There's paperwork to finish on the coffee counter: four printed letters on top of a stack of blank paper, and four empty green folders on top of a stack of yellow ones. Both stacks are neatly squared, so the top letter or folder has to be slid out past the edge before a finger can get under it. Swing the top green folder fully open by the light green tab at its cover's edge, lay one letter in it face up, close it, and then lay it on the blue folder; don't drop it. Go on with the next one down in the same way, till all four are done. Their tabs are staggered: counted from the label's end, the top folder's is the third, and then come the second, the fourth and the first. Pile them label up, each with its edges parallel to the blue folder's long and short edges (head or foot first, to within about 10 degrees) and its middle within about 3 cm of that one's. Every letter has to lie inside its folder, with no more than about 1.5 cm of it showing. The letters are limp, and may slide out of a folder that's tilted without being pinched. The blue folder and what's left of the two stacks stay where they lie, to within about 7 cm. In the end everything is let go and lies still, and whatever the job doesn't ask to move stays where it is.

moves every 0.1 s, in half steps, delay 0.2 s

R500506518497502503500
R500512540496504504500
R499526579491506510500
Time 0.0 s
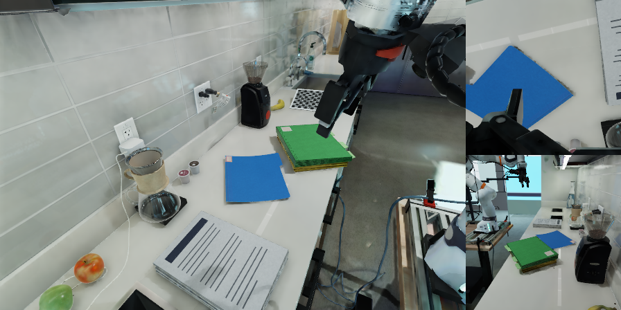C533 R543551348491597524428510432088e666494304

R500536615490510515500
R501546647486512519492
R503554666484512521492
R507558674483514522491
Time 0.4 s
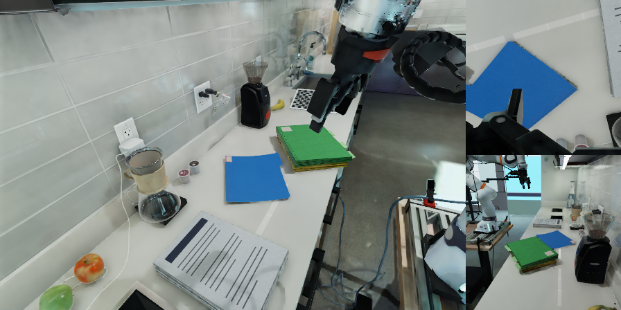C533 R543555361485597520424502435086e665493306

R509560674482514524500
R514562672480514525493
R517562668479514524500
R526562664477514525493
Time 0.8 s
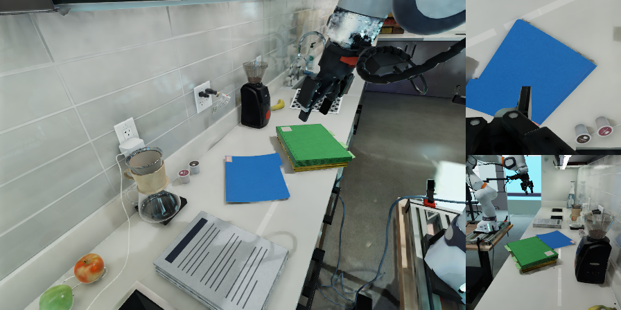C533 R545564388475596513420487442076e660489311

R531560664479514527500
R543558663479516527492
R551556665480516525500
R564554660480516525493
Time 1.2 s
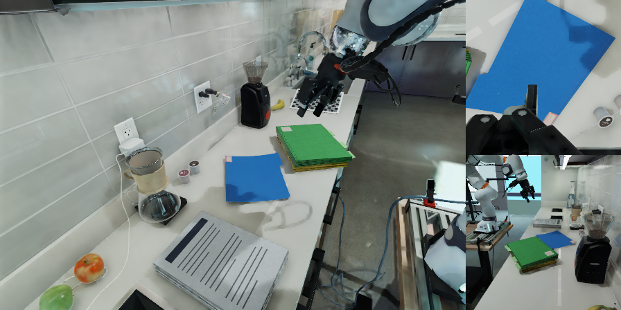C533 R551574411462592505418469451068e653485322

R572554657480516525500
R583552648480514525493
R594552639482514524500
R608550625482512524494
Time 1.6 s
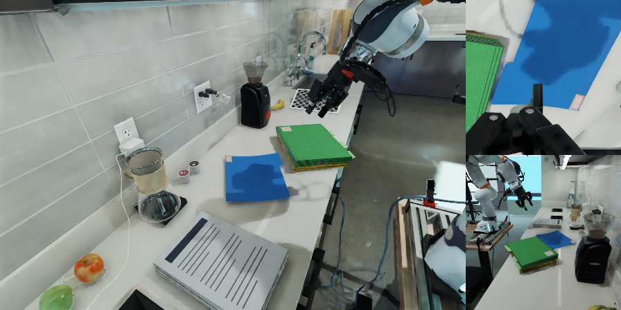C533 R565583433450586500419453464060e646482334

R619548616482512524500
R629546608483510522494
R634546605484510521500
R640548605484510518494
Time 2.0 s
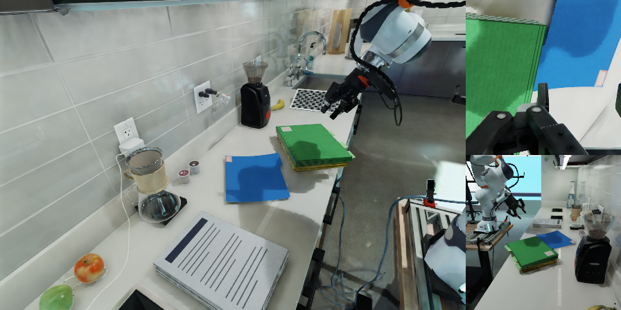C533 R584591448438578496425438476052e636483348

R645554604485510516500
R635570601485508514495
R623584593485506514500
R591604578485502511500
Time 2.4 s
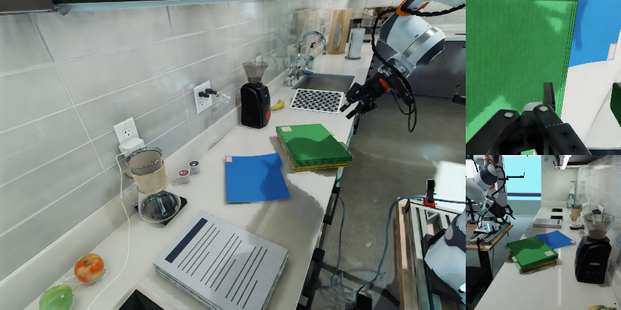C533 R606597460428570496431429487046e623489365

R563620564488500511500
R529628549491498508500
R505628537495496506500
R487620526496496504500
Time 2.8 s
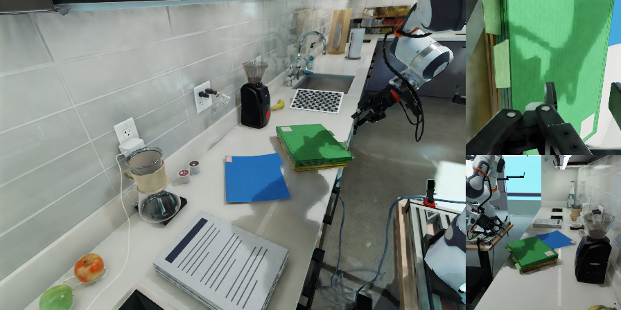C533 R619613468425566495434425494044e618502385

R480610520
R483586519
R490566520
R497536521
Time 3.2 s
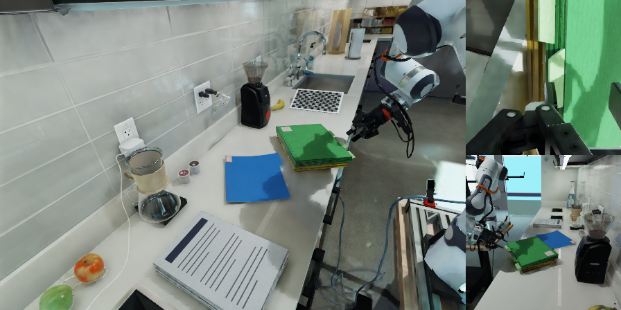C533 R616632469424564492436424496044e616513395

R501514523
R503500524
R504494522504502501500
R503496521
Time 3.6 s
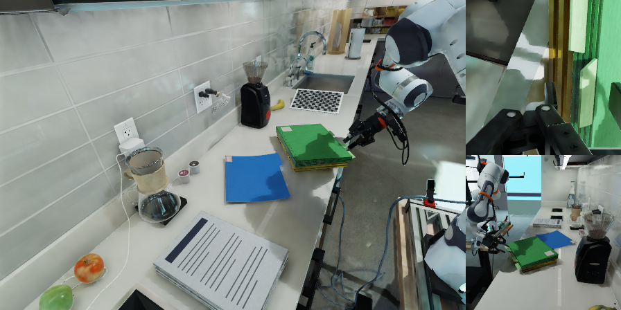C533 R615637469424565491436424496044e616517398

R502498515
R502500510
R500500506
R499502501
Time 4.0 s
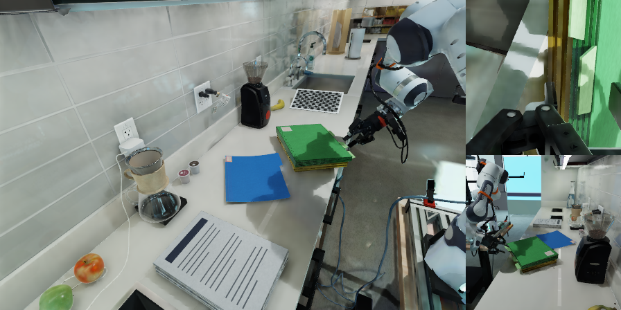C533 R616636471424564493436423495044e617517398

hold
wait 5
R484502497
R467506495
R454508492
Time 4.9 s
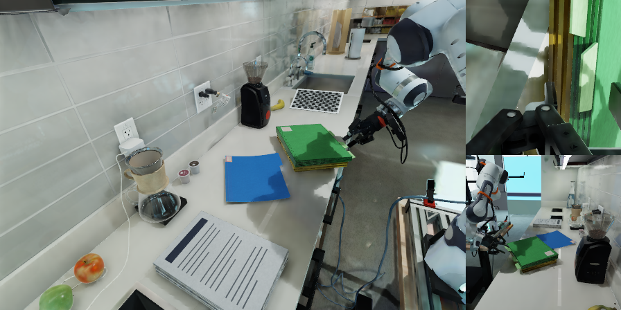C533 R615636472424564493436423495044e617517399

R448510489
R459506486
R475502486
R488482487
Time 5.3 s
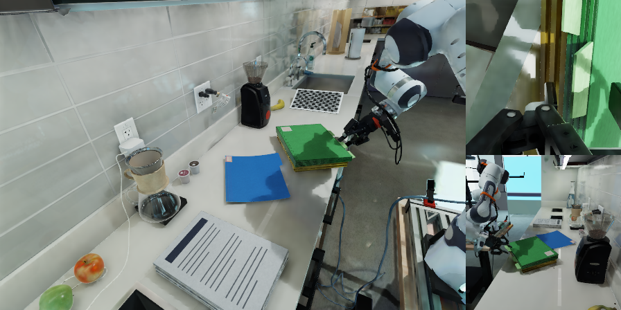C533 R609638472424564492436423493044e615517398

R495464488
R495440488500506500500
R493420486
R487400481501506499500
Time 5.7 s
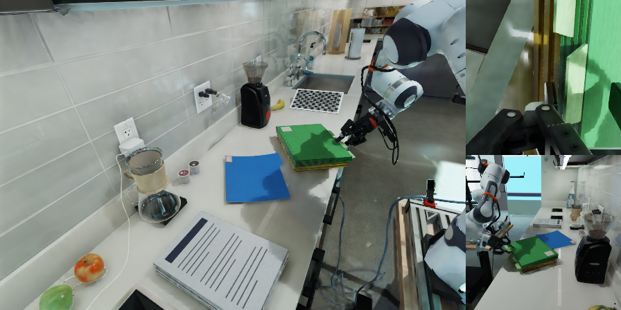C533 R608637473424564493436423493044e614516397

R481390476503506497500
R469376472505510491500
R458368469508512488500
R441360461510512482500
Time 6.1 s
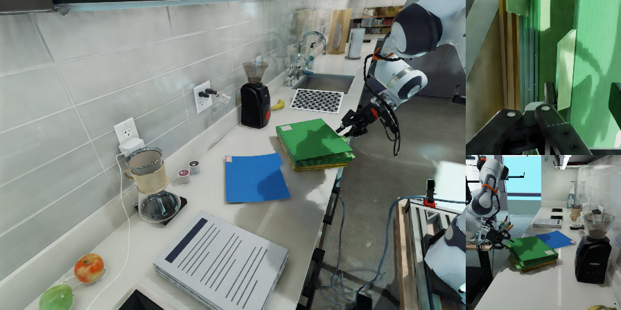C533 R607624475424565497435424493044e615508390

R429354456510512480500
R415360451511512475500
R409366449513512474500
R400380447514512472500
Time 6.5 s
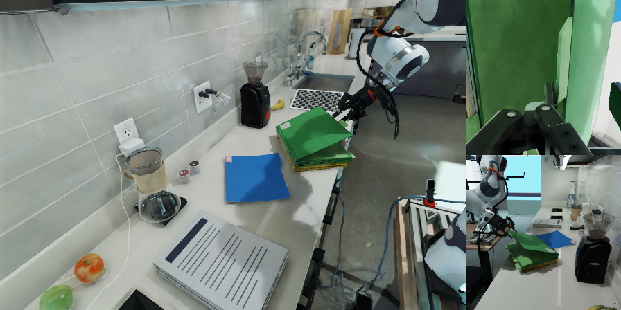C533 R599605476433574507425434492044e616494374

R397394444514512472500
R389408445515510474494
R383418445517508475494
R375432448520508478495
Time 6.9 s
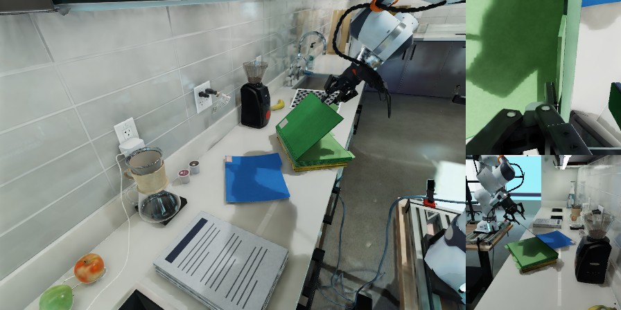C533 R584587475449584518414449493042e623485356

R369442451521508479500
R365460456523508480500
R363474459523508480500
R373494463523508480500
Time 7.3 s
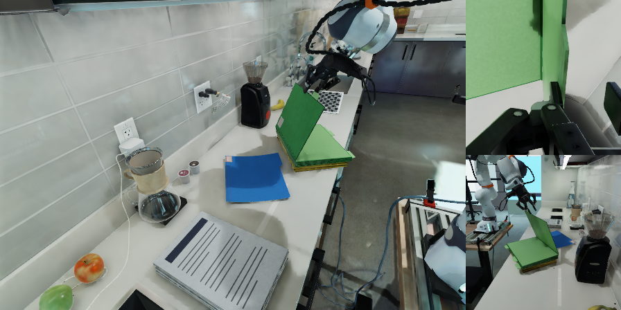C533 R563576472461586531408461492037e627482348

R382510468523508480500
R395530477523508477500
R403546483523506475500
R403560489521506468500
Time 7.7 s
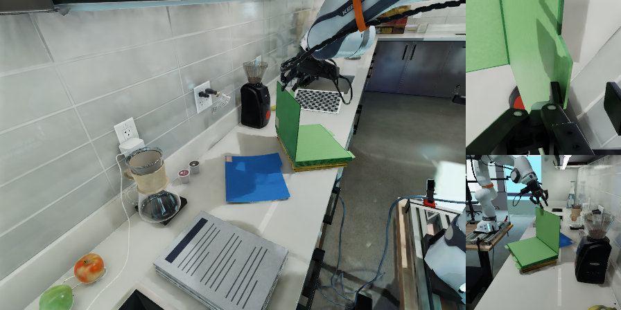C533 R543573467470585544405471491037e622483348

R396568497519504463500
R390576501516504458500
R387582504513504452500
R393584507511504448500
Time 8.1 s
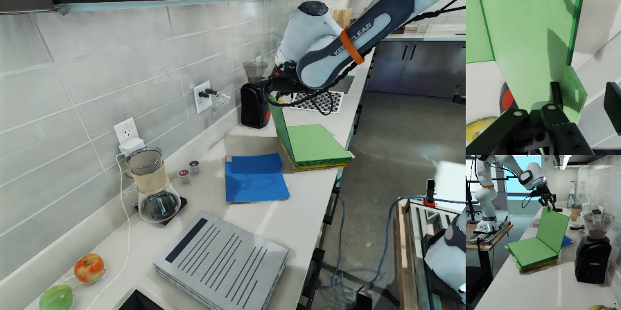C533 R525583463485583553401489490037e609487352

R400584510512502447500
R416582514512502447500
R429582517511502448500
R442578518511502451500
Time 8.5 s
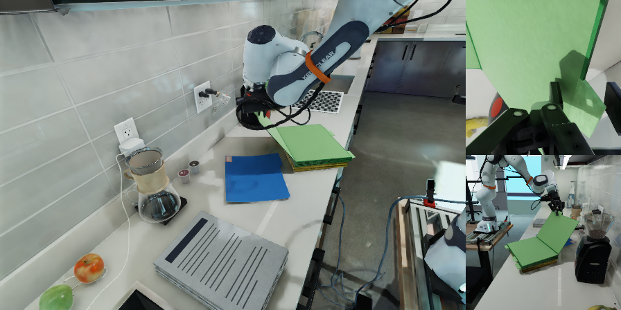C533 R511594462502583556401509490037e594494356

R450572520513502452500
R460568518513500455500
R466562518513500458500
R473556516510500461500
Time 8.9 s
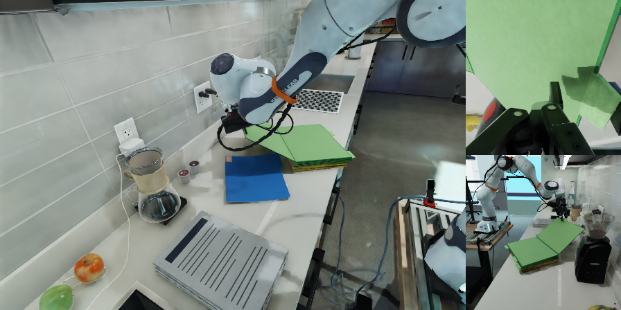C533 R502606461518580558405528490037e579506359

R477552514509500463500
R475536513508498470500
R474522512507498477500
R475492502505498488500
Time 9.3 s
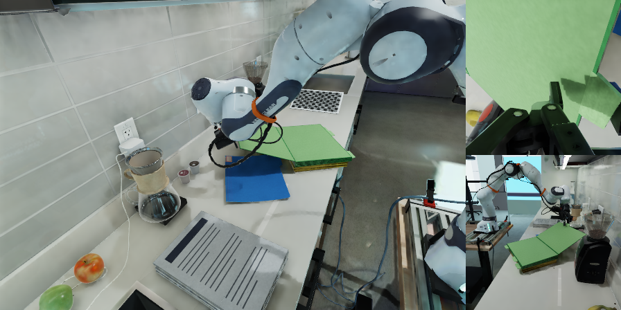C533 R497616462528575560409541492037e570516361

R477466490503498497500
R483450483501500501500
R489446477500500506500
R501458477
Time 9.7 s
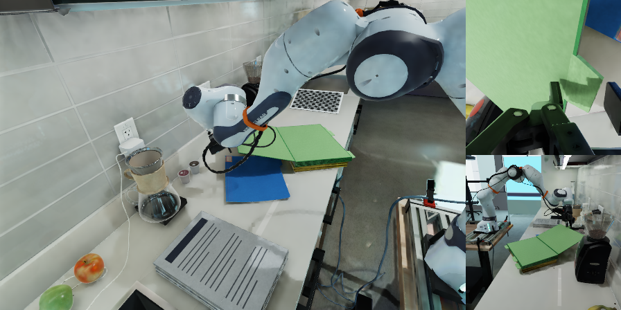C533 R491616462527574562409540491037e567521361

R510472480
R517488481
R522496482497502495500
R522500482497502495500
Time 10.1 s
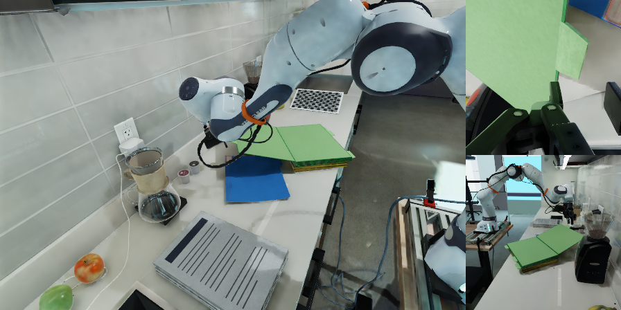C533 R489611461524574562408537491037e568519361

R520496483498502496500
R516494488
R512492492
R508492497
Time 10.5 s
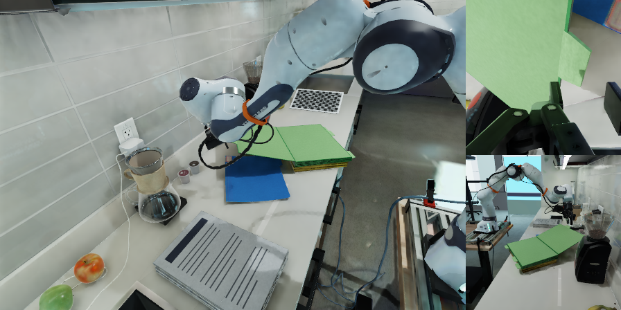C533 R490612459525575561408538491037e568518360

R504496501
R502500504
R500502506
R499502504
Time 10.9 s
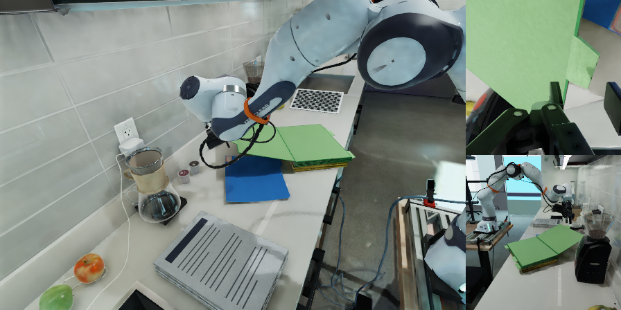C533 R492610458526575561408539492037e569516359

R496502504
R495502503
R495502503
R495502503
R495502503
R496502504
R496488499496496502500
R495474493492494503500
R497454476482486508500
R499438459474478512500
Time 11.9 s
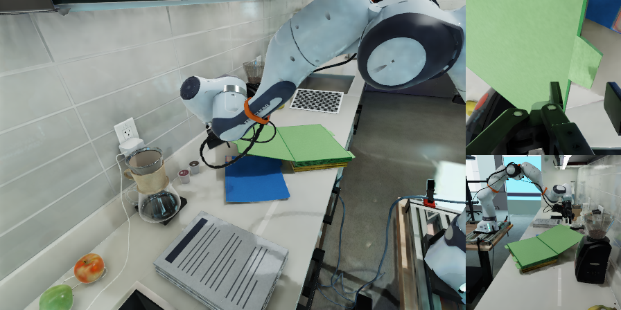C533 R492610459526575561408539492037e570515359

R506446430464472516500
R514460408460468518500
R521486380455464521500
R527506358453460523500
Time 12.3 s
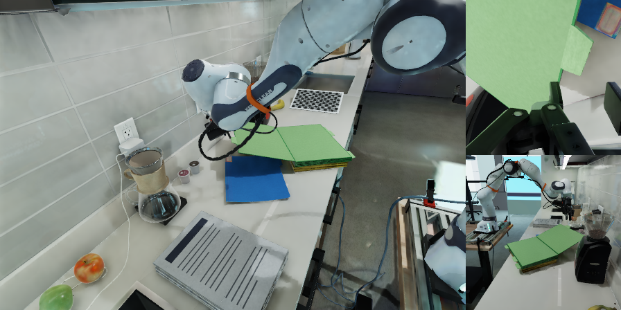C533 R490603453516583553407532479037e576508358

R530518342450458523500
R535522336452456524500
R535518336452456524500
R537516340453456526500
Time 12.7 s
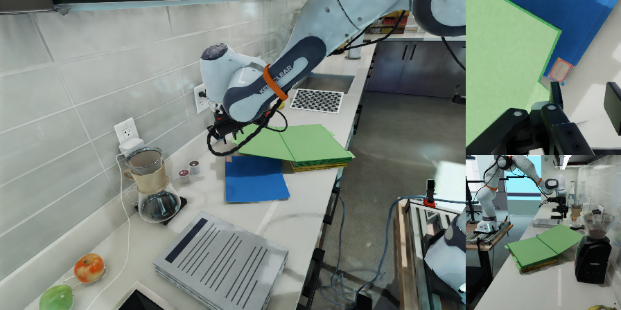C533 R491607429497596529412511455037e588498356

R536512345455458527500
R535510349456458528500
R533510351459460528500
R532510355461460527500
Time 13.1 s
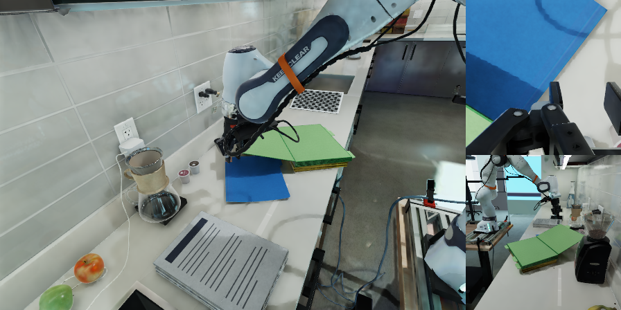C533 R494612408484599503421489440037e595492355

R529516358462460528500
R528522362462460528500
R523540374462462525500
R520556387463464524500
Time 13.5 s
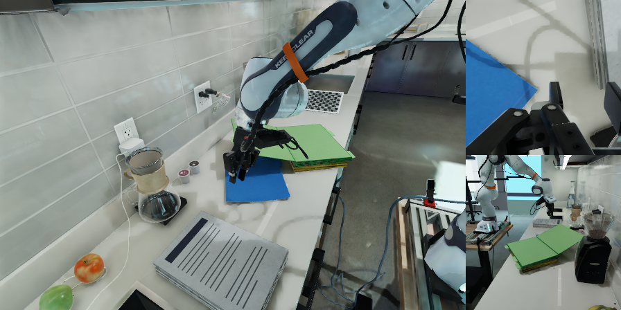C533 R496616385472593476436464432037e599490353

R506572415469470520500
R496584438474474517500
R489576464481480513500
R483560480487486512500
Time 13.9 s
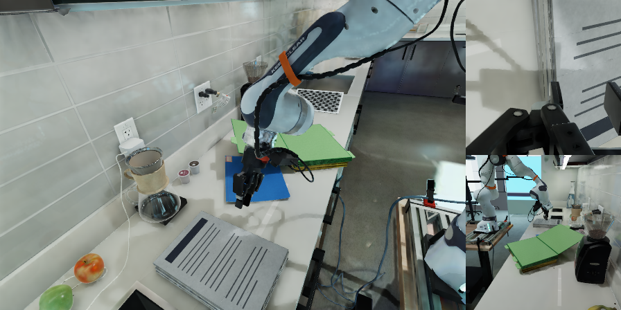C533 R499626369470585456451447431037e597492357

R476530497491492510500
R473506506496496510500
R475492510498498509500
R478486510499500507500
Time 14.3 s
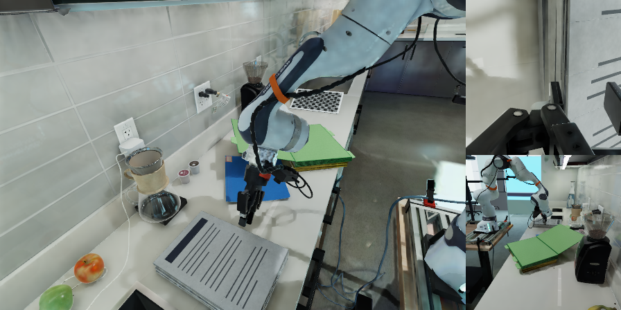C533 R500636365471581449455442432037e592497362

R482484508499500507500
R485486508500500506500
R489490509
R495494506
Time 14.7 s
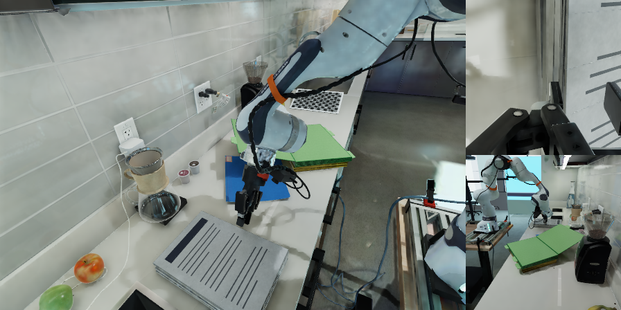C533 R498635365470581449456441432037e592498363

hold
hold
hold
hold
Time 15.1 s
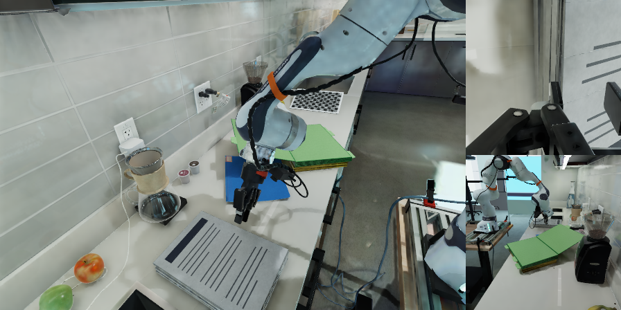C533 R497634366468580449457440432037e592498364

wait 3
R500514500
R500524500
R500534500
R497538503
R495536503
R492530506
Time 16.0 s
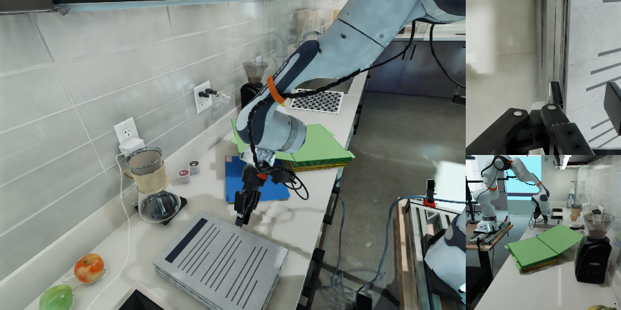C533 R498637365469580448457440433037e591499365

R490524505
R490522505503500503500
R490522505
R490520505
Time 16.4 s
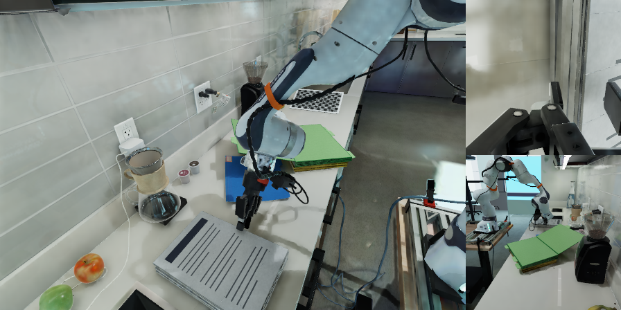C533 R498641365469580448457440433037e590501367

R490516505
R490510505
R492506506
R493506505
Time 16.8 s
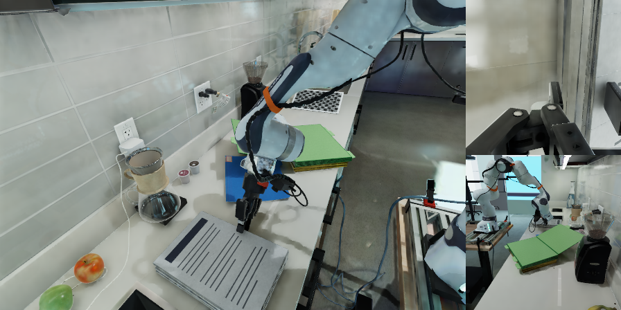C533 R498643365469579448458439433037e589502368

R493506505
R493506505
R496506504
R497506503
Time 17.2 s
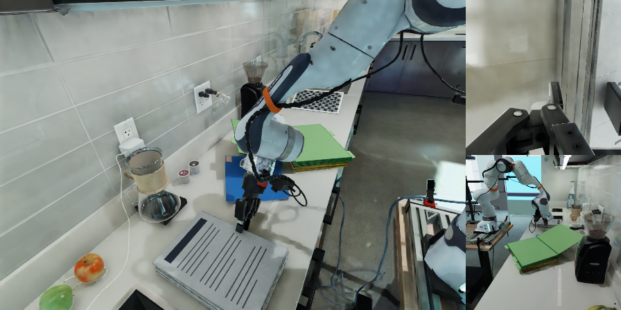C533 R497643366468580448458440432037e589503368

R499506501
R499506501
R501506501
R501506501
R501506501
R501506501
R501504501
R501504501
R501504501
R508506509
R514506520
R523506531
R531508541
R538508547
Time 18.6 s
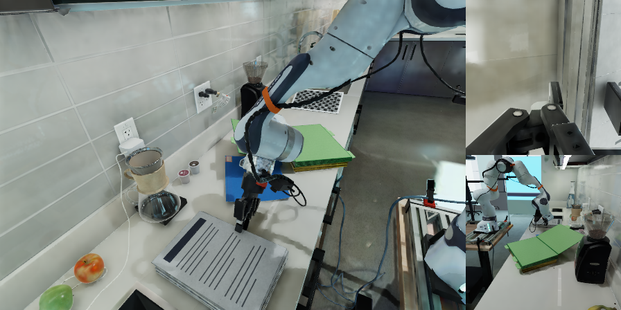C533 R497643366468580449458440432037e589503369

R547510550
R550510547
R551510542
R546508530498496496500
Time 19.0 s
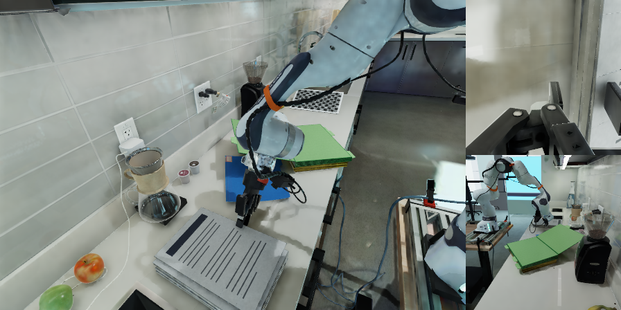C533 R498643372466580451458440432037e589503370

R536500511496494496500
R525478498496494496500
R519458490494494498500
R513454485487494502500
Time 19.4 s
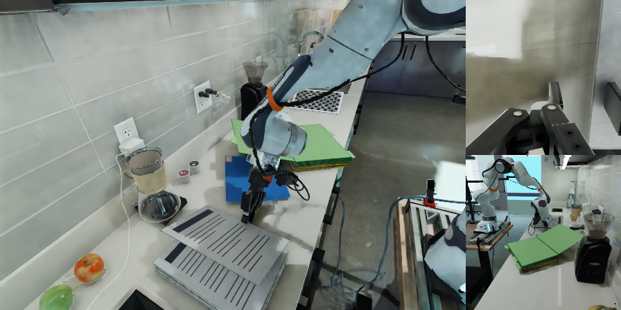C533 R502646377467581451457441432037e590504372

R509452481481494507500
R503462479472494513505
R497474476464496519505
R496482478466496518505
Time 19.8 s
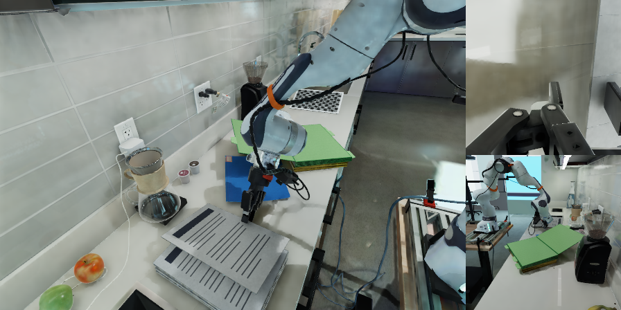C533 R502644375466578447459437434038e591504373

R493488481468498518500
R493486486477498511500
R493480486485496508500
R495474488489496506500
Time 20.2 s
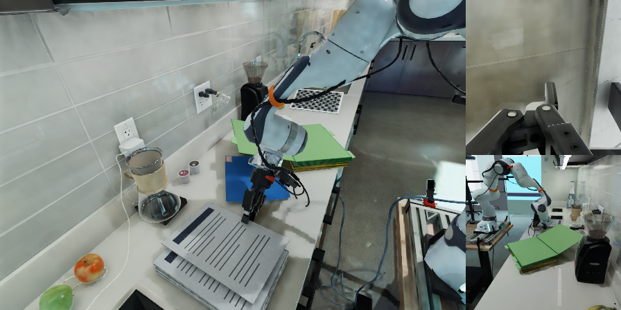C533 R502645374461568439463427442043e591507377

R498474487492496503500
R501474487492496503500
R501474490492498503500
R504478493493498502500
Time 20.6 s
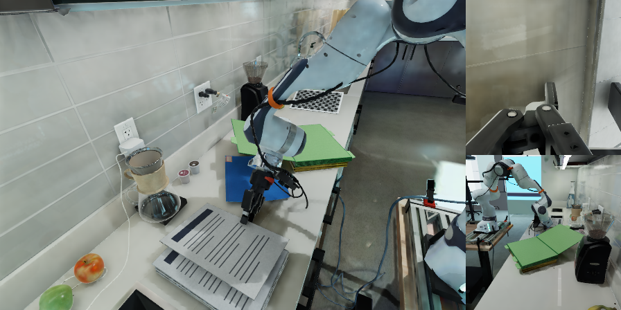C533 R501645373460567437465425443043e592508379

R505482497
R506488500
R506490500
R503494500
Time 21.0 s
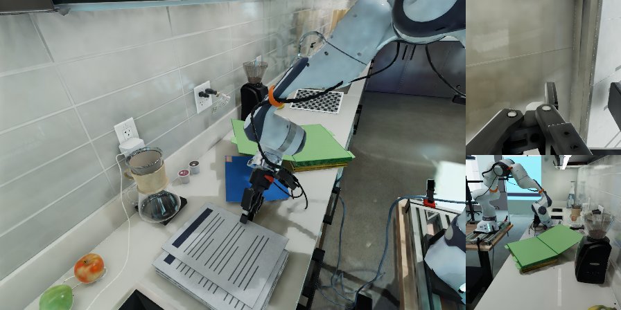C533 R500643372460564435466423446043e592508380

R504496498
R504498498
R505500497
R505502497
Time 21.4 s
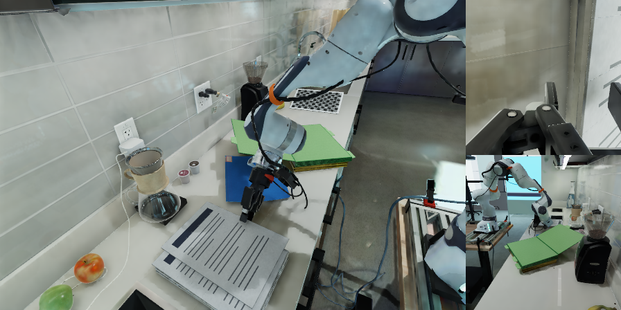C533 R500642373459564435466423446043e593508379

R505502497
R505502497
R505502497
R504502498
hold
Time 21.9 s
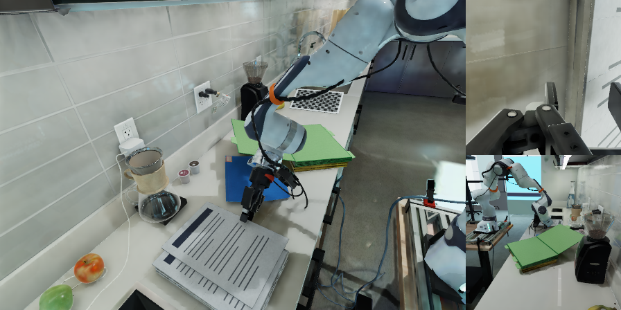C533 R501642372460564435466423446043e593508379

hold
hold
hold
R487502494500502500500
R475502486500504500500
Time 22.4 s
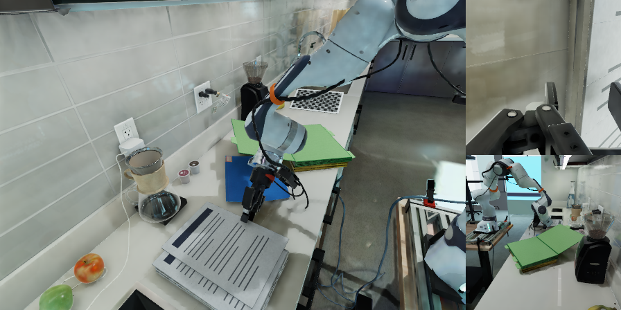C533 R501641372460564435466423446043e593507379

R466502481501506501500
R458504479501508501500
R465504488501508501493
R476506500501508501493
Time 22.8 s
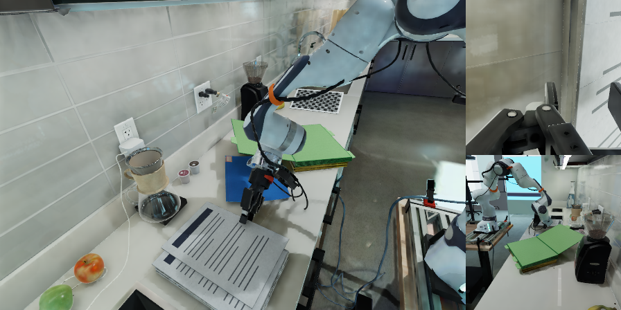C533 R499641370460564435466423446043e592507378

R485506511501508501481
R490506518500508503486
R491498519500506503475
R494490519500506503484
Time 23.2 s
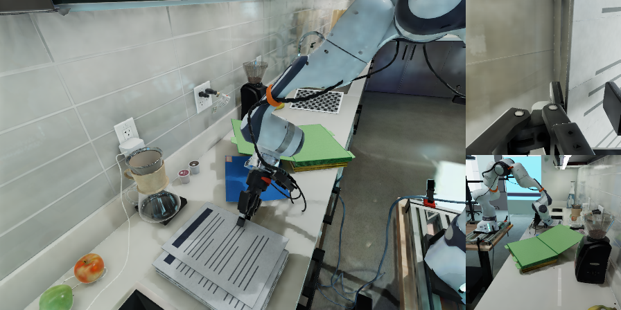C533 R498641369460565435465424445028e591507378

R493472517500506503478
R492458515497506503479
R492440509496506504480
R492428503495506503481
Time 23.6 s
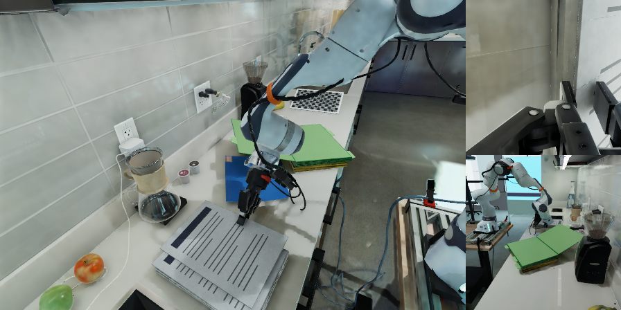C533 R497638369460565435465424445020e592505376

R493422496493506505483
R490420491493506505484
R488420484492506506487
R486424480492506506489
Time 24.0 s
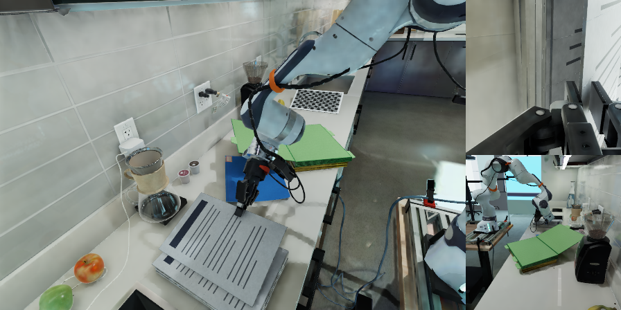C533 R495627369459562434466422447012e595501372

R487434481492506506491
R489448482492504506493
R494470492495504503495
R500486500495504503500
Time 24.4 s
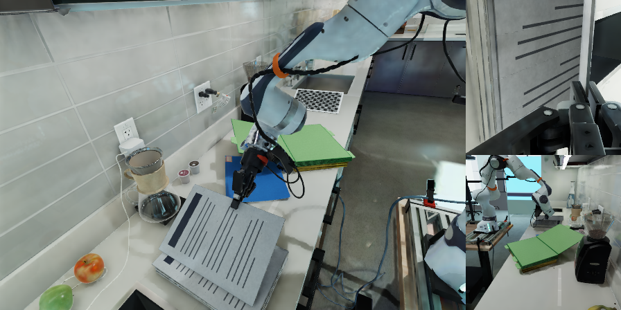C533 R493616365457559432468420450004e598497368

R502498504497506503500
R502502507497506503500
R502502507497504503500
R500502506
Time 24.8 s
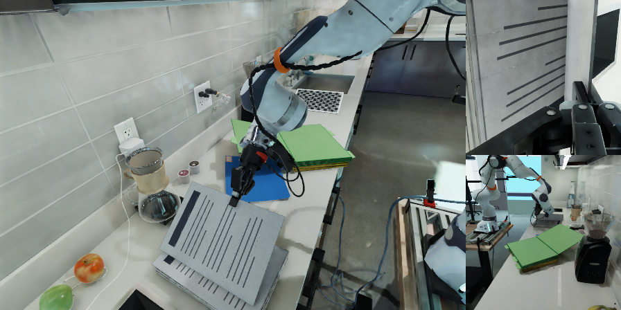C533 R493615364457559432468419451003e599496367

R499502507
R498500506
R495500503
R494500500
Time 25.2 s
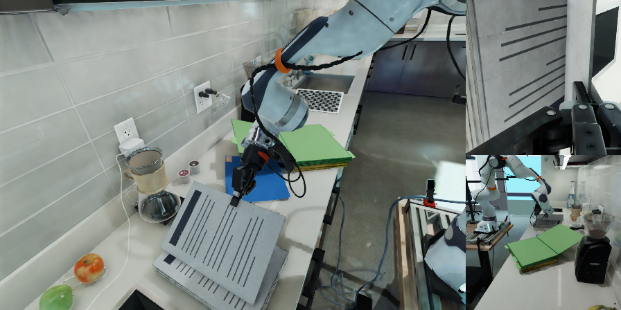C533 R493615365455558432467419452003e599496367

R493500499
R493500499
R494500500
R494502500
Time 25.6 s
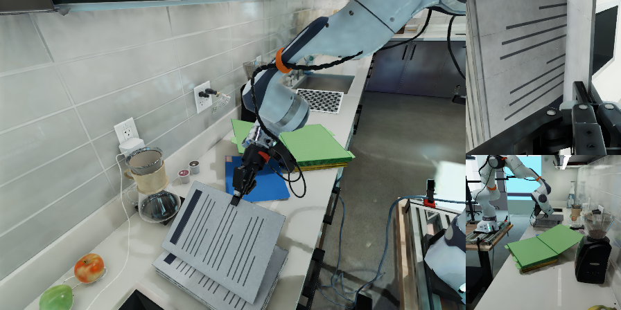C533 R493615365455558432468418452003e599496367

R496502502
R496502502
R496482502
R496462502
R496420502
R499382501
R512350508499504499498
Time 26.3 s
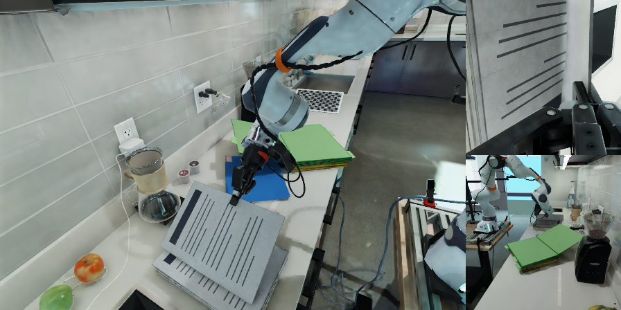C533 R492613365454558432469418452003e601494365

R525334514498504496498
R550344531498510496498
R569360545500512494498
R599390569500518494498
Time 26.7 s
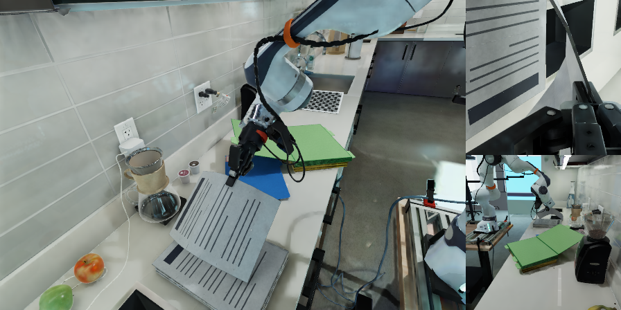C533 R493590369452557433469418452003e608488356

R621412583497522495498
R639428593497526495498
R643434597495528493498
R643436597497528495498
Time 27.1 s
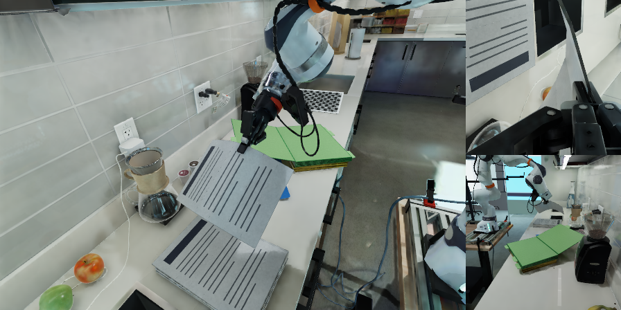C533 R505578382446557438465418455003e615484347

R642438596497528495498
R642446596497528495498
R642452599495526493498
R641462600495526493498
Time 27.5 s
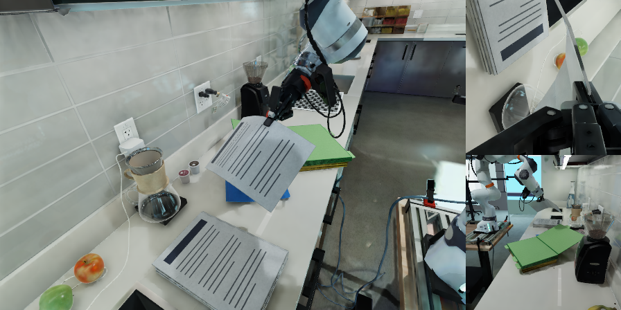C533 R524570400436556448459417461003e621482342

R637470605495526493498
R632480611495526493498
R626486614495526493498
R621498620493526493498
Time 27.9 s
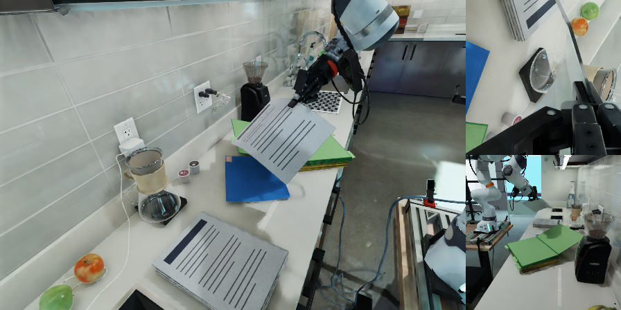C533 R543566418428557459453418468003e625481341

R617508627491524495498
R613524632491524495498
R609534636491524495498
R605546638493522496498
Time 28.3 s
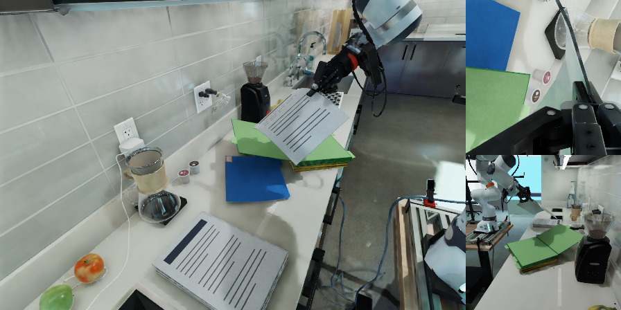C533 R561566437423557472448418476003e628482347

R604554642493522496498
R601558645496522496498
R600560650496524496498
R589562640497522497498
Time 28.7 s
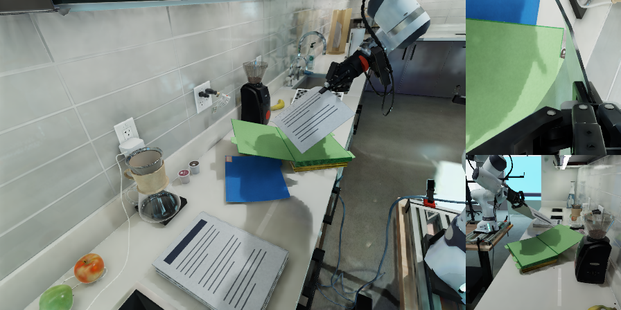C533 R577573457420557482445418486003e630486359

R580562630497520500498
R560576604497516500498
R546590584497512500498
R526600555499506499498
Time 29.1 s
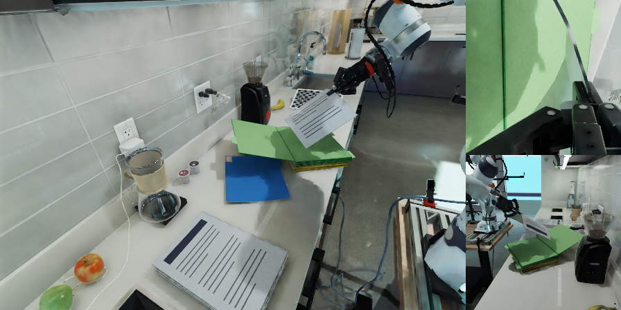C533 R590583475418557492443418493003e632492373

R514604536
R507602522
R502600515
R501582514
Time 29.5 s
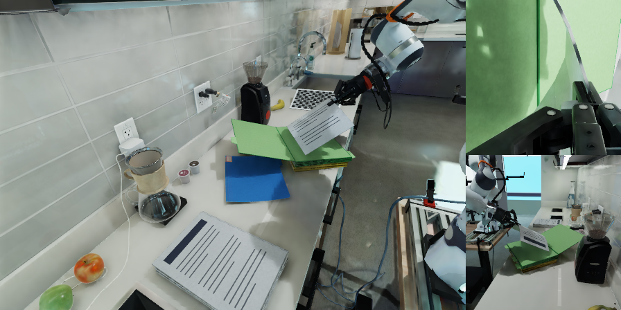C533 R593599480418557494443418495003e634498382

R499566513
R499538513
R499516513
R499502513
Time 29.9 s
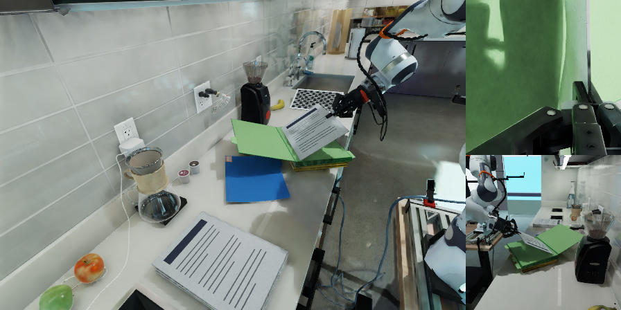C533 R593610480418557494443418495003e634502387

R499498510
R499500507
R499504501
R499506499
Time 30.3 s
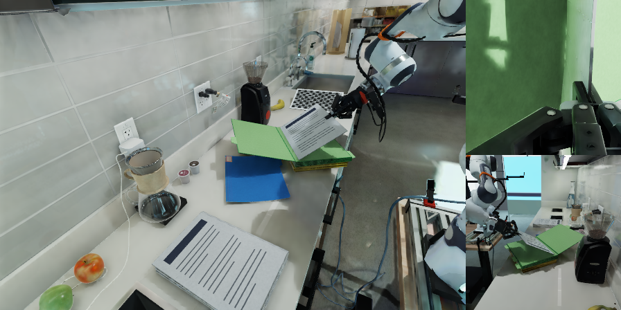C533 R594610482418557494443418494003e634503388

R500504497
hold
hold
hold
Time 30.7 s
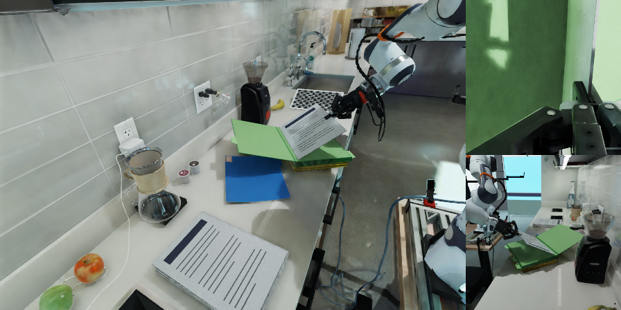C533 R593611482418557494443418494003e634503389

hold
R503500497
R503500497
R503500497
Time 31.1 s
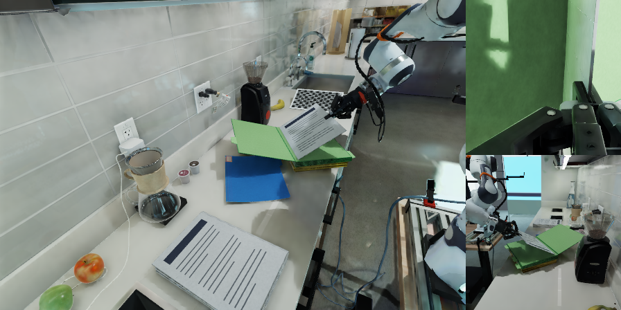C533 R593611482418557494443418495003e634504389

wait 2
R510518498
R518536497499498501498
R524560497
R531582498499498504498
R533600499499498507498
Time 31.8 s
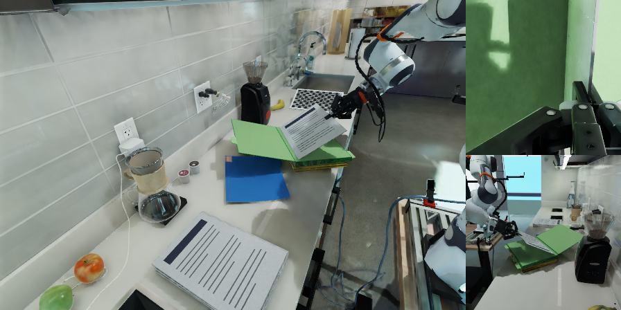C533 R594611482418557493443418496003e634505390

R531610498499498510497
R526598501501498508507
R520582502502498507506
R514558502503498503518
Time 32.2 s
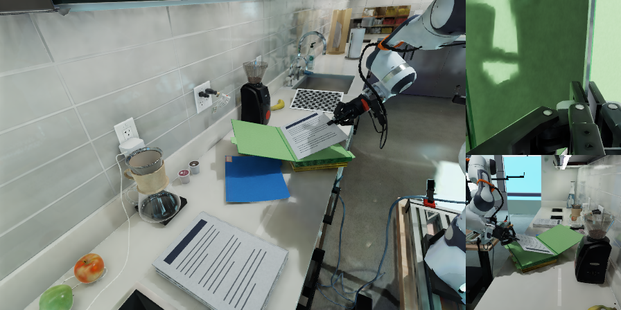C533 R599621482416554492446416497008e636510394

R510532506504498504514
R516508512506500502523
R525496514506500502513
R539482513506500502510
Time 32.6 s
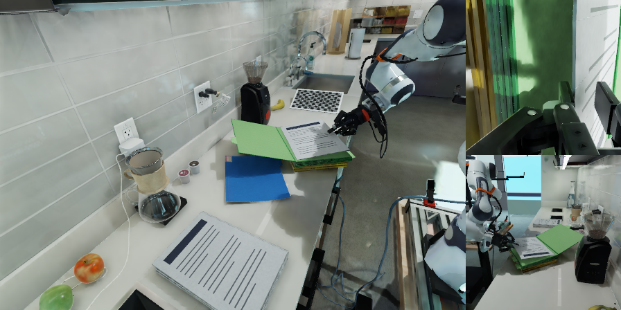C533 R600629481416554491446416498026e637515398

R549472511504500504500
R547464507505500507500
R543456506503500505500
R527464503503500505500
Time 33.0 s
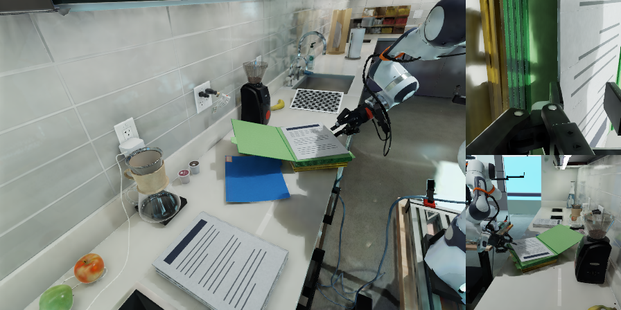C533 R606627483417555491445416497036e639515398

R511472499
R501480496
R497484495
R497486495
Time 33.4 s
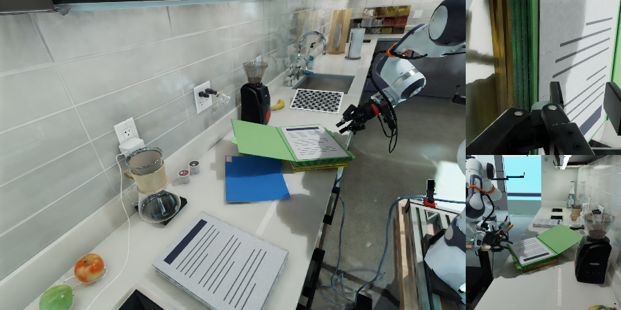C533 R610625483417555492445416496036e640514398

R498486496
R498486496
R500488497
R500492497
R500496497
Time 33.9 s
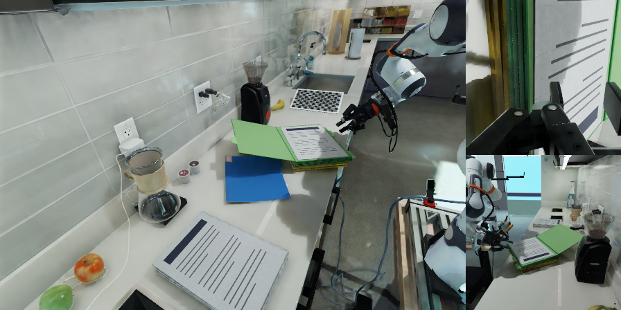C533 R610623483416554492447416496036e641514397

R498500496
R497502495
R497502495
hold
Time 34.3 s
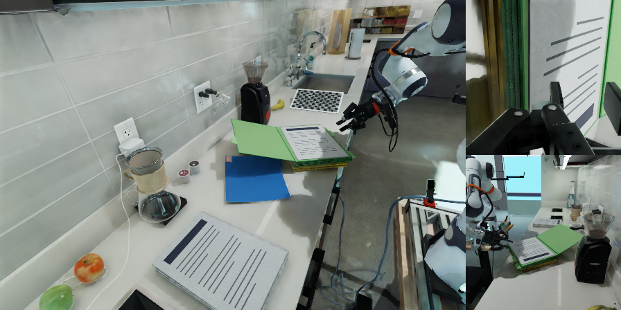C533 R610623483415553492447415496036e641514397

hold
hold
hold
hold
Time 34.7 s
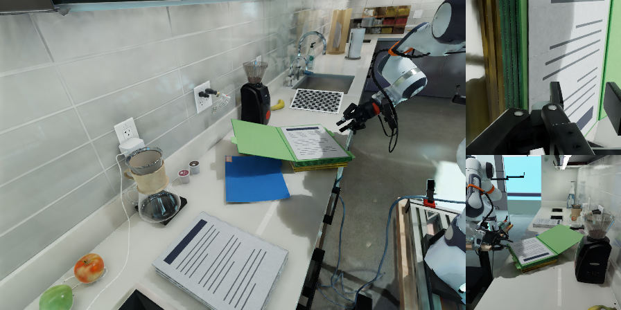C533 R609623482415553492448415496036e641513397

R502502504
R502502504
R490498502504502496500
R479492500505502491500
R454482494510502482500
R431470490513504477500
R404458482518504468500
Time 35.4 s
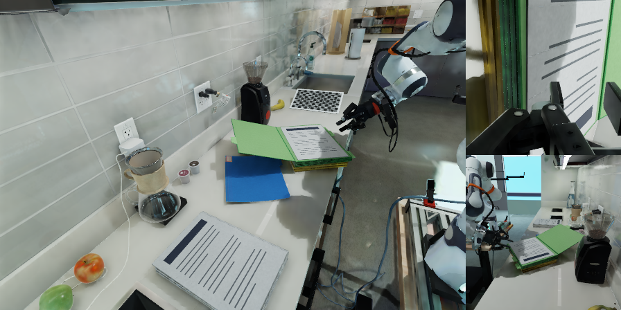C533 R608622483417555493445416494036e639511394

R388446476522506463500
R378440469523508459500
R376434465524510457500
R379434462523510456500
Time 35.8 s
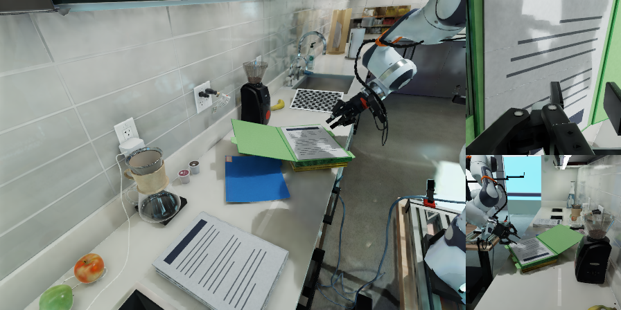C533 R591615482429570502430430484036e629500383

R384438462523510456500
R389442463524510455500
R389446466526510456500
R395452471523510459500
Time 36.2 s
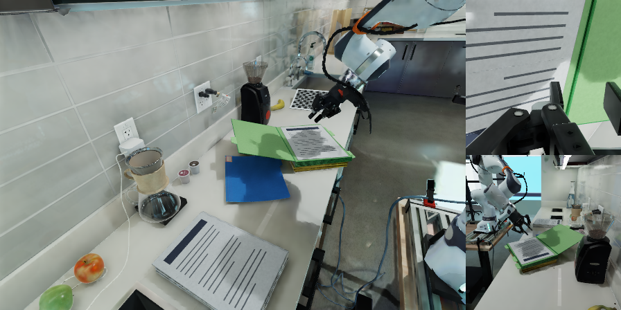C533 R574607478445582513417448479036e622491371

R399458475522510463500
R407466482521510468500
R414472485519510469500
R421480489518510471500
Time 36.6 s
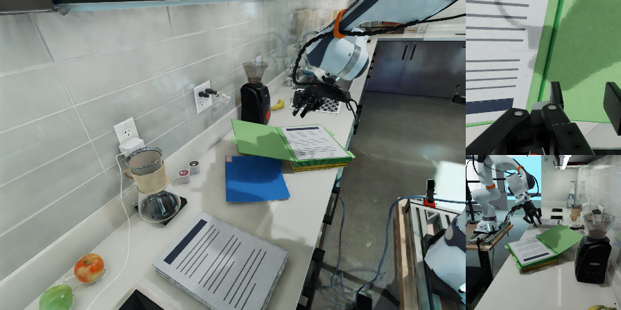C533 R557600474464590525408470475036e616488362

R426482493518510473500
R423484493518510473500
R416484495520510472500
R402486499522510469500
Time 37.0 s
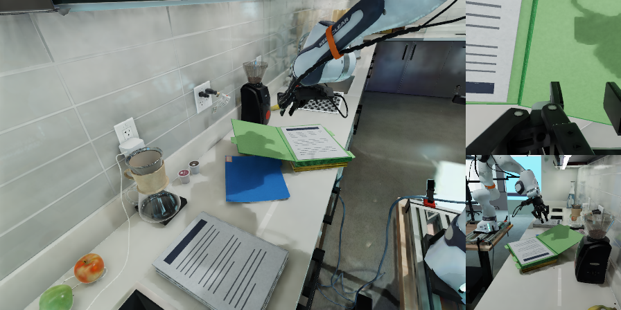C533 R545597470479591535404488475036e612487359

R394490502520510465500
R383498506523512459500
R375504512527512454500
R368512514531512453500
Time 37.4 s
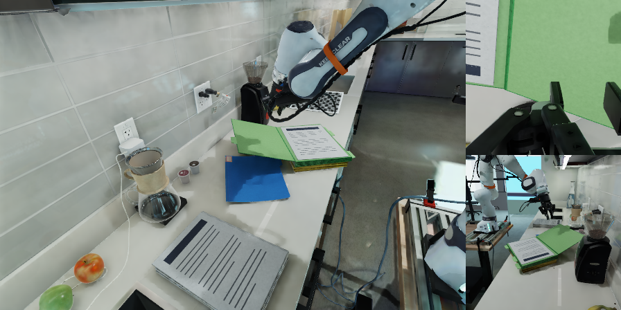C533 R531595465494589545403506476036e606489357

R361516516532512451500
R359522517534512453500
R359522517534512453500
R368532520531512458500
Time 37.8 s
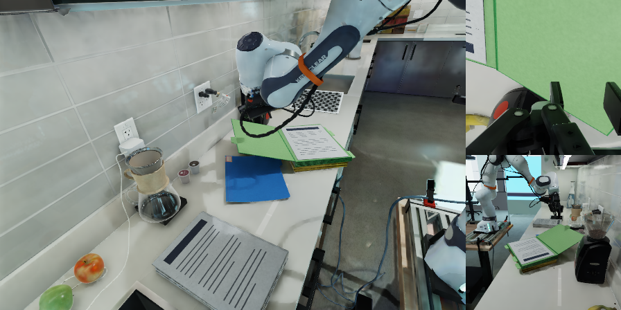C533 R514596461515582555407531480036e591497358

R375542521530510463500
R394558524525508474500
R409572524520506483500
R433568524514506491500
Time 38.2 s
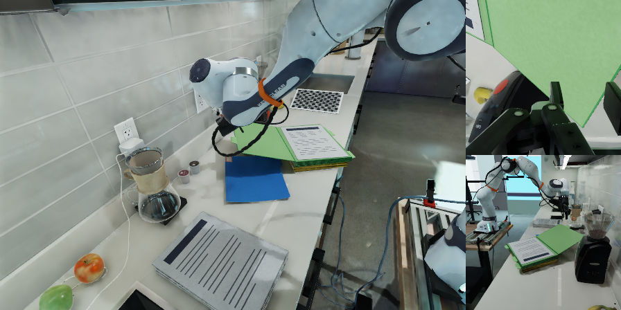C533 R498601460531571563414549487036e574510359

R449556522511506494500
R464532519510506495500
R475514513507506498500
R481504510507504498500
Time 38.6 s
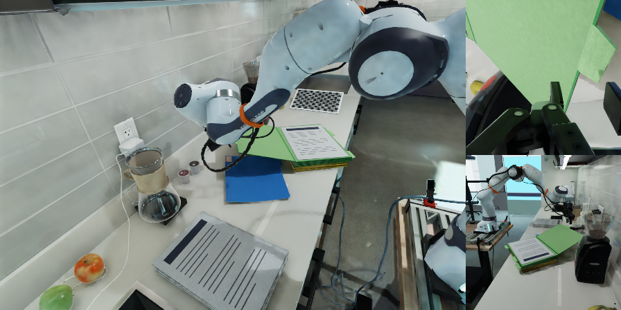C533 R491611461533568565415552489036e566521360

R485500505504504498500
R489502504504504498500
R490504502504504498500
R489506501
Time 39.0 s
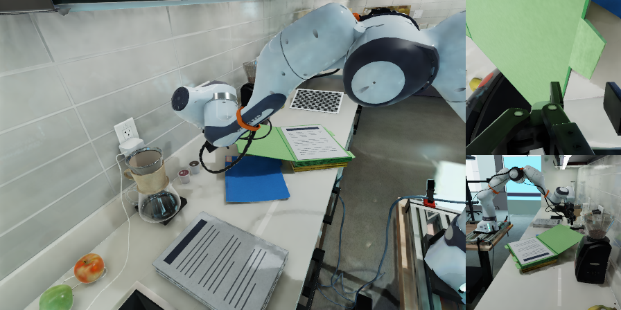C533 R490611462534567566415552490036e564524361

R489504501
R490500499
R494496500
R499496499
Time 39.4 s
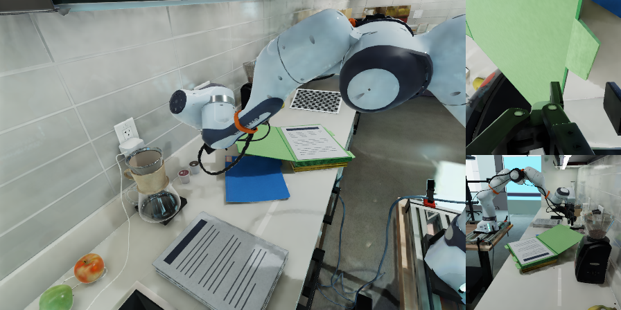C533 R489612463535566567416553492036e563526361

R503496500
R504500498
R504500498
R503500497
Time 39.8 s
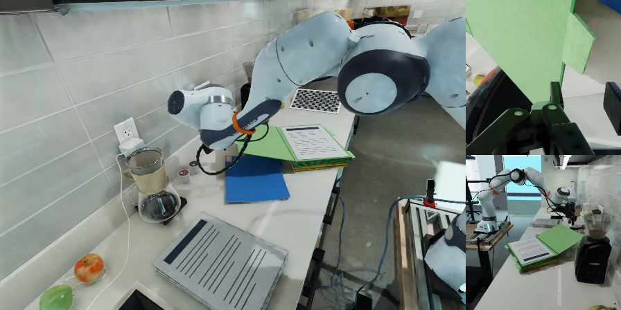C533 R489611463535565567416553492036e563527361

R503500497
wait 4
R511510499
R520520499
R530532500
R537538501
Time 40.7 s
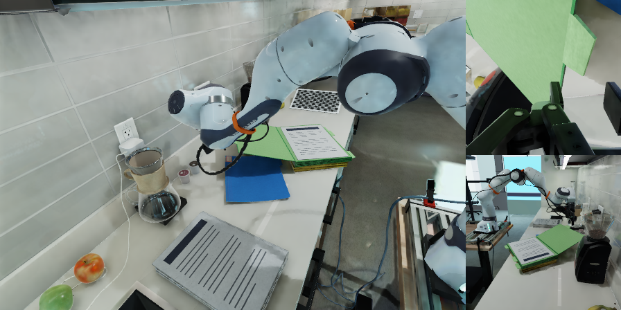C533 R489612463536566567416553492036e563527361

R534536504
R531530504
R521516503
R511504502
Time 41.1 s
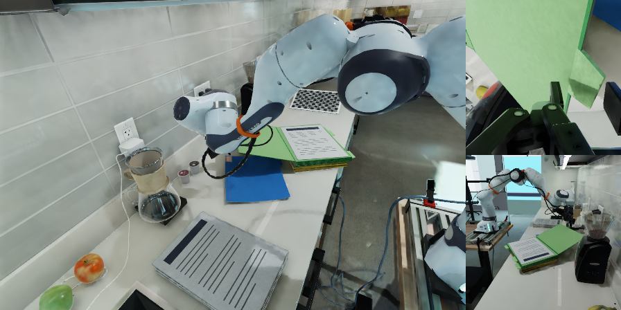C533 R494618463537566565416554493036e563526361

R511484502502496507500
R516470503501496511500
R526450504500496518500
R533438505497496524500
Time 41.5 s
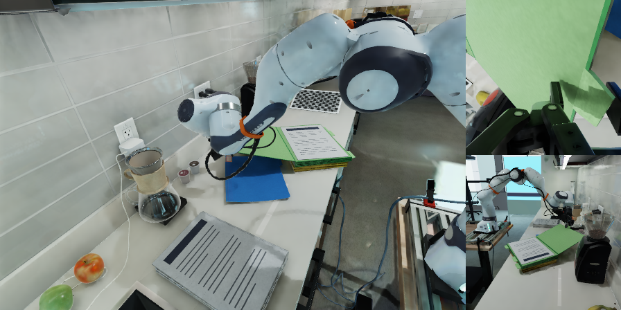C533 R496618463536567565415553493036e565524361

R546426503496498531500
R552420501494498537500
R566414497493498542500
R578410494490498545500
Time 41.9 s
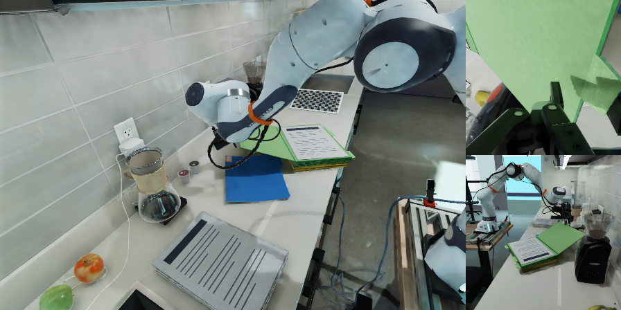C533 R499609465528572564409542493036e572514360

R593410489487498548500
R604410485486498552500
R617416483485498553500
R626420481483498552500
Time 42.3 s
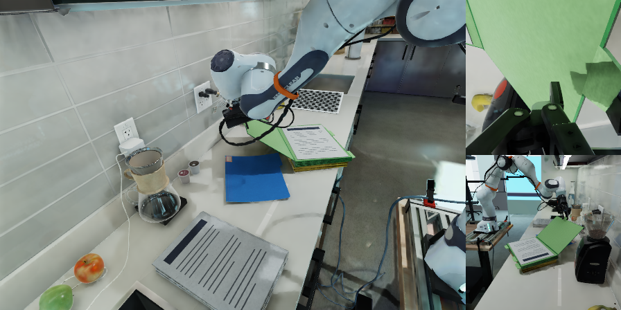C533 R509595468511578561402520492036e587499359

R636430479482496548500
R640436477482494545500
R629448478480492538500
R616456477478490534500
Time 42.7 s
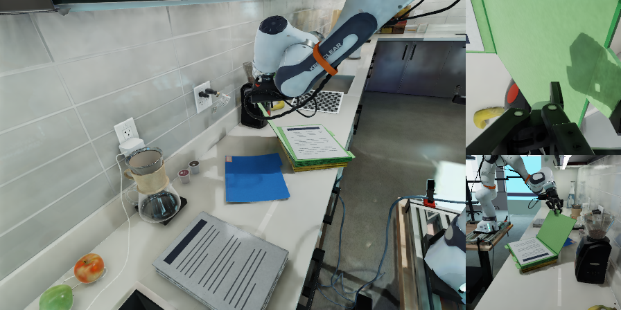C533 R527583470492584554400494493036e606488355

R604466479478488528500
R595470486477488525500
R599478491476488524500
R607484493473486522500
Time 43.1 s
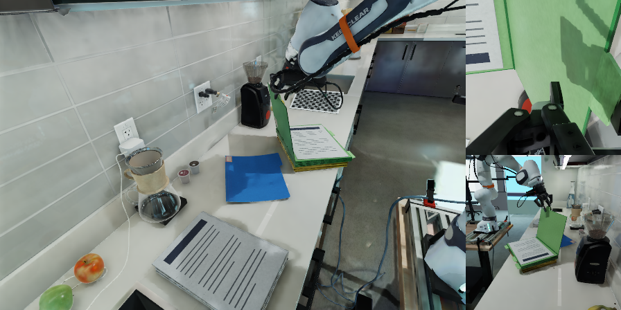C533 R544578469476588542403477493036e619484350

R612496494473486522500
R613504499473486522500
R606514500476486519500
R597520505480486517500
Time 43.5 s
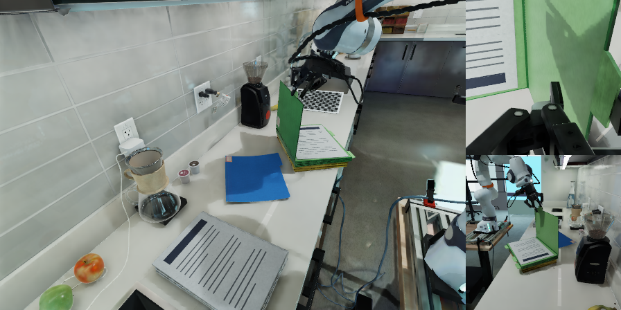C533 R561578468464589526407464493036e625482348

R586524509484488515491
R580530515487490515491
R578538521490492515483
R579544525491492513489
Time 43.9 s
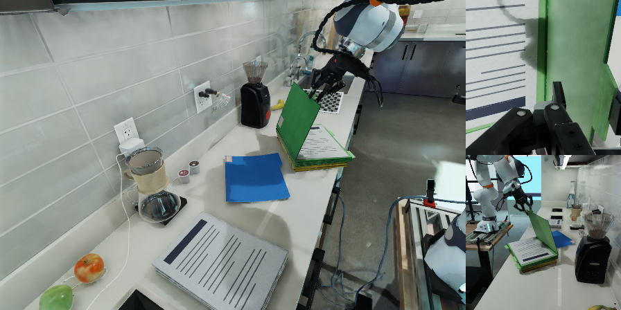C533 R575582466453587514412454493027e628483349

R578548526492492512482
R577550528492492512490
R571550528494494513487
R568552528494494513495
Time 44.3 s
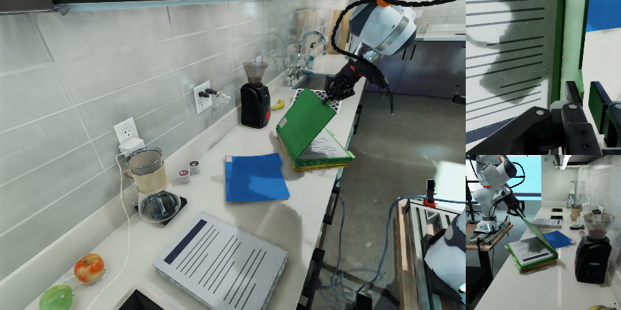C533 R586589466445583507416446493006e627484354

R568552528492494512500
R575556526493492507500
R584556526493494505500
R591556524493496502497
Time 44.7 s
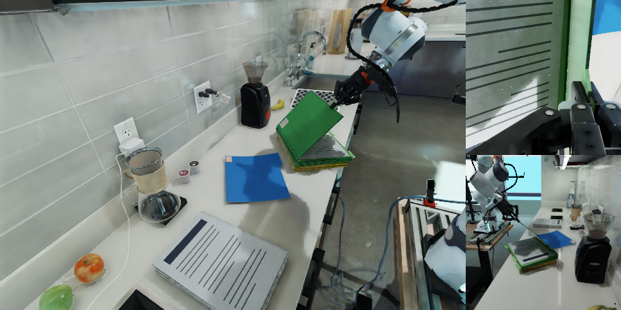C533 R593594468436577503423436493004e625486361

R598558522493496499497
R601558522493498496497
R598566522493496496497
R592576520491496498496
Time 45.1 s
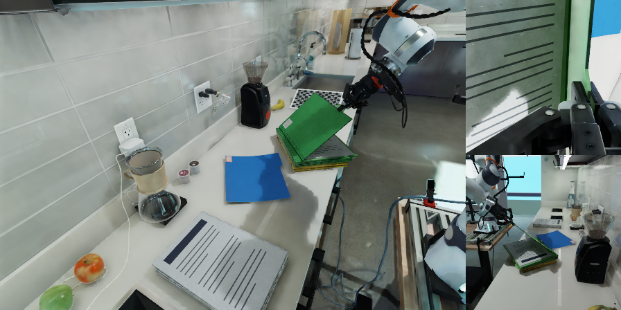C533 R602597469431572500428431492005e624489368

R582590519490496499514
R578602518489494501500
R566606516489494501514
R546592517492496506500
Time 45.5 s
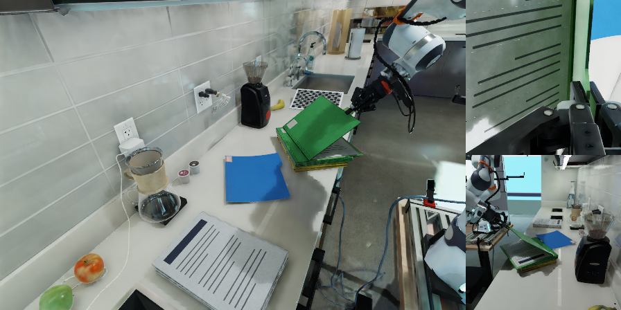C533 R612604469428569497431428493015e624494376

R535582520495496506513
R530576521496498507512
R528576520498498506515
R528580517499498504506
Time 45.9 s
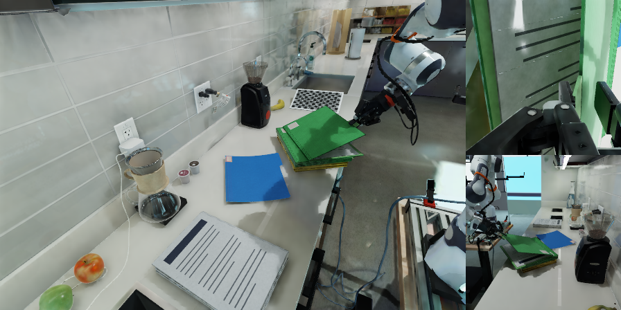C533 R617617470425566494434425494032e625502386

R534578516499498501508
R538574515
R539564519
R541556520500500500500
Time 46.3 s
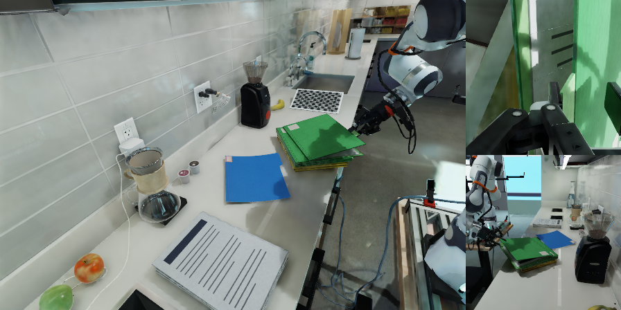C533 R619627470424565493435424494040e626508393

R523546534504504501500
R504538546506508502500
R484536561510512501508
R471538573511514499508
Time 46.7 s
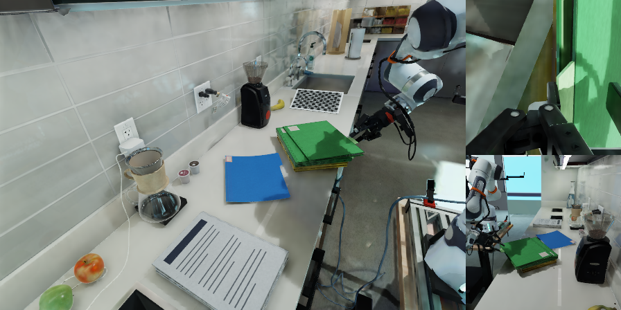C533 R622633473423564496437423494040e627513397

R472536568511514496509
R477536560510512495500
R493530542505508494500
R503524527502506494500
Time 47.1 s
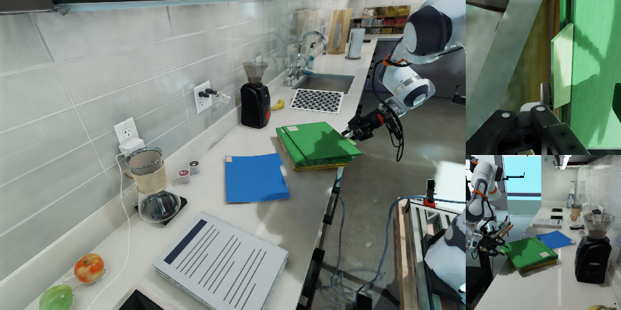C533 R615636481422562504438422494052e626515398

R511520518501504493500
R514518515500502494500
R513518512500502494500
R513518512500502494500
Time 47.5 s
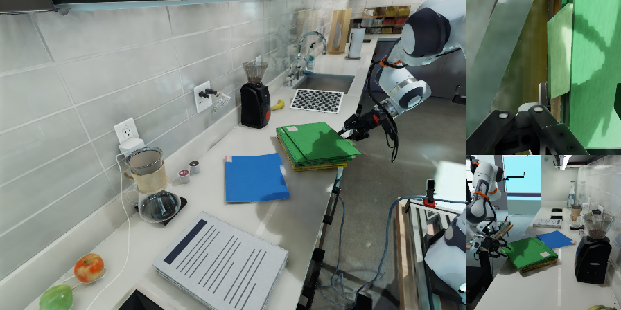C533 R614636483422562506438422494052e625516399

R512518511
R510514506
R507508504
R504502501
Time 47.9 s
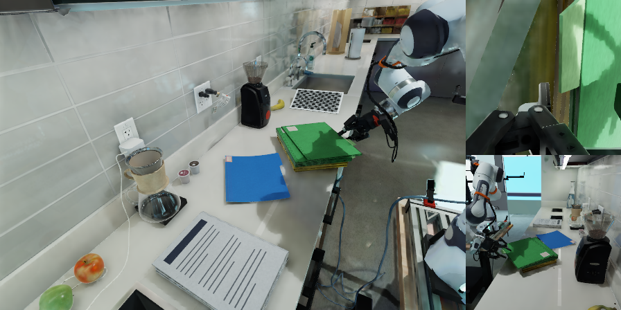C533 R615638484423564507436424494052e625517400

R503498500
R501496499
R500496497
R498496496
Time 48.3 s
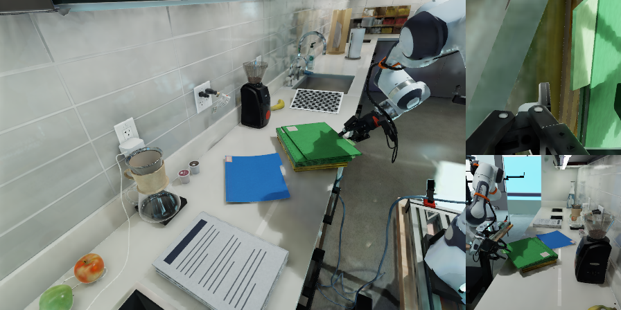C533 R616639485423564507436424494052e626518400

R498496496
R498496496
R498496496
R500496497
R500496497
R484496500500496500500
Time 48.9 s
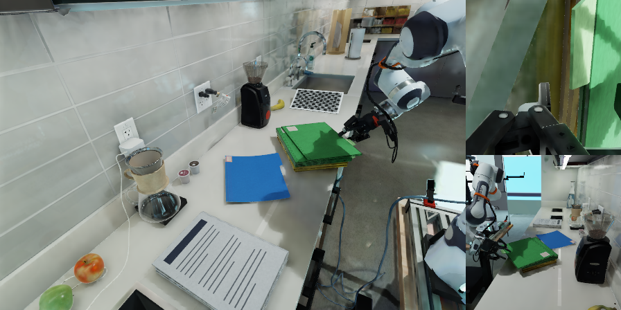C533 R616639485423564507436424494052e626518400

R469498502500492500500
R458498505500488500500
R455500506500488500500
R472502505500490500491
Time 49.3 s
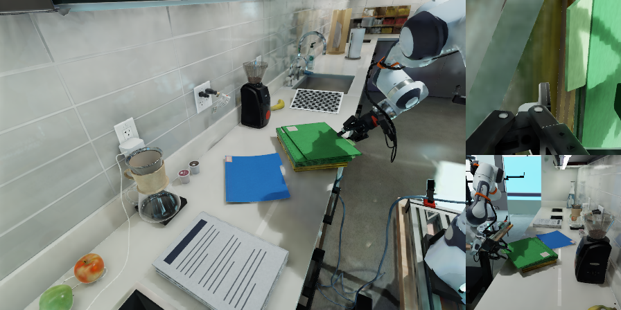C533 R613639485423564504436423492052e626518400

R489506504500494500491
R504506501499496499481
R511506502499498499487
R513500501500498500477
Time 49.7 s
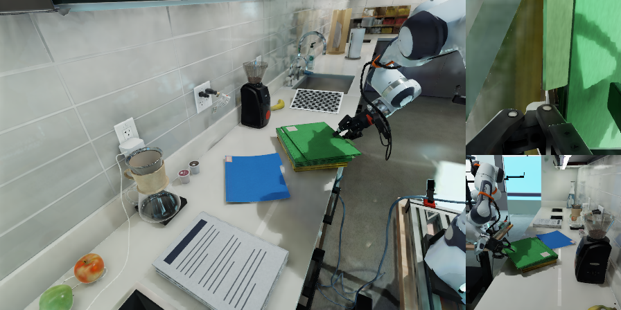C533 R610638486423564502436424490039e625518400

R513494503500498500486
R514486502499498501473
R514478502499498501473
R511454499499500507472
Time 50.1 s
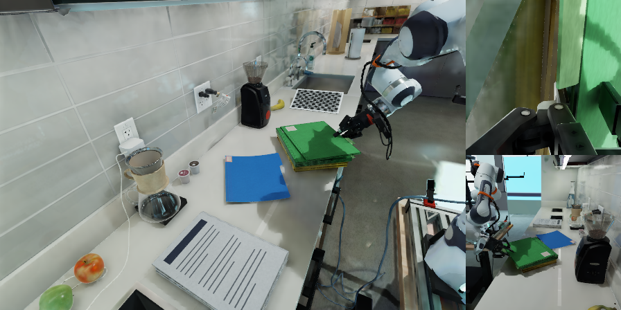C533 R610637486423564502437423490029e625518400

R507432498498500511490
R501416496497500516474
R495408493497498519476
R487406491497498524479
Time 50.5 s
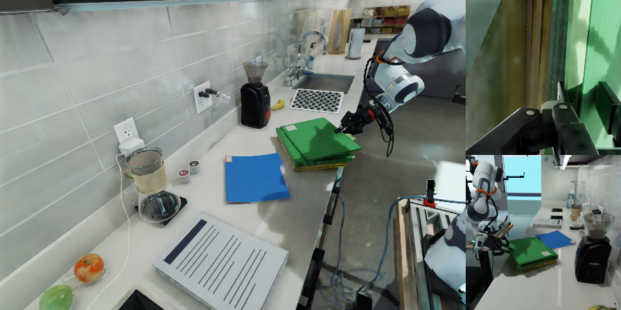C533 R610628487419559501441420491020e627515399

R480410490496498529482
R477424490496500526484
R477436493497500521487
R483458495498500514489
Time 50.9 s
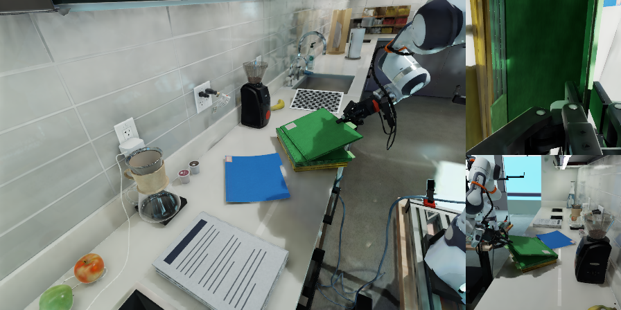C533 R608616486414551499449414492012e630512396

R487474499499502510491
R492486501499502507491
R494492500500502506492
R494492500500502506492
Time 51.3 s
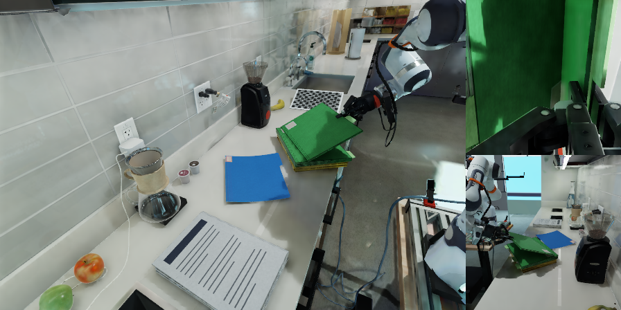C533 R607612485412548498453412493009e631511395

R494492500500502506492
R494492500500502506492
R494492500500502506492
R496494499
R497496497
hold
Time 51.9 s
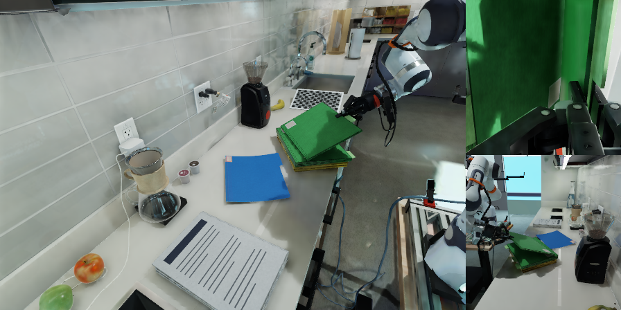C533 R606611486411546499454412493009e631511395

hold
hold
hold
hold
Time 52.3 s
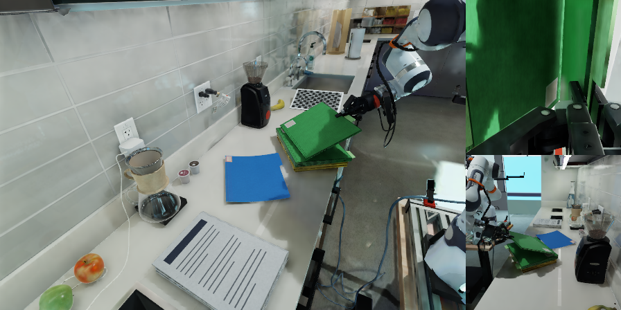C533 R606611485411545499455411493009e631510395

R499480499
R497460497
R484444488
R472434478500502500492
R445446454
R421462435499506499492
R394482417499508499492
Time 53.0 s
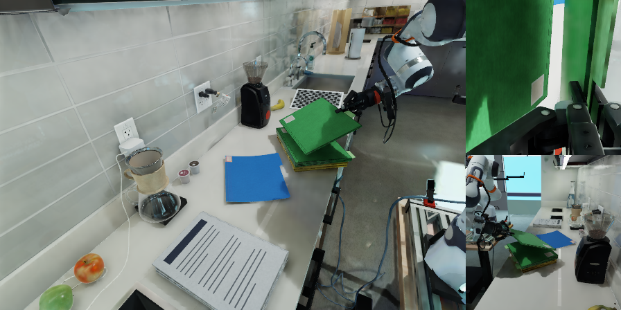C533 R604604484410543500457410492009e630506391

R377494410499510499492
R371498402499512499492
R372500397500512497492
R376498396503512497492
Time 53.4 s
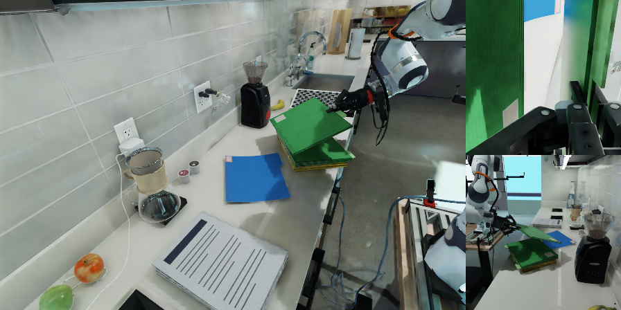C533 R587601474409541501459409495009e626499382

R380496397503512497492
R382494398505512497492
R385494401505510497492
R386494399505510497492
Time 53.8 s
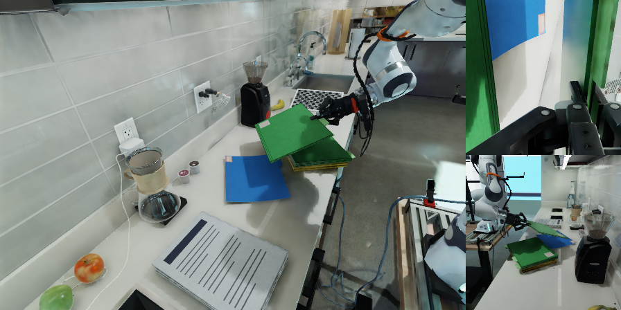C533 R567602460408539505461408498009e622492372

R388496401504510496492
R392498405504510496492
R394500409504510496492
R412516422504508496492
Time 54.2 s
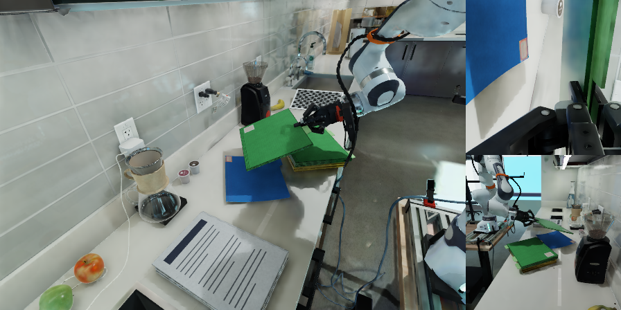C533 R545602445408538510462407500009e619487362

R429532435504506496492
R456558456505504494492
R473580473505504494492
R490598491504502493492
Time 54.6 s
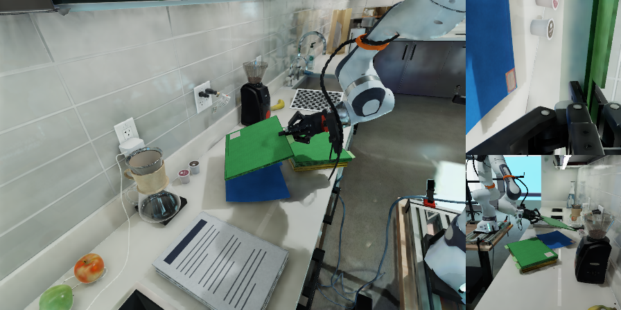C533 R534604435408536512463407502009e617487360

R496610499504500493492
R495596503502498494492
R492578509
R490550515
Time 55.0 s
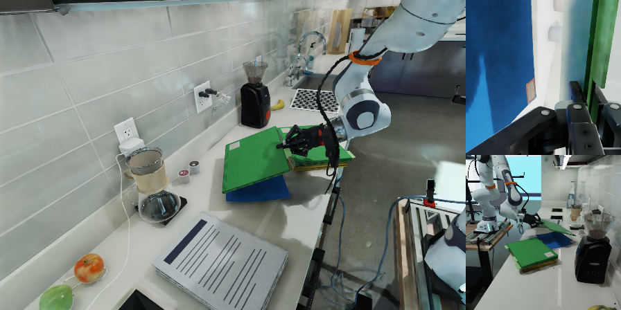C533 R534617432409538514462408502009e612490365

R491528516505498497492
R491512516507498498492
R492504512506498500492
R494502510
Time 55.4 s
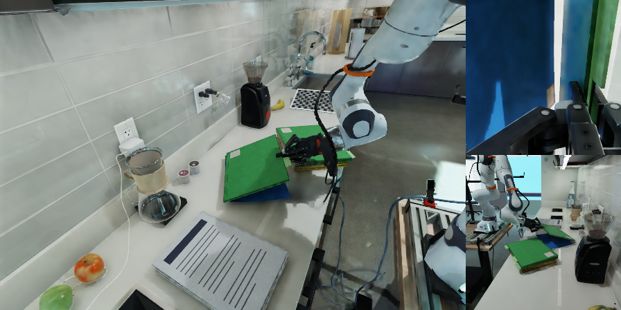C533 R533623433409539514461408502009e609493369

R495504509
R496506507
R496506504
R499506501
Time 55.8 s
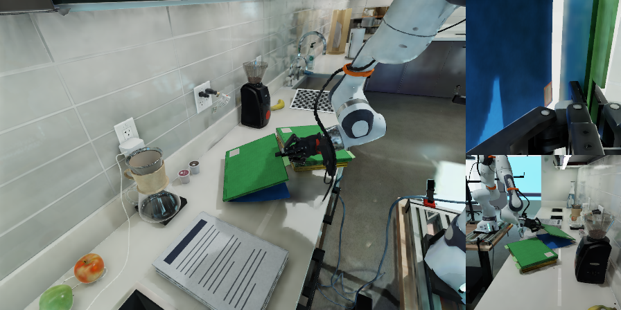C533 R533622434409538514462408501009e609493370

R500504500
hold
hold
R498498496
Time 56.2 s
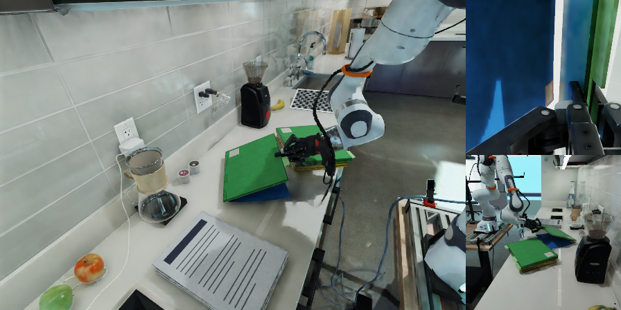C533 R533623434409538514461408500009e609494371

R498498496
hold
hold
hold
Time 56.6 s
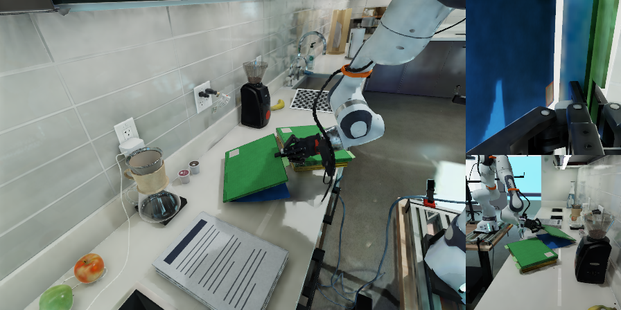C533 R532624434409539514461408500009e608494371

hold
R506514500500500497492
R511532499500500494492
R517554499499500486492
R521572500499500477492
R518572500500500470514
R513564503501498466505
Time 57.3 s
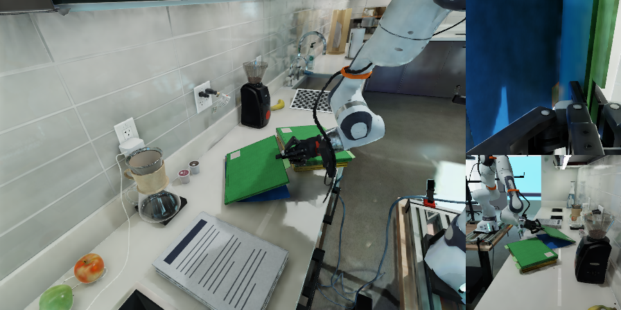C533 R535628434410542514457410501009e607495372

R511562502501498463517
R506550500501498466508
R508544499499500465520
R516544500498500463511
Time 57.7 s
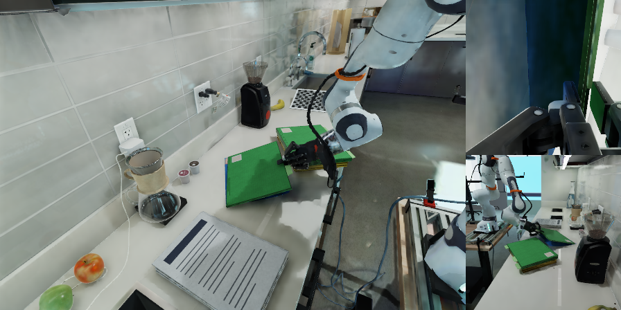C533 R536634434416553514447415499025e605496371

R527534500497500470510
R535524499496500478500
R544502502498502485500
R550480501496502489500
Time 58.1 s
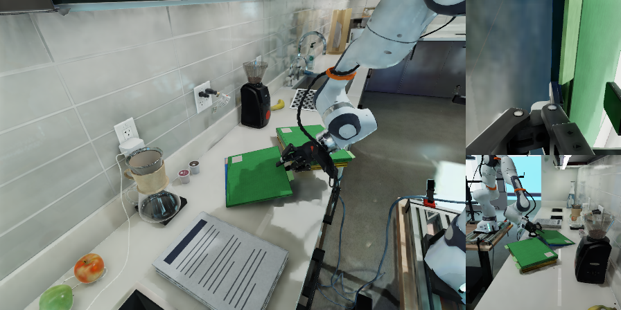C533 R537638434423563514437423498037e603496370

R548466500497502492500
R548458494498502493500
R539466489498502493500
R533480487498502493500
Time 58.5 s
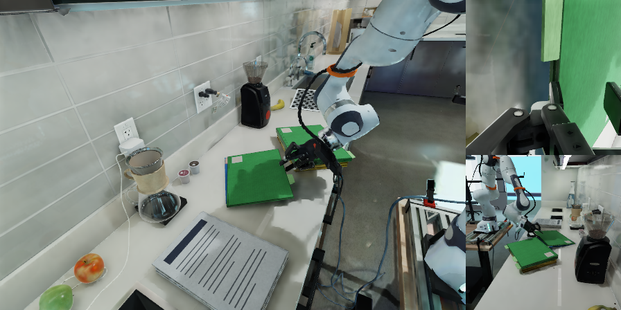C533 R541635436425564514435424499037e605494369

R527494484497502495500
R525502484497502495500
R525506487497502495500
R523506489497502495500
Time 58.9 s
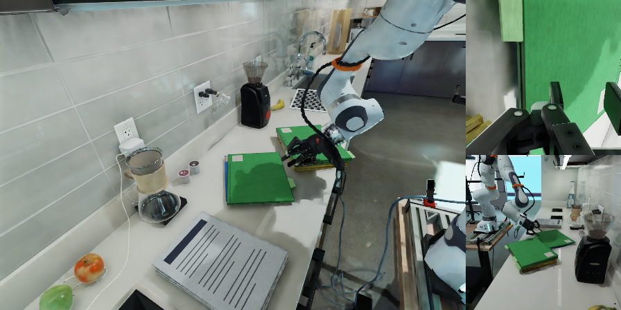C533 R542632435425564514435424498037e607492366

R519502490497500495500
R512498492
R504496496
hold
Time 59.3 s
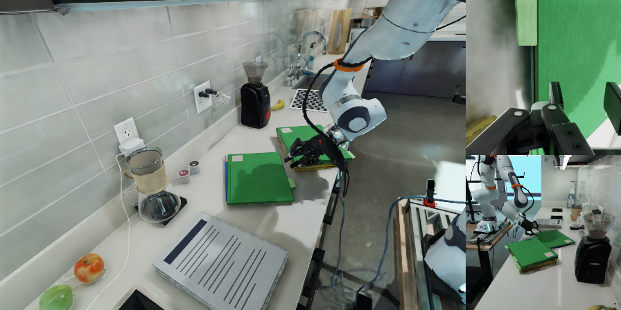C533 R545633434426566513433426500037e608492366

hold
hold
hold
R500504503
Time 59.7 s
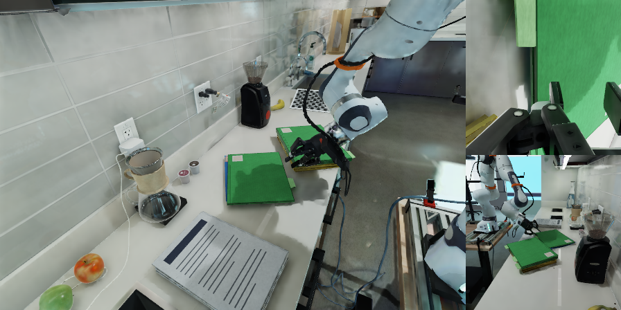C533 R545632434426566513433426500037e609491365

R500504503
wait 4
R503486503
R510466504
R527446518
R543428530
R568432552501500501500
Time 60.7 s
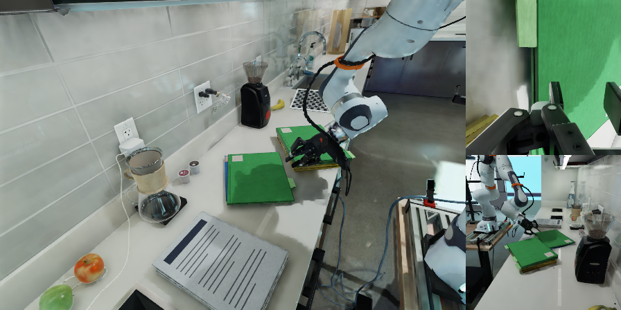C533 R546631434427567512432426500037e610490364

R586442565500498503500
R604460584498496506500
R612474599496494507500
R615484612496492507500
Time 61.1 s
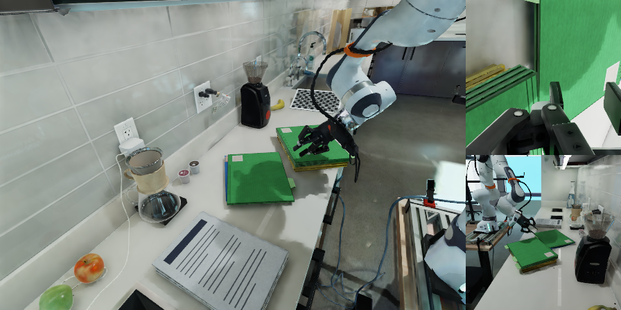C533 R558623443428568511431427499037e616489363

R615494620495490506500
R611502625495490506500
R610506626493488505500
R609508628493488505500
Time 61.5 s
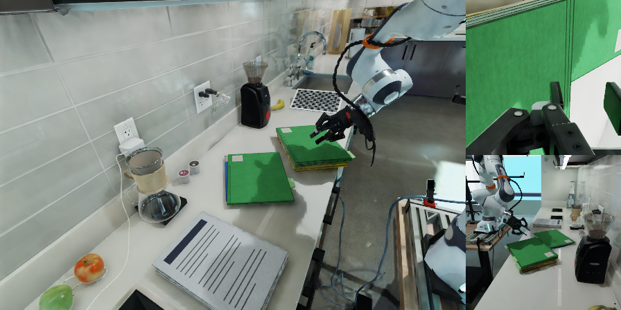C533 R580619461426567508433426497037e621492372

R610510629493488505500
R610510632495488503505
R612510633495486503505
R603518625495486503500
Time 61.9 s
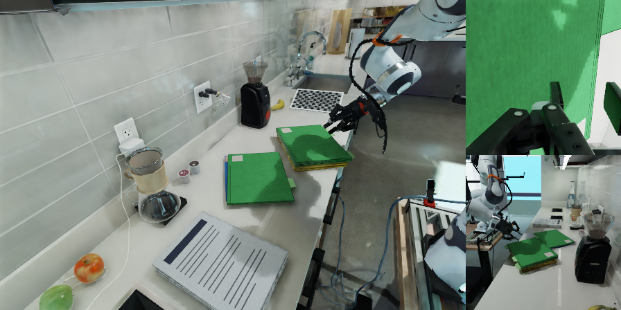C533 R597618475425566505434425497038e624499382

R592528619493486505500
R566550598495486503500
R542566582495486503500
R509586559495488503500
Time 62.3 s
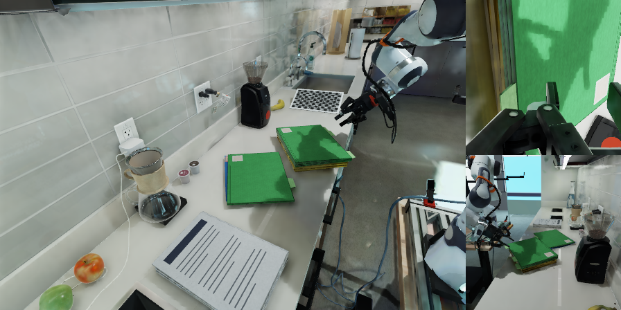C533 R613620491424565502435424496041e629511395

R487596545495490503500
R475584528497490503500
R471568520497492503500
R478538518500494503500
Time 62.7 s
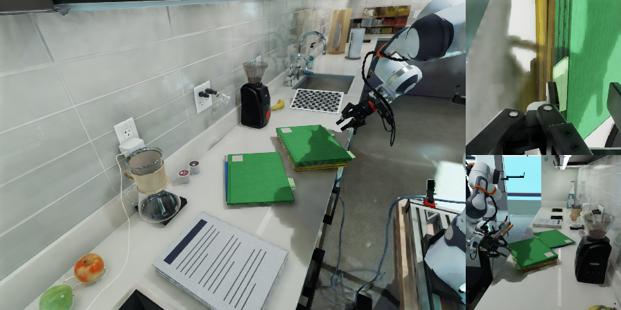C533 R615633497425566498434425496041e632522403

R486514519
R491502519
R493496517
R492498515
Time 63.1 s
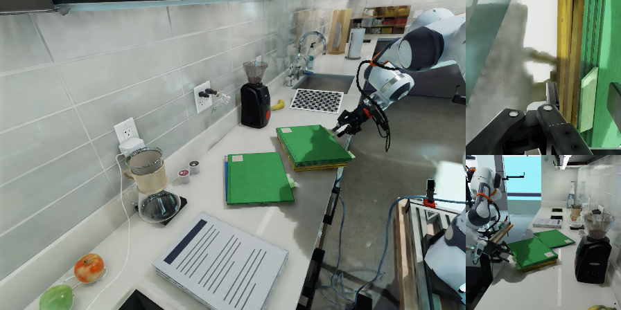C533 R614638497425566496434425495041e631527406

R492500512
R492502506
R493502502
R496500499
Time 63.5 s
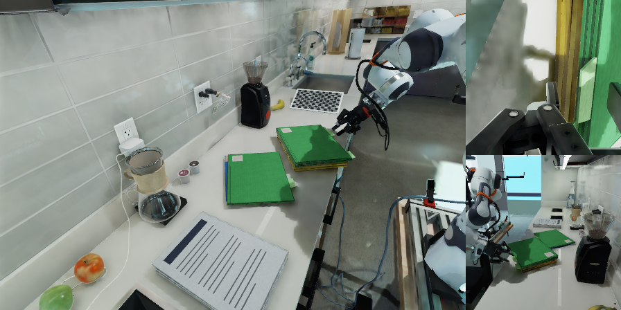C533 R613638499425566496435425494041e632528406

hold
R500496500
R500496500
hold
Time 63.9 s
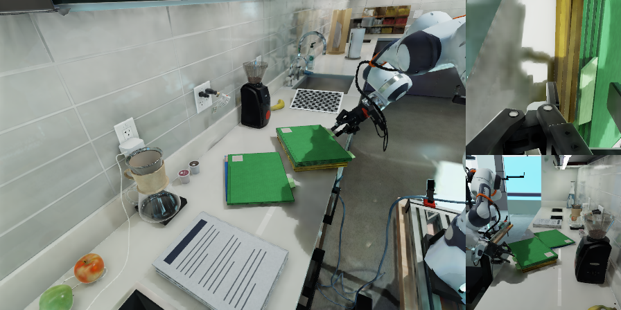C533 R613638499424565496435424494041e632529407

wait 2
R488502495
R478504494
R464508492501502501500
R455512490
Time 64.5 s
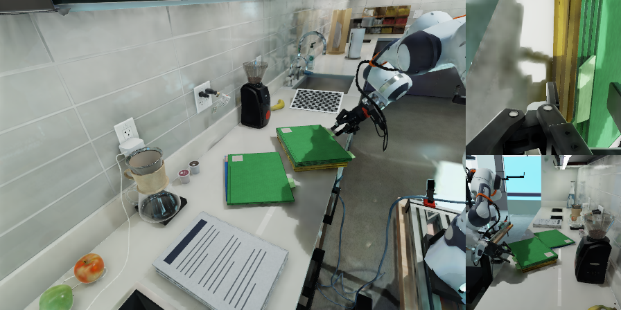C533 R612638499424564496436423494041e631529407

R458516487
R465518488
R478514489501504493500
R490510491502504494500
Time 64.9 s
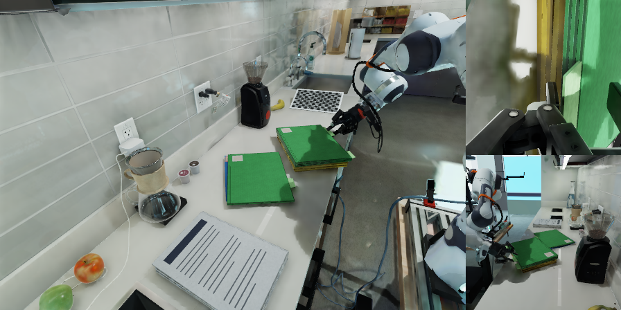C533 R606638499422562495438422494041e630529407

R497490492502504494500
R499472492502504494500
R498448493502504494500
R495428490502506494500
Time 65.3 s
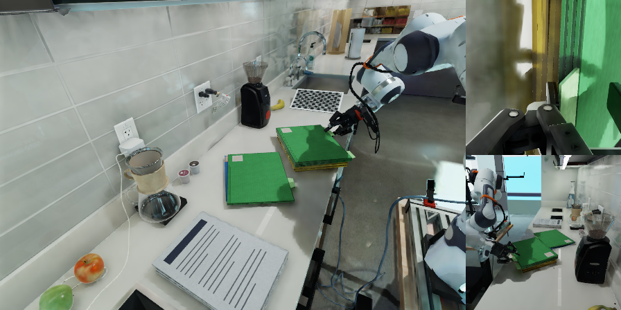C533 R604638499422562495438422494041e629528406

R489410488504508493500
R483400483505510491500
R472388478508514485500
R462382474509516478500
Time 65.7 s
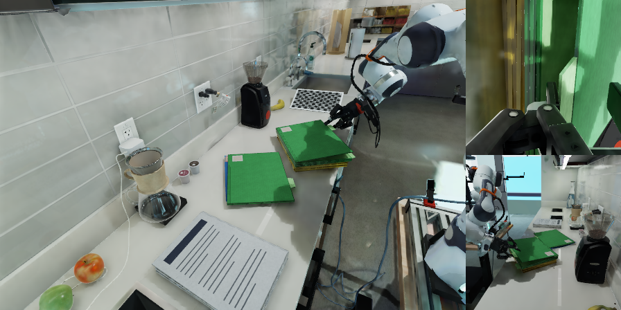C533 R603627501421562499439422492041e629522403

R447374469511518472500
R435370464514520467500
R425376458515518462500
R421384454516518461500
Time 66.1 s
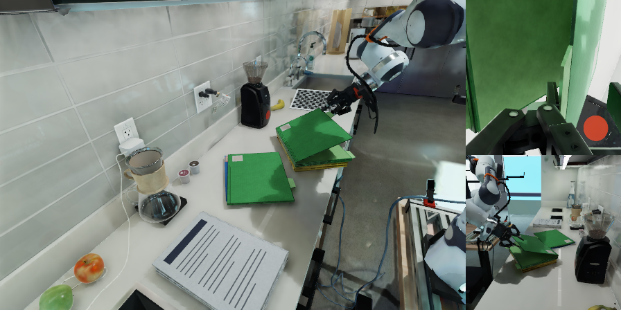C533 R596609503427568509432428492041e624509393

R415398451517518459500
R413410453519518458500
R407422455519516461500
R398428458522516463500
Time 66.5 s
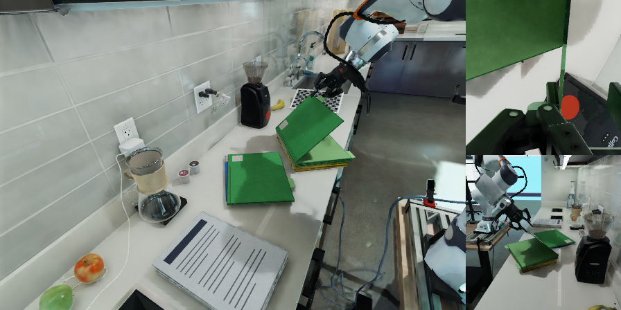C533 R581591502442579521419442491041e617497378

R390438461524514470495
R383444463525514474495
R373460465527514478500
R369470467530514478500
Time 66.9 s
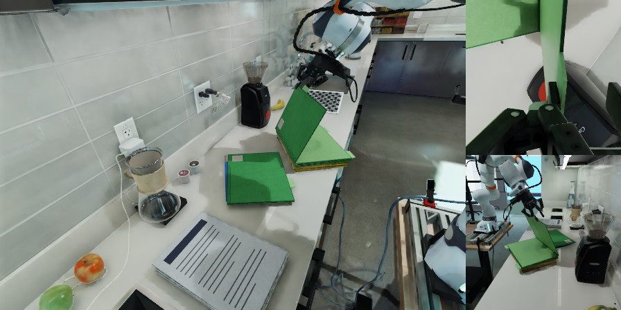C533 R562580499457584533410457491036e612491368

R366494470531512477500
R368512474534512477500
R374540479534510471500
R379560486533508468500
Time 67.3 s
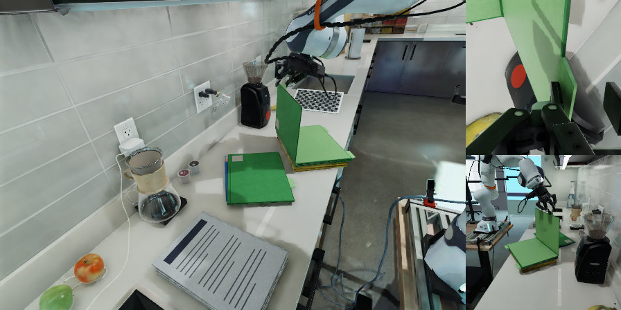C533 R540576495469583547405469492036e604492363

R376572492527504463500
R370574500523502459500
R373572508520500456500
R380574512518500452500
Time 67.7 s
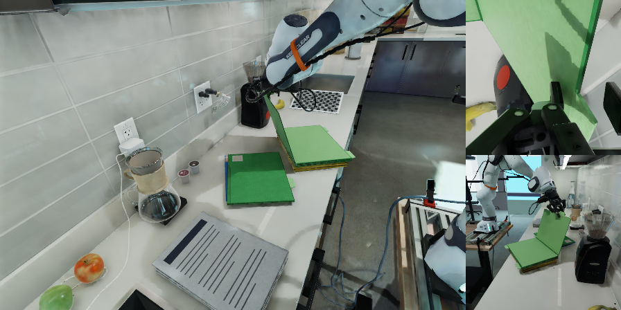C533 R522588491484581557401486492036e589499361

R396576515517498451500
R409576518518498452500
R423572520517498456500
R435568520516498458500
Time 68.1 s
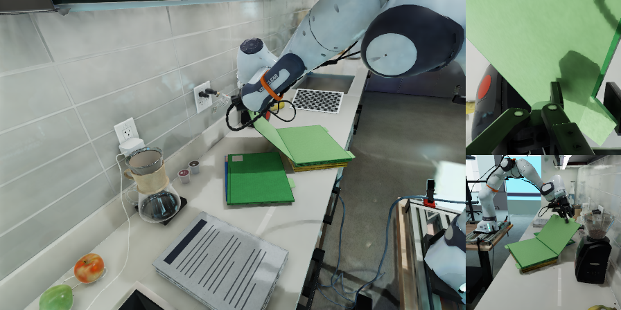C533 R507601489501580560401508491036e572513360

R446560519515498462500
R453558517514498467500
R457556518512498471500
R459556517513498474500
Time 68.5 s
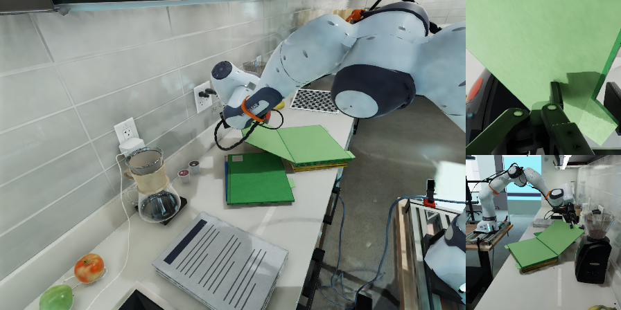C533 R499612489516576562404527491037e563528361

R457544515510498482500
R454532516509498490500
R452502506507498504500
R449476498505498515500
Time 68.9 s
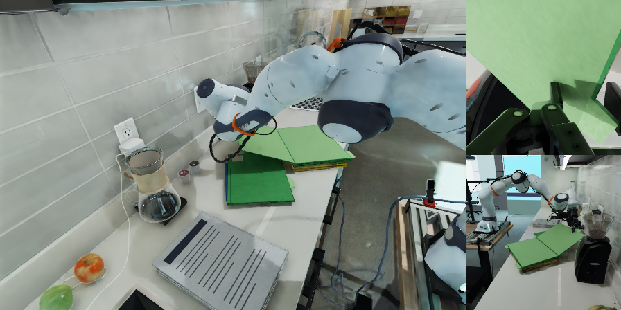C533 R496619489526572564409540492037e559539363

R451460489504496522500
R453454480502496525500
R465464480500496521500
R476476476498496514500
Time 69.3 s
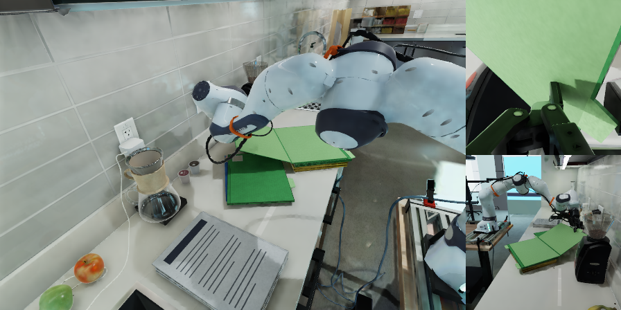C533 R492616490523571566407536494037e558541364

R489488477498498509500
R493494478496498507500
R496496480496498504500
R496496480496496504500
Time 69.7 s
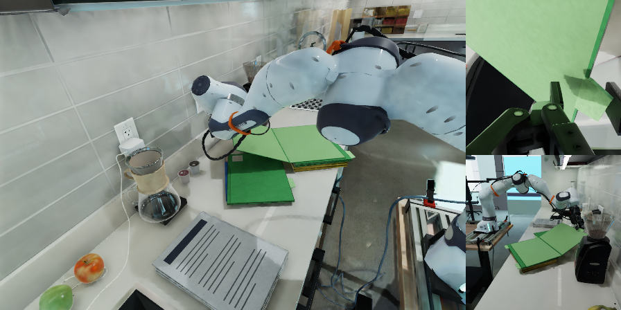C533 R489614489519572567405532494036e559539363

R500494482
R505498486
R508500491
R508504497
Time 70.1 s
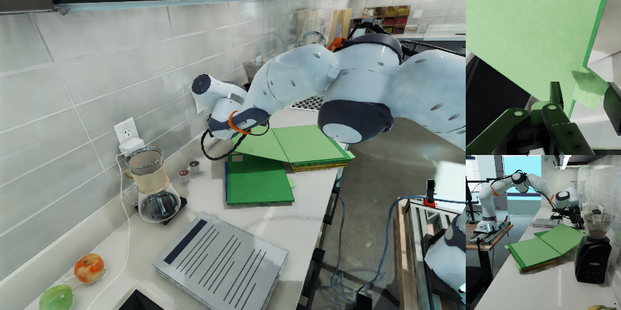C533 R488613487517573566405529492036e559537362

R506504502
R503504505
R502500507
R500498506
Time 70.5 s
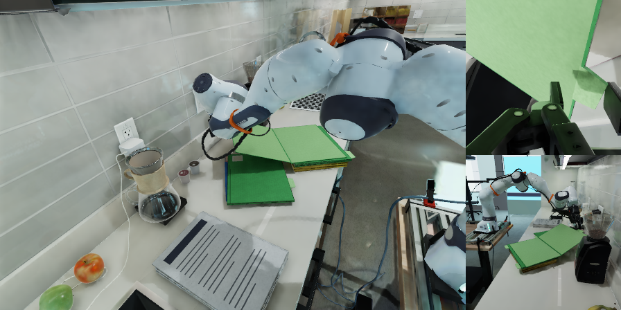C533 R489614486517574565405529492036e559536361

R499498507
R499498507
R499498507
R499498507
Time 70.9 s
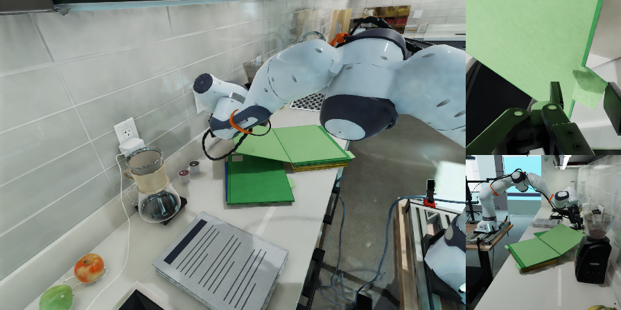C533 R489614486517574565405529491036e559536361

R499498507
R499498507
R498498506
R496498504
R496498502
R496500502
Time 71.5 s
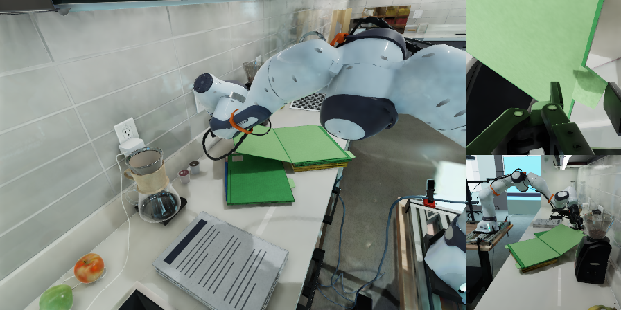C533 R489614487517574566405529492036e559536362

R496500502
R496502502
hold
hold
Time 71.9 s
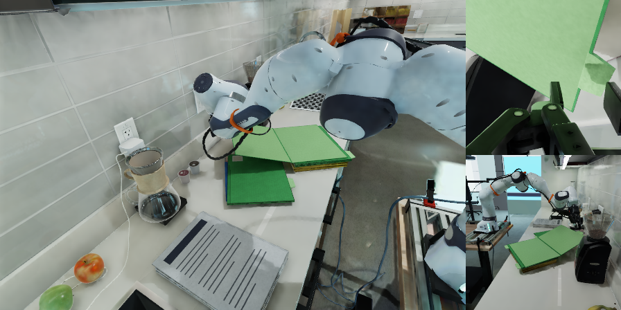C533 R489613487517573566405529491036e559536362

hold
hold
hold
hold
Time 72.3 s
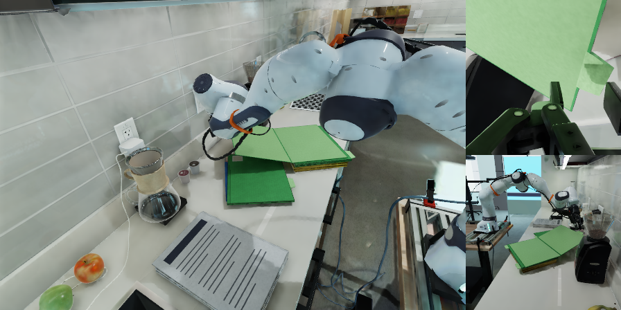C533 R489614487517573566405530491036e559536362

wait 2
R502484491496498502500
R502470483492494503500
R503450463482488505500
R508436440474480509500
R514446406465476512500
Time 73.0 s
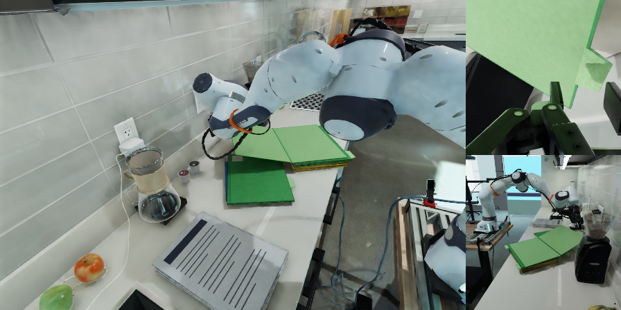C533 R488611487515573566405529489036e560533362

R519462378461472514500
R524492340456468514500
R529516313453466514500
R534530292450462517500
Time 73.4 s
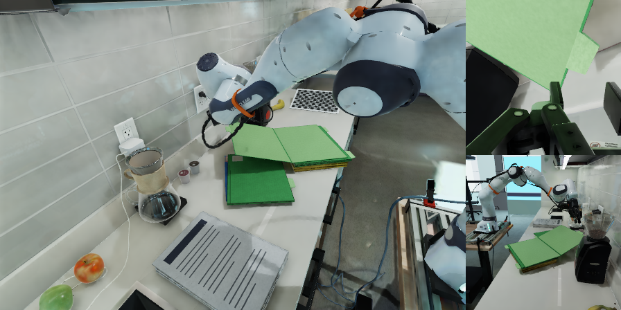C533 R487603475504584555406522473036e567519359

R539534281450462517500
R544530278450462517500
R547526280452462519500
R549522282453462520500
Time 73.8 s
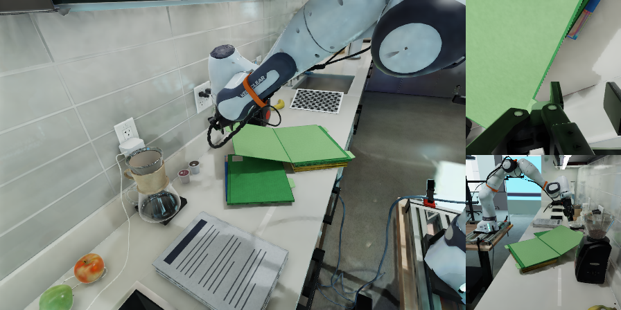C533 R488608449490594534412507454036e578505355

R552520287454462518500
R554520291456462517500
R554520297459462517500
R553522301459464517500
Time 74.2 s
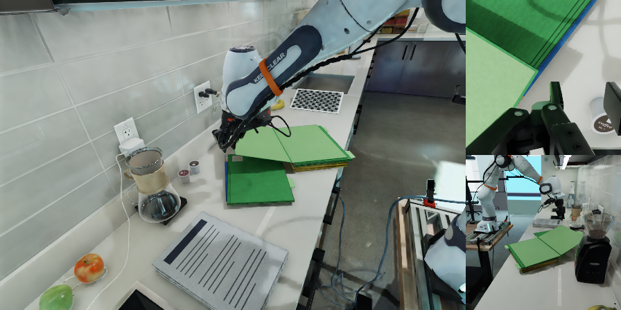C533 R490611423480597511421490440036e587496353

R554522303460466515500
R556528307460466515500
R555530311460466512500
R549548333463468512500
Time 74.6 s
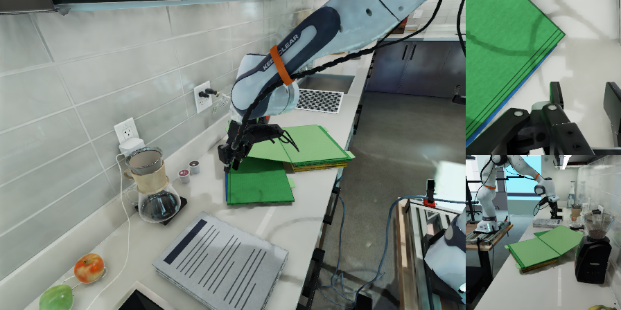C533 R492614396471595486434470431036e594492351

R543564354464470511500
R534584389471476509500
R526600416475480507500
R519596448480486504500
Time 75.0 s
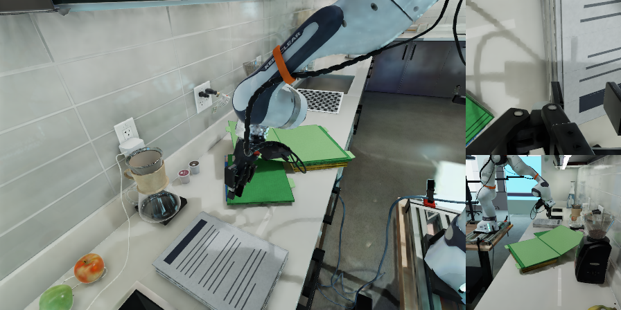C533 R494621373469588464449453428036e594492350

R516584466485492502500
R510554482490496502500
R506530490493500502500
R507512493
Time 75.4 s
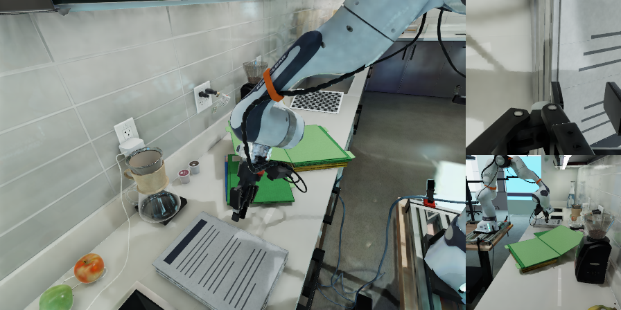C533 R495633367471584455455446428036e589495354

R509506492
R512506492
R515508492
R517508493
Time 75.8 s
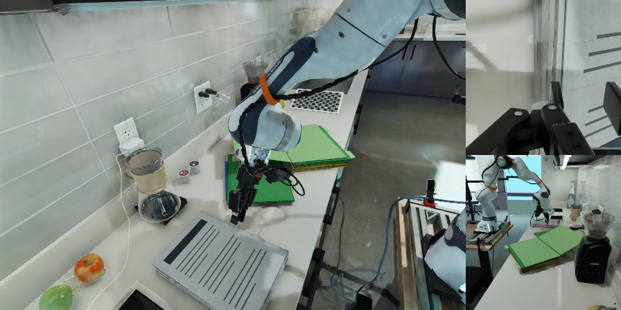C533 R494634366470584454456445429036e587497355

R517508496
R515506498
R511502499
R507500501
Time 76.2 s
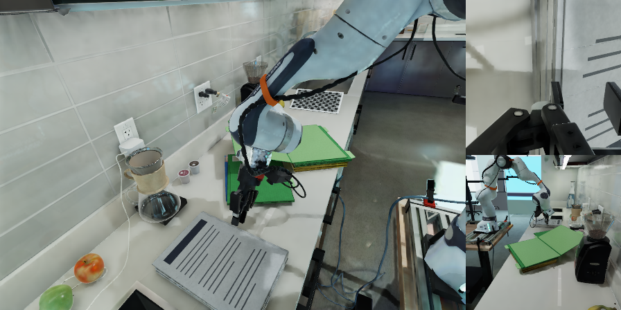C533 R495635365470583453455444430036e587497355

R503496503
R501496501
R501496501
R500496500
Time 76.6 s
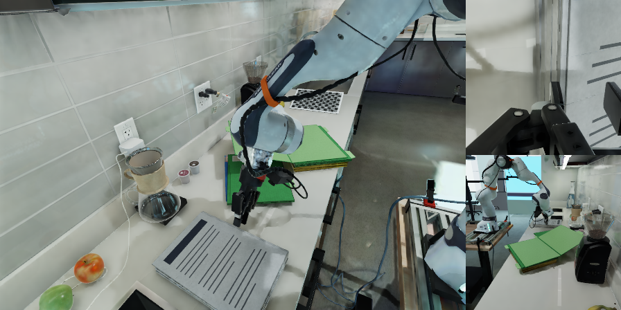C533 R496635366470583453455444430036e587497355

R500496500
R500496500
hold
hold
hold
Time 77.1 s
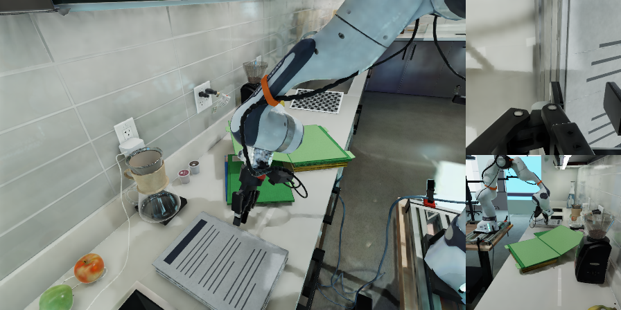C533 R496635366470583453455444430036e588497355

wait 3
R499514499
R500524497
R498534496
R496542499
R493544502
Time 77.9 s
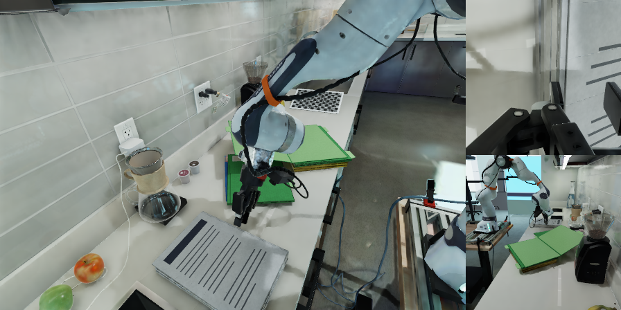C533 R497635365470583453455444430036e587497355

R490542502
R487536502
R485534502
R483532501
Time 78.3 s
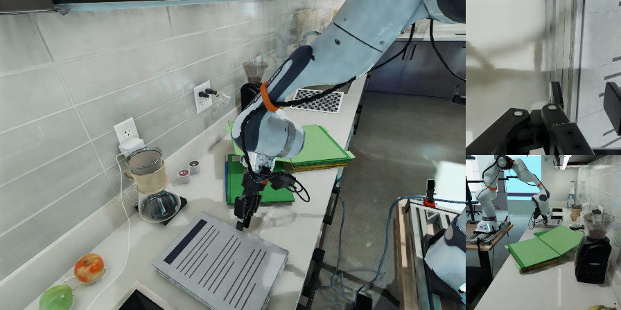C533 R498640365471583453455445430036e586498356

R482532503
R482526503
R480520504
R478516504
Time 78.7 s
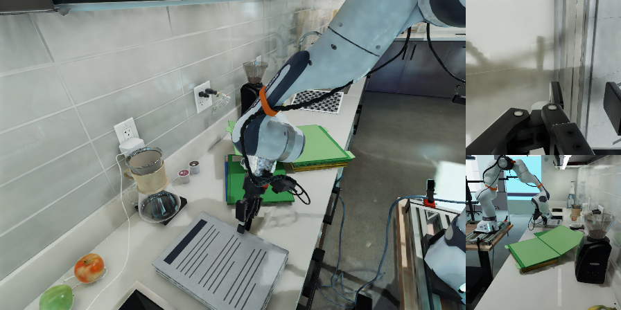C533 R499642364471583453455445430036e585499356

R478514504
R478514504
R478514504
R480512504
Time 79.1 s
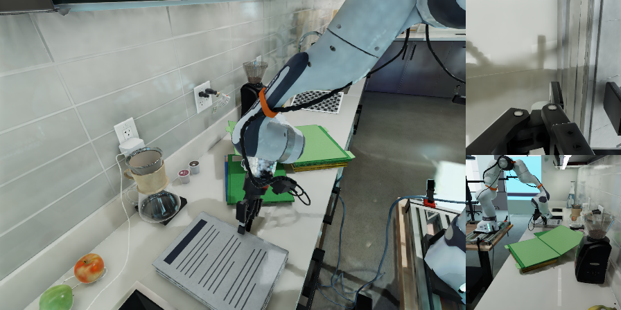C533 R499642364471584453455445430036e584500356

R486510504
R492510503
R499510504
R502510504
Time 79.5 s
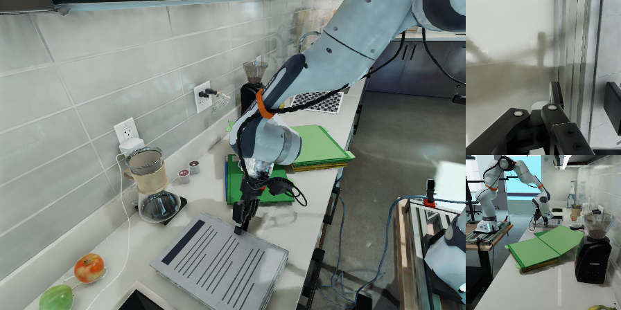C533 R496643364470583454455445430036e583501357

R503510503
R503510503
R503510503
R503510503
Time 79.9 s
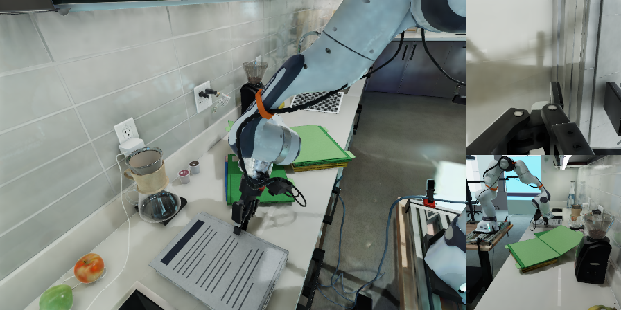C533 R496643365470583453455444430036e583501357

R503510503
R503510503
R503510503
R503510503
R503508503
R503506503
R512506513
R521506524
R532508533
R542508543
R551508548
R557510547
R561510543
R563510537500496494500
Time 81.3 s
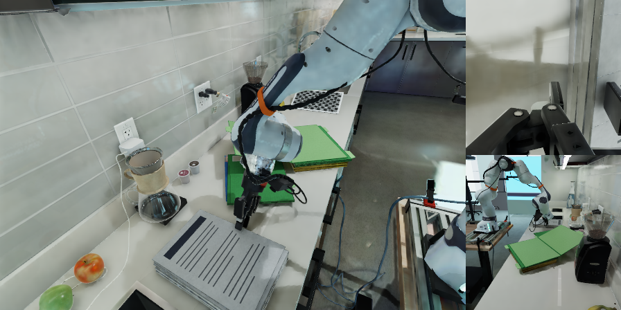C533 R498643370468583454455444430037e584501359

R557508523500496494500
R546502508498494493500
R532480497497494495500
R525458490497494497500
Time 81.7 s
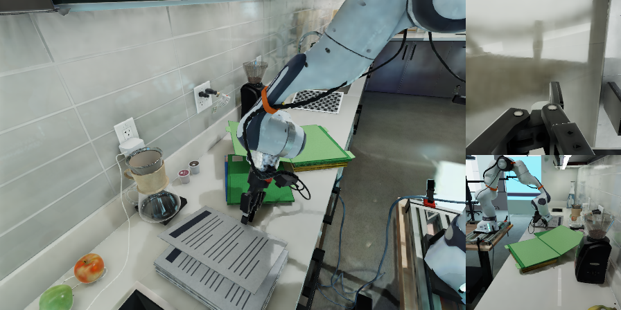C533 R502646376468583455454445430036e585501361

R516456485486494504500
R509458481476496509500
R503470481467496516507
R493482483459498522507
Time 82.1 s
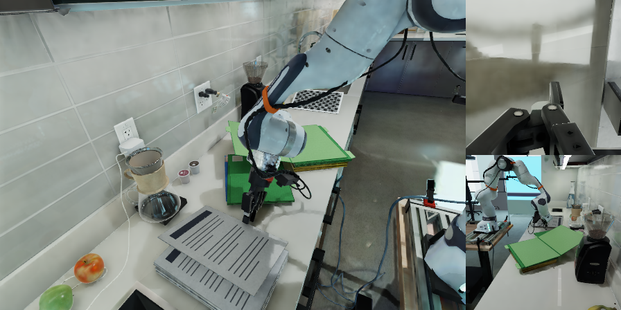C533 R503644375468582452456443431036e585502363

R489492485462498522505
R487498488467498519500
R490496491478498513500
R491488489488496508500
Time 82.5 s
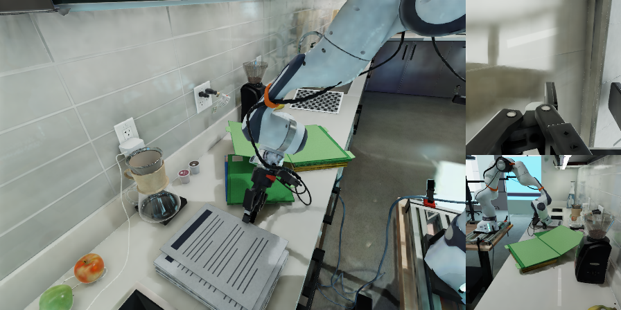C533 R502645374460569439462427443043e586504368

R492482491493496505500
R496482489496496502500
R499482489
R502482491
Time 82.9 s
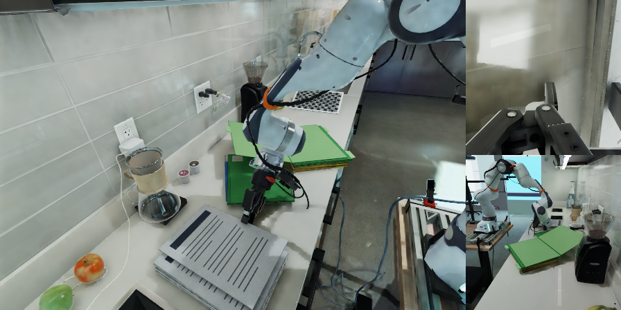C533 R501645374459566437464425444043e585507371

R504484493
R505486494
R505488497
R506490500
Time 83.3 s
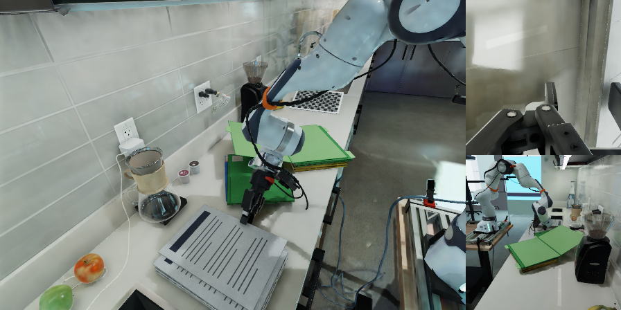C533 R500644372459565436465424445043e585507371

R506492502
R506494502
R507498501
R508500499
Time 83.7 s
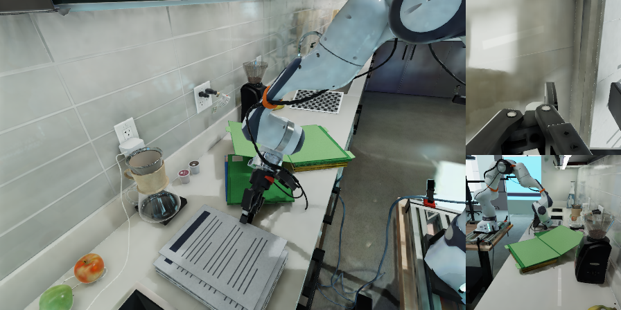C533 R500643373459564436466424445043e585506371

R507502498
R505502497
R505502497
R504500498
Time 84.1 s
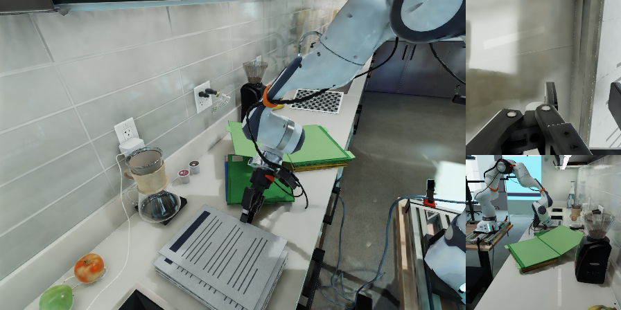C533 R501643373459565436466424445043e585506370

hold
hold
hold
hold
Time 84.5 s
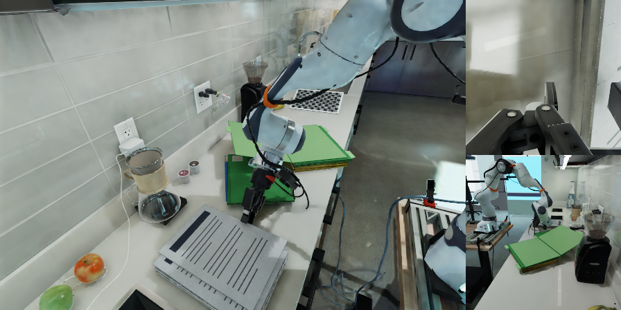C533 R501642372460565436465424445043e585506370

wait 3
R490502491
R478502483
R467500474
R456500469
R451502470
R449504479
R458506493503504503493
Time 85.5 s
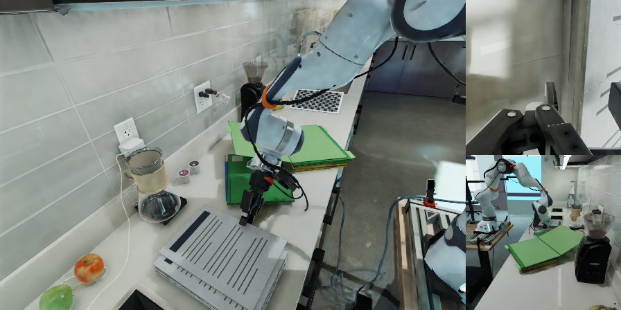C533 R499642368461564434466424446043e585506369

R468508503502506504493
R477510514500506503482
R481510518500506503487
R481504521500506503478
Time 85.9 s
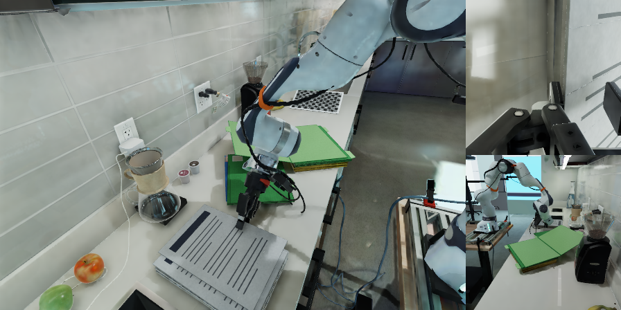C533 R497641366462565434466424445033e584506368

R483496519500506503487
R481478515500504503478
R481462513500504503481
R481442507499504504482
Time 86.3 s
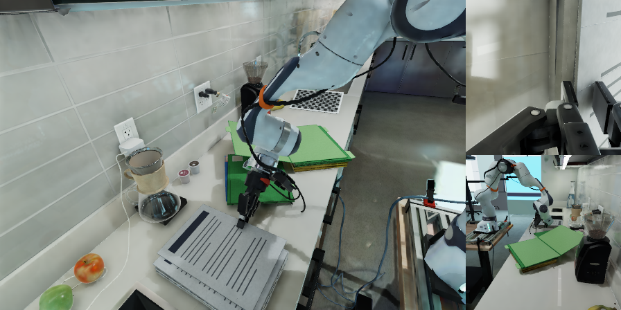C533 R497640367461565434466424445019e585505368

R482430503496504504483
R486424495495504503484
R488422489495502503486
R489426482495502503488
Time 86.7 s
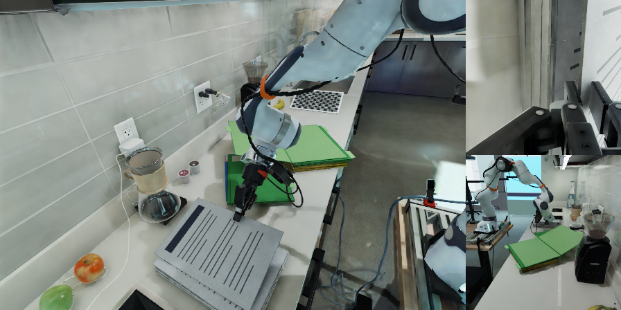C533 R494631367459562434467422447012e588502366

R487428478495502503490
R489442477493502505492
R489452479493502505494
R493474486495504503495
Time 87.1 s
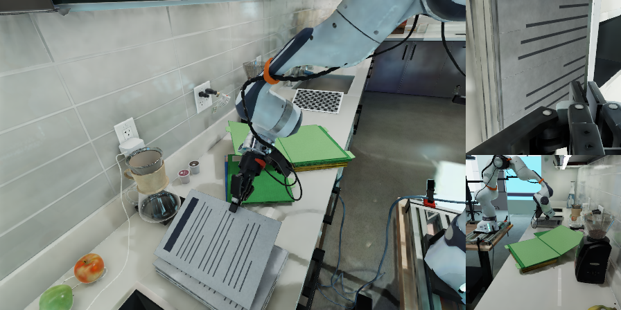C533 R492619364458560432469420449005e591497362

R497490495
hold
R497504500
R497504500
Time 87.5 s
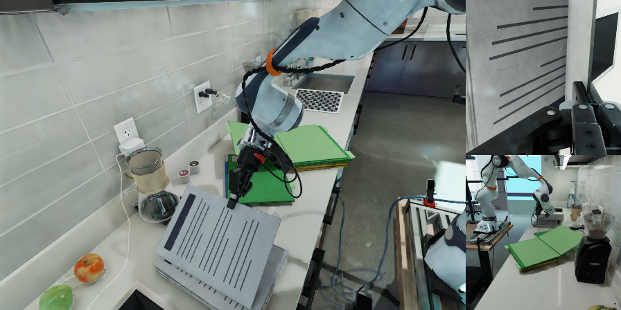C533 R491615363458559431469419450003e593496360

R496504502
R496504502
R493504502
R493502502
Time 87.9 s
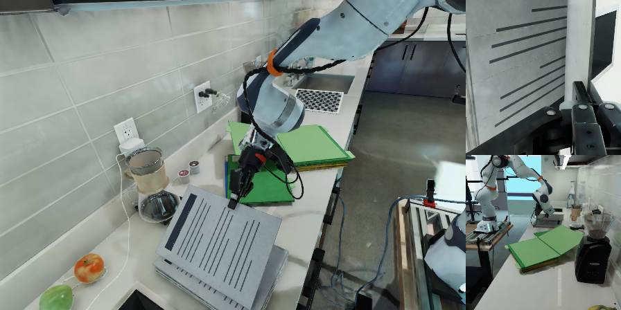C533 R492615363457557430468418452003e593496361

R493502502
R493502502
R493502502
R496502502
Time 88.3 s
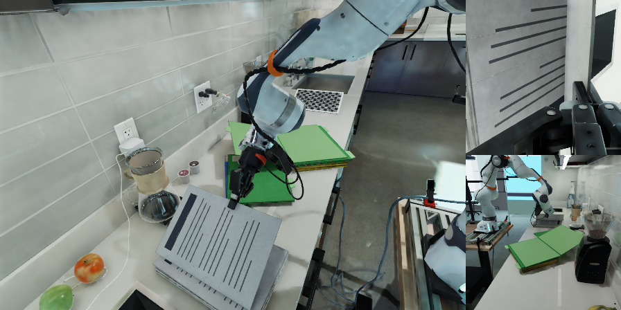C533 R491615362456557431468418452003e594496361

R496502502
R497502503
R497502503
R497482503
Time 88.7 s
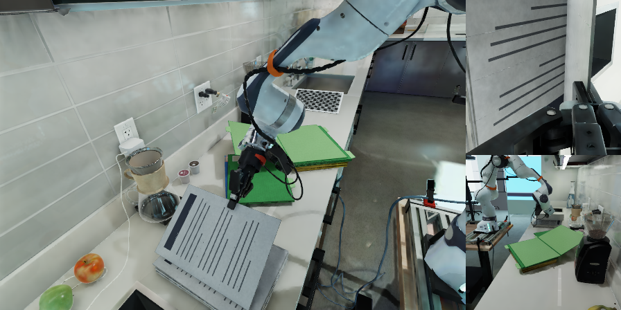C533 R491615362456557431469418452003e594495361

R497462503
R497422503
R500382500
R512348505
R529330510500500497498
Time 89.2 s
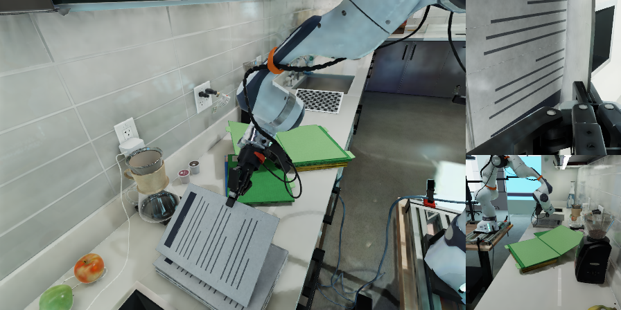C533 R489610363455557432470418451003e596494359

R554342529500506494498
R577360546500510494498
R608392568498516493498
R633414582497520492498
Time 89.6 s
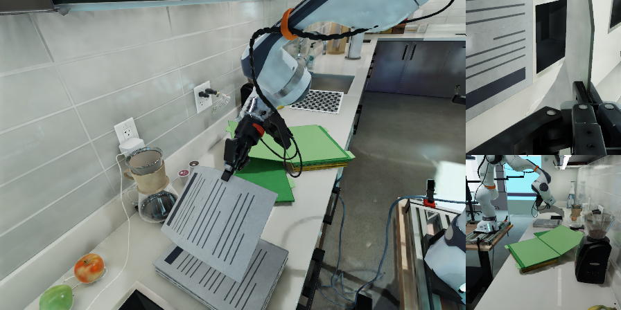C533 R490588368451557434470418452003e605488352

R647430593495524493498
R653436595495524493498
R653438595495526493498
R650438593495526493498
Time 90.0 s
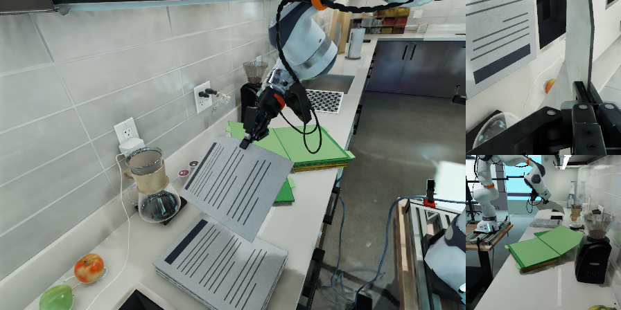C533 R507577385443557441464418456003e616484347

R645444593495526493498
R642448593494526495498
R638460598494526495498
R635468601494526495498
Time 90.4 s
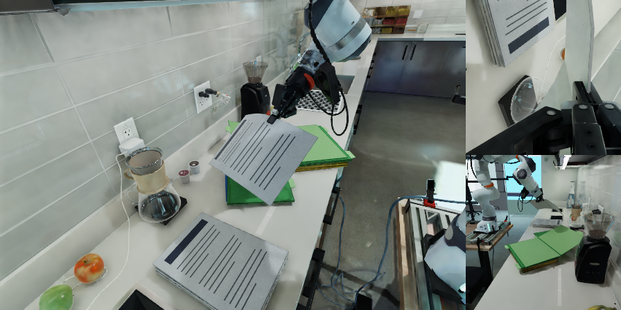C533 R527570404435557450457418461003e624482343

R631480605494526495498
R624486610493526496498
R619496616493524496498
R615506623493524496498
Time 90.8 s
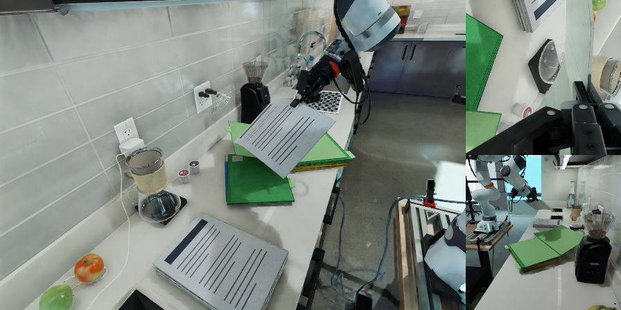C533 R546568423427557462451418469003e628482344

R610522629493522496498
R607532632493520496498
R602542635494520498498
R598546637493520499498
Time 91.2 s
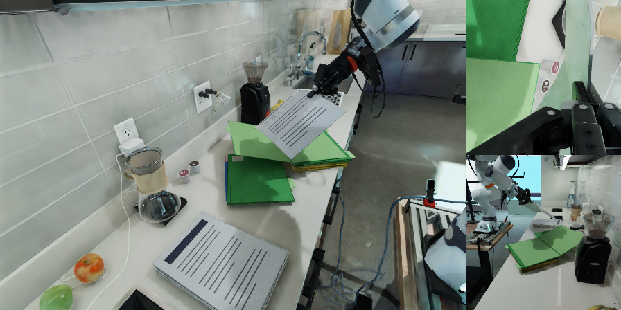C533 R563570443423558474446418478003e628483351

R594548639494522500498
R591548642495522503498
R583550632495520503498
R577552621495518503498
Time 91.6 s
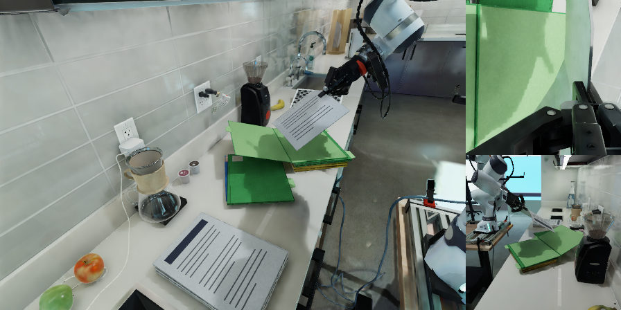C533 R578579463420559486443419487003e627488364

R558566594496512502498
R543578572496506502498
R523590547
R512596529
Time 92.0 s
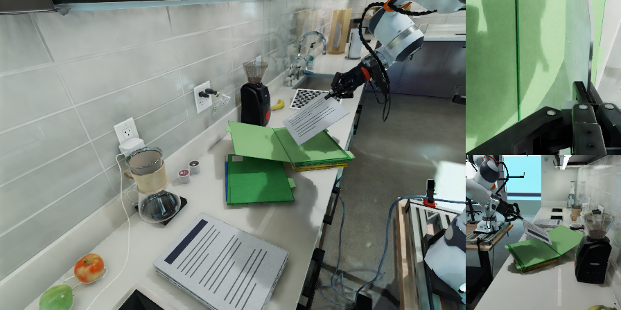C533 R589589478419558494442419494003e627495377

R503596518
R501594514
R498576511
R499558510
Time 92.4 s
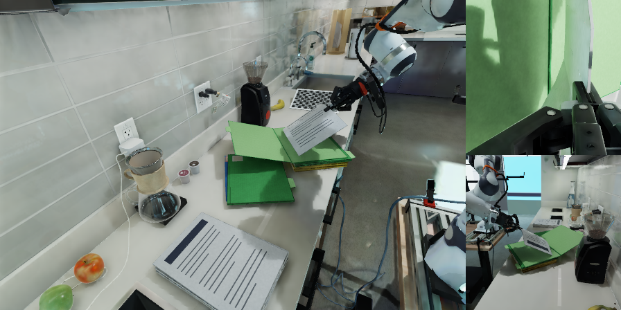C533 R591605481419558493442419495003e626501386

R501530511
R501508511
R501500508
R502500507
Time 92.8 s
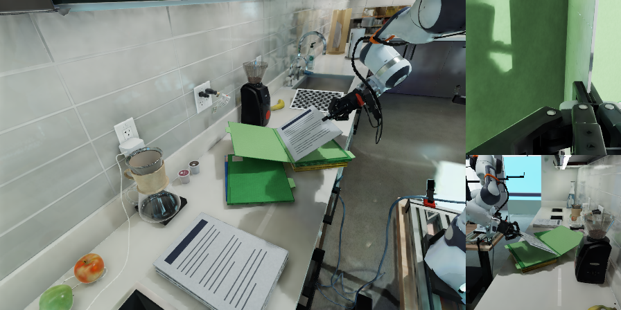C533 R591612481418557493443418495003e625505390

R502502507
R500502506
R502502504
hold
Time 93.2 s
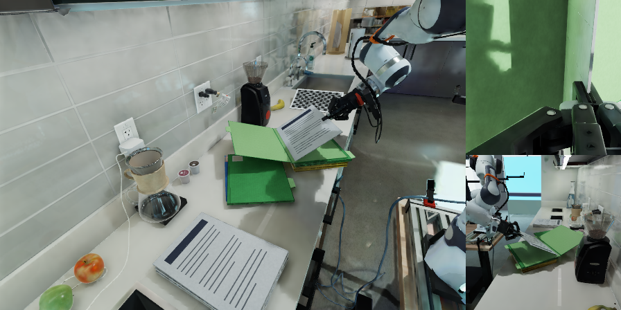C533 R590612482418557493443418494003e625505390

hold
R503502497
R503502497
R504500496
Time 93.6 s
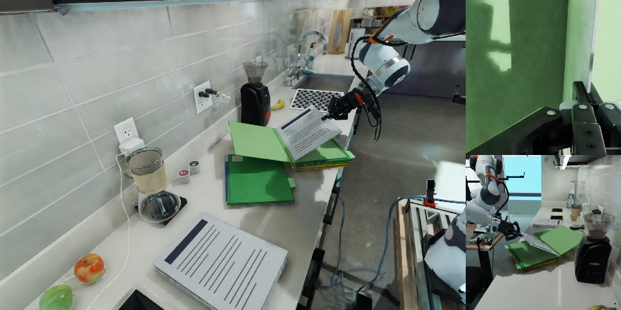C533 R590612483418557493443418494003e626506391

R502500494
R501500496
R510518495
R518536497
R525560498499500501498
R530578500499500504498
R530592500
R527596500500498506497
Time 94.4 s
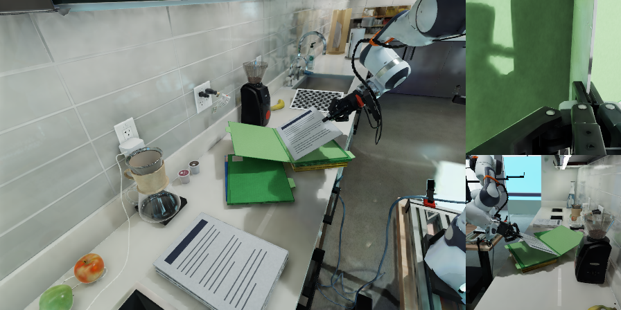C533 R593616483418557493444418496004e627508393

R521580500500498506507
R516560503502498504506
R513540503503498503519
R510524504506498500517
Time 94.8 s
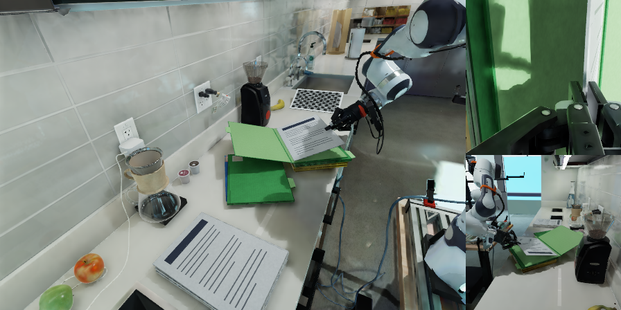C533 R597627482416554492446416497010e629514398

R515504508506498500524
R519490512507500501517
R532474512507500501508
R542464510
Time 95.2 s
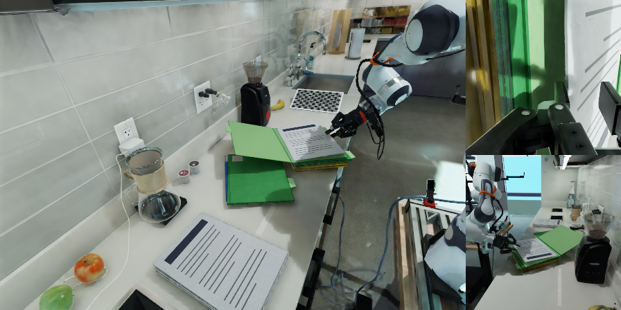C533 R599631482417554491446416497037e630517400

R543454506
R537446503
R520452499
R505460497
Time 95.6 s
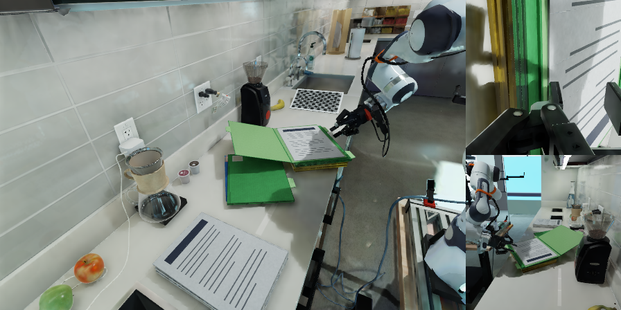C533 R607629484417555493445417496037e632517400

R495468493
R491474492
R491474492
R491474492
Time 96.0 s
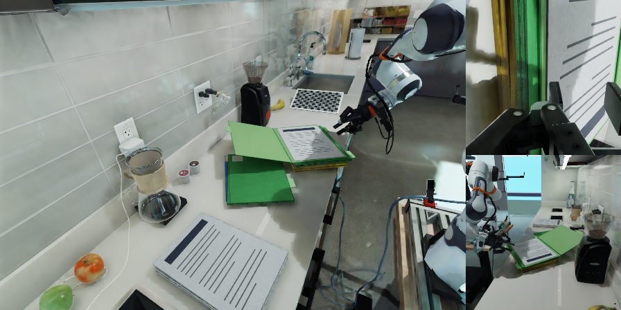C533 R608627485417555493445417496037e633517400

R493476493
R497482495
R498492493
R498500493
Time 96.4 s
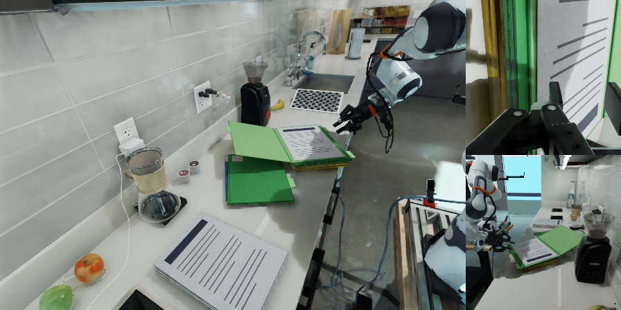C533 R607624485416554492446416495037e633516399

R497504492
R497504495
hold
hold
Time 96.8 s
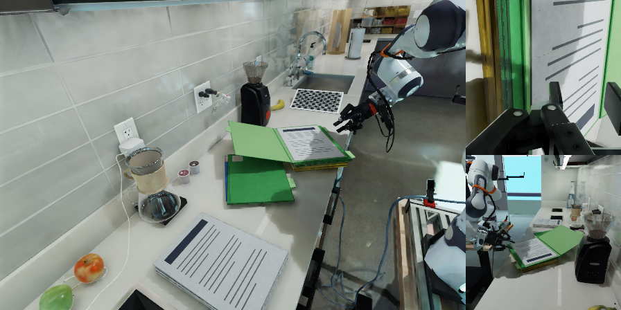C533 R607624483416554492446416495037e633515399

R500500506
R500500506
R500500506
R500502506
R500502506
R500502506
R500502503
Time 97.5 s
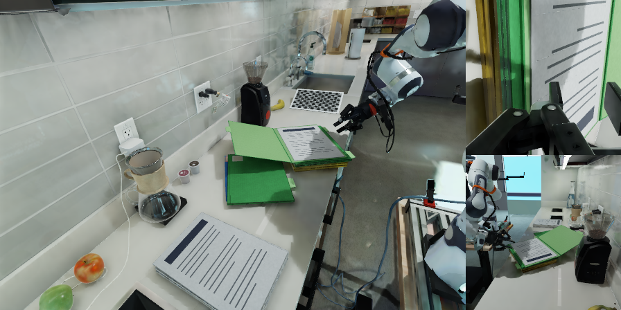C533 R607624483416554492446416495037e633515398

R500502503
R500504503
hold
hold
hold
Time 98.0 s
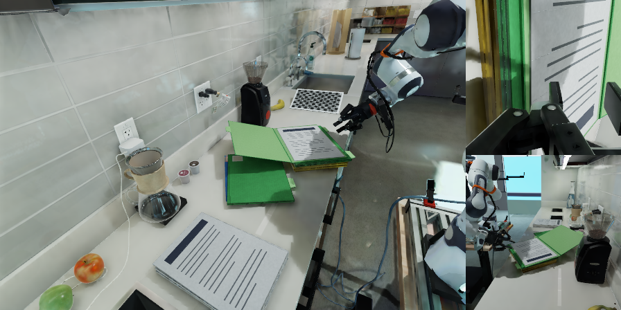C533 R607624484416554493446416495037e632515398

hold
R487496499501500496500
R476492497504500493500
R451480495509500484500
R431466487514502478500
R407450482519504469500
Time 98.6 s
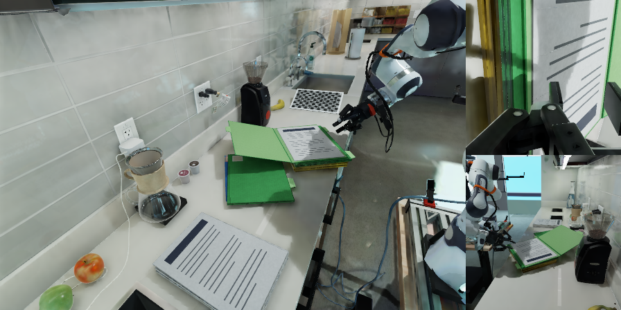C533 R605625484418557494444418494037e630513397

R391438473523504465500
R380430466524506460500
R380426461526506459500
R381428456524506457500
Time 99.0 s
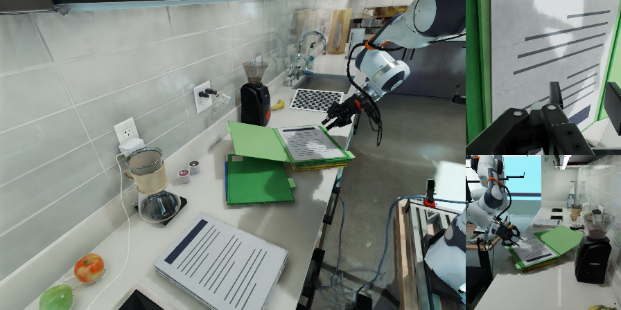C533 R590619485429570503430430485037e622503387

R387432456524506457500
R388438460526506456500
R390442464526506456500
R393450470524506457504
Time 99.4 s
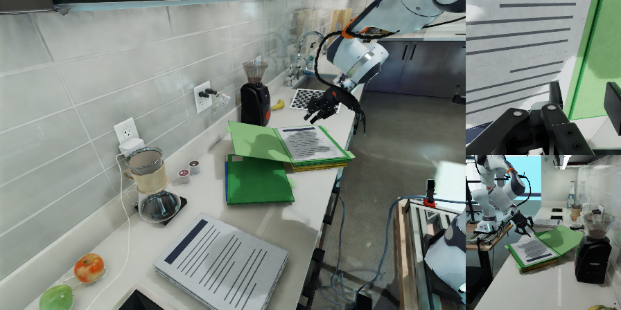C533 R570610481446583516416450478037e614494373

R398454474524506460500
R407464479525506463500
R415470484522506466500
R420476488522508466500
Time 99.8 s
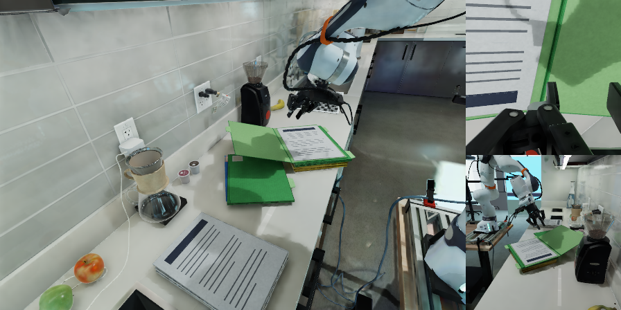C533 R552603477466589529407473475041e609490363

R422478492522508466500
R413484495523508465500
R404490500526508462500
R390496507528508456500
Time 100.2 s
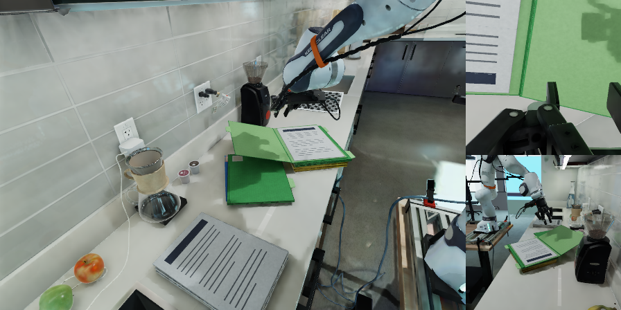C533 R539599473482590539404491474041e602491358

R382500513531510450500
R376504516534512447505
R374506522538512445505
R373508526542512444500
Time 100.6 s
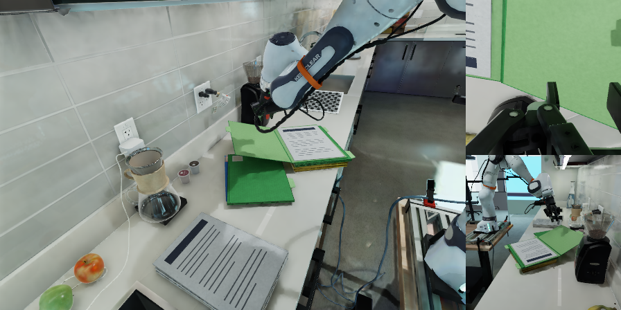C533 R523600468499587550404512476042e589496353

R374508528542512444500
R383518530539510449500
R388526530537508455500
R410544533529506467500
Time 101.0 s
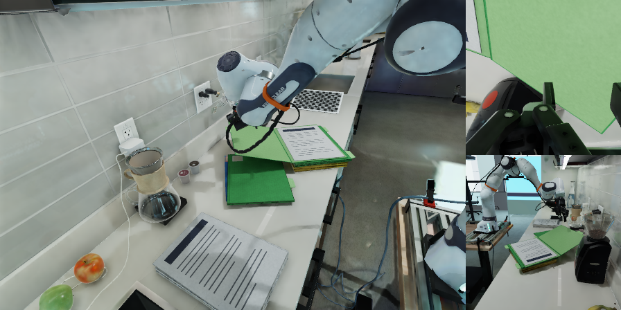C533 R505603466520577561409538482046e571510348

R427558531523506477500
R448556529516506485500
R463550526511506491500
R479530524505506494500
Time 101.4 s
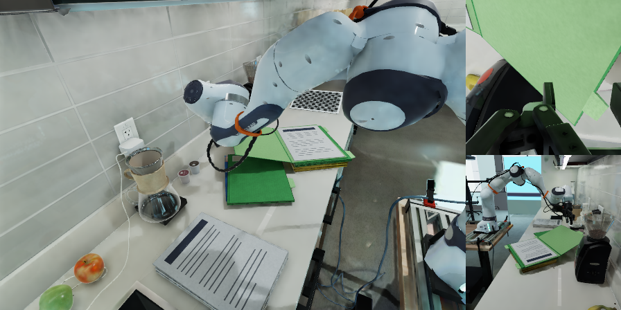C533 R493611466529567568414550487046e560525347

R489514522503506497500
R494502516503506497500
R498498511501508499500
R499500507500506497500
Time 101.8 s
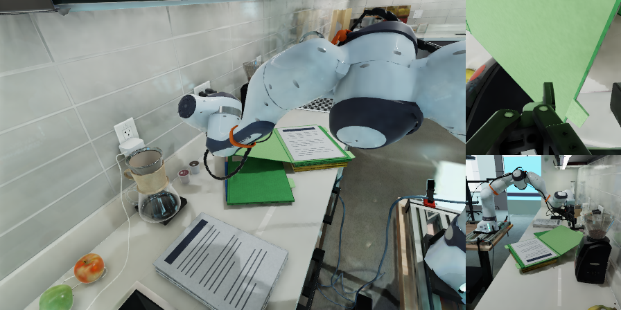C533 R490615468530565570415551488046e557532349

R499502507500506497500
R498504509
R496500507
R495498506
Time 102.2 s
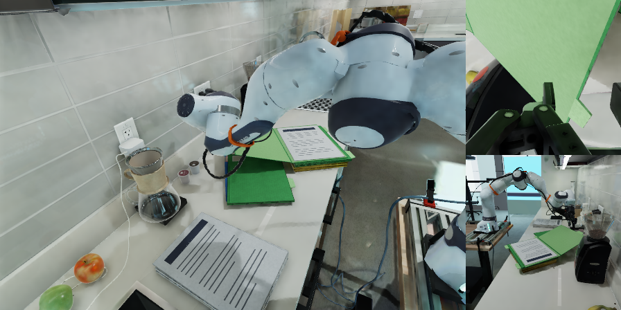C533 R491615469532565569415552490046e557533350

R496496502
R497496500
hold
hold
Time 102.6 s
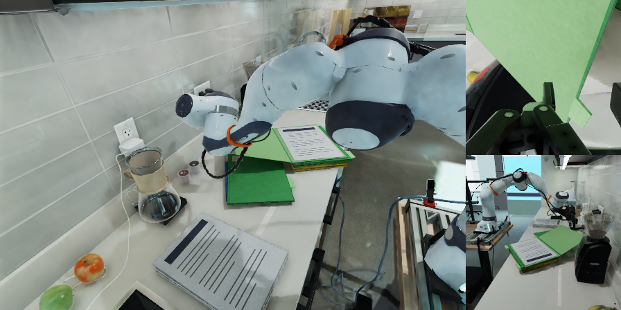C533 R490615469532565569415552491046e556534352

hold
hold
hold
hold
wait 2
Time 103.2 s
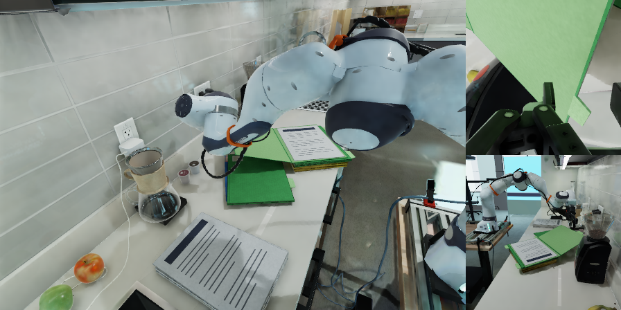C533 R490615470532564569415552491046e556534352

R513510498
R520520499
R531532501
R535540499
R533538499
R530534497
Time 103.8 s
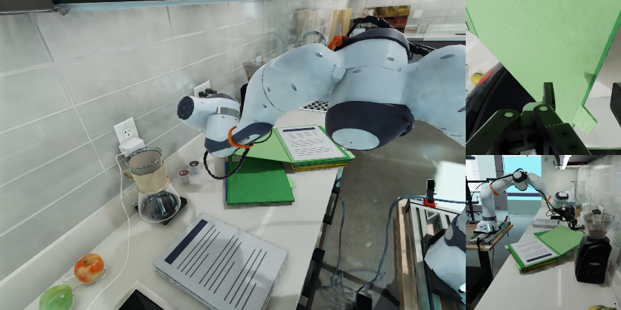C533 R493618470534564569416553492046e556534352

R518520495
R511510494
R512490492499498507500
R517474493499498513500
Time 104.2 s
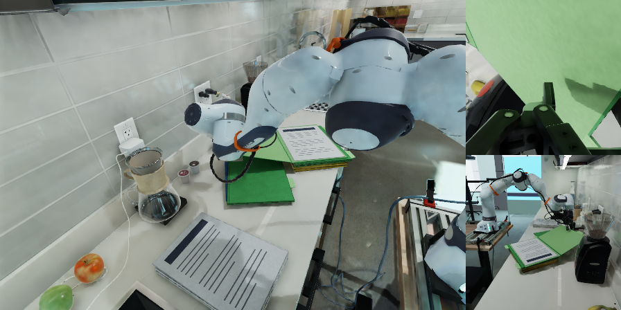C533 R497623471534564569416554492046e557534351

R527454494496498520500
R536436492493500526500
R547422489489500533500
R556416485485502538500
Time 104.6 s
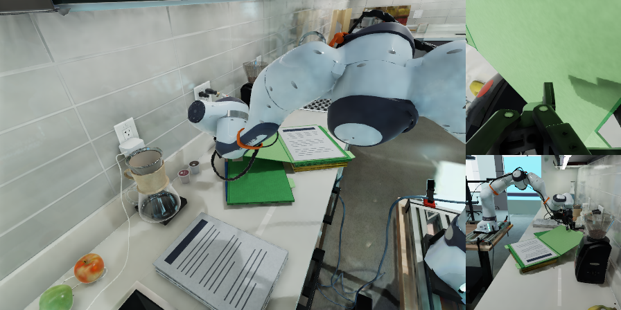C533 R498619472530566569413548492046e559529351

R570412482482502545500
R581414478479502548500
R595416477475500553500
R605420475472500556500
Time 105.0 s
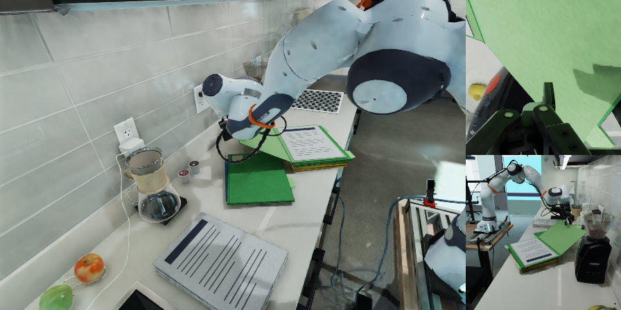C533 R504606475518573566405531492046e568515351

R619424474471498557500
R626430472469496556500
R628440469466494553493
R624446468465492549493
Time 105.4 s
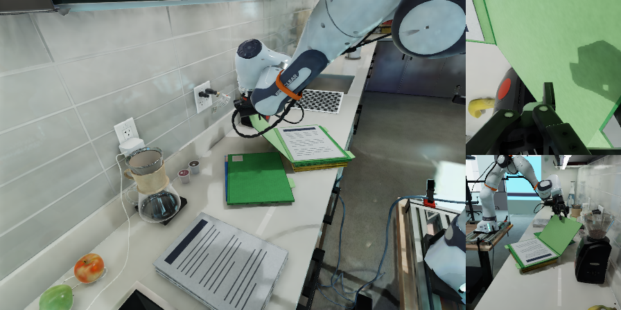C533 R519593477500581559400506492046e585499353

R618452469462490543493
R613458472461488538500
R610470475460486534500
R609480476457484531500
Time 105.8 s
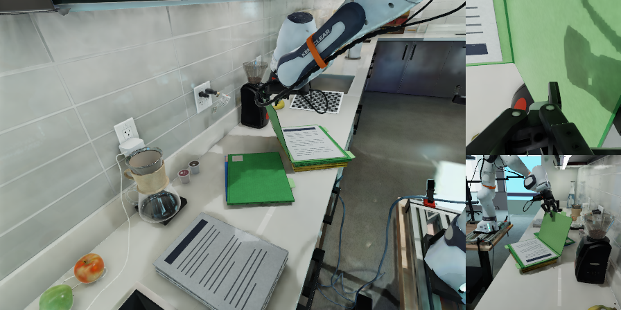C533 R537586477481589542402483492036e604489356

R608494481458484530500
R606504489461484529500
R598514498466486526500
R590522504472488523500
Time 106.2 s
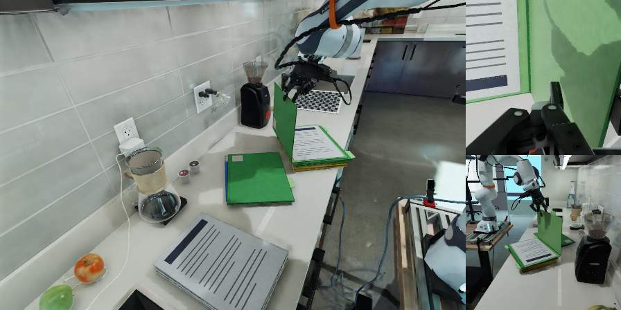C533 R555585474467592520406468491037e614486356

R584532510479490521491
R579542516481490521491
R576550519484492521482
R578552523484492521488
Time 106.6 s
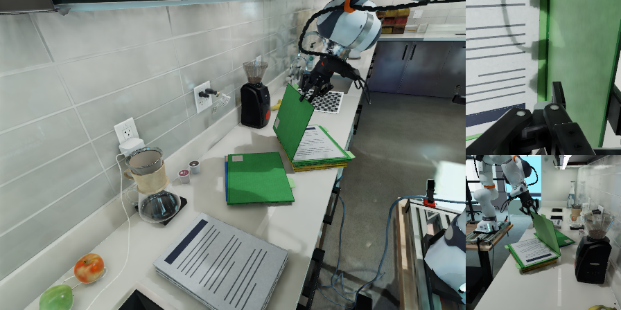C533 R569588473456590504410456491027e617487360

R574554525488494519481
R571554528491496522490
R566554529494498522486
R564554527497500521495
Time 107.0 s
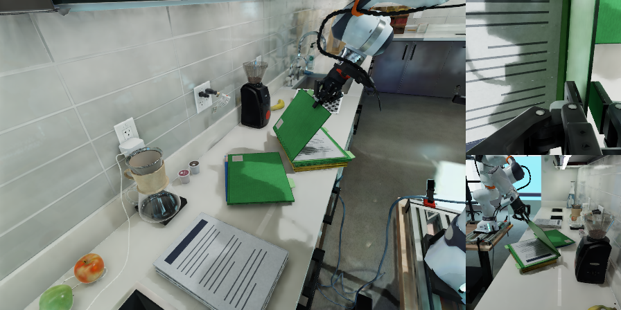C533 R580595473448585495415447491005e617490367

R567552527500500518495
R573554527501502514495
R582550527502502510495
R591548527500504506495
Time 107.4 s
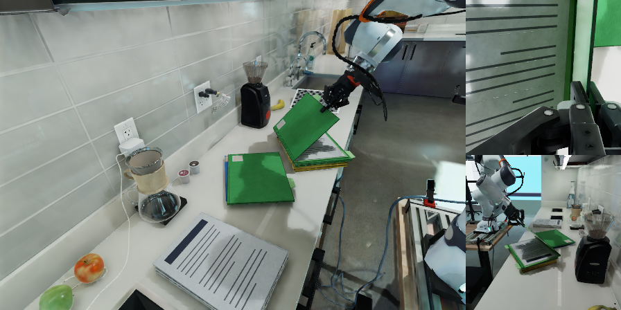C533 R587600474438578492423437491005e618493373

R597548529503504503495
R600546529501504501495
R595554528503504503495
R592560528502504504495
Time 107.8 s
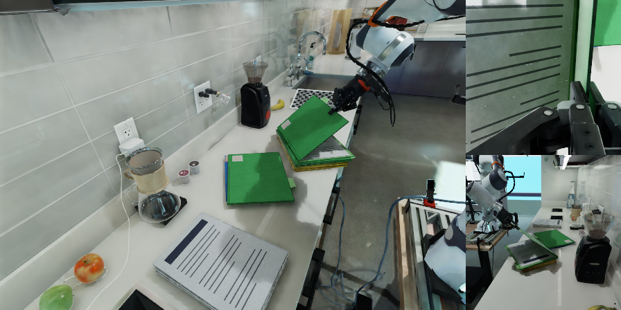C533 R597603475434574491426433492006e621496378

R582574527502504507514
R574586528501504508500
R563592526501504508511
R540582524502504513500
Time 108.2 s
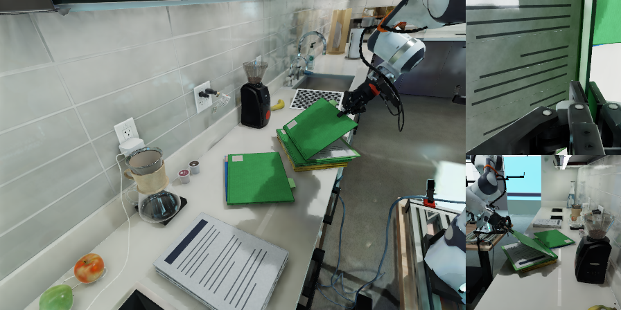C533 R607610476430571491429430492016e623500384

R528572525502502513511
R523564526502502513513
R523564526504504511517
R523568526503504508508
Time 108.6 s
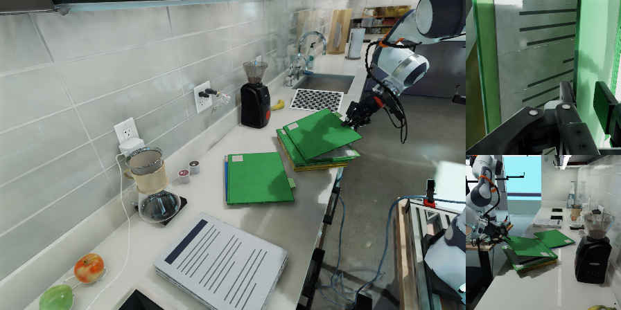C533 R612621476427567489433426493030e625507392

R531556525505504507508
R540540524504504504500
R547528525504504504500
R548520527506504502500
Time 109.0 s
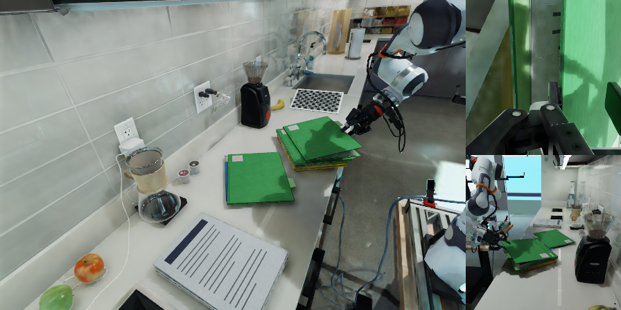C533 R614629476425565489435424494039e627512396

R533534523504504501508
R514552520504504501508
R498560517504504501509
R494566516
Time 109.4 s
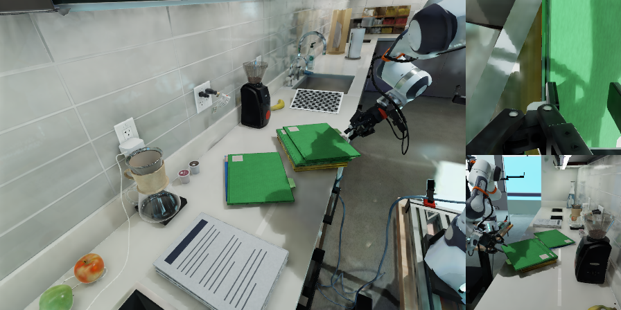C533 R619632477424564489436424494048e629516399

R500550518504504498500
R510536522505506497500
R516520525505506497500
R517512526508508497500
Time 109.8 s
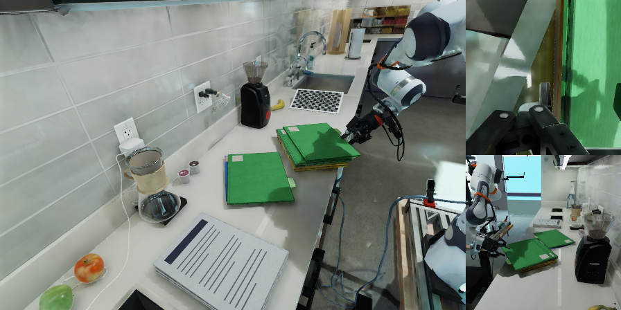C533 R615639476423563487437422494051e629519401

R519512524508508497500
R518512522507508498500
R515512516505506497500
R512510511
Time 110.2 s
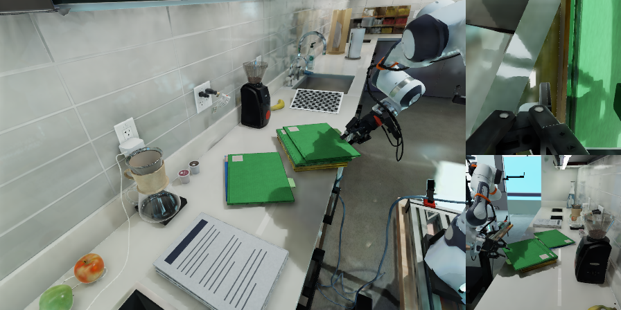C533 R616639478424564490437423493051e629520402

R506506505
hold
hold
hold
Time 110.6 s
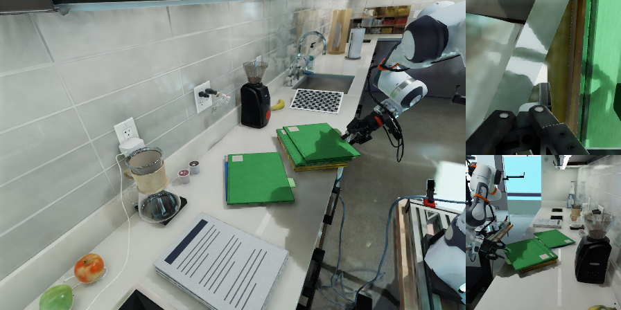C533 R618640479424564492436423493051e629520402

hold
R483500498
R467502495
R454502494
R448504492499498499500
R461504490497498500492
R481502488497500500492
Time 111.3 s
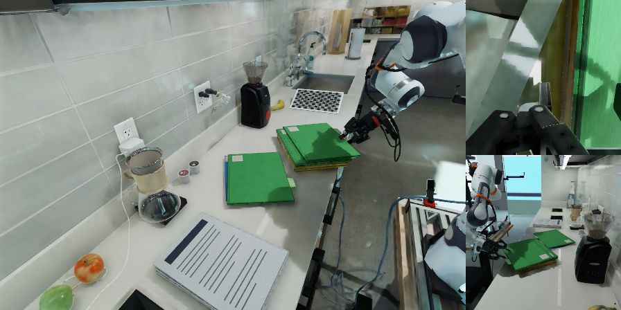C533 R614640480424565492436424492051e627520402

R499500489497502500481
R509498492497504500487
R511492491497504500477
R512488492497504500482
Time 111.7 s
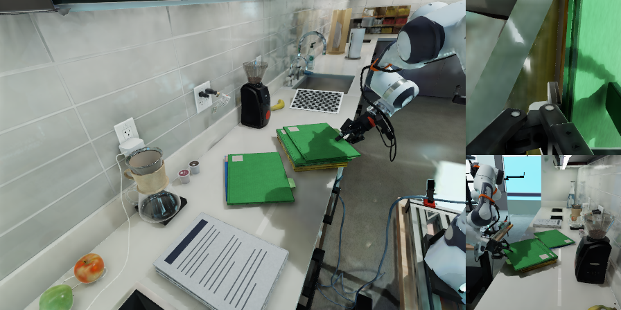C533 R611641480424565491436424491034e626520402

R512480492497504500469
R514470491496504502469
R511446491496502507467
R506424490495502512490
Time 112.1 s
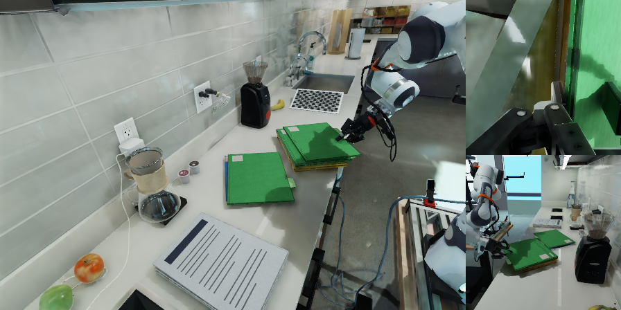C533 R612640480424564491436423491033e627520402

R501406487494502516469
R496398486494502519472
R485394484493500526475
R479398481493500529479
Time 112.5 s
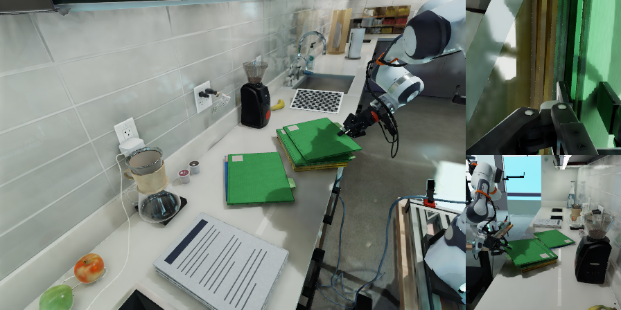C533 R612630481420559492442419492022e629517400

R476412482493500526482
R476426482493500520485
R482450484494498513488
R489466485495498509490
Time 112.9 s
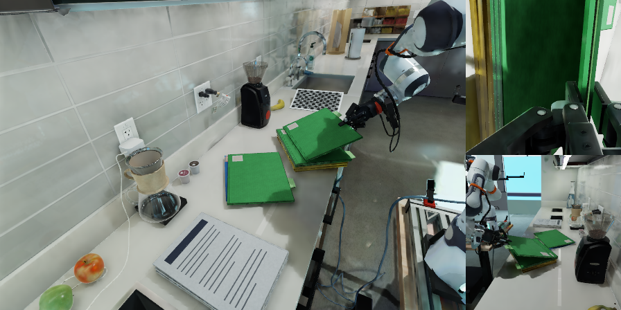C533 R609618480413549491452413493011e631514398

R493478486496498504491
R496484486495500503492
R496486486495500503492
R496486486
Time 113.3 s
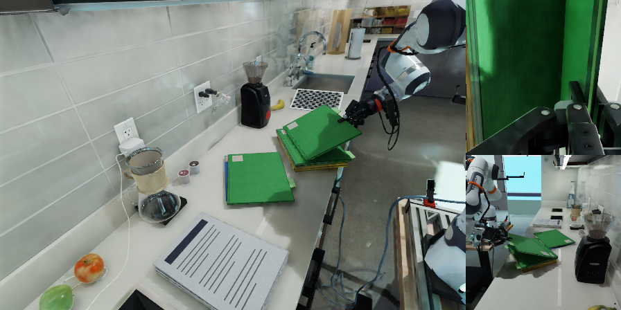C533 R608616480412547491454412494009e632513397

R496486486
R496486486
R498486487
R499488489
R498490493
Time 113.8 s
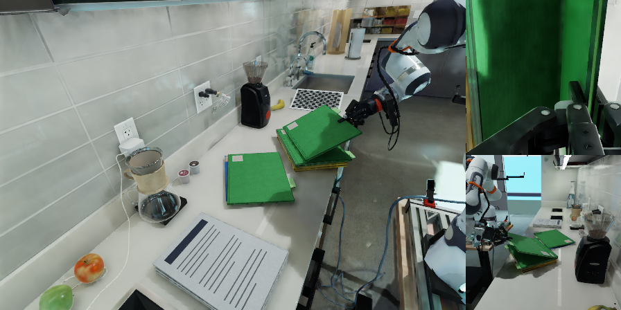C533 R608615479412546490454411495009e633513397

R498494496
hold
hold
hold
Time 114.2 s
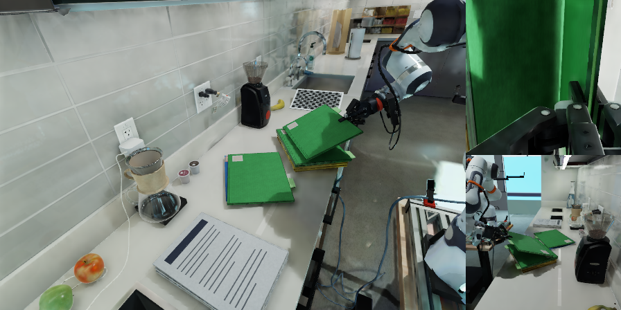C533 R607614478411545490455411496009e633512396

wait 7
R499482501
R497462500
R482444490
R468434479
R436446454500502500492
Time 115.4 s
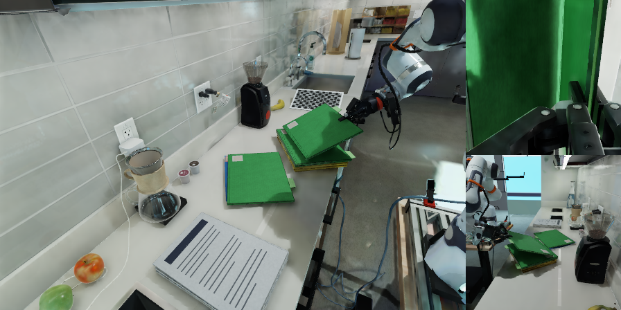C533 R607611479411545490455411495009e633510394

R411464435499504501492
R386484418499506499492
R370496409499510499492
R364498406500512500492
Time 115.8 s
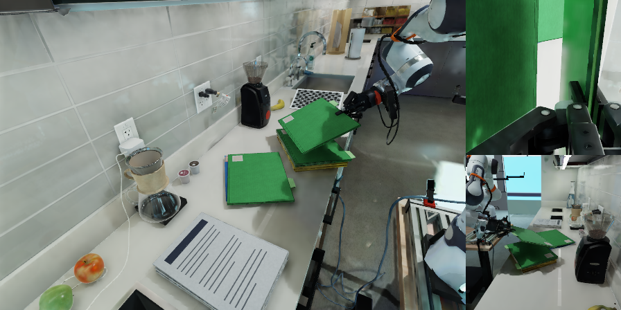C533 R597604472411543489457410495009e630503388

R362498405501512501492
R368496405501514501492
R374496407504514501492
R377496407504514501492
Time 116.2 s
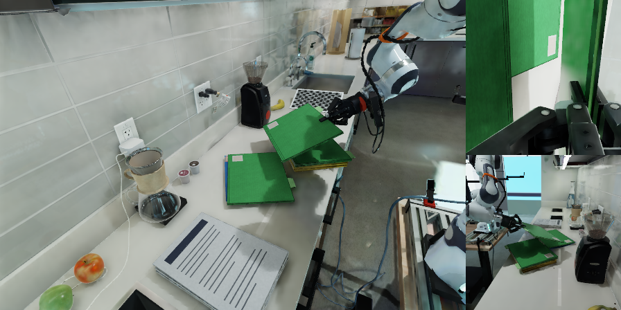C533 R575604459410542490458409498009e625495378

R378494408504512501492
R380494410504512501492
R380496410504512501492
R389502418506512500492
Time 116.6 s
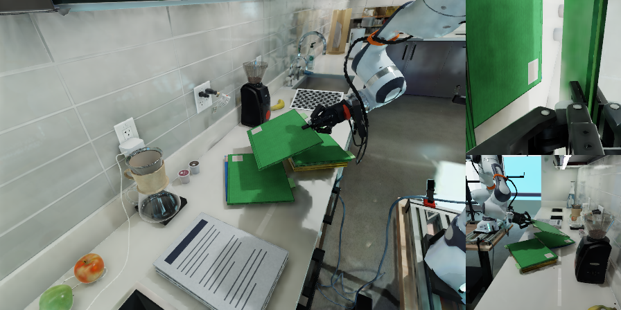C533 R555604445408540494460408499009e621490369

R396510424504510498492
R421530441504510498492
R439550457504508498492
R466574478504508498492
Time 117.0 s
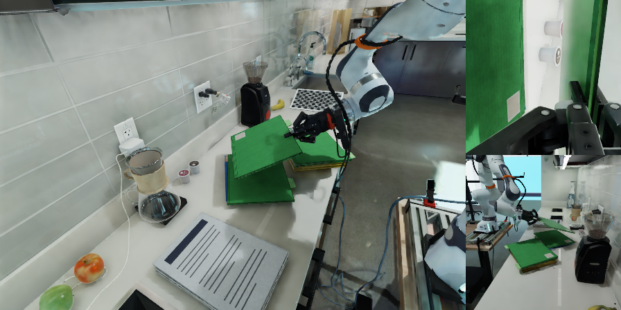C533 R537605433408539496461408500009e618488363

R484596494504508498492
R496596507503506497492
R499590513503504497492
R497560516
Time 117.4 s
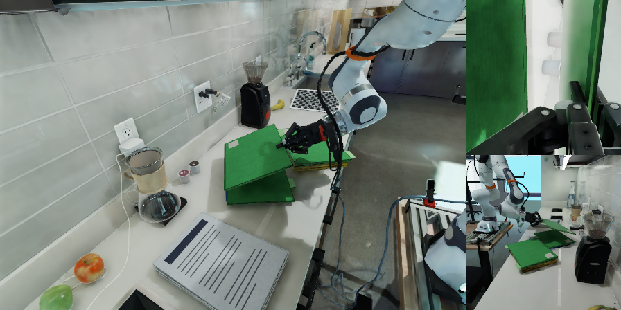C533 R533614428408538498462408501009e614490365

R491532522
R490512523
R490504520
R491502519
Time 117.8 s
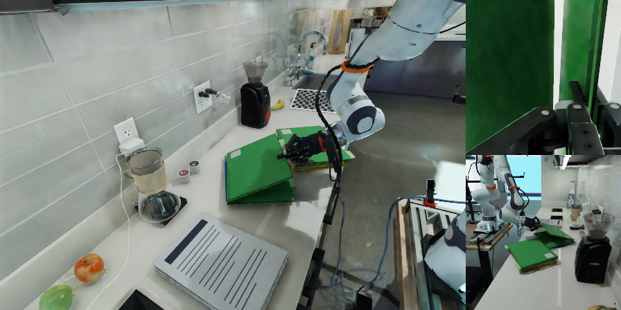C533 R534621427408540498460408501009e611493370

R494504516
R494506513
R496508507
R497506503
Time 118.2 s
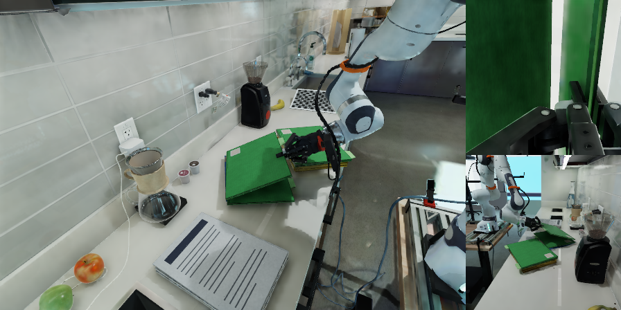C533 R533621429408539500461408500009e611493371

R499504501
hold
hold
hold
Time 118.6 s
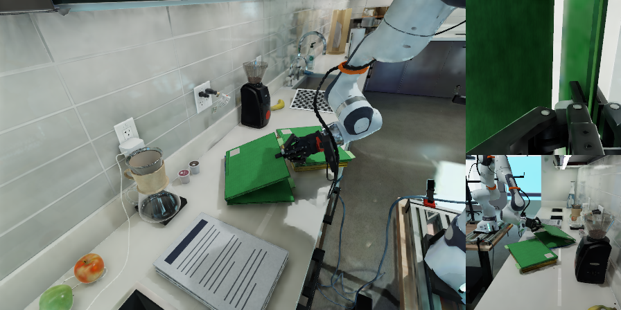C533 R532622429408539500461408500009e610494372

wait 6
R507514498500500497492
R513532501500500494492
R518554500500500484492
R524572500501500477492
R520574502500500470514
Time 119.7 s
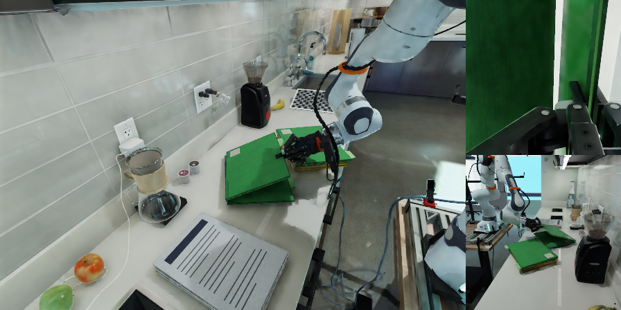C533 R533624430408540500460408500009e610494372

R516568503501500466505
R516564503501500463517
R508552499498498466509
R511546499496500465520
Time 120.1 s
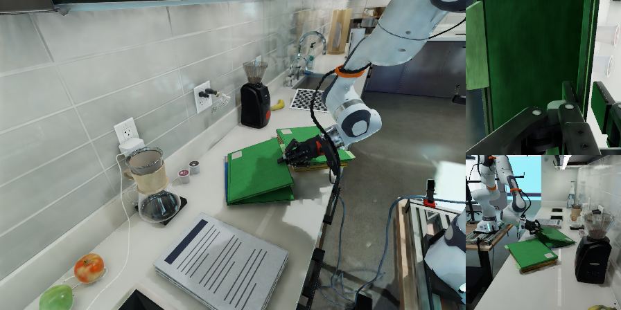C533 R536631430413550501450413499016e608495372

R517546502498500460510
R530536502497500468510
R537524501497498476500
R546500503498500485500
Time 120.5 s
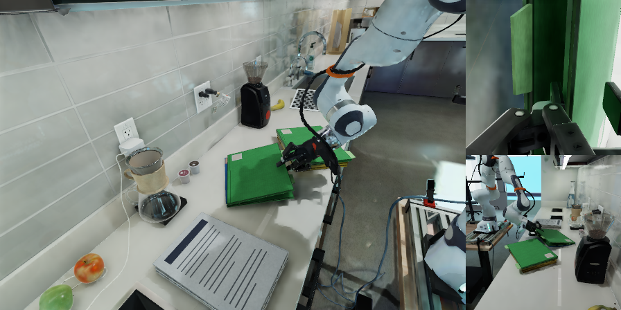C533 R536636430421562501438421499036e606495371

R553478504498500487500
R552466501498502490500
R549458496499502492500
R540468490498502493500
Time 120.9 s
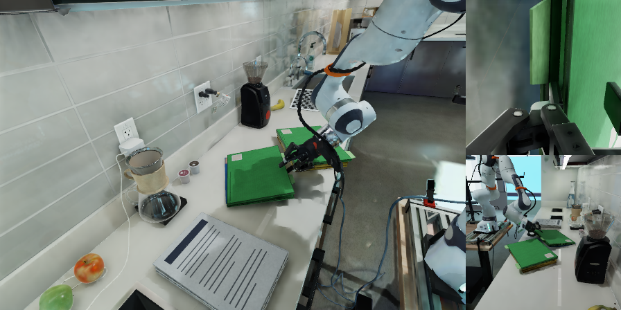C533 R540635431424565500435424499037e606494370

R533482487498500493500
R529496485497500492500
R526506486497500492500
R526508488497500492500
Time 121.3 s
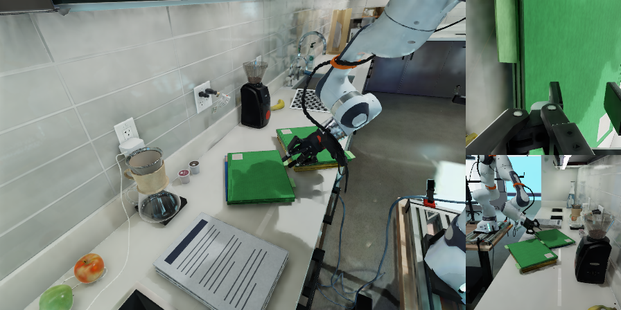C533 R542630431423564501436423499037e609492367

R525508490497500492500
R521504492498500493500
R512500495
R504498496
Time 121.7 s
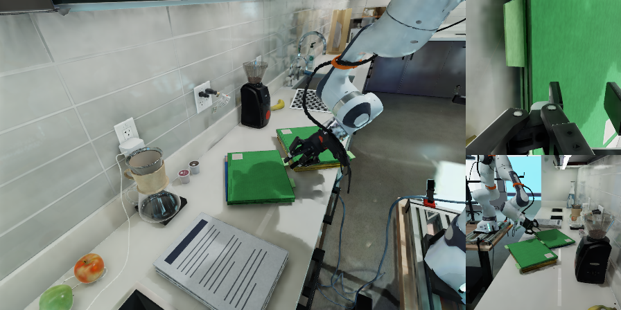C533 R545631430425566499434425500037e610491366

hold
hold
hold
hold
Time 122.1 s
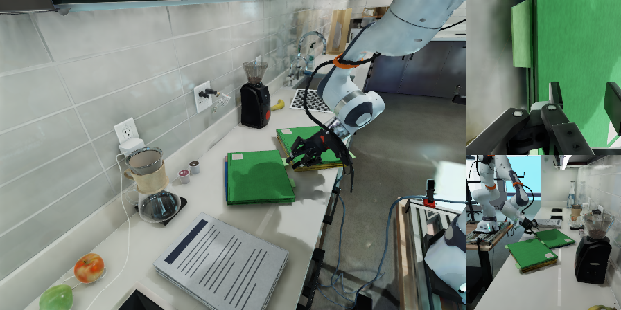C533 R545631430426567500433426500037e610491366

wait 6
R507484504
R516464506
R543448514499498501500
R568436520499496501500
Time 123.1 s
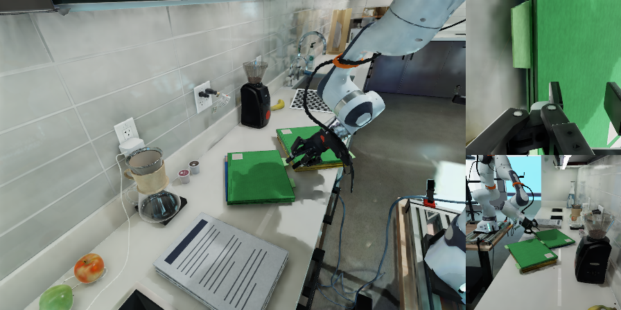C533 R546630430426568499432426500037e612490365

R607442530496494504500
R634454536493490507500
R656468541489488509500
R663478548488486508500
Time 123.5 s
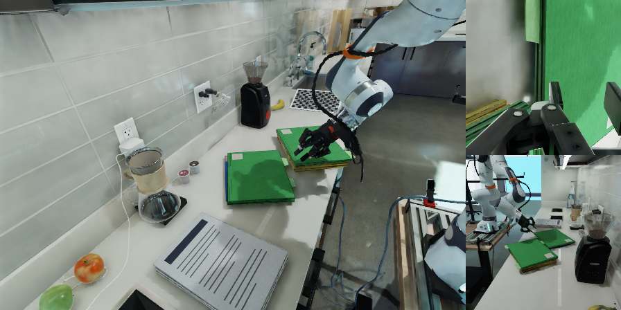C533 R559624435428569496431428497037e617488363

R662484555488486508500
R657490564489484506500
R654498567488482505500
R655502570488480505500
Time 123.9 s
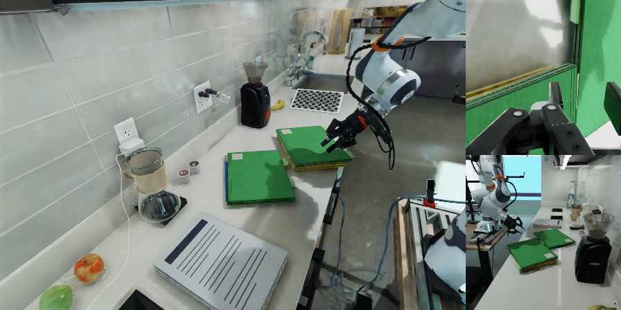C533 R586620441426567489433426497037e625489367

R645516569489480504500
R634526565490480505500
R603550556492480506505
R575566548493482505505
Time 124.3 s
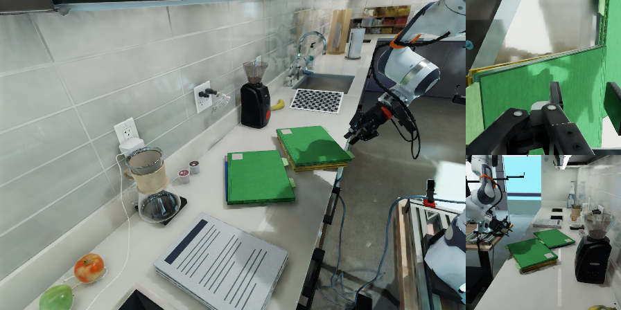C533 R609619449427566481434425497037e629495377

R538590536493484505500
R512604526496486504500
R491594519498488506500
R481576515500490506500
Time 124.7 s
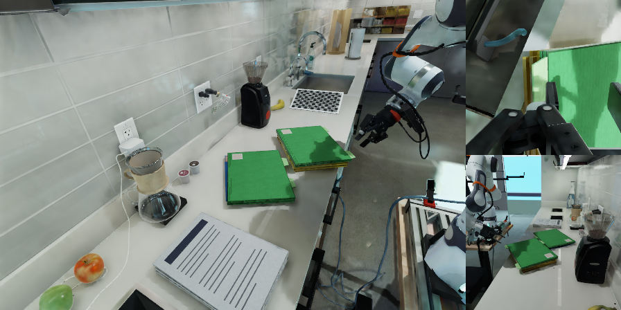C533 R619629453428565476434425497042e631504389

R483546519502494507500
R490522523503498505500
R494508524506500505500
R497500524506500505500
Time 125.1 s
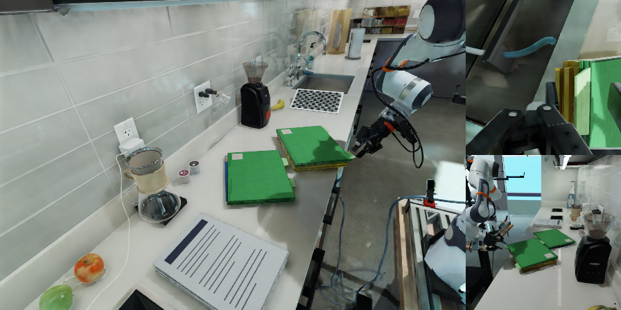C533 R618639452429564471434425496042e631510395

R496500523506500505500
R496502520506500505500
R495502514503500505500
R496504507
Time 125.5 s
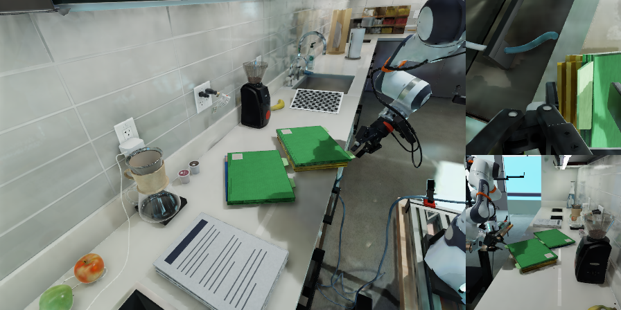C533 R618638454428564472435424495042e631511395

R497504503
hold
hold
R500496497
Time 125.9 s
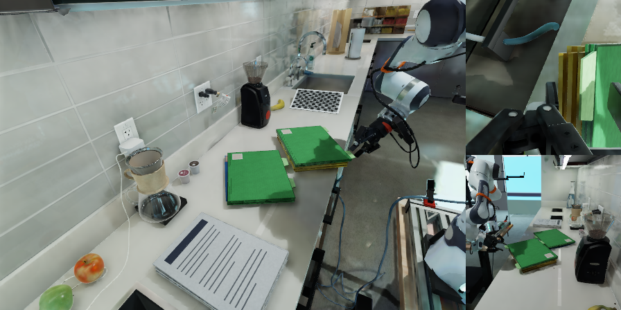C533 R617639455427563473436424494042e631512396

R500494497
R500496497
hold
hold
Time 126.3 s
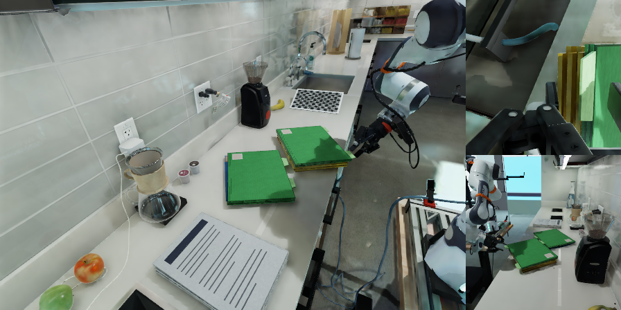C533 R617639455427563472436423494042e631512397

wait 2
R490500496
R478502494
R464506492
R454510489
R454512486
R458514487
R472512489501504493500
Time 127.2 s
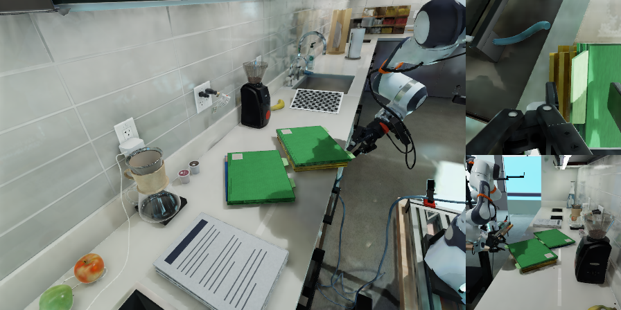C533 R612639455426561471438422494042e630512397

R485510492501504493500
R493490493501504493500
R494468495501504493500
R491444495501504493500
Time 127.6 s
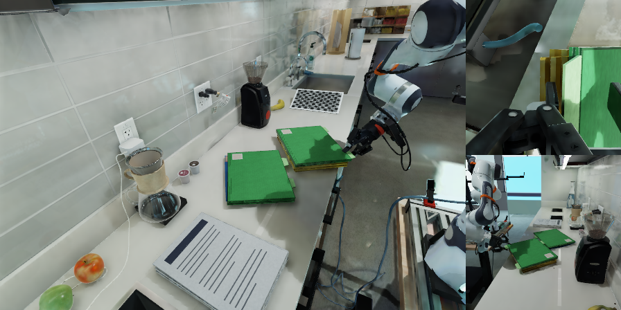C533 R609640454426561471438422494042e629512396

R490426491501504493500
R484408485499502492500
R479396479499502489500
R464382474499500483500
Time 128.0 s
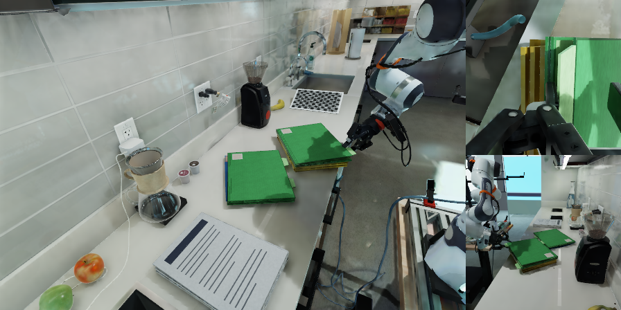C533 R609632456426562474438422493042e629507392

R451372470497500479500
R436366467500500470500
R424366468499502465500
R416376468502502459500
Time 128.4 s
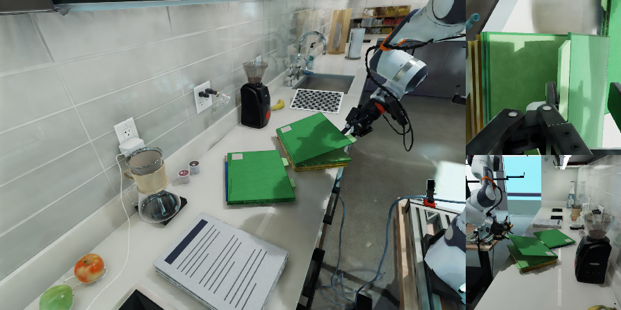C533 R603614456430566473433426493042e627498381

R410388469504504456500
R402404469506504454500
R395416471507504453500
R382428476513508461495
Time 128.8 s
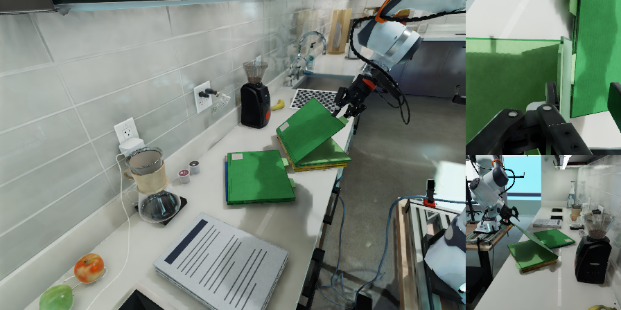C533 R589595454444578472421440493042e625489366

R373434481521512468495
R364448484530516475500
R360458483534518479500
R356478482540520482500
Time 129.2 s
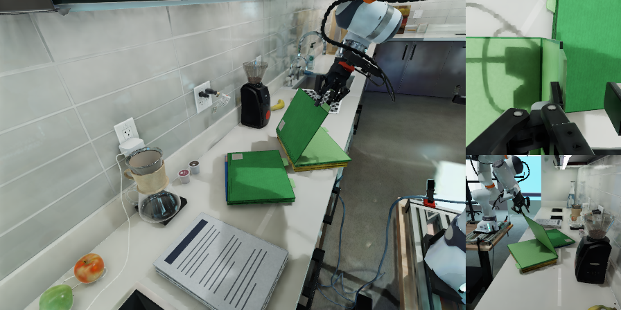C533 R566582452457589483411455492037e623484354

R353492479541520483500
R357518481546518482500
R361538482547518480500
R373558484545514473500
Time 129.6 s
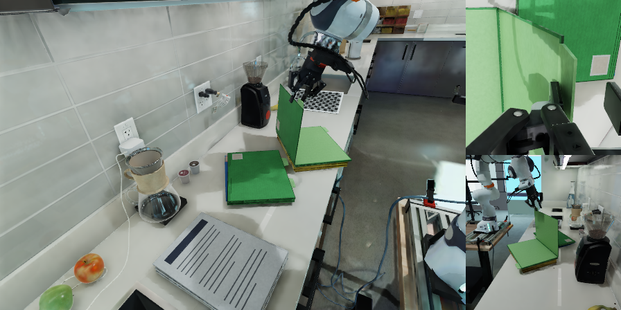C533 R546579451464593502407464492037e621483349

R377570488541510469500
R381580493535506464500
R381584499532504461500
R386584509530502460508
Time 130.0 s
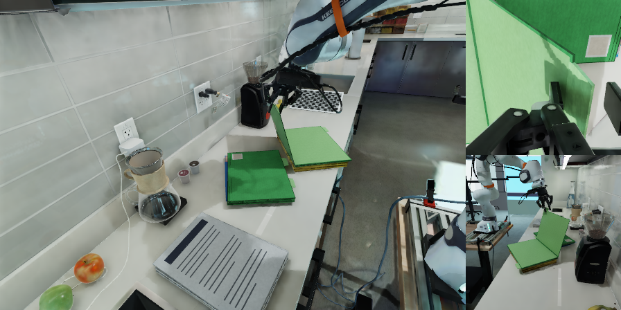C533 R529588447481595523402482491037e614485350

R390582512529502459508
R403582513524500457510
R413578514523500456500
R424574516521498458506
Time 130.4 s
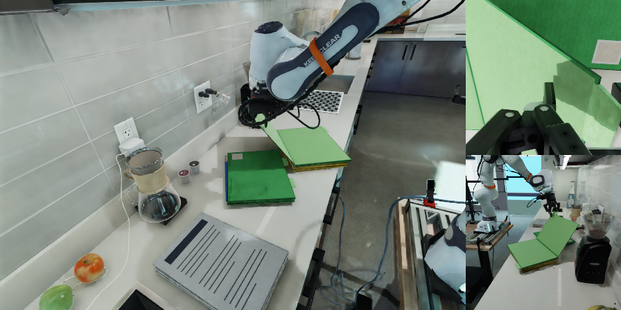C533 R515600446501593536401505491045e601491357

R430572516522498460500
R436568515522496463500
R443566513520496465500
R447564512518494468500
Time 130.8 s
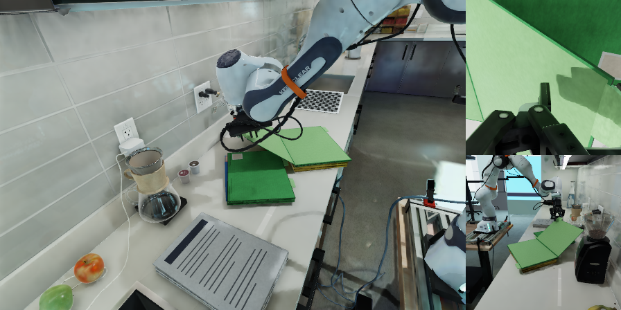C533 R508611446519588543404525492051e587500361

R451562510515494468500
R450548509513496474500
R448536507510496480500
R446508498508496494500
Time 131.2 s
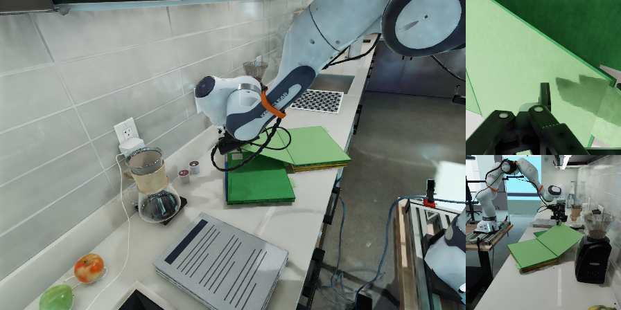C533 R503620447532582548409540492051e576510363

R445484489506496505500
R453466480504496514500
R460458473503496518500
R471468472501496517500
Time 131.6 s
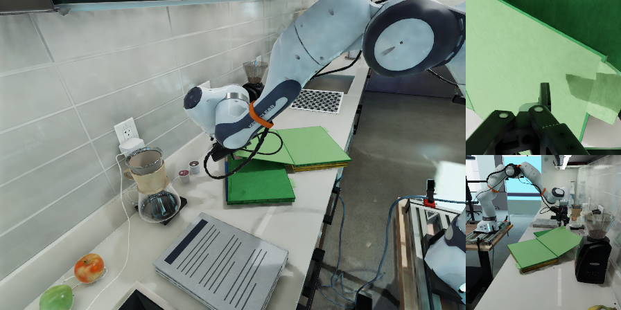C533 R498620447532580550409541493051e572514363

R480482471501496511500
R490498472499496507500
R493506472499496504500
R493508472497496503500
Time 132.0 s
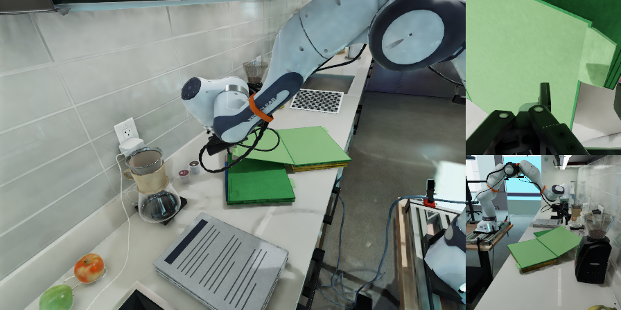C533 R495615447528581551407536494051e573513362

R491508474497496503500
R493504478
R496500483
R499498492
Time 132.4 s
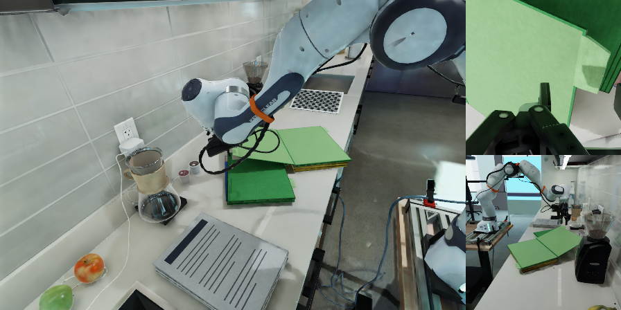C533 R494617445527582551407535493051e574512362

R501498499
hold
hold
hold
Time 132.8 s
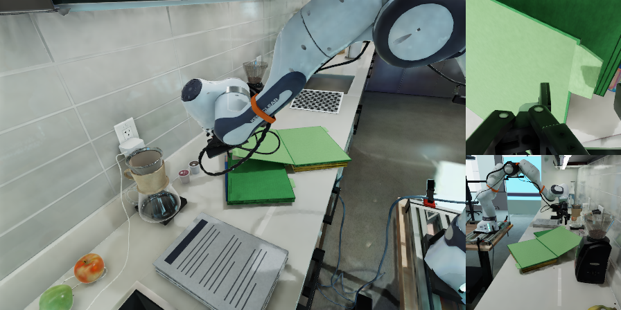C533 R494616443526582551407535492051e574511361

R500502503
R499502504
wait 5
R498484496495494503500
R498466490490490505500
R507444468482482508500
R517426448476476509500
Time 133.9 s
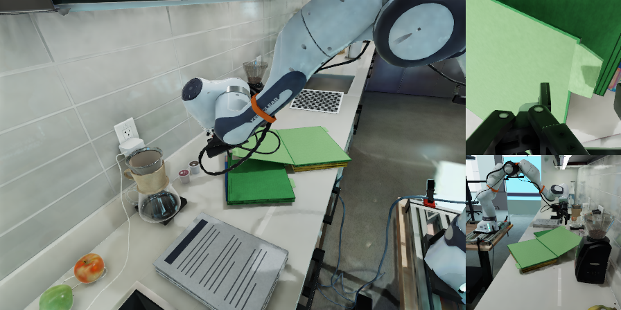C533 R493616443525583550406534491051e576509361

R534432413471472509500
R547444387469470508500
R562466352465464506495
R573480330463460505495
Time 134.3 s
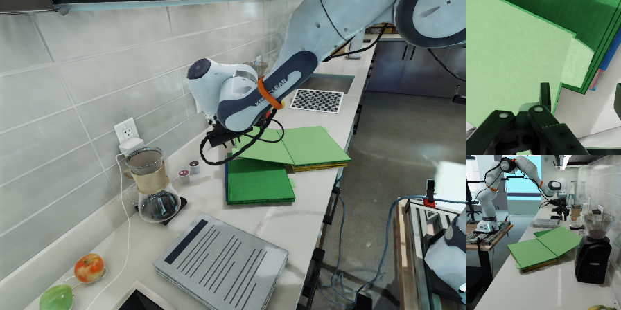C533 R494607435515590541406526477051e583502359

R572494318460456510495
R569500319458454514500
R556506336456454520500
R545512353456456523500
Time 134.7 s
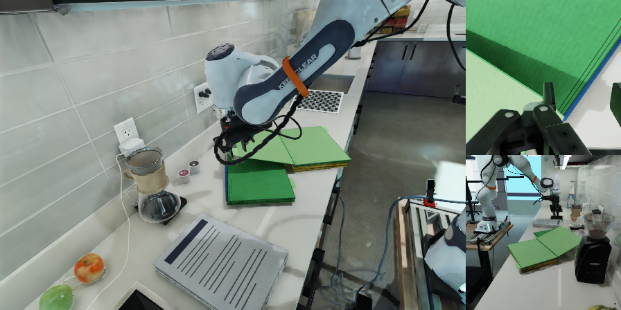C533 R499607410503597523412514454045e595492352

R528520375458458527500
R513526389458460530500
R499536398458460532500
R491544404458462532500
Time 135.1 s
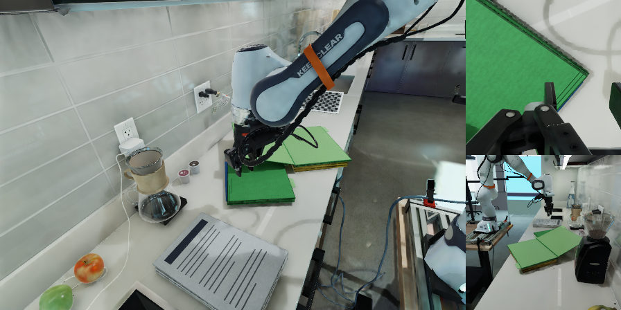C533 R502610389488599496423488437045e603487348

R483560410458462532495
R475578411458462532495
R470596425465466528495
R468610437469470523500
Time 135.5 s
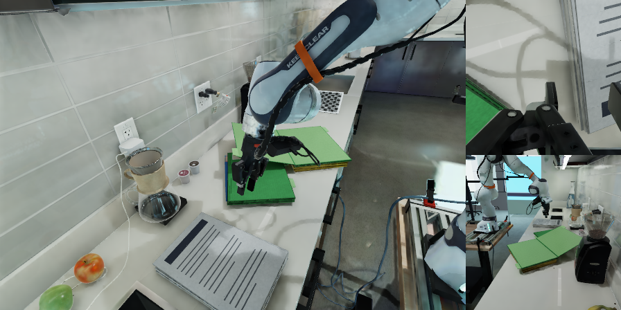C533 R501618375474592471440461431039e601489350

R467594455477478517500
R464574471484484512500
R464540487489490509500
R466514494493492507500
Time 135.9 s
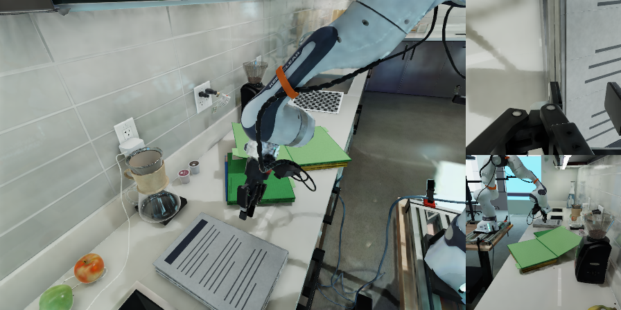C533 R501633366471585456451447430038e595494358

R470496498496496507500
R474490496498496506500
R480490496498498506500
R483492495
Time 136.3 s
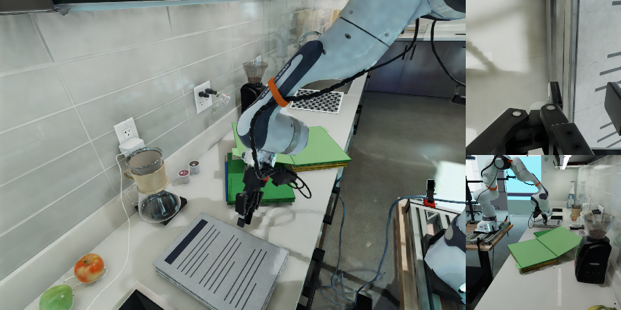C533 R499636366471584454454445430038e592497362

R487494497
R491498498
R496500499
hold
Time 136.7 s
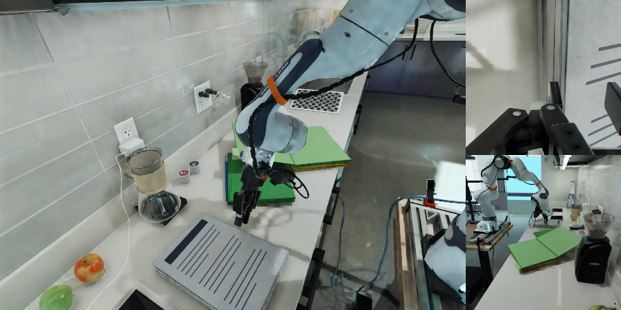C533 R497635366469583453455444430038e592497362

hold
hold
hold
hold
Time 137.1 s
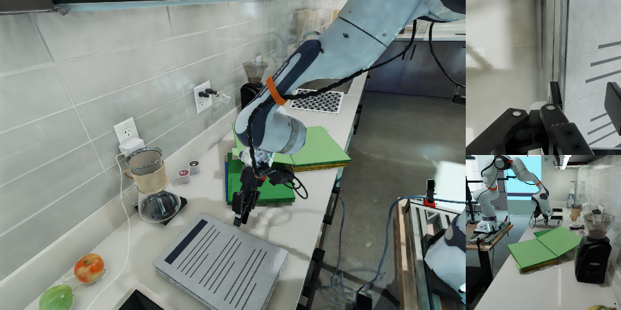C533 R496635366469583453455444430038e591498363

hold
R501510499
R500522497
R501532496
R500536497
R499536501
R496532504
R495526506
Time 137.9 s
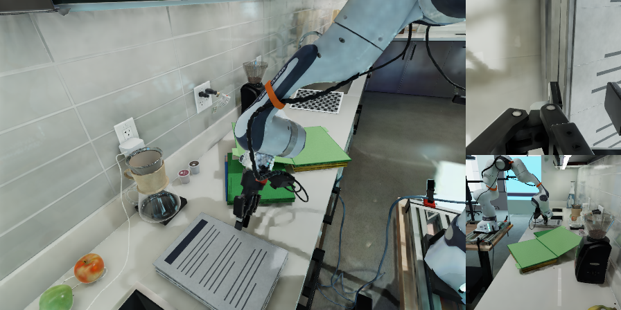C533 R497639364470582451456443431038e590500365

R493524505
R493524505503500500500
R495522503
R496518504
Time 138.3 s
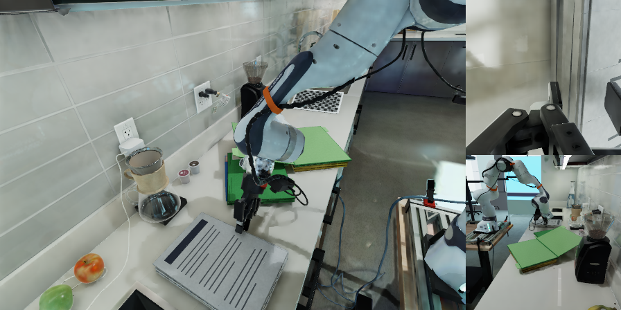C533 R497642364470582451456443431038e588501366

R498514506
R496510507
R496508507
R498508506
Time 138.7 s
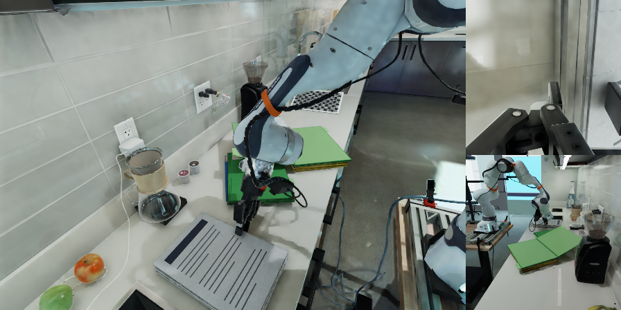C533 R497644364470582450456442431038e588502367

R500508503
R500508503
R501508501
R501508501
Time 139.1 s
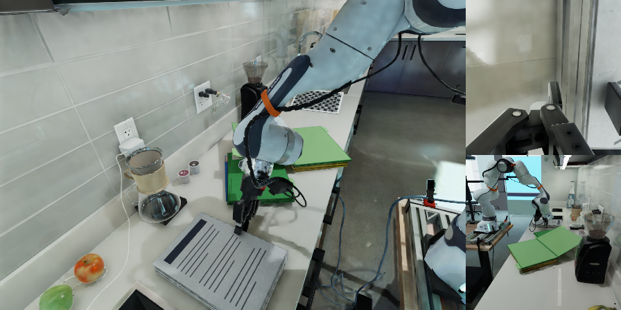C533 R496644365470582451456443431038e588502367

R501506501
R503506500
R503506500
R503506500
R503506500
R503506500
R503506500
R503504500
R512504511
R521506521
R532506531
R541506541
R551508551
R560508556
R563508553
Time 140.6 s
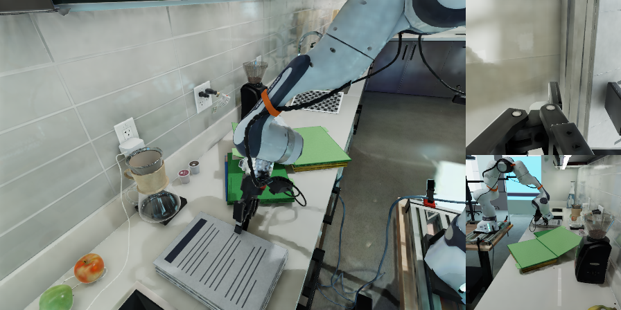C533 R497644367469582452456443431038e588502368

R565508547
R560508532
R554506518
R538486502
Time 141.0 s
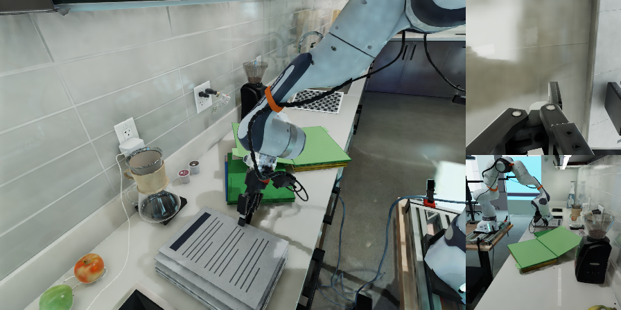C533 R501645375468583454455444430038e590502369

R525466493
R512458487493496502500
R506456484489496504500
R489466479482496508509
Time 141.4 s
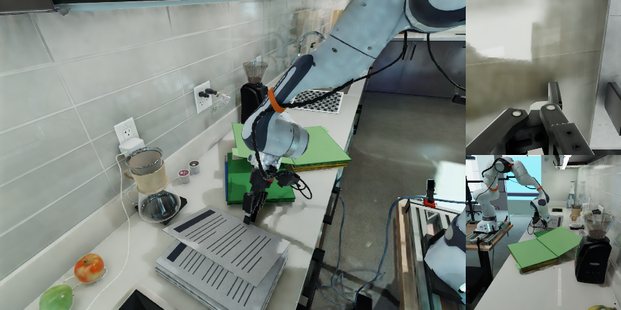C533 R503646376469583454455444430038e590503370

R473478476472498513509
R465486477471498515510
R461494481471500515500
R471492488478500513500
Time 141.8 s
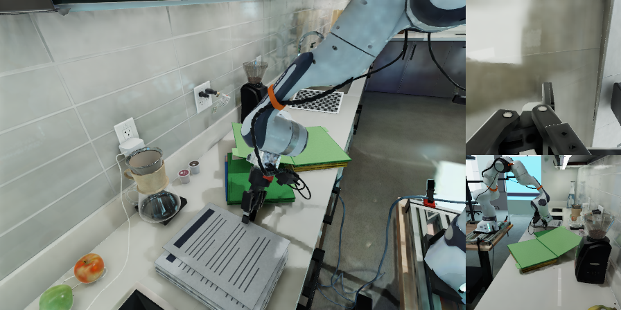C533 R501645374466578448458438434049e590504372

R478486491484500510500
R500500500500500500500
hold
hold
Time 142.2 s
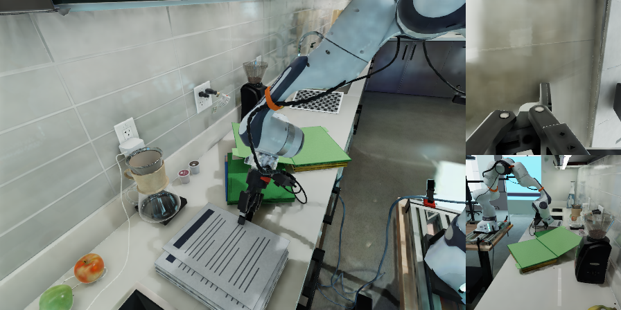C533 R499645374465576446459435436050e590506374

hold
R497494492
R492488485
R484488473499502499500
R479486463497504500500
R478484459494506500500
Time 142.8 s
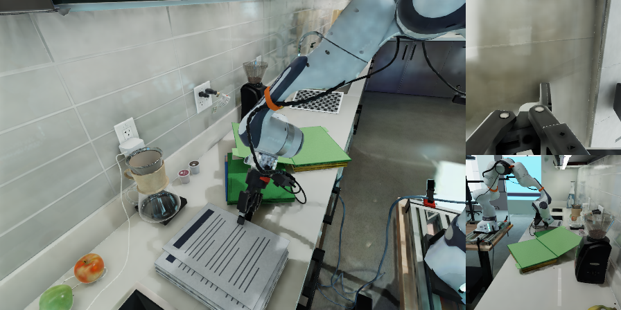C533 R498645374465577446459436435050e589506374

R478484459494508500500
R488486474493506499492
R498484487496506499492
R507486498496504499481
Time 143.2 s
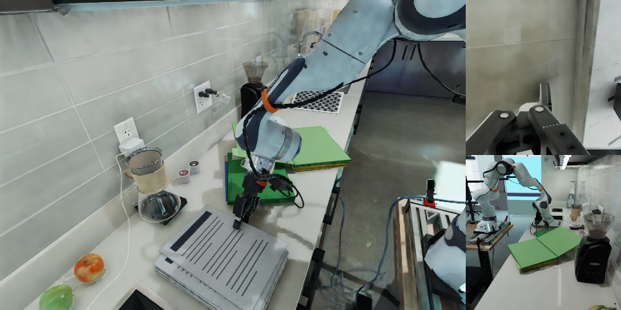C533 R495645369463576446459435436045e588506373

R513490506496504499487
R515486510497504497476
R519488517497506497486
R521478516497506497473
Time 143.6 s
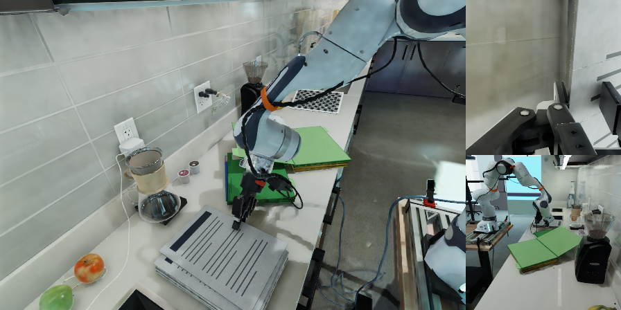C533 R494643369463575445460434436029e588505373

R521466516496504499474
R519440509492504501472
R514414502486504504473
R511396494482502508490
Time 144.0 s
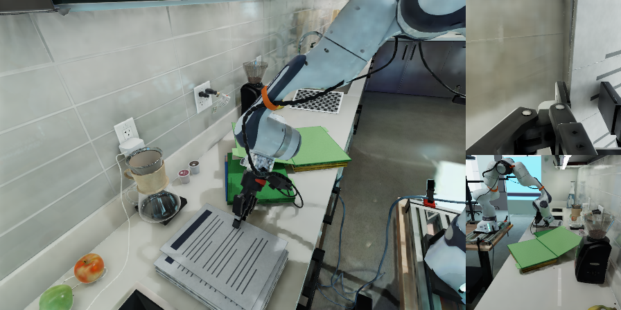C533 R494642370462575445459434437027e590504372

R509384487479502511476
R503384476475502513479
R501386466473502516483
R502400464475500513486
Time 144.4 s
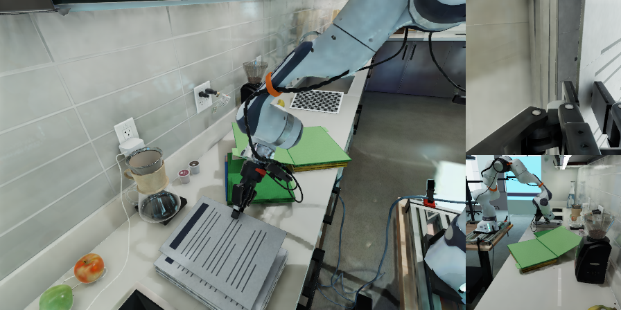C533 R493630370458568440462427443015e593501371

R503414463479498511489
R510438471488498508492
R513456479492498506494
R516468485495498503495
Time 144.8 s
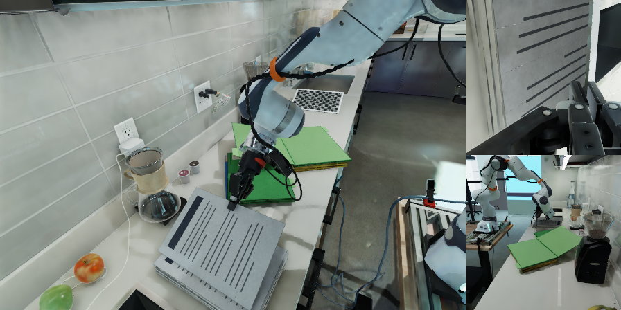C533 R491620367454560434466420451006e596499370

R518474486
R519476487
R519476487
R521480489
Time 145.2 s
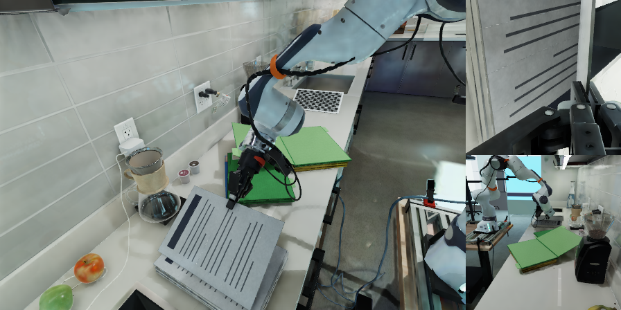C533 R490619366454559434467419452005e597498369

R518486492
R512492495
R507498495
hold
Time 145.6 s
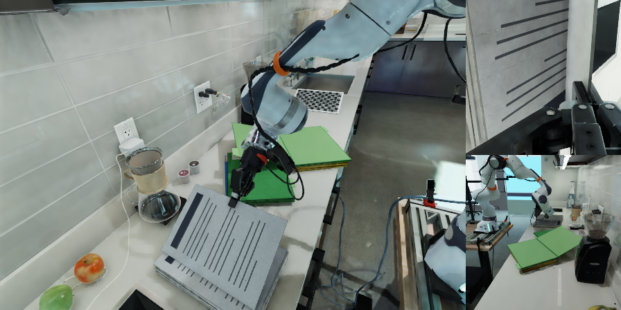C533 R492616365454558433467418452003e598496368

hold
R497502500
R496502502
R496502502
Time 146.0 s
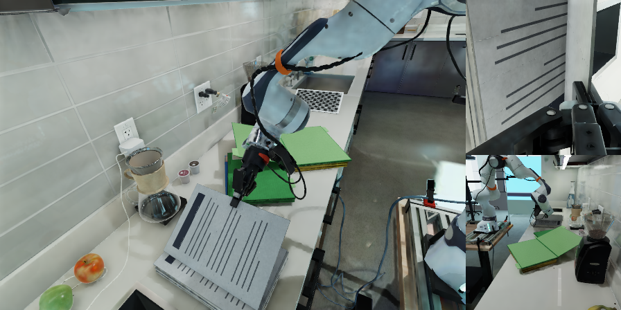C533 R493616365454558433467419452003e599495366

R496502502
R496502502
R496502502
R496502502
R496502502
R496482502
R496462502
R496420502
R496380502
R504348514500504500498
R517332523501506499498
R541344541503512497498
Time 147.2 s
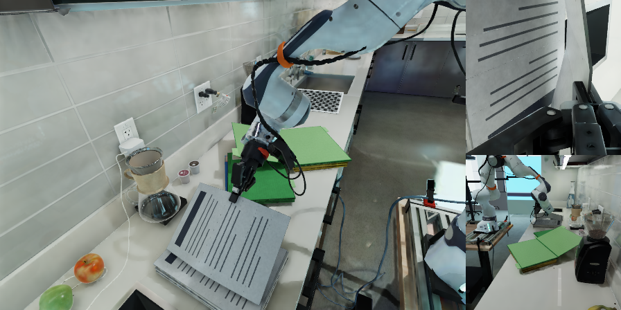C533 R492606364454556431469417453003e602492362

R562362557501516496498
R593394579501522496498
R615416596500526494498
R630432607500528494498
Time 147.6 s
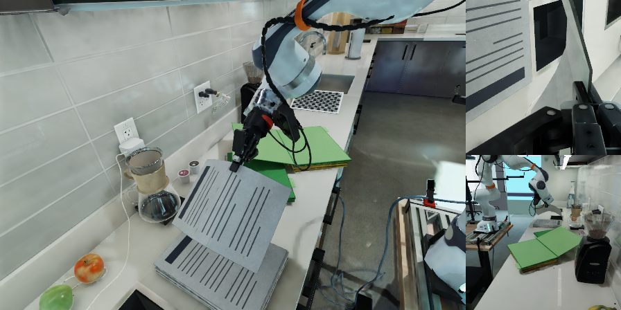C533 R497585372450556434467417454003e611486352

R634438611500530494498
R634442611501530496498
R633444609501530496498
R633450609501530496498
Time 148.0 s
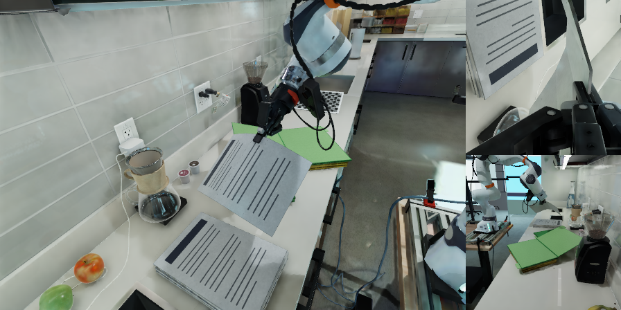C533 R516577391441556442461417460003e618483345

R630454612498530496498
R628464615498530496498
R624470620498532496498
R620480624498530496498
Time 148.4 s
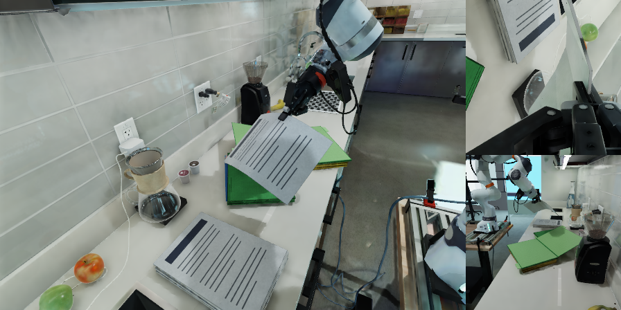C533 R535571409433557452455418466003e624482342

R614486630498530496498
R609496636497528497498
R605506644497528497498
R601522648494526498498
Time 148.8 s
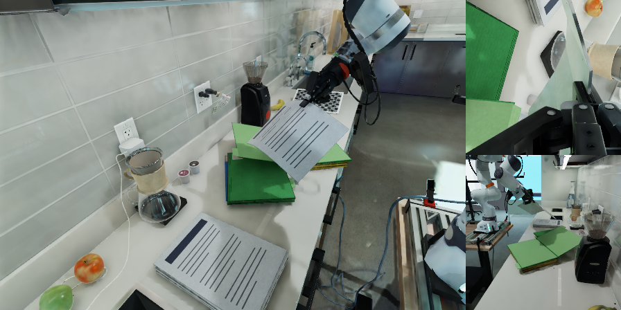C533 R554570428426557465449418474003e627482345

R600532652496526499498
R596542657496526499498
R595550658497526497498
R594552663499526499498
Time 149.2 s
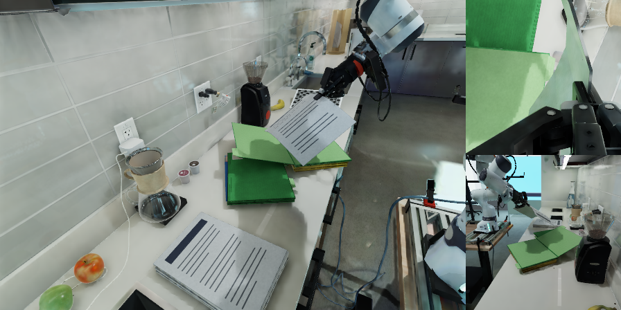C533 R570575447421557476446418483003e629484356

R593554667501528499498
R584556659501526499498
R573558650501524501498
R554572623501520501498
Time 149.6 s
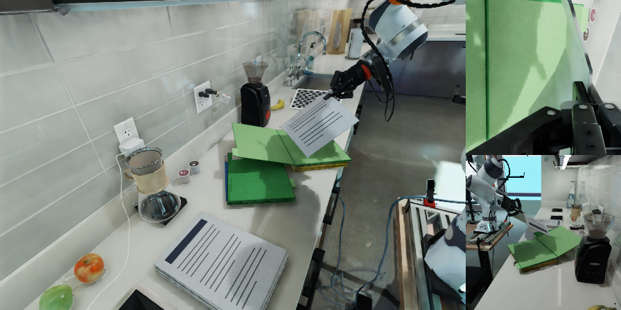C533 R585583467419558487443418492003e631490369

R540586602501516501498
R521596572503510500498
R510600552503506500498
R502598540
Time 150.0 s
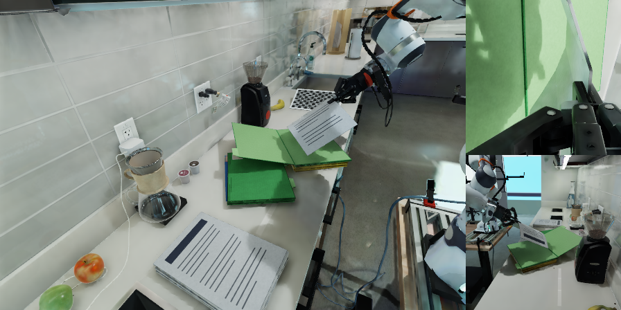C533 R593596480418557493443418497003e633497381

R498596533
R498580530
R496564529
R496536529
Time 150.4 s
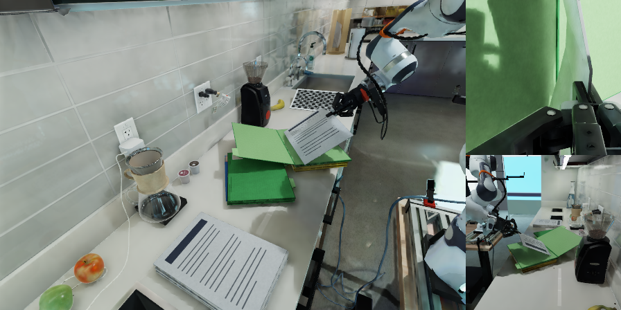C533 R594611481418557493443418498003e634503388

R496514529
R497506527
R499506526
R500506524
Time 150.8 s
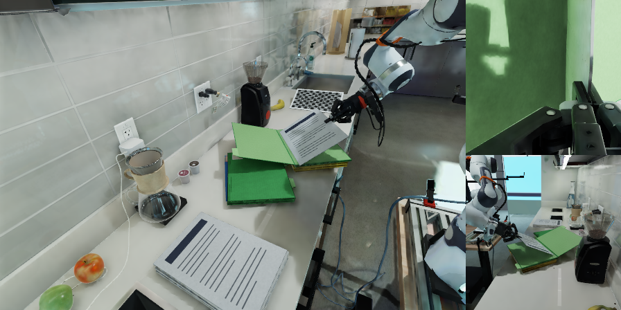C533 R593615482418556494444417498003e634506391

R501508517
R502508513
R503506505
R503506503
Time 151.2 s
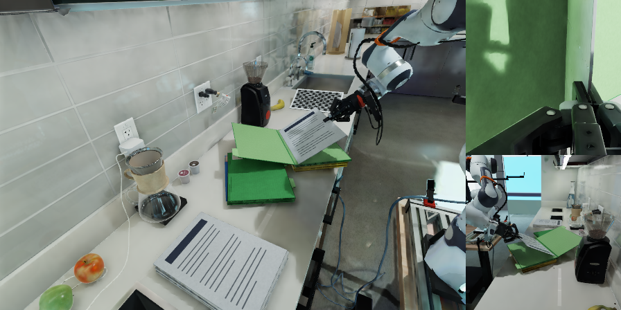C533 R593615484418557495443418496003e634506391

R504506501
R503506500
R503504500
R503504500
R503504500
R503504500
R503504500
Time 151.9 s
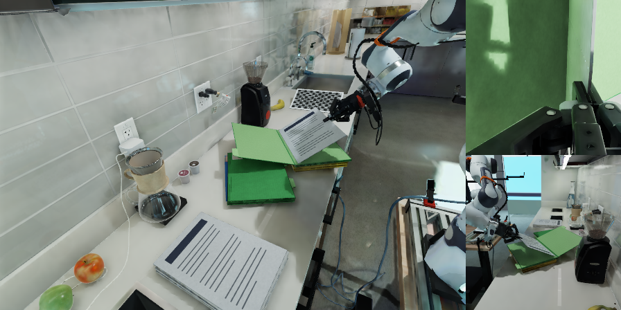C533 R593615485418557495443418497003e634507392

R501504499
hold
hold
hold
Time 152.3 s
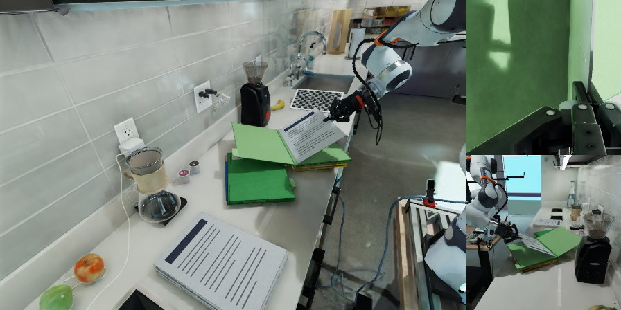C533 R593616485418557496443418497003e634507392

hold
R508518497
R515536498499502501497
R523558499
R525572498500500506497
R524580497502498507496
R520580499503496508494
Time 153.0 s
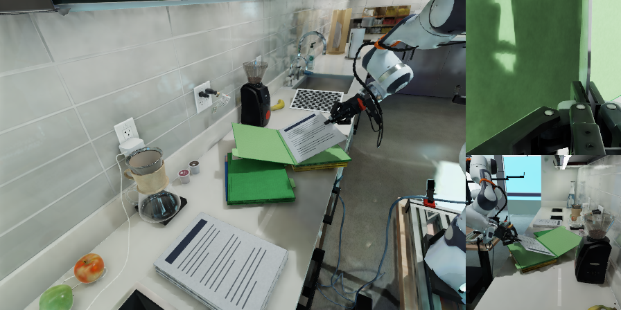C533 R596621485418558497442418500006e635509394

R516562500503496505506
R511540502503494505500
R507518504503494503517
R507502504503494503515
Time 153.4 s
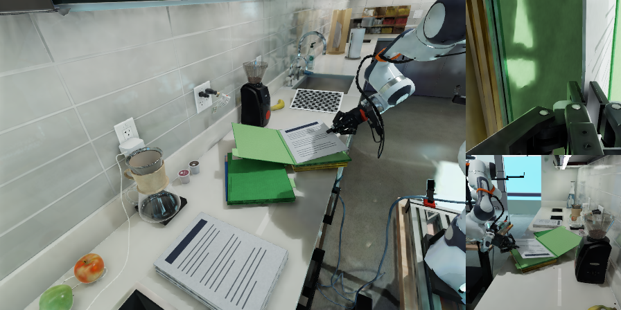C533 R600633485417556498444417501013e637515398

R510482501503492505523
R516470500503492508515
R533462499505492507507
R548456494502492507500
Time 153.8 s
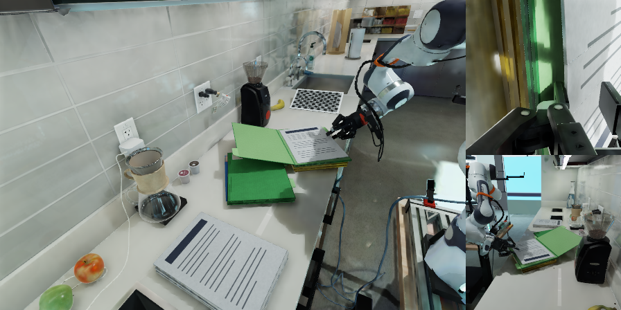C533 R602635486418557499443418501037e638517400

R546444493502492507500
R538434491502490510500
R518436489501490511500
R502440486501490511500
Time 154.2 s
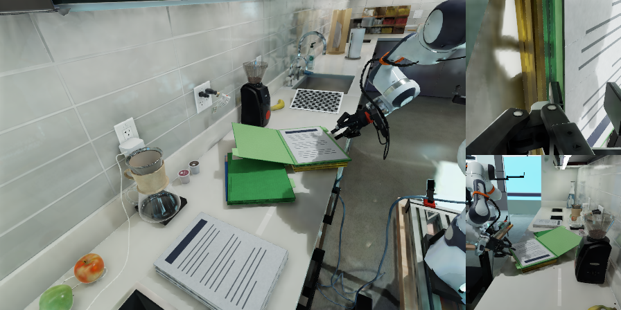C533 R609634487419559500441419501037e640517399

R492446482499490510500
R489450479498488511500
R489450479498488511500
R487450481498490511500
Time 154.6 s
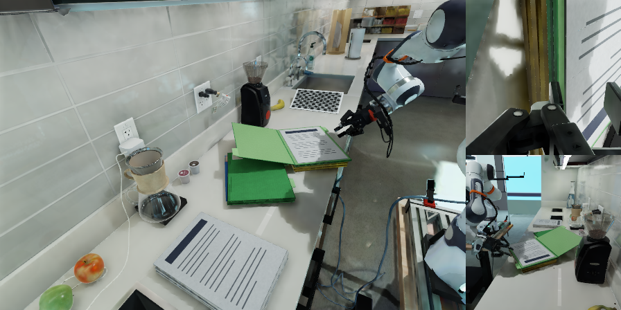C533 R611633488419558500442419500037e641517399

R490456484499492510500
R492466485499494507500
R493480486498496506500
R494494489
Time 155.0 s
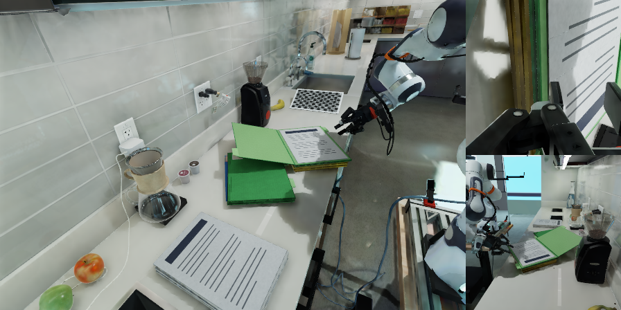C533 R610627487417556497444417498037e641516398

R497502492
R498506496
R498506496
R500506497
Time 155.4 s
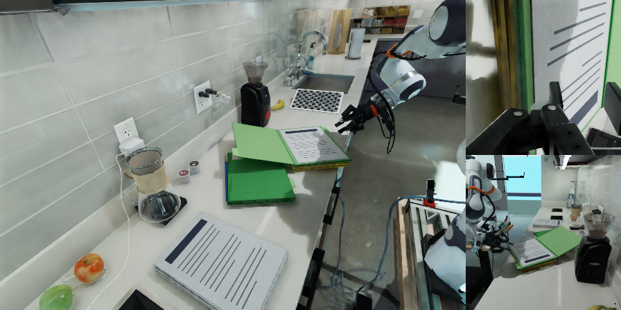C533 R610626486416554496446416498037e641515398

R499506499
hold
hold
R499502504
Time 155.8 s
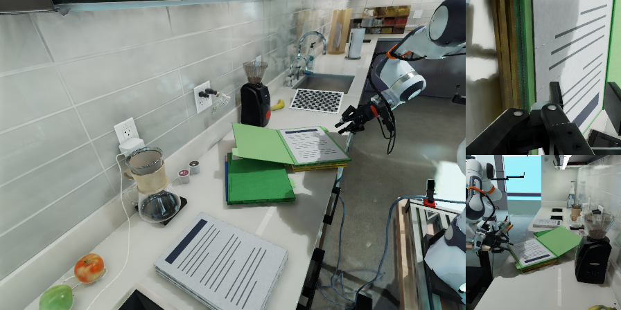C533 R610627485416554496446416498037e641515398

R499502504
R499502504
R499502504
R499502504
R499502504
R499500504
R489496504504500496500
R477490501506500490500
R453480496512502481500
R431466487515502474500
R404450476520502465500
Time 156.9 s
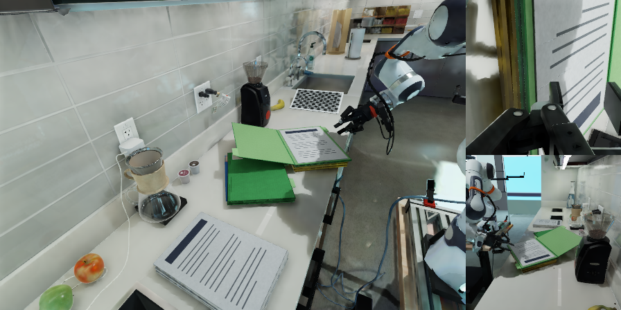C533 R608627487418556497444417497037e639513396

R385438467523504459500
R376430460524504455500
R377428452525504453500
R383430448527504452500
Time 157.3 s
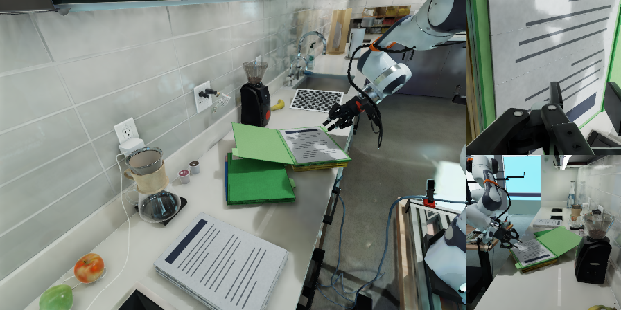C533 R592622487429570505430430490037e629504389

R389434447528504450500
R393440449528504450500
R395444453527504452500
R404454458526504456504
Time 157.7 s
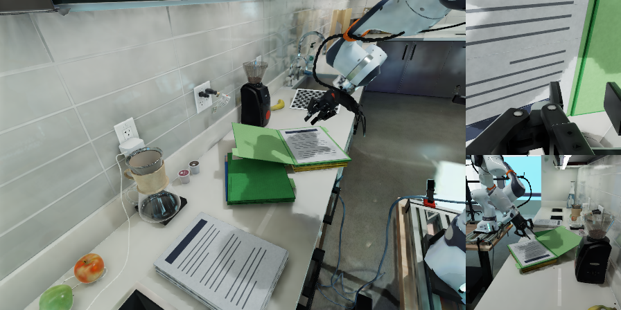C533 R571612484448584517414451483037e618495376

R413462463524504460500
R426470469522504463500
R435476474520504465500
R436478478520504465500
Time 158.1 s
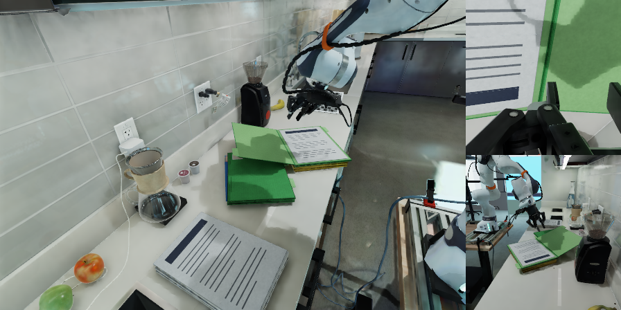C533 R554606479468590529406473480041e611491367

R432478480521504468500
R421482481523504465500
R408484486523504462500
R395492492526504456500
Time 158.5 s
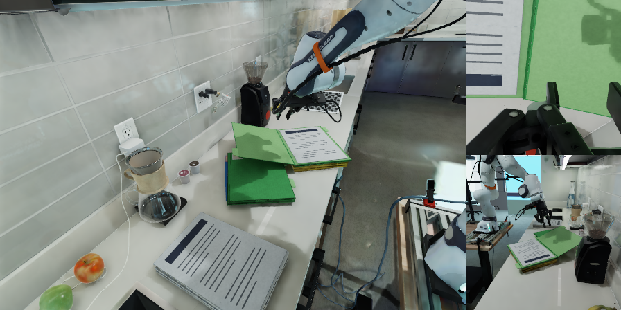C533 R542603475485591539402492479041e604492363

R385498497528506450500
R380504503531506447500
R377508506533506444500
R376510511535506443505
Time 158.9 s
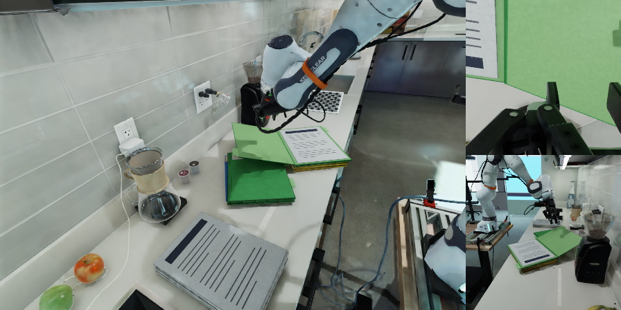C533 R526603470503587549403515481041e591496358

R373508514535506443505
R381518517532504448500
R386526520531504456500
R409546521525502466500
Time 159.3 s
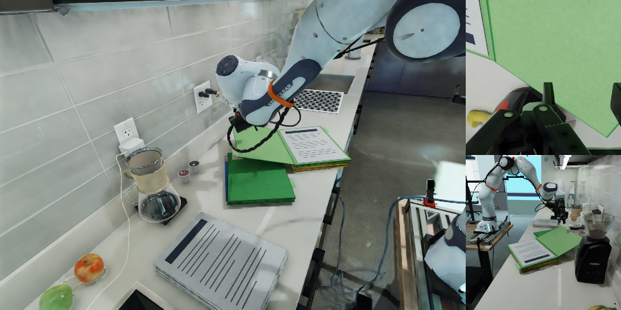C533 R508606467525577559409540486046e574509356

R426558523518502476500
R448554523512502484500
R463544518506502490500
R475522516504502493500
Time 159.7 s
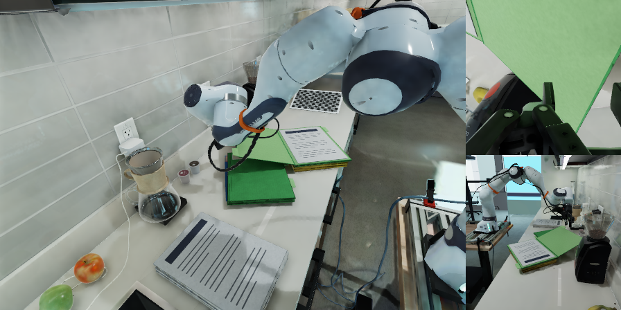C533 R496616467534567565415552491046e562525356

R487506512
R493496507
R497492503
R499492499
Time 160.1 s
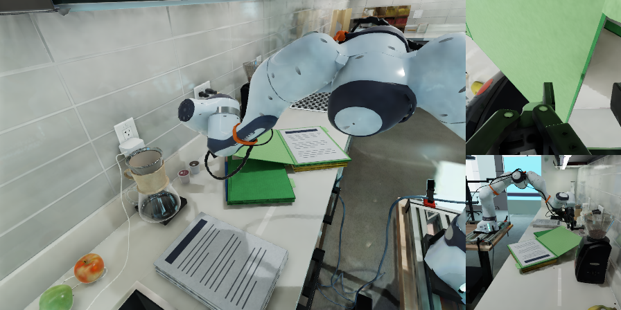C533 R493619469535565567416554492046e559532357

R500494497
R497498497
hold
hold
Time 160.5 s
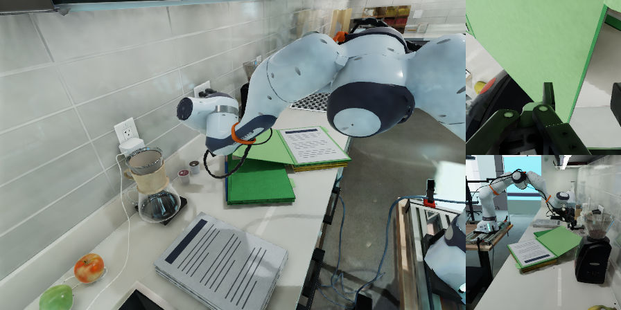C533 R493618469537565567416554494046e559533357

hold
hold
hold
hold
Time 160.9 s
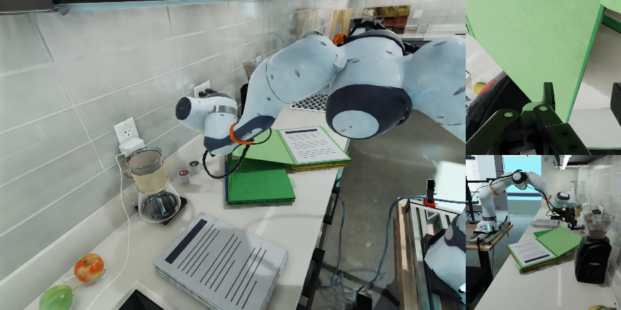C533 R493619469537565566417555493046e559534358

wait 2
R511508499
R520516502
R533526505
R543536506
R540536506
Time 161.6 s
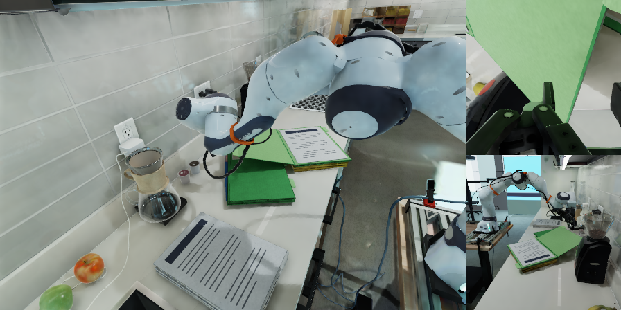C533 R494620469538565566417556493046e559534358

R537530506
R526516504503500505500
R519506503506498505500
R520486502505498510500
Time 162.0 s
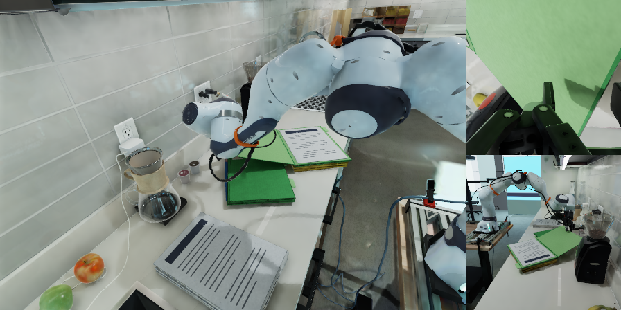C533 R499625470539566564418556492046e559534359

R523472501505498512500
R534452501501500520500
R541436496499500526500
R550424491495502533500
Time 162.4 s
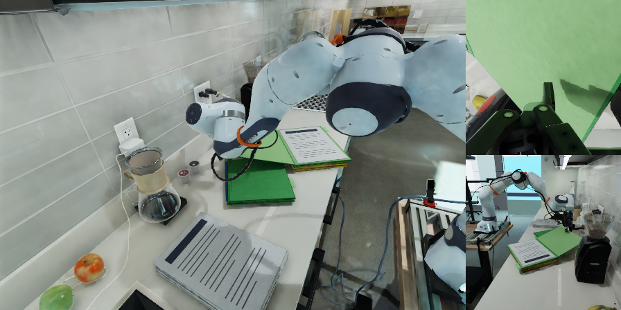C533 R500624472536567565415553493046e560530359

R559420485491502537500
R573418481487504545500
R581418478485504548500
R595420474481504552500
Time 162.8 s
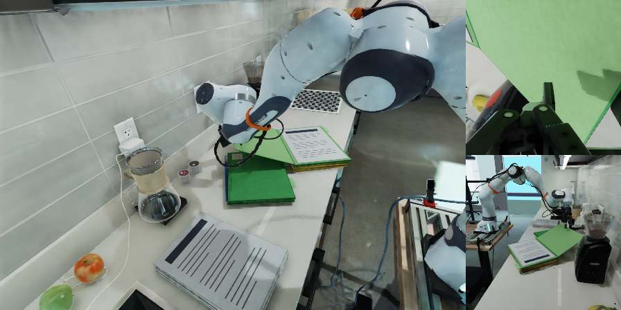C533 R504613474526573563408539493046e568518358

R604422469478504555500
R615428463475500555500
R622432458474498554500
R628442455472496553493
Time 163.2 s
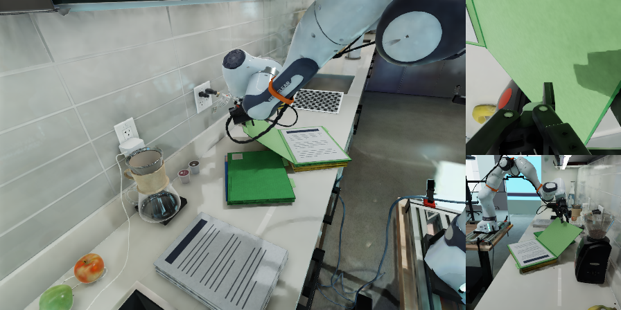C533 R515599478509581557401515494046e583503359

R632448454472496550493
R627458452469494544493
R620464454467492540500
R615472457465490536500
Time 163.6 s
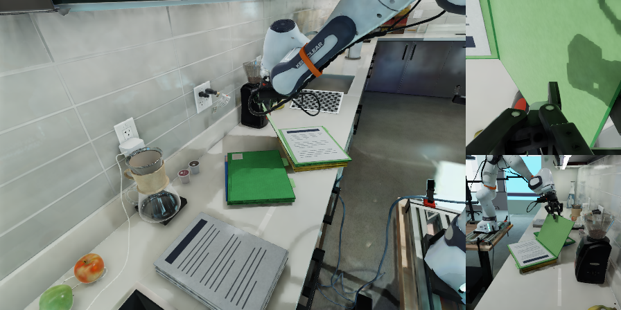C533 R533590478489589545401490494039e601492359

R614480462465488531500
R614494465462488528500
R616502469463488526500
R610516475466488523500
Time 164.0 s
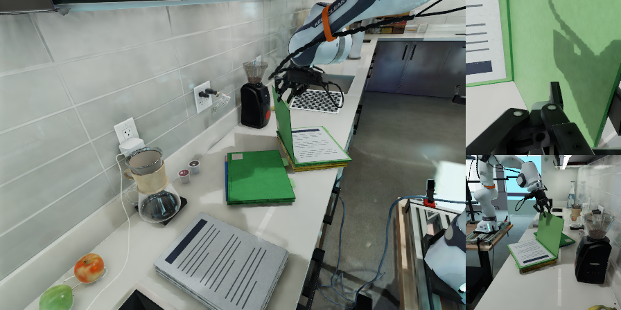C533 R550586477471592527404472492037e613487358

R605524484470490522500
R597534490476492519495
R592542496478494516495
R588552500481494515485
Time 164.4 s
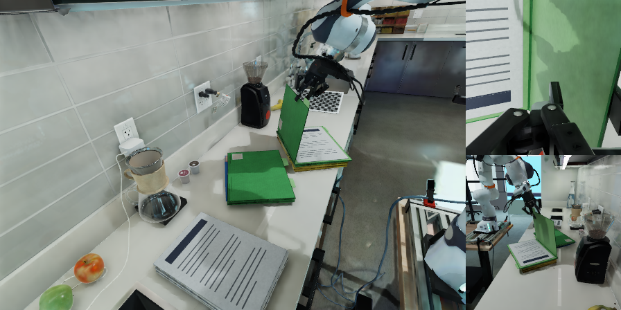C533 R565587474458590510409459491036e618486359

R585558503481496515488
R584562505484496515480
R584564505485498514489
R578564505490500515483
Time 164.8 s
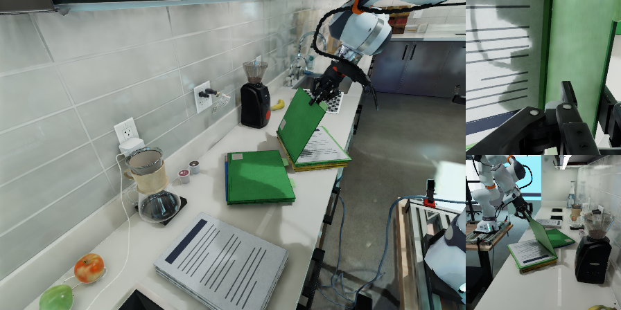C533 R579594474448585499415448490014e620489365

R573564505490502515493
R571562504492502515492
R575564505492502512500
R584566505493504507500
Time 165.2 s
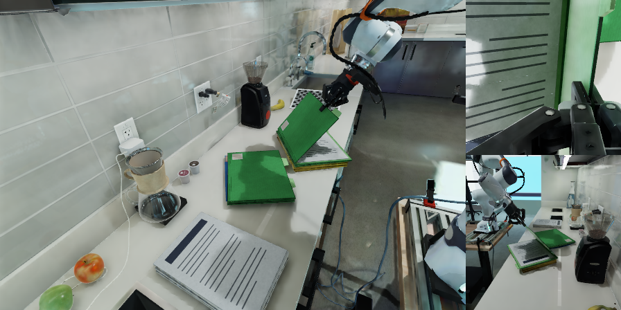C533 R586599475440580496421440491004e621491371

R592566504495504503500
R601564504497504500497
R604564503497504497497
R601570504496504499497
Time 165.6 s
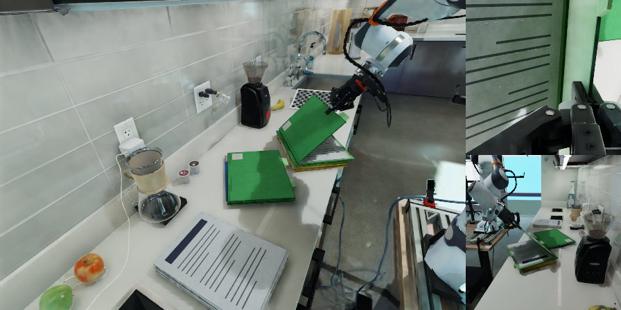C533 R594603476432574495427432492004e623494376

R598576504496502499497
R587590502494502500514
R579600501494502500500
R567604500494504500513
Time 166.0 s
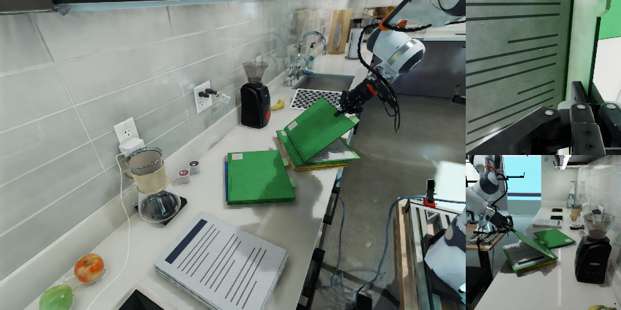C533 R603607477428569495431428492006e626498382

R547592499492504506500
R534580498493504507513
R530572500493504507513
R528572498493504505517
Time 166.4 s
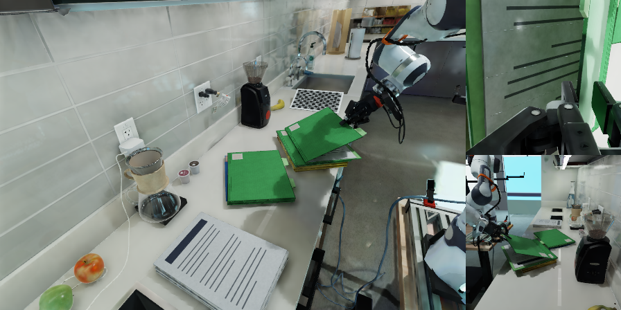C533 R611620477426567494434425492022e628504389

R528574498493504502508
R537560498494504500508
R544546499493504499500
R549534498493504499500
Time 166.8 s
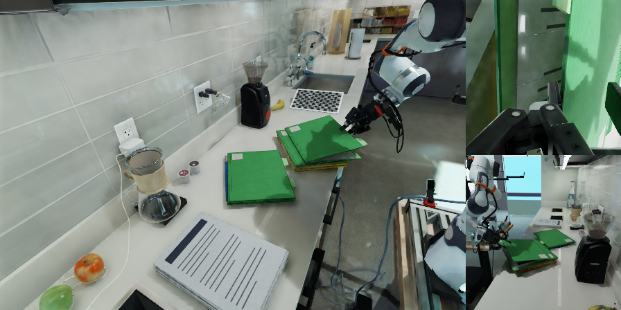C533 R613629477423564494437423491039e630510394

R551528497494504498500
R534544495493504496507
R516560490493504496507
R502570489491504495509
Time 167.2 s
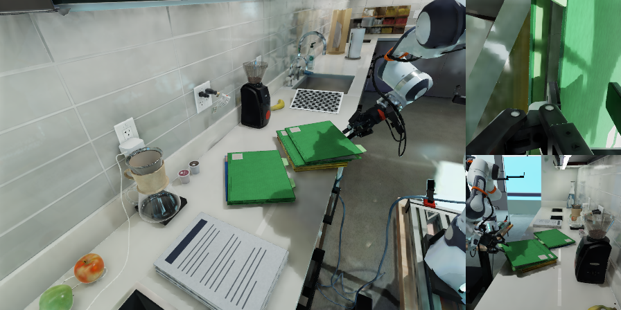C533 R618632478422563494438422491042e632514398

R496572489493504493500
R504558493493506493500
R512542495494506492500
R518528497495506490500
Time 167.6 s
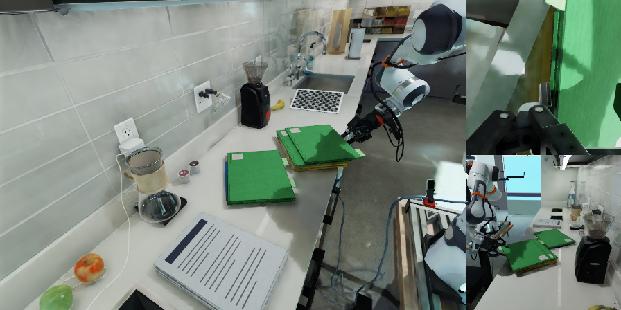C533 R615638477422562492439421492051e632517400

R521520497497506492500
R521518497497508492500
R521520494495508490500
R518518492495506493500
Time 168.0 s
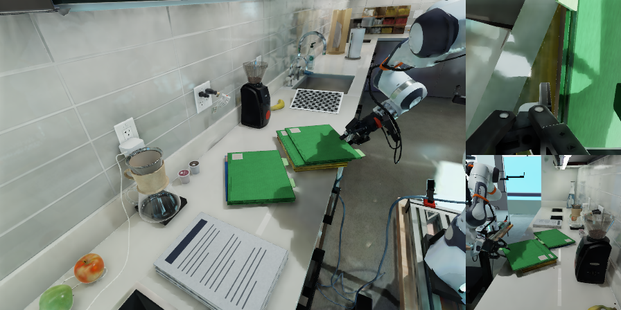C533 R615640478422562493439422491051e632518401

R512512489494506495500
R505508488496504496500
R504502490
R501498493
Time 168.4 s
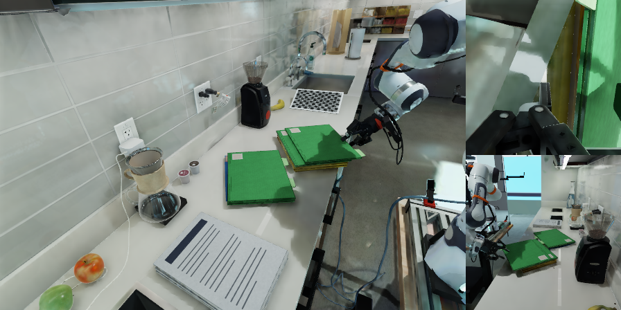C533 R618642478423564494437423494051e632519401

R498494496
R498492496
R497492497
R497494497
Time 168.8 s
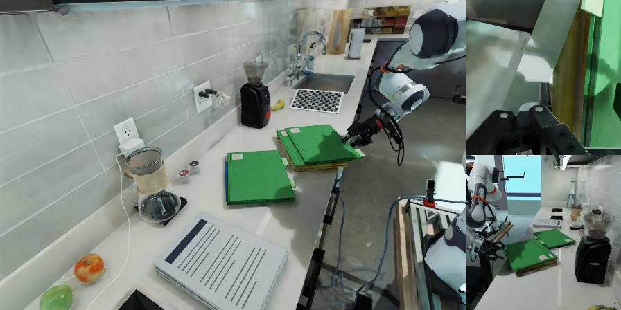C533 R618643477423564494436423495051e632519401

R498496496
R498498496
hold
hold
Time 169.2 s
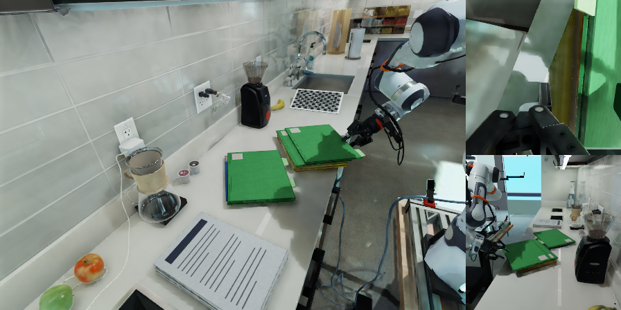C533 R617642477423564494436423495051e632518401

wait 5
R486502501
R473502500
R462502501
R456502501
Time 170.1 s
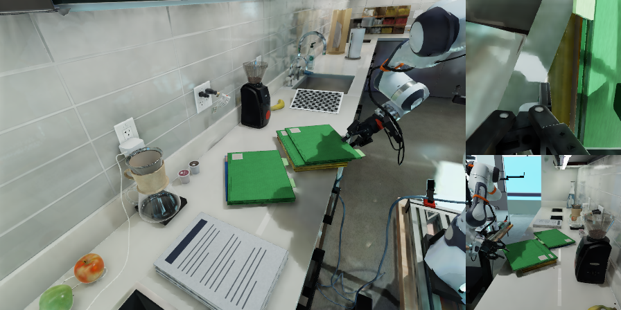C533 R617642477424565494436424495051e631518400

R469500502500502503492
R483498504500504503492
R500496506500504503481
R507496507502506504487
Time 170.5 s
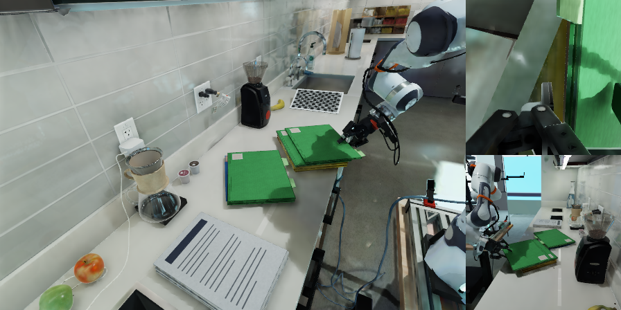C533 R612643476425565492435424494042e630517400

R509490508502504504477
R512492505500504503482
R513488506500504503470
R514482505500504503470
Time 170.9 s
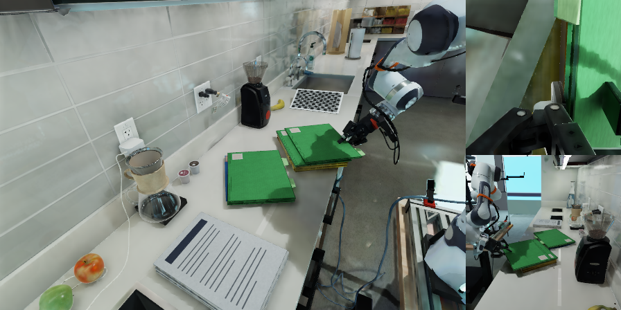C533 R612641476424565492435424494034e630516399

R510460504501504508468
R506440502499504513490
R501422501498502520470
R497412500499502523472
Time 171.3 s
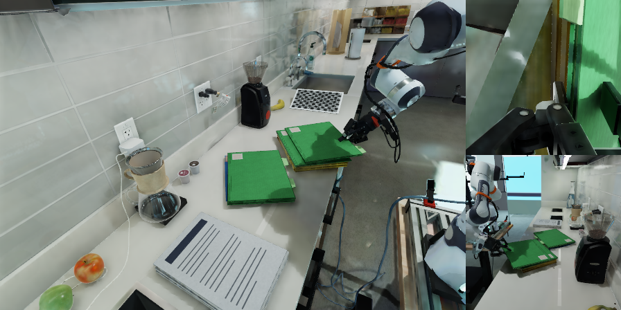C533 R613637477423564493437423495029e631514398

R486408498496500529476
R480410498496500531479
R476422500498502530482
R476434503499502526485
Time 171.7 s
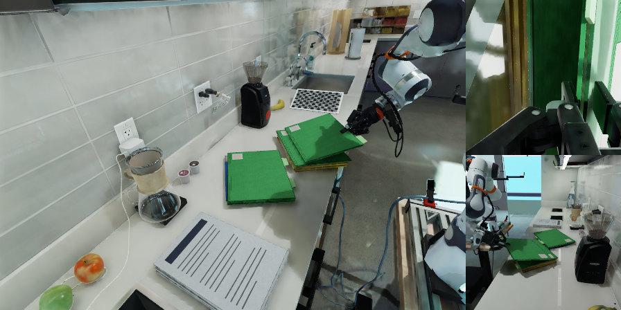C533 R611624476417555492445417496016e633511396

R482458505500502518488
R489474506499502513490
R495486506501502508491
R499492507501502508491
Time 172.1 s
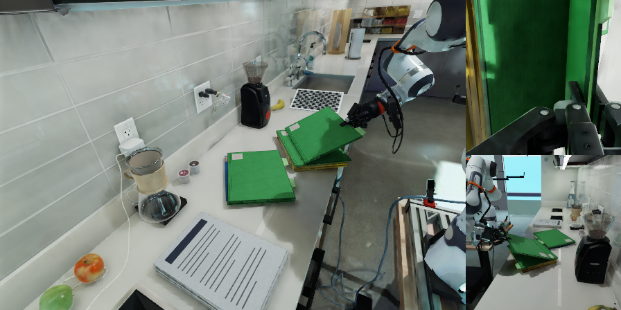C533 R609617476413549492451413496009e634509394

R499492507501502508492
R499492507501502508492
R499494507502502507492
R499494507500502506492
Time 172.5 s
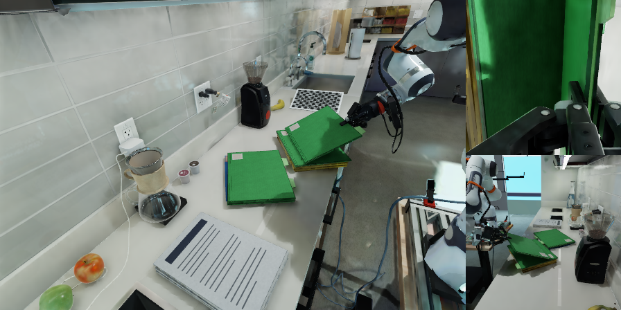C533 R609617476413548492452412497009e635509394

R496494507
R495494506
R496494504
R497496503
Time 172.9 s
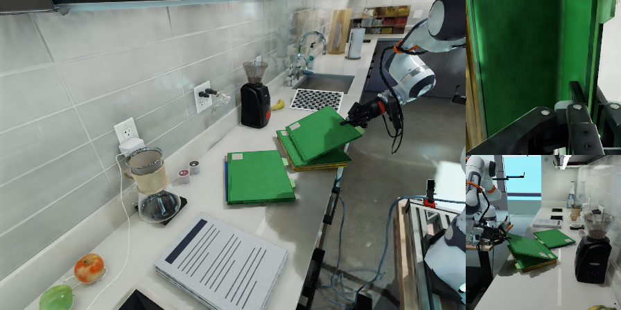C533 R609616476412546493454411497009e636509394

hold
R502500504
R502500504
hold
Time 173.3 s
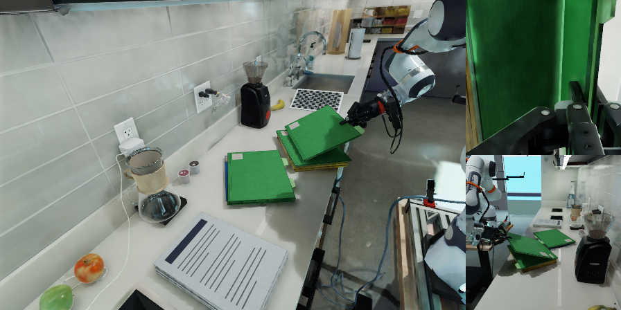C533 R608616476411546493455411497009e636509394

hold
hold
hold
hold
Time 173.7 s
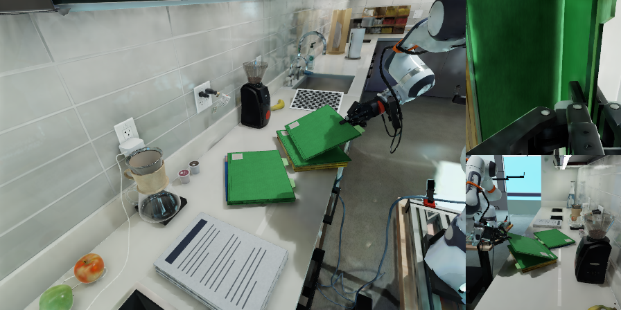C533 R608616477411546493454411497009e636510394

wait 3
R500480497
R498462496
R485446487
R470434476
R442442457499502499492
R417456434497502500492
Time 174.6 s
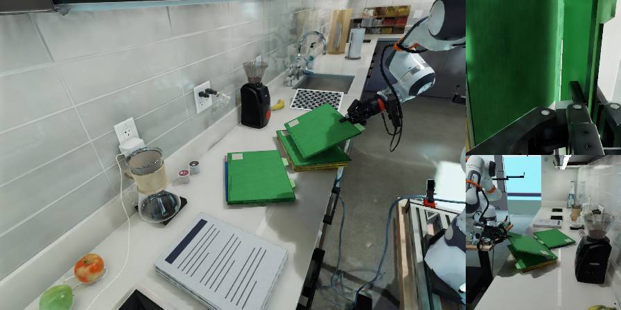C533 R608611478411545493456410496009e635508393

R387474411
R371490402499506499492
R362496397499510499492
R363498392500510497492
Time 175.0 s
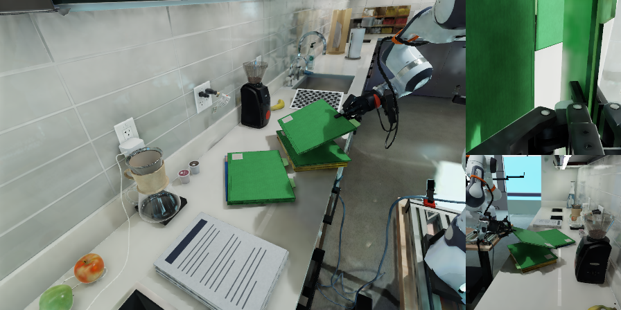C533 R595606470410542491458409496009e632502387

R368496389503508497492
R374496389503508497492
R378496390503508497492
R381498390503508497492
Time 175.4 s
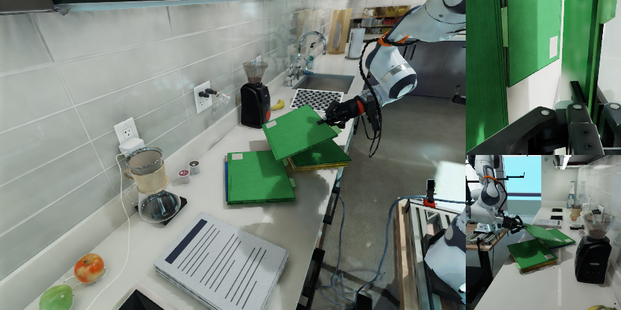C533 R571606456409540492460408498009e626495378

R381498390504508496492
R383500391504508496492
R386502391504506496492
R391504393502506494492
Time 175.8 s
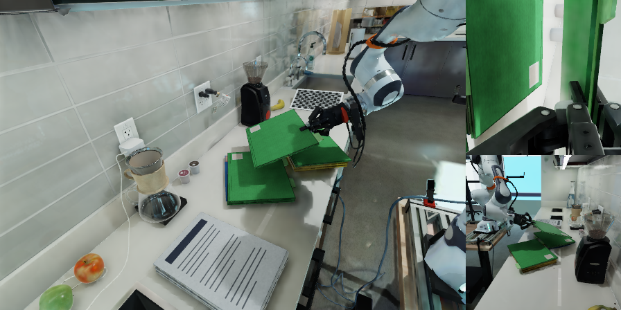C533 R553605446408537494462407499009e622491371

R410520405504506493492
R431536418504504493492
R458560436504504493492
R477580453504504493492
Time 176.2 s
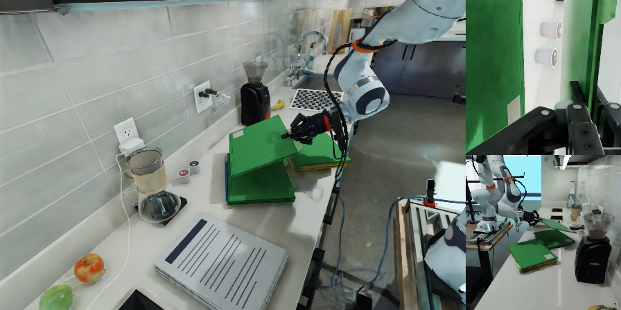C533 R535606433407536495464407500009e617490367

R495584469502504491492
R504582480502502491492
R508562485502502491492
R504538490502500491492
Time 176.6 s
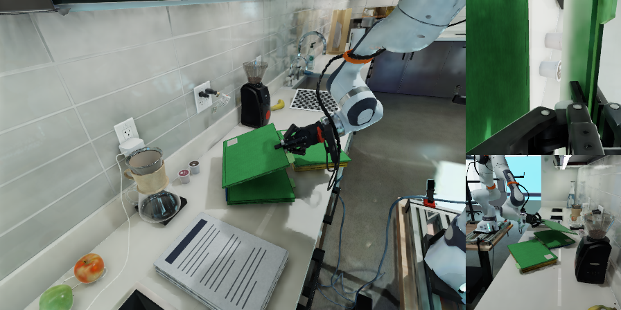C533 R532615429407536496464407500009e614491369

R502520494504500493492
R502512494504500493492
R502510491504500493492
R504512490504500493492
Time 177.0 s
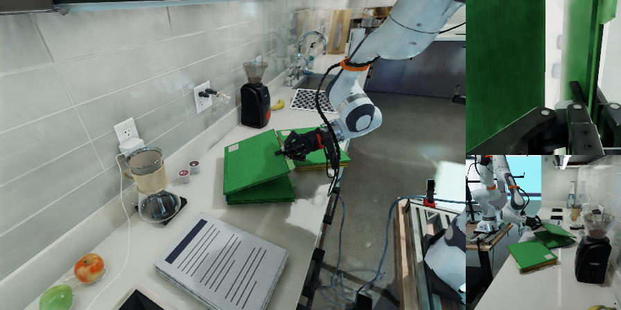C533 R532618429407536496464407500009e613493372

R505512488504500493492
R502508489
R502504489
R504500490
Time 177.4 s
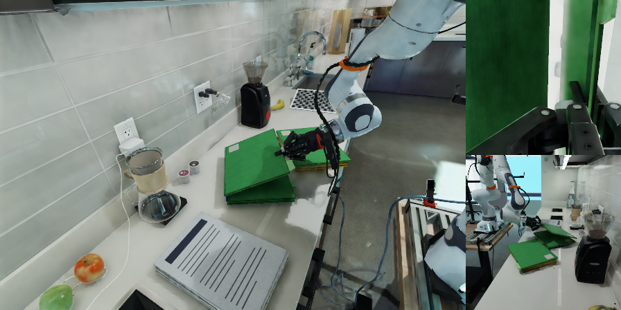C533 R532620429408539497462408499009e613493371

R505496494
R505494497
R504492498
R503492500
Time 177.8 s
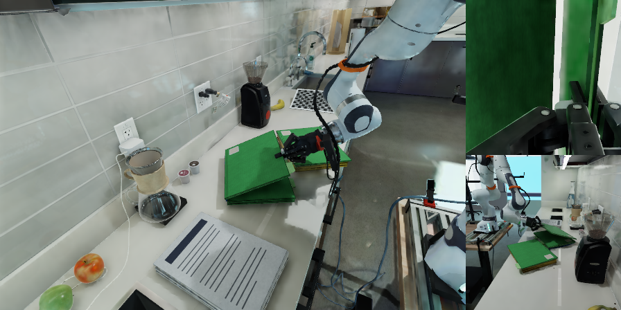C533 R532620427408540497461408498009e612493371

R501494501
R501498501
hold
hold
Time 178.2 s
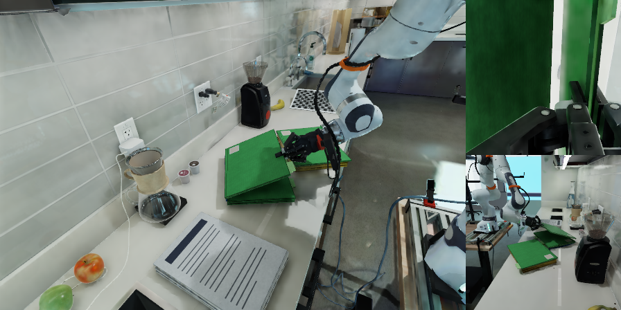C533 R532619427408539497461408498009e613493370

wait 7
R506518502499500499492
R511536502498500496492
R517556502498500487492
R520572502499498480492
R516570503501498474514
R511568502502496467505
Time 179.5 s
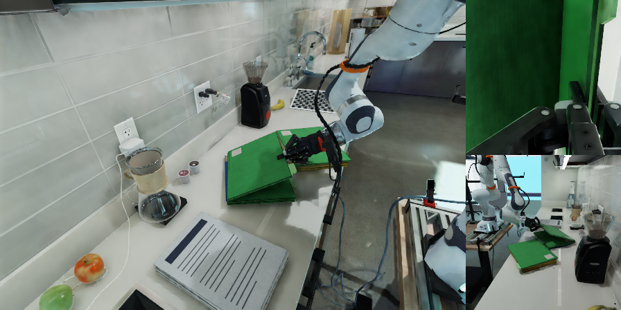C533 R535624427410543498457410500009e612493371

R509566502502496464517
R497552497499494467508
R499544499499494467520
R503542500499494465511
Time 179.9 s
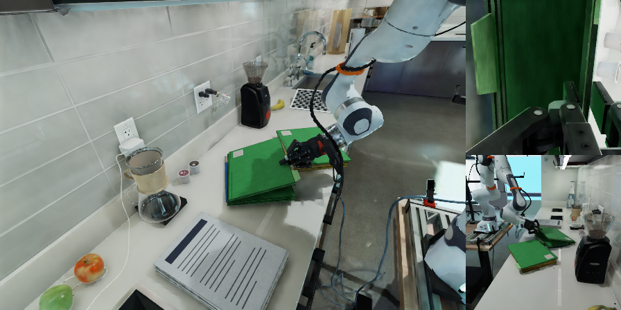C533 R537631428416554499446416499025e610494371

R513532501498496472510
R521522503499496480500
R530496502498496487500
R534476504499496492500
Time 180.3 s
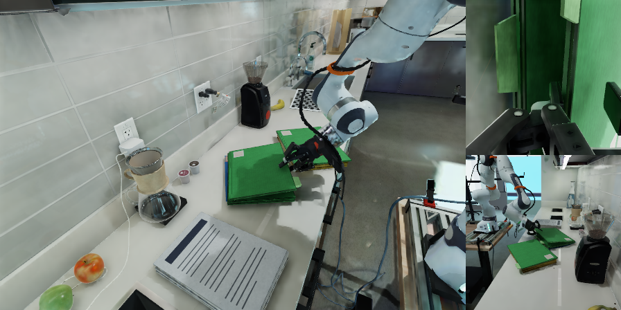C533 R539635427423564499436423498037e609493370

R536462502500498494500
R534456498
R528466493
R521478489
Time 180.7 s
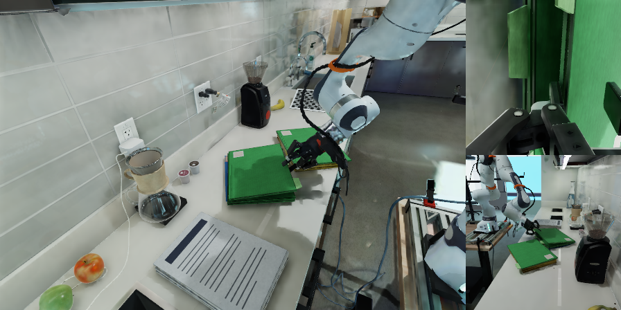C533 R543632429425566499434425498037e610492368

R513492485
R510500485496496496500
R509504487496496496500
R508504488496496496500
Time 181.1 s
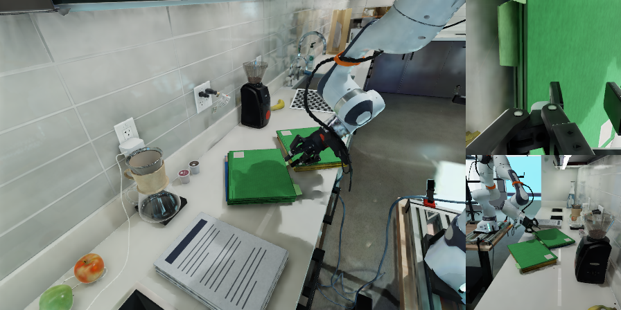C533 R544629429425566499434425498037e612490365

R507502493
R504500496
R503498497
hold
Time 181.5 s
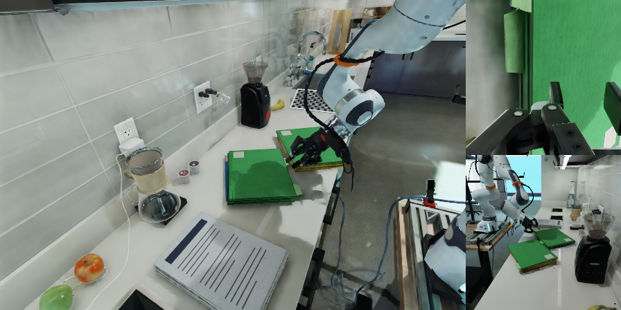C533 R545629428426567497433426498037e612490365

hold
hold
hold
hold
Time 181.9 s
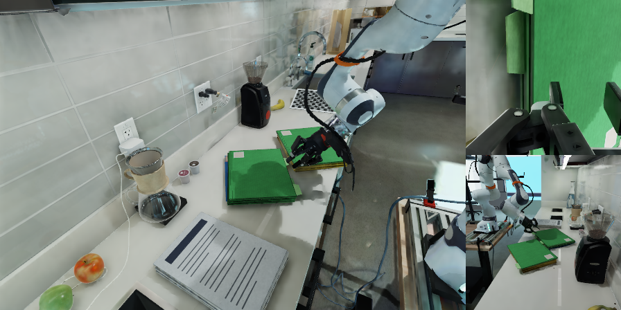C533 R545629428426567497433426498037e613490365

hold
R509484505
R518466510
R540454536501502501500
R560450556
R584460590504504504500
R599474614506504505500
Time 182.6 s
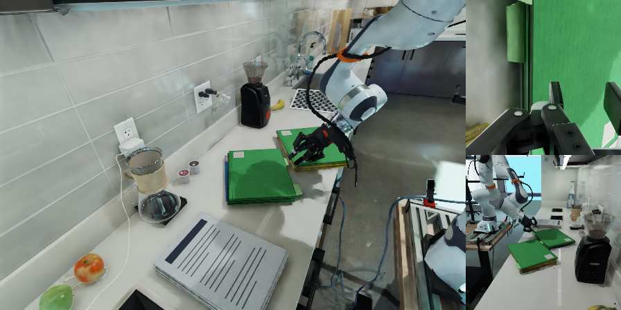C533 R550625432427568497432427498037e616489364

R605486638506504505500
R606498649503502505500
R603508655504502504500
R601518661
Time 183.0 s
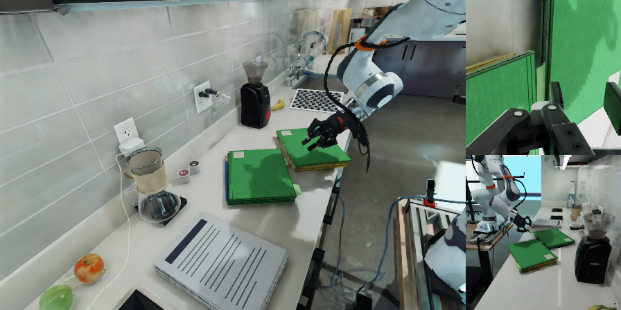C533 R567619447426567502433426497037e621489366

R599522662503500503500
R598522664503500503500
R601524667503500503500
R601524667503500503500
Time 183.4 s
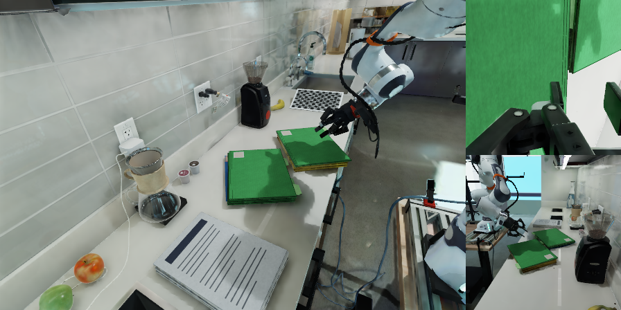C533 R584617468425566506434425497037e624494376

R604524666503500503505
R603524668503498503505
R594536660503498503500
R583546651
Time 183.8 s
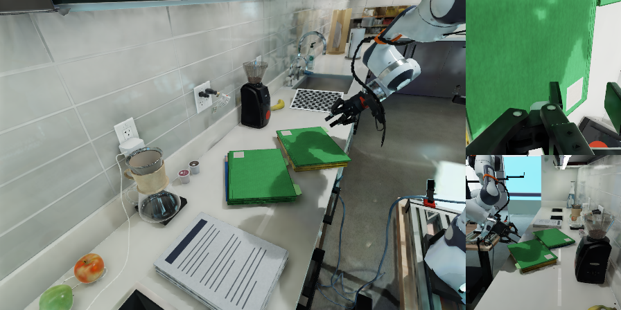C533 R602616489424564510435424497041e629504389

R556572627501496501500
R534594607
R502616579501494501500
R481630561501494501500
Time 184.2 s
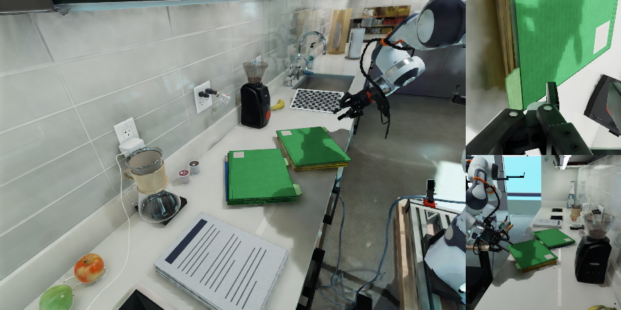C533 R615621506424564512435424497041e634517399

R470616543502494504500
R470596534504496504500
R477562533506498502500
R485536532509500502500
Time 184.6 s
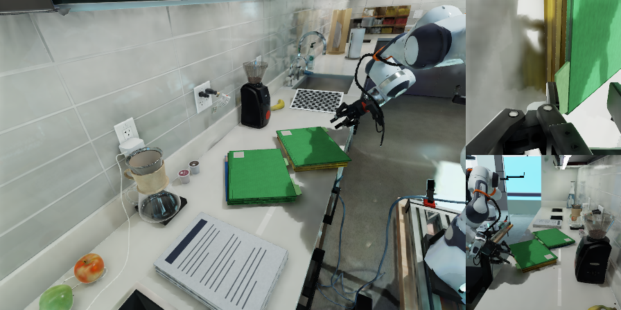C533 R614636510424565509435424498041e635528406

R488520532509500502500
R489516528509500502500
R489518525507500504500
R487520523507500504500
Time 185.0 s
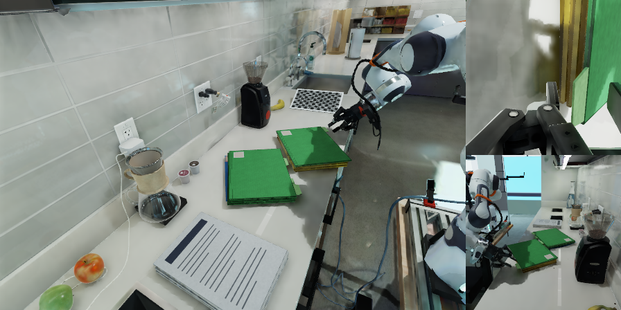C533 R613638511424565509435424497041e635532408

R488520519506500502500
R494518513
R498510509
R500502506
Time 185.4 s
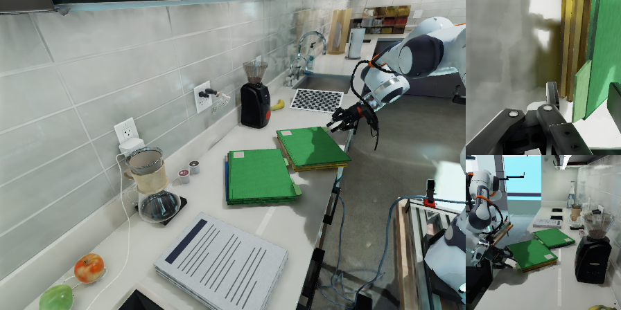C533 R612640513424564511436423496041e635534408

R500496503
R500494500
R500494497
R500496494
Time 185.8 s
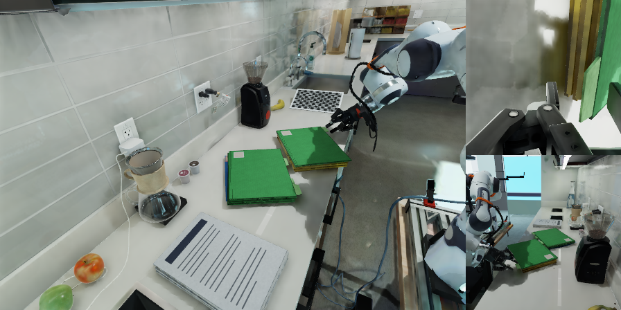C533 R612641514424564511436424495041e635535409

R500498494
R500496494
R500498494
R500498494
R500498494
R488500492
R475502492
R463506491
R455510490
R457512491
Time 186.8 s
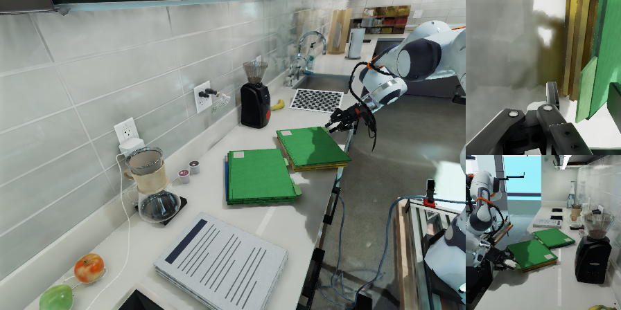C533 R609641514423563511437423495041e634535409

R463512491
R475508492
R487504494
R494482495
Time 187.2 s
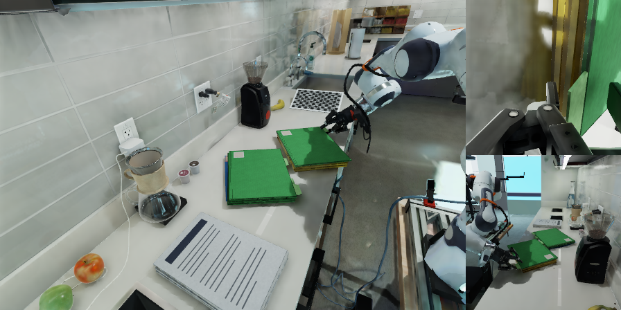C533 R603643514423562510437423495041e633535409

R497464495
R494440495501504499500
R491424492
R482408490502508494500
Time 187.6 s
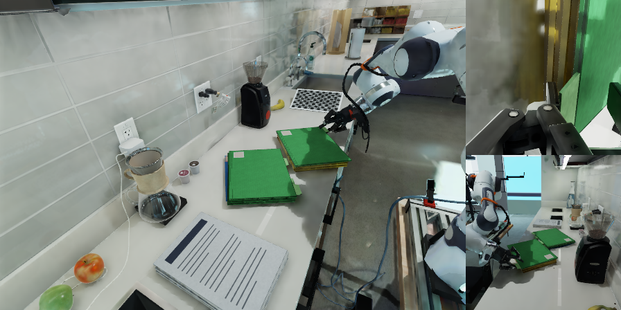C533 R603640514423562511437423494041e632533408

R475398489504510493500
R462386485508512485500
R452376482509514481500
R436370476511516475500
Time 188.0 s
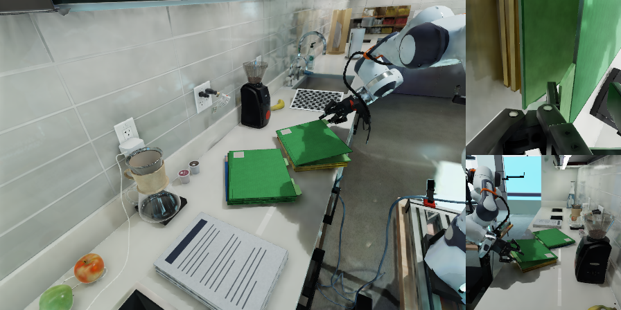C533 R601626516424563516436424493041e630523403

R427368471512518468500
R419378465513516464500
R416386463514516459500
R408400462516514458500
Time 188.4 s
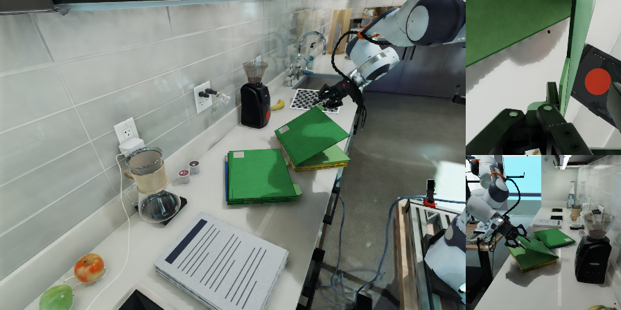C533 R588604517435571529425434492041e621508391

R406410465516514458500
R396422464517514462500
R387428467519516469500
R378440469523516475495
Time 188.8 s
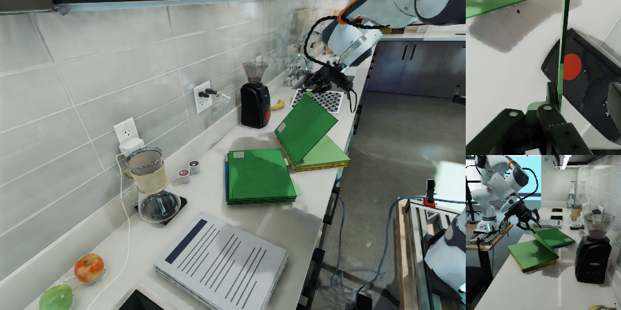C533 R573590515450578538414449491041e613499381

R372450470526514480495
R369470473527514481500
R368486474529514483500
R374516479531514480510
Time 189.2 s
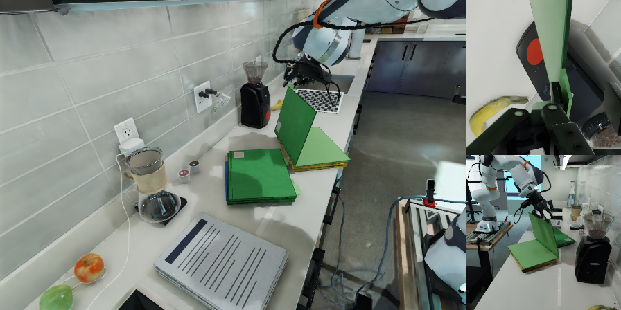C533 R551581511461577551409460491036e604497373

R377542485533514478510
R393566494529510473517
R405576502526508470510
R404580512522504463518
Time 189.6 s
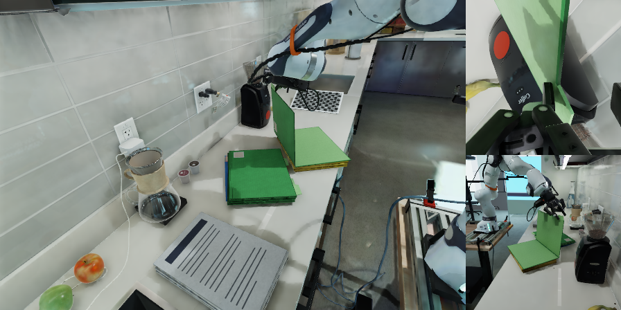C533 R531585506471572563405469492049e591502368

R392578522520502459511
R385580527520500453519
R383588527518500449510
R393590528518500449515
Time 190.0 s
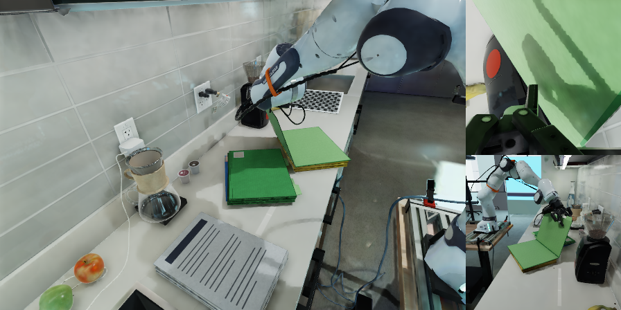C533 R519599503485572568401486492068e572516363

R408592528517498448507
R425586527517498451506
R436578527516498455500
R445566523514498459500
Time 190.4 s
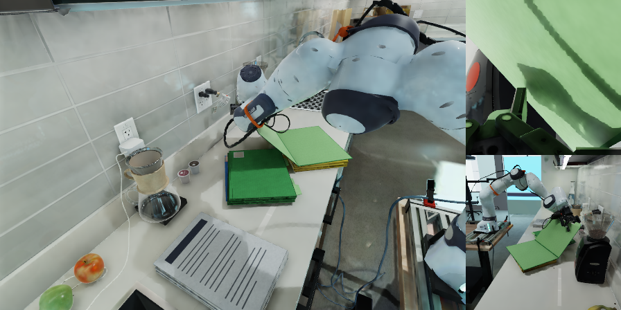C533 R506614504500571571401508492084e559536361

R449556519512498465500
R450540514511496472500
R451528513509496478500
R452498506507496493500
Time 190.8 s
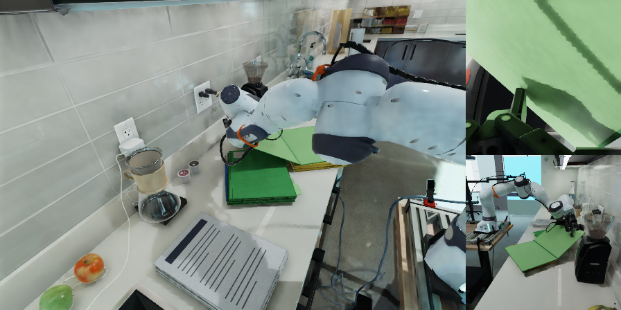C533 R501625504511567573403525493084e556550362

R454472497504498504500
R460454488502500513500
R463446481501500517500
R470456479501498514500
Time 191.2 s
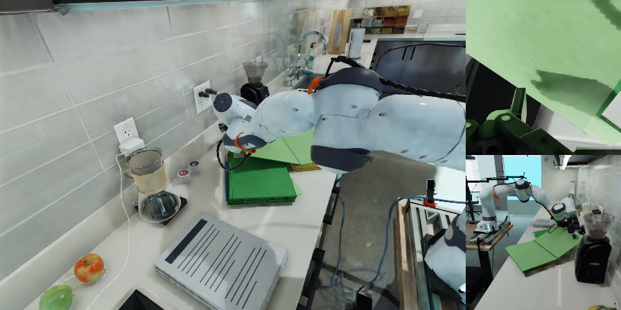C533 R497625505511565575404525492084e556555363

R479470479499498510500
R486486480
R489494479
R487496481
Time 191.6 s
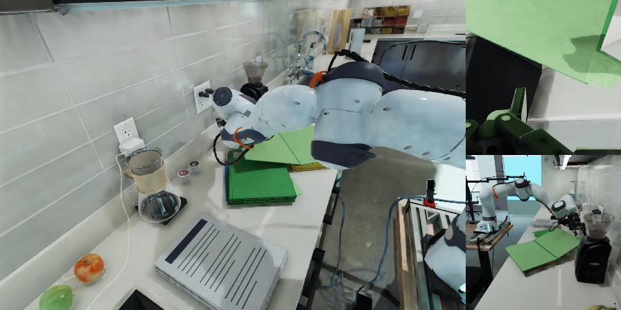C533 R495620505508565576402520493084e556552363

R487494481
R487494481
R492494488
R497496495
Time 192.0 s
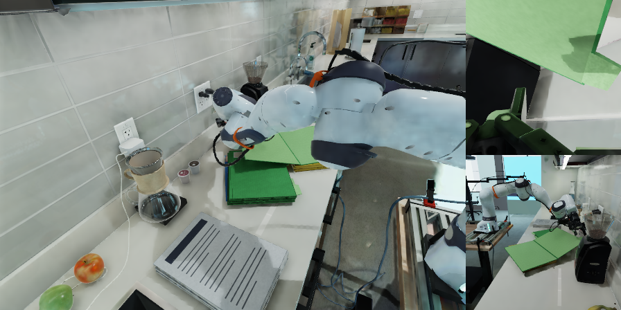C533 R494620503507565575402519492084e555551362

hold
R503500503
R502502504
hold
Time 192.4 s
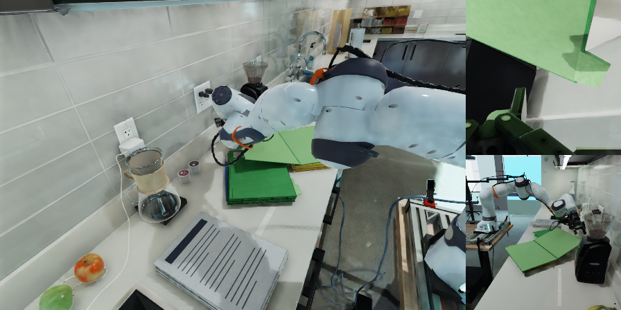C533 R493619502507566575402518492084e555550361

hold
hold
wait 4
R508488494497496500500
R519478482494494500500
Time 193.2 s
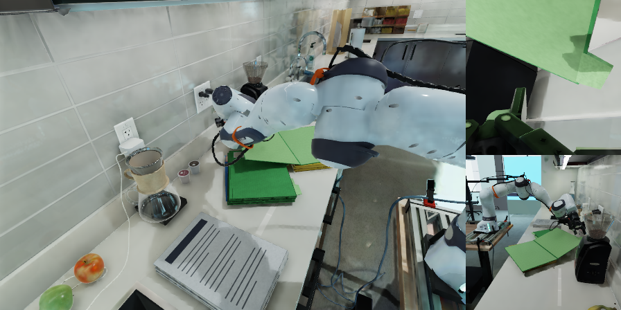C533 R493620502507566575402519492084e555550361

R537458458487490502500
R554442433479486503500
R557444399472482505492
R554452369466478505492
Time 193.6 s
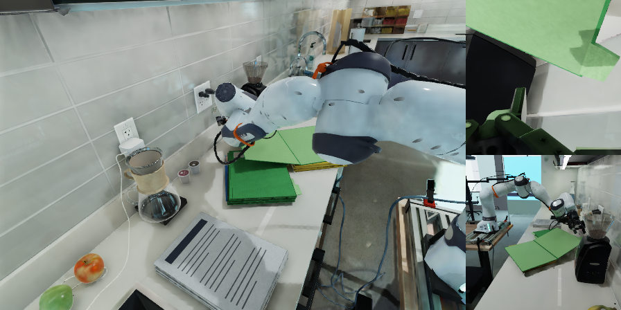C533 R496615501503567574403519487084e557543359

R539478337461474505490
R528498314458472505500
R520512299455468506491
R518516292454466507500
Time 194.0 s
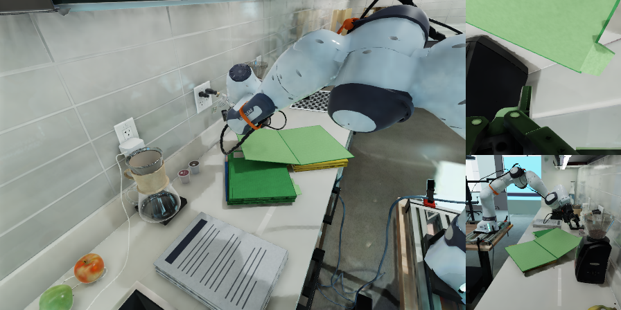C533 R499609486493577563405514473071e563523354

R521514292454466507492
R524512294454466507500
R527510300454466507492
R530512305454468507495
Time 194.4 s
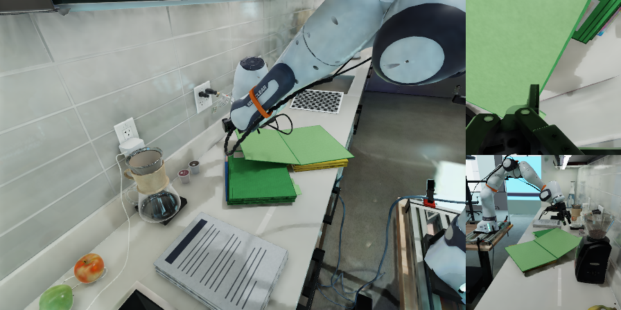C533 R496612457481588543411503454062e575506350

R532512310452468506492
R534514311454468504500
R532516312454468504492
R532518315455468503495
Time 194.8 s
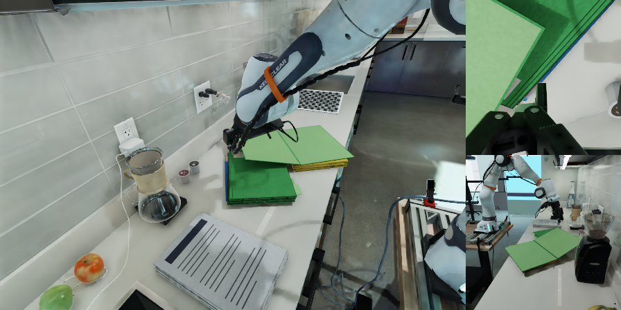C533 R495613430470594519422488438052e587495349

R531520317455470503492
R530520321455470503495
R529526325455470500492
R528530332455470500495
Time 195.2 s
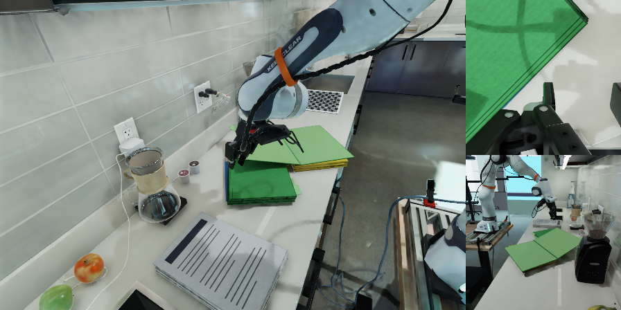C533 R495614401466594493436471429043e595491347

R523550353457474500493
R519568373460476500500
R515590407466480499495
R510610434470484498500
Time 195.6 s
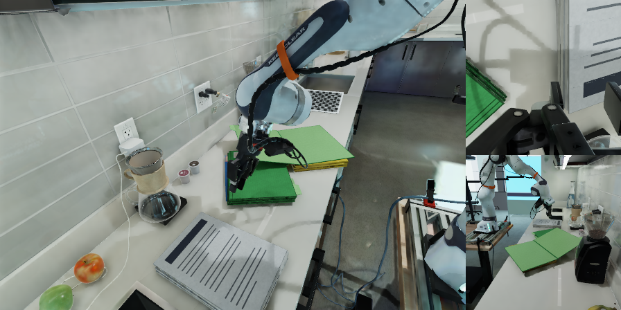C533 R495617376467589468450455426034e595490346

R505606464476490497500
R500594484480494496500
R497564500486500495500
R496540507488504495500
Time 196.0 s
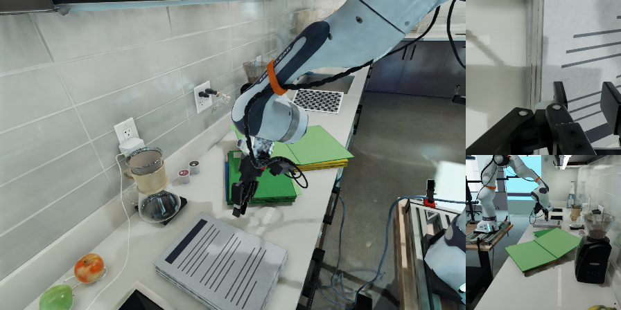C533 R496629366470585456458447426032e590493348

R498524509491506495500
R502516507491506495500
R505516507493506493500
R507518507493506493500
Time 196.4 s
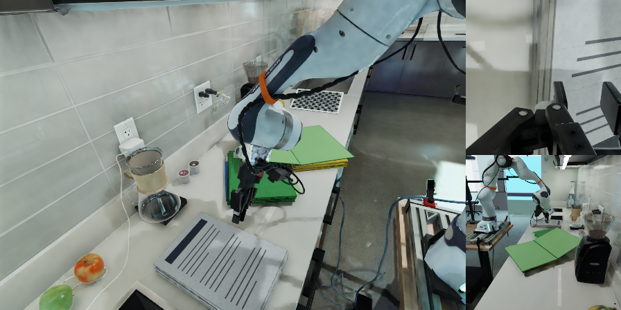C533 R495632366470584454460446427032e586496350

R506518508494506495500
R505514507497506495500
R502508504498504496500
hold
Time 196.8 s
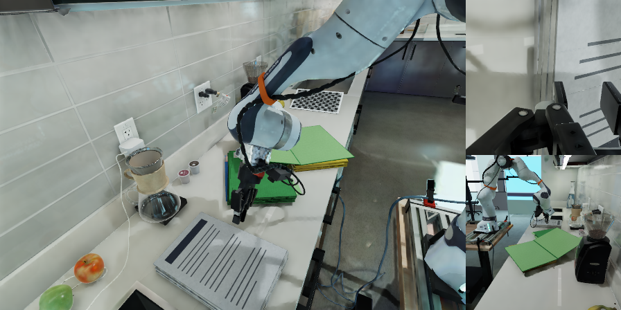C533 R496634367471583453458444429032e586497351

hold
hold
hold
hold
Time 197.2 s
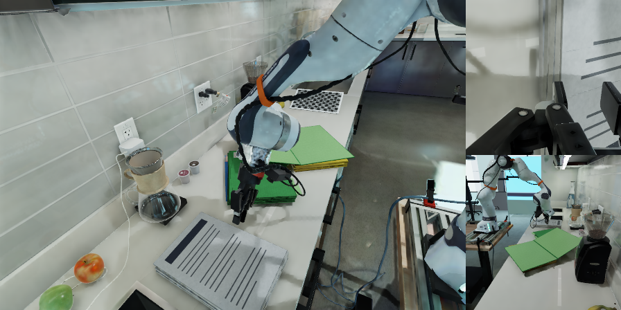C533 R495635367471583452456444430032e585498352

hold
hold
hold
hold
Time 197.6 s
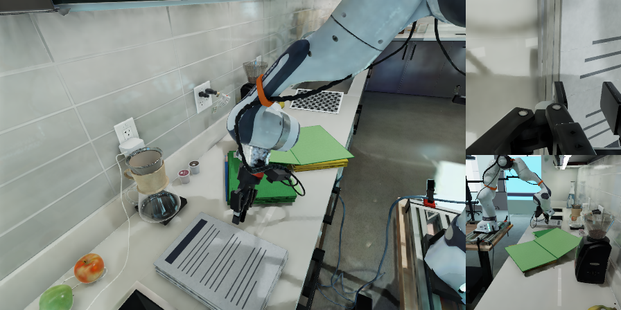C533 R495635367471583452456444430032e585498351

R504498501
R504498501
R504510501
R504522498
R505534497
R505540497
R504542496
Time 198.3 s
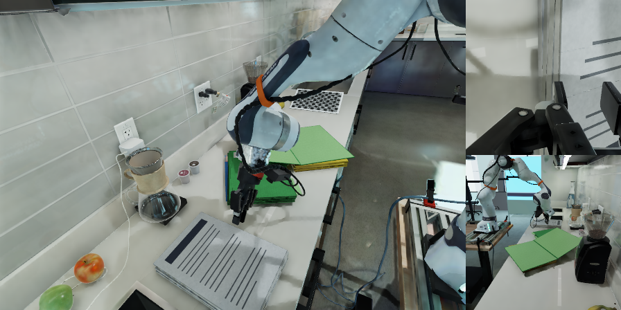C533 R495635367471583452456444430032e584498351

R500540497
R496534499
R493532499
R492532501503500505500
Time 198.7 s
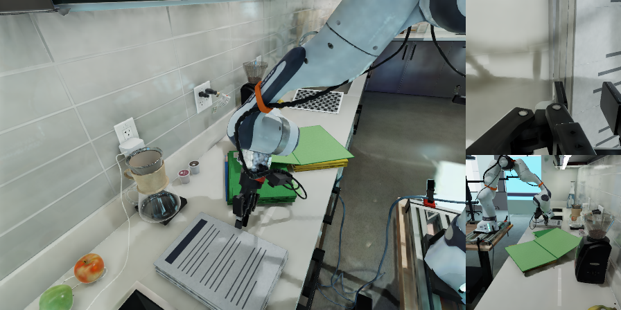C533 R497639366473583452455445430032e583499352

R490532502503500505500
R490526502503500505500
R489522504
R489516504503500505500
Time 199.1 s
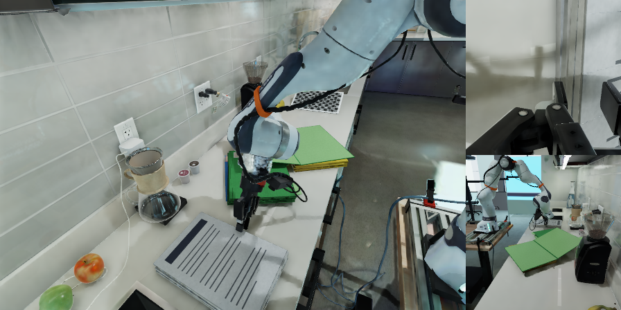C533 R498642366473583452455445430032e581500352

R486514504503500505500
R486512504503500505500
R486512504503500505500
R489512504
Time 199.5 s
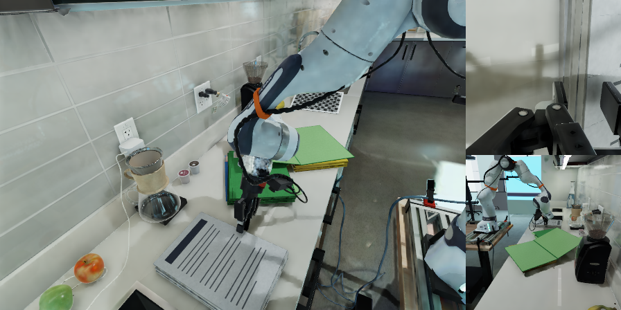C533 R497643366473583452455445429032e581501352

R493510505
R496506504
R498504506
R500504506
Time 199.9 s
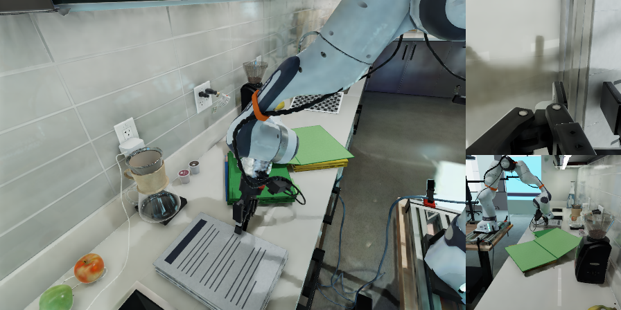C533 R496643365471583453457445429032e580501353

R502504504
R503504503
R503504503
R503504503
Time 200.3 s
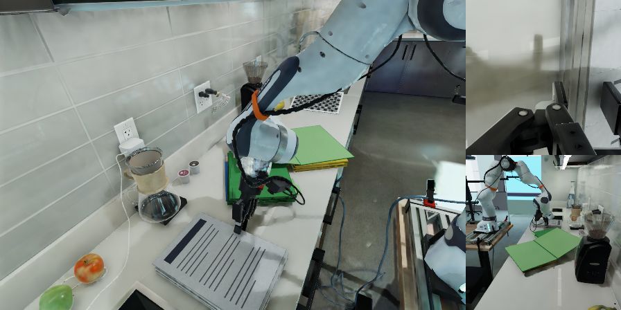C533 R496644366471583453457444429032e580502353

R503504503
R503504503
R503504503
R503504503
R503504503
R503502503
R503500503
R511502512
R520502520
R527502529
R536504535
R543504536
R550506534
R551506529
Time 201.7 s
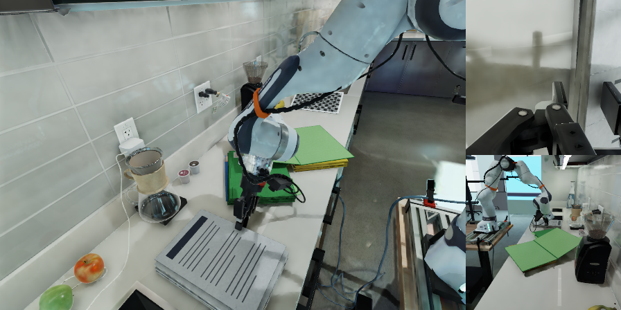C533 R497644371469583454456444429032e581502355

R552504522
R539496508497496497500
R524484494496496499500
R515466484496494499500
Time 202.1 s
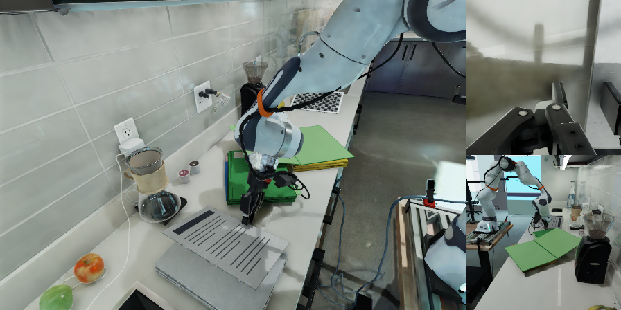C533 R503647377469584455455445429032e581502357

R513454479496494499500
R506448476494494500500
R497444473490496502500
R479450466485496505513
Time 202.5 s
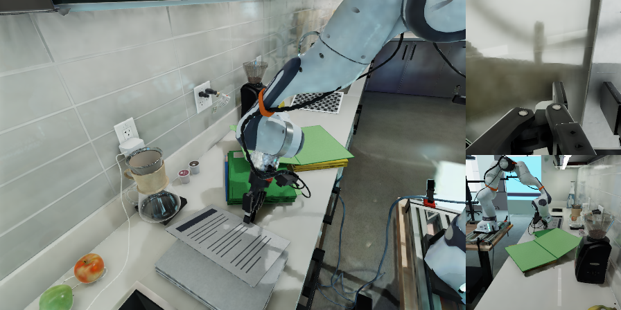C533 R503647378470584455456446429032e582502358

R465460458478496507513
R458466460475498510516
R452474463477498511506
R463478473481498510505
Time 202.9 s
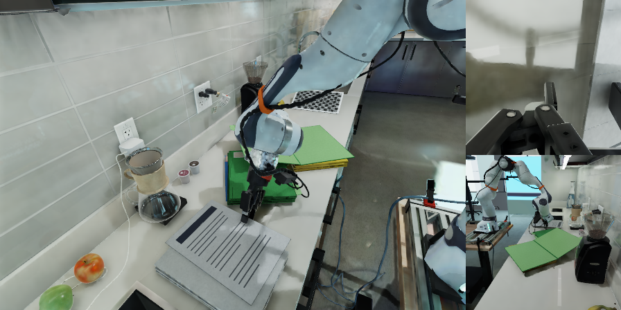C533 R500644375468581451457442431045e581503358

R475478477486498507500
R482474478488496505500
R486468480490496505500
R487468478490496505500
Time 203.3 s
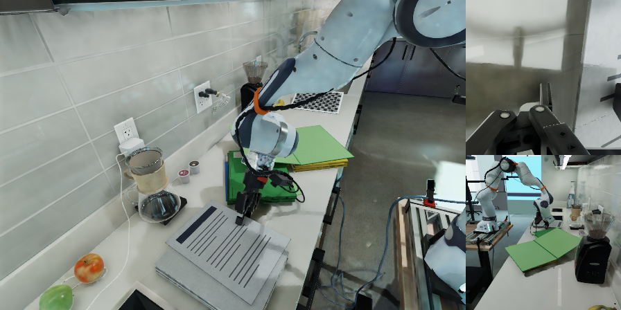C533 R497645374466578448458438434050e580505360

R489468479490496505500
R490472484492498503500
R495476490
R500484494
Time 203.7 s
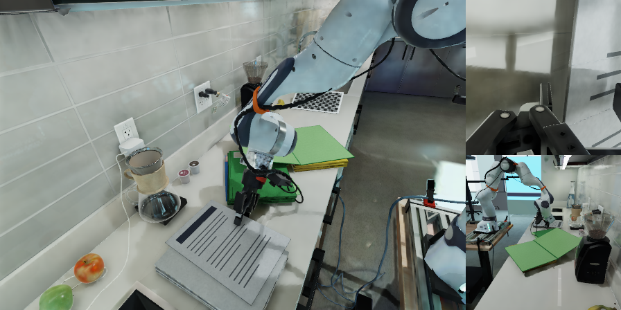C533 R496644373466576445460435435050e580505360

R503488497
R504494496
R505498497
R507500495
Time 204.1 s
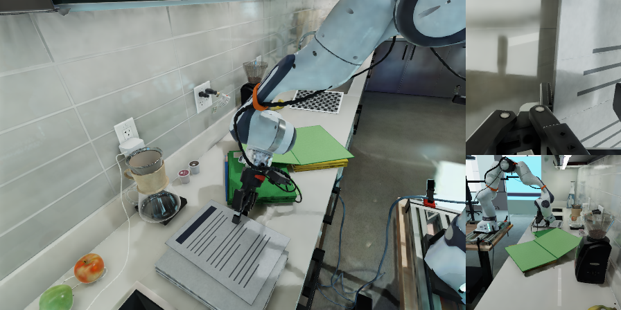C533 R495641372466575444461434436050e580504360

R507502495
R505500497
R504500498
hold
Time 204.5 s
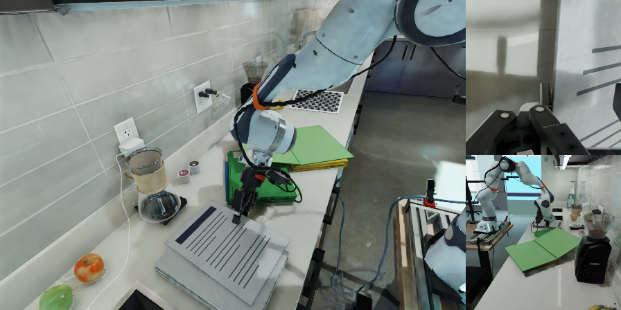C533 R495642372466575443461434436050e581504360

hold
hold
hold
hold
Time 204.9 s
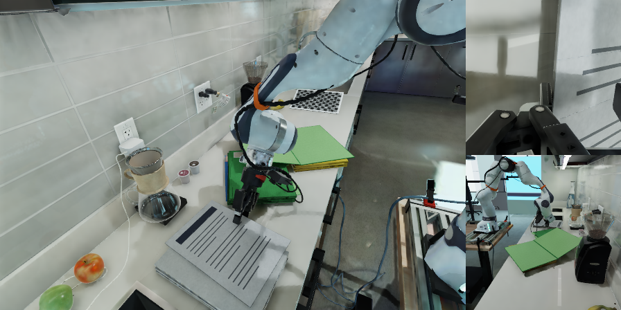C533 R496641372466575443460434436050e581504360

hold
R501506499503506500500
R502510494503512500500
R502512491503516500500
R504512490503516500500
R505508497503510500492
R507504504503506500492
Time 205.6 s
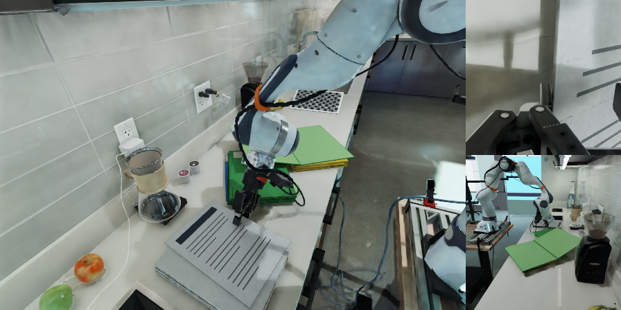C533 R496643370462575446456434439050e581503359

R508502512503502500482
R510500516503500503487
R510494519503500503477
R511490518503500503486
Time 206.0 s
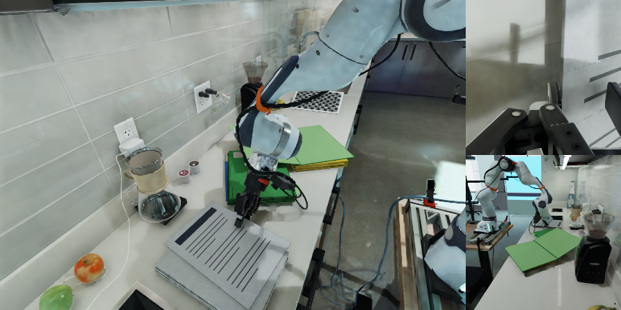C533 R497643370461575447454434440029e582503359

R511480515501498501473
R511474512501498501475
R509456508496498504474
R507440504492498506476
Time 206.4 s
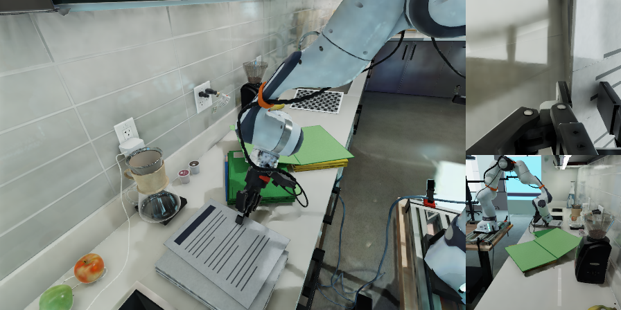C533 R497640372460575447455433441025e584501359

R505426497486498509478
R504420493484498510480
R499420486480498514483
R494420479477498517486
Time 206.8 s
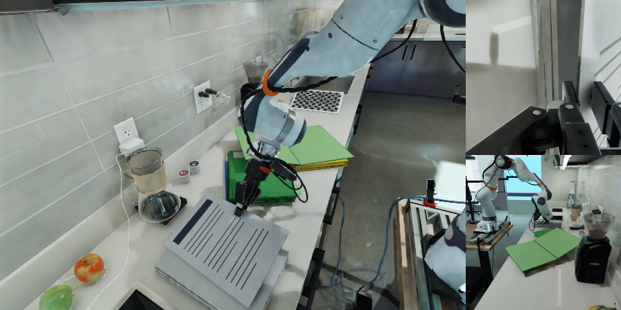C533 R496629371456569443458428445015e588498358

R493434478480498514490
R492448479485498511492
R496474486492498506495
R501492493
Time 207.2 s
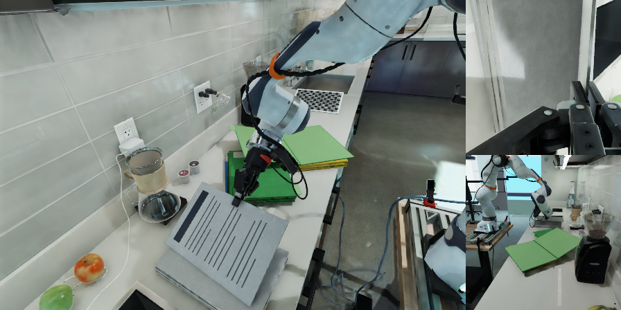C533 R494617368451559436464419453004e592495357

R504502496
R501500499
R500500500
hold
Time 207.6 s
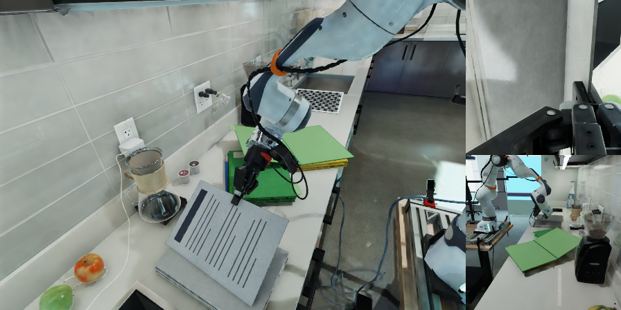C533 R494616367451558435464419454003e593494357

R500478500
R500458500
R499418501
R501384501
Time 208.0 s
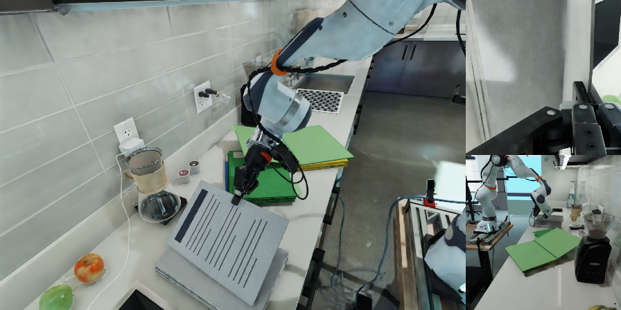C533 R494615367451557434465418454003e595493356

R513358509
R527348518503502497498
R551362539503508497498
R571382555503512497498
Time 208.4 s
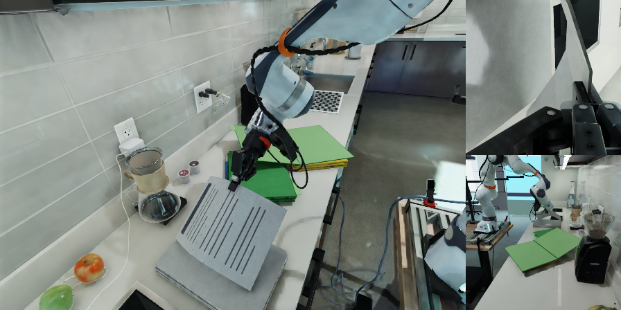C533 R493594369449556435466417455003e603488351

R601412579501516496498
R621434596500518494498
R633448609500522494498
R636454615500522494498
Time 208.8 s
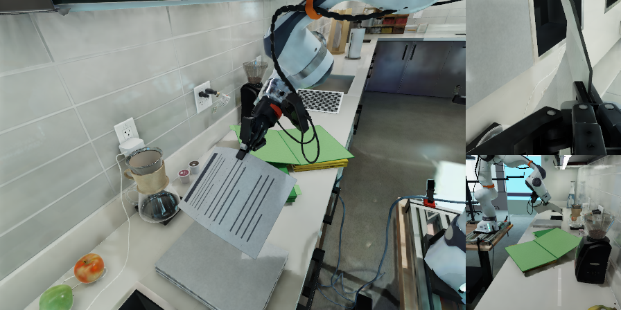C533 R503581379445556439464417457003e614484347

R633456615500524494498
R632456614500524497498
R629460617500524497498
R628466618498524496498
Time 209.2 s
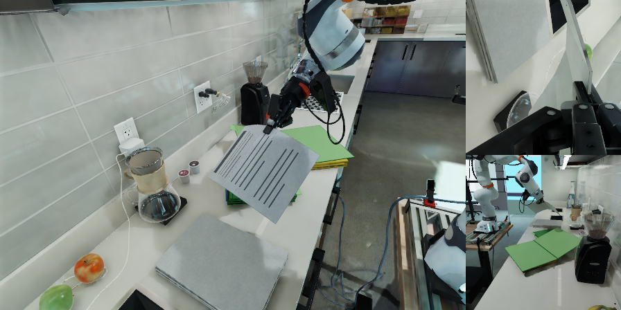C533 R523574398437556446458417462003e623482345

R625476624500522494498
R623482630500522494498
R616490637500522494498
R614500646500522494498
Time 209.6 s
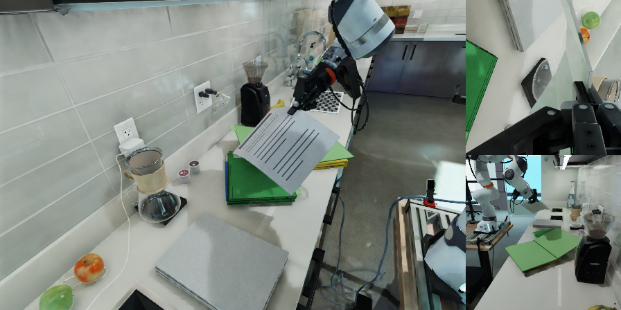C533 R543570416430556455454417469003e628482345

R610516653500520494498
R609530658500518494498
R605544659501518493498
R601552664500518494498
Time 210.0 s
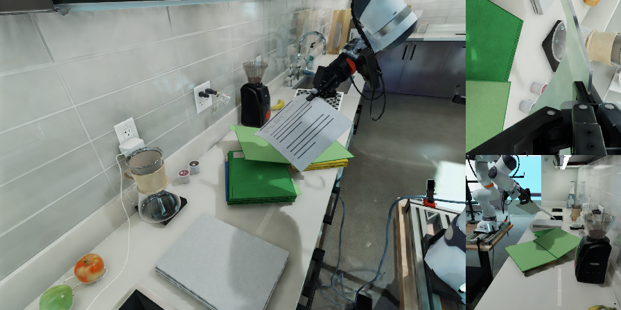C533 R561569435424555466450417476003e629483351

R595558664500518494498
R593562667500518497498
R593564670500518497498
R593566670500518497498
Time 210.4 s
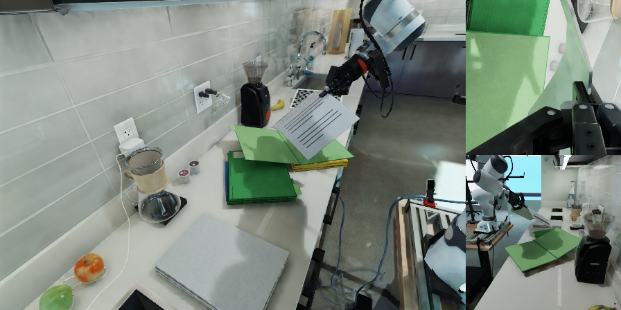C533 R577576456421556476446417483003e626488364

R586570659500516497498
R579574650500514497498
R560588622501510496498
R546600599501506496498
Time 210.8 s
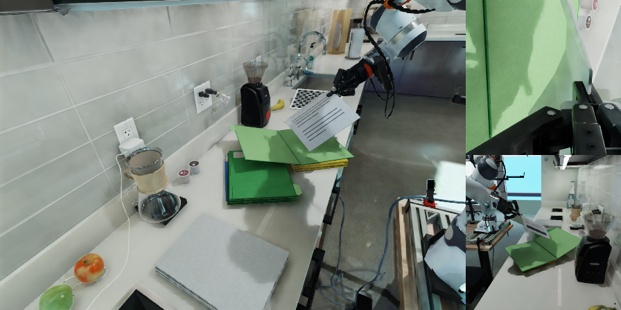C533 R591584477418556486445417491003e625496379

R523612568
R509616548
R499618534
R498618530501496496498
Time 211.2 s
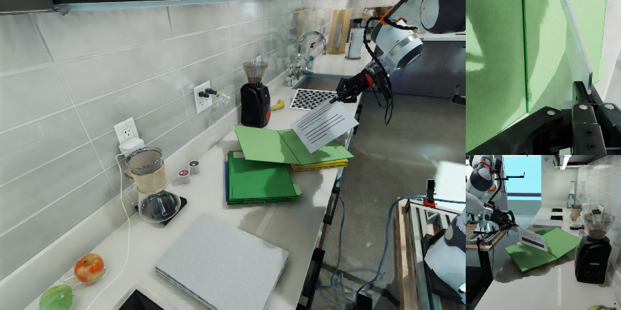C533 R598598486418556489445417494003e625505390

R496600529502496494498
R499584528504498496498
R499554528504498496498
R500532527504498496498
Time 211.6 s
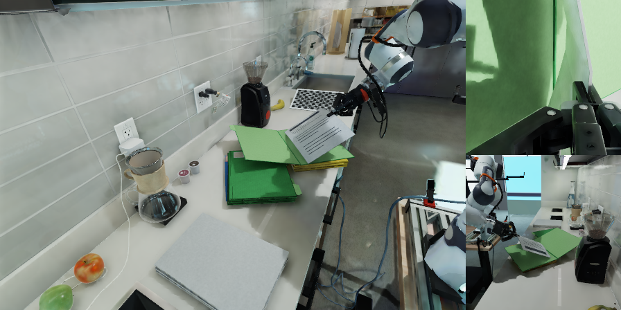C533 R597613486418556488445417494003e625512396

R500518527504498496498
R499512526504498496498
R499512523504500496498
R500514521504500496498
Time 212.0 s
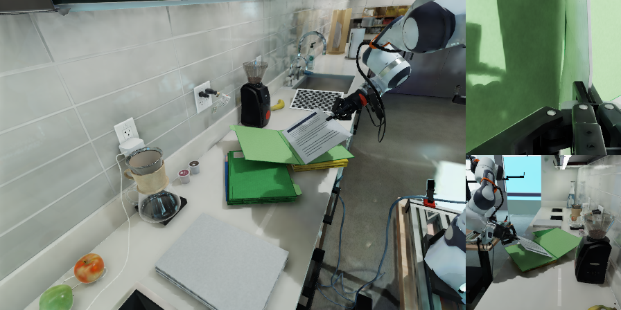C533 R597615487418556488445417494003e625514398

R500514518
R499512513
R499508507
R500504503
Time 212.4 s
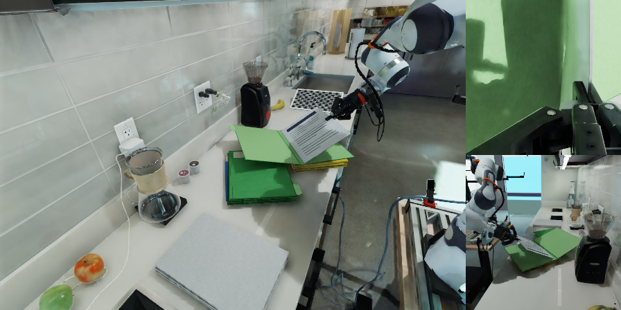C533 R597616489419557488444418492003e625515398

hold
hold
hold
R508518499
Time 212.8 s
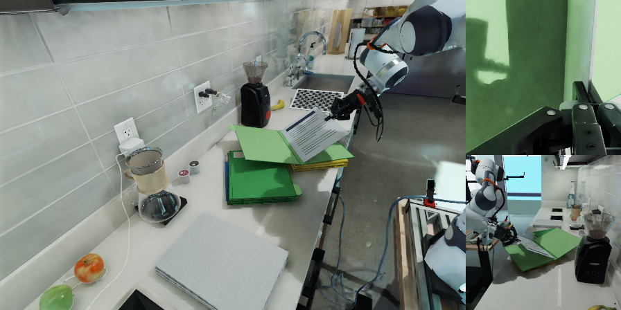C533 R597616489419557488443418492003e625516399

R517536502
R524558503499498501498
R531578504
R533594505500498500498
R531604504
R526586501500498497509
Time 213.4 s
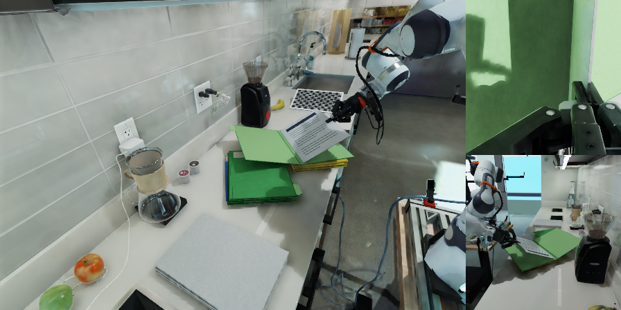C533 R600623490417555489446416493006e627520402

R520568502498496496508
R516546500500496494520
R511524499500494497513
R517504502500496497521
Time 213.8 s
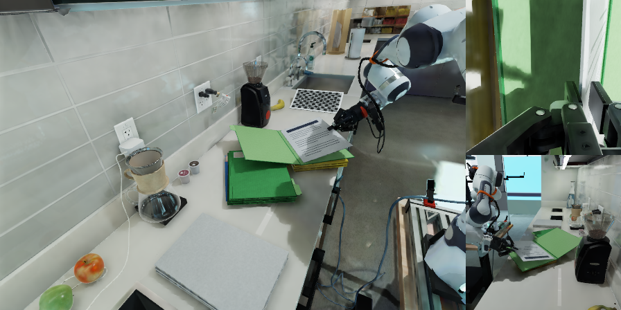C533 R603632490417555489446416493015e629525405

R527494503501496499512
R540480503500496500509
R550472501
R549464496497494500500
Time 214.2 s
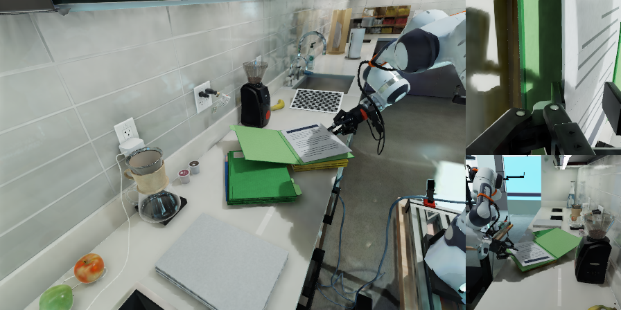C533 R606633492417555491445417493037e630527406

R545460492496494499500
R528468487496492499500
R515476484496494499500
R503482481493494499500
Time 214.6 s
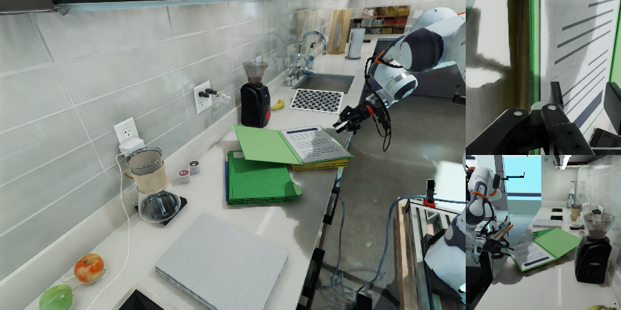C533 R613630494417556492445417491037e633527406

R500486479493494499500
R500486479493494499500
R500486479493494499500
R500486484494496500500
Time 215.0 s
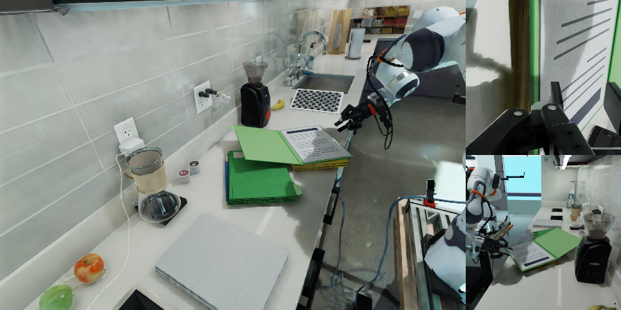C533 R613629494417555491445417491037e633527406

R501488490
R501492493
R500496497
hold
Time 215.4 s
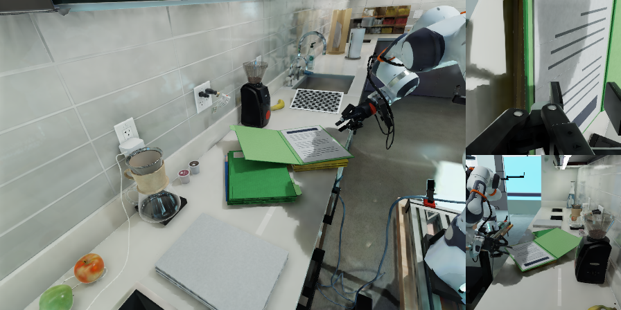C533 R613628492417555488446417492037e633527406

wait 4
R488498495502500494500
R477494493505500491500
R457484489512502484500
R440476487516504476500
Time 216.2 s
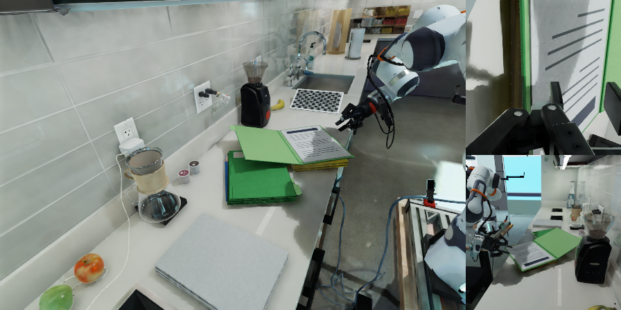C533 R612627492418556487445417492037e631525404

R418466478522504469500
R402456469527506463500
R391450460530506460500
R388446452531508458500
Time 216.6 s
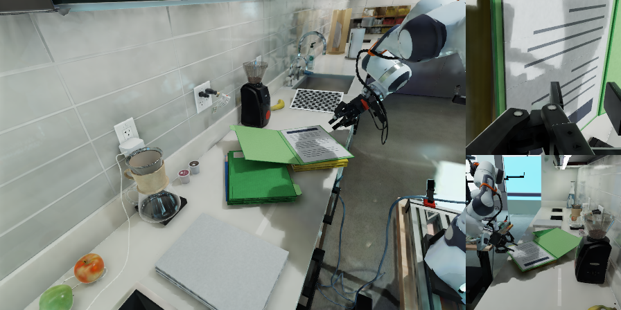C533 R601624492426567493435426485037e623516398

R392446447530508457500
R396448446529508459500
R399450448530508460500
R402454451531508458500
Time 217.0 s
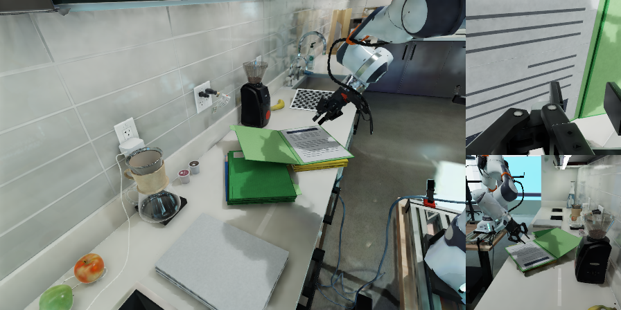C533 R582616489442581506420445477037e612502383

R404458455531506458505
R401462458531506458505
R403466462530506460505
R406472468532506461500
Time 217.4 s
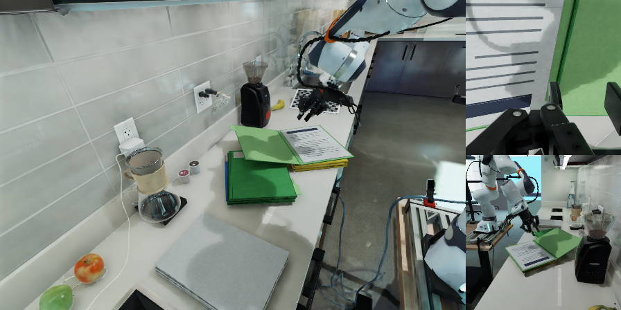C533 R564609483461590520410467472042e606494369

R409478473530506463500
R409482476530506463500
R405486480532506461500
R400492486534506461500
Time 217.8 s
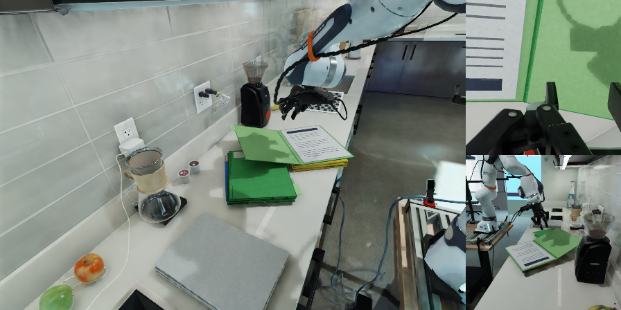C533 R548605477481592533405491471043e598493360

R390502491537506458500
R382506497538504457500
R377510503540504452500
R377512506539504449500
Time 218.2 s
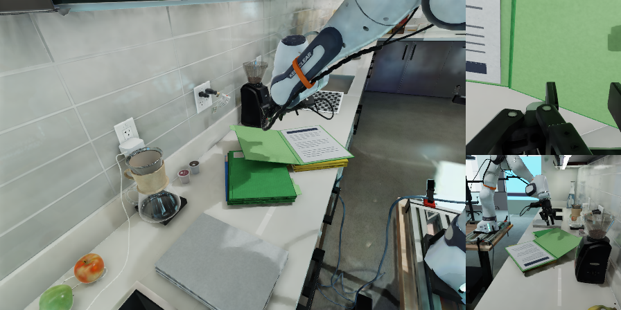C533 R533604471499589546404513473043e586498350

R377512509539506449500
R377514509539506449500
R386528511536504457505
R393540512532502461505
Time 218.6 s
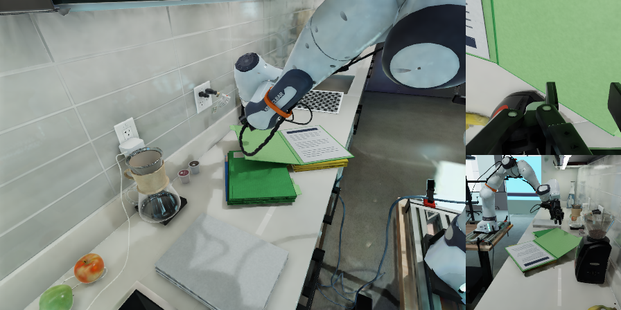C533 R516606467519579559409537480043e568511341

R415558515522500472500
R430572516516500479500
R449572516508500488500
R461568517504500493500
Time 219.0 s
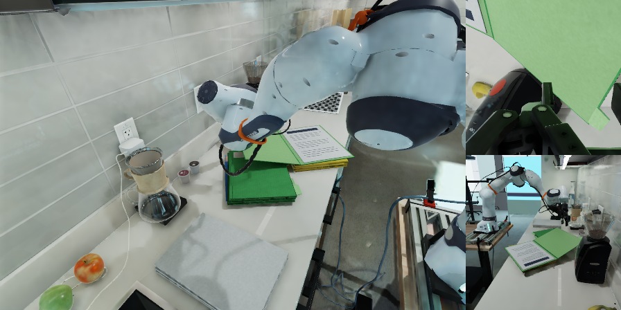C533 R503612465530567568416552486048e557527337

R474548517
R482532514
R486522509
R489518504493500499500
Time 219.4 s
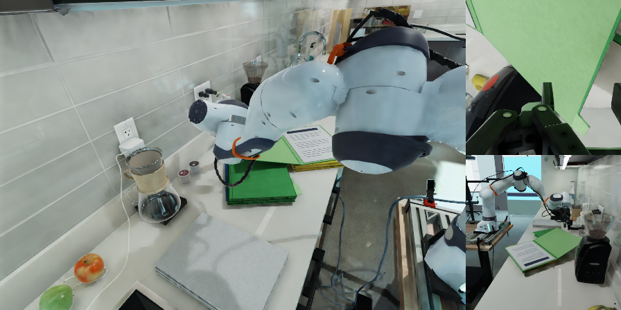C533 R499618467532563571417555488048e554535338

R490520502493500499500
R492520501493500499500
R496514502
R496508502
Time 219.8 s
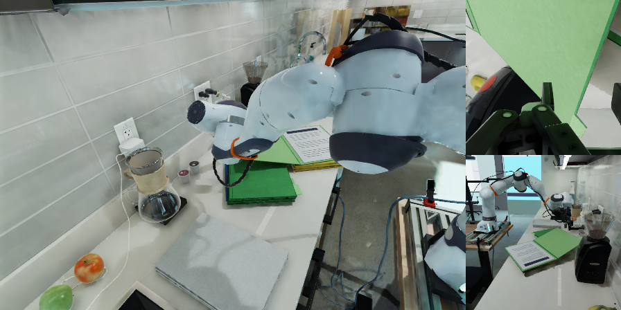C533 R498619467532564569417554488048e554536339

R499504501
hold
hold
hold
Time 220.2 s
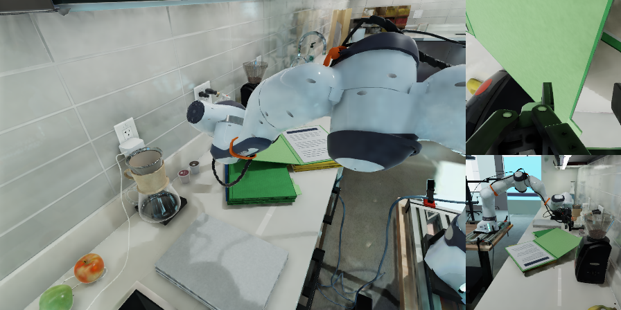C533 R498620468532565569417555487048e554537341

hold
hold
hold
hold
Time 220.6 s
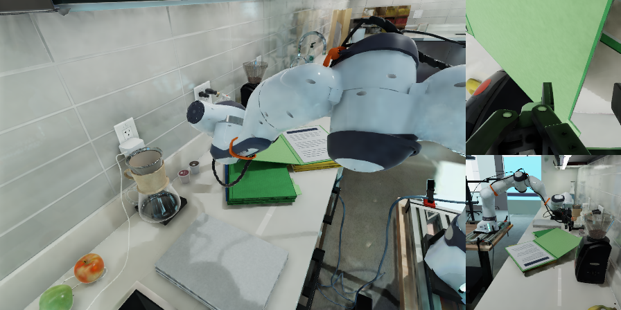C533 R498621468532565568417555487048e553537341

R511508499
R520518502
R533530502
R541538505
R539536505
R533534502
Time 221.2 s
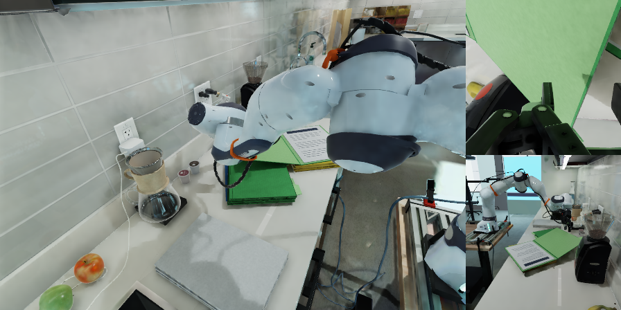C533 R501623468534565568418556487048e553538341

R521522500
R511512496503498505500
R512492495502500510500
R517476496501500514500
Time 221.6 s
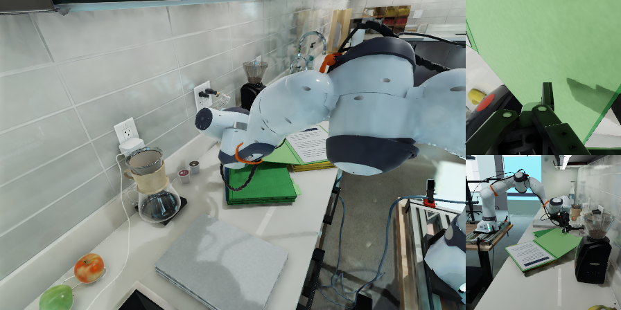C533 R505627469534565568419557487048e553538341

R527454497499500523500
R537436495495502530500
R549422490488504538500
R556416482483504544500
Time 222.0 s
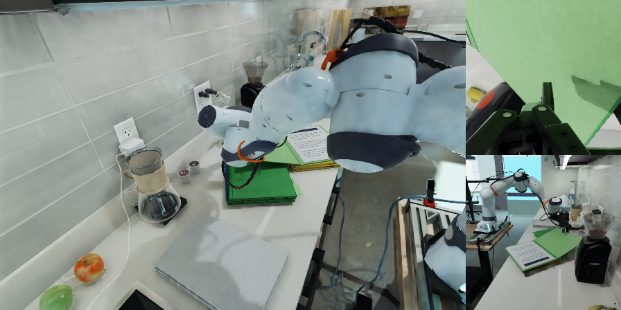C533 R506624472530566569415552487048e555534341

R570412479477504547500
R578414475475502550500
R591416476471500554500
R599420475470498559500
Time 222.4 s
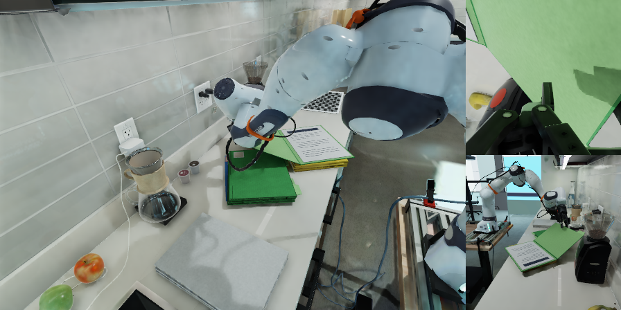C533 R514608474516576563406531488048e565516343

R610426475468498557495
R614432470467496559495
R615438466467492556493
R615442466466490553500
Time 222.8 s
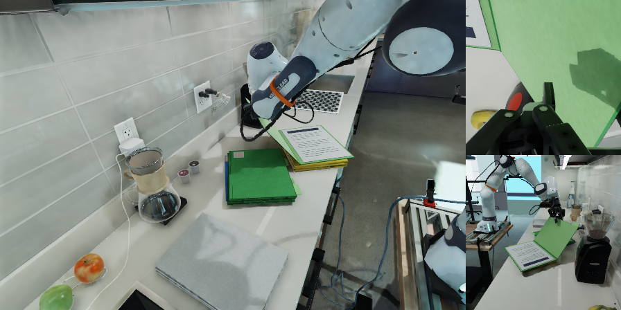C533 R528598478501584554401508488042e581501349

R615446466460488548495
R613450469457488542500
R614464470454486537500
R612478476454484534500
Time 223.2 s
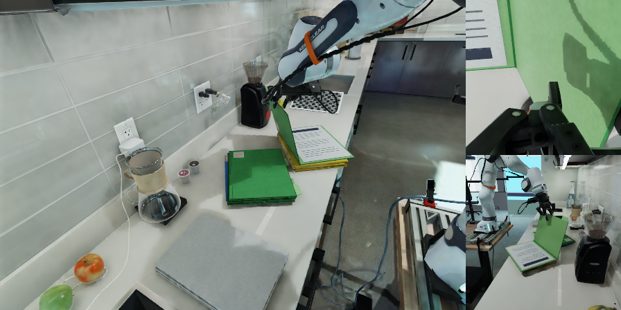C533 R547590478479591537402483487037e603489355

R607498485459484528500
R602514494463486524500
R591530500470488519500
R584544508474490514500
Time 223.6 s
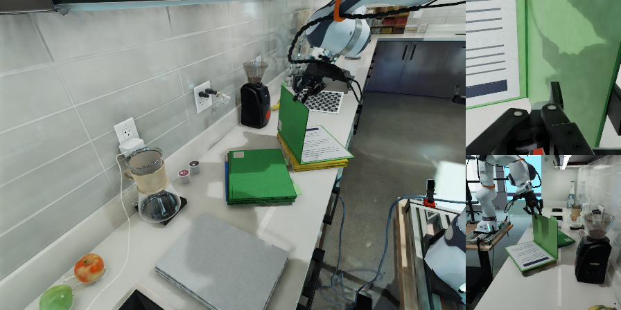C533 R565586476461591514408463485037e613487358

R580556512479492511488
R580564515481494510488
R580568515482496511479
R580570515482496511488
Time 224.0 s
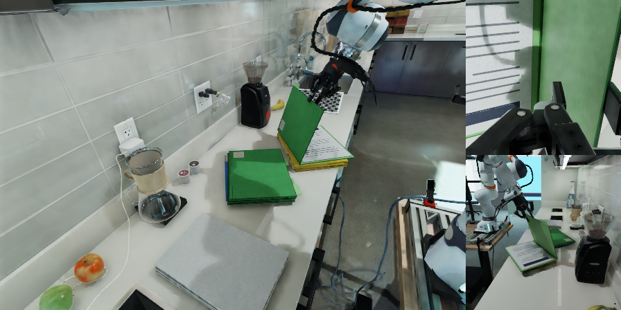C533 R577590476452588501413453485024e614489365

R576570517485498514479
R573570517488498513489
R566572516490500515488
R565572514491500513500
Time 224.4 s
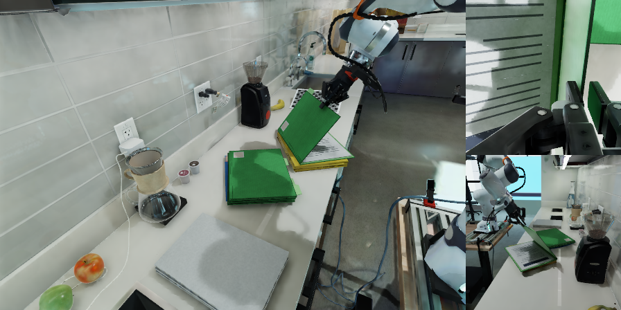C533 R588598478444583493419444485004e614494373

R570574514492502509500
R579574514493502505500
R586576515495502503497
R593576515494502500497
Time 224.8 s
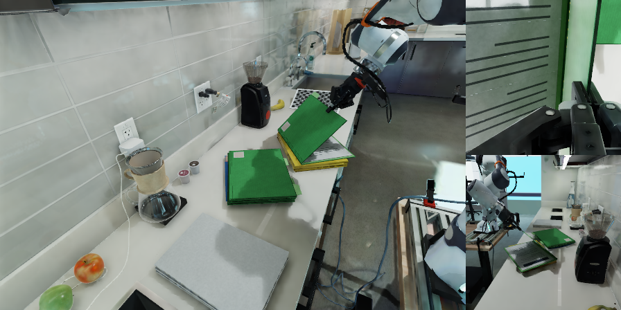C533 R595603479434575491426434486004e616499381

R589586514494502500497
R582594513493502502496
R569602510493502502514
R560608510493502502507
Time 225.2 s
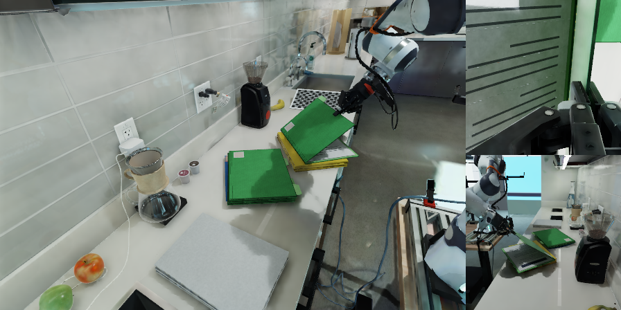C533 R604609481429570490432428487005e619504388

R552606508493502502520
R536590505493502505511
R529584504493502505521
R526582504493502505512
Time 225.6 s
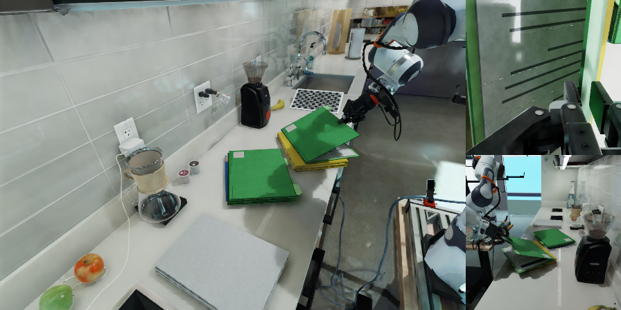C533 R610621482426566489435425487025e622511395

R530570505493504502513
R537560503493504499506
R547544504493504499500
R551532505494502498500
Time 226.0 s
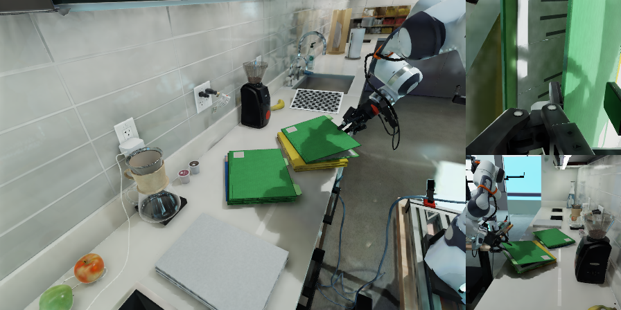C533 R613630483424564489437423487039e625518400

R537540503494504498507
R520554499493504496507
R502564494493502496509
R494570492493502493500
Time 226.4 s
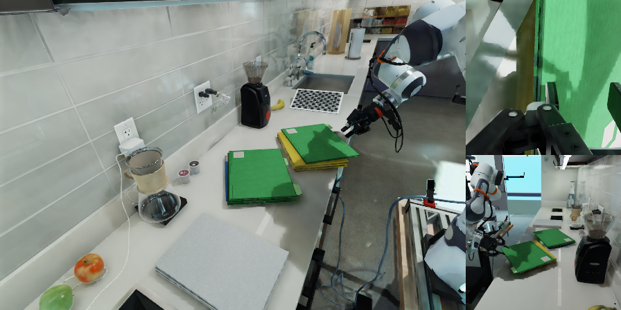C533 R618633484423563490438422487047e627522403

R500558494493502493500
R507544498494504492500
R513532501497506492500
R516526500497506492500
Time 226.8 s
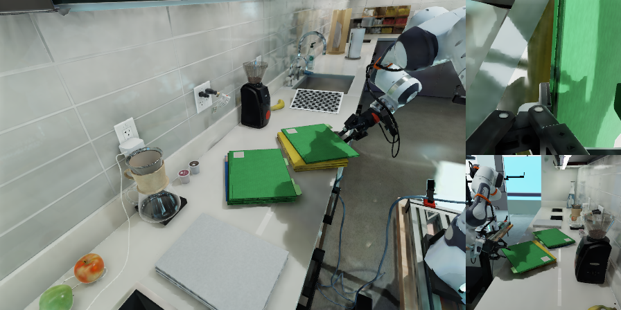C533 R615638483422562487440421487051e627525404

R517524499497506492500
R517524499497506492500
R514522496495506493500
R510516495494504495500
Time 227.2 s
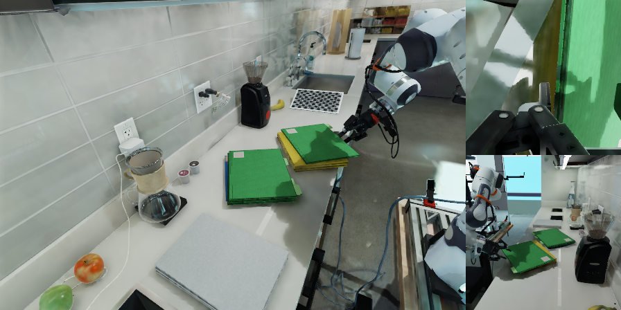C533 R616640484423563488438422487051e627526405

R505508494496504496500
R502502494
R501498496
R500496494
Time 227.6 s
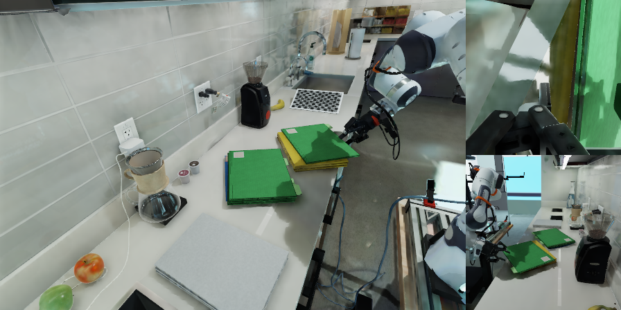C533 R617642484424564489437423490051e627526405

R498496493
R498496493
R500496494
R498494496
R497494497
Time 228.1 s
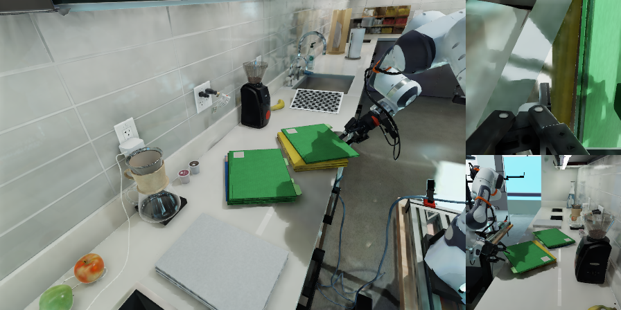C533 R618642483424564488436423491051e627526405

R497494497
R499496499
hold
hold
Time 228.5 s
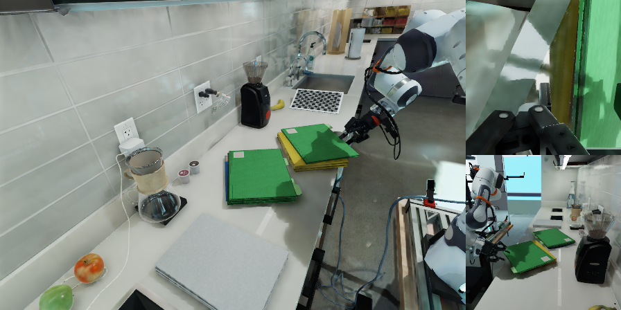C533 R617641483424564488436423490051e627526405

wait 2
R484506500
R469508499
R457510497
R453510499
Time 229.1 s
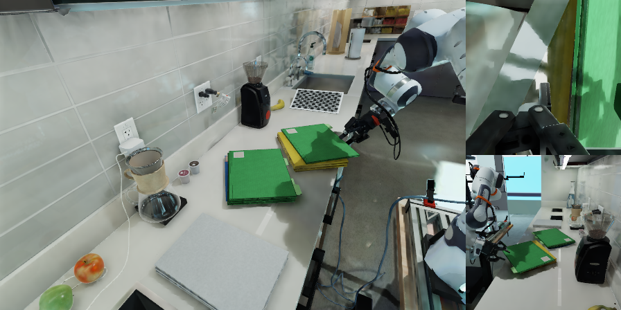C533 R616642483425565488436424490051e626525405

R470506500499500501491
R489502504500502503491
R505498507500504503481
R515498508500504503487
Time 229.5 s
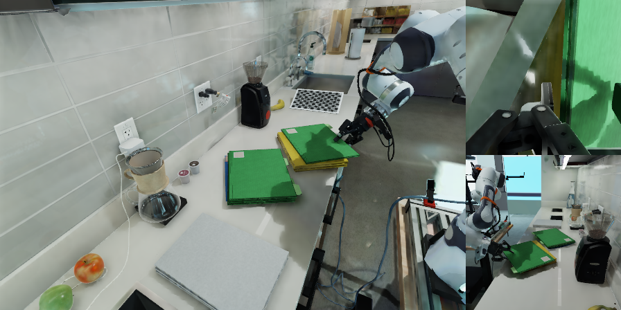C533 R610643482425565486436424489042e624525404

R516492509500504503477
R516490509500504503481
R517484507500504503469
R517480507500504503470
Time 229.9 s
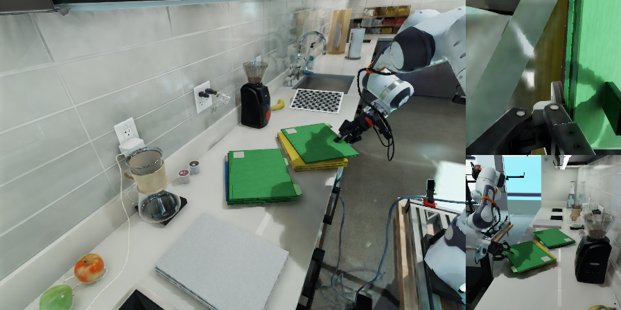C533 R611642482425565487436424489034e625524404

R514460505499502507468
R512442505498502511469
R506426502497502516470
R501416501496500520472
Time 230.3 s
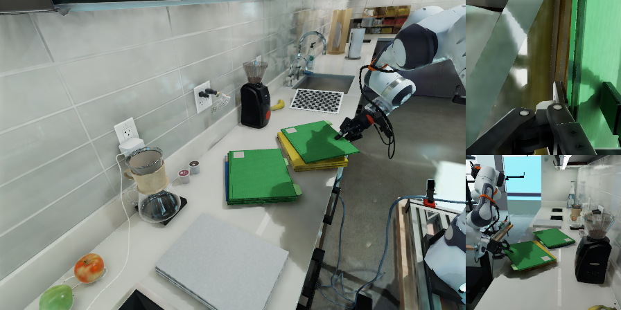C533 R611638482423563488438422490028e626522403

R493410499496500526476
R487412497495500530479
R486426498495500527483
R484438500497500524486
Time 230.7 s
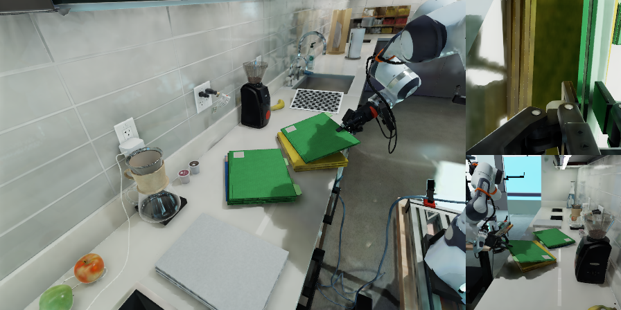C533 R609625482417555487446416491015e628519401

R492460503498502517488
R498478506498502511490
R503488505499502507491
R503490505499502507492
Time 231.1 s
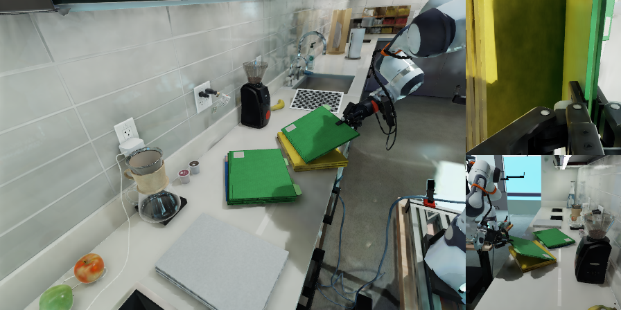C533 R607619481414548486452412492009e630517400

R503490505499502507492
R503490505499502507492
R503490505499502507492
R500490506499502507492
R499492507500500506492
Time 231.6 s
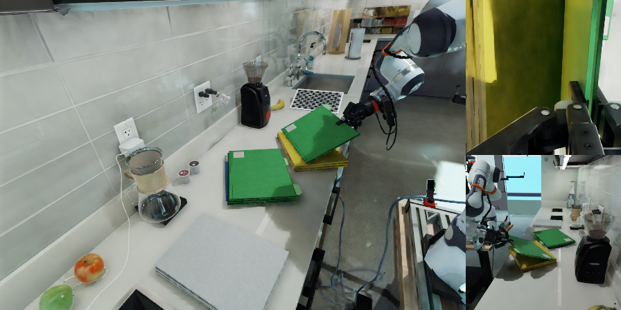C533 R607618481413548486453412493009e631517400

R498496506
R498500506
R498502506
R498502506
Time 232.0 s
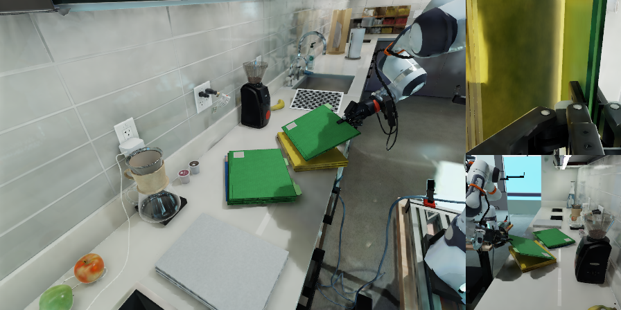C533 R607617481412545487455411494009e632517400

R500502506
hold
hold
hold
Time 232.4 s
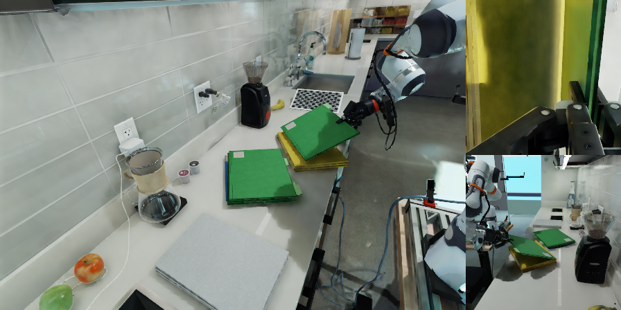C533 R607617482412545486455411493009e631518401

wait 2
R498478496
R497458495
R482442484
R467432471500502500492
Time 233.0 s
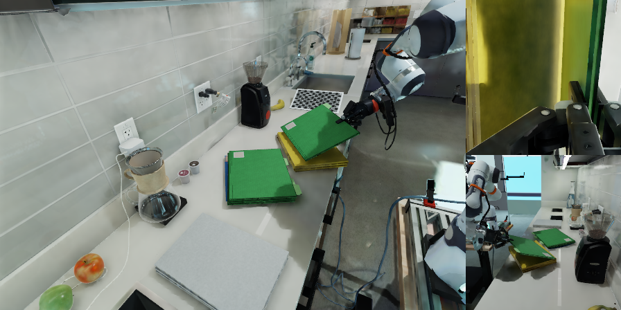C533 R607616482412545486456411492009e631517400

R437442444499504499492
R409460419497506500492
R380480397497508500492
R364492385499512499492
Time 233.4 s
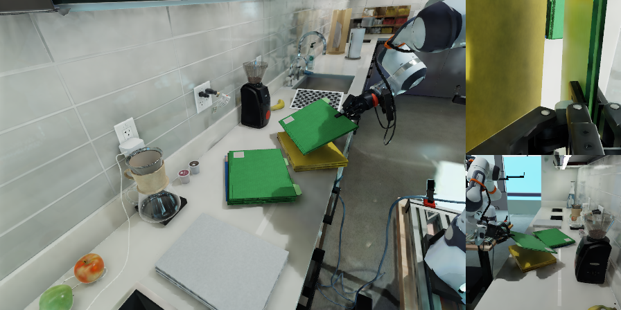C533 R601608480411543485457410492009e629512396

R358496377500512500492
R360496371501512499492
R367494369504512498492
R372494371504514498492
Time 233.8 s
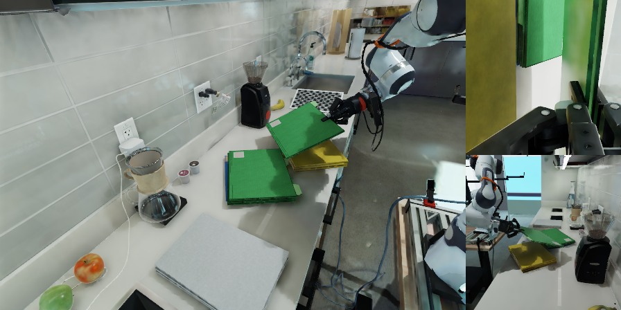C533 R580608467410541487459409496009e623503387

R376494369504512498492
R378494369504512498492
R380496370505512497492
R383498370505510497492
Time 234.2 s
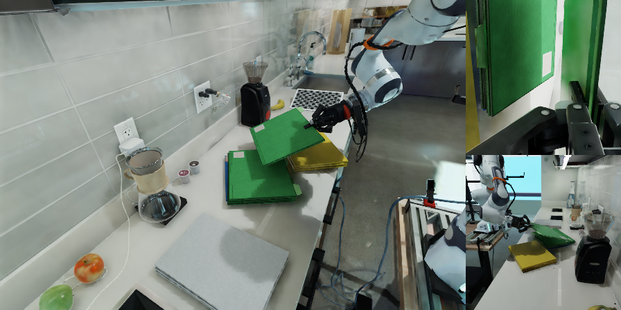C533 R559608453408539491461408498009e619495377

R390506374504510496492
R399512379504508496492
R426532400505508494492
R450550418504506493492
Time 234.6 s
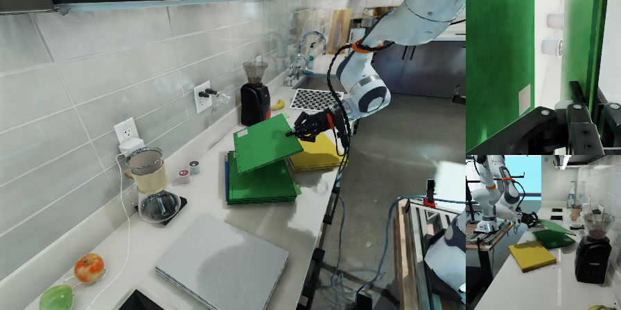C533 R539607438407536495464407500009e615491369

R481562443505504491492
R502568462505502491492
R513556474505502491492
R514542481505502491492
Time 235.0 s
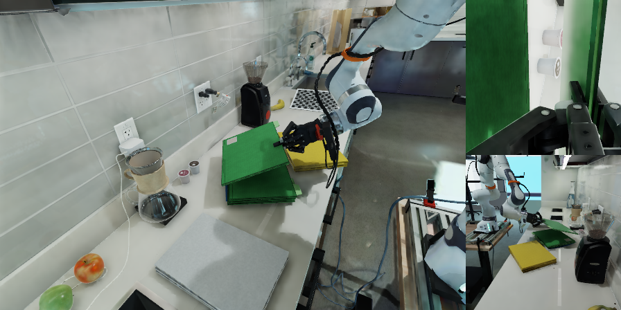C533 R530612430407536497464407501009e612491367

R512526481504500493492
R510516482504500493492
R510512482504500493492
R510512482504500493492
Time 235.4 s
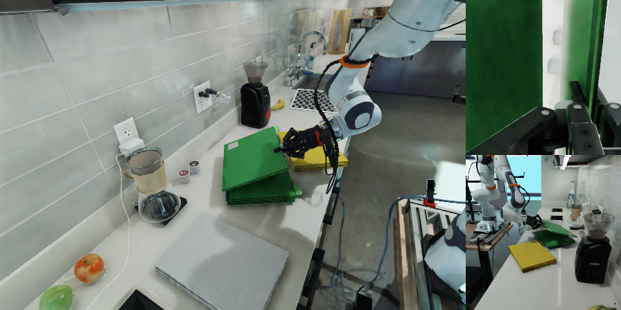C533 R531616430407536498464407501009e611492369

R509512481504500493492
R507508483502500494492
R505502486
R502496491
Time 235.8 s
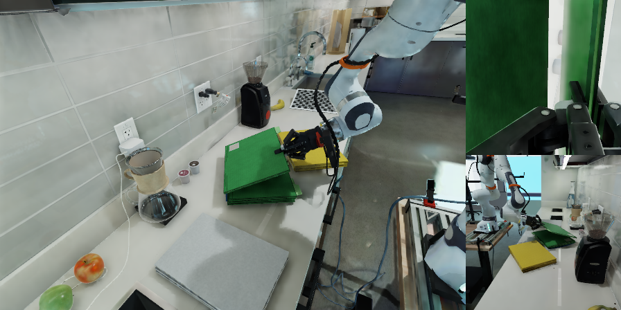C533 R532618429408539498461408500009e611492369

R501492499
R501492501
R501494501
hold
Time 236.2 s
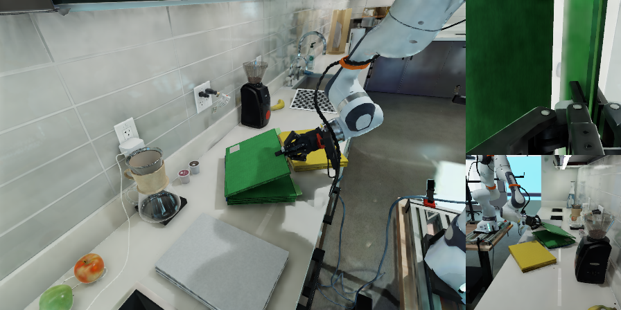C533 R532618428408540498460408499009e611492368

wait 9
R503520503499498499492
R509536502498498496492
R516558503501498487492
R517574505502498480492
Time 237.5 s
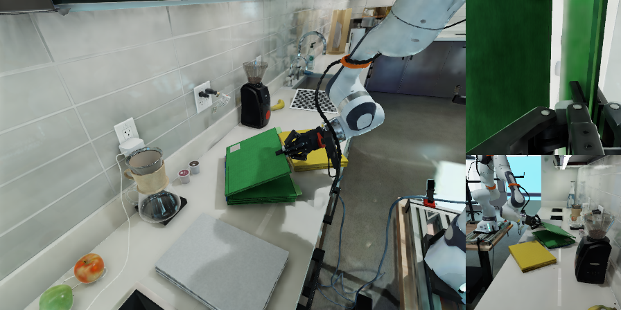C533 R533618428408540498460408500009e611491367

R513570506503496473514
R513570506502496467505
R514568505502496464517
R507552504501496469508
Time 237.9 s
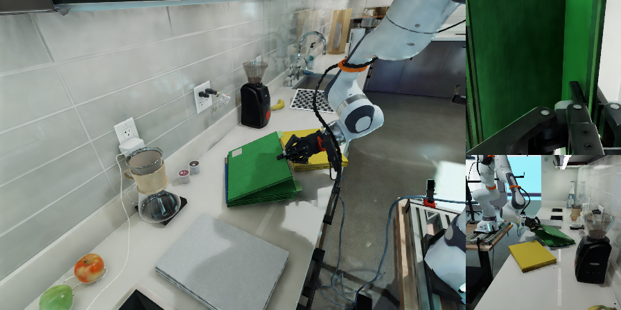C533 R535626428413549499451413500017e609493368

R509544505499496467519
R512542505499496465511
R522532506500496470510
R527522505499496480500
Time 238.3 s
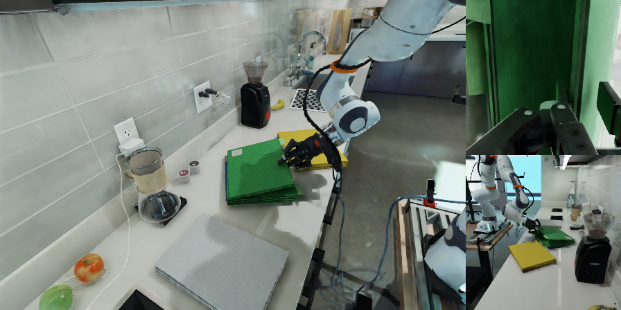C533 R537631428420560499440420499036e607493368

R534496506499496489500
R542476507501496493500
R541464505
R540456500
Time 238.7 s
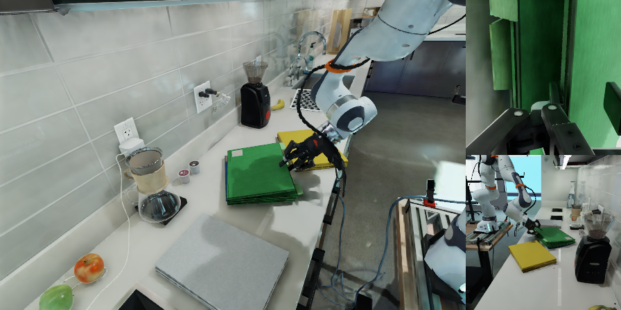C533 R540632429425566498434425499036e607492366

R531466495
R525480490
R521494489
R518504489
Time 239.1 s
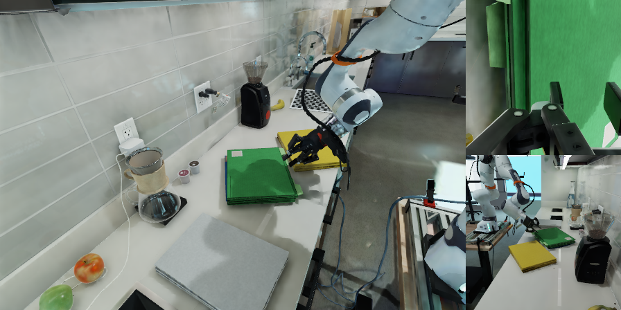C533 R542627430425566499434425498036e610490364

R518508492
R517508493
R512504495
R508502497
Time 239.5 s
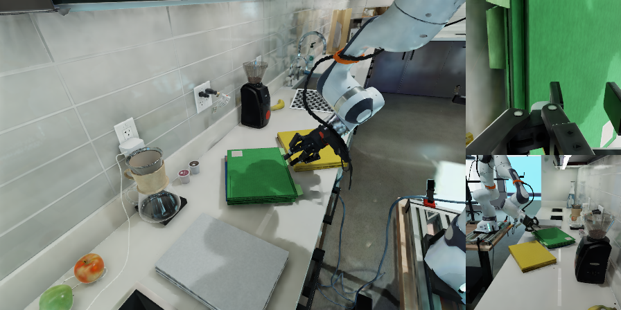C533 R544627429425566498434425498036e611489363

hold
hold
hold
hold
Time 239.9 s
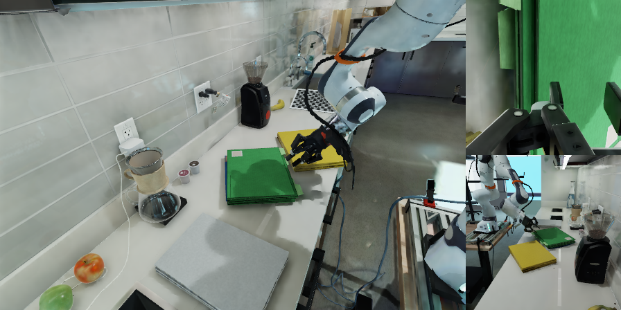C533 R545627428426567498433426498036e611489363

hold
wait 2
R506482502500502500507
R511464502500502500507
R520430502500500500519
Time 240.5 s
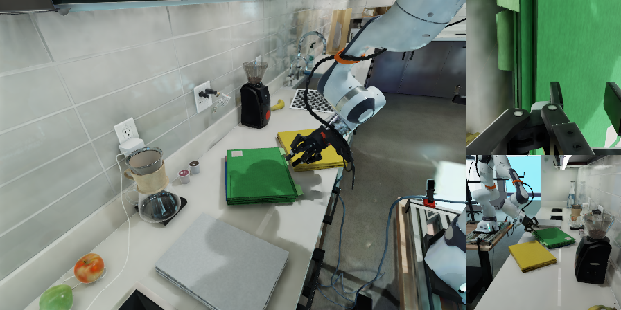C533 R545627428426567498433426498039e612488362

R527404500500500500513
R533386499500502503524
R537378498500502503515
R538380493500502503526
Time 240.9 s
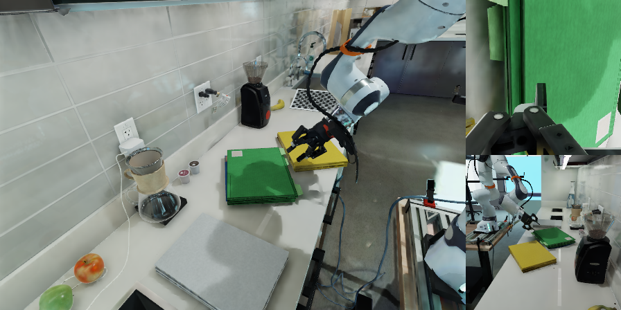C533 R548617430427568497432427498057e618486355

R536384489499500504517
R528404487498500506514
R520424483498498506505
R512456484496498504505
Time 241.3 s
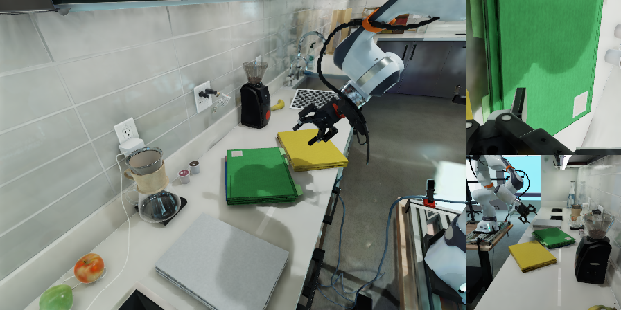C533 R553600431427569500431427498084e627482344

R503478484496498504500
R499494486495496506500
R496500489493496505500
R497500492495496503500
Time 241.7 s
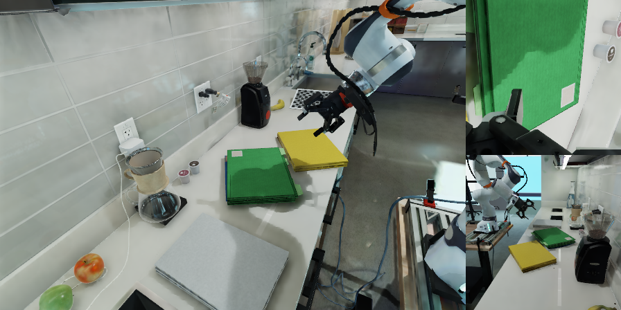C533 R555594430427568501432427498088e631481338

R497498495496496504500
R497498497
hold
R496500502
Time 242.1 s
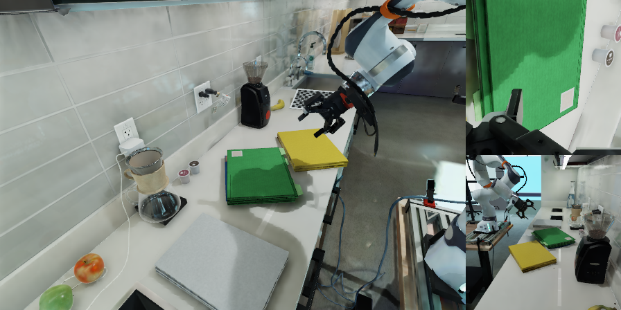C533 R555594429426568499432426498088e631481338

R496500504
R496502504
R496502504
R496502504
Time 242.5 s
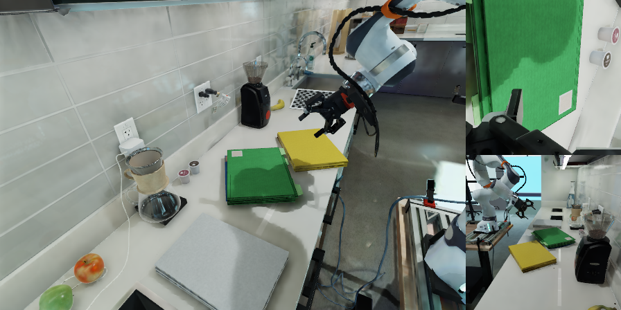C533 R555594428426567498433426499088e631481338

R496502504
R496502504
R497502503
hold
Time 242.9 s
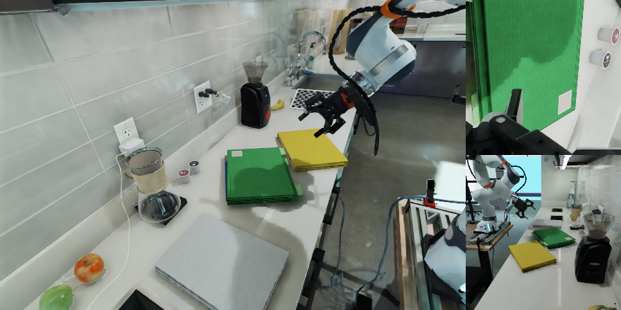C533 R555594429426567498433426498088e631481338

hold
hold
hold
hold
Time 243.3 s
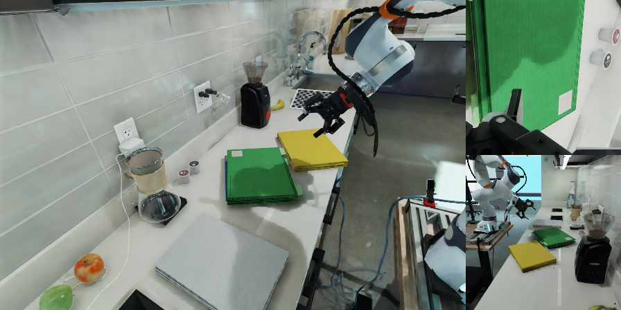C533 R555595429426567498433426498088e631481339

hold
hold
hold
hold
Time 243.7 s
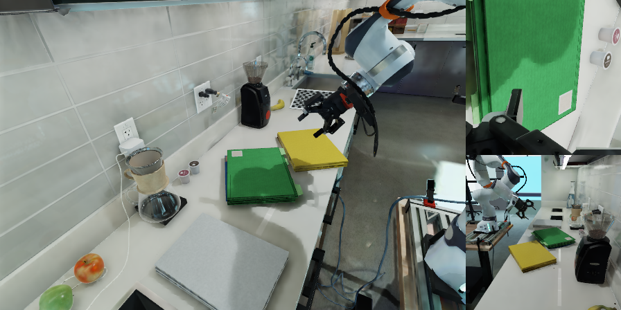C533 R555595429426567498433426498088e631481339

hold
hold
hold
hold
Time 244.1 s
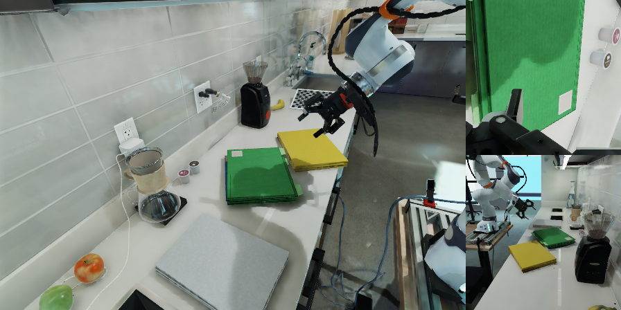C533 R555595429426567498433426498088e631481339

hold
hold
hold
hold
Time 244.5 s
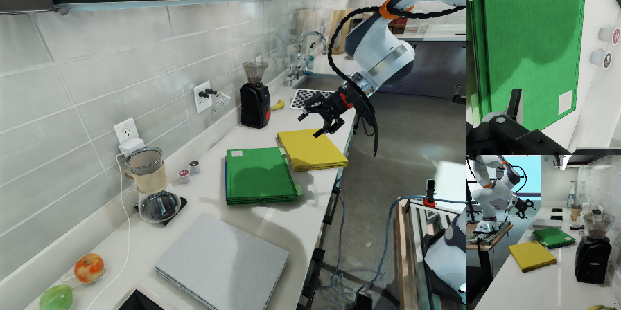C533 R555595429426567498433426498088e631481339

done
